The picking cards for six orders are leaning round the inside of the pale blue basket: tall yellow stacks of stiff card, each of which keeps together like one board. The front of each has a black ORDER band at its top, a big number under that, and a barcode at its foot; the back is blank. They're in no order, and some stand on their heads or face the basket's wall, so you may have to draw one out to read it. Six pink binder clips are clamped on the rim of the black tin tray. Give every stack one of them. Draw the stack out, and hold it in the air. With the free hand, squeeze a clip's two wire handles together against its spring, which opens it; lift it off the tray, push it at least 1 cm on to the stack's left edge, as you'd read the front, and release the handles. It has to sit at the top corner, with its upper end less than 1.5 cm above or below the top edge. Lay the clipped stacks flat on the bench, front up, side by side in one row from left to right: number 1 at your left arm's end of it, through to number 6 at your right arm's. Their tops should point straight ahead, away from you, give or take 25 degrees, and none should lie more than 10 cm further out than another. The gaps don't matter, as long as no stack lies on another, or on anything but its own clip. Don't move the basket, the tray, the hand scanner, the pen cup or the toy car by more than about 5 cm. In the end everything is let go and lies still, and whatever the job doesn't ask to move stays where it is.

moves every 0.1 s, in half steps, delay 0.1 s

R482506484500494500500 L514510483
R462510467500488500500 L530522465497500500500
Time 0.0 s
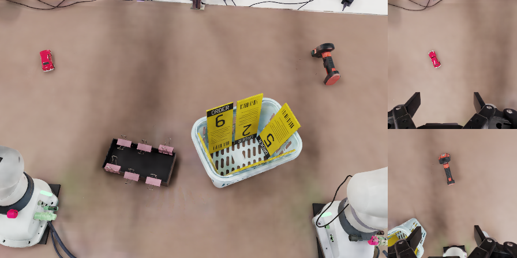C563 R647652431496600491599502486088e631601321 L372656457503600503600497497088e366600335

R422522429503476500500 L565544429494500500500
R387530396506466500500 L594560396494500500500
R365534366508458499500 L613570368496498502500
R356536345510454498500 L619574352496498502500
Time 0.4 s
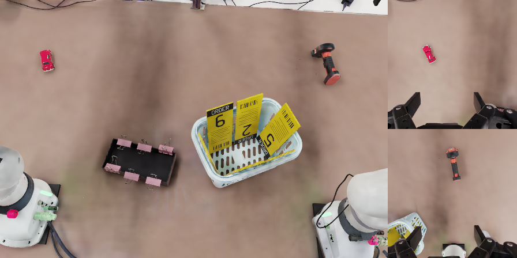C563 R637655426496599490600503496088e630600315 L381662450503600498600497497088e367600332

R359540339511454499500 L616576343496498502500
R365544342511454499500 L612576345494498500500
R368548347511454499500 L609578351
R368550353511454502500 L608578355496498499500
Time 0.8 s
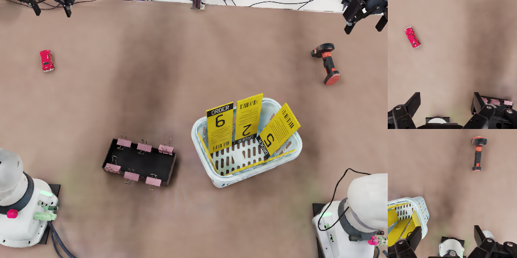C563 R614660405500600491598502519088e628598293 L400674429501600493600499496088e368598318

R366550356510454504500 L608580358496496499500
R363548359510454506500 L608578358496496499500
R365546360510454506500 L608578361496496499500
R363544362510454506500 L607576362496498499500
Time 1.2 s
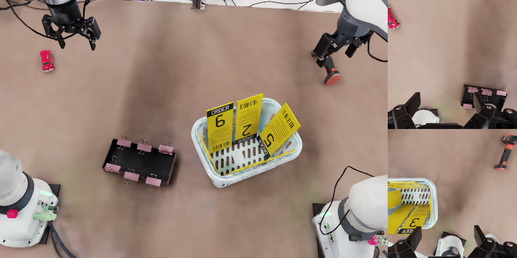C563 R593666385502600494591501541088e630602276 L417687409500599488600499496088e368598309

R365542363510456506500 L606576364496498499500
R366542364510456506500 L606574367496496499500
R392536390509464505500 L607574368494496500500
R415528412508470507500 L606574370494496500500
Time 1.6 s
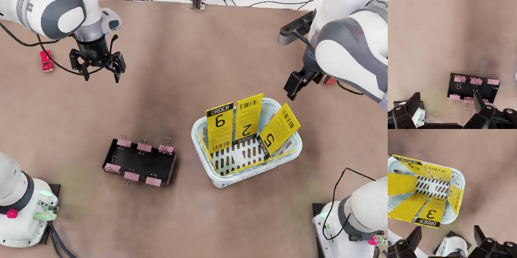C563 R572672365502600497579500561088e634605266 L435699388499599484600500495088e368599305

R453516448505484507500 L609574372494496500500
R477508475502492507500 L612576375493496499500
R494502489502498507500 L594566399493498499500
R497500495502500507500 L577554421493498499500
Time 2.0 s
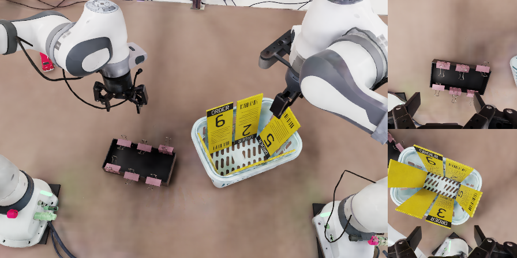C563 R564675357503600500573498568088e636607264 L451710368498598481600501495088e370599304

R497498495502500507500 L547534459494496498500
R497498495502500507500 L526516483494496498500
R500498494500500506500 L513504498497494497500
R502498494 L509496502497494497500
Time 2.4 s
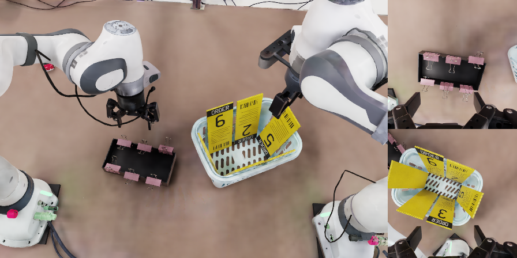C563 R563676357501600500573499568088e637607263 L458716360497598479600502495088e373599308

R503498497 L510494504498496496500
L510494504
L507494504
L506494502
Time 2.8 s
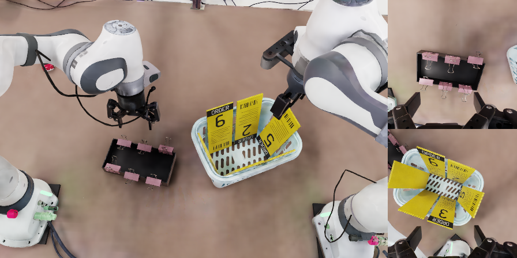C563 R564675356500600500573500568088e637608262 L459716360499598479600500496088e373599308

L504496501
hold
hold
hold
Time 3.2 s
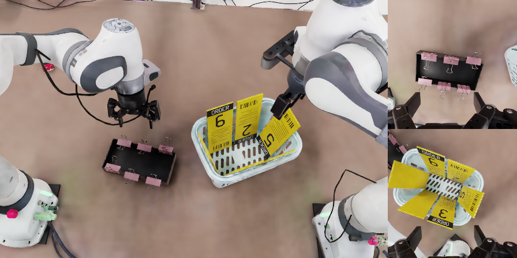C563 R564675356500600500573500568088e637608261 L459715361500598478600500497088e373599308

hold
R496506507498510499485 L503504500494490498500
R492510515498520499485 L505510504488482495500
R485520529494546498460 L509520511477460490500
R477532541491568495472 L510530519467444487500
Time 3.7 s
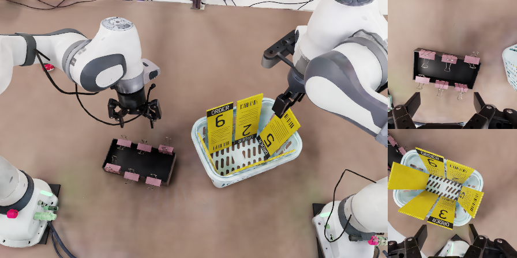C563 R564676357499600500577501563072e635608262 L461715360504596474600497504088e373599310

R469540550489582491473 L512540526462432486500
R464542556488586489490 L509548529459426486500
R459538559488588489500 L508550528463424491500
R454534558488588489500 L509546524466422497500
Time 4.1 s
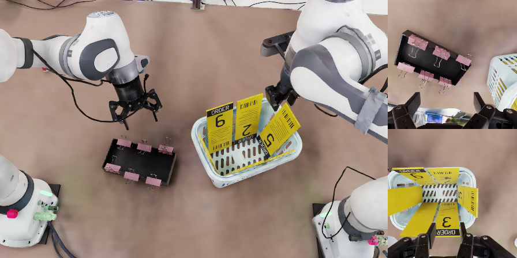C563 R562682363501600497595500533045e629605266 L464718364523589461593492535088e375599316

R454530558489590488500 L508540521469422505500
R453530557489590488500 L508534518471420512500
R453530557491590486500 L508530518474420520500
R453530557491588486500 L507528517476420524500
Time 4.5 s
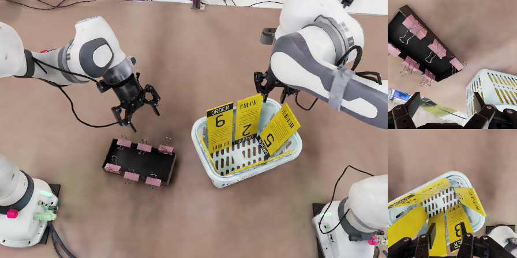C563 R558688371503600492599496488045e621602277 L467723368539582458571501570088e376599322

R456530557490588484500 L508532515479422527500
R457532558492588482500 L511536509479426527500
R459532562493586481500 L515550498485440524500
R463534566494586476500 L521562489486454519500
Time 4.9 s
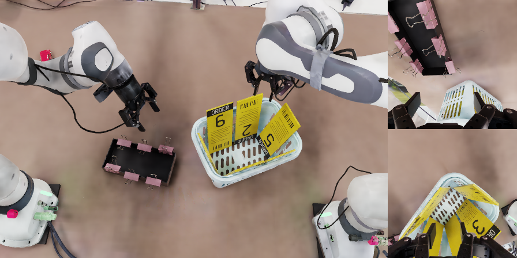C563 R553694379504599485581488442045e616600291 L470727371545583466534519592088e378600324

R465534568494584476500 L527580476491472513500
R463534566495584475500 L535592467495484509500
R467526559496568478500 L530586468498492506500
R471520549497554482500 L527572473
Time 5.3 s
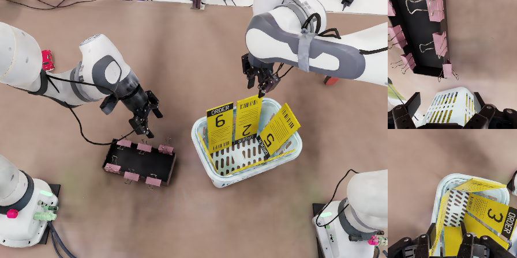C563 R549699386506598480549480415045e614599305 L474738368545584468522524595088e382601330

R478510534498532487500 L519544485
R487502521499518489500 L512520495
R494496513501508490500 L508506499
R498492509504504490500 L504500501
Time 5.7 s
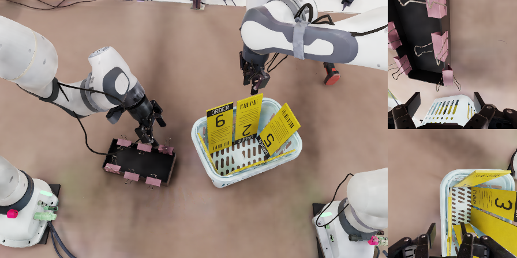C563 R547701389504597477537477410045e615600314 L476743366544584468520526594088e386603335

R499492507504504490500
R500492506504502490500
R500494503502502491500
R500498503 L498502496
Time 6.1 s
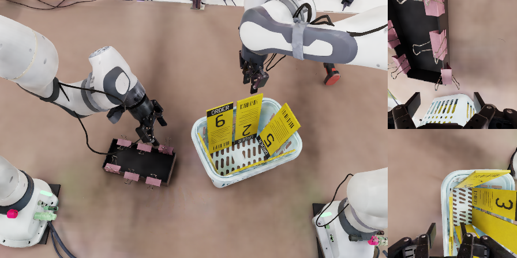C563 R546700390507597479535478409045e615600314 L477743367545584468521525595088e386603335

L497502497
R502504504 L494502498
R500504503 L493502499
L493502499
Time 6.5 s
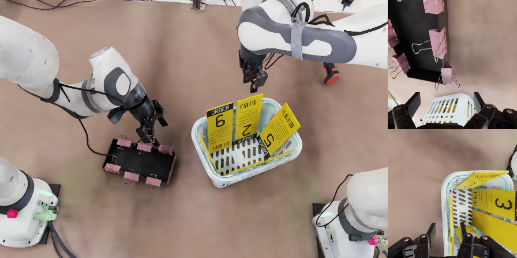C563 R547700390508597478535477409045e615601315 L477743366545584468521524595088e386603335

L493502499
L494502500
R500496497
R500498497
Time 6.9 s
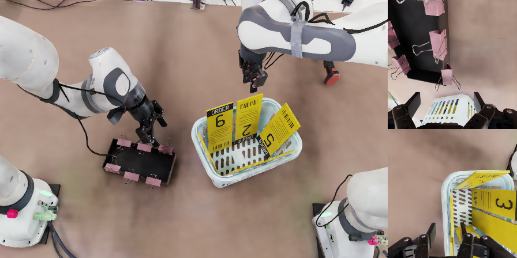C563 R546701391508597478535476409045e615601316 L477743366544584468521525595088e386603335

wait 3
R505510494
R508522488
R511546481
R512568474
R512584474502498501488
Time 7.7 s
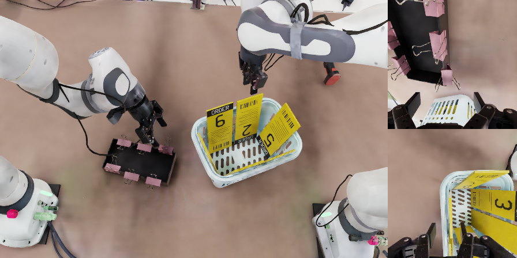C563 R547703389509597477535475410045e615601316 L477743366544584468521524595088e386603335

R510590474502498501488
R507576480503500503486
R503562484
R499542492
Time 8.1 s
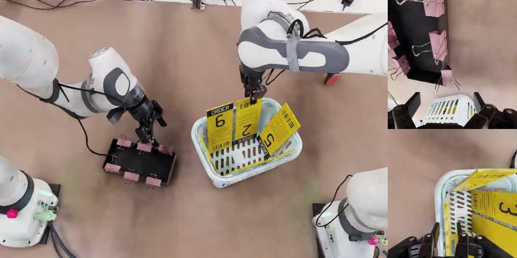C563 R549714386509597477535475410030e614601316 L476743366544584468521524595088e386603335

R498528496
R496518499
R494514500
R494514500502500501470
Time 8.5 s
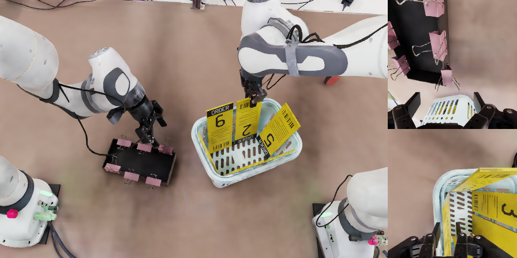C563 R549716385509597477535475410030e614601316 L476743366544584468521524595088e386603335

R494514500502500501470
R496514499502500501472
R498512499502500501489
R500510500502500501493
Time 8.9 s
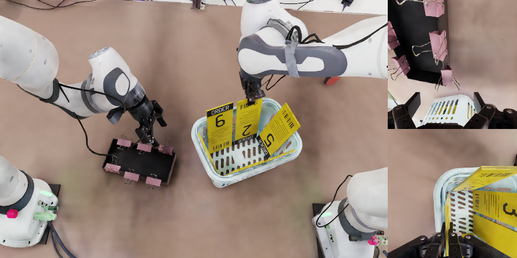C563 R549716386509597478535476409007e614601316 L476743366544584468521524595088e386603335

R500510497500500500493
R501510496500500500493
R501508496
R501508496
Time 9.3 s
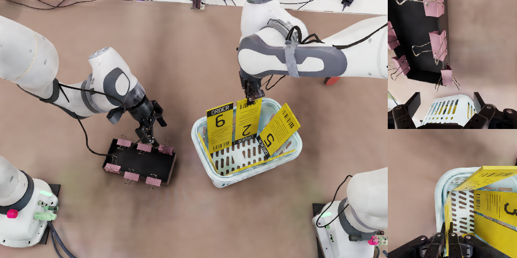C563 R548716386508597478535477409007e614601316 L477743366544584469521524595088e386603335

R501508496
R501508496
R501486496
R501462496
R501406496
R501352496
R501300496
R498270493
R498264487
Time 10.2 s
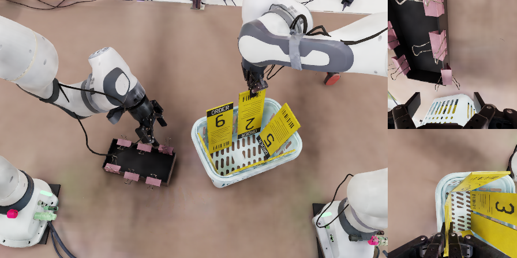C563 R549702387511597479534477409007e614600312 L477743366544584469521524595088e386603335

R496268483496496507493
R495278482493494508493
R493284483492494509493
R493320486491494508493
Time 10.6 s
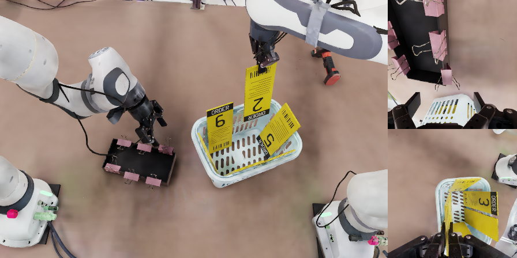C563 R549672387512598481532479408007e615599306 L477743366544584469521524595088e386603335

R493352486491494508493
R494406489491496508493
R494446492489496506493
R494470492490496505493
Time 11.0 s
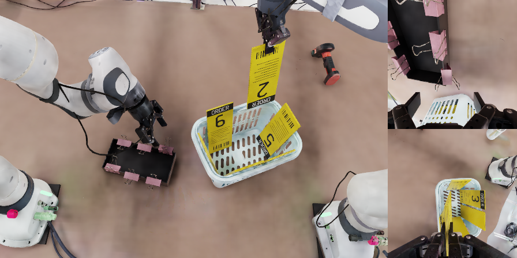C563 R549652387510598482534480408007e615599307 L477743366544584469521524595088e386603335

R496478489489496504493
R498476487492496503493
R496472486492498503493
R496474486495498503493
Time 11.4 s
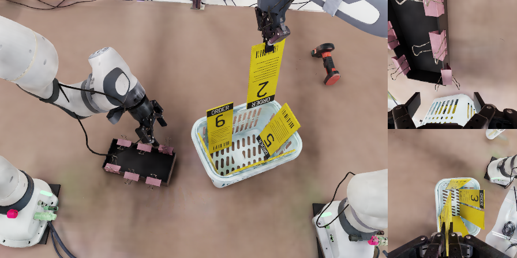C563 R549653387510597480534478409007e615599309 L477743366544584469521524595088e386603335

R496480489495498503493
R494490492
R495500496
R497504497
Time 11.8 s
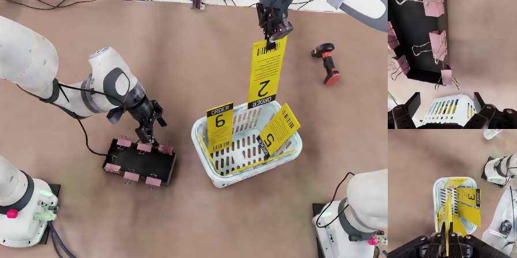C563 R549649385509597478535476409007e615600310 L476743366544584469521524595088e386603335

R498506499
R500504500
hold
hold
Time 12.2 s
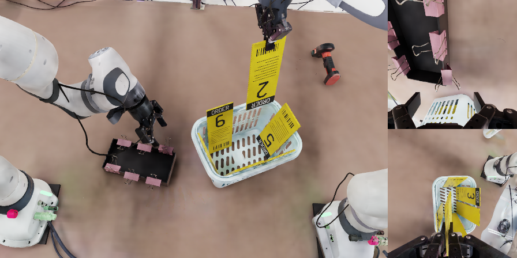C563 R548650385508597477535475410007e615600310 L476743366544584469521524595088e386603335

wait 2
R496496502507490504493 L501504496
R490494505510480506493 L502510491
R476488509521458513493 L508524485
R465484512530440518493 L513536482
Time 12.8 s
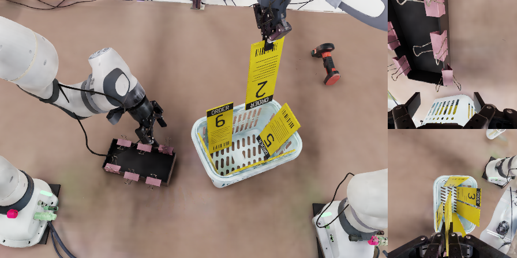C563 R547650386508597478541477412007e615600310 L476744365544584468521525595088e386603335

R461488511537428519493 L520546483
R462496510542424516493 L527556484
R468512506545422513493 L532560485
R474526509546422508493 L533560486
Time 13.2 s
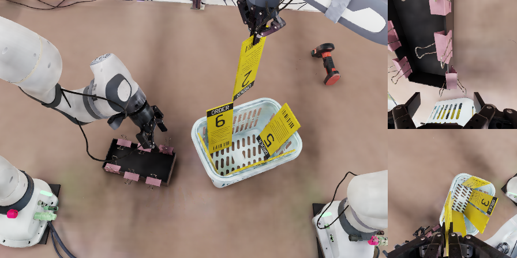C563 R538647388501600494572495431007e615599304 L477747362544584468521525595088e388604336

R478540510547422504493 L532546491
R479548511548422500493 L531534495
R481554513551422497493 L527524502
R484556515552422492493 L524518505
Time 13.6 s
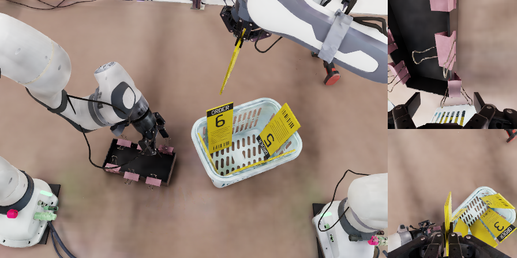C563 R528652389493598516595512471007e616599292 L478752359543584468521526594088e390606340

R486556517554424486493 L522514508
R489554519558424482493 L522514508
R487552521559426478493 L522514508503500497460
R486550519561426476493 L522514508503500497460
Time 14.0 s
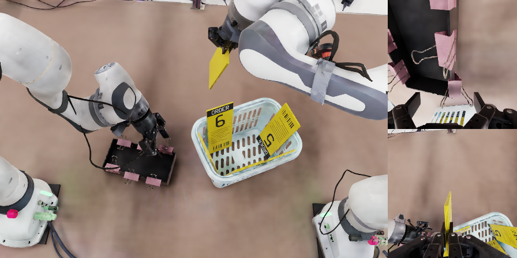C563 R522660391487594533599511507007e617600286 L478752359543584468521525594088e391606340

R484548518560428470493 L519500506503500497460
R481546515563430467493 L514482502500500497460
R480546514564432463493 L507444504500500497460
R477544511563434462493 L500410506500500497460
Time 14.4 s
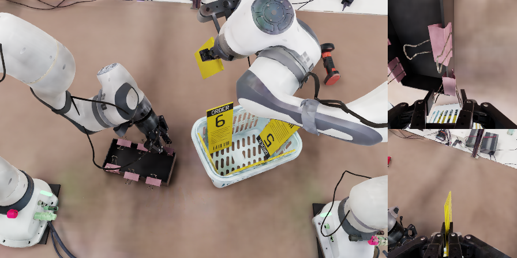C563 R515669394481582553588490546007e618600283 L481752360545584469521524595035e391606340

R485536511554446465493 L489374528506502484466
R491526513545458470493 L474350551512504471469
R504510514531474479493 L457334582519504451469
R509498514522484487493 L441332600526506437469
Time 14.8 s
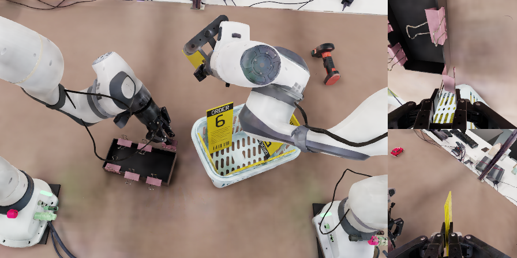C563 R510675394478573564573468561007e616601282 L484735367555578472525517595031e385602332

R512490511517490493493 L431342610527508433490
R513488509514492493493 L431348610525510432490
R515490508512494495493 L441356613521516433490
R516490506512496495493 L454364616518520436490
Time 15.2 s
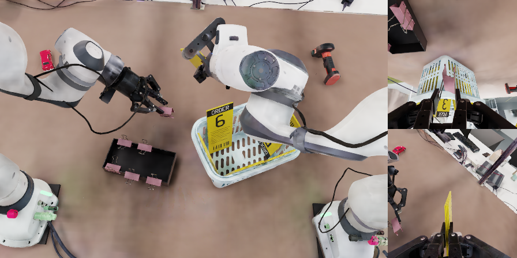C563 R510675395478572565571466562007e615601282 L478716384576561478531496595031e376599324

R514492505511498496493 L467372625512528441490
R514492502508498497493 L481378635508534446490
R508494499 L491396647504546456490
R504496498 L495414658502554462490
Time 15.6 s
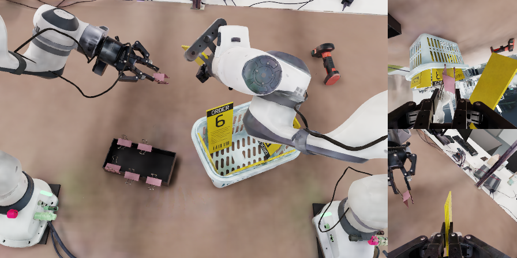C563 R512674396478570568569462562007e615602280 L472692404589534471538475589031e374601334

L498430663499560467490
L498462623497548479490
R496502502 L499470616496550483490
R496504502 L495484578495540490490
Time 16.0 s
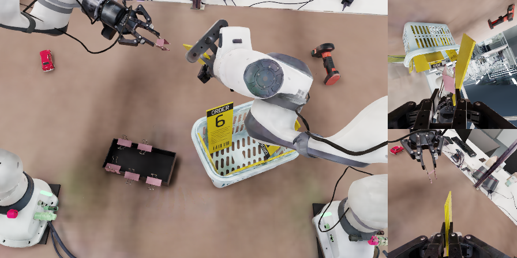C563 R513674395478569569569461561007e615602278 L473682425586520453552467579031e376611358

R496504502 L498470581496544489490
R496504502 L498464584497544492490
R494504500 L493470571498540496490
R494504500 L508496552498534499490
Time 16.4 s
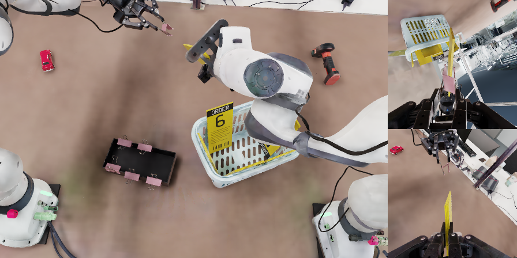C563 R513674396478569569569461561007e615602278 L476677435579513440560462570031e378624374

R494504500 L522522530499528502490
R494504500 L537544498496522505490
R494504500 L548556476496516507490
R494502500 L539550468498512509490
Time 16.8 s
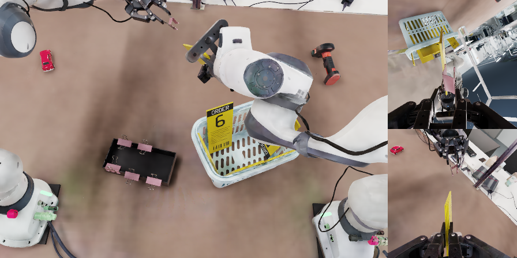C563 R513674396478569569569461561007e615602278 L481679440573510433564459564031e382638384

R496502502 L526538470501508511490
L510522482504506511490
R497498500 L498514490505504510490
R497496500 L488510492503504508490
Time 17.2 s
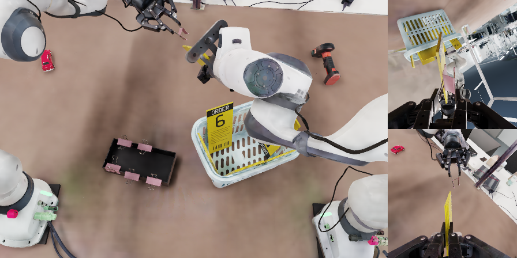C563 R512675396478570568569461562007e615602279 L488685436571508430566460563031e386641385

R497494500 L486510495503504508490
R499496502 L484508494503504508490
L484508494503504508490
L484508494503504508490
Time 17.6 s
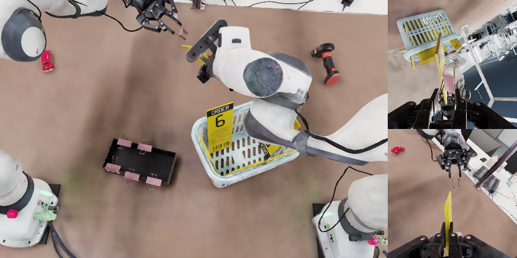C563 R512674396477569568569462562007e615602279 L488685436571509431566460563031e386641385

L484508494502504510490
L486504495502504507490
L489498498500502506490
L493494499
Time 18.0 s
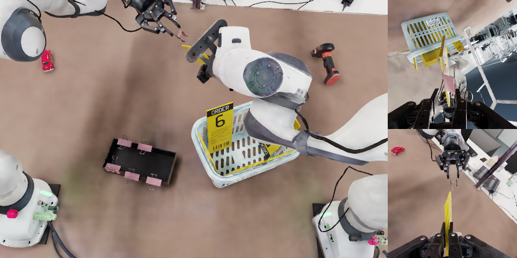C563 R512674396477569568569462562007e615602279 L487687436570512430568461562031e386641385

L496492499
L498494499
L500496497
hold
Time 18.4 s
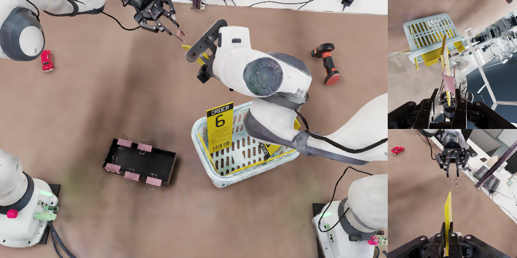C563 R512674396477569568569462562007e615602279 L486686436570512430569462562031e385641385

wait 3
L497504497
L497506497
L493512496
L488516495
L487520494
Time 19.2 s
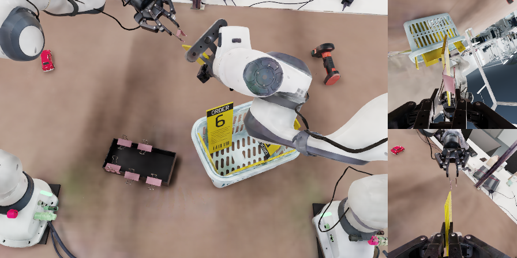C563 R512674396478569568569461562007e615602279 L486686436570513429569463562031e385641385

L485522492
L490522494
L494522492
L499520492
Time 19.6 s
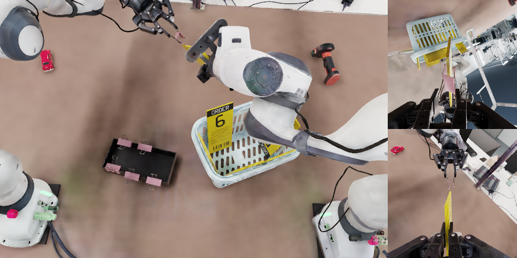C563 R512674396478569568569461561007e615602279 L485688435570513429570464562031e385641385

L504518490
L507518492
L509518492
L512518492
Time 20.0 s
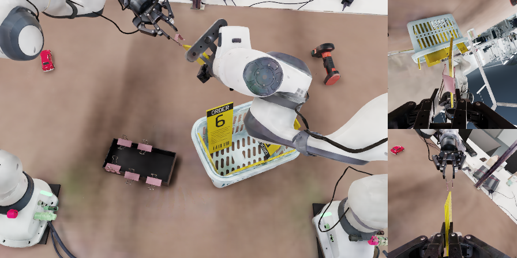C563 R512674396478569568569461561007e615602279 L485689434569512429570465562031e385641385

L512518492
L514520493505500497490
L515520495505498497490
L517520496505498497490
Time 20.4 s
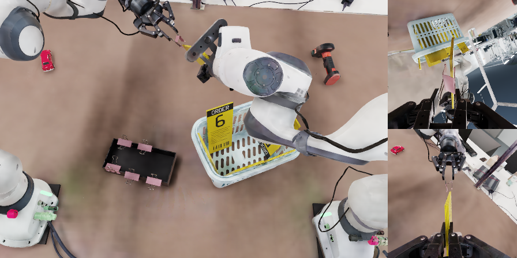C563 R512674396478569568569461561007e615602279 L485690433569512428570464562031e385641385

L517522496
L518524495
L519524493
L522528490
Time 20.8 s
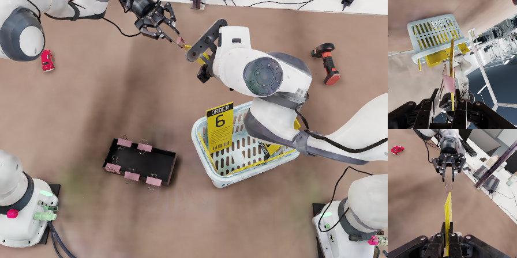C563 R512674396478569568569461561007e615602279 L487691433569512428570464562031e386641385

L523530489
L522528490
L519526493
L515520498
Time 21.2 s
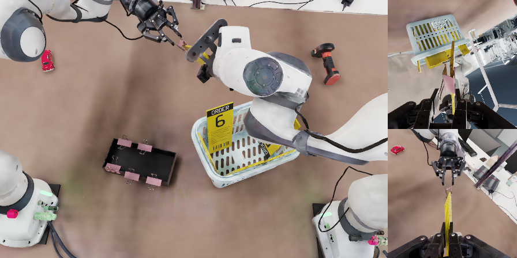C563 R512674396478569568569461561007e615602279 L489693431569512428570464561031e387641385

L511518499
L509514502
L509514502
L509514502
L509514502
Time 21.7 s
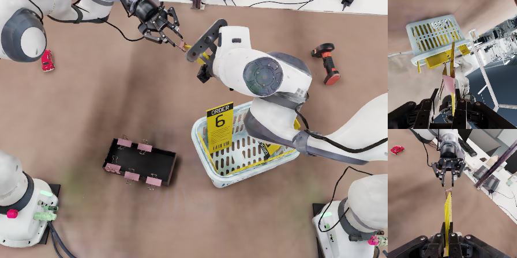C563 R512674396478569568569461561007e615602279 L489694431569512428570464561031e387641385

L507512501
L506508500
L506504500
hold
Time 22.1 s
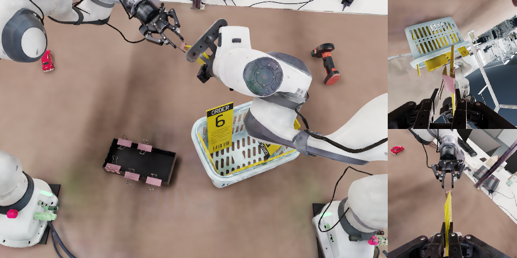C563 R512674396478569568569461561007e615602279 L490696431569513429570462561031e387641385

hold
L500496503
L500496503
L500496503
L500496503
L500496503
L500496503
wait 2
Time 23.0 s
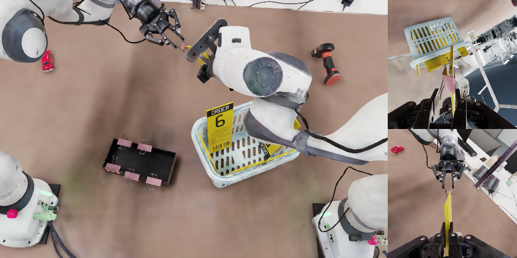C563 R512674396478569568569461561007e615602279 L490695431570513429569462561031e387641385

hold
hold
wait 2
L500500497500500500514
hold
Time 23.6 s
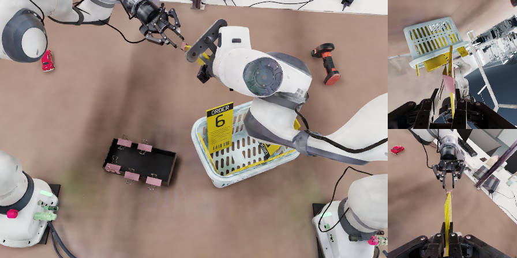C563 R512674396478569568569461562007e615602279 L490695431570513430569462562031e387641385

L503500497500502500506
L503502497
L503502497
L504504495500500500505
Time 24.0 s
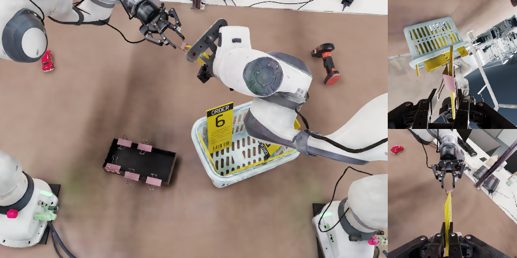C563 R512674396478570568569461561007e615602279 L490695431570513430569462562037e387641385

L504504495500500500510
L504504495500500500510
L504504495500500500514
L503504497500500500510
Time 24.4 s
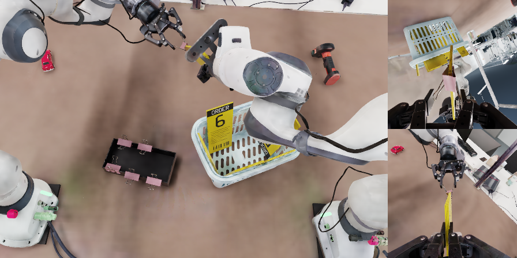C563 R512674396478570568569461561007e615602279 L491695431570512429569462561047e387641385

L501504498500500500529
L500504500500500500520
L504496495505496504521
L505490491511494509507
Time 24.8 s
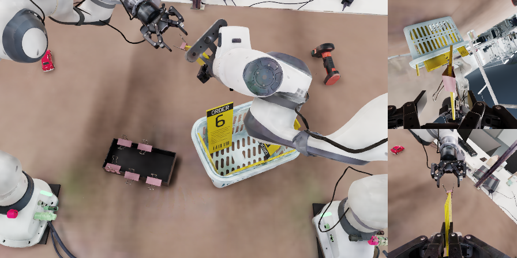C563 R512674396478570568569461562007e615602279 L491696430570513429569462562076e388640384

L514472478523486523506
L517454465535480533500
L518444449542478540508
L513442437546476545500
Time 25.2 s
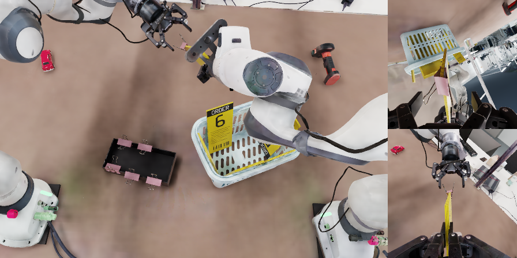C563 R512674396478570568569461562007e615602279 L495694430573523436567461563082e388633379

L507460432541480544500
L503482433534482540500
L502510438526484534495
L505528446522488530495
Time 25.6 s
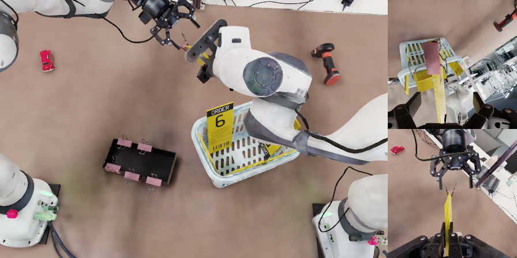C563 R512674396478570568569461562007e615602279 L501685423574547451567460563086e388616361

L502534459516490524494
L499530467513494519500
L492518482508496515469
L487510491506498511470
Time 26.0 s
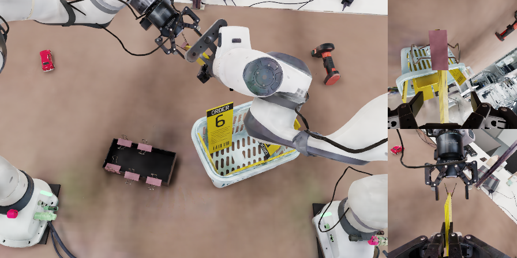C563 R512674396478570568569461562007e615602279 L504689417572556459567461563080e388611353

L484502497505500510471
L484500497505500510488
L484500497503502508500
L484498497503500508500
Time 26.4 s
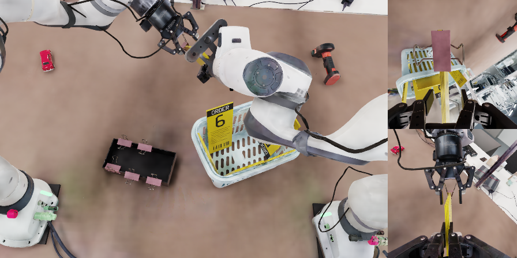C563 R512674396478570568569461562007e615602279 L504690416571557459567461563050e388610352

L488496495502500507500
L493496496
L495498496
L498502499
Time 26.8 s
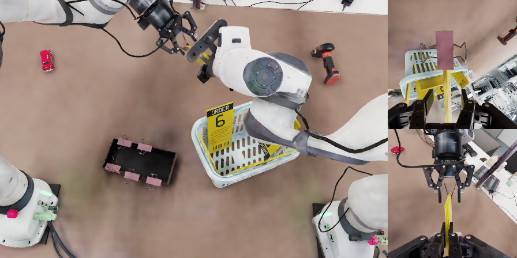C563 R512674396478569568569461562007e615602279 L502689416569560460568463563050e388610351

L500504500
L502504501500500500460
L503502503500500500460
L503500503500500500460
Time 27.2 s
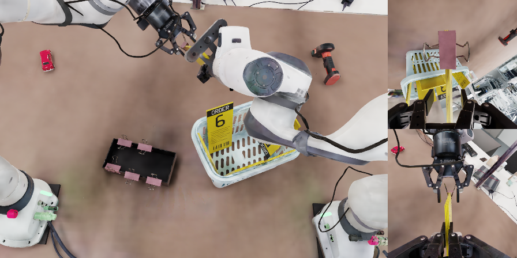C563 R512674396478569568569461562007e615602279 L502689415569560460568463563041e388609351

L504500501500500500468
L503500503500500500485
L503500503500502500491
L502500501500502500493
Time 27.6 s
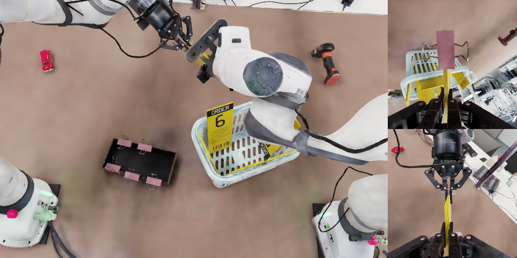C563 R512674396478569568569461562007e615602279 L502689416569560460568463563007e388609351

L502500501500502500493
L503500503500502500493
hold
hold
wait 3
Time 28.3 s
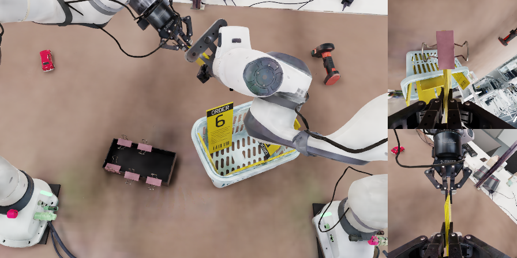C563 R512674396478569568569461562007e615602279 L502689416569561460569463562007e388609351

hold
hold
hold
hold
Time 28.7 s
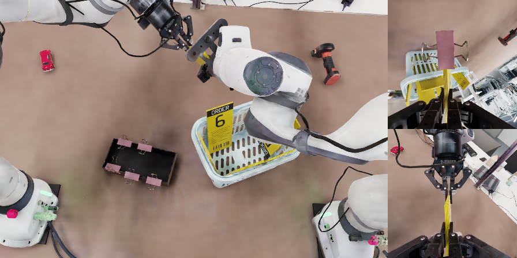C563 R512674396478569568569462561007e615602279 L502690416569561460569463562007e388610352

R498500496
R498498496
R498498496
R498498496
R498498496
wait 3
R498498499500500500523
R498498499500500500523
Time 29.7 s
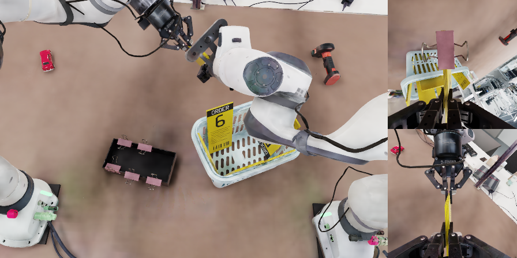C563 R512674396478570568569462561007e615602279 L502690416569561460569463562007e388610352

R498498499500500500523
R501500498500500500511
hold
R504502501
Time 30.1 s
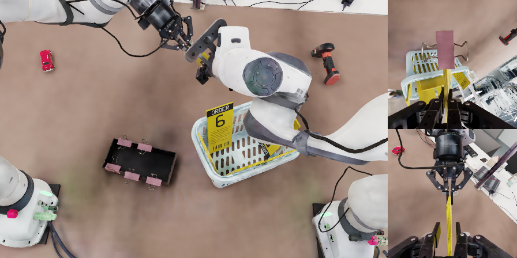C563 R511674395477569568569462562030e615602279 L502690416569561460569463562007e388610352

R504502501
R504502501
R504502501
R504502501
R504502501
R509486487 L484490512
R514472472 L466480526
R534454437497498495517 L425472549503500497493
R552440404495492490517 L391468570507502498493
R583476384490476472540 L361502565521506494493
R611516376485462460528 L346538551533510492493
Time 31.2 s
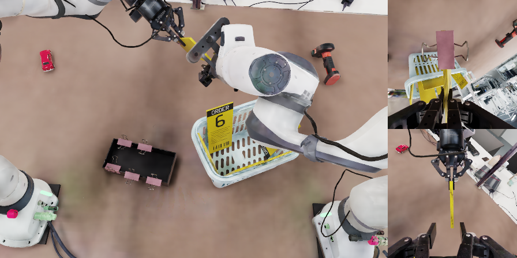C563 R515667387478572565563460566048e624603274 L490686426570560461568461562007e385609353

R631560378478452452525 L343576527542512489493
R637584383473444449512 L342602505546514490493
R635594385470440452500 L343614498549512490493
R630594385469436454500 L344614496552510489493
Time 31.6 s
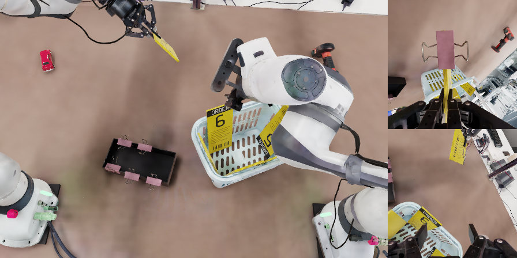C563 R531674372483583553537455581073e639605269 L470696433571563468569448550007e379608352

R627590382467432458500 L347610499553510488493
R625588381466430463500 L348604500553510485493
R625586378465428467500 L349602503553510485493
R625584378464428471500 L349602506553508485493
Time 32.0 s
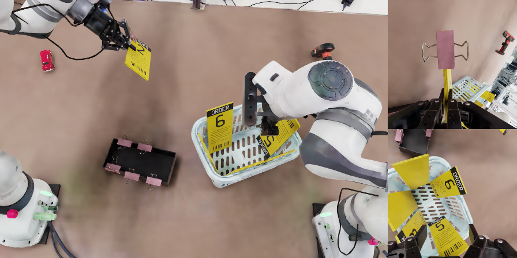C563 R552689355491595531492468594073e658610270 L444715436573565480568432528007e374607351

R602568398469440481500 L353604507553508485493
R578552417475452489500 L357608508552508487493
R545530446486470495500 L384612508543508490493
R522516466490484499500 L408618508535506493493
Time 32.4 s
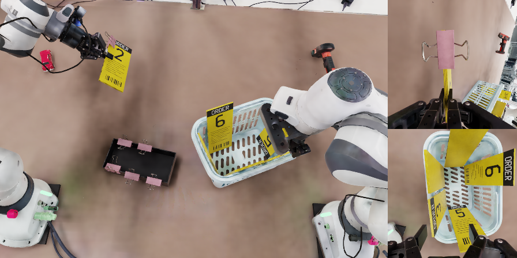C563 R565698345495598517466482592073e670616271 L425728438577563491563423509007e370608354

R508506478494494500500 L446616504522504496493
R503502484 L476614500514502499493
R502500486 L496600499508500499493
R500500484 L505586504507500501493
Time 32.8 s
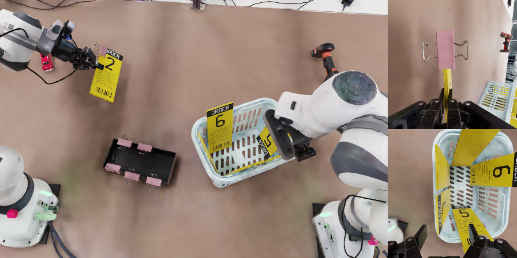C563 R567699343495599516462483591073e673618271 L415744438579561495561421500007e368612362

R501500487 L505566507507498501493
R501498493 L505552507507498501493
R501498496 L503538505507498501493
L502530504507498501493
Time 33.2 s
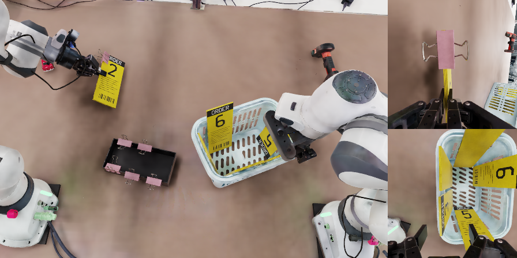C563 R567699341494599514462485591073e673618271 L415753438579561495561421500007e368617369

L499528502
L496528502
L493530499
L492532501
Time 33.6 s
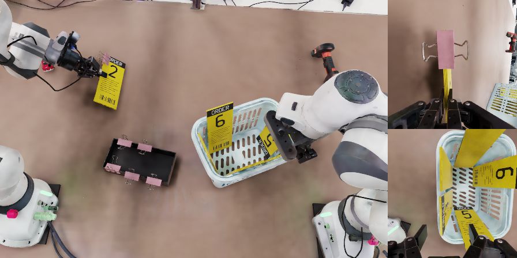C563 R567699341494599514462485591073e674619271 L415756439579561495561421499007e368619371

L489534501504498501514
L487536502
L487538499
L487538499504498501494
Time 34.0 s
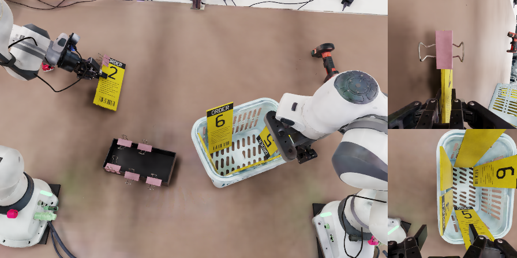C563 R567699341494599514462485591073e674619271 L414758439579561495561421499019e368620372

L490532499504500501493
L493524499504500501493
L493518499504498501505
L493514496
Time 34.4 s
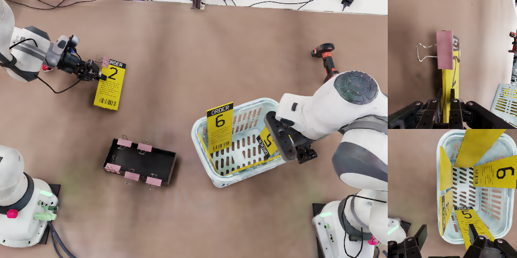C563 R567699341494599514462485591073e674619270 L413761439579561495561421500014e367622374

L483512495504498501507
L474508496
L460506497504500501507
L449502495
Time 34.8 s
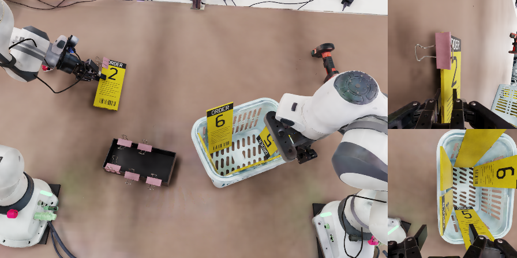C563 R567699341494599514462485591073e674619270 L411761440579561496561421500021e367622374

L437488493504502501505
L428474488
L444476485
L465480483
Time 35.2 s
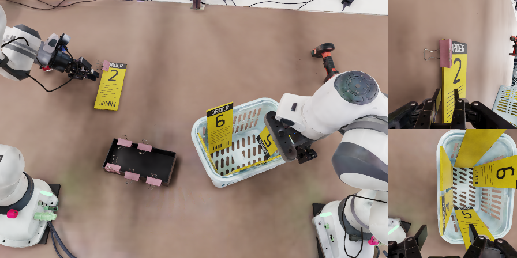C563 R567699341494599514462485591073e674619270 L403760442579561498561421500026e364622374

L486488480
L498494477
L501498474502506501500
L501498477
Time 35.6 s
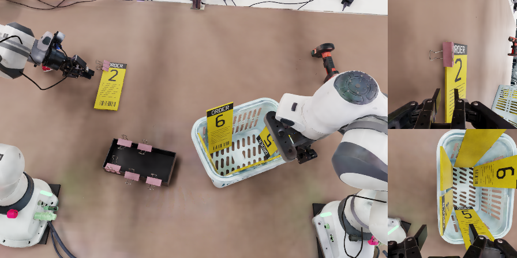C563 R567699341494599514462485591073e674619270 L400758442579561498561421500026e363621373

L502498480
L500496484
L499496489
L498498496
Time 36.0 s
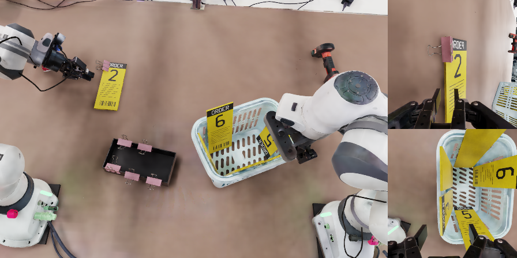C563 R567699341494599514462485591073e674619270 L400758439579561497561421498026e363620372

hold
L497504503
L496506505
L496506505
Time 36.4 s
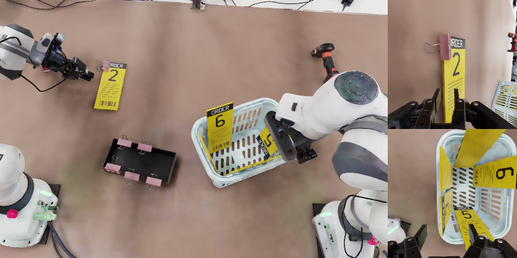C563 R567699341494599514462485591073e674619270 L400757439579561497561421498026e363620371

L496506505
L499506504
L499506504
L500504503
L500504503
L500504503
R497510503 L495480503500500500508
R495518503500502500500 L488456505500500500508
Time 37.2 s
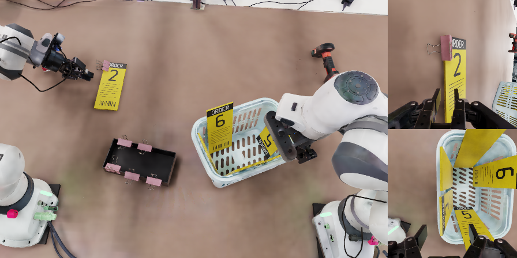C563 R567699341494599514462485591073e674619270 L400758439579562497562421498026e363619371

R490540505500506500500 L485414492502504504525
R489558506500508500500 L485376481502508507518
R488568508500506497500 L518380434508524518525
R491570508498504496500 L553398387513538527511
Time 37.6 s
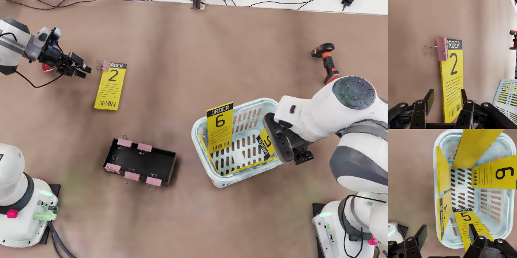C563 R566705342492598516464483592073e672618271 L398748439575566494565425492052e364614364

R492566509497502495500 L587428345518550537515
R494562510 L609454324521556545507
R495550509 L614466318524558548514
R495540506 L608470318526558549507
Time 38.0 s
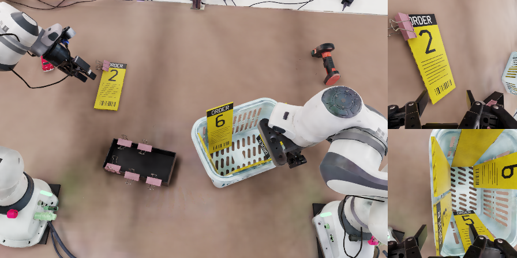C563 R565712343493599515465483592073e669615272 L409741421560578483572438468067e368605348

R496526505 L599470323527558548515
R497514503 L592470328527558548508
R497508503 L588470333529558546514
R497506503 L587470337529558546507
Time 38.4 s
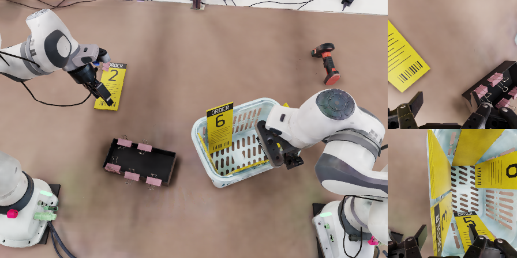C563 R565716343494599514465484592073e666613274 L426738395531592478568462437082e372599327

R497504503500500497460 L589470341530558545506
R499506502500500497460 L589472344530558545500
R499482502500500497460 L589472347527558545500
R497456503500500497460 L589472347526558546500
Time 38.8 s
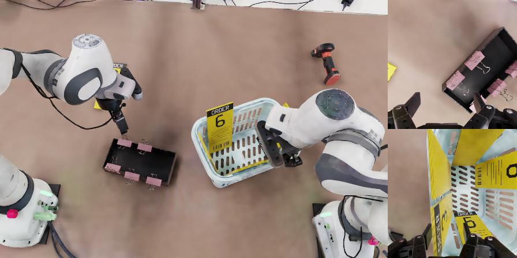C563 R565716343494599514465484592039e666612274 L443736367498599490546492411088e373599311

R497400503501500498461 L594468351524556548500
R500350500500500497468 L602464353523556547500
R503310500500500500480 L611468352520556547500
R505290497502500501495 L618476350516554549500
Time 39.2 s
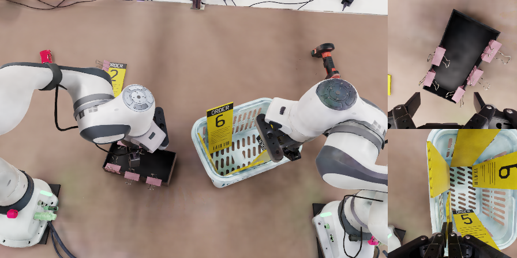C563 R564702344496599514466485593006e667613273 L455731345474596513513517402088e379600309

R508286494500498503495 L612494366510546543500
R509290492499496502495 L606510382504538541500
R509296492 L581538419498524533500
R510300495497494500495 L558556449498514527500
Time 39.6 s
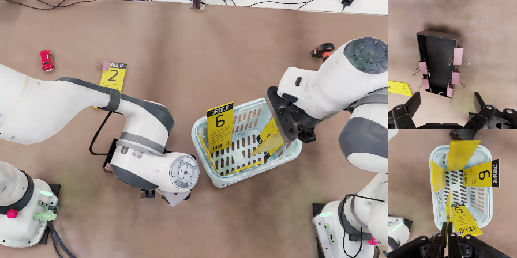C563 R564673344494599516467483593006e670616271 L469729326463587532482527405088e393604323

R508334497496494499495 L532574485498504520500
R506366500495494496495 L512576511499498513500
R503420503494496495495 L503562518501496508500
R502458504494496495495 L500544518500494506500
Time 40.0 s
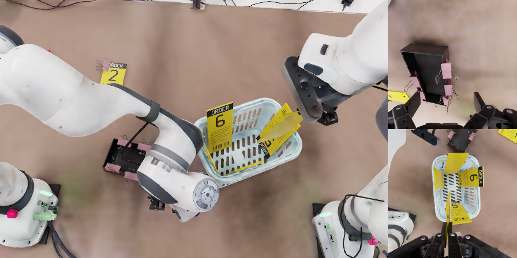C563 R564653343492598517467481593006e669615272 L471739324458585532477523406088e406611334

R503482505494496495495 L506524511
R507490504494496495495 L510510504
R510490501495496496495 L513502498
R511486499497496497495 L511500496
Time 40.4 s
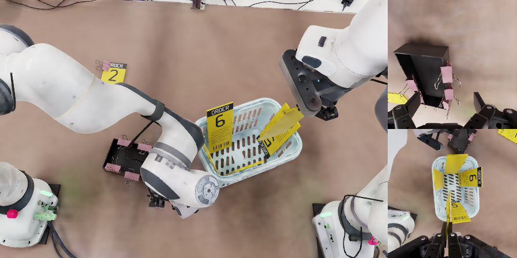C563 R563651343494599516467483593006e666613273 L470743327456584530477522405088e409614337

R508484499 L511500496
R506488500 L508502497
R501494498 L506502500
hold
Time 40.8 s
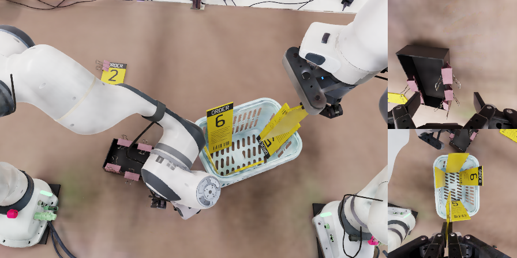C563 R565649343495599515465484592006e666613273 L472743326457585531478523405088e409614336

R500504500
R499504502 L496500502
L496498502
L496496502
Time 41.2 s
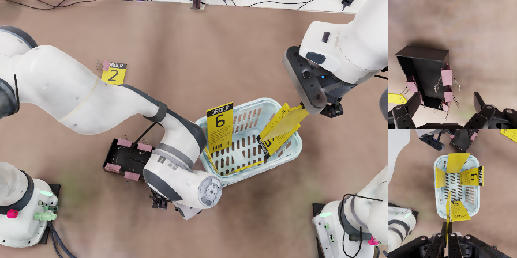C563 R565649343495599515465484592006e666613273 L472744326456584530479523405088e410615336

L497496500
hold
hold
hold
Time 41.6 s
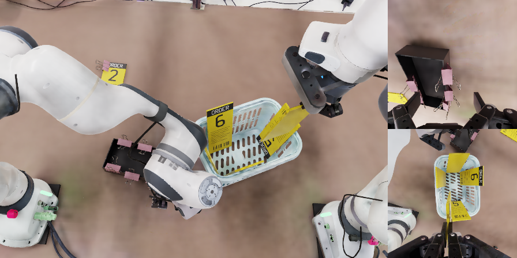C563 R565649343495599514465485592006e666612273 L472743326455584531479523405088e410615337

R492498509496508505495 L495502503
R486496519493518508495 L489506506501502498500
R470490546484540515495 L483518514
R455486570479560521495 L476532519
R444486589472572523495 L472544520
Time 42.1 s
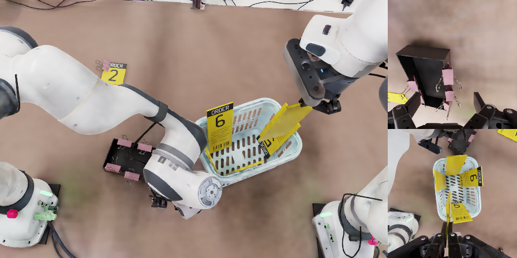C563 R563648345491599510474488596006e664611274 L472744327456584532478524405088e411615337

R437488599467578522495 L473554519
R434494599464580519495 L476558519
R433498598463582518495 L480558517
R433504595461582514495 L486546517
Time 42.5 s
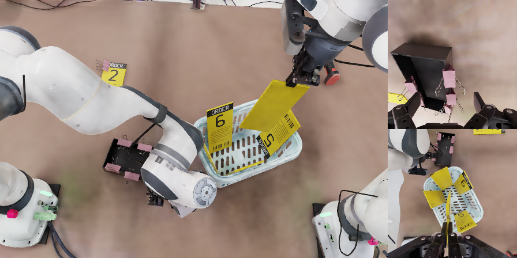C563 R555647360479598497515506599006e652605279 L468750330455583533477525406088e412616338

R434506594460580513495 L491534513
R435512592457578510495 L495522509
R434516594455578509495 L496516505
R434522594452578506495 L496512502
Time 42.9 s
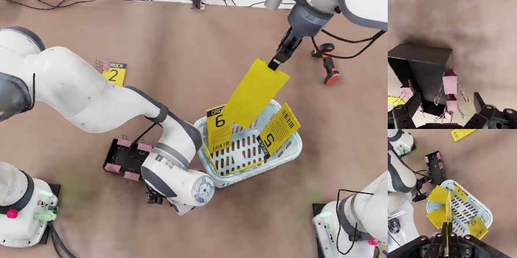C563 R547649373469594486549529582006e641600289 L468753332455583533478525406088e413617340

R435528595449576503495 L496512502
R434534594448574499495 L496512502497502497460
R435538595446572498495 L496512502497502497460
R434544594443572495495 L490494502497500497460
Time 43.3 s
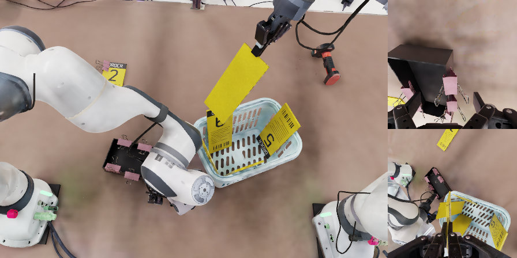C563 R540653385460589476570546554006e632598300 L468753332455583533478525406079e412617340

R435550592441570494495 L487476502497500497460
R437562591438568491495 L482436505498500499460
R438570589437564490495 L476398509498500499460
R439582588434562487495 L470372543498496493467
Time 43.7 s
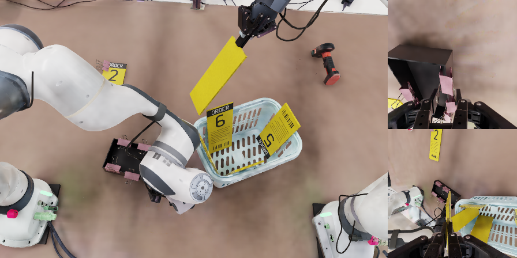C563 R530663400449579466583556507006e620601317 L468751332456585530479523405032e408614339

R439590588432558486495 L461358578496492489469
R438594586429556483495 L454356622496486480469
R438596586428554482495 L453364648493480475469
R438596586425552479495 L454372662494478471490
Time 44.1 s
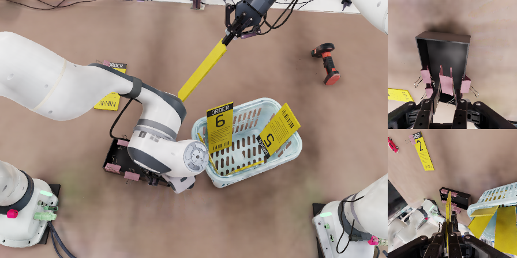C563 R523675412442570459582549470006e611607332 L466735342460588525485520403032e396606331

R438596586425548479495 L457378662492478469490
R438594586423546478495 L464382654492478469490
R436594588423542475495 L471384645491478468490
R445576572435534480495 L485386636488476468490
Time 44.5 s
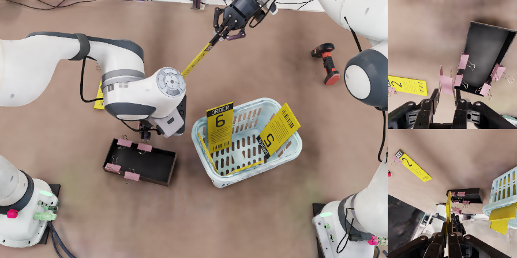C563 R514692426435557450571522433006e602623351 L459716372471594517502518402032e381600317

R453558557448524484495 L500386630488474468490
R467530532465514488495 L528380620487470470490
R478504513478508492495 L551378611485468471490
R484486500487504494495 L579374595486464474490
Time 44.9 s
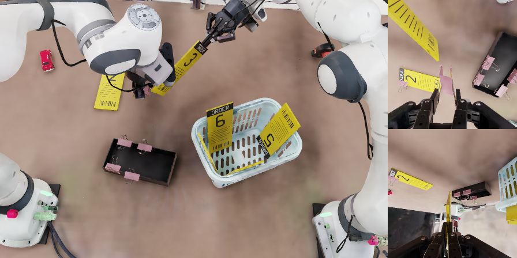C563 R510702434432551446564505424006e599636362 L458703391482598513518516403032e378599316

R488478492491502495495 L601376585483460477490
R491480489491502495495 L627378577482452479490
R492486488491502495495 L647380572482448479490
R494492489493502496495 L655386572482448481490
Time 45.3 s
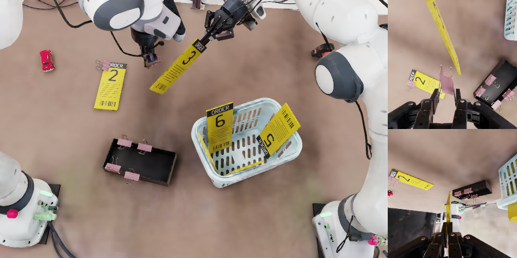C563 R509700434433550446564503423006e598638363 L470683407493599508543510410032e382601328

R497498492495502496495 L657392573483450483490
R500500494 L638440567486464488490
R503500497 L620486560488476492490
R504502498 L586520541489488498490
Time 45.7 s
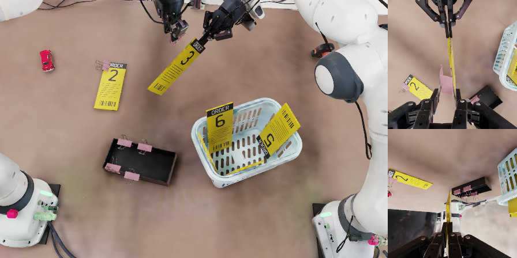C563 R508699433433550445563500423006e598638363 L489672418500600504561503421032e390608346

R504502498 L560530526490494499490
R504502498 L536518510492498501490
R503502497 L521500503
R503502497 L511486496
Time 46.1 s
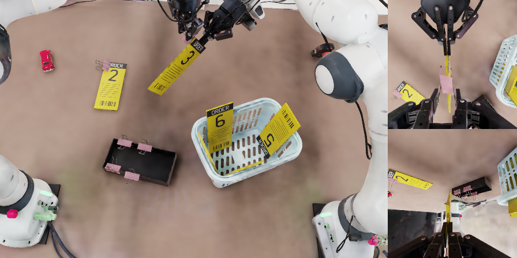C563 R508699433433550445563500422006e598638363 L496679422501600500563500423032e396614354

R503502497 L508478494
R503502497 L506480490
R503502497 L506482490
R503504497 L504484490
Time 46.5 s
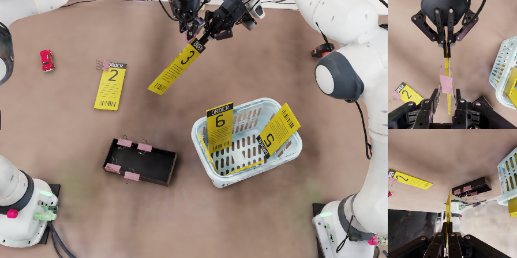C563 R508699433433550445563500422006e598637363 L496678423501600500564499423032e396615355

R503504497 L504484490
L504486493
L505492497
L506498500
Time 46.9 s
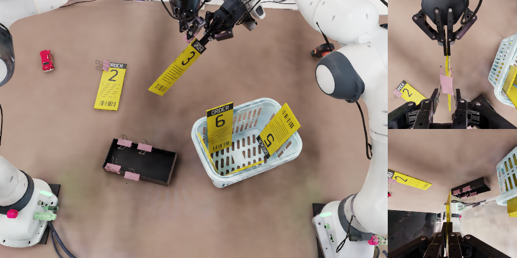C563 R509699433433550445563499423006e598637363 L496676422500600500563500423032e397615355

L503504503
L502506501
L502504501
hold
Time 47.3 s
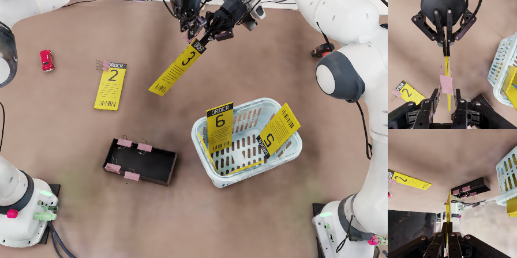C563 R509699433433550445563499423006e598637363 L497677422500600499563499423032e398616355

hold
L498496499
L498496499
hold
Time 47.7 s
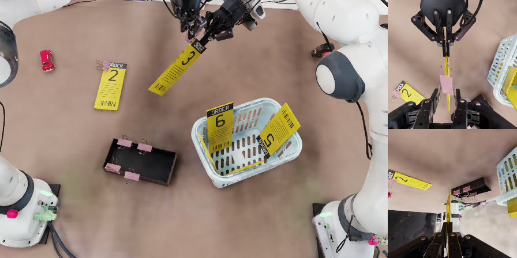C563 R509699433433550445563500422006e598637363 L497676422500600499563499423032e398616356

hold
R511502502504498495495
R526502504508498491495
R555502511518498479495
R579500516526500470495
R597498516533500462495
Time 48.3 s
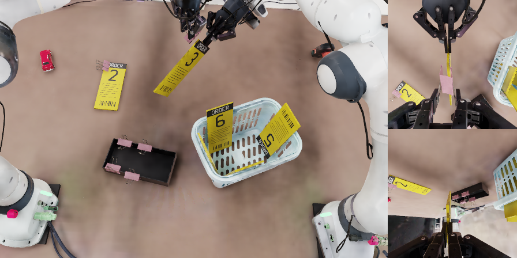C563 R514701435438559448564499423006e599634361 L497676422500600499563499423032e398616356

R604494514534500461495
R606494510536500459495
R605498507534500458495
R605502507533500460495
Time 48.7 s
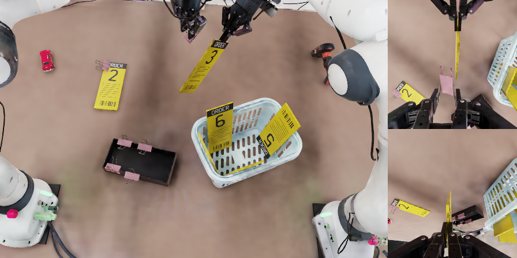C563 R530701439454580461564499423006e600625353 L497676422500600499563499423032e398616356

R605504507533500460495
R604506509533500460495 L497502497
R606504510533502460495 L497504497
R601502509533504460495 L497504497
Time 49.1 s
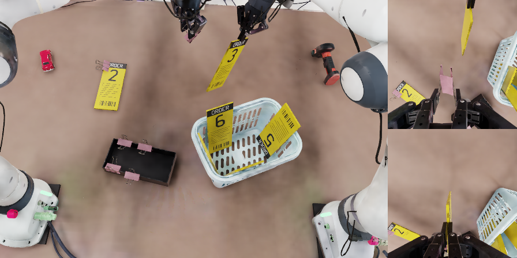C563 R547702441474594477565500424006e602617345 L497676422500600499563499423032e398616355

R598500509531506461495 L498504499
R587502507527506466495 L498502499
R578502505524506470495
R561508503518506476495
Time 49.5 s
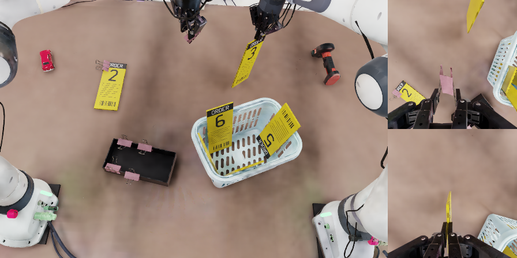C563 R559703443491599491566499425006e604611338 L497676422500600499563499423032e398616355

R549510505516508482495
R531514504511508488495
R519516503507508492495
R510518504504508495495
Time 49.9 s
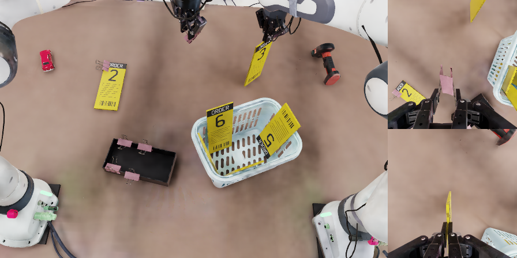C563 R566706443500600498566499425006e605609334 L497676422500600499563499423032e398616355

R508518507503508497495
R506512508503508497495
R505508510501508498495
R504502511501508498495
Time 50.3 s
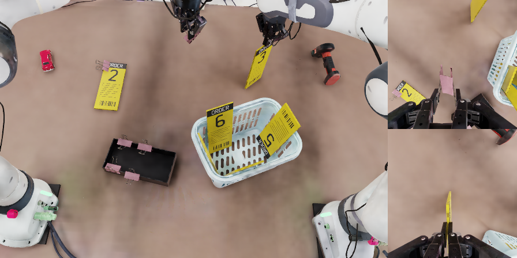C563 R566709442500600498566499425006e605609334 L497676422500600499563499423032e398616355

R504498511501508498495
R502496513501508498495
R502496513501508498495
R502496513501508498495
R502496513501508498495
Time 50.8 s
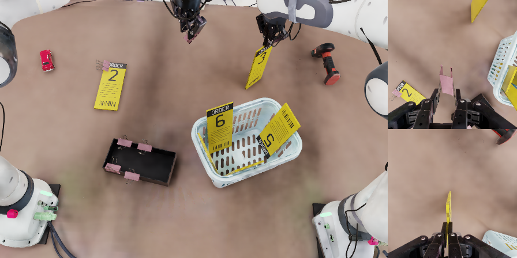C563 R567709442500600498566498425006e605609334 L497676422500600499563499423032e398616355

R501496511501506498495
R498496511
R496498510
R495498509
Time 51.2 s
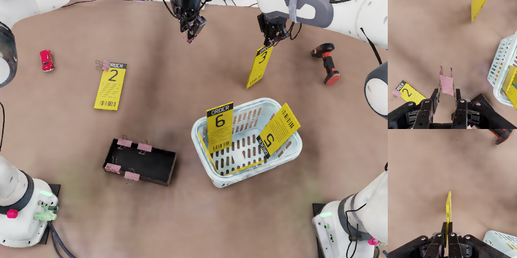C563 R567709443500600498564499423006e605609334 L497676422500600499563499423032e398616355

R496500507
R498502506
R500504503
hold
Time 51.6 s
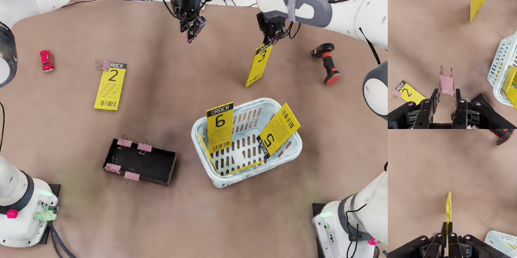C563 R567709444501600499563499423006e605609334 L497676422500600499563499423032e398616355

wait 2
R500496497
R500496497
R501498496
R501498496
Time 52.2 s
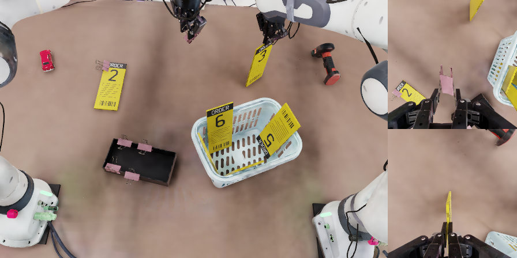C563 R567709444501600499563499423006e604610335 L497676422500600499563499423032e398616355

R501498496
R500498497
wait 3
R498502499
R498504499
R498516499502500501523
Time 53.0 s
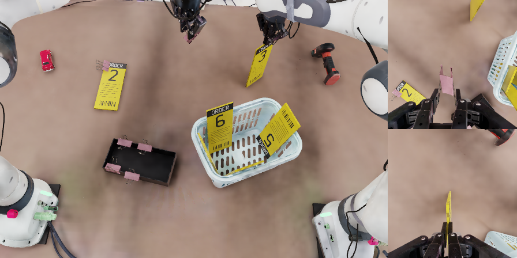C563 R567709444501600499563498423006e604610335 L497676422500600499563499423032e398616355

R498526499502500501523
R498536499502500501523
R498548499502500501510
R497550500
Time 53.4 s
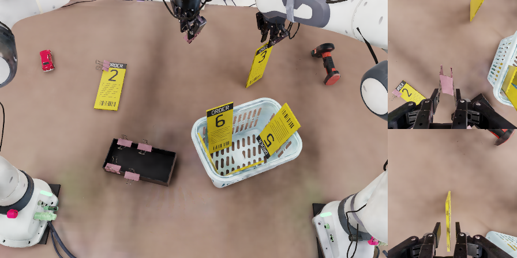C563 R567710444502600498563498423029e604610335 L497676422500600499563499423032e398616355

R496548502
R494538500
R493528499
R493520499
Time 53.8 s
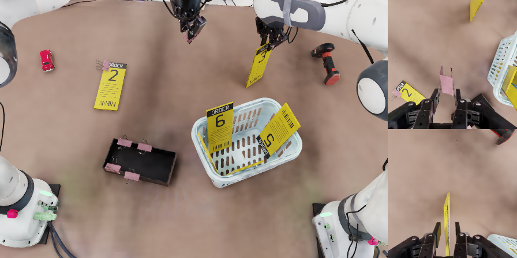C563 R568714444503600498563497422028e603611336 L497676422500600499563499423032e398616355

R493516499
R493516499502498504472
R493516499502498504472
R496514499502498504474
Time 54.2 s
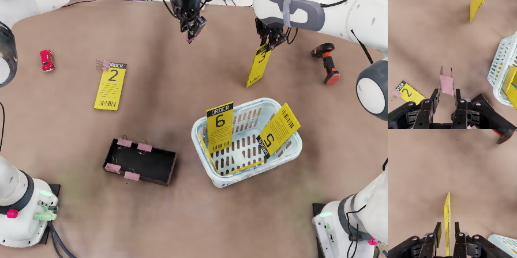C563 R567715444502600499563498422010e603611336 L497676422500600499563499423032e398616355

R497510500500498503490
R500510497500498503493
R500510497499498502493
R501510496499498502493
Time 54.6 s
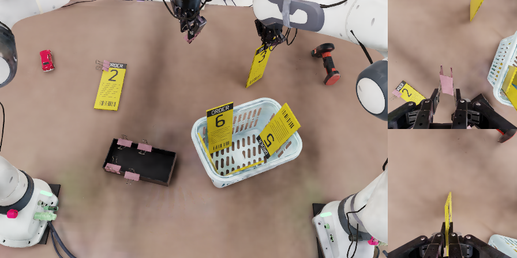C563 R566715444501600499563499422007e603611336 L497676422500600499563499423032e398616355

R501510496
R502510494
R502510494
R502510494
R502510494
R502510494
R502510494
R502510494
R502510494
R502510494
R502510494
R502510494
R502510494
R502510494
R502510494
R502510494
R502510494
R504498493
R504484493
R494460492495500503493
R485436490492500506493
R447432485479500524493
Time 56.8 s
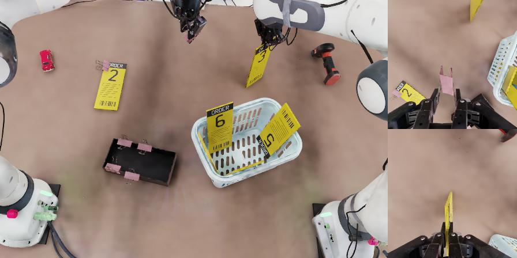C563 R566715444499600498563499422007e603611337 L497676422500600499563499423032e398616355

R413430487469500539493
R383442491457498552493
R371460499453498557493
R362478506449496559493
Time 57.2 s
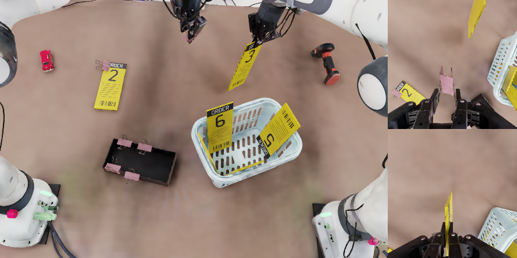C563 R550706438473594480562501422007e604614341 L497676422500600499563499423032e398616355

R356492510449496559493
R353494507449494559493
R353492504447492560493
R367482498454492553493
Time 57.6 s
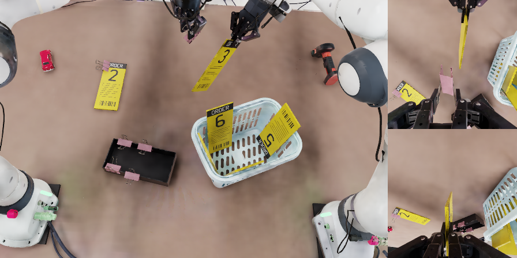C563 R531706437447575461561501421007e602623353 L497676422500600499563499423032e398616355

R381474494460492545493
R408464486475492529493
R428452476484492515493
R450448475490494505493
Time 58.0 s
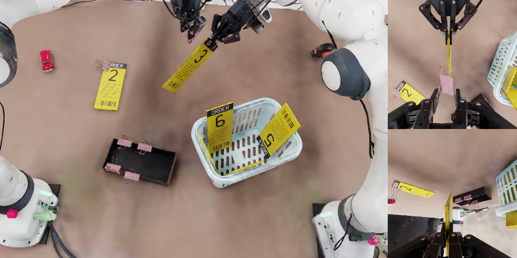C563 R513706436432551448562503421007e601636364 L497676422500600499563499423032e398616355

R464448474493494499493
R480458480494496495493
R492468482494496495493
R498474485494498495493
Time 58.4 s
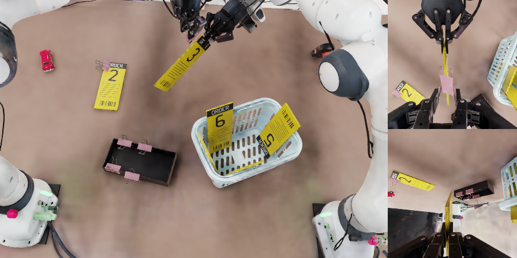C563 R509702435431550447562504422007e600637364 L497676422500600499563499423032e398616355

R499478486494498495493
R499478486494498495493
R499478486494498495493
R498480487494498495493
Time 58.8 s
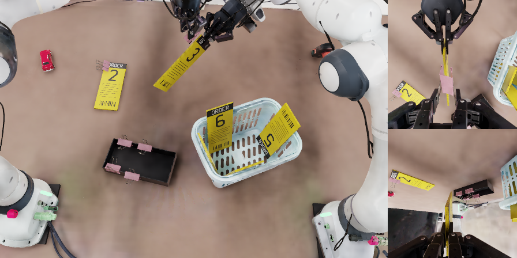C563 R509701434431549446563502422007e600637364 L497676422500600499563499423032e398616355

R498486493
R500494497
hold
R502506501
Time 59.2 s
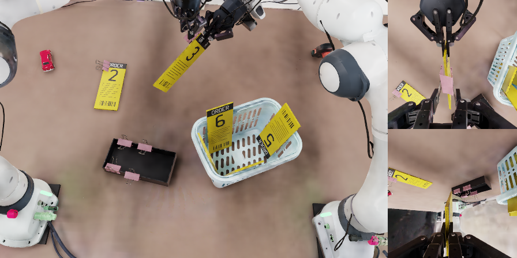C563 R508698433432549445563500422007e600637364 L497676422500600499563499423032e398616355

R502506501
R502506501
R502506501
R500506500
R500506500
R500504500
hold
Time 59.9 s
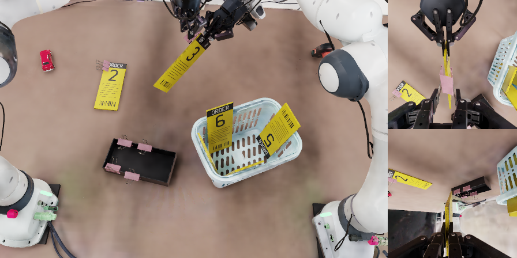C563 R509699433433550445563500422007e600637364 L497676422500600499563499423032e398616355

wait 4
L499504502
L500506503
L502512504
L502516507
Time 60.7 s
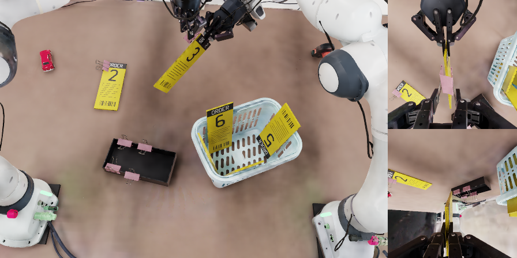C563 R509699433433550445563499422007e600637364 L497677422500600499563499423032e398616355

L502520507
L503522508
L505522510
L506522511
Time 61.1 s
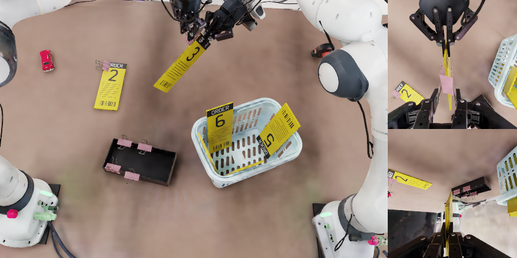C563 R509699433433550445563500422007e600637364 L497679422500600499563499423032e398616356

L508520512
L508520512
L509518514
L508518512
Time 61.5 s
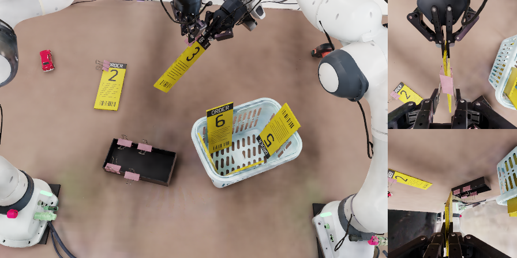C563 R509699433433550445563500422007e600637364 L497681423500600499563499423032e398616356

L508516512
L508516512
L508516512
L508516512
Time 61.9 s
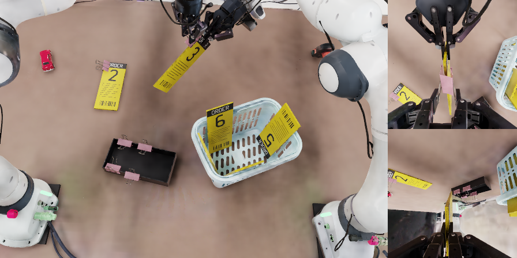C563 R509699433433550445563500422007e600637364 L498683423500600499563499423032e398617357

L511516512
L511514512
L511516512
L512518513
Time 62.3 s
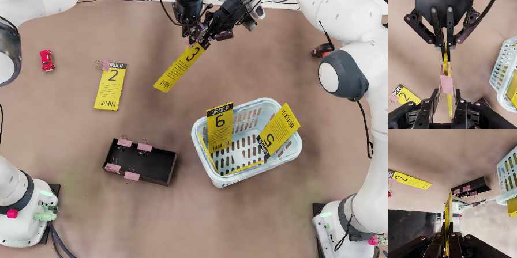C563 R509699433433550445563500422007e600637364 L498684424500600499563499423032e398618358

L514522515
L515524516
L515522516
L515520513
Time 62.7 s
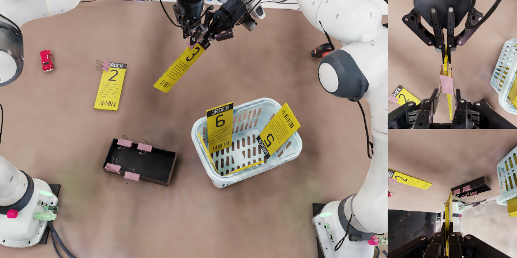C563 R509699433433550445563500422007e600637364 L499686425501600499563499422032e399618358

L514514512
L512508511
L512504511
L511502509
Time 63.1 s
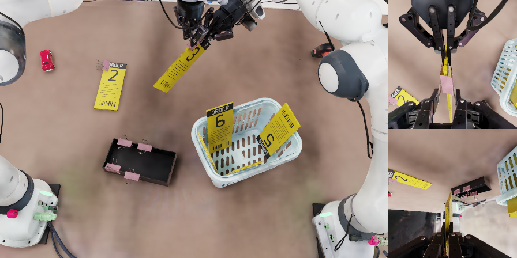C563 R509699433433550445563500423007e600637364 L499688425500600499563499422032e399619359

L512502508
L510500506
L509500505
L503500503
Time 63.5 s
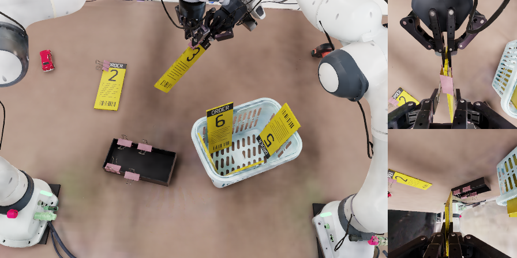C563 R509699433433550445563500423007e600637364 L500688426500600500563500422032e400620359

R496498499
R496498499
R494496498 L495500496
R496496499 L495500496
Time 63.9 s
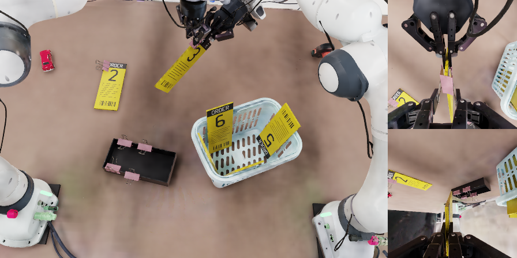C563 R509700433433550445563500423007e600637364 L501688427501600500563499423032e401620360

R497496497 L497500497
hold
hold
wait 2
L501504498500500500514
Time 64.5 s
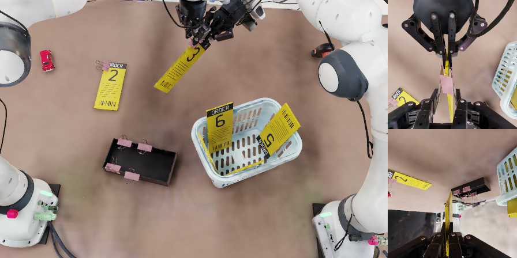C563 R509700433433550445563500423007e600637364 L501688427500600499563499423032e401620360

L503508500
L503508500500500500506
L504510501
L504508501
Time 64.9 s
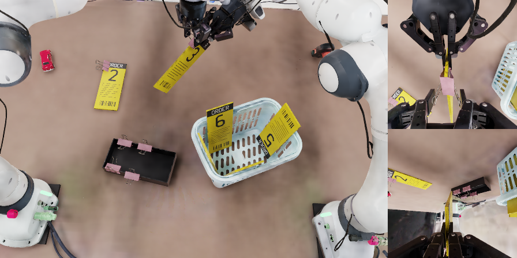C563 R508699433433550445564500423007e600637364 L501689427500600499563499423038e401621360

L503508503500500500504
L503508503500500500510
L503508503500500500509
L504506501500500500514
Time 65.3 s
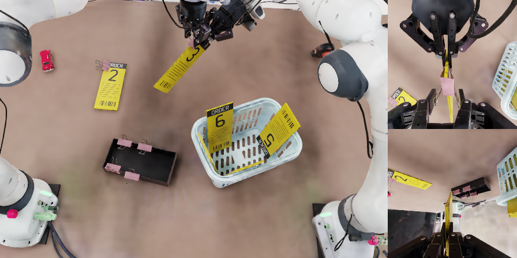C563 R508699433433550445564500423007e600637364 L501689427500600499564499423045e401621360

L504500501501500498509
L503498500501500498529
L502494501501500498521
L497496497505500497521
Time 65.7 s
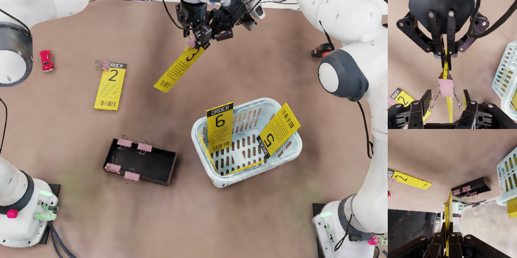C563 R508699433433550445564500423007e600637364 L501690426500600499564499423070e401621360

L492498493509500492507
L485506484517500483500
L467512471523500477500
L445518457525498474505
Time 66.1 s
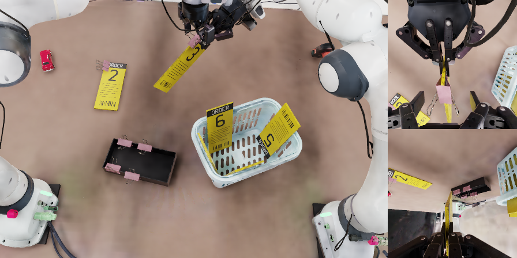C563 R509699433433550445564500423007e600637364 L504691428506600503563499422078e400619358

L425518445527496473505
L417524443528494474508
L413528445527494476500
L420538454525494477500
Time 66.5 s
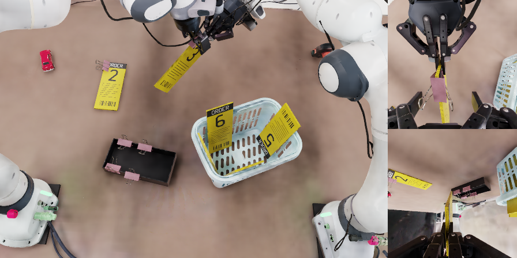C563 R509699433433550445563500423007e600637364 L503693424521596516563500422084e390609348

L428544467524494479500
L439554481520494480500
L449558495517494480500
L455550503513494485495
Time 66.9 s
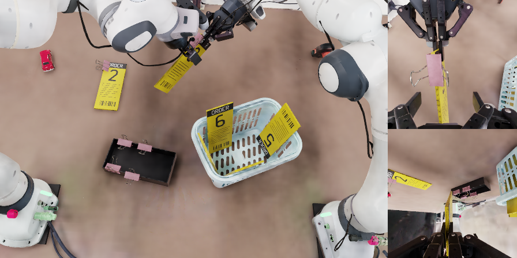C563 R509699433433550445563500423007e600637364 L498699420532591527563501422086e385604338

L458540508512494489495
L462522510510494495465
L467508508508494497469
L471502506506496500471
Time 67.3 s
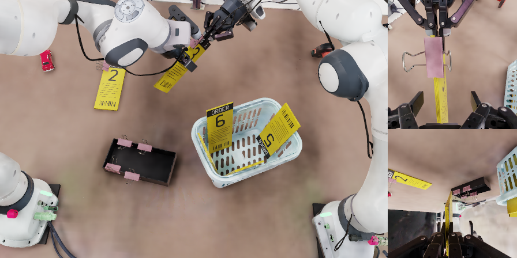C563 R509699433433550445563500423007e600637364 L497705420537588531564501423071e384603338

L471500506504496498488
L471500506
L471500506
L471500506
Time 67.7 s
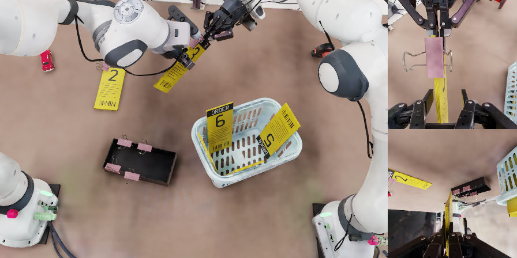C563 R509699433433550445563500423007e600637364 L496705420537587532564501423050e384603338

L475498502
L483494498
L490494496
L498494496
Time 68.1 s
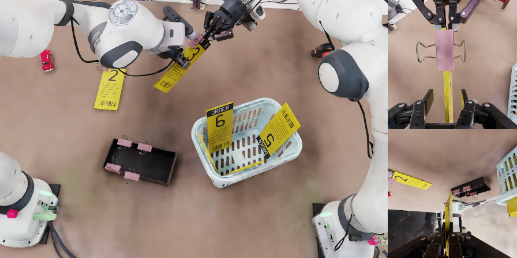C563 R509699433433550445563500423007e600637364 L493706421537587533565502424050e383603337

L503498497500500500460
L506502500500500500460
L506504500499500502460
L506504500499500502468
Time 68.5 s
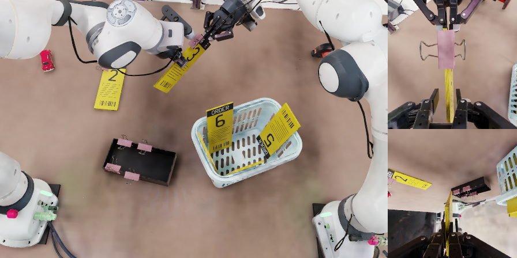C563 R509699433433550445563500423007e600637364 L492705421537587534565502424024e383602335

L506504500499500502485
L506504500499500502491
L504504501499500502493
L504504501499500502493
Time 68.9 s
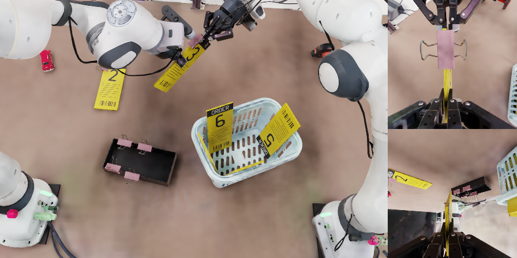C563 R509699433433550445563500422007e600637364 L492705420537587534566502424007e383602335

L504504501499500502493
L504504501
L504504501
L506504502
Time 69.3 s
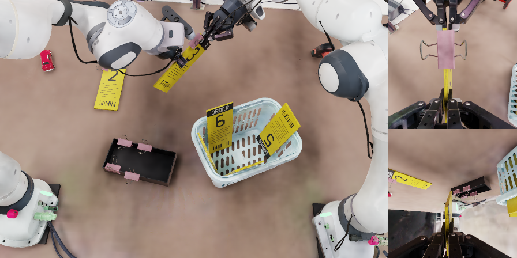C563 R509699433433549445563500422007e600637364 L492705420536587534566502425007e383602335

L506502502
L503502503
L503502503
hold
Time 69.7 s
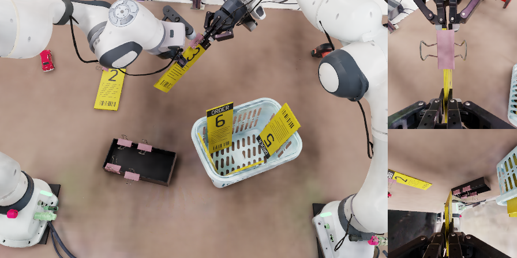C563 R509700433433550445563499422007e600637364 L493705420536587534566503425007e383602336

hold
hold
R496498499
R496498499
R496498499
R496498499
R496498499
R496498499
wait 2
R496498499502498501523
R497498500502498501523
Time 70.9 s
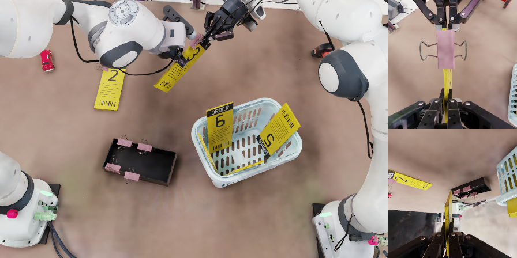C563 R509700433433550445563500422007e600637363 L493705421536587534566502425007e383603336

R497498500502498501523
R505504504501500498511 L502496501
R515514510 L500488503
R518518513 L500484503
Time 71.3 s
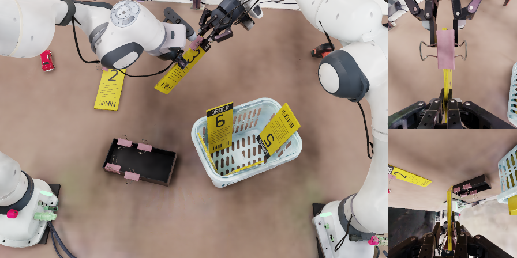C563 R507697432433549445564501423030e599636363 L493707420536588533566501424007e384603337

R516518512 L499486502
R512516508 L496490499
R506512502 L494492498
R503508500 L493494496
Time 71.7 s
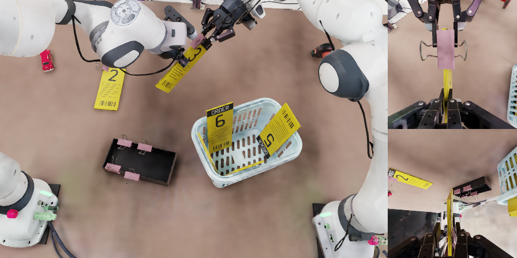C563 R509698433433550445563500422030e600637363 L494706421536587533566501425007e384603337

R500504497 L493494496
R515490510 L476486482
R530476524 L461478469
R567460530508494499506 L429484459490494494493
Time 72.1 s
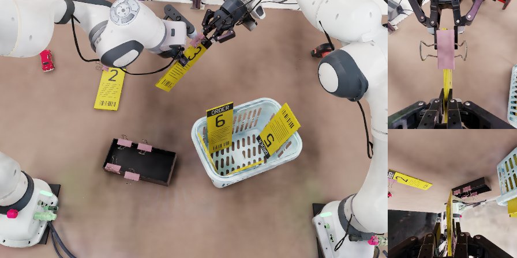C563 R509699434433550445563500422030e600637364 L493704421536587534565502424007e383602335

R598446530516490500506 L402490454482488487493
R618460486536480502515 L388524482467480477493
R594472468534480501510 L406534498472480481493
R595486416547474501509 L414560526464474474493
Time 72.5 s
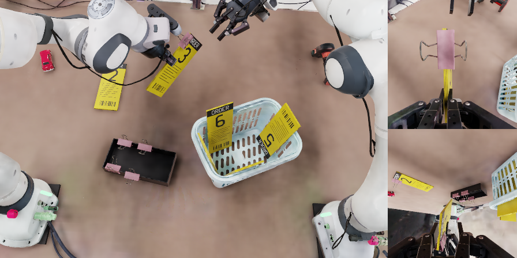C563 R524695438435556448567509426045e605633362 L481703417543587526569487429007e379600326

R561492415535480499500 L448554523470480479493
R576504389548474500500 L448574535458476472493
R597508367557466499500 L445590542448470465493
R620514347568456498500 L436604555436466457493
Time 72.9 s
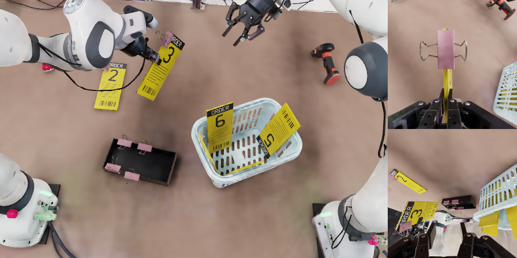C563 R532695430441565452575522437045e608621352 L472710421550585519574470440007e378600328

R633510332571452498500 L430612571432462454493
R638506324571448495500 L430612583432462451493
R641506321569444494500 L435610589433460449493
R640510322568442493500 L451612580444466454493
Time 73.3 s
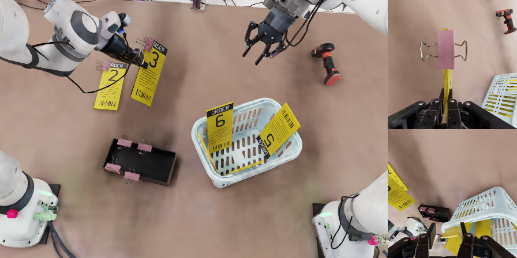C563 R552697409456583465589536473045e619604325 L456726429567575502572436474007e377604343

R637512325566438491500 L466614566452470461493
R635514331563436489500 L492614546468480472493
R632514334561434485500 L509612529480488480493
R607510362552446487500 L521596518491492486493
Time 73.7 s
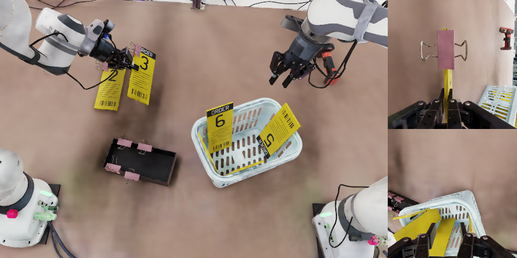C563 R572700387471593479594532513045e633599296 L449742436576565497565424495007e376612360

R585506391543456490500 L524580513494496489493
R555504434530474497500 L519562511497496492493
R533502468520484499500 L515550510498496493493
R519502490511492499500 L512540511498494493493
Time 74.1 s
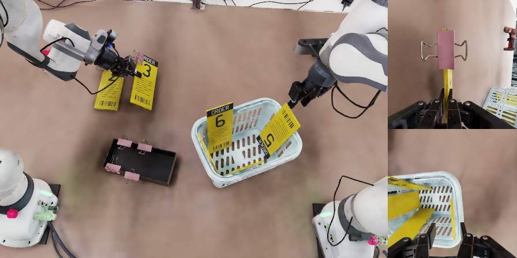C563 R581700374477597488591525533045e643603276 L450751436577563495563423496007e377618368

R511504502507496498500 L511534509498494496493
R509504505504496498500 L506532508498494496493
R509502505504498498500 L502534510498494496493
R507502504 L499536510498494496493
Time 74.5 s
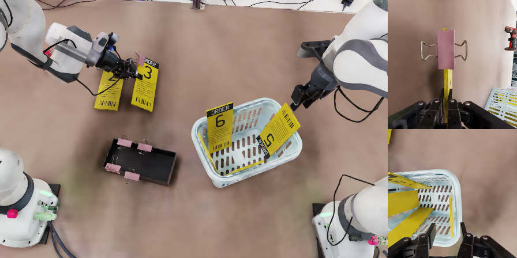C563 R582700373477597490590525535045e644604273 L451754436578563495563422496007e377620370

R506502502 L496540510498494496493
L496540510498494496514
L496542510498494496500
L496540510498494496500
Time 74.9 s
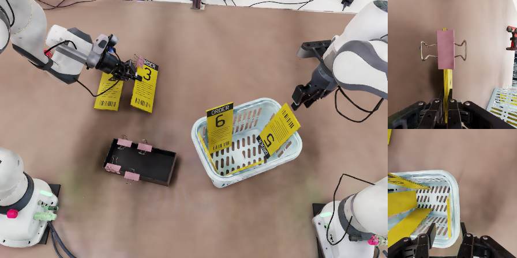C563 R583701374478597491590524536045e644604273 L450757437577563495563422496012e377621372

L495540509498494496494
L498534509498494496493
L501530508498494496493
L501524508498492496505
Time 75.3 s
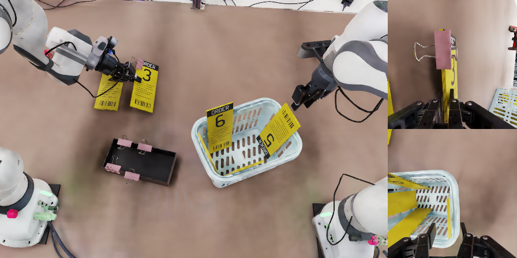C563 R583701374478597491590524536045e644604273 L448760437577563495563422496014e377623373

L501522508498492496500
L491518508498494496507
L481516507498494496505
L465512507498494496507
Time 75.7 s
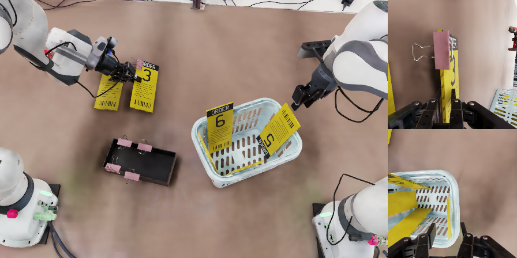C563 R583701374478597491590524536045e644604273 L448760437578563495563422496019e377623374

L456508504498494496500
L443494498498496496505
L436480492497498495500
L449480485497500495500
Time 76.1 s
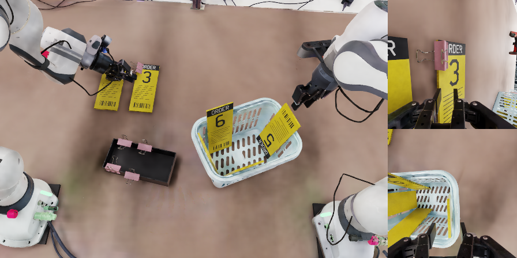C563 R583700374478597491590524536045e644605272 L441760441578563498563422497026e375623374

L466484478
L484492473
L495500469
L498506469494502498500
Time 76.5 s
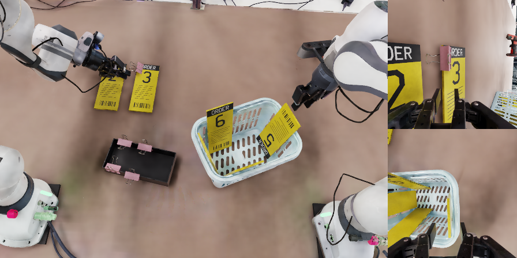C563 R583701373478597491590524536045e644605272 L437757441578562499562422497027e372621373

L498506475
L498502485
L497498495
L499496502
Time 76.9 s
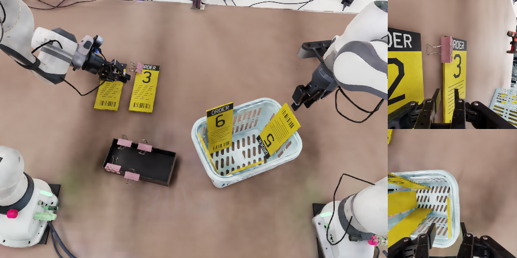C563 R583701373478597491590524536045e644605272 L437759438579562497562421498027e372621372

L499496504
hold
hold
hold
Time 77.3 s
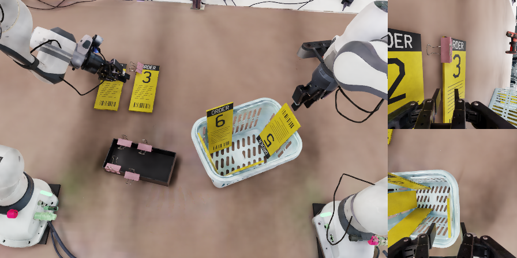C563 R583701373478597491590524536045e644605272 L436758438579561497561421498027e372621372

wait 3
R496510499 L493480502502500501507
R494522498 L486460501502500501507
R487546497500504500495 L474420496500504503524
R480568496500504500495 L464388490499506507517
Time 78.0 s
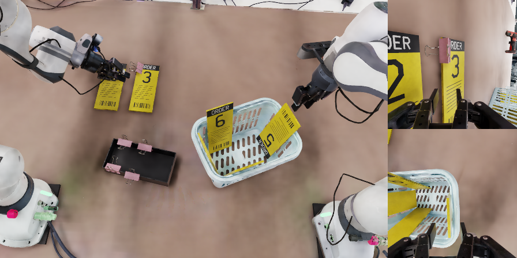C563 R583702373478597492590524535045e644604273 L436755439579561496561421496034e371618369

R474580493500504500488 L476396466497522521523
R468586494499502502493 L494418447497534534510
R467574495496502502490 L519450426497546546513
R467560498 L539478419498554551507
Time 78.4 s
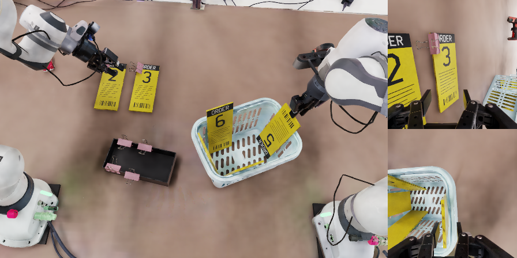C563 R583711372479598494591522536033e644604274 L432742434571569486568428488057e371612361

R470538501495502503500 L550494416498558554513
R473522503 L551498420501560554507
R476510503 L551496430501560554513
R476506503 L550492437502560552506
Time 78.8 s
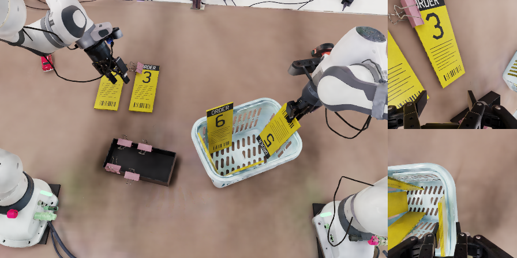C563 R582717372480598493591522535030e642603277 L437741417535587465578452460071e378608354

R476506503499502504470 L550486437505560549512
R480506504497502503470 L551484433506560548506
R487482502499500502472 L550482424510560543511
R495458503497500500488 L548480417514562542506
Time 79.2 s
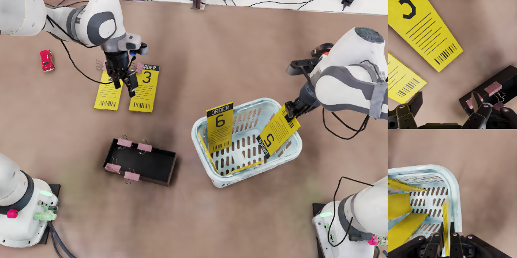C563 R579717372478597493591523534007e642602278 L442739405498592462570474433083e384608350

R497402503499500502493 L546476408518564537505
R500350500497500500493 L543470399522566533500
R504308498500502500493 L540462391526568528500
R513286498 L533458380530570524500
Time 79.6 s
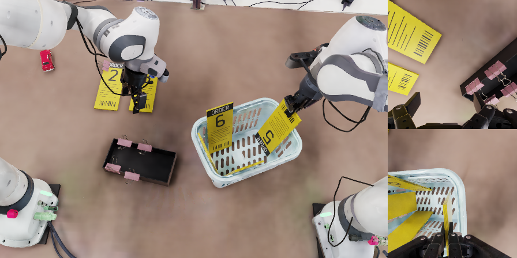C563 R577707372477597490590525535007e642603277 L447737392472592474548490413088e389607344

R522284496505504497493 L525454371533572521500
R531290495505506494493 L521450364535572517500
R534300498502506491493 L517456371533568513500
R537306500502506489493 L518464383533564511500
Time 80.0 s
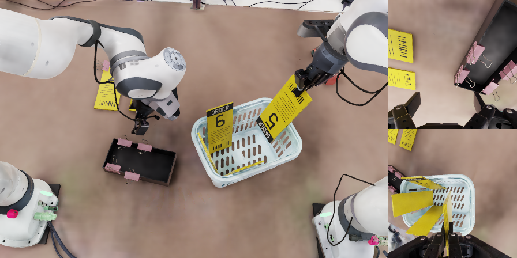C563 R574673371473596490589529536007e645606270 L451731370455589506508510401088e389603331

R536340505502506489493 L518482410527552508500
R536374508502506489493 L520500432522544506500
R536426510501508487493 L523524462513528503500
R536466513499508486493 L527544481507518501500
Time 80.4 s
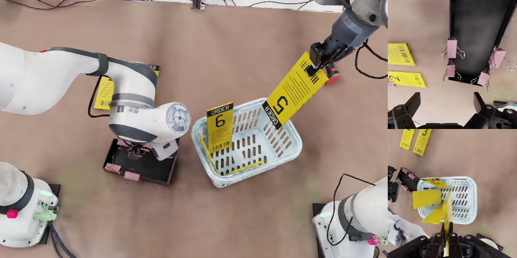C563 R575653370472596492588529537007e645606270 L452729359454585528483522404088e387601322

R535490515499508486493 L533562499501508498500
R535498512499508486493 L540580506
R536496510499508486493 L543580503495500496500
R537492509501508487493 L543572503495498496500
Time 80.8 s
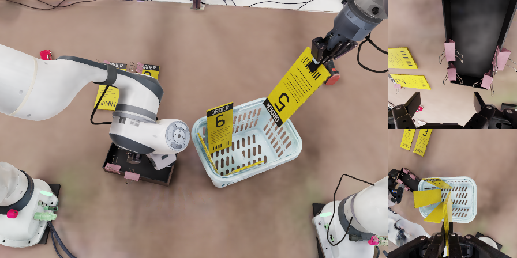C563 R575651371474596491589527536007e644605271 L452735359454582534476525406088e391603325

R530490505501506490493 L541550499495498493500
R519490503501504496493 L542530497495498493500
R510496501 L542516494497498492500
L539510495498498493500
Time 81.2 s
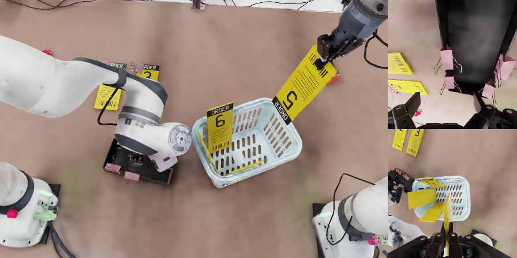C563 R579650372477597492591524534007e644605271 L453741360454582533476524406088e395604328

L538508496498500493500
R498504499 L535510493498500493500
R498504499 L531512495
R498504499 L522512493
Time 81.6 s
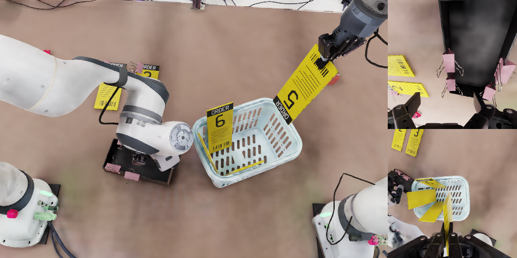C563 R579649372478597492591524534007e644605271 L455740360455583533477524406088e395605329

R498504499 L512510495
R498504499 L505506497
R498504499
R498504499
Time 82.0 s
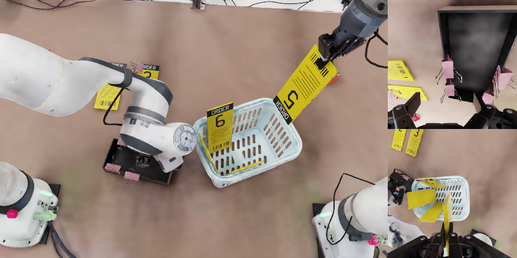C563 R579649372478597492591524534007e644605271 L458742359456584532477524406088e397606330

R498504499 L496494502
L497494500
L497494500
L497494500
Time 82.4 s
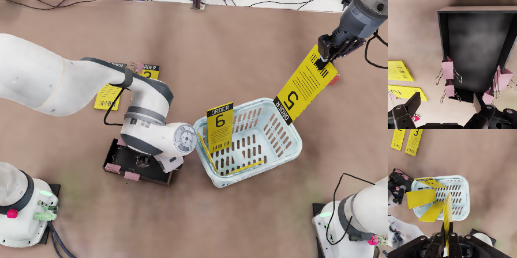C563 R579650372478597492591524534007e644605271 L458742359456584532477524406088e397606330

L497494500
L497494500
L497494500
L497494500
L497496500
L494498500
L494500500
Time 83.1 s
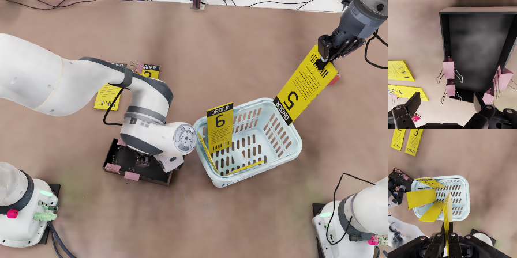C563 R579650372478597492591524534007e644605271 L458742359457584532478524406088e397606330

L493500499
L493502499
L493502499
L496500499
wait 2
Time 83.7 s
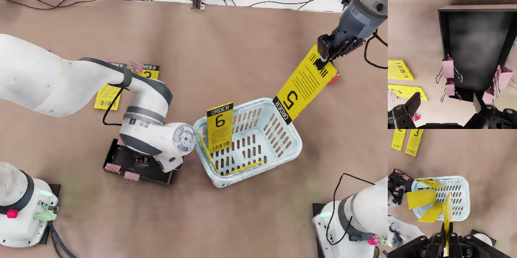C563 R579650372478597492591524534007e644605271 L457742359456584532477524406088e397606330

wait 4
R494496500504490501493 L502508501
R487494502510480501493 L503514503
R472488508520458502493 L503530505500498500500
R461484514528440501493 L505544510
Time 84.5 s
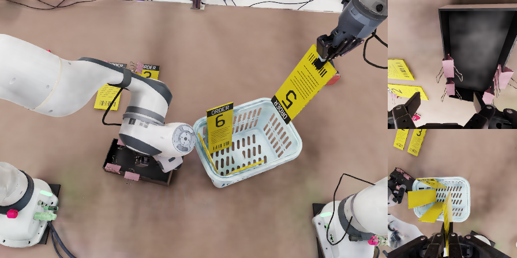C563 R577649372477597494588524542007e645605272 L457742359456584532477524406088e397606330

R456484517535428499493 L504558514
R456486520538424496493 L504568514
R456488523539422495493 L504570517
R456492523539420492493 L504568517
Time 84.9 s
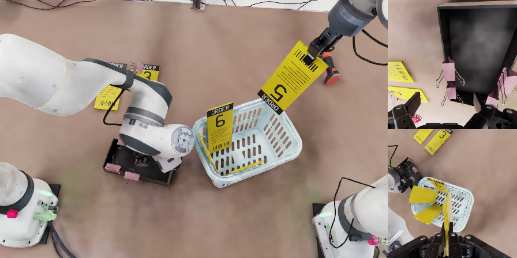C563 R570647374476597501569516571007e647605273 L456746361456584533476525406088e399607331

R456496523539420489493 L507554517
R455502524540420487493 L511540515
R454506526540422485493 L514528512
R454510529541422483493 L516520509
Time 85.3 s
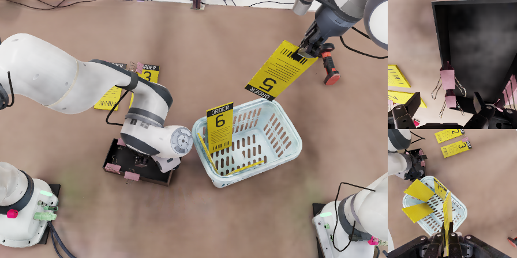C563 R562646377475596511535498594007e650605275 L455752363456584533476524406088e402609334

R452516527541422480493 L516518506
R451518529540422479493 L516516506
R451524529540422476493 L514516505498496499460
R450530530539422473493 L510516504497496500460
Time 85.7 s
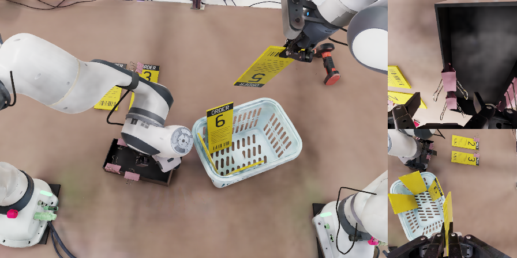C563 R554648379475594523490474596007e652605278 L456753363456584533477525406087e402610335

R447534533539424470493 L505496504497498500460
R446538535539424470493 L497476503500500500460
R444538533539426468493 L487436502500500500460
R444540533540426466493 L479400503500498500460
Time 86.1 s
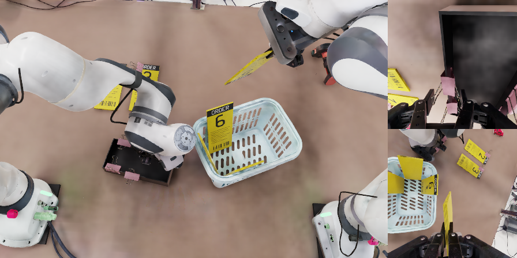C563 R547652382475592531456461581007e652604281 L458754364456584531479524405040e403610336

R447538533540426463493 L467376519489484501467
R445538532540426463493 L456362538477468502469
R444538533540428460493 L451366566465450501469
R444538533540428460493 L450378581456438499469
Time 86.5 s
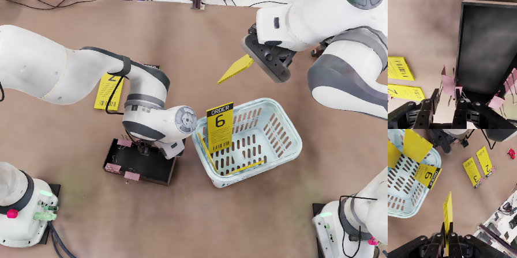C563 R539657384475588540424456549007e651603285 L456742368454586522489519403031e397607334

R446538535540430458493 L453394587449430498490
R444538536540430455493 L461406581446428498490
R444538536539432452493 L475412574443428498490
R443536535539434452493 L489416567442428497490
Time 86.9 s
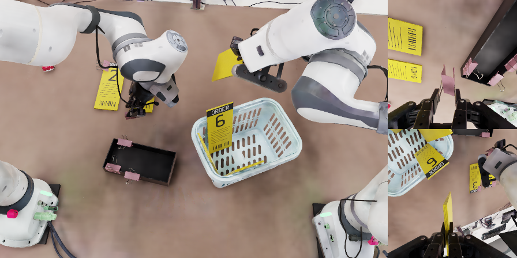C563 R532662387475584549406467509007e647601288 L447726385453587487525500403031e391606339

R440538535539434449493 L509416566440428495490
R440538535539436449493 L520416568440428493490
R440538535539436446493 L535412573438428491490
R440538535540438445493 L545408576441428491490
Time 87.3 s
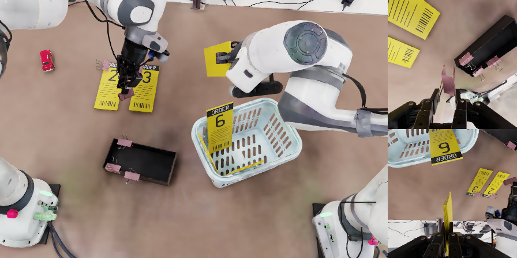C563 R524667390476578557404490472007e641600293 L443715398467580450560477423031e391612354

R439536537540440445493 L556404578441428491490
R437534538540442442493 L565402584441428491490
R446524538534452452493 L575398584443428490490
R453516539527462460493 L580396591445430489490
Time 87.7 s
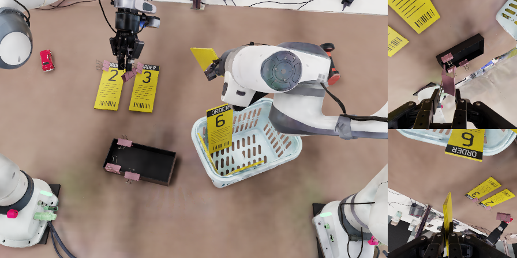C563 R516673392476572565421525443007e634598296 L448703413499561420585459468031e390627373

R467506538518478473493 L584392592445430489490
R477498536513488482493 L587388595447432488490
R485494532509496489493 L588386593448432489490
R489492530508498494493 L587384592450434488490
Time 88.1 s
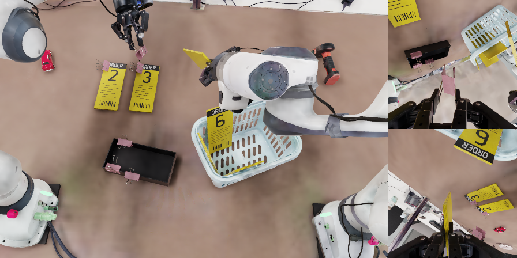C563 R513675393476571566430534438007e631598298 L459692428535539415588455516031e386642385

R491494529505500494493 L586388581452438488490
R491494529505500494493 L590394573458440487490
R492496527505500494493 L594422542468454488490
R494500522504500495493 L597450511475466489490
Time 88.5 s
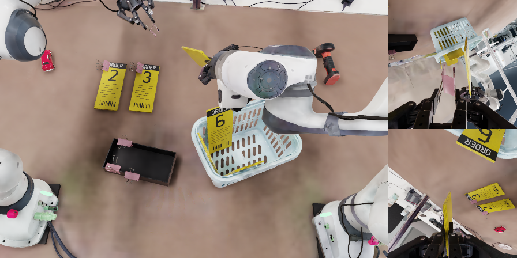C563 R512674394476570567431536438007e630598299 L467684441560522423578460549031e382648389

R498502511 L597480474484480491490
R500502503 L597498450489490491490
L581496446494496492490
R505496497 L566486449498498490490
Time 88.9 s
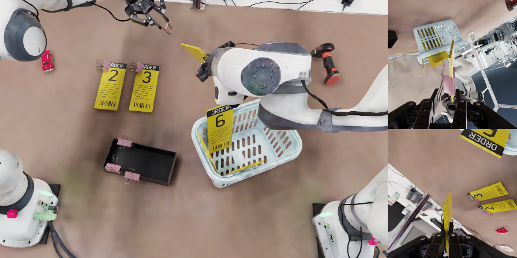C563 R511675397477570568431538438007e627598300 L479688442568516428572465560031e383647389

R505496497 L546472463501498490490
R507496498 L529462473502496489490
R505496497 L520454480502496489490
R505496497 L516452482502496489490
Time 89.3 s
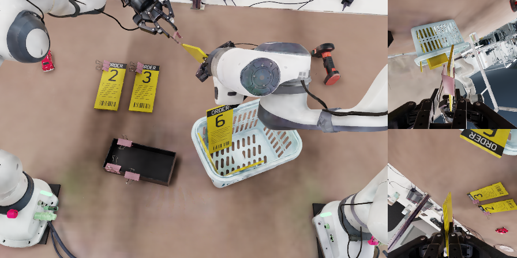C563 R511675397477570568431538438007e627598300 L484692438568515428572466561031e386647388

R505496497 L514452483502498489490
R505496497 L514452483502498489490
R505498497 L514452483502498489490
R504498495 L514452483502498489490
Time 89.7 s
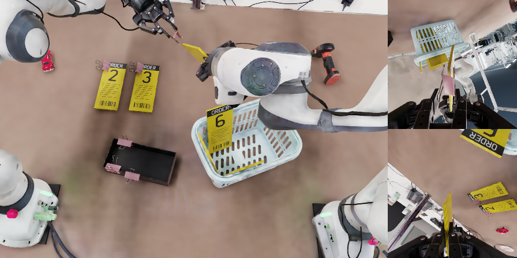C563 R511674397477569568431538438007e627598300 L485691438568515429571466561031e386645387

R504502495 L512460484501498490490
R504504495 L509472484
R504506495 L505488488
R504506495 L502500494
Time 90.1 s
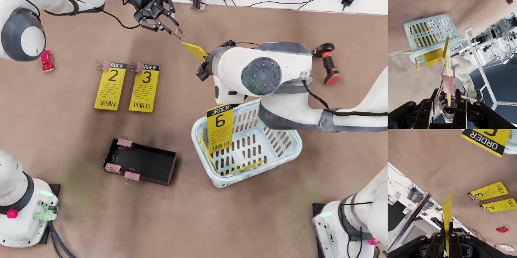C563 R512674397477569569431538439007e628598300 L486685437569513429569462561031e385642386

R503504497 L501506498
L502506504
L500504506
L500502506
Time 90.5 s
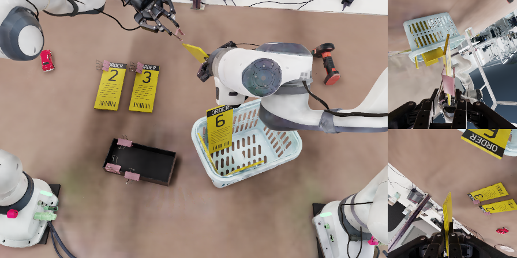C563 R512674396478569568431538438007e628598300 L486686435570512429569462562031e385641385

L500500506
L500500506
L500500506
L500500506
L500500506
L499504504
L499506504
L497510500
L495514496
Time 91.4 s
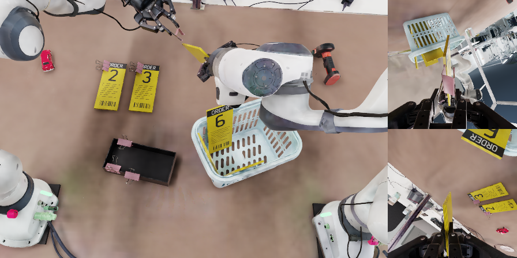C563 R512674396477569568431538438007e628598300 L486686436570512430569462562031e385641385

L497516495
L497516492
L499516492
L502516489
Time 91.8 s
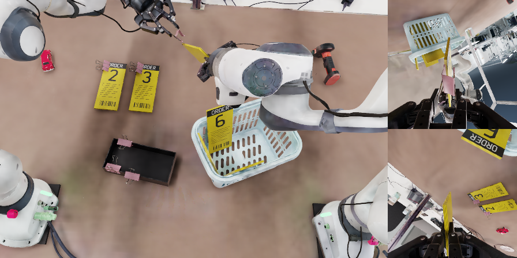C563 R512674396477569568431538438007e628598300 L486688436570511429569462562031e385642386

L505514488
L506514487
L510514485
L512514484
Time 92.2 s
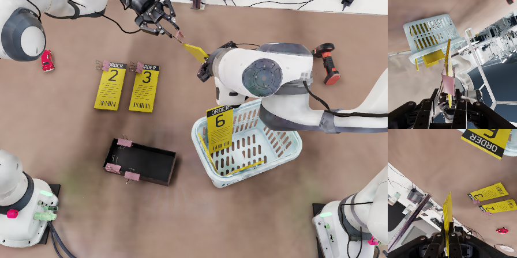C563 R512674396477569568431538438007e628598300 L486689436570511430569462562031e385643386

L512512484
L510512482
L509512484
L510512482
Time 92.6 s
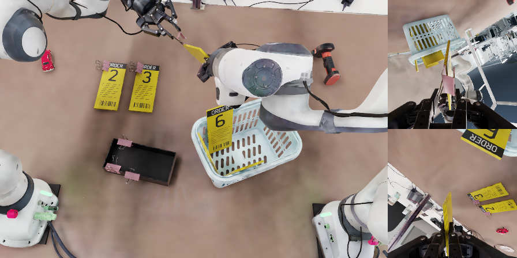C563 R512674396477569568431538438007e628598300 L487690435570511430569462562031e386643386

L511514481
L513514479
L517516478
L518518476
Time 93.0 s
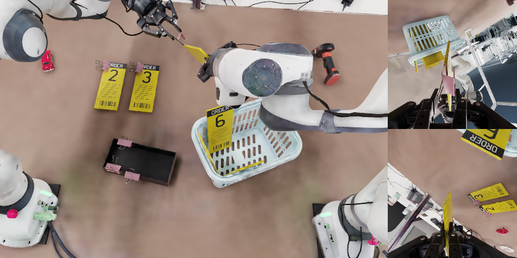C563 R512674396478569568431538438007e628598300 L488691435570512430568462562031e386643386

L520520475
L521522473
L518520473
L517516475
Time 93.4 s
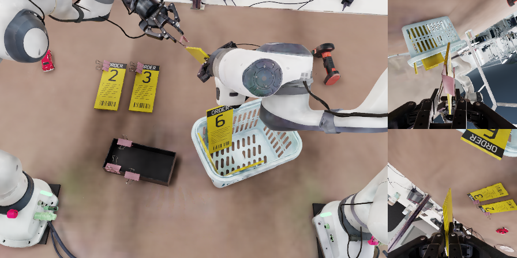C563 R512674396477569568431538438007e628598300 L490693434570512430569462562031e387643386

L511510478
L510508479
L509506481
L507506483
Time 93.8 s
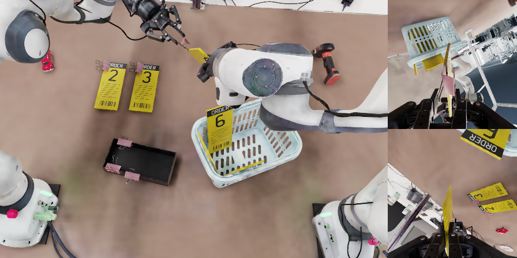C563 R512674396477569568431538438007e628598300 L491694433570512430569462562031e387644386

L507506483
L507504483
L506504484
L503502487
L499498492
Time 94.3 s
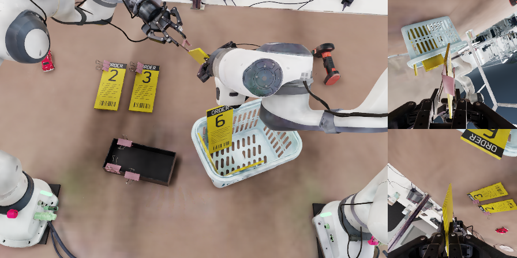C563 R512674396477569568431538438007e628598300 L492695432570511429569462562031e388644386

L497496495
L494494498
L496496499
L496498502
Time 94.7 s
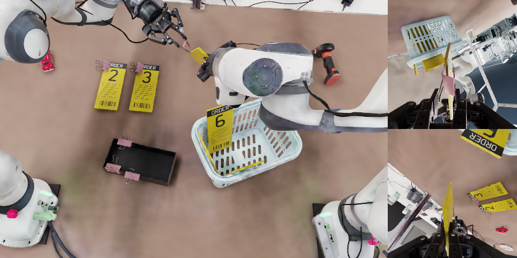C563 R512673396477569568431538438007e628598300 L492695431570512429569462562031e388643385

R503506500 L496502505
R503506500 L496504505
R503506500 L496504505
R501506498 L496504505
R501506498 L496504505
R501506498 L497502503
R501506498
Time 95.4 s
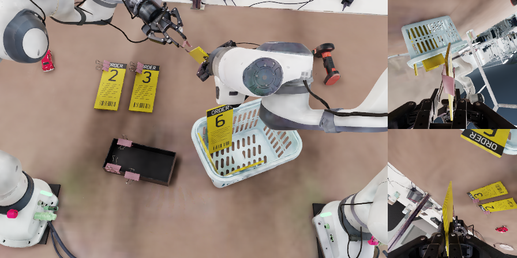C563 R512673396477569568431538438007e628598300 L492695431570512429569462562031e388642385

R501506498
R501506498
R501504498
hold
hold
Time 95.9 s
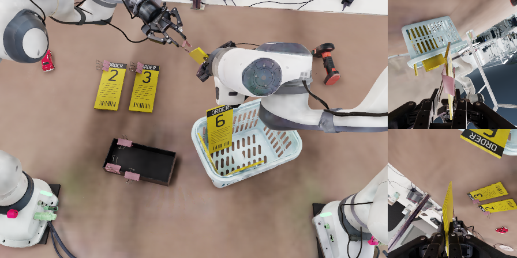C563 R512674396477569568431538438007e628598300 L492695431570512430569462562031e388642385

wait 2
L493498502
L488496505
L481494507
L476490509
L480490504
L484490500
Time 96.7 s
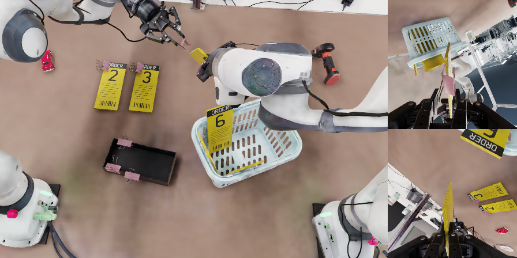C563 R512674396477569568431538438007e628598300 L490695433571512430568462563031e387642385

L491492495
L495492493
L495492493
L497494495
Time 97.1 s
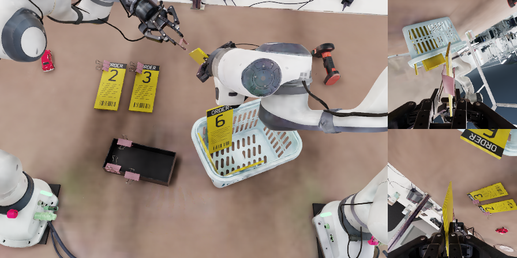C563 R512674396477569568431538438007e628598300 L489694433571511430568462563031e386642385

L497496497
hold
hold
hold
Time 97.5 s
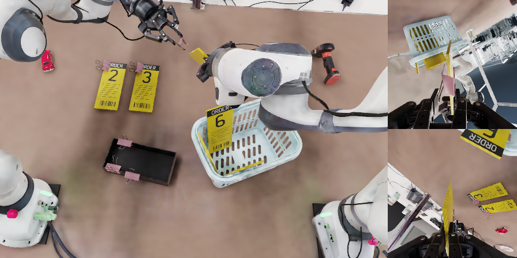C563 R512674396477569568431538438007e628598300 L489693432570512429569462562031e386642385

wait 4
L499504502497502497490
L497508503494504495490
L496512507491506492490
L497518513486506488490
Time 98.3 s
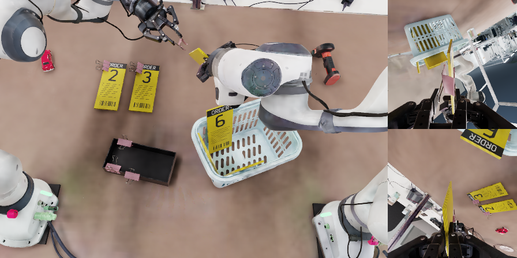C563 R512674396477569568431538438007e628598300 L488693431569511428570462561031e386643386

L495520517485506487490
L497518519485504487490
L501510520488504487490
L504500520491500489490
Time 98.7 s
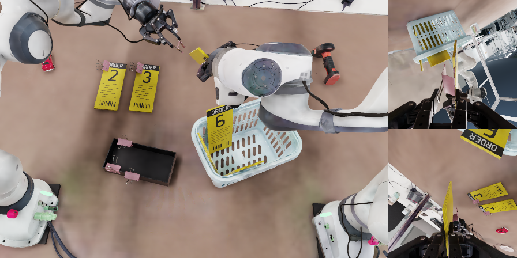C563 R512674396477569568431538438007e628598300 L487697432566506425571462560031e387648388

L507492517492498491490
L508488515492498493490
L505486512492498493490
L505486512494498495490
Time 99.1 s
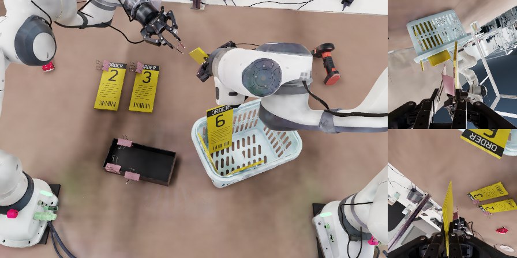C563 R512674396477569568431538438007e628598300 L487697432565504424571461559031e387652390

L505490512494496495490
L505494510494496495490
L503498505495498496490
hold
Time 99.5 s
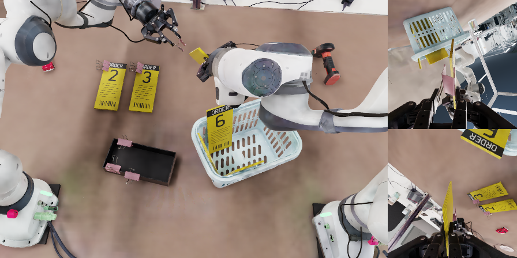C563 R512674396477569568431538438007e628598300 L487696434566500425569461561031e387654391

hold
L503498497
L501496498
hold
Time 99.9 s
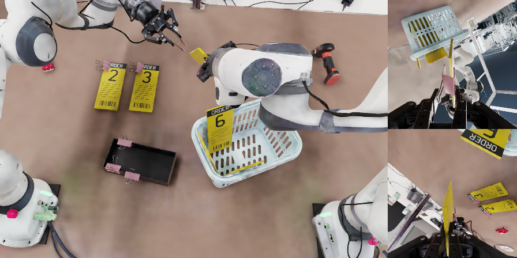C563 R512674396477569568431538438007e628598300 L488696434566499425569461561031e387655391

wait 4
L503502497
L507504495
L511506494
L517508493
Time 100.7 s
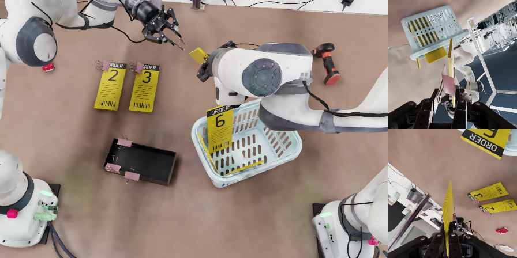C563 R512674396477569568431538438007e628598300 L488696434566499425569461561031e387655391

L519510493
L521512494
L520514496
L520516499
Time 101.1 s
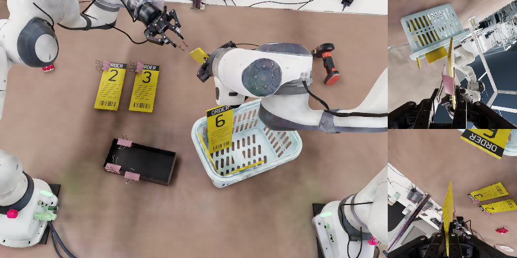C563 R512674396477569568431538438007e628598300 L490696432565499424570461560031e388655391

L518518500
L518518500
L518518500
L518518500
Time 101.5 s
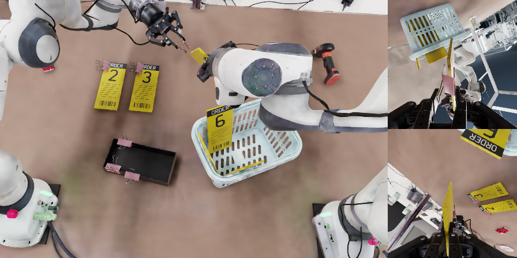C563 R512674396477569568431538438007e628598300 L491697431565500424570461560031e389655390

L518518500
L518518500
L517518499
L517518499
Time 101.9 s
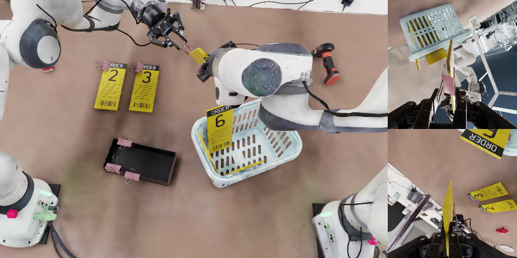C563 R512674396477569568431538438007e628598300 L492697431565500424570461560031e390655390

L518520497
L521520494
L524524491
L526524488
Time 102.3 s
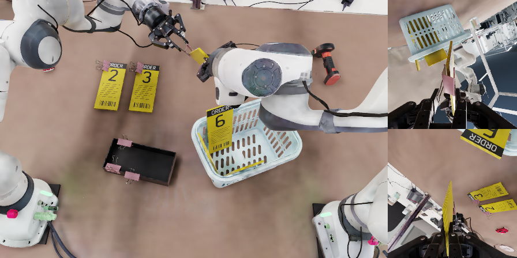C563 R512674396477569568431538438007e628598300 L494698430565500424571462560031e390656390

L523524489
L519522490
L514518496501494498490
L510514498503494497490
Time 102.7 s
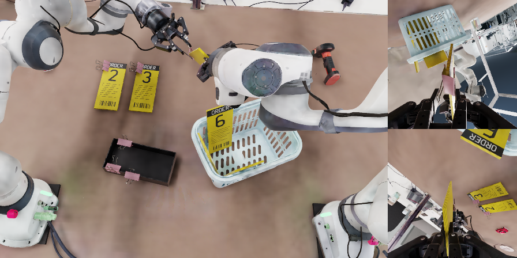C563 R512674396477569568431538438007e628598300 L496700428564500424571463560031e391656390

L507512501503494497490
L507510501503494497490
L507510501503494497490
L506508500
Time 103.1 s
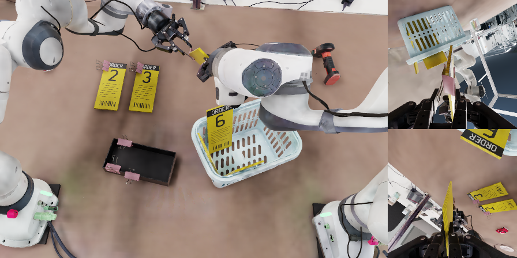C563 R512674396477569568431538438007e628598300 L497701428565500424570463561031e391655390

L501504498
R499496502
R499494502
R499494502 L497496500
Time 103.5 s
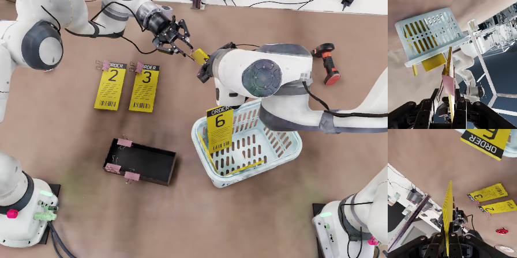C563 R512675396477570568431538438007e628598300 L498702428567500425569462562031e391655390

L497496500
hold
hold
R499504502
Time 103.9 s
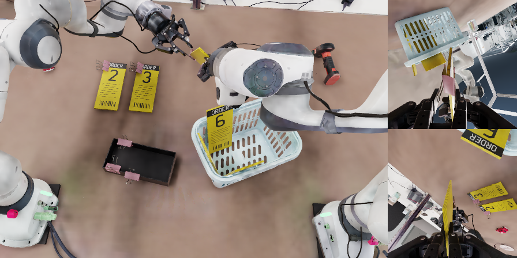C563 R512674396477569568431538438007e629598299 L497701428567500426569462562031e391654389

R499504502
R499504502 L500502500500502500514
R499504502
R499504502 L501502498500502500506
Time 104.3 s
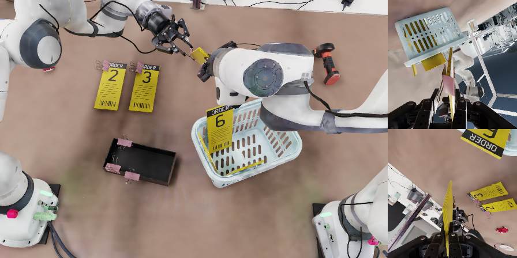C563 R512674396477569568431538438007e629598299 L497702428567500426569462562037e391654389

R499504502 L501504498
R499504502 L503504497
R499504502 L504504498500502500505
R499504502 L505504497500502500510
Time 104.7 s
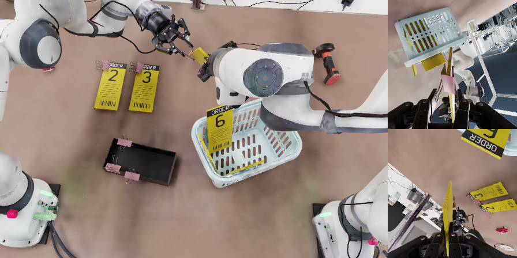C563 R512674396477569568431538438007e629598299 L497702428567500426569462562037e391654389

R499504502 L505506497500502500510
R499504502 L505506497500502500514
R497504500 L504506498500502500510
L503506500500502500529
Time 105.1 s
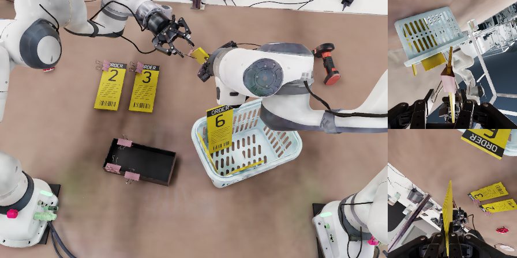C563 R512674396477569568431538439007e628598299 L498701428567500425569462562056e391654389

L503506500500502500520
L504496495508496507521
R497496500 L505486488514492512507
R497494500 L511464475527482527507
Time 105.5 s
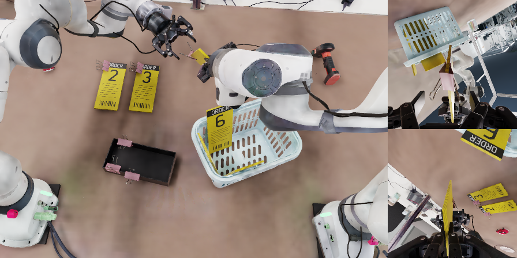C563 R512675396478570568431538438007e628598300 L498702428567500426568462562077e391652388

R497494500 L510442458539476537505
R497494500 L509436444545474542507
R499494502 L502442430546474545500
R499494502 L499470425540478540500
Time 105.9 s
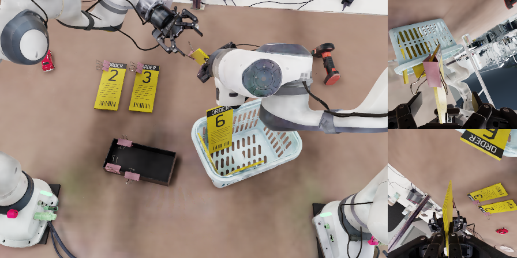C563 R512675396477570568431538438007e628598300 L505693425574523437566460563085e391634378

R499496502 L501498426531480535500
R500496500 L497518439519484527495
L497528455513488522495
L490524475508492515466
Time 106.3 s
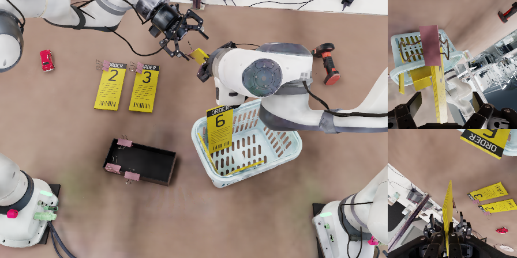C563 R512674396477569568431538438007e628598300 L508690415575539446566459563083e390618364

L485514492504496511470
L485506502502496507471
L483500507502498507488
L486500507502498507500
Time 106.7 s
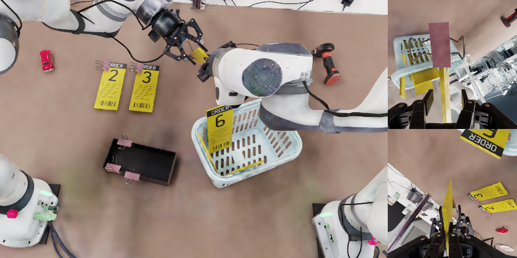C563 R512674396477569568431538438007e628598300 L508693413575542448566460564050e390616361

L488498505503498505500
L489498501
L493498499
L495500496
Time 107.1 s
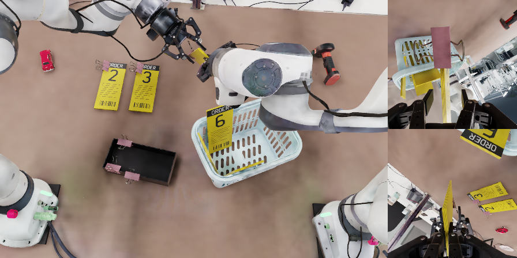C563 R512674396477569568431538438007e628598300 L507693414575543449566461564051e390616361

L498500496
hold
L500504500497500500460
L502504501498500499460
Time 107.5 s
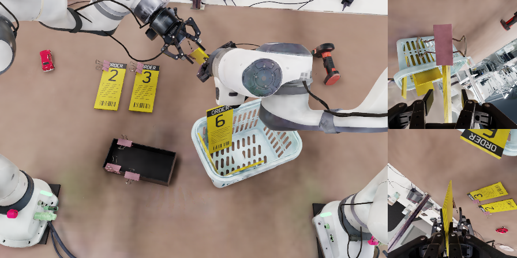C563 R512674396477569568431538438007e628598300 L507692413574544450566461564050e389615359

L500502503498500499460
L503500503498500499468
L503500503498500499485
L503500503498500499491
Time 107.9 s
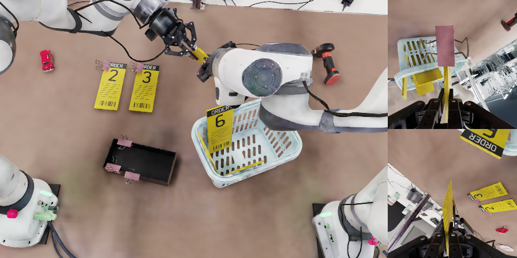C563 R512674396477569568431538438007e628598300 L506693413574545450566462564009e389615359

L503500503498500499493
L503500503498500499493
L503498503498500499493
hold
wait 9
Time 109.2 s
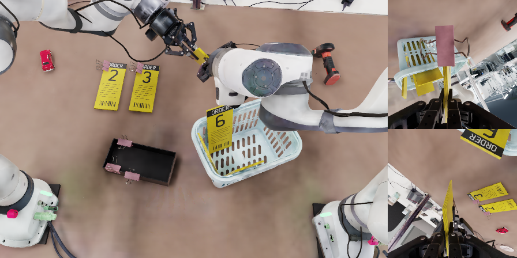C563 R512674396477569568431538438007e628598300 L506693413574544450567462564007e390615360

hold
hold
hold
hold
R498500499500500500523
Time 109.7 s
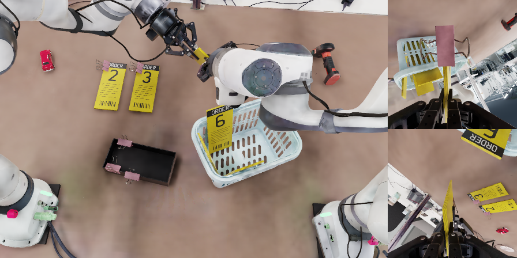C563 R512674396477569568431538438007e628598300 L507693413574544449567462564007e390615360

R498500499500500500523
R498500499500500500523
R500504500500500500511
R502508501 L504496495
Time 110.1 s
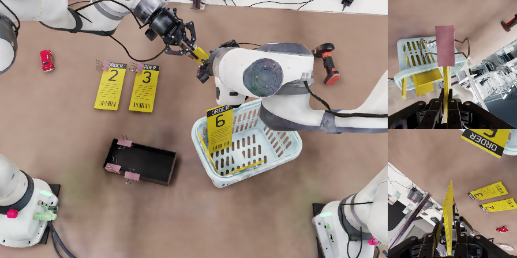C563 R512673396477569569431538438030e629598299 L506693414574544450566462565007e390615360

R500510503 L505494494
R500510503 L504494493
R500510503 L502496494
R500510503 L501498496
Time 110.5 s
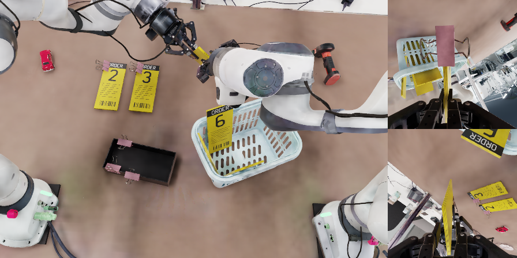C563 R512673396477569569431538438030e629598299 L507693414574544449566462565007e390615360

R500508503
R499506504
R503486487 L481496513
R508468470 L466490526
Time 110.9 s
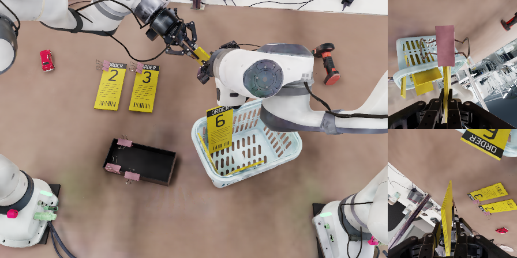C563 R512674396477569568431538438030e629598299 L507693414574544449566462565007e389615360

R518450446493508505505 L441490555506502500493
R525432423485516511505 L417492579511502499493
R525454429470532522515 L449534580534506498493
R522484445460544531511 L489578567552508498493
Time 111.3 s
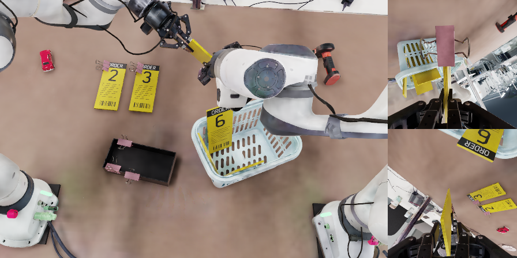C563 R514669389480572566426533442035e632598297 L499691423576544452564458564007e389616362

R518516468451556534510 L541624547569510497493
R509536484447564536500 L583654533581510496493
R502544491447570533500 L598670522586512496493
R494546495447574530500 L599670517588512497493
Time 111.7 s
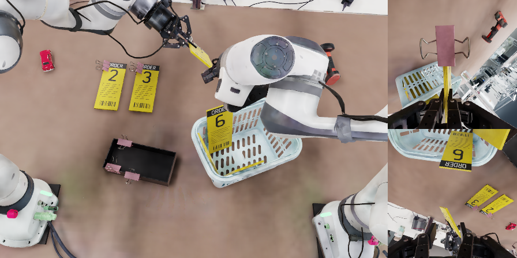C563 R519672385483582554410510457045e634598296 L505704430577554466564438546007e391619363

R488546495448578526500 L589662522585510494493
R486546495449580525500 L580654527580508493493
R484546497450582520500 L559642527565506496493
R487544499451584516500 L544634528551504497493
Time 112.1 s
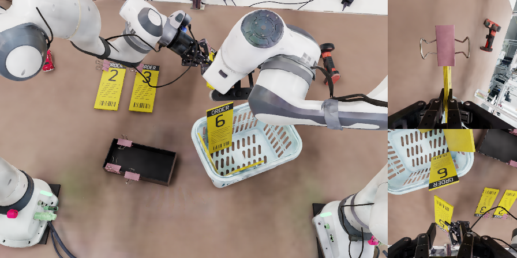C563 R520680383490592537401492493045e630598299 L520728432578561487563423514007e401626367

R490542499453586512500 L527616527534504498493
R489542501454586507500 L516604527521502497493
R487542499455586503500 L509584526511500499493
R487542499457588500500 L506568524508500499493
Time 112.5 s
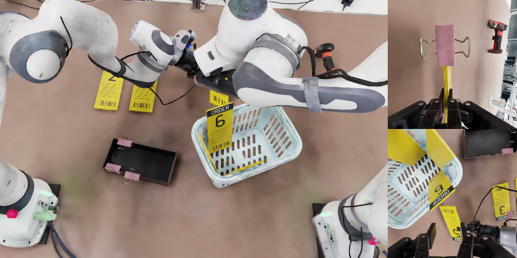C563 R522688382497599515409491541045e621599305 L524748433578562495562422500007e407637372

R487542499459588496500 L504550520507498498493
R486542498460588491500 L504540517507498498493
R486540498461588487500 L502528513507498498493
R486540498462588483500 L501522511506500500493
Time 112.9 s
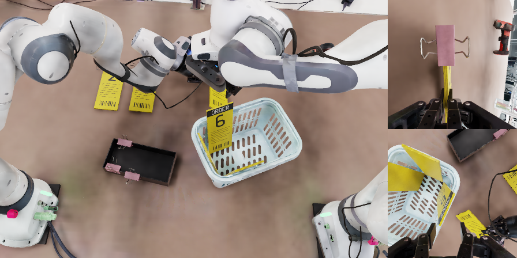C563 R524695382504600498430504572045e614600311 L524754434579562495562421500007e408642374

R483532501469574484500 L498520511507500501493
R480524501475560486500 L495522512507500501493
R479510503484538494500 L491526511507500501493
R479498500489524498500 L489528509
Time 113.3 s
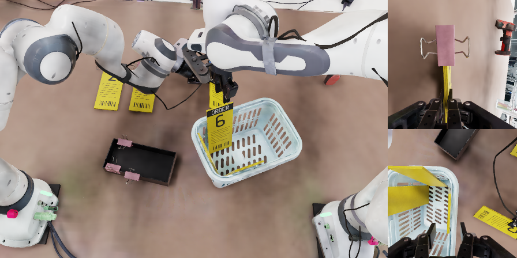C563 R524702382510598481461521590045e606603318 L524757434579562495562421499007e409644375

R481490497493514502500 L489530509506498500514
R483486495496510502500 L486534509
R483486495496510502500 L485538508
R484488494496510502500 L486538507504500501494
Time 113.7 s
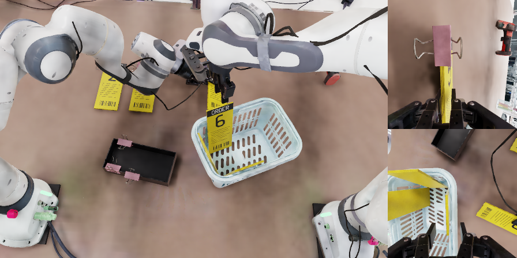C563 R524702382510597480464522590045e605604320 L523758434579561496561421499019e408645376

R487492497496506502500 L489530506504500501493
R490496499 L495520506504500501493
R494502500 L495514506
R497504503 L490520505
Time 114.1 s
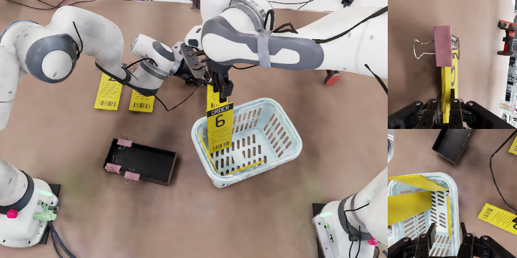C563 R522700381508597478466523591045e604604320 L522761435579561496561421500014e408646377

R499504502 L479516506506500502507
L471512506506500502507
L457506507506500502510
L445502502
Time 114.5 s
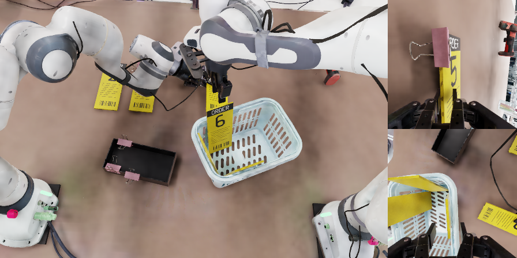C563 R522701381508597478466524591045e603604320 L521761436579561496561421500021e407646378

L429488496503502503505
L419472490
L432468483
L449472476
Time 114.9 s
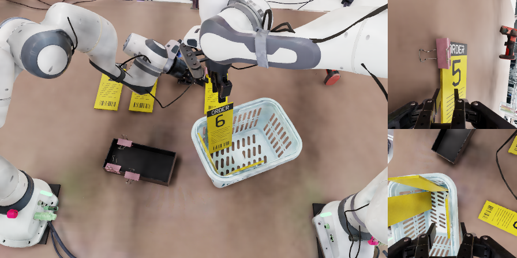C563 R522701381508597478466524591045e603604321 L515761439579561498561421500026e404645379

L466484473
L478494470503504503500
L483500471
L481502476
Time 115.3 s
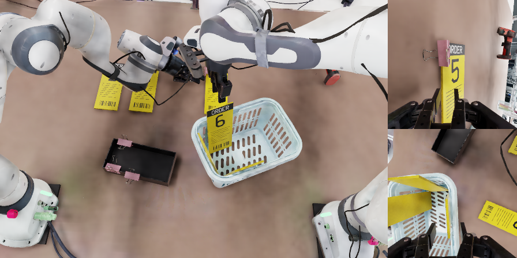C563 R522701381508597478466524591045e603604321 L512758438580560497560420500026e401640378

L480502483
L483498493
L490496499
L497496503
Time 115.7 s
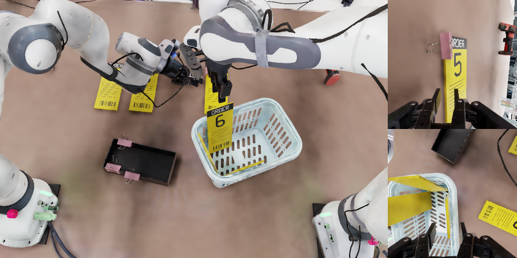C563 R522701381508597478466524591045e603604321 L509758435579561496561421498026e400639378

L502500504
L503504503
L503506503
L503506503
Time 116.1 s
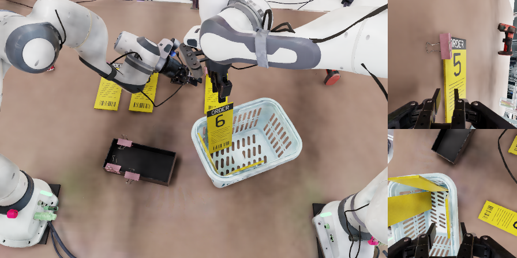C563 R522701381508597478466524591045e603604321 L509758435579561497561421498026e400638377

L503504503
L503504503
L504504501
L504504501
L504504501
R505514497 L503504503
R509526492500502500500 L503504503
R513550488 L503504503
R514568483 L505502504
R510580482503504503488 L505502504
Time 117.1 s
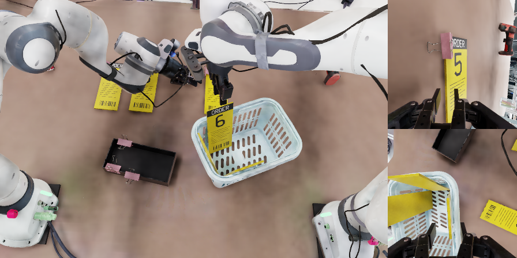C563 R523704380509597477467525591045e604604320 L509758435579562497562421498026e400638377

R509582481502502504488 L505500504
R506568484502502504486 L498476506500500500508
R502554489 L492454506500500500508
R498532496 L474414499502504504525
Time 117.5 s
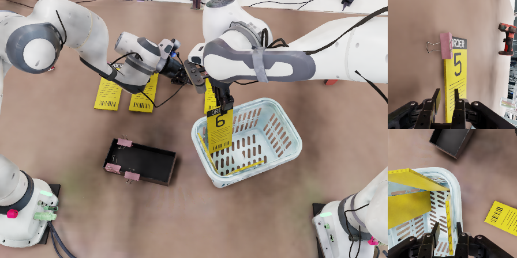C563 R525714377509597477468525591032e604604320 L509758435579562497561421498030e400638377

R493518502 L457378486503510508518
R492508503 L428382442509530524525
R490506505 L403402399512546537511
R492506506503500503470 L383434360515558550515
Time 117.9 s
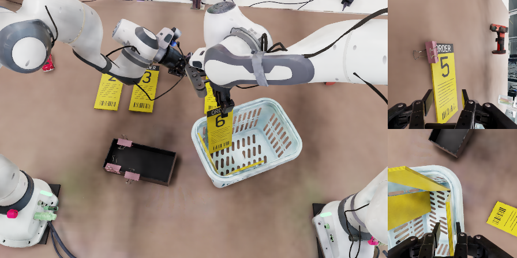C563 R526717376509597476468525591030e604604320 L507743435575566494565425486060e398628370

R492506506503500503470 L373458341518562556508
R493482505503500503471 L371468334520564560515
R496458502502500501488 L371472334522566559508
R499404502502500501493 L373472336522566559516
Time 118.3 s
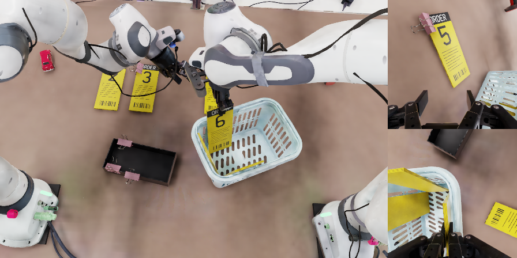C563 R525716377508597478468524592007e604604320 L495738415551584483571447454075e395615356

R499352502500500500493 L373472338522564559509
R502310501500500500493 L374474337525564559513
R502292501 L374476337525562559505
R503290503 L377478334528562559500
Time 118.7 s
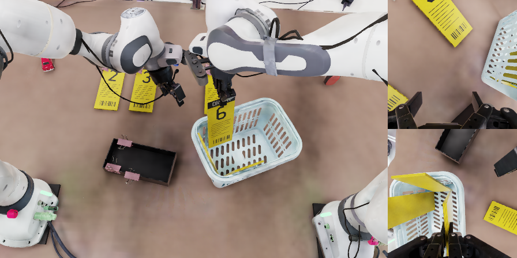C563 R524699377506597477466523591007e608602317 L485735395525595481562470428086e392608343

R502300504 L380478334528562559500
R500308506501504493493 L387478332529562558500
R498314509501504493493 L391478333531562559500
R497348513501504493493 L394480336532562557500
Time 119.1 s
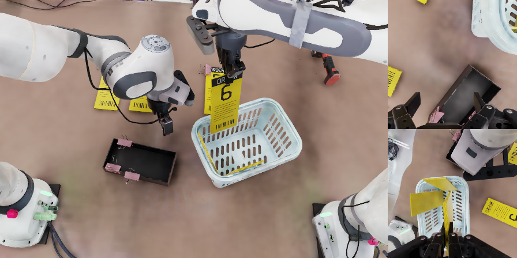C563 R525669375505597478465523591007e612601314 L475733369494599490538493408088e388603330

R494380516501504493493 L397480341535562557500
R491434519499504492493 L402482351538560554500
R490474521499504492493 L407484363537560551500
R489498519498506490493 L417500403534550543500
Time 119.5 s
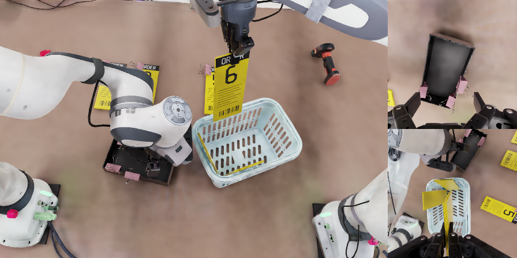C563 R526649375505598479465522591007e611601315 L464731336466593512499513401088e387601320

R493506517498506490493 L428516440531540538500
R497502513499506492493 L443548495523524525500
R498496511500504494493 L454574534518510519500
R498492511501504496493 L463576555514502512500
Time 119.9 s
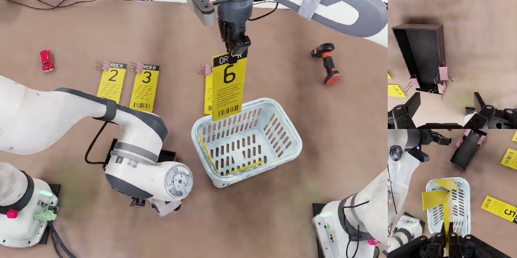C563 R525651376506597477466524591007e609602317 L458733324459587527479520404088e390602317

R499492510 L471570557510498506500
R499494507 L478546550509496505500
R502496504 L482520542510498504500
L486504538513498501500
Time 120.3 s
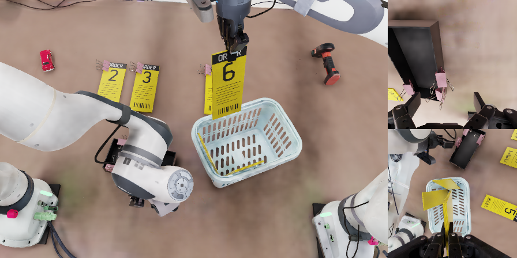C563 R524650377507597477468524592007e607603318 L456743327456585527478519404088e397604321

R504502501 L488494535513500498500
R504502501 L489492533513500498500
R503502500 L488492535513500501500
L486492531510498501500
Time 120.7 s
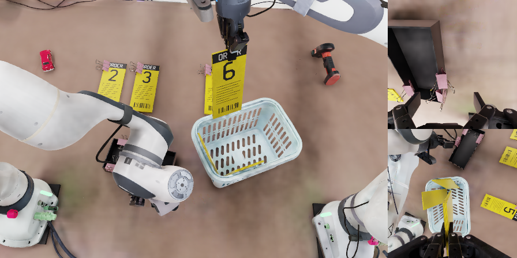C563 R524650377507597478468524592007e607603318 L456744328456585529478521405088e398605322

L485494524507498501500
L483494517
L486492509
L492492503
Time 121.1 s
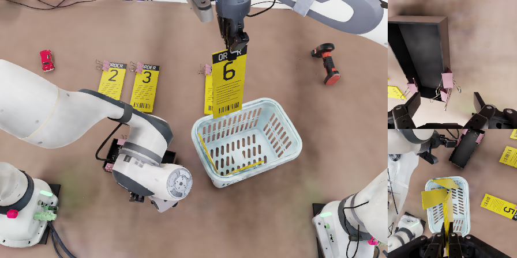C563 R524650377508597478468524592007e607603318 L455744331456584531479523405088e397605322

L497492500
L500494497
L501498496
L500502494
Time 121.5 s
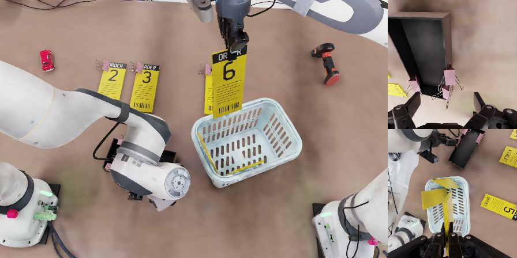C563 R524650377508597478468524592007e607603318 L454743332456584532479525405088e396604321

L500502494
L500502494
L502502494
L501502496
L501502496
hold
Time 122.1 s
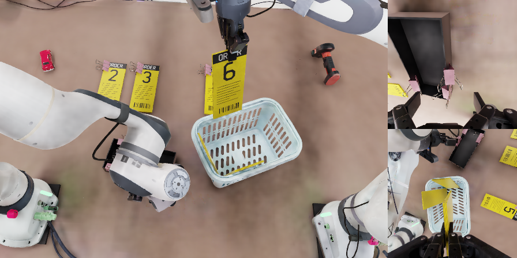C563 R525650377508597478468524592007e607603319 L454743331456584532478525406088e396604321

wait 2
R496494520496498510493 L497508500
R490490539492496522493 L495514503
R476498585482490545493 L488528508
R464508620470486564493 L483540514
R458554642468484573493 L481550518
R455598652469486571493 L483558522
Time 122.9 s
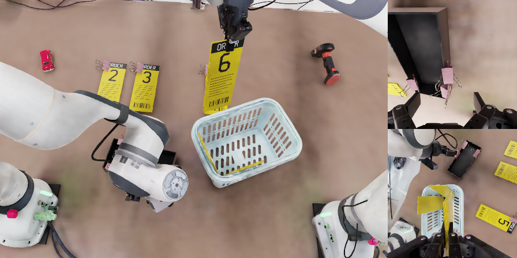C563 R523650389486594469457523588007e608604324 L451745332455583532477524406088e396604322

R447634642473486570493 L486558525
R442652627475486568493 L489556525
R441652619478488568493 L496546523
R443646617478490568493 L500534521
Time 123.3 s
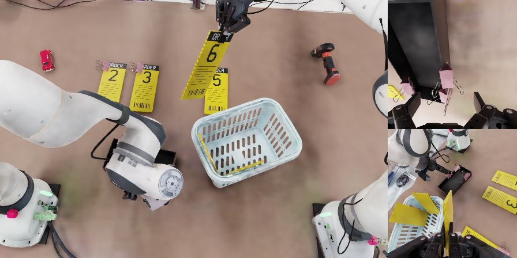C563 R519669407463583458447518583007e606610335 L448750334454583532477524406088e398605323

R447638621482492569493 L505524515
R446632625483492571493 L508518512
R451604614487494560493 L509516508
R453576600489496552493 L509516508
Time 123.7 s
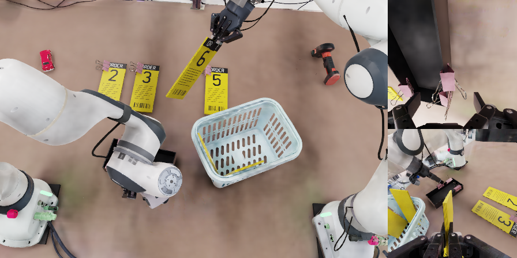C563 R515692422443564449439509579007e603621351 L448752336454583532477524405088e399606325

R461534569492498536493 L505514507500500497460
R469498542497496524493 L502512504500500497460
R475476523498496517493 L500508503500500500460
R480464514501498514493 L500504500500500500460
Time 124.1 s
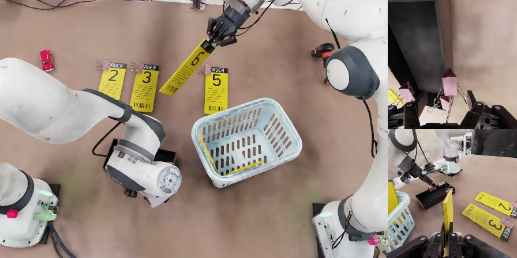C563 R511703431435554446438503578007e602634362 L448754337456584532478524405053e400606325

R484468512499498513493 L500500500500500500460
R488478511498500511493 L503496500500500500460
R492486509496500510493 L503496500500500500467
R496496507496500507493 L503496500500500500469
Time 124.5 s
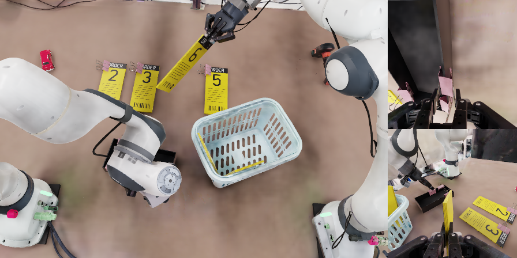C563 R509699431433552446437500578007e602634363 L448754337456584532478524405031e400607326

R499504507 L503496500500500500469
R499508504 L503496500500500500469
R497506503 L503496500
L503496500
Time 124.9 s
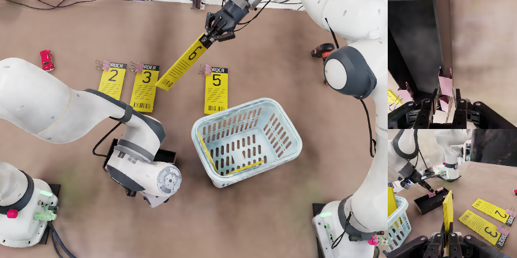C563 R510700432432549446437500578007e602636364 L448754337456584532478524405031e400607326

R497496497 L503496500
R500494497 L503496500
R500496497 L503482500
L500466500
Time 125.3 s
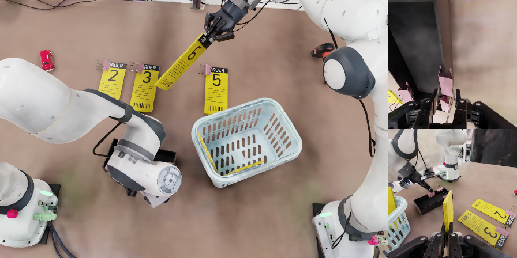C563 R509699433432549445437499578007e602637364 L449754337456584532478524405031e400606325

L497432503
L495398506
L493380544500494497490
L493374581499488492490
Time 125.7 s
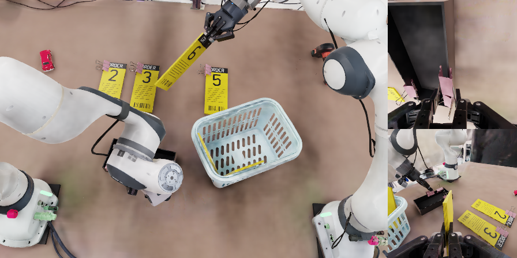C563 R509699433432549445437499578007e602637364 L450747338456584531479524405031e395604323

L487386627498480487490
L480402653493476486490
L476416665492472485490
L480426663489472485490
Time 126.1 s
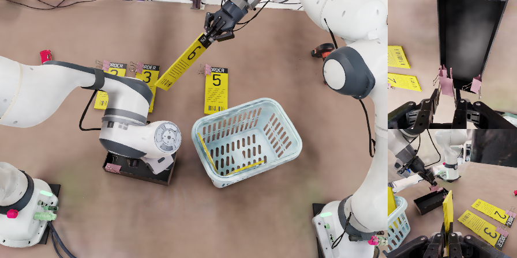C563 R509699433432549445437499578007e602637364 L451732357460587529488527404031e384600319

L491430657489472482490
L502432653489474479490
L511430648490474478490
R503502497 L521428643489474477490
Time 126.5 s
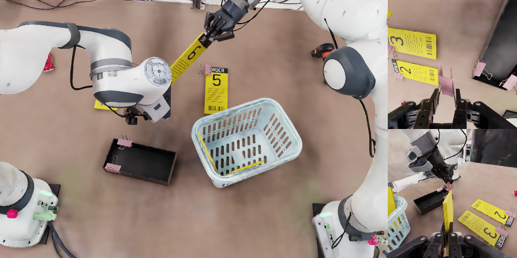C563 R509699433432549446437499578007e602636364 L447719387464591521507525403031e379599322

L537422628489472477490
L553418616487470478490
L571412594486468477490
L587408579484468478490
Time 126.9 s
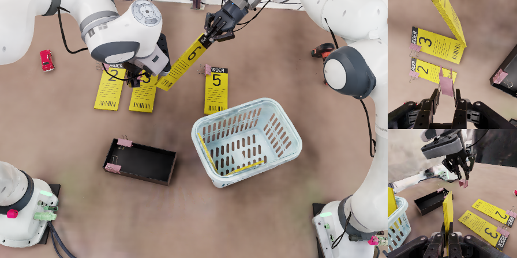C563 R509699432432549445437500578007e602636364 L450707405473595517523523405031e379600326

L609400558483468477490
L622394546484466476490
L638386530484462476490
L646382521484460473490
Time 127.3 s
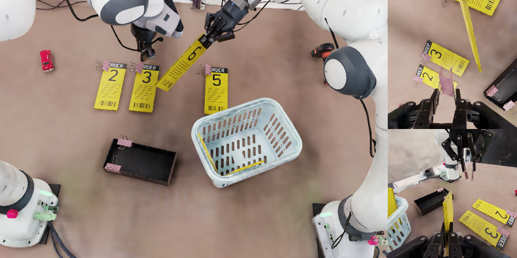C563 R509699432432549445437500578007e602636364 L465688416486599509543515411031e384602333

L653386514484462476490
L655394511484464476490
L641448512486474483490
L629500514486482488490
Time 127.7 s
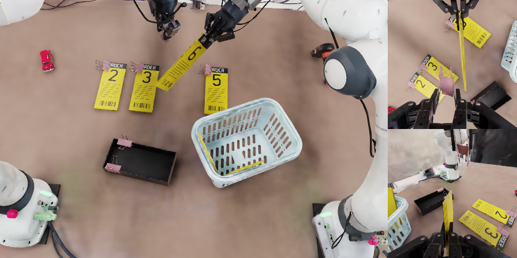C563 R509699432432549445437500578007e602636364 L482672419496600506558507419031e390606340

L597538511487490494490
L571552507486496498490
L545542500487498499490
L530524497490498499490
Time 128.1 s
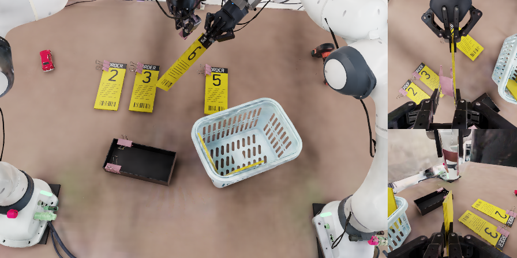C563 R509699432432549446437500578007e602636364 L494675422499600503562503422031e398612347

L521506492493498499490
L517498486493498499490
L516498485493500499490
L514500483493500499490
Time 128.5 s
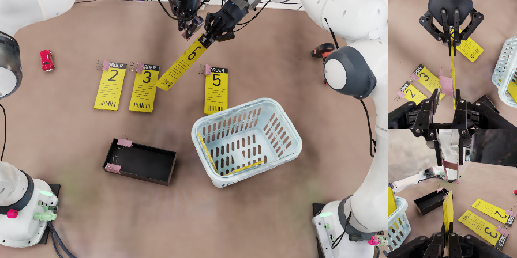C563 R509699432432549446437500578007e602636364 L495677424500600503563502422031e400614349

L513504482493500499490
L513504482493500499490
L512504484494500500490
L511504491
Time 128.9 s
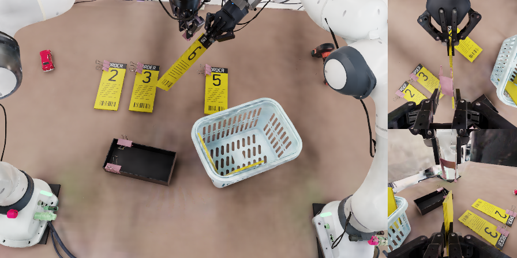C563 R509699432432549446437500578007e602636364 L496676422500600501563501422031e400614349

L508502497
L506502500
hold
hold
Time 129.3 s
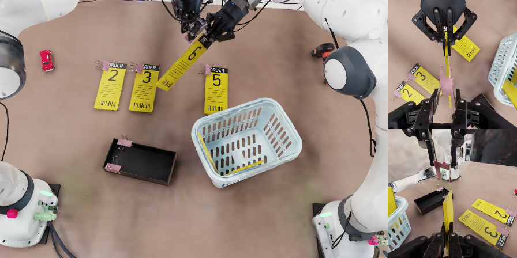C563 R509699432432550446437500578007e602636364 L497677421500600500563500422031e401615350

L497498500
L496498499
L496498499
L496498499
L496498499
L496498499
L496498499
L497502500
L499504502
L502508504
L506512505
L509518508
L512522511
L514526512
L515526513
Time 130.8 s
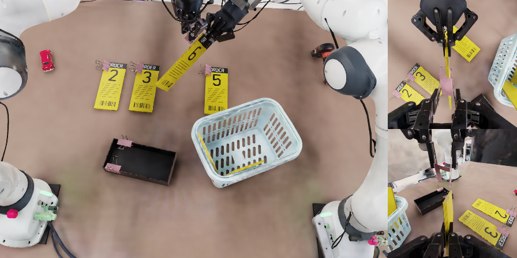C563 R509699432432550446437500578007e602636364 L498678421499600499563500422031e402615351

L517524514
L518520516
L520518517
L521516518
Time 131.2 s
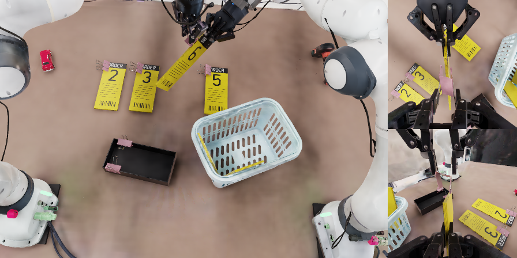C563 R509699432432550446437500578007e602636364 L498681422498600498563500422031e403616351

L521516518
L521516518
L521516518
L521516518
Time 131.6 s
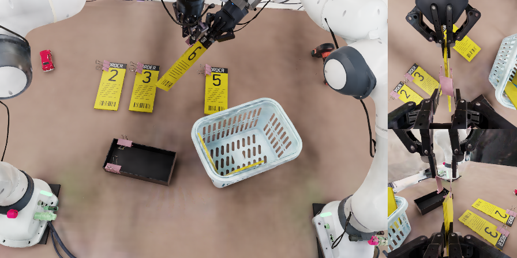C563 R509699432432550446437500578007e602636364 L498682422498600498563500422031e403617352

L521516518
L521516518
L523518520
L521520521
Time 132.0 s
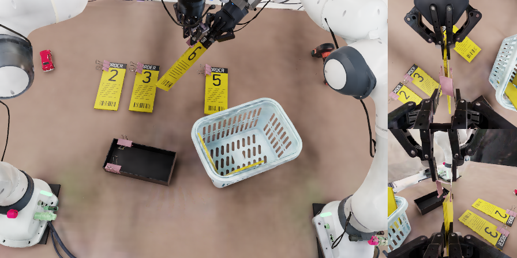C563 R509699432432550446437500578007e602636364 L499684423498600498563499422031e404617353

L523524523
L524526524
L524524524
L521522524
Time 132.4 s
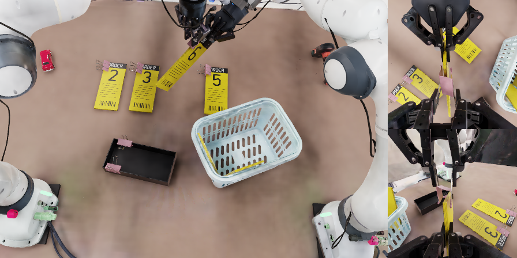C563 R509699432432550446437500578007e602636364 L500686423499600497563499422031e404618353

L518516521
L517510520
L515506519507500498490
L514506517507500498490
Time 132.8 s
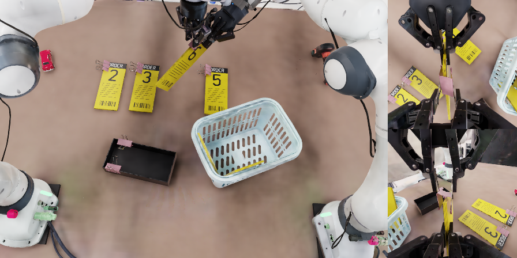C563 R509699432432550446437500578007e602636364 L501687424499600497563498423031e405619354

L514506517506500500490
L514506517
L512506516
L509506514
L505504510
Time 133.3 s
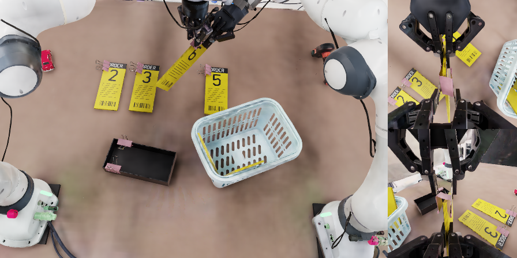C563 R509699432432550446437500578007e602636364 L502688425500600499563499422031e406620355

L500502506
hold
R496498499
R496498499
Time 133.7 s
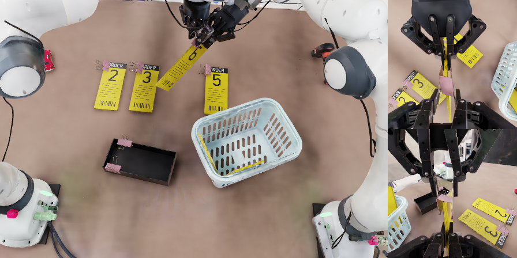C563 R510700432433550446437500578007e602636364 L503688426499600500563500422031e407621355

hold
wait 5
L498502499500502500514
L500506500
L500506500500502500506
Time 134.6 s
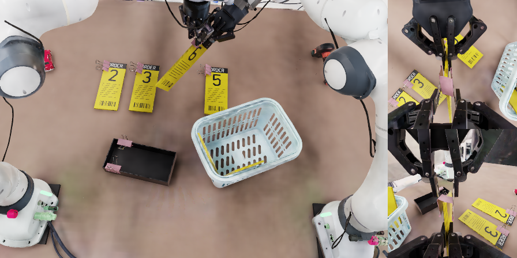C563 R510700432433550446437500578007e602636364 L503688426499600500563500422034e407621355

L502508501
L502508501
L502508501500500500505
L502508501498500499510
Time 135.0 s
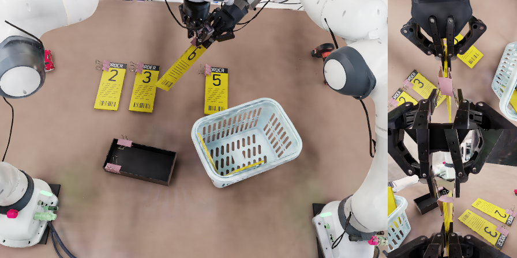C563 R509700432432550446437500578007e602636364 L503688426499600500563501422037e407621355

L502508501498500499510
L502506501500500497514
L503504500500502497510
L501500498500502497529
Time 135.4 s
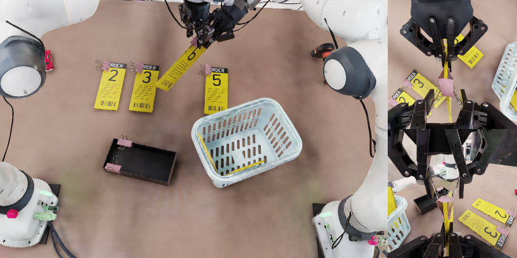C563 R509699432432550446437500578007e602636364 L503689427499600500563500422056e407621355

L498498496500502500520
L492500491503500497520
L488502487505500494506
L476510476513500485500
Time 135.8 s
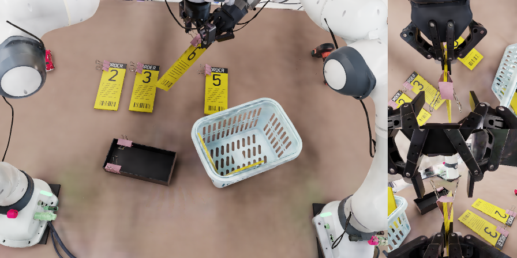C563 R509699432432550446437500578007e602636364 L505690428501600502563500422077e406620354

L459512464520500480500
L441512451524498476506
L428512440525496474506
L422516434525496474508
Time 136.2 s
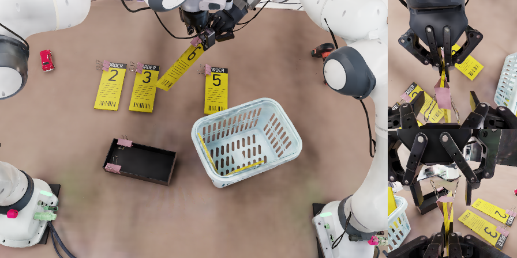C563 R509699432433550446437500578007e602636364 L505692427514598514562502422083e399613348

L423520436524496476500
L430530447521496476500
L439538460520496477500
L450548478519496482500
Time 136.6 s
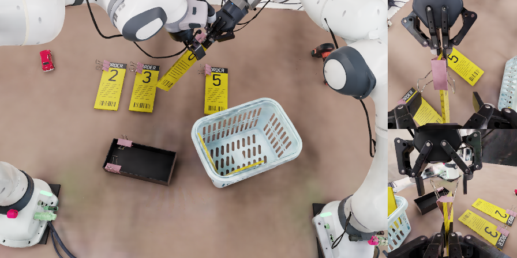C563 R509700432433550446437500578007e602636364 L499696421528593526563503422085e389605338

L460554491517496483500
L467546498513496488495
L472534502511496491495
L476516503507496495465
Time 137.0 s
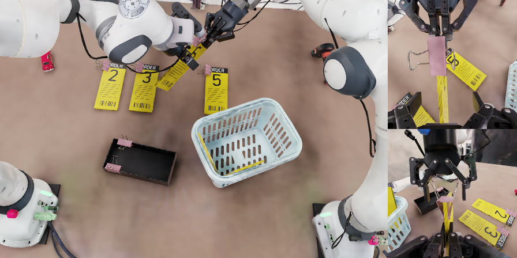C563 R509699432432550446437500578007e602636364 L497704420535588532563503423080e387603335

L482504503504496498470
L485496502503496500471
L485494502503496500488
L485494502
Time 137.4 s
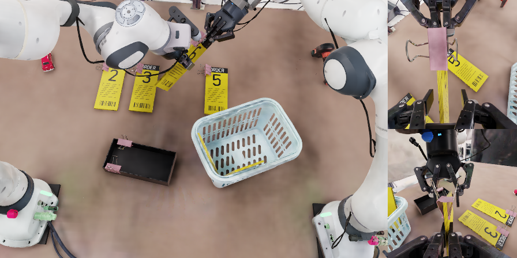C563 R509699432432550446437500578007e602636364 L496705420536587534564504423050e386603335

L483496501
L484496500
L486496498
L489494498
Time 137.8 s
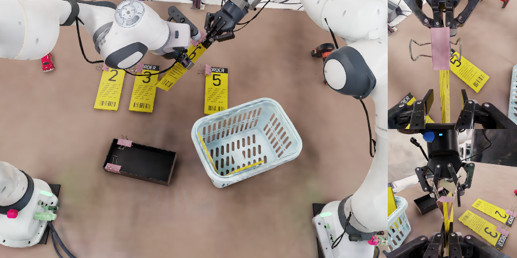C563 R509699432432550446437500578007e602636364 L496705421535587535565504424050e386603335

L493494496
L497496497
L498500499500500500460
L501502498500500500460
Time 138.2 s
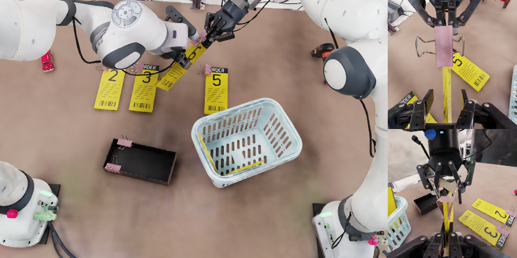C563 R509699432432550446437500578007e602636364 L494704420535587535565505424050e385603334

L503504500500500500460
L504502501500500500469
L504502501498500499485
L504502501498502499491
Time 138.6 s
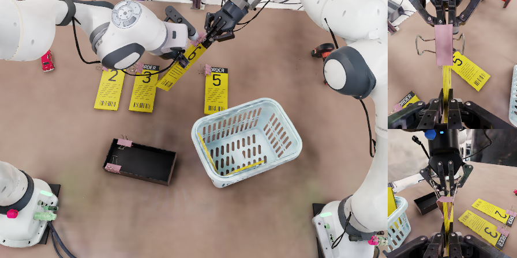C563 R509699432432549446437500578007e602636364 L494705420535587535565505424008e385602334

L504502501498502499493
L504502501498502499493
L504502501498502499493
L504502501
L504502501
L504502501
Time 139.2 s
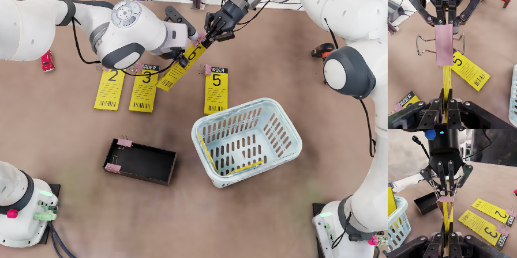C563 R509699432432549446437500578007e602636364 L494704420535587535565504424007e385602334

L504502501
L504502501
L504502501
L504502501
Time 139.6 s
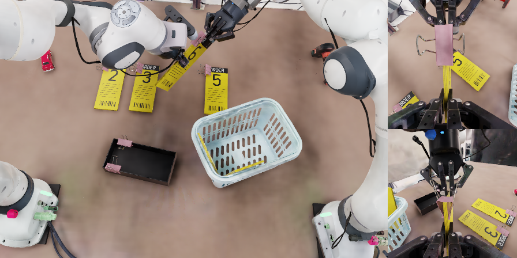C563 R509699432432549446438500578007e602636364 L494705420536587535565504424007e385603334

L504502501
L503500500
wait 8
R498498499503498500523
R498498499503498500523
R498498499503498500523
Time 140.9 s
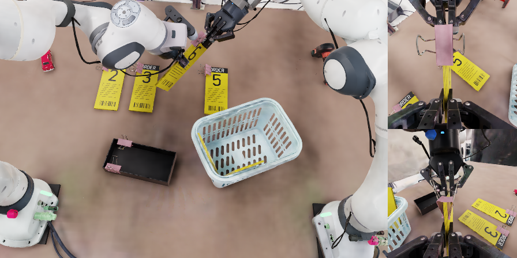C563 R509699432432549446437500578013e602636364 L494705420536587535564504424007e385603334

R503502500501500498511
R508506499 L499496504
R510508501 L496494505
R510508501 L496496505
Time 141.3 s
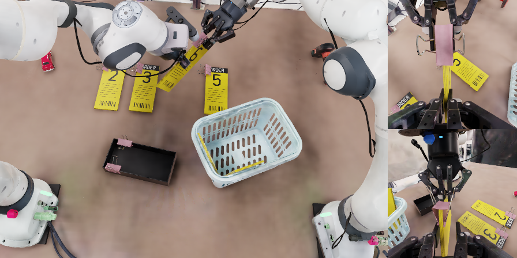C563 R508698432432550445437499577030e602636364 L495705420536587534564504423007e386603335

R510508501 L495498503
R508508499 L496498502
R505506497 L494498500
R504506495 L496498499
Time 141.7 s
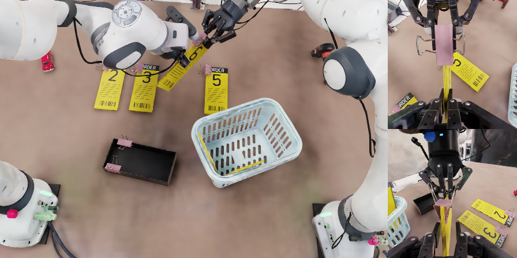C563 R509699433432550446437499578030e602636364 L495705420536587534564504423007e385603335

R516492509
R531478522
R558460524504500495500
R581444523505502491500
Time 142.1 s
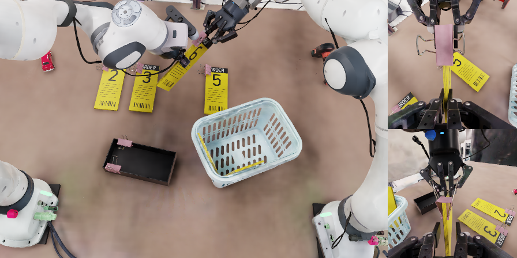C563 R512698434432550446438500578030e603635364 L495705421536587534564504424007e385603335

R576454474513504482515 L480488483
R555468455511504481515 L480488483
R540486394517506472514 L465478470
R533504350523510464500 L470482458493494496493
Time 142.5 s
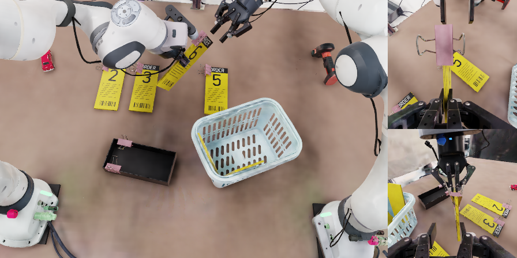C563 R521693433434556450440500580045e607626356 L494703420536586535565503424007e385602334

R535516318530512460500 L478486449484490491493
R543514293533514457500 L533518468470482482493
R554510287533518457500 L589550493459478474493
R562506289533522457500 L634578517451474468493
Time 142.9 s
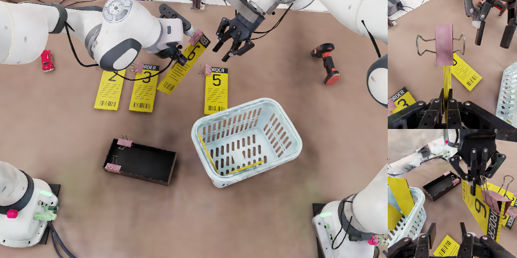C563 R523696409445574462443500582045e611608333 L495702416542586528571488431007e385603334

R562508296533524460500 L671598541447472464493
R561508303536524462500 L692608559444470461493
R557508311537524463500 L699610570445468460493
R554506316539524465500 L701606574445468457493
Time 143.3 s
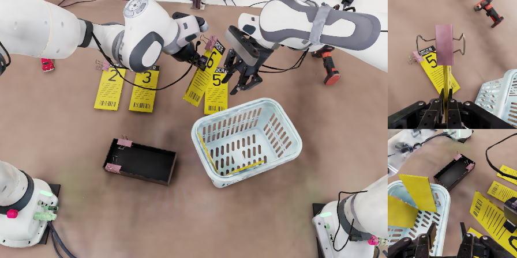C563 R530698380459589478450498587045e624599303 L517715419553584512576459449007e397613348

R553504321540524466500 L699598573444466454493
R551500327543526466500 L696590571444464454493
R551498332545526467500 L695586569443464453493
R550494337546526471500 L670588561451466459493
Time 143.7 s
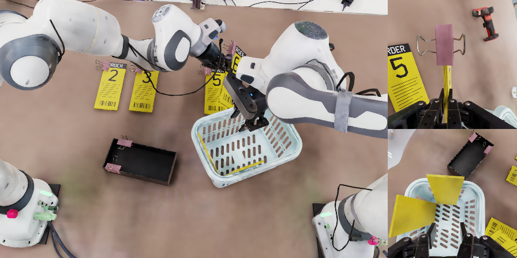C563 R536701351476597496457493590045e637603277 L542729427567574501572435475007e410635366

R549492341548524473500 L647592554457470465493
R543488372540522479500 L603598540469480475493
R536484404534518485500 L570598527479486482493
R522480453524512494500 L543584514486492488493
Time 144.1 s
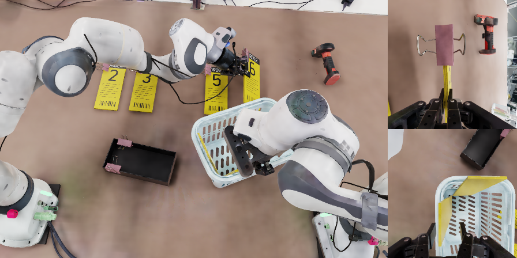C563 R541703328490598516463481591045e648612259 L557744433576565498565424493007e419657373

R512478484514508499500 L529570509489496491493
R504480501507506501500 L520550507494498492493
R500482503503506500500 L519536506495498493493
R497482503503506500500 L517526502497500495493
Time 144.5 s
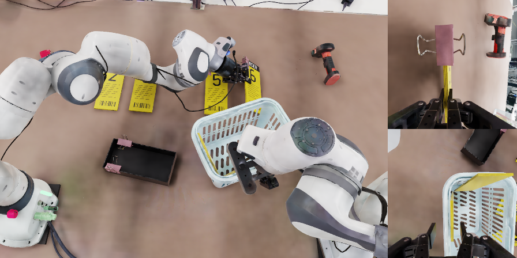C563 R543703325491597521464477591045e653617254 L559754434577564498564423497007e422667374

R496480502503506500500 L517518499
R494482500 L511518496
R493482496 L508520497
R494486495 L503524497
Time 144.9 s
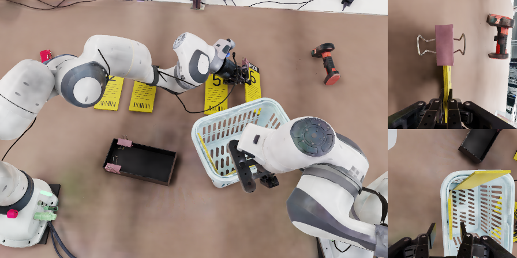C563 R544702326492597522466476591045e653617254 L560756434577563498563423498007e422670374

R495492496 L501528496
R498498496 L498534496498500496514
L495538496
L494542495
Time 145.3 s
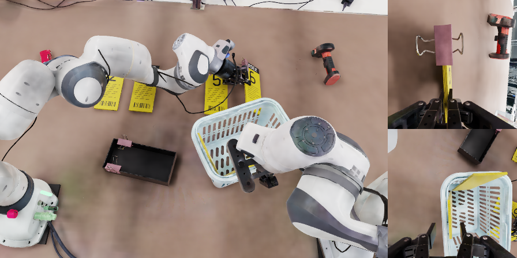C563 R543700326492597522467476591045e653617254 L559758434578563498563422497017e422672374

L493542496498500496494
L497530497498498496493
L500518500498498496493
Re497506492 L497512500
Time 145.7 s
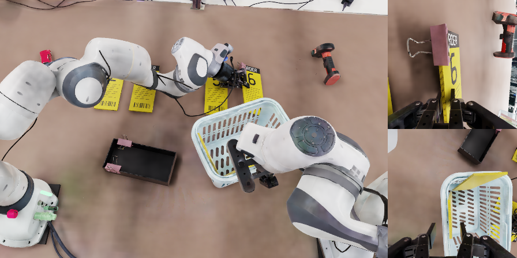C563 R543700326492597522467476591045e653617254 L559760434578562497562422497013e422674375

Re497506492 L491522498498500499505
L480520498498500499507
L474514499498498499507
L460506497498498499507
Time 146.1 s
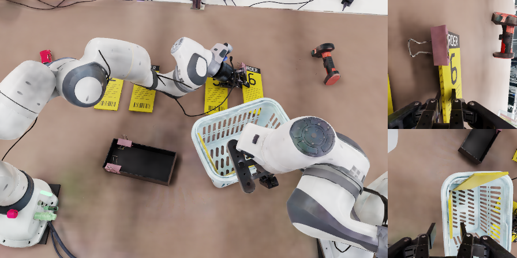C563 R543700326492597522467476591045e653617254 L558762435578563497562422497019e421674375

L450498493
L437484487496500499505
L424468484
L438468480
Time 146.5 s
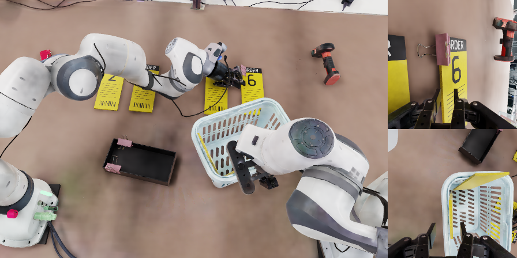C563 R543701325492597523466476591045e653617254 L552762437579561499561421498025e417671378

L453478475
L471490472
L484500470
L491504471
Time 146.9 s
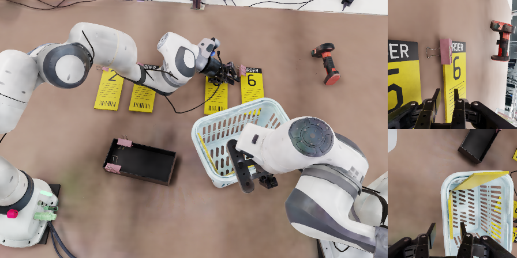C563 R543701326492597522468476592045e652617253 L547758437579561498561421498026e412665382

L491504476
L492502482
L492498491
L494496498
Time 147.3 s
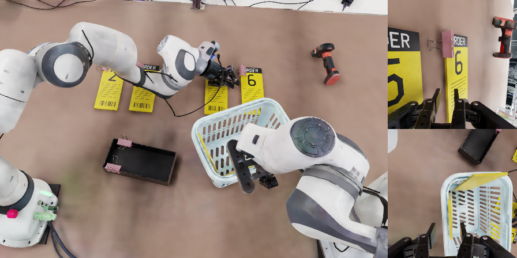C563 R543700326492597522467476591045e652618253 L546759434579562497562421498026e412664382

L496496502
L500498503
L502500501
L503502500
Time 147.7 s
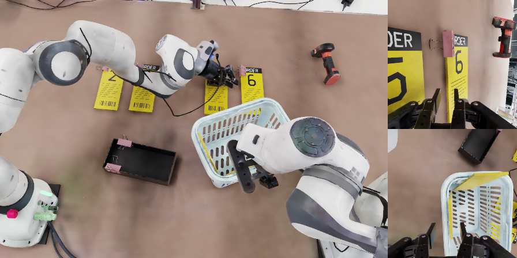C563 R543700326492597522467476591045e652618253 L545758434578562497562421499026e411663382

L504502498
L503502500
L503502500
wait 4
R499510504 L499478504500500500508
R498522509 L496456507500500500508
R494546516 L478414507502506504525
R489568522 L459380504503510508518
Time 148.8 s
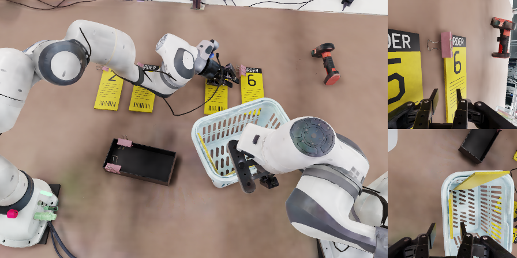C563 R544701326492597522467476591045e652618253 L546756435579562498561421498034e410661382

R486582522500498500489 L412388476509528524525
R484590521498498499489 L369412452514542539511
R483578514496498499486 L331446429521554552515
R481564507 L309470418525560559508
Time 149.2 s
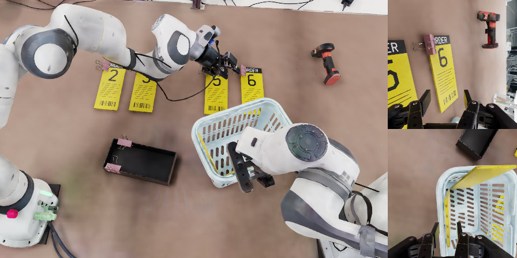C563 R544711330492597525467474591034e649616253 L539740432574566490565425483059e406646378

R479542500 L304480411525562562516
R480526496 L307482408528562562509
R480516493 L315480407530564560516
R481512491 L321480407532566557508
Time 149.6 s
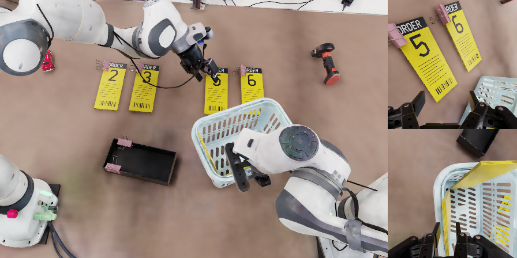C563 R544716331493597524467475591030e645613256 L515736420548585479571448453076e399628369

R483510493499498502470 L328478402534566559512
R483510493499498502470 L333478399535566557505
R484488491497498500472 L339476396535566557505
R488464492497498500488 L343476394536568556500
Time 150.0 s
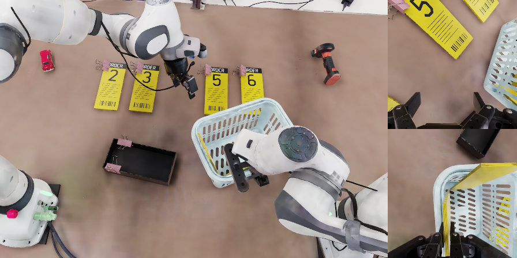C563 R543716331492597524467475591010e644613256 L493735404517597480560474424088e395615356

R491410492497500500493 L344474393536568556500
R495360493497500500493 L348474391535568554500
R501318498498500499493 L354472388536568553500
R507294504 L358472386536568553500
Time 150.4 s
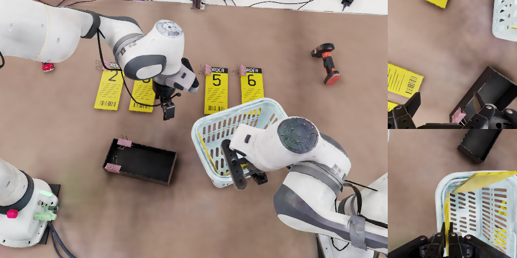C563 R540705329491598519467479592007e646613256 L471733382482598495528500404088e391606339

R515288508507500498493 L364472391536568550500
R521290510508500497493 L370474397537566549500
R524296513510500495493 L389490429532556539500
R524298515508502494493 L408504457530548532500
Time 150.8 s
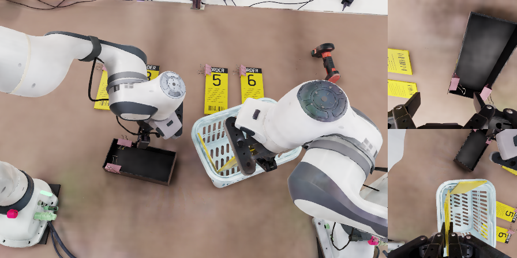C563 R539679328489598519466479592007e649615254 L455732364462591514497514401088e387602326

R526320528509494489493 L436530500524530518500
R530340539509484484493 L460554531518516510500
R534386564507464471493 L483556546514506502500
R535426584505448461493 L502556547510502498500
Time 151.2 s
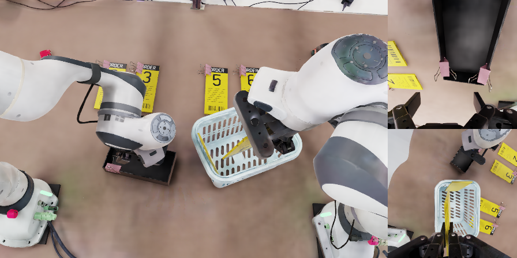C563 R541654329489597522459476588007e648614255 L443737359455584528478520405088e385601321

R537458601500438455493 L512540537507500495500
R535476605497432452493 L516524530507500495500
R535482603494430452493 L519510527507500495500
R535482597494428452493 L522500527510502495500
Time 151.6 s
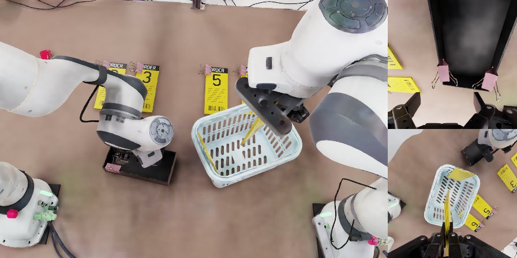C563 R545649342501598521429486569007e643608265 L441743361454584528478519405088e388602325

R536482593491428452493 L523496528511502494500
R537482591490428454493 L523496528511502494500
R539484592489428455493 L521496521507500495500
R537486594487430454493 L514498515
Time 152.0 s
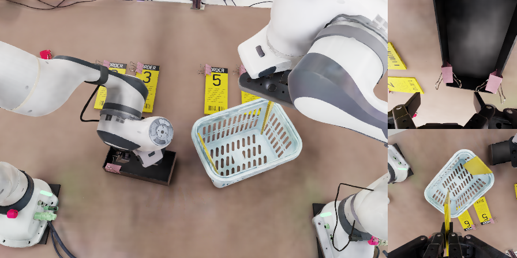C563 R549649355513597518407506537007e637602277 L442743363455584531477523405088e389602326

R539488595484430454493 L509500508
R536490595484430454493 L503504503
R535490597481432454493 L501506498
R538490597479432455493 L500504497
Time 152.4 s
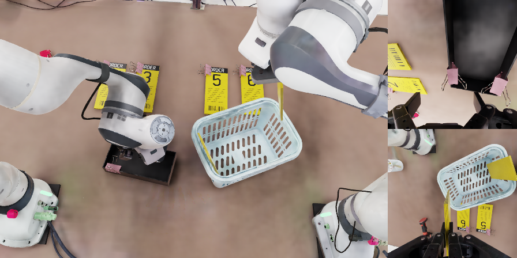C563 R554651369527595516404529493007e631599288 L444743365456584532478524406088e389602326

R532486581483446461493
R527484566488458468493
R518480543496476478493
R516474524500488484493
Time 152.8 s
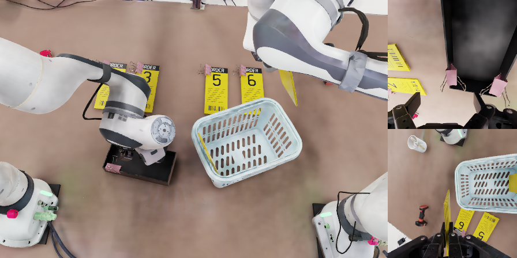C563 R557653378535593515414538467007e626598295 L444743364456584531478524405088e389602327

R515472513505496488493
R518470510508500491493
R519472511508502491493
R521474513508502491493
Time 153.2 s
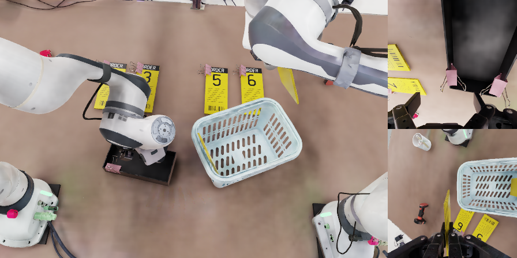C563 R557653379536592515416539462007e625598297 L444743364456584531478524405088e389602327

R516478512507502492493
R509486508504502495493
R502496504
hold
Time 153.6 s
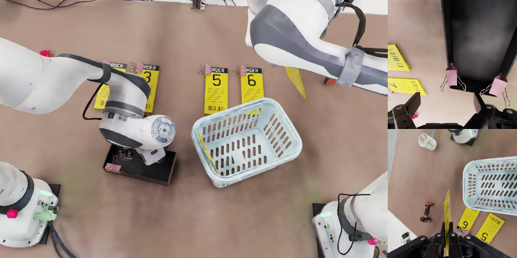C563 R559649380539590517417543464007e625598297 L444743364456584531478524405088e389602327

R497504503
R499504502
hold
hold
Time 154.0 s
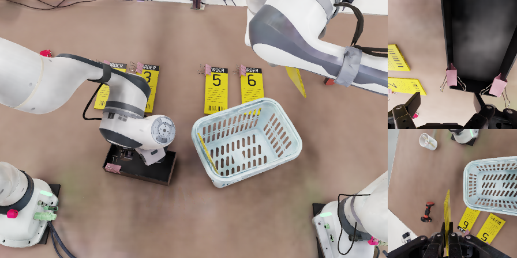C563 R559650381540590517418543464007e625598298 L444743364456584531478524405088e389602327

hold
hold
hold
hold
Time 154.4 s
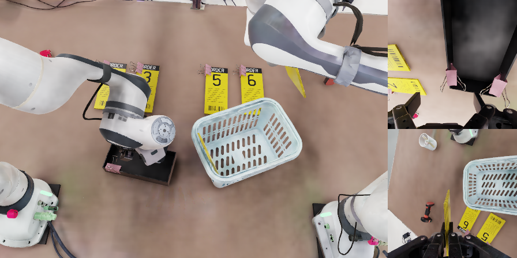C563 R559650381540590517417543464007e624598298 L444743364456584531478524405088e389602327

hold
R478500504506492508493 L496504502
R454500513511484515493 L495510503
R406512529525464530493 L490520505
R372522540537450540493 L486530509
R357560542547440544493 L484538510
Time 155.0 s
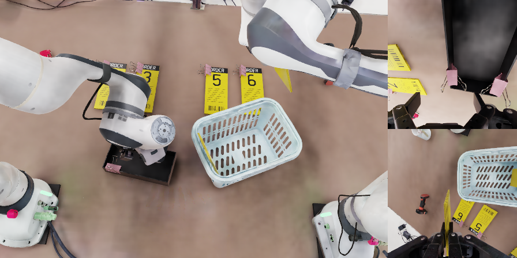C563 R546650386526592529416537459007e625598297 L444743365456584532477524406088e390602327

R364590537552436540493 L482546508
R373616533555436535493e543502469 L483552507
R379630529557440532493e517500486 L485554505
R403614519549452527493 L485554505
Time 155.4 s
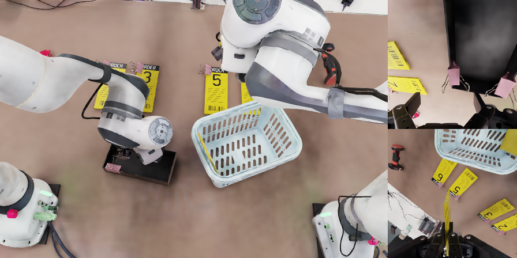C563 R524660394499584555423534446007e627598295 L441746367455583533477525406088e390603328

R424594511537462522493 L486554507
R459556504521478513493 L489548504
R482524505512488508493 L492544501
R496502505506494505493 L494536498
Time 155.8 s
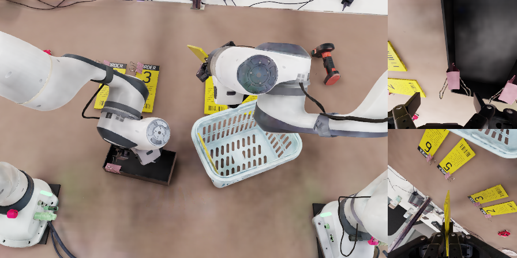C563 R512675396480571568431539439007e626598297 L439750368455583533477525406088e392604331

R502494501503496505493 L497530497
R503494500 L497526497
R506496500 L497524497
R508498499 L497524497497498497460
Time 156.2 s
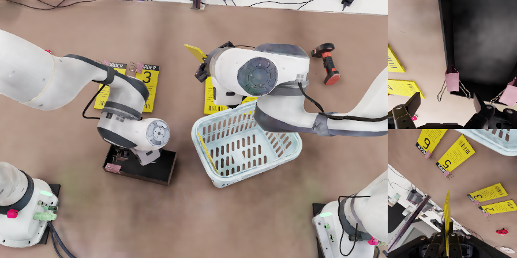C563 R511674396478570568431538438007e625598297 L439751368455583533477525406088e393604332

R510500498 L497522497497498497460
R511500494 L497516497498498499460
R509498492 L500510497498500499460
R508498494 L501502498500500500460
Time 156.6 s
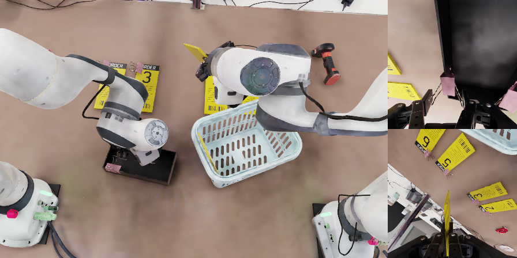C563 R511674396477570568431538438007e625598296 L438754368456584531478524405048e393605333

R504496495 L503496500500500500460
L503496500500500500467
L503496500500500500469
R497502503 L503496500500500500469
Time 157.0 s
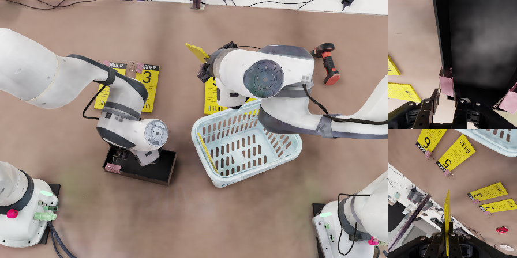C563 R512674396477569569431538439007e626598295 L439754368456584531478524405031e393605334

R497504503 L503496500500500500469
R497504503 L503496500
R497504503 L503496500
R496502502 L503496500
R496502502 L502496501
R497502503 L502480501
R497502503 L502466501
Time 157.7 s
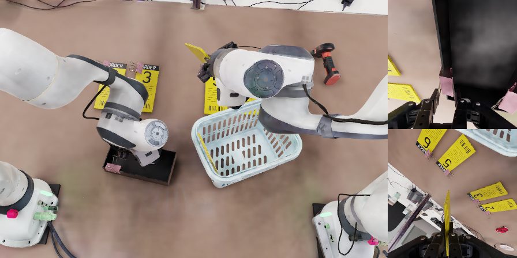C563 R512674396477569569431538439007e626598295 L439754368456584532478524405031e393605333

R496502502 L499430502
R496502502 L496398502499498502490
R496502502 L493384517487482502490
R496502502 L494382532480468501490
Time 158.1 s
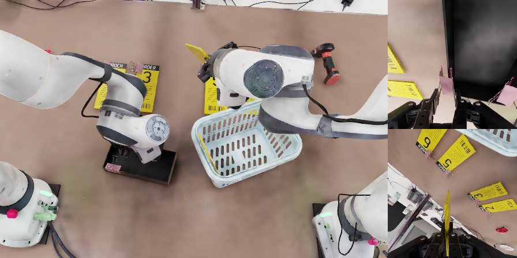C563 R512674396477569568431538439007e626598295 L440748368456585530480523405031e390603330

L498398551466450499490
L501418562455436500490
R496498502 L507434568448428499490
R496496502 L513446567443426501490
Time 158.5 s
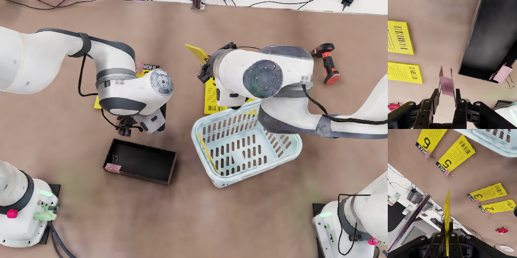C563 R512674396477569568431538438007e626598295 L439730376453588503509508401031e385602329

R497496503 L523454562440424498490
R499498502 L531458559439426500490
L535458560438426498490
L537452561439426497490
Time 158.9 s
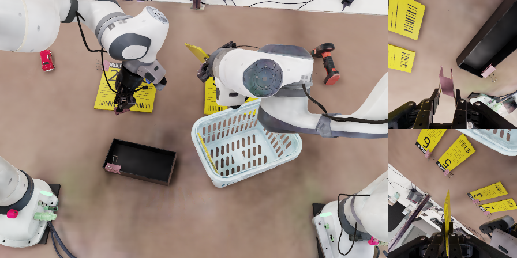C563 R512674396477569568431538439007e626598295 L439723386459585468543487410031e387605341

L540448564439426497490
L541442568442424497490
L547436573443424498490
L552430580443424498490
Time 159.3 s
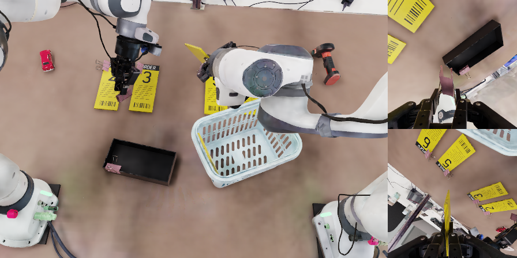C563 R512674396477569568431538439007e626598296 L443714397484571431575463445031e387615360

L560422592443426498490
L565416602443428498490
L573408614444428497490
L578404624444430497490
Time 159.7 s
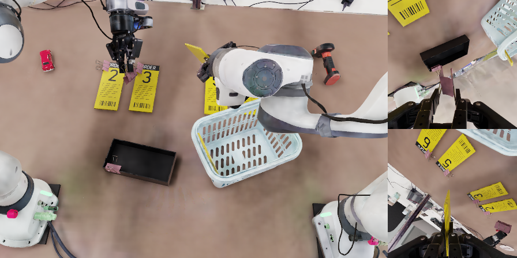C563 R512674396477569568431538439007e626598296 L449703409513553416587453484031e385624373

L582398631444430497490
L584394635446432495490
L585402628449436495490
L586412615451442495490
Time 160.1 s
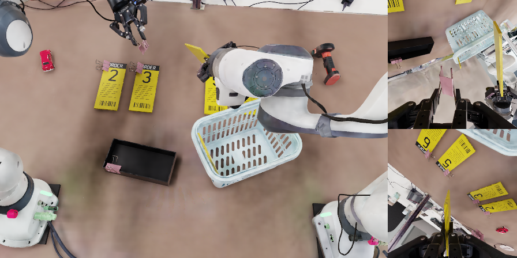C563 R512674396477569568431538438007e626598296 L461686431552527419581455537031e380636384

L592450578463456497490
L598484543473466498490
L598518503483482498490
L598540476489490498490
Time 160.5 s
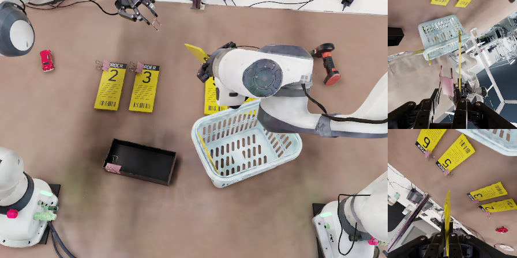C563 R512674396477569568431538438007e626598296 L470680441567516428571460558031e379641386

L581544465491496498490
L567540466493498496490
L545526476495498496490
L530516487497498495490
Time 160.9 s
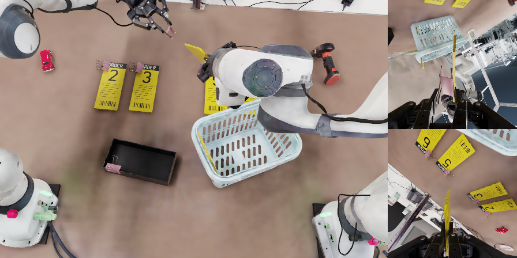C563 R512674396477569568431538438007e626598296 L481687437568515428571463560031e382641386

L519508493498498496490
L515504498498498496490
L515502498498498496490
L515502498498498496490
L515502498498498496490
L515502498498498496490
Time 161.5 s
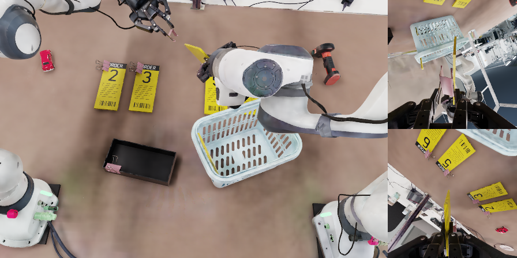C563 R512674396477569568431538438007e626598296 L482687436569514429571463560031e383641386

L514504496
L512506495
L507506495
L501504498
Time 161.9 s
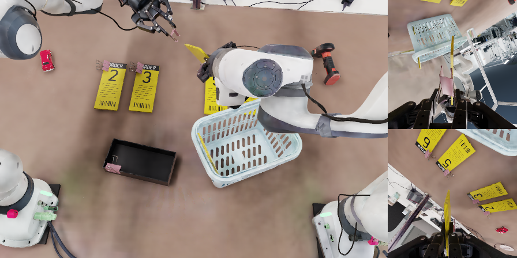C563 R512674396477569568431538438007e626598296 L484687436569512429570463561031e384641386

hold
L496500502
L496498502
hold
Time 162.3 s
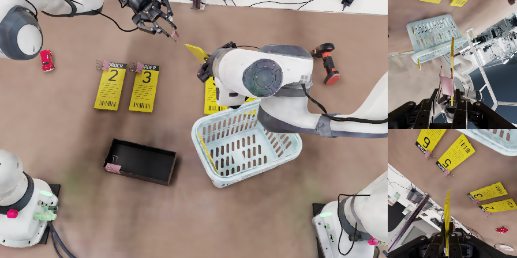C563 R512674396477569568431538438007e626598296 L484688436569513429569463561031e384641386

L498496499
L498496499
L498496499
L498496499
L498496499
L501496498
L504498498
L511500499
L516502500
L521504503
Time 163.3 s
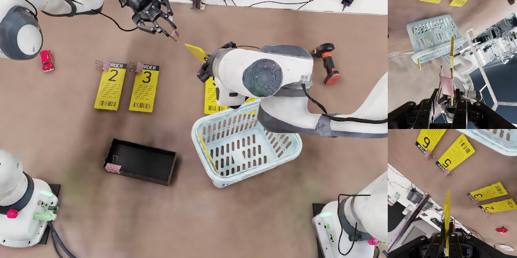C563 R512674396477569568431538438007e626598296 L484688436569513429570462561031e384641386

L524506505
L527508508
L528510511
L525514511
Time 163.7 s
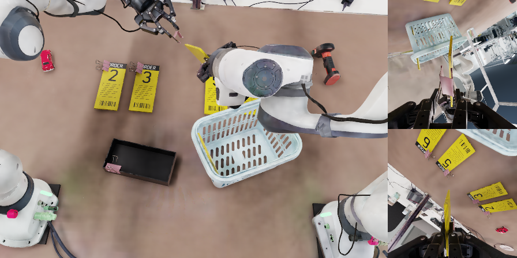C563 R512674396477569568431538438007e626598296 L486688435569513429570462560031e385641385

L523516510
L521516510
L521516510
L518516510
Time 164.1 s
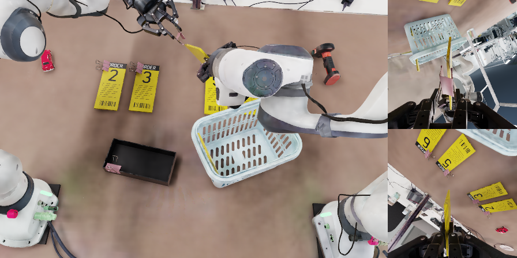C563 R512674396477569568431538438007e626598296 L488689434569514429570462560031e386642385

L518516510
L518514510
L519514509
L519514509
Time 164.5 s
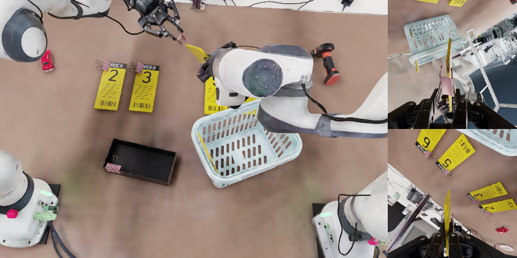C563 R512674396477569568431538438007e626598296 L490690433569514429570462560031e387642385

L519514509
L517516507
L517516507
L519518506
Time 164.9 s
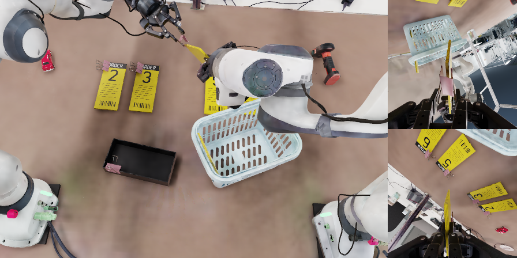C563 R512674396477569568431538438007e626598296 L491691433569514429570463560031e387643385

L520520504
L521522500
L524524497
L521522497
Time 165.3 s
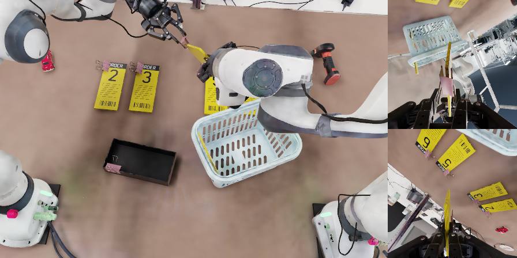C563 R512674396477569568431538438007e626598296 L492692432569514429571463560031e388643386

L518520497
L513516501
L510512504
L507510504
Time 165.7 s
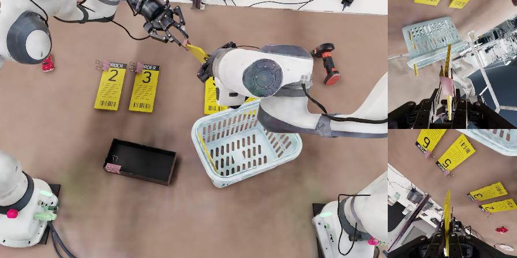C563 R512674396477569568431538438007e626598296 L494694432568514428571463560031e389644386

L507510504
L507510504
L506508502
L504504501
hold
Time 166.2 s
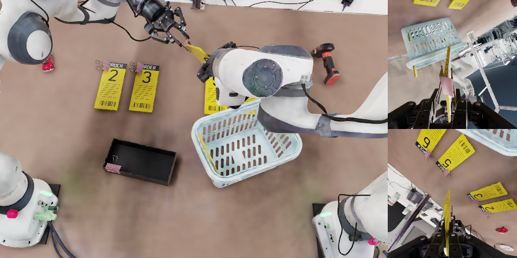C563 R512674396477569568431538438007e626598296 L495695432569514429570463561031e389644386

hold
L497496503
L499498502
hold
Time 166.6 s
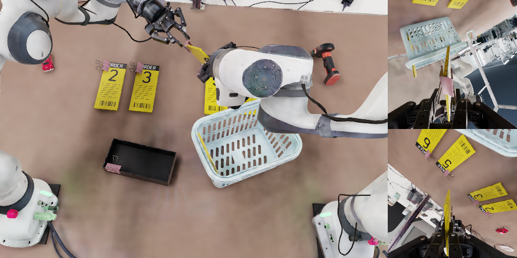C563 R512674396477570568431538438007e626598296 L495695432569513429570463561031e389645386

hold
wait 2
L500500500500500500514
hold
L501502498500500500506
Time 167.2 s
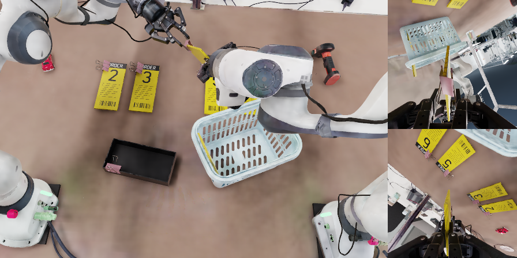C563 R512674396477569568431538438007e626598296 L495695432569512429569463561036e389645386

hold
L504504498
L504504498500500500505
L504504498500500500510
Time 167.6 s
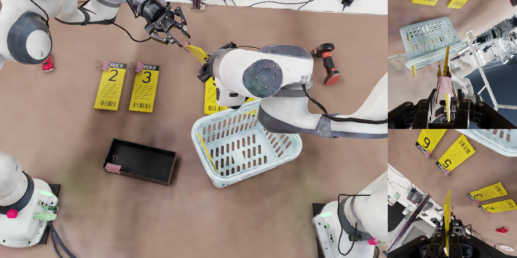C563 R512674396477569568431538438007e626598295 L495695432569512429569462561037e389645386

L503504497500500500510
L503504497500500500514
L501504498500500500510
L501502498500500500529
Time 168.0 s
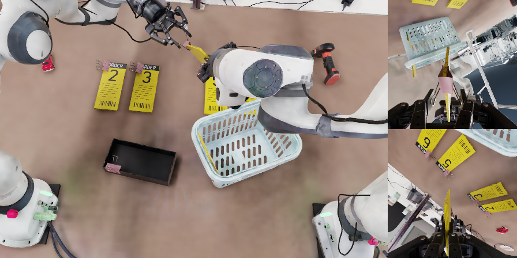C563 R512674396477569568431538438007e626598295 L495695432569512429569462561052e389645386

L500502500500500500520
L502494494506496505521
L505488488513494509507
L507470471525488520506
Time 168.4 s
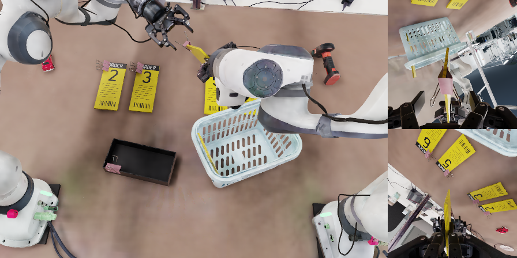C563 R512674396477569568431538438007e626598295 L496696432570514430569462562078e389642384

L505452454537482530500
L502446440545478540508
L492446430550478543500
L487464427547480544500
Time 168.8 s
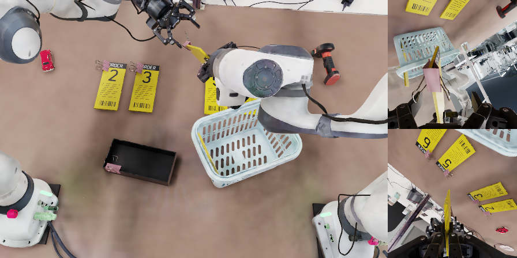C563 R512674396477569568431538438007e626598295 L502690430574529440567459562084e389631377

L484484430540482540500
L489510437531484535495
L495528445523486528495
L496532459516490524494
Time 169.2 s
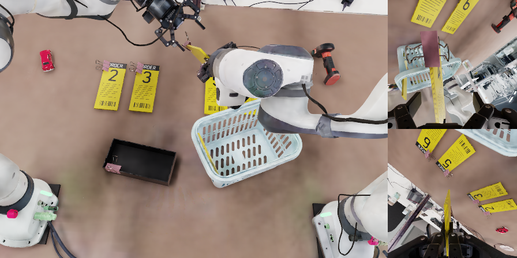C563 R512674396477569568431538438007e626598295 L505685421573551455568457560084e388614359

L494530471511492521500
L486518485508496515469
L480508496504496511470
L477500499502498510471
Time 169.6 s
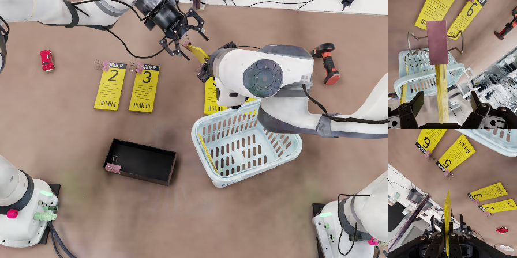C563 R512674396477569568431538438007e626598295 L507689416571558460568458560071e389611354

L477498502502498510488
L479496500503498508500
L479496500503498508500
L482496500502498507500
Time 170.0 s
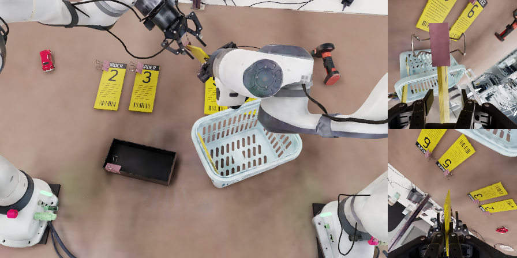C563 R512674396477569568431538438007e626598295 L506690416571559460568458560050e389611353

L486496498
L493500496
L498502496
L503504497
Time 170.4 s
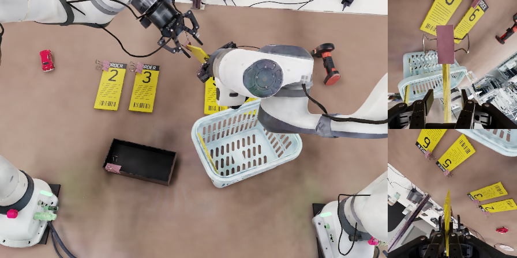C563 R512674396477569568431538438007e626598295 L504689416569561462569460560050e388609351

L504504498500502500460
L504502501500502500460
L505502504500500500460
L503500505498500499468
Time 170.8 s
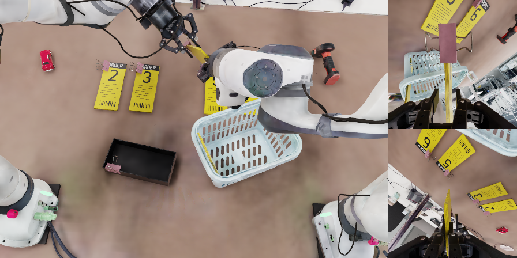C563 R512674396477569568431538438007e626598295 L504689415569561461569460560016e388609351

L503500505498500499485
L503500505498500499491
L505500504498500499493
L503500505498500499493
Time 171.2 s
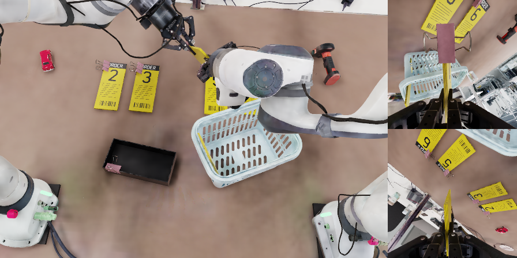C563 R512674396477569568431538438007e626598295 L504689415569561461569460560007e388609351

L503500505498500499493
L505500504
L505500504
L505500504
L503500503
hold
R497500497
R497498497
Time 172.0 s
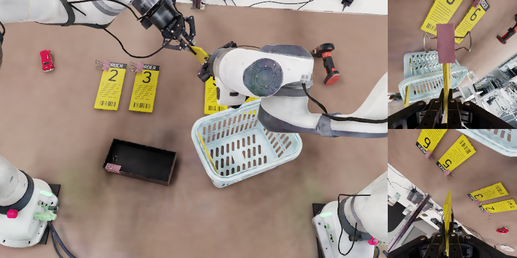C563 R512674396477569568431538438007e626598296 L504689416569561461569460560007e388610352

R497498497
R495498496
R495498496
R497498497
R497498497
R497498497
R497498497
R497500497
hold
R498500499500500500523
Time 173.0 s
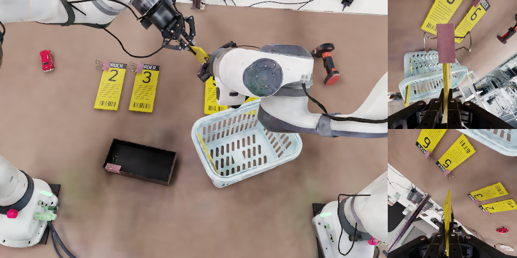C563 R512674396477569568431538438007e626598296 L504689416569561461569460560007e388610352

R498500499500500500523
R498500499500500500523
R504504501498502499511
R510510506 L503496497
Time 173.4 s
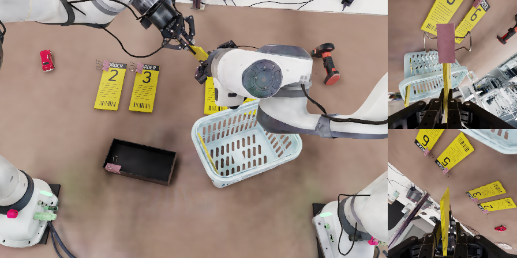C563 R510673395476569568431538438030e626598295 L504690416569561461569460561007e388610352

R513510509 L503496497
R512510508 L503498497
R510508506 L501498496
R507508504 L501498496
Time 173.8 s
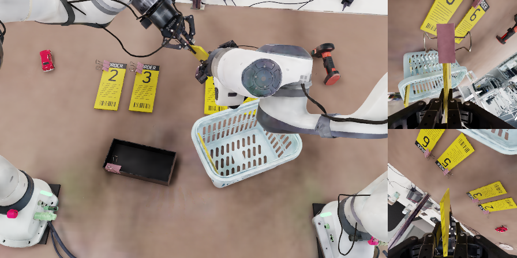C563 R511673396477569568431538438030e626598296 L504689416569561461569460561007e388610352

R504506501 L501498496
R501504498 L501498496
R506484481 L482490511
R512466462 L464480527
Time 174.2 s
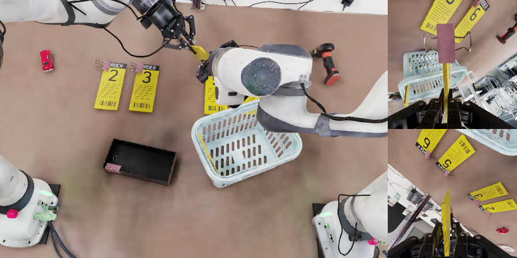C563 R512674396478570568430537439030e626598295 L504689416569561461569460560007e388610352

R516456424494504498513 L433478553507502498493
R521448385487510497513 L403480572513504498493
R510492355467522492515 L407538570533512492493
R496540340451532489500 L423596558552516489493
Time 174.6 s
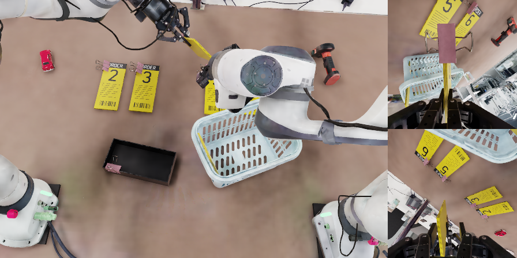C563 R513672387481575563429534439043e628598293 L498687424571560464567456560007e386610353

R481582345441542483500 L449654537569520488493
R466606356436546479500 L467694522576520486493
R454620367437554474500 L480706514577522485493
R443626371438558470500 L481706513577522485493
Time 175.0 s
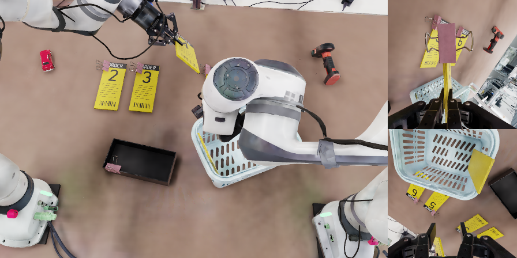C563 R514685359502593536419522446046e624599295 L491709434575563482566431532007e386612356

R449590416459544477500 L482646508556516491493
R453566438470536482500 L484632510546514493493
R464546453478530486500 L485622514541512493493
R478520467487524491500 L485620514532510494493
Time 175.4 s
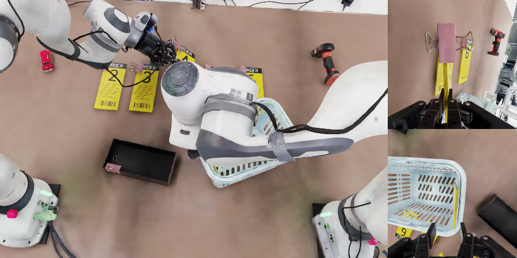C563 R509700346518598513413522456046e609600305 L490732435578562494563422507007e390617363

R483502480495516493500 L485624508521508497493
R487490491501510498500 L489608504511504499493
R491486495503508500500 L495588509507502498493
R493488496503508500500 L501562511507502498493
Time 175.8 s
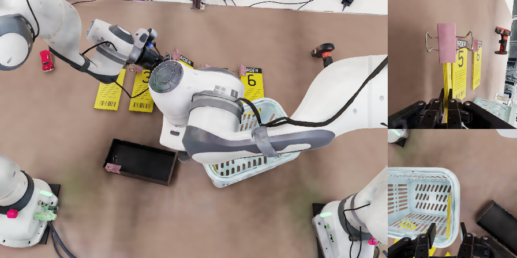C563 R508702344521597508412522458046e605602308 L488749435578562496562422500007e392624369

R495488496503508500500 L502546510506502500493
R494492498503506500500 L502532510
R496494499 L499522507
L495520506
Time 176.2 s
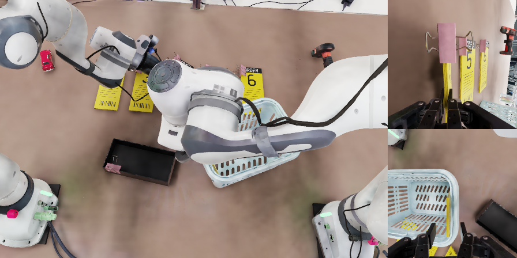C563 R507700343521597508411523461046e605602308 L489755436578562496562422500007e393628373

L492522503
R499504504 L489526504
R499504504 L486528504
R499502504 L486532504504500498514
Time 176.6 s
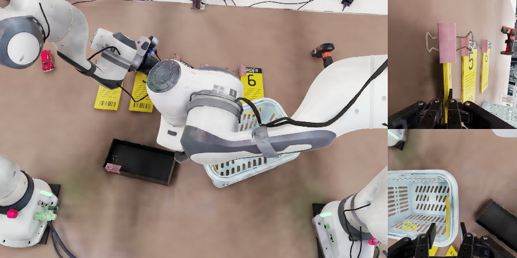C563 R507700343521597508410523462046e605602308 L488756436578562497562421499007e393629374

R499502504 L483536504
R499500504 L483536501
R500500506 L485534502503502500494
R502498504 L490526502503502500493
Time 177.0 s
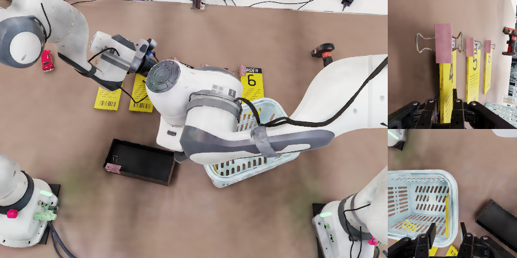C563 R507701343521597508411523462046e604602308 L487760436579562497562421500021e393631375

R502498504 L493516502503502500493
R502500504 L493512502
R502500504 L487516499
R502500504 L479512500503502500507
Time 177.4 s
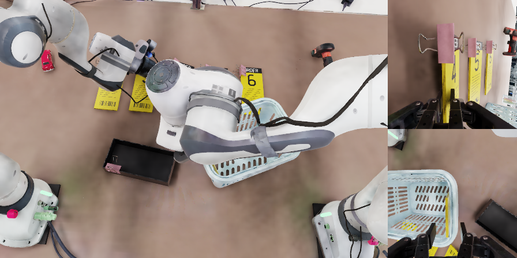C563 R507700343521597508410523462046e604602308 L486761436579561497561421500014e393632376

R502500504 L470508501503502500507
R502500504 L455502500503502500510
L444498497
L429486491503504500505
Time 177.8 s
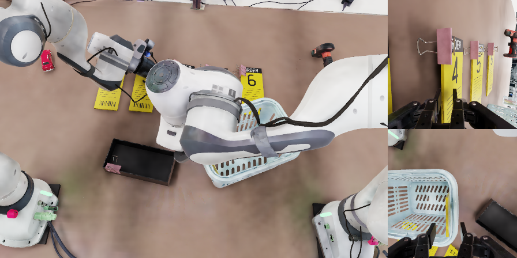C563 R507700343521597509411523462046e604602308 L484762438579561498562421500023e392632377

L418470484502506501500
L432470478502508501500
L448474471502508501500
L465484467502510501500
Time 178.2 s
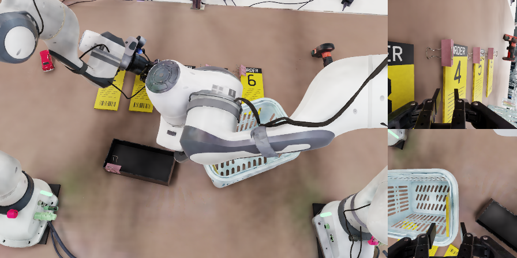C563 R507700343521597509411523462046e604602308 L477759441579561500561421501026e388630377

L476494463500510503500
L479498466500510503500
L479500469500510503500
L481498473500508503500
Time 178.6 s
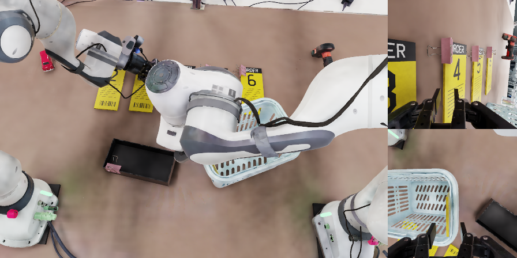C563 R507700343521597509411523462046e604602308 L475759439579561499561421500026e387628375

L483494483
L488494492
L496494499
L500498503
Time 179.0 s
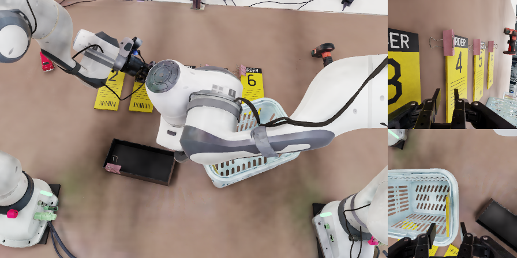C563 R507700343521597509411523462046e604602308 L473758436579562497562421498026e387626374

L503502503
L503504503
L503506503
L503506503
L503506503
L503506503
L503504503
L503504503
R504512501500504500500 L499482504500500500508
R510524504 L495458509500500500508
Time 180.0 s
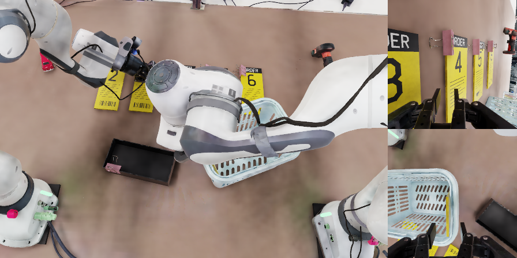C563 R507700343522597509411523462046e604602308 L473757436579562497562421498026e386625373

R517546505500508500500 L486418504500506503525
R522566506502510501500 L476380500500510506518
R522578506502510501488 L472386468503528518524
R520582504502506501488 L469410433505544528510
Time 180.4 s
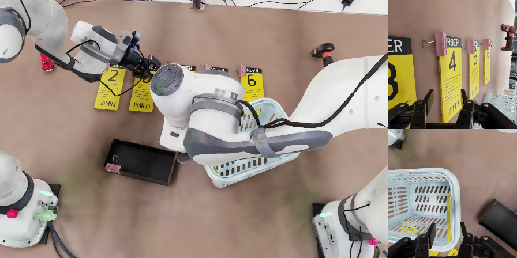C563 R509706344522597508410523464045e604602308 L472750437577563493563423494050e385622370

R514568505500504500486 L469446399504558538514
R510554504 L474472384506566542508
R503532503 L479486381504570544514
R497516503 L482488386507570543508
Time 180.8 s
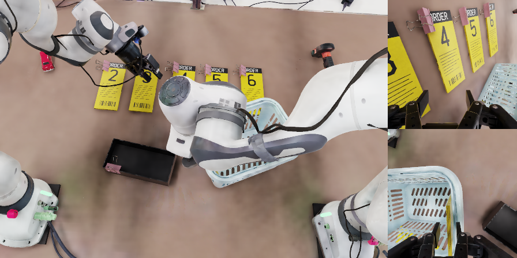C563 R512716345522597508409524465031e604602309 L467742424559576472570435471066e385615362

R496506502 L483484389507570543514
R494502500 L483478395508570542508
R494502500502504501470 L483472395508572539514
R494502500502504501470 L484468393511574536507
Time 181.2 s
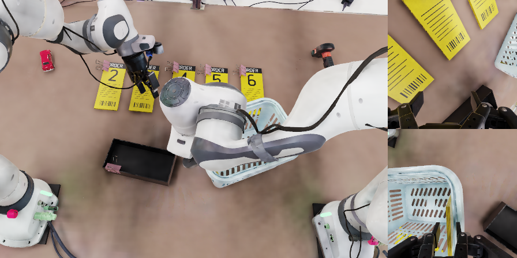C563 R513717345522597507409523465029e603602310 L462742403521587456564454439080e389612356

R500478503502502504471 L480464387511574533508
R509454505499502507488 L479460381511576530500
R523400510495500514493 L476456370512578529500
R538348512493500520493 L470456362512578526500
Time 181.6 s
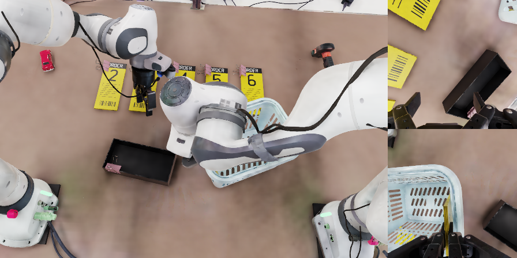C563 R512715346520598508408522467007e607601308 L458739386486589457541466415088e392610348

R552308508489498525493 L463454351511580523500
R564288500486498528493 L457452346510584522500
R566286494485496529493 L452456352510582519500
R562294490483494528493 L448462362510578516500
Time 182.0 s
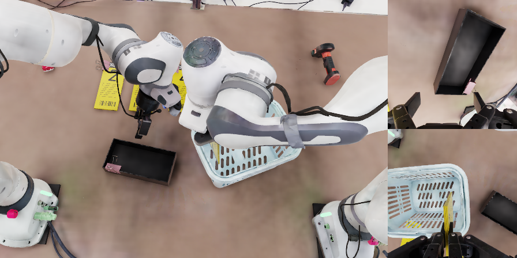C563 R517692351510599507406512468007e618599301 L454735366461587469512472405088e393607340

R556304491482494530493 L447484390508564512500
R549308492481494528493 L443506416506552508500
R536340492482494524493 L441536449503532503500
R525370490483492520493 L441560473501520498500
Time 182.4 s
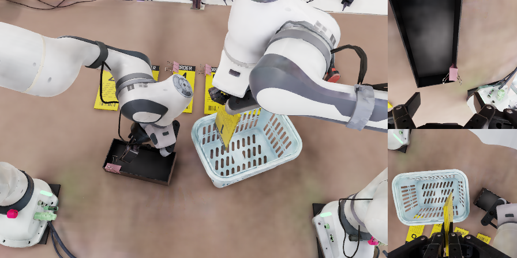C563 R526663352497600503405498468007e632599292 L446733348446583487484475404088e392604330

R509420484485492514493 L455562490501510496500
R499458480488492508493 L467554498501506493500
R494482479488492505493 L486534501501504493500
R494490476489490504493 L502518504501502490500
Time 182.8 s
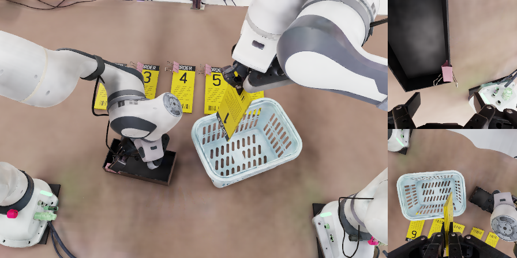C563 R529651354491600501405492469007e636599290 L437742345443582490480475405088e391603329

R494490476489490504493 L512508505501502490500
R493490478489492504493 L516504506501502490500
R496490483492494503493 L514502505501502493500
R497488492495496503493 L514502505501504493500
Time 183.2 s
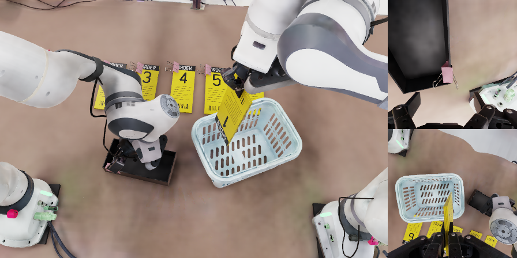C563 R529651351490599498406490467007e636599290 L437743345444582490480475405088e391603329

R498490499 L511500502501504493500
R500494500 L509500502
hold
L497496500
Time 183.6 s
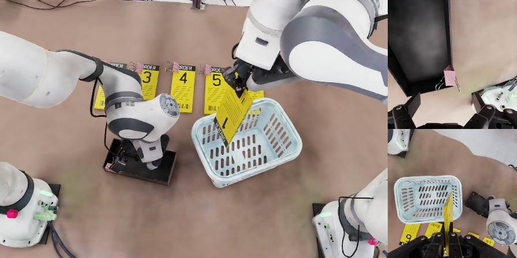C563 R528650351489599496407488465007e636599290 L439744346446584491478475406088e391603329

L497496500
L497496500
hold
hold
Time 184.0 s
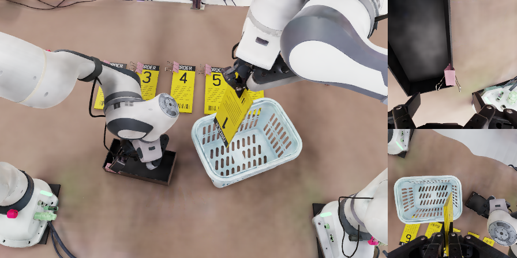C563 R528650351489599496407488465007e636599290 L438743346447584491478476406088e391603328

hold
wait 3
R498500506503510500493 L498508496
R495496512504522501493 L497514495
R488490526509546502493 L488526492
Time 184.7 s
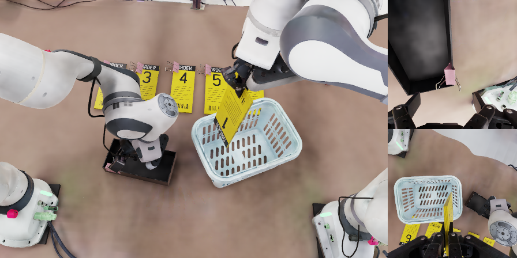C563 R528650351489599496407488466007e636599290 L438743346447584491478476406088e390603328

R483484541514568505493 L483538493
R478484552519582506493 L477544493
R480486559522586508493 L474550493
R480490562523588510493 L475550492
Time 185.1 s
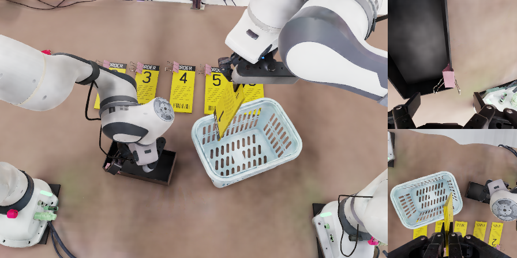C563 R526649355486599502401486496007e635599289 L435747345447585492476477406088e390603328

R482496564524590513493 L477548490499494504500
R484504563524590515493 L484538491499494504500
R487514563522588517493 L491530492500492503500
R489526562523588520493 L497520497500494503500
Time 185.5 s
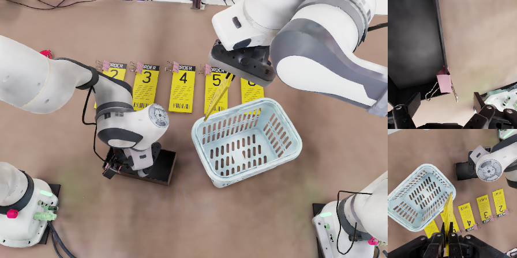C563 R522648362483597515410479538007e633599287 L432752343447584492475476406088e391603329

R491534562523588523493 L500516500500494503500
R493540560522586527493 L502512501500494503500
R495542557522586530493 L502512501502494501500
R498542557522584533493 L502512501502494501460
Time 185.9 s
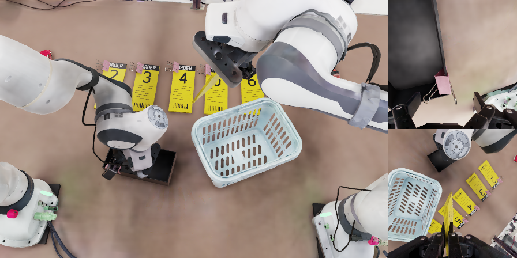C563 R518654372481594529442466574007e630599285 L431753343447584492476475406088e392604329

R501542554522584533493 L502512501500494503460
R502540552522582535493 L502496501500494503460
R503538551522580538493 L502478501500496503460
R501536551521578543493 L506440502499496502460
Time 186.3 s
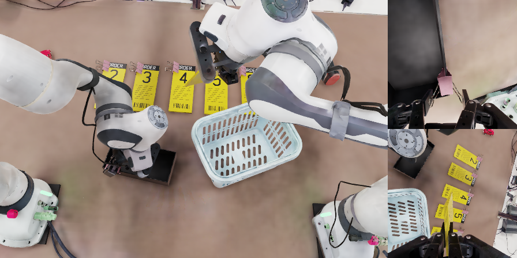C563 R515661379480589541484456588007e626600282 L431753343447584491477476406048e391603329

R502534549521576545493 L507404504499496502460
R502534549522574548493 L516380530490478505467
R502534549522574548493 L528368553479464506469
R502534549522570551493 L540370585469444508469
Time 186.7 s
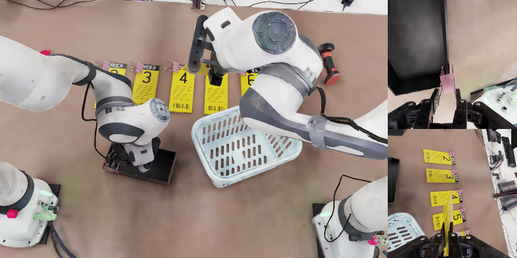C563 R512668387477582553529454584007e621601280 L432742346445583487485475404032e389603329

R502534547521568552493 L550382607460430510469
R504524538520556544493 L559396618453422512490
R508516531518544534493 L568408620448418511490
R510502516517528520493 L577418618445418511490
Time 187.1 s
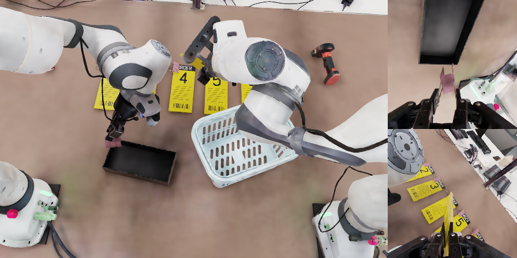C563 R510674393476575561561462570007e614602279 L435727362450578461517464408032e388604335

R512490508516514509493 L584420616447418512490
R511486499516506503493 L589414617448420513490
R510484498516504500493 L592408620448422513490
R510486498514502499493 L591400624450422512490
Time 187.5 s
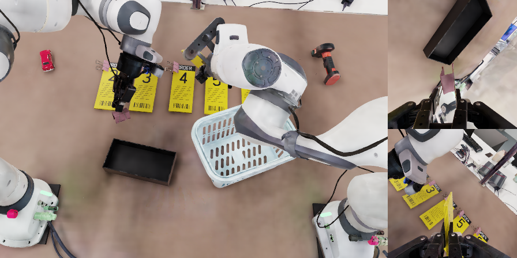C563 R511676395477573564569466564007e611603277 L441716381471563428555449433032e392614356

R510488498514502499493 L588396630451422510490
R510490498511502499493 L584394635452424509490
R510492498508502499493 L579394638454424507490
R507494498506502500493 L575392640455426506490
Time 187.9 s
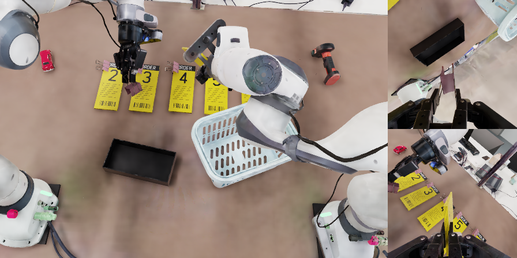C563 R511674394477570568569463562007e611604274 L453703402508542410581445481032e391629374

R503496500 L572392640455428506490
L567390639458428506490
R497500503 L564388636458428506490
R495502503 L564396625462434504490
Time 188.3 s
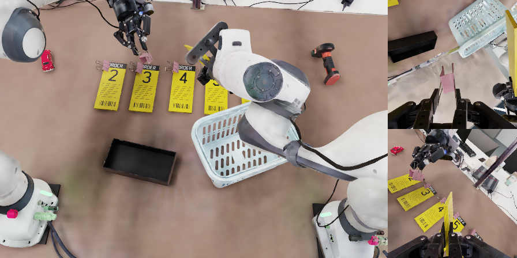C563 R512674394478569569569461560007e611605272 L460692421539527412584450523032e386638383

R495502503 L569406616466436505490
R494502500 L577440576475452502490
R493502499 L586466538482464500490
R493502499 L592496495488480495490
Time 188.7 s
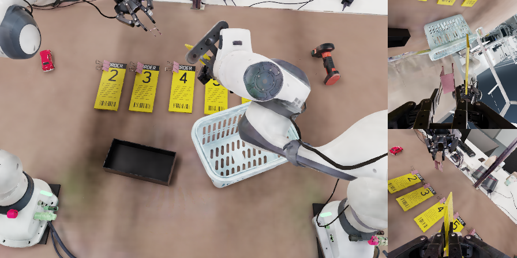C563 R513674395478569569570461560007e611605272 L468684438565517426574461555032e382640386

R493502499 L594514468491490492490
R493502499 L581510459494496492490
R493502499 L567500463497498492490
R493502499 L545486476499498489490
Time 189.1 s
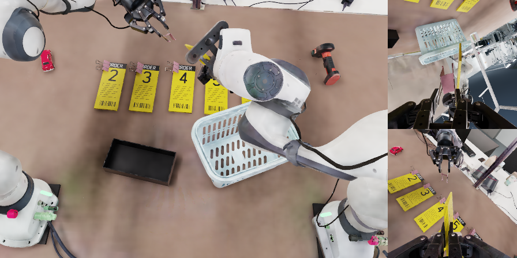C563 R513674395478569569570461560007e611605272 L480691436568516429572466561032e385640385

R493502499 L532476485501498487490
R493500499 L521468492501498487490
R496500499 L518466495501498487490
L517464496501498487490
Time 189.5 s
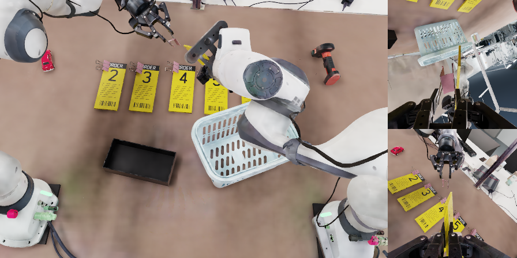C563 R512674395478569569570462561007e611605273 L481693434568516429572466561032e387640384

L517464496501498487490
L517464496501498487490
L517464496501498487490
L514470493501498490490
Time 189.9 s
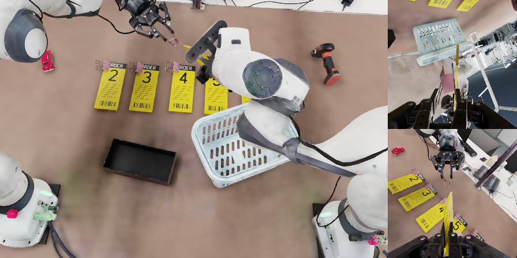C563 R512674395478569568569462561007e611604273 L482691435569514429570465562032e387640384

L509478492501500493490
L504486493
L500494494
hold
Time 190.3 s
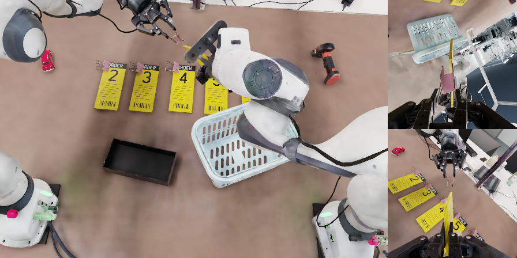C563 R511674395477569568569462561007e611604273 L484688434570512429569462561032e387639384

hold
hold
hold
hold
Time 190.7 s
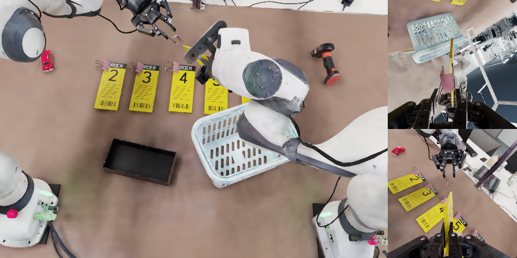C563 R511674395477569568569462561007e611604273 L483688433569512429569462561032e387639383

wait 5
L503500503
L506500502
L513498501
L518498500
L524500500
L527502500
L525506498
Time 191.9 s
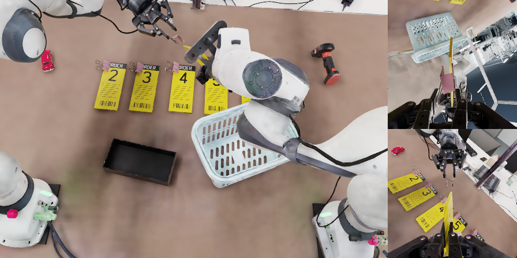C563 R512674395478569568569462561007e611604273 L484688433570512429569462562032e387639383

L524508500
L521508500
L518510500
L518512500
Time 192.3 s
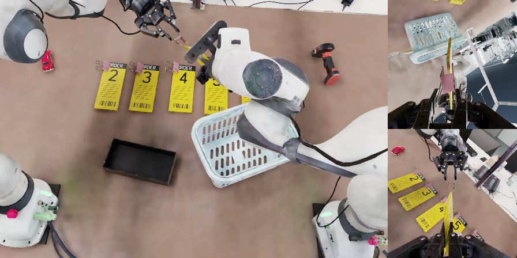C563 R512674395478569568569462561007e611604273 L487688432569512429569462561032e388639383

L518512500
L517514499
L517514499
L518516497
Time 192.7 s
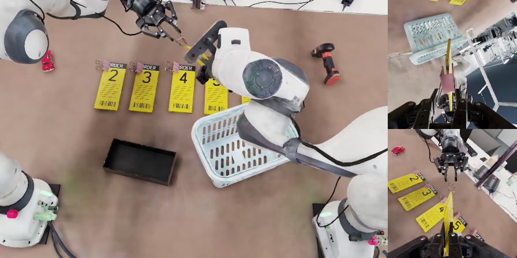C563 R512674395478569568569462561007e611604273 L488689432569513429569462561032e389639383

L518516497
L520518496
L521518494
L522522490
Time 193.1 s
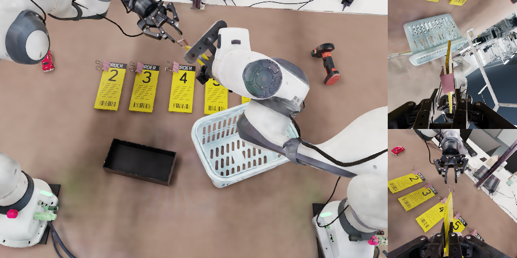C563 R512674395478569568569462561007e611604273 L489690431569513429570462561032e389639383

L523524489
L522522490
L521518492
L515514495
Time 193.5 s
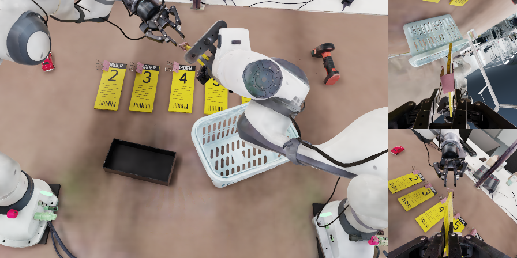C563 R512674395478569569569462561007e611604273 L491692430569513429570462561032e390639383

L513510498
L510508501
L510506501
L510506501
L510506501
L508506499
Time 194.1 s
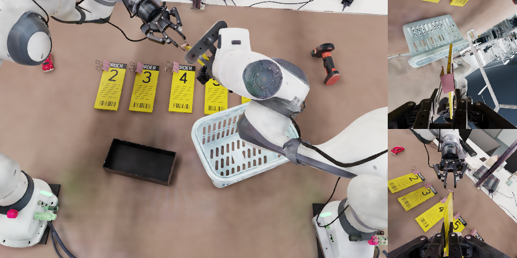C563 R512674395478569569569462561007e611604273 L492693429569513429570462561032e391639383

L507506501
L503502503
hold
R497496500
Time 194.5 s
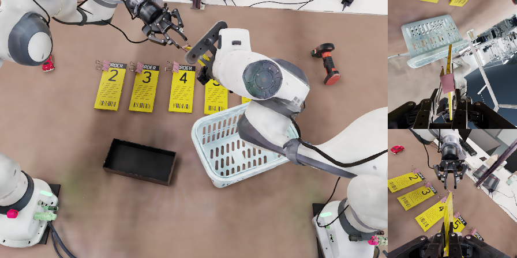C563 R512675395478570568569462561007e611605273 L493694429570512429569462562032e391640383

R497496500
R497496500
R497496500
R497498500
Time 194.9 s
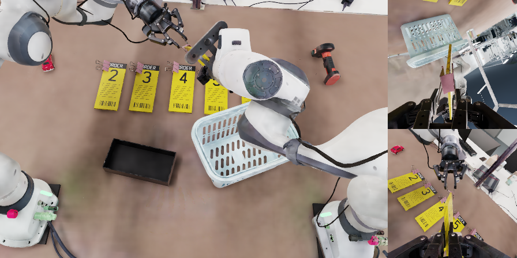C563 R512674395478569569569461561007e611605273 L493694429570512429569462562032e391640383

R496498499
R496500499
hold
hold
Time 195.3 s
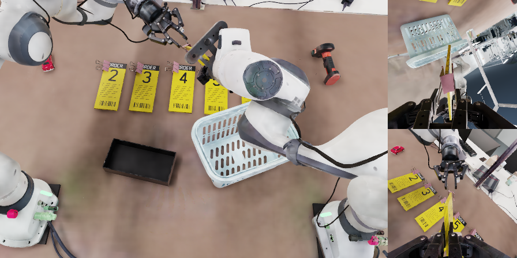C563 R512674394478569569569461561007e611605273 L493694430570512429569462562032e391640383

hold
hold
L497500497499500502514
hold
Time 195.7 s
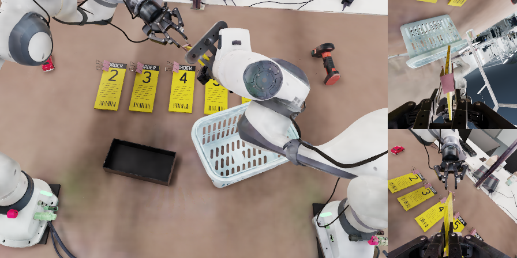C563 R512674394478569569569461561007e611605273 L493694430570512429569462562032e391640383

L498502496499500502506
L501502496
L501504496
L502504494499500502504
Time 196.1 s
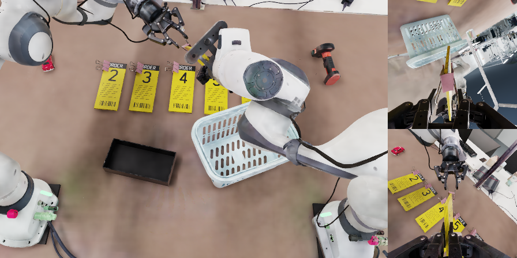C563 R512674394478569569569461561007e611605273 L493694430570512429569462562038e391641383

L502504494499500502510
L502506494499500502509
L502504494500500503514
L501504496500500503509
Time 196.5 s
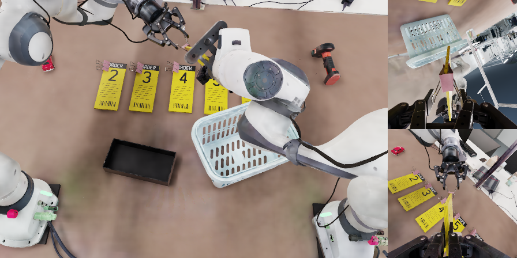C563 R512674394478569569569461561007e611605273 L493694430570512429569462562047e391641383

L501504496502500501529
L500502497502500501521
L501496487509496508522
L503488479517492514508
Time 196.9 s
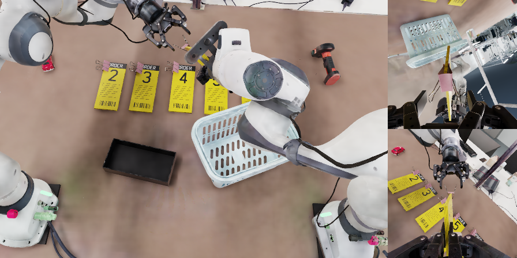C563 R512674394478569569569461561007e611605273 L493694430570512429569462562077e391639382

L506474457533482529507
L503456436547474541505
L505452422551472545506
L498452414551472545500
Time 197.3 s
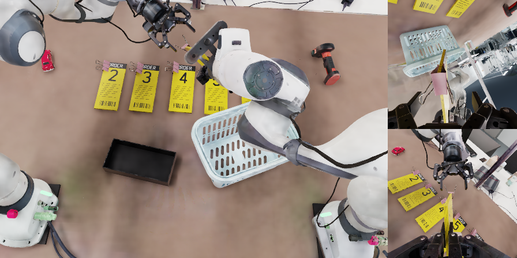C563 R512674394478569569569462561007e611605273 L498692427573528437568461562084e391630375

L502474419544476538500
L508500430535478530500
L507520450524484521496
L505530467518488516500
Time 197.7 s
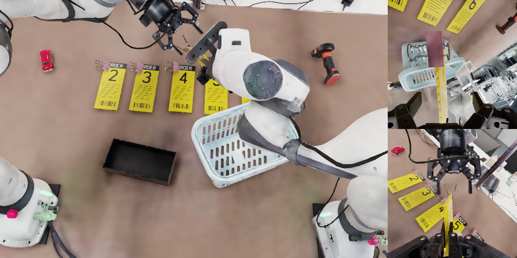C563 R512674394478569569569462561007e611605273 L503685417572553455568460561085e389612355

L495526485511494512466
L487518497506496508469
L483508501503498505471
L483502504505498504488
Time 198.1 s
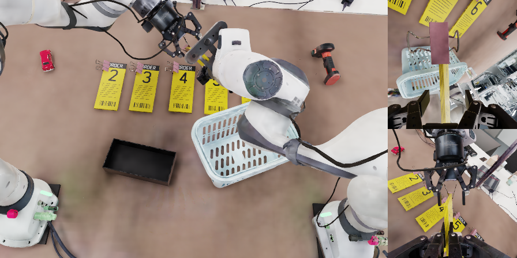C563 R512674394478569569569462561007e611605273 L505689413571558459568460562056e389609350

L483502504
L483502504
L486500501
L489498498
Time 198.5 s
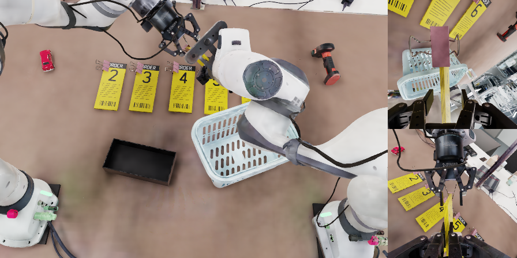C563 R512674394478569569569462561007e611605273 L504689414570559460568460561050e389609350

L493496496
L495498496
hold
L501502498500500500460
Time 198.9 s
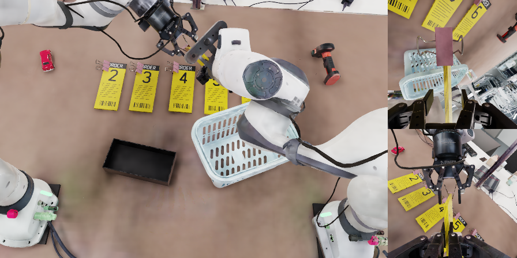C563 R512674394478569569569462561007e611605273 L503688414570560461568460561050e388608349

L503502500500500500460
L504502501500500500460
L504500501500500500468
L503500503500500500485
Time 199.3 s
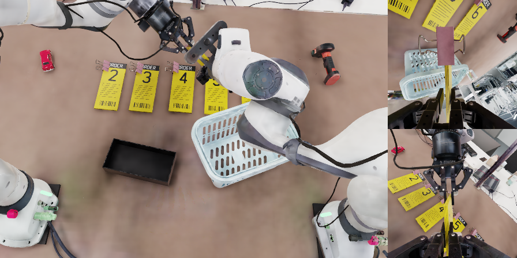C563 R512674394478569569569462561007e611605273 L503689413570560461568460561013e388608348

L503500503498500499491
L503500503498500499493
L503500503498500499493
L503500503498500499493
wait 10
R500498500500500500523
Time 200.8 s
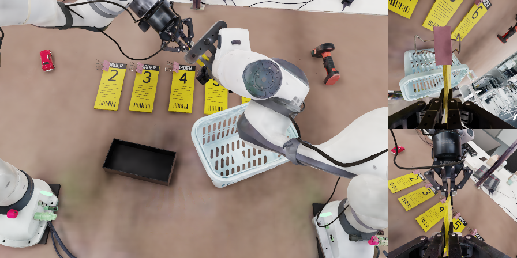C563 R512674395478570568569462561007e611604273 L503689413570560461568460562007e389608349

R500498500500500500523
R500498500500500500523
R501500498500500500511 L501494498
R503504500 L503490497
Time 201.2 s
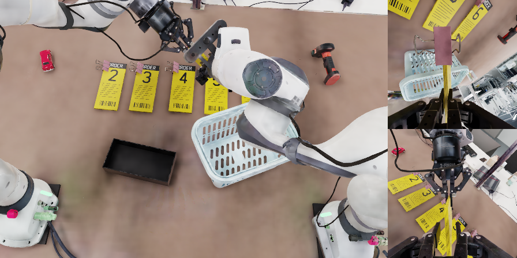C563 R511673395477569569569462561030e611604273 L503690414570560461568461562007e389609349

R504506498 L503490497
R504506498 L501492496
R504506498 L500494494
R503504500 L498498496
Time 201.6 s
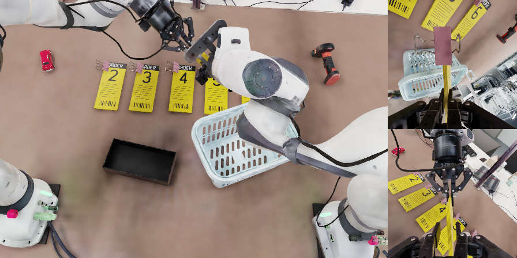C563 R511673395478569569569462561030e611604273 L504689414570559461568460562007e389609349

R503504500 L498498496
R503504500 L498498496
R508488485 L479490511
R512472468 L462480525
R537446442500498500505 L418470551503502500493
R561420418501498498505 L380464573507502501493
R611422422505498497520 L343494570517504499493
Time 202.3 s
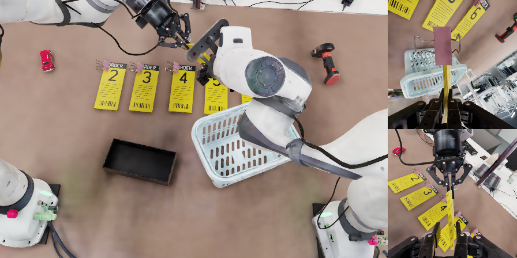C563 R513671392478571567570464562032e615605271 L499686418571558460567460562007e387609350

R653434432507498498516 L324528556527506500493
R685454447508498499530 L317564533533508499493
R701472455508498499517 L315588511535510499493
R704480458507498498531 L313596498535510499493
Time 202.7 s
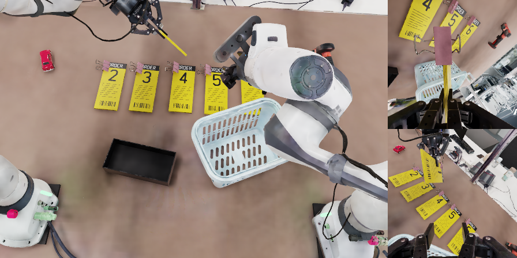C563 R531662384478571567570464561058e631610258 L476688430573559466566450556007e381607349

R700482457506498500517 L313596498538510499493
R662484461506496500521 L312594503540508500493
R625488463504494501508e600602434 L313592504541508499493
R573494471504494501506e568572459 L313592504540508500493
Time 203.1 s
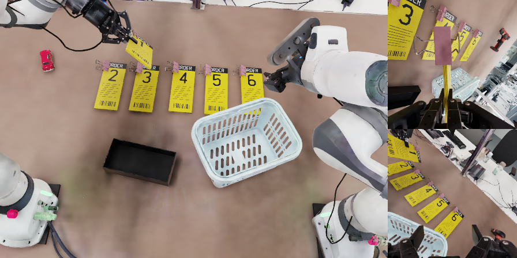C563 R558659381480570568571463560085e647622246 L450701433575561473566438543007e374605347

R535500478503494500500 L316592504540508500493
R512502486503494497500 L318592505540508500493
R505502491503494497500 L319592506540510500493
R502500494503494497500 L321592508538510499493
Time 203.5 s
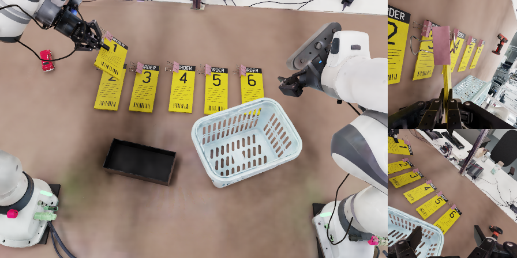C563 R565659378478570568571463560088e654629242 L424713436577562483564428528007e369604348

R502500494503494497500 L321596511537510500493
R502498494503496497500 L325602512535510499493
R504498495 L329604513534510498493
R504496495 L359606509528510498493
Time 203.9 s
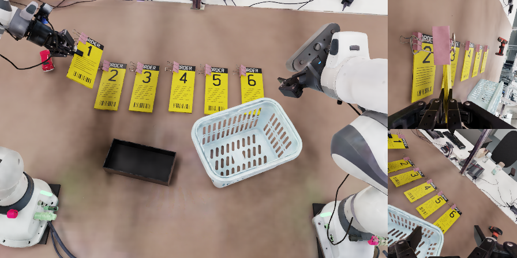C563 R564659378478570568570462561088e654629242 L394727439578562494563422508007e363607353

R505498497 L384606511521508497493
R504498498 L431606512513508498493
L464608511507506498493
L489598509
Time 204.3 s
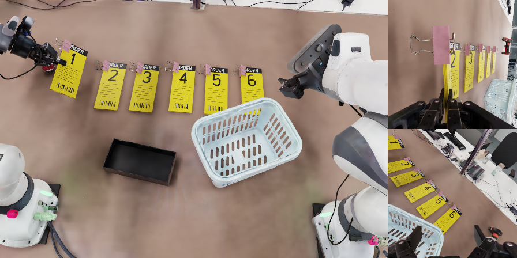C563 R565658377477569569569462561088e655630241 L379741439579562498562421499007e359613363

L498588506
L499572504
L496558505
L493542505
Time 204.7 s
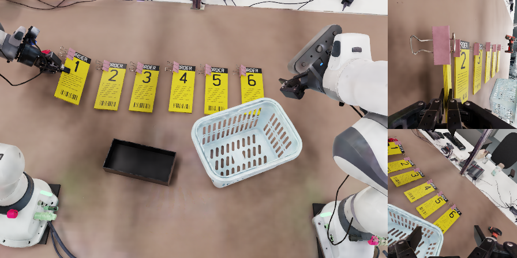C563 R565659377478569569569462561088e655630241 L380752440580560497560420499007e359619370

L492534503
L487530502
L485532502
L483534501
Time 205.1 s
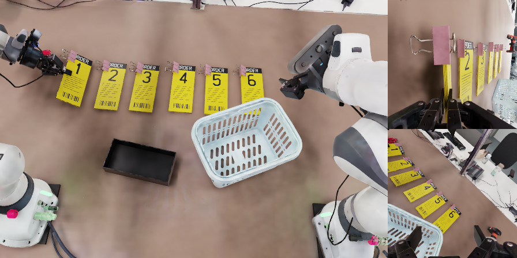C563 R565659377478569569569461561088e655630241 L380754440580561497561420499007e359621372

L482538500
L482540500500500503514
L483540501
L484538500
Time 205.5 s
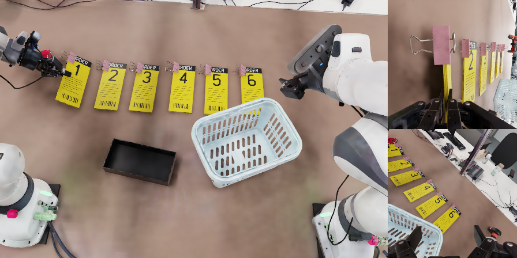C563 R565659377478569569569461561088e655630241 L378757440579561497561420499012e358623374

L486538501503500503494
L487534499503500503493
L490528499502500504493
L490524499500500503505
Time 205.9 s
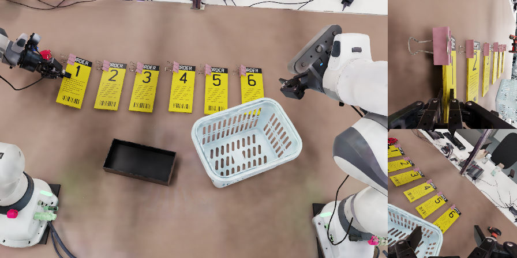C563 R565659377478569569569461561088e655630241 L377760440580560497560420498013e357624376

L489520498
L480516498500500503507
L470514498500500503505
L457510497500500503507
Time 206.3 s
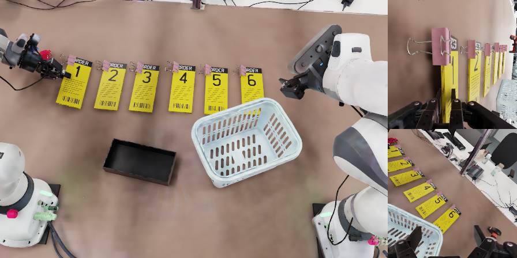C563 R565659377478569569569461561088e655630241 L376760441580561497561420498019e357625376

L446506495
L433494492500504503505
L423484488499506502500
L438488483497506503500
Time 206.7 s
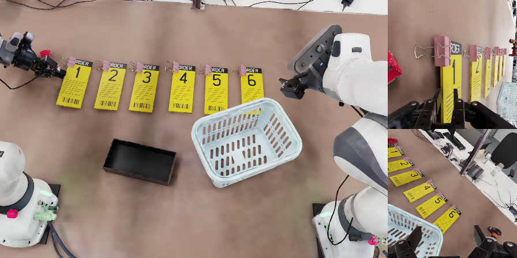C563 R565659377478569569569462561088e655630241 L369758443580560500560420499026e354625376

L458496482497506503500
L479506479496506505500
L493510475495508503500
L495512475495508503500
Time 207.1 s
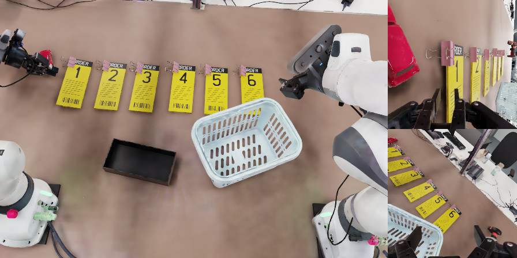C563 R565659377478569569569462561088e655630241 L364757444580560502560420499027e352625375

L494512476496508505500
L493510481496506505500
L496508486
L497506492
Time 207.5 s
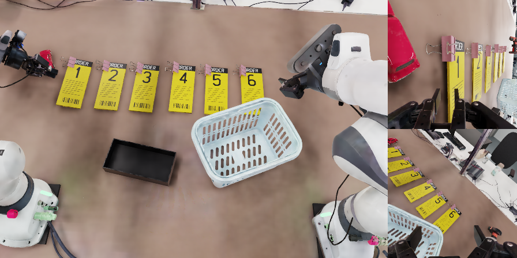C563 R565658378478569569569462561088e655630241 L364757441579561498561421497027e352625375

L498506496
L500504497
hold
hold
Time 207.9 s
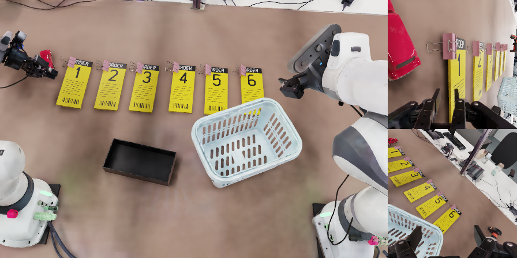C563 R565658378478569569569462561088e655630241 L364758441579561497561421498027e352625376

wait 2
L506486508
L512472516
L540456524500500500506
L565442533502500501506
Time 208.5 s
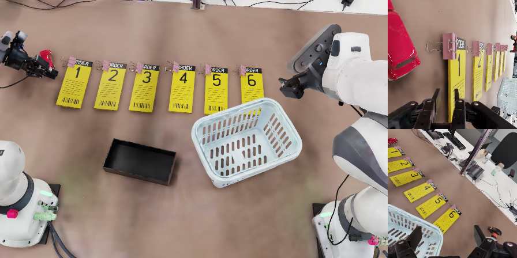C563 R565658378478569569569462561088e655630241 L365757441579561497561421499027e353625375

L583458527502500501506
L592480519
L569518510
L543546503
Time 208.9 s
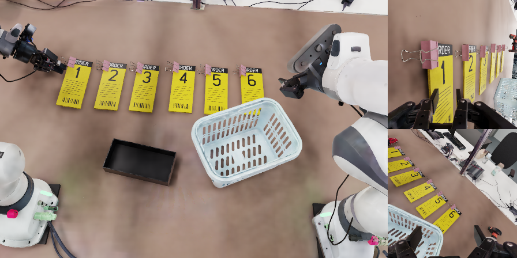C563 R565658378478569569569462561088e655630241 L375753444578562494562422498033e356623374

L519550503503494497500
L505548507504494495500
L502532513507494495500
L503516518507496495500
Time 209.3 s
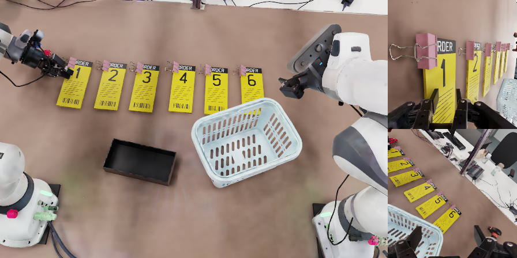C563 R565658378478569569569462561088e655630241 L378760442577563493563422500033e358625376

L503504521508496497500
L502498523508496497500
L496472523508496497500
L487446524508496497500
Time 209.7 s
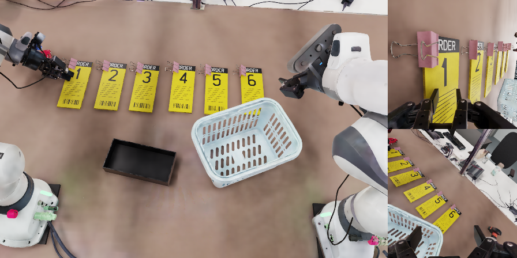C563 R565658378478569569569462561088e655630241 L378761442578563494563422500033e358625376

L456396514508496497513
L426352502505496497513
L400318490503498497540
L385302482501498496529
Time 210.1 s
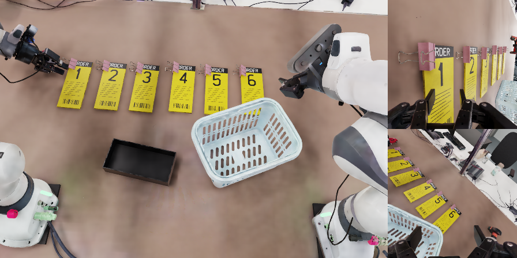C563 R565658378478569569569462561088e655630241 L372751445578563497563422498046e356621372

L403328484500500497540
L425362488500500497528
L461420493497502497515
L488464495496504499500
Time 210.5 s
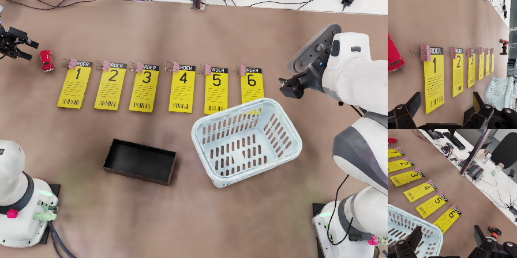C563 R565658378478569569569462561088e655630241 L357726443578562500562422497087e352613361

L504490495493504499500
L507498495494504500500
L504498495494504500500
L504498495496504499500
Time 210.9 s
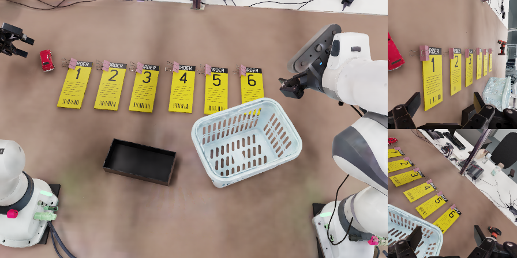C563 R565658378478569569569462561088e655630241 L356724443579562500562421498088e352612359

L503496497
hold
hold
L497500503
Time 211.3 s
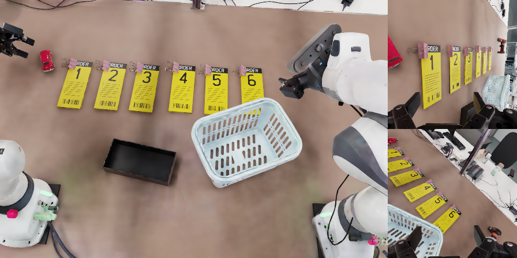C563 R565658378478569569569462561088e655630241 L356723442579561498561421498088e352612359

hold
hold
hold
hold
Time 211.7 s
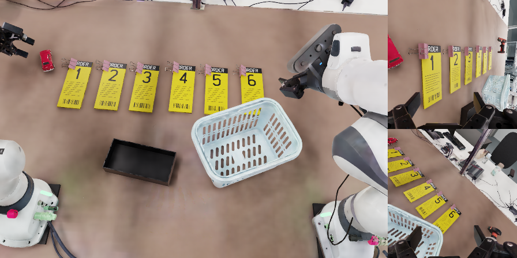C563 R565658378478569569569462561088e655630241 L356724443579562497561421498088e352612360

hold
hold
hold
hold
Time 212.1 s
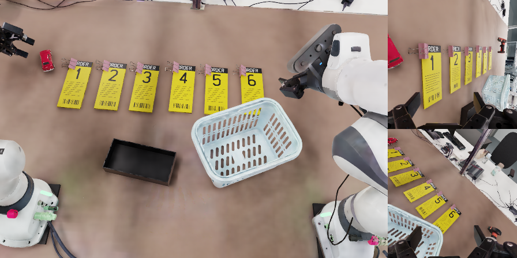C563 R565658378478569569569462561088e655630241 L356724443579562497561421498088e352612360

hold
hold
hold
hold
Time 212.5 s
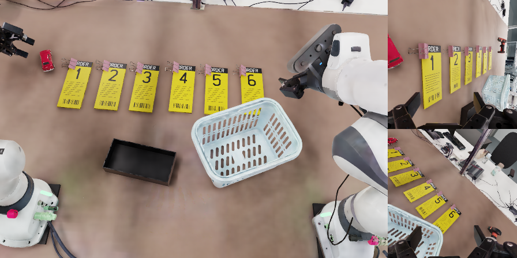C563 R565658378478569569569462561088e655630241 L356724443579562497561421498088e352612360

hold
hold
hold
hold
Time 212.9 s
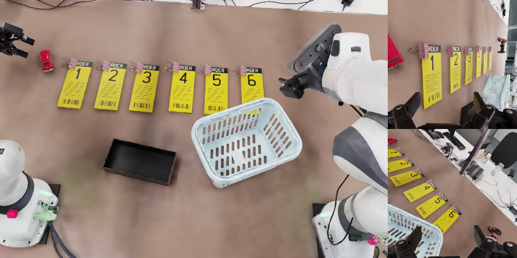C563 R565658378478569569569462561088e655630241 L356724443579562497561421498088e352612360

done
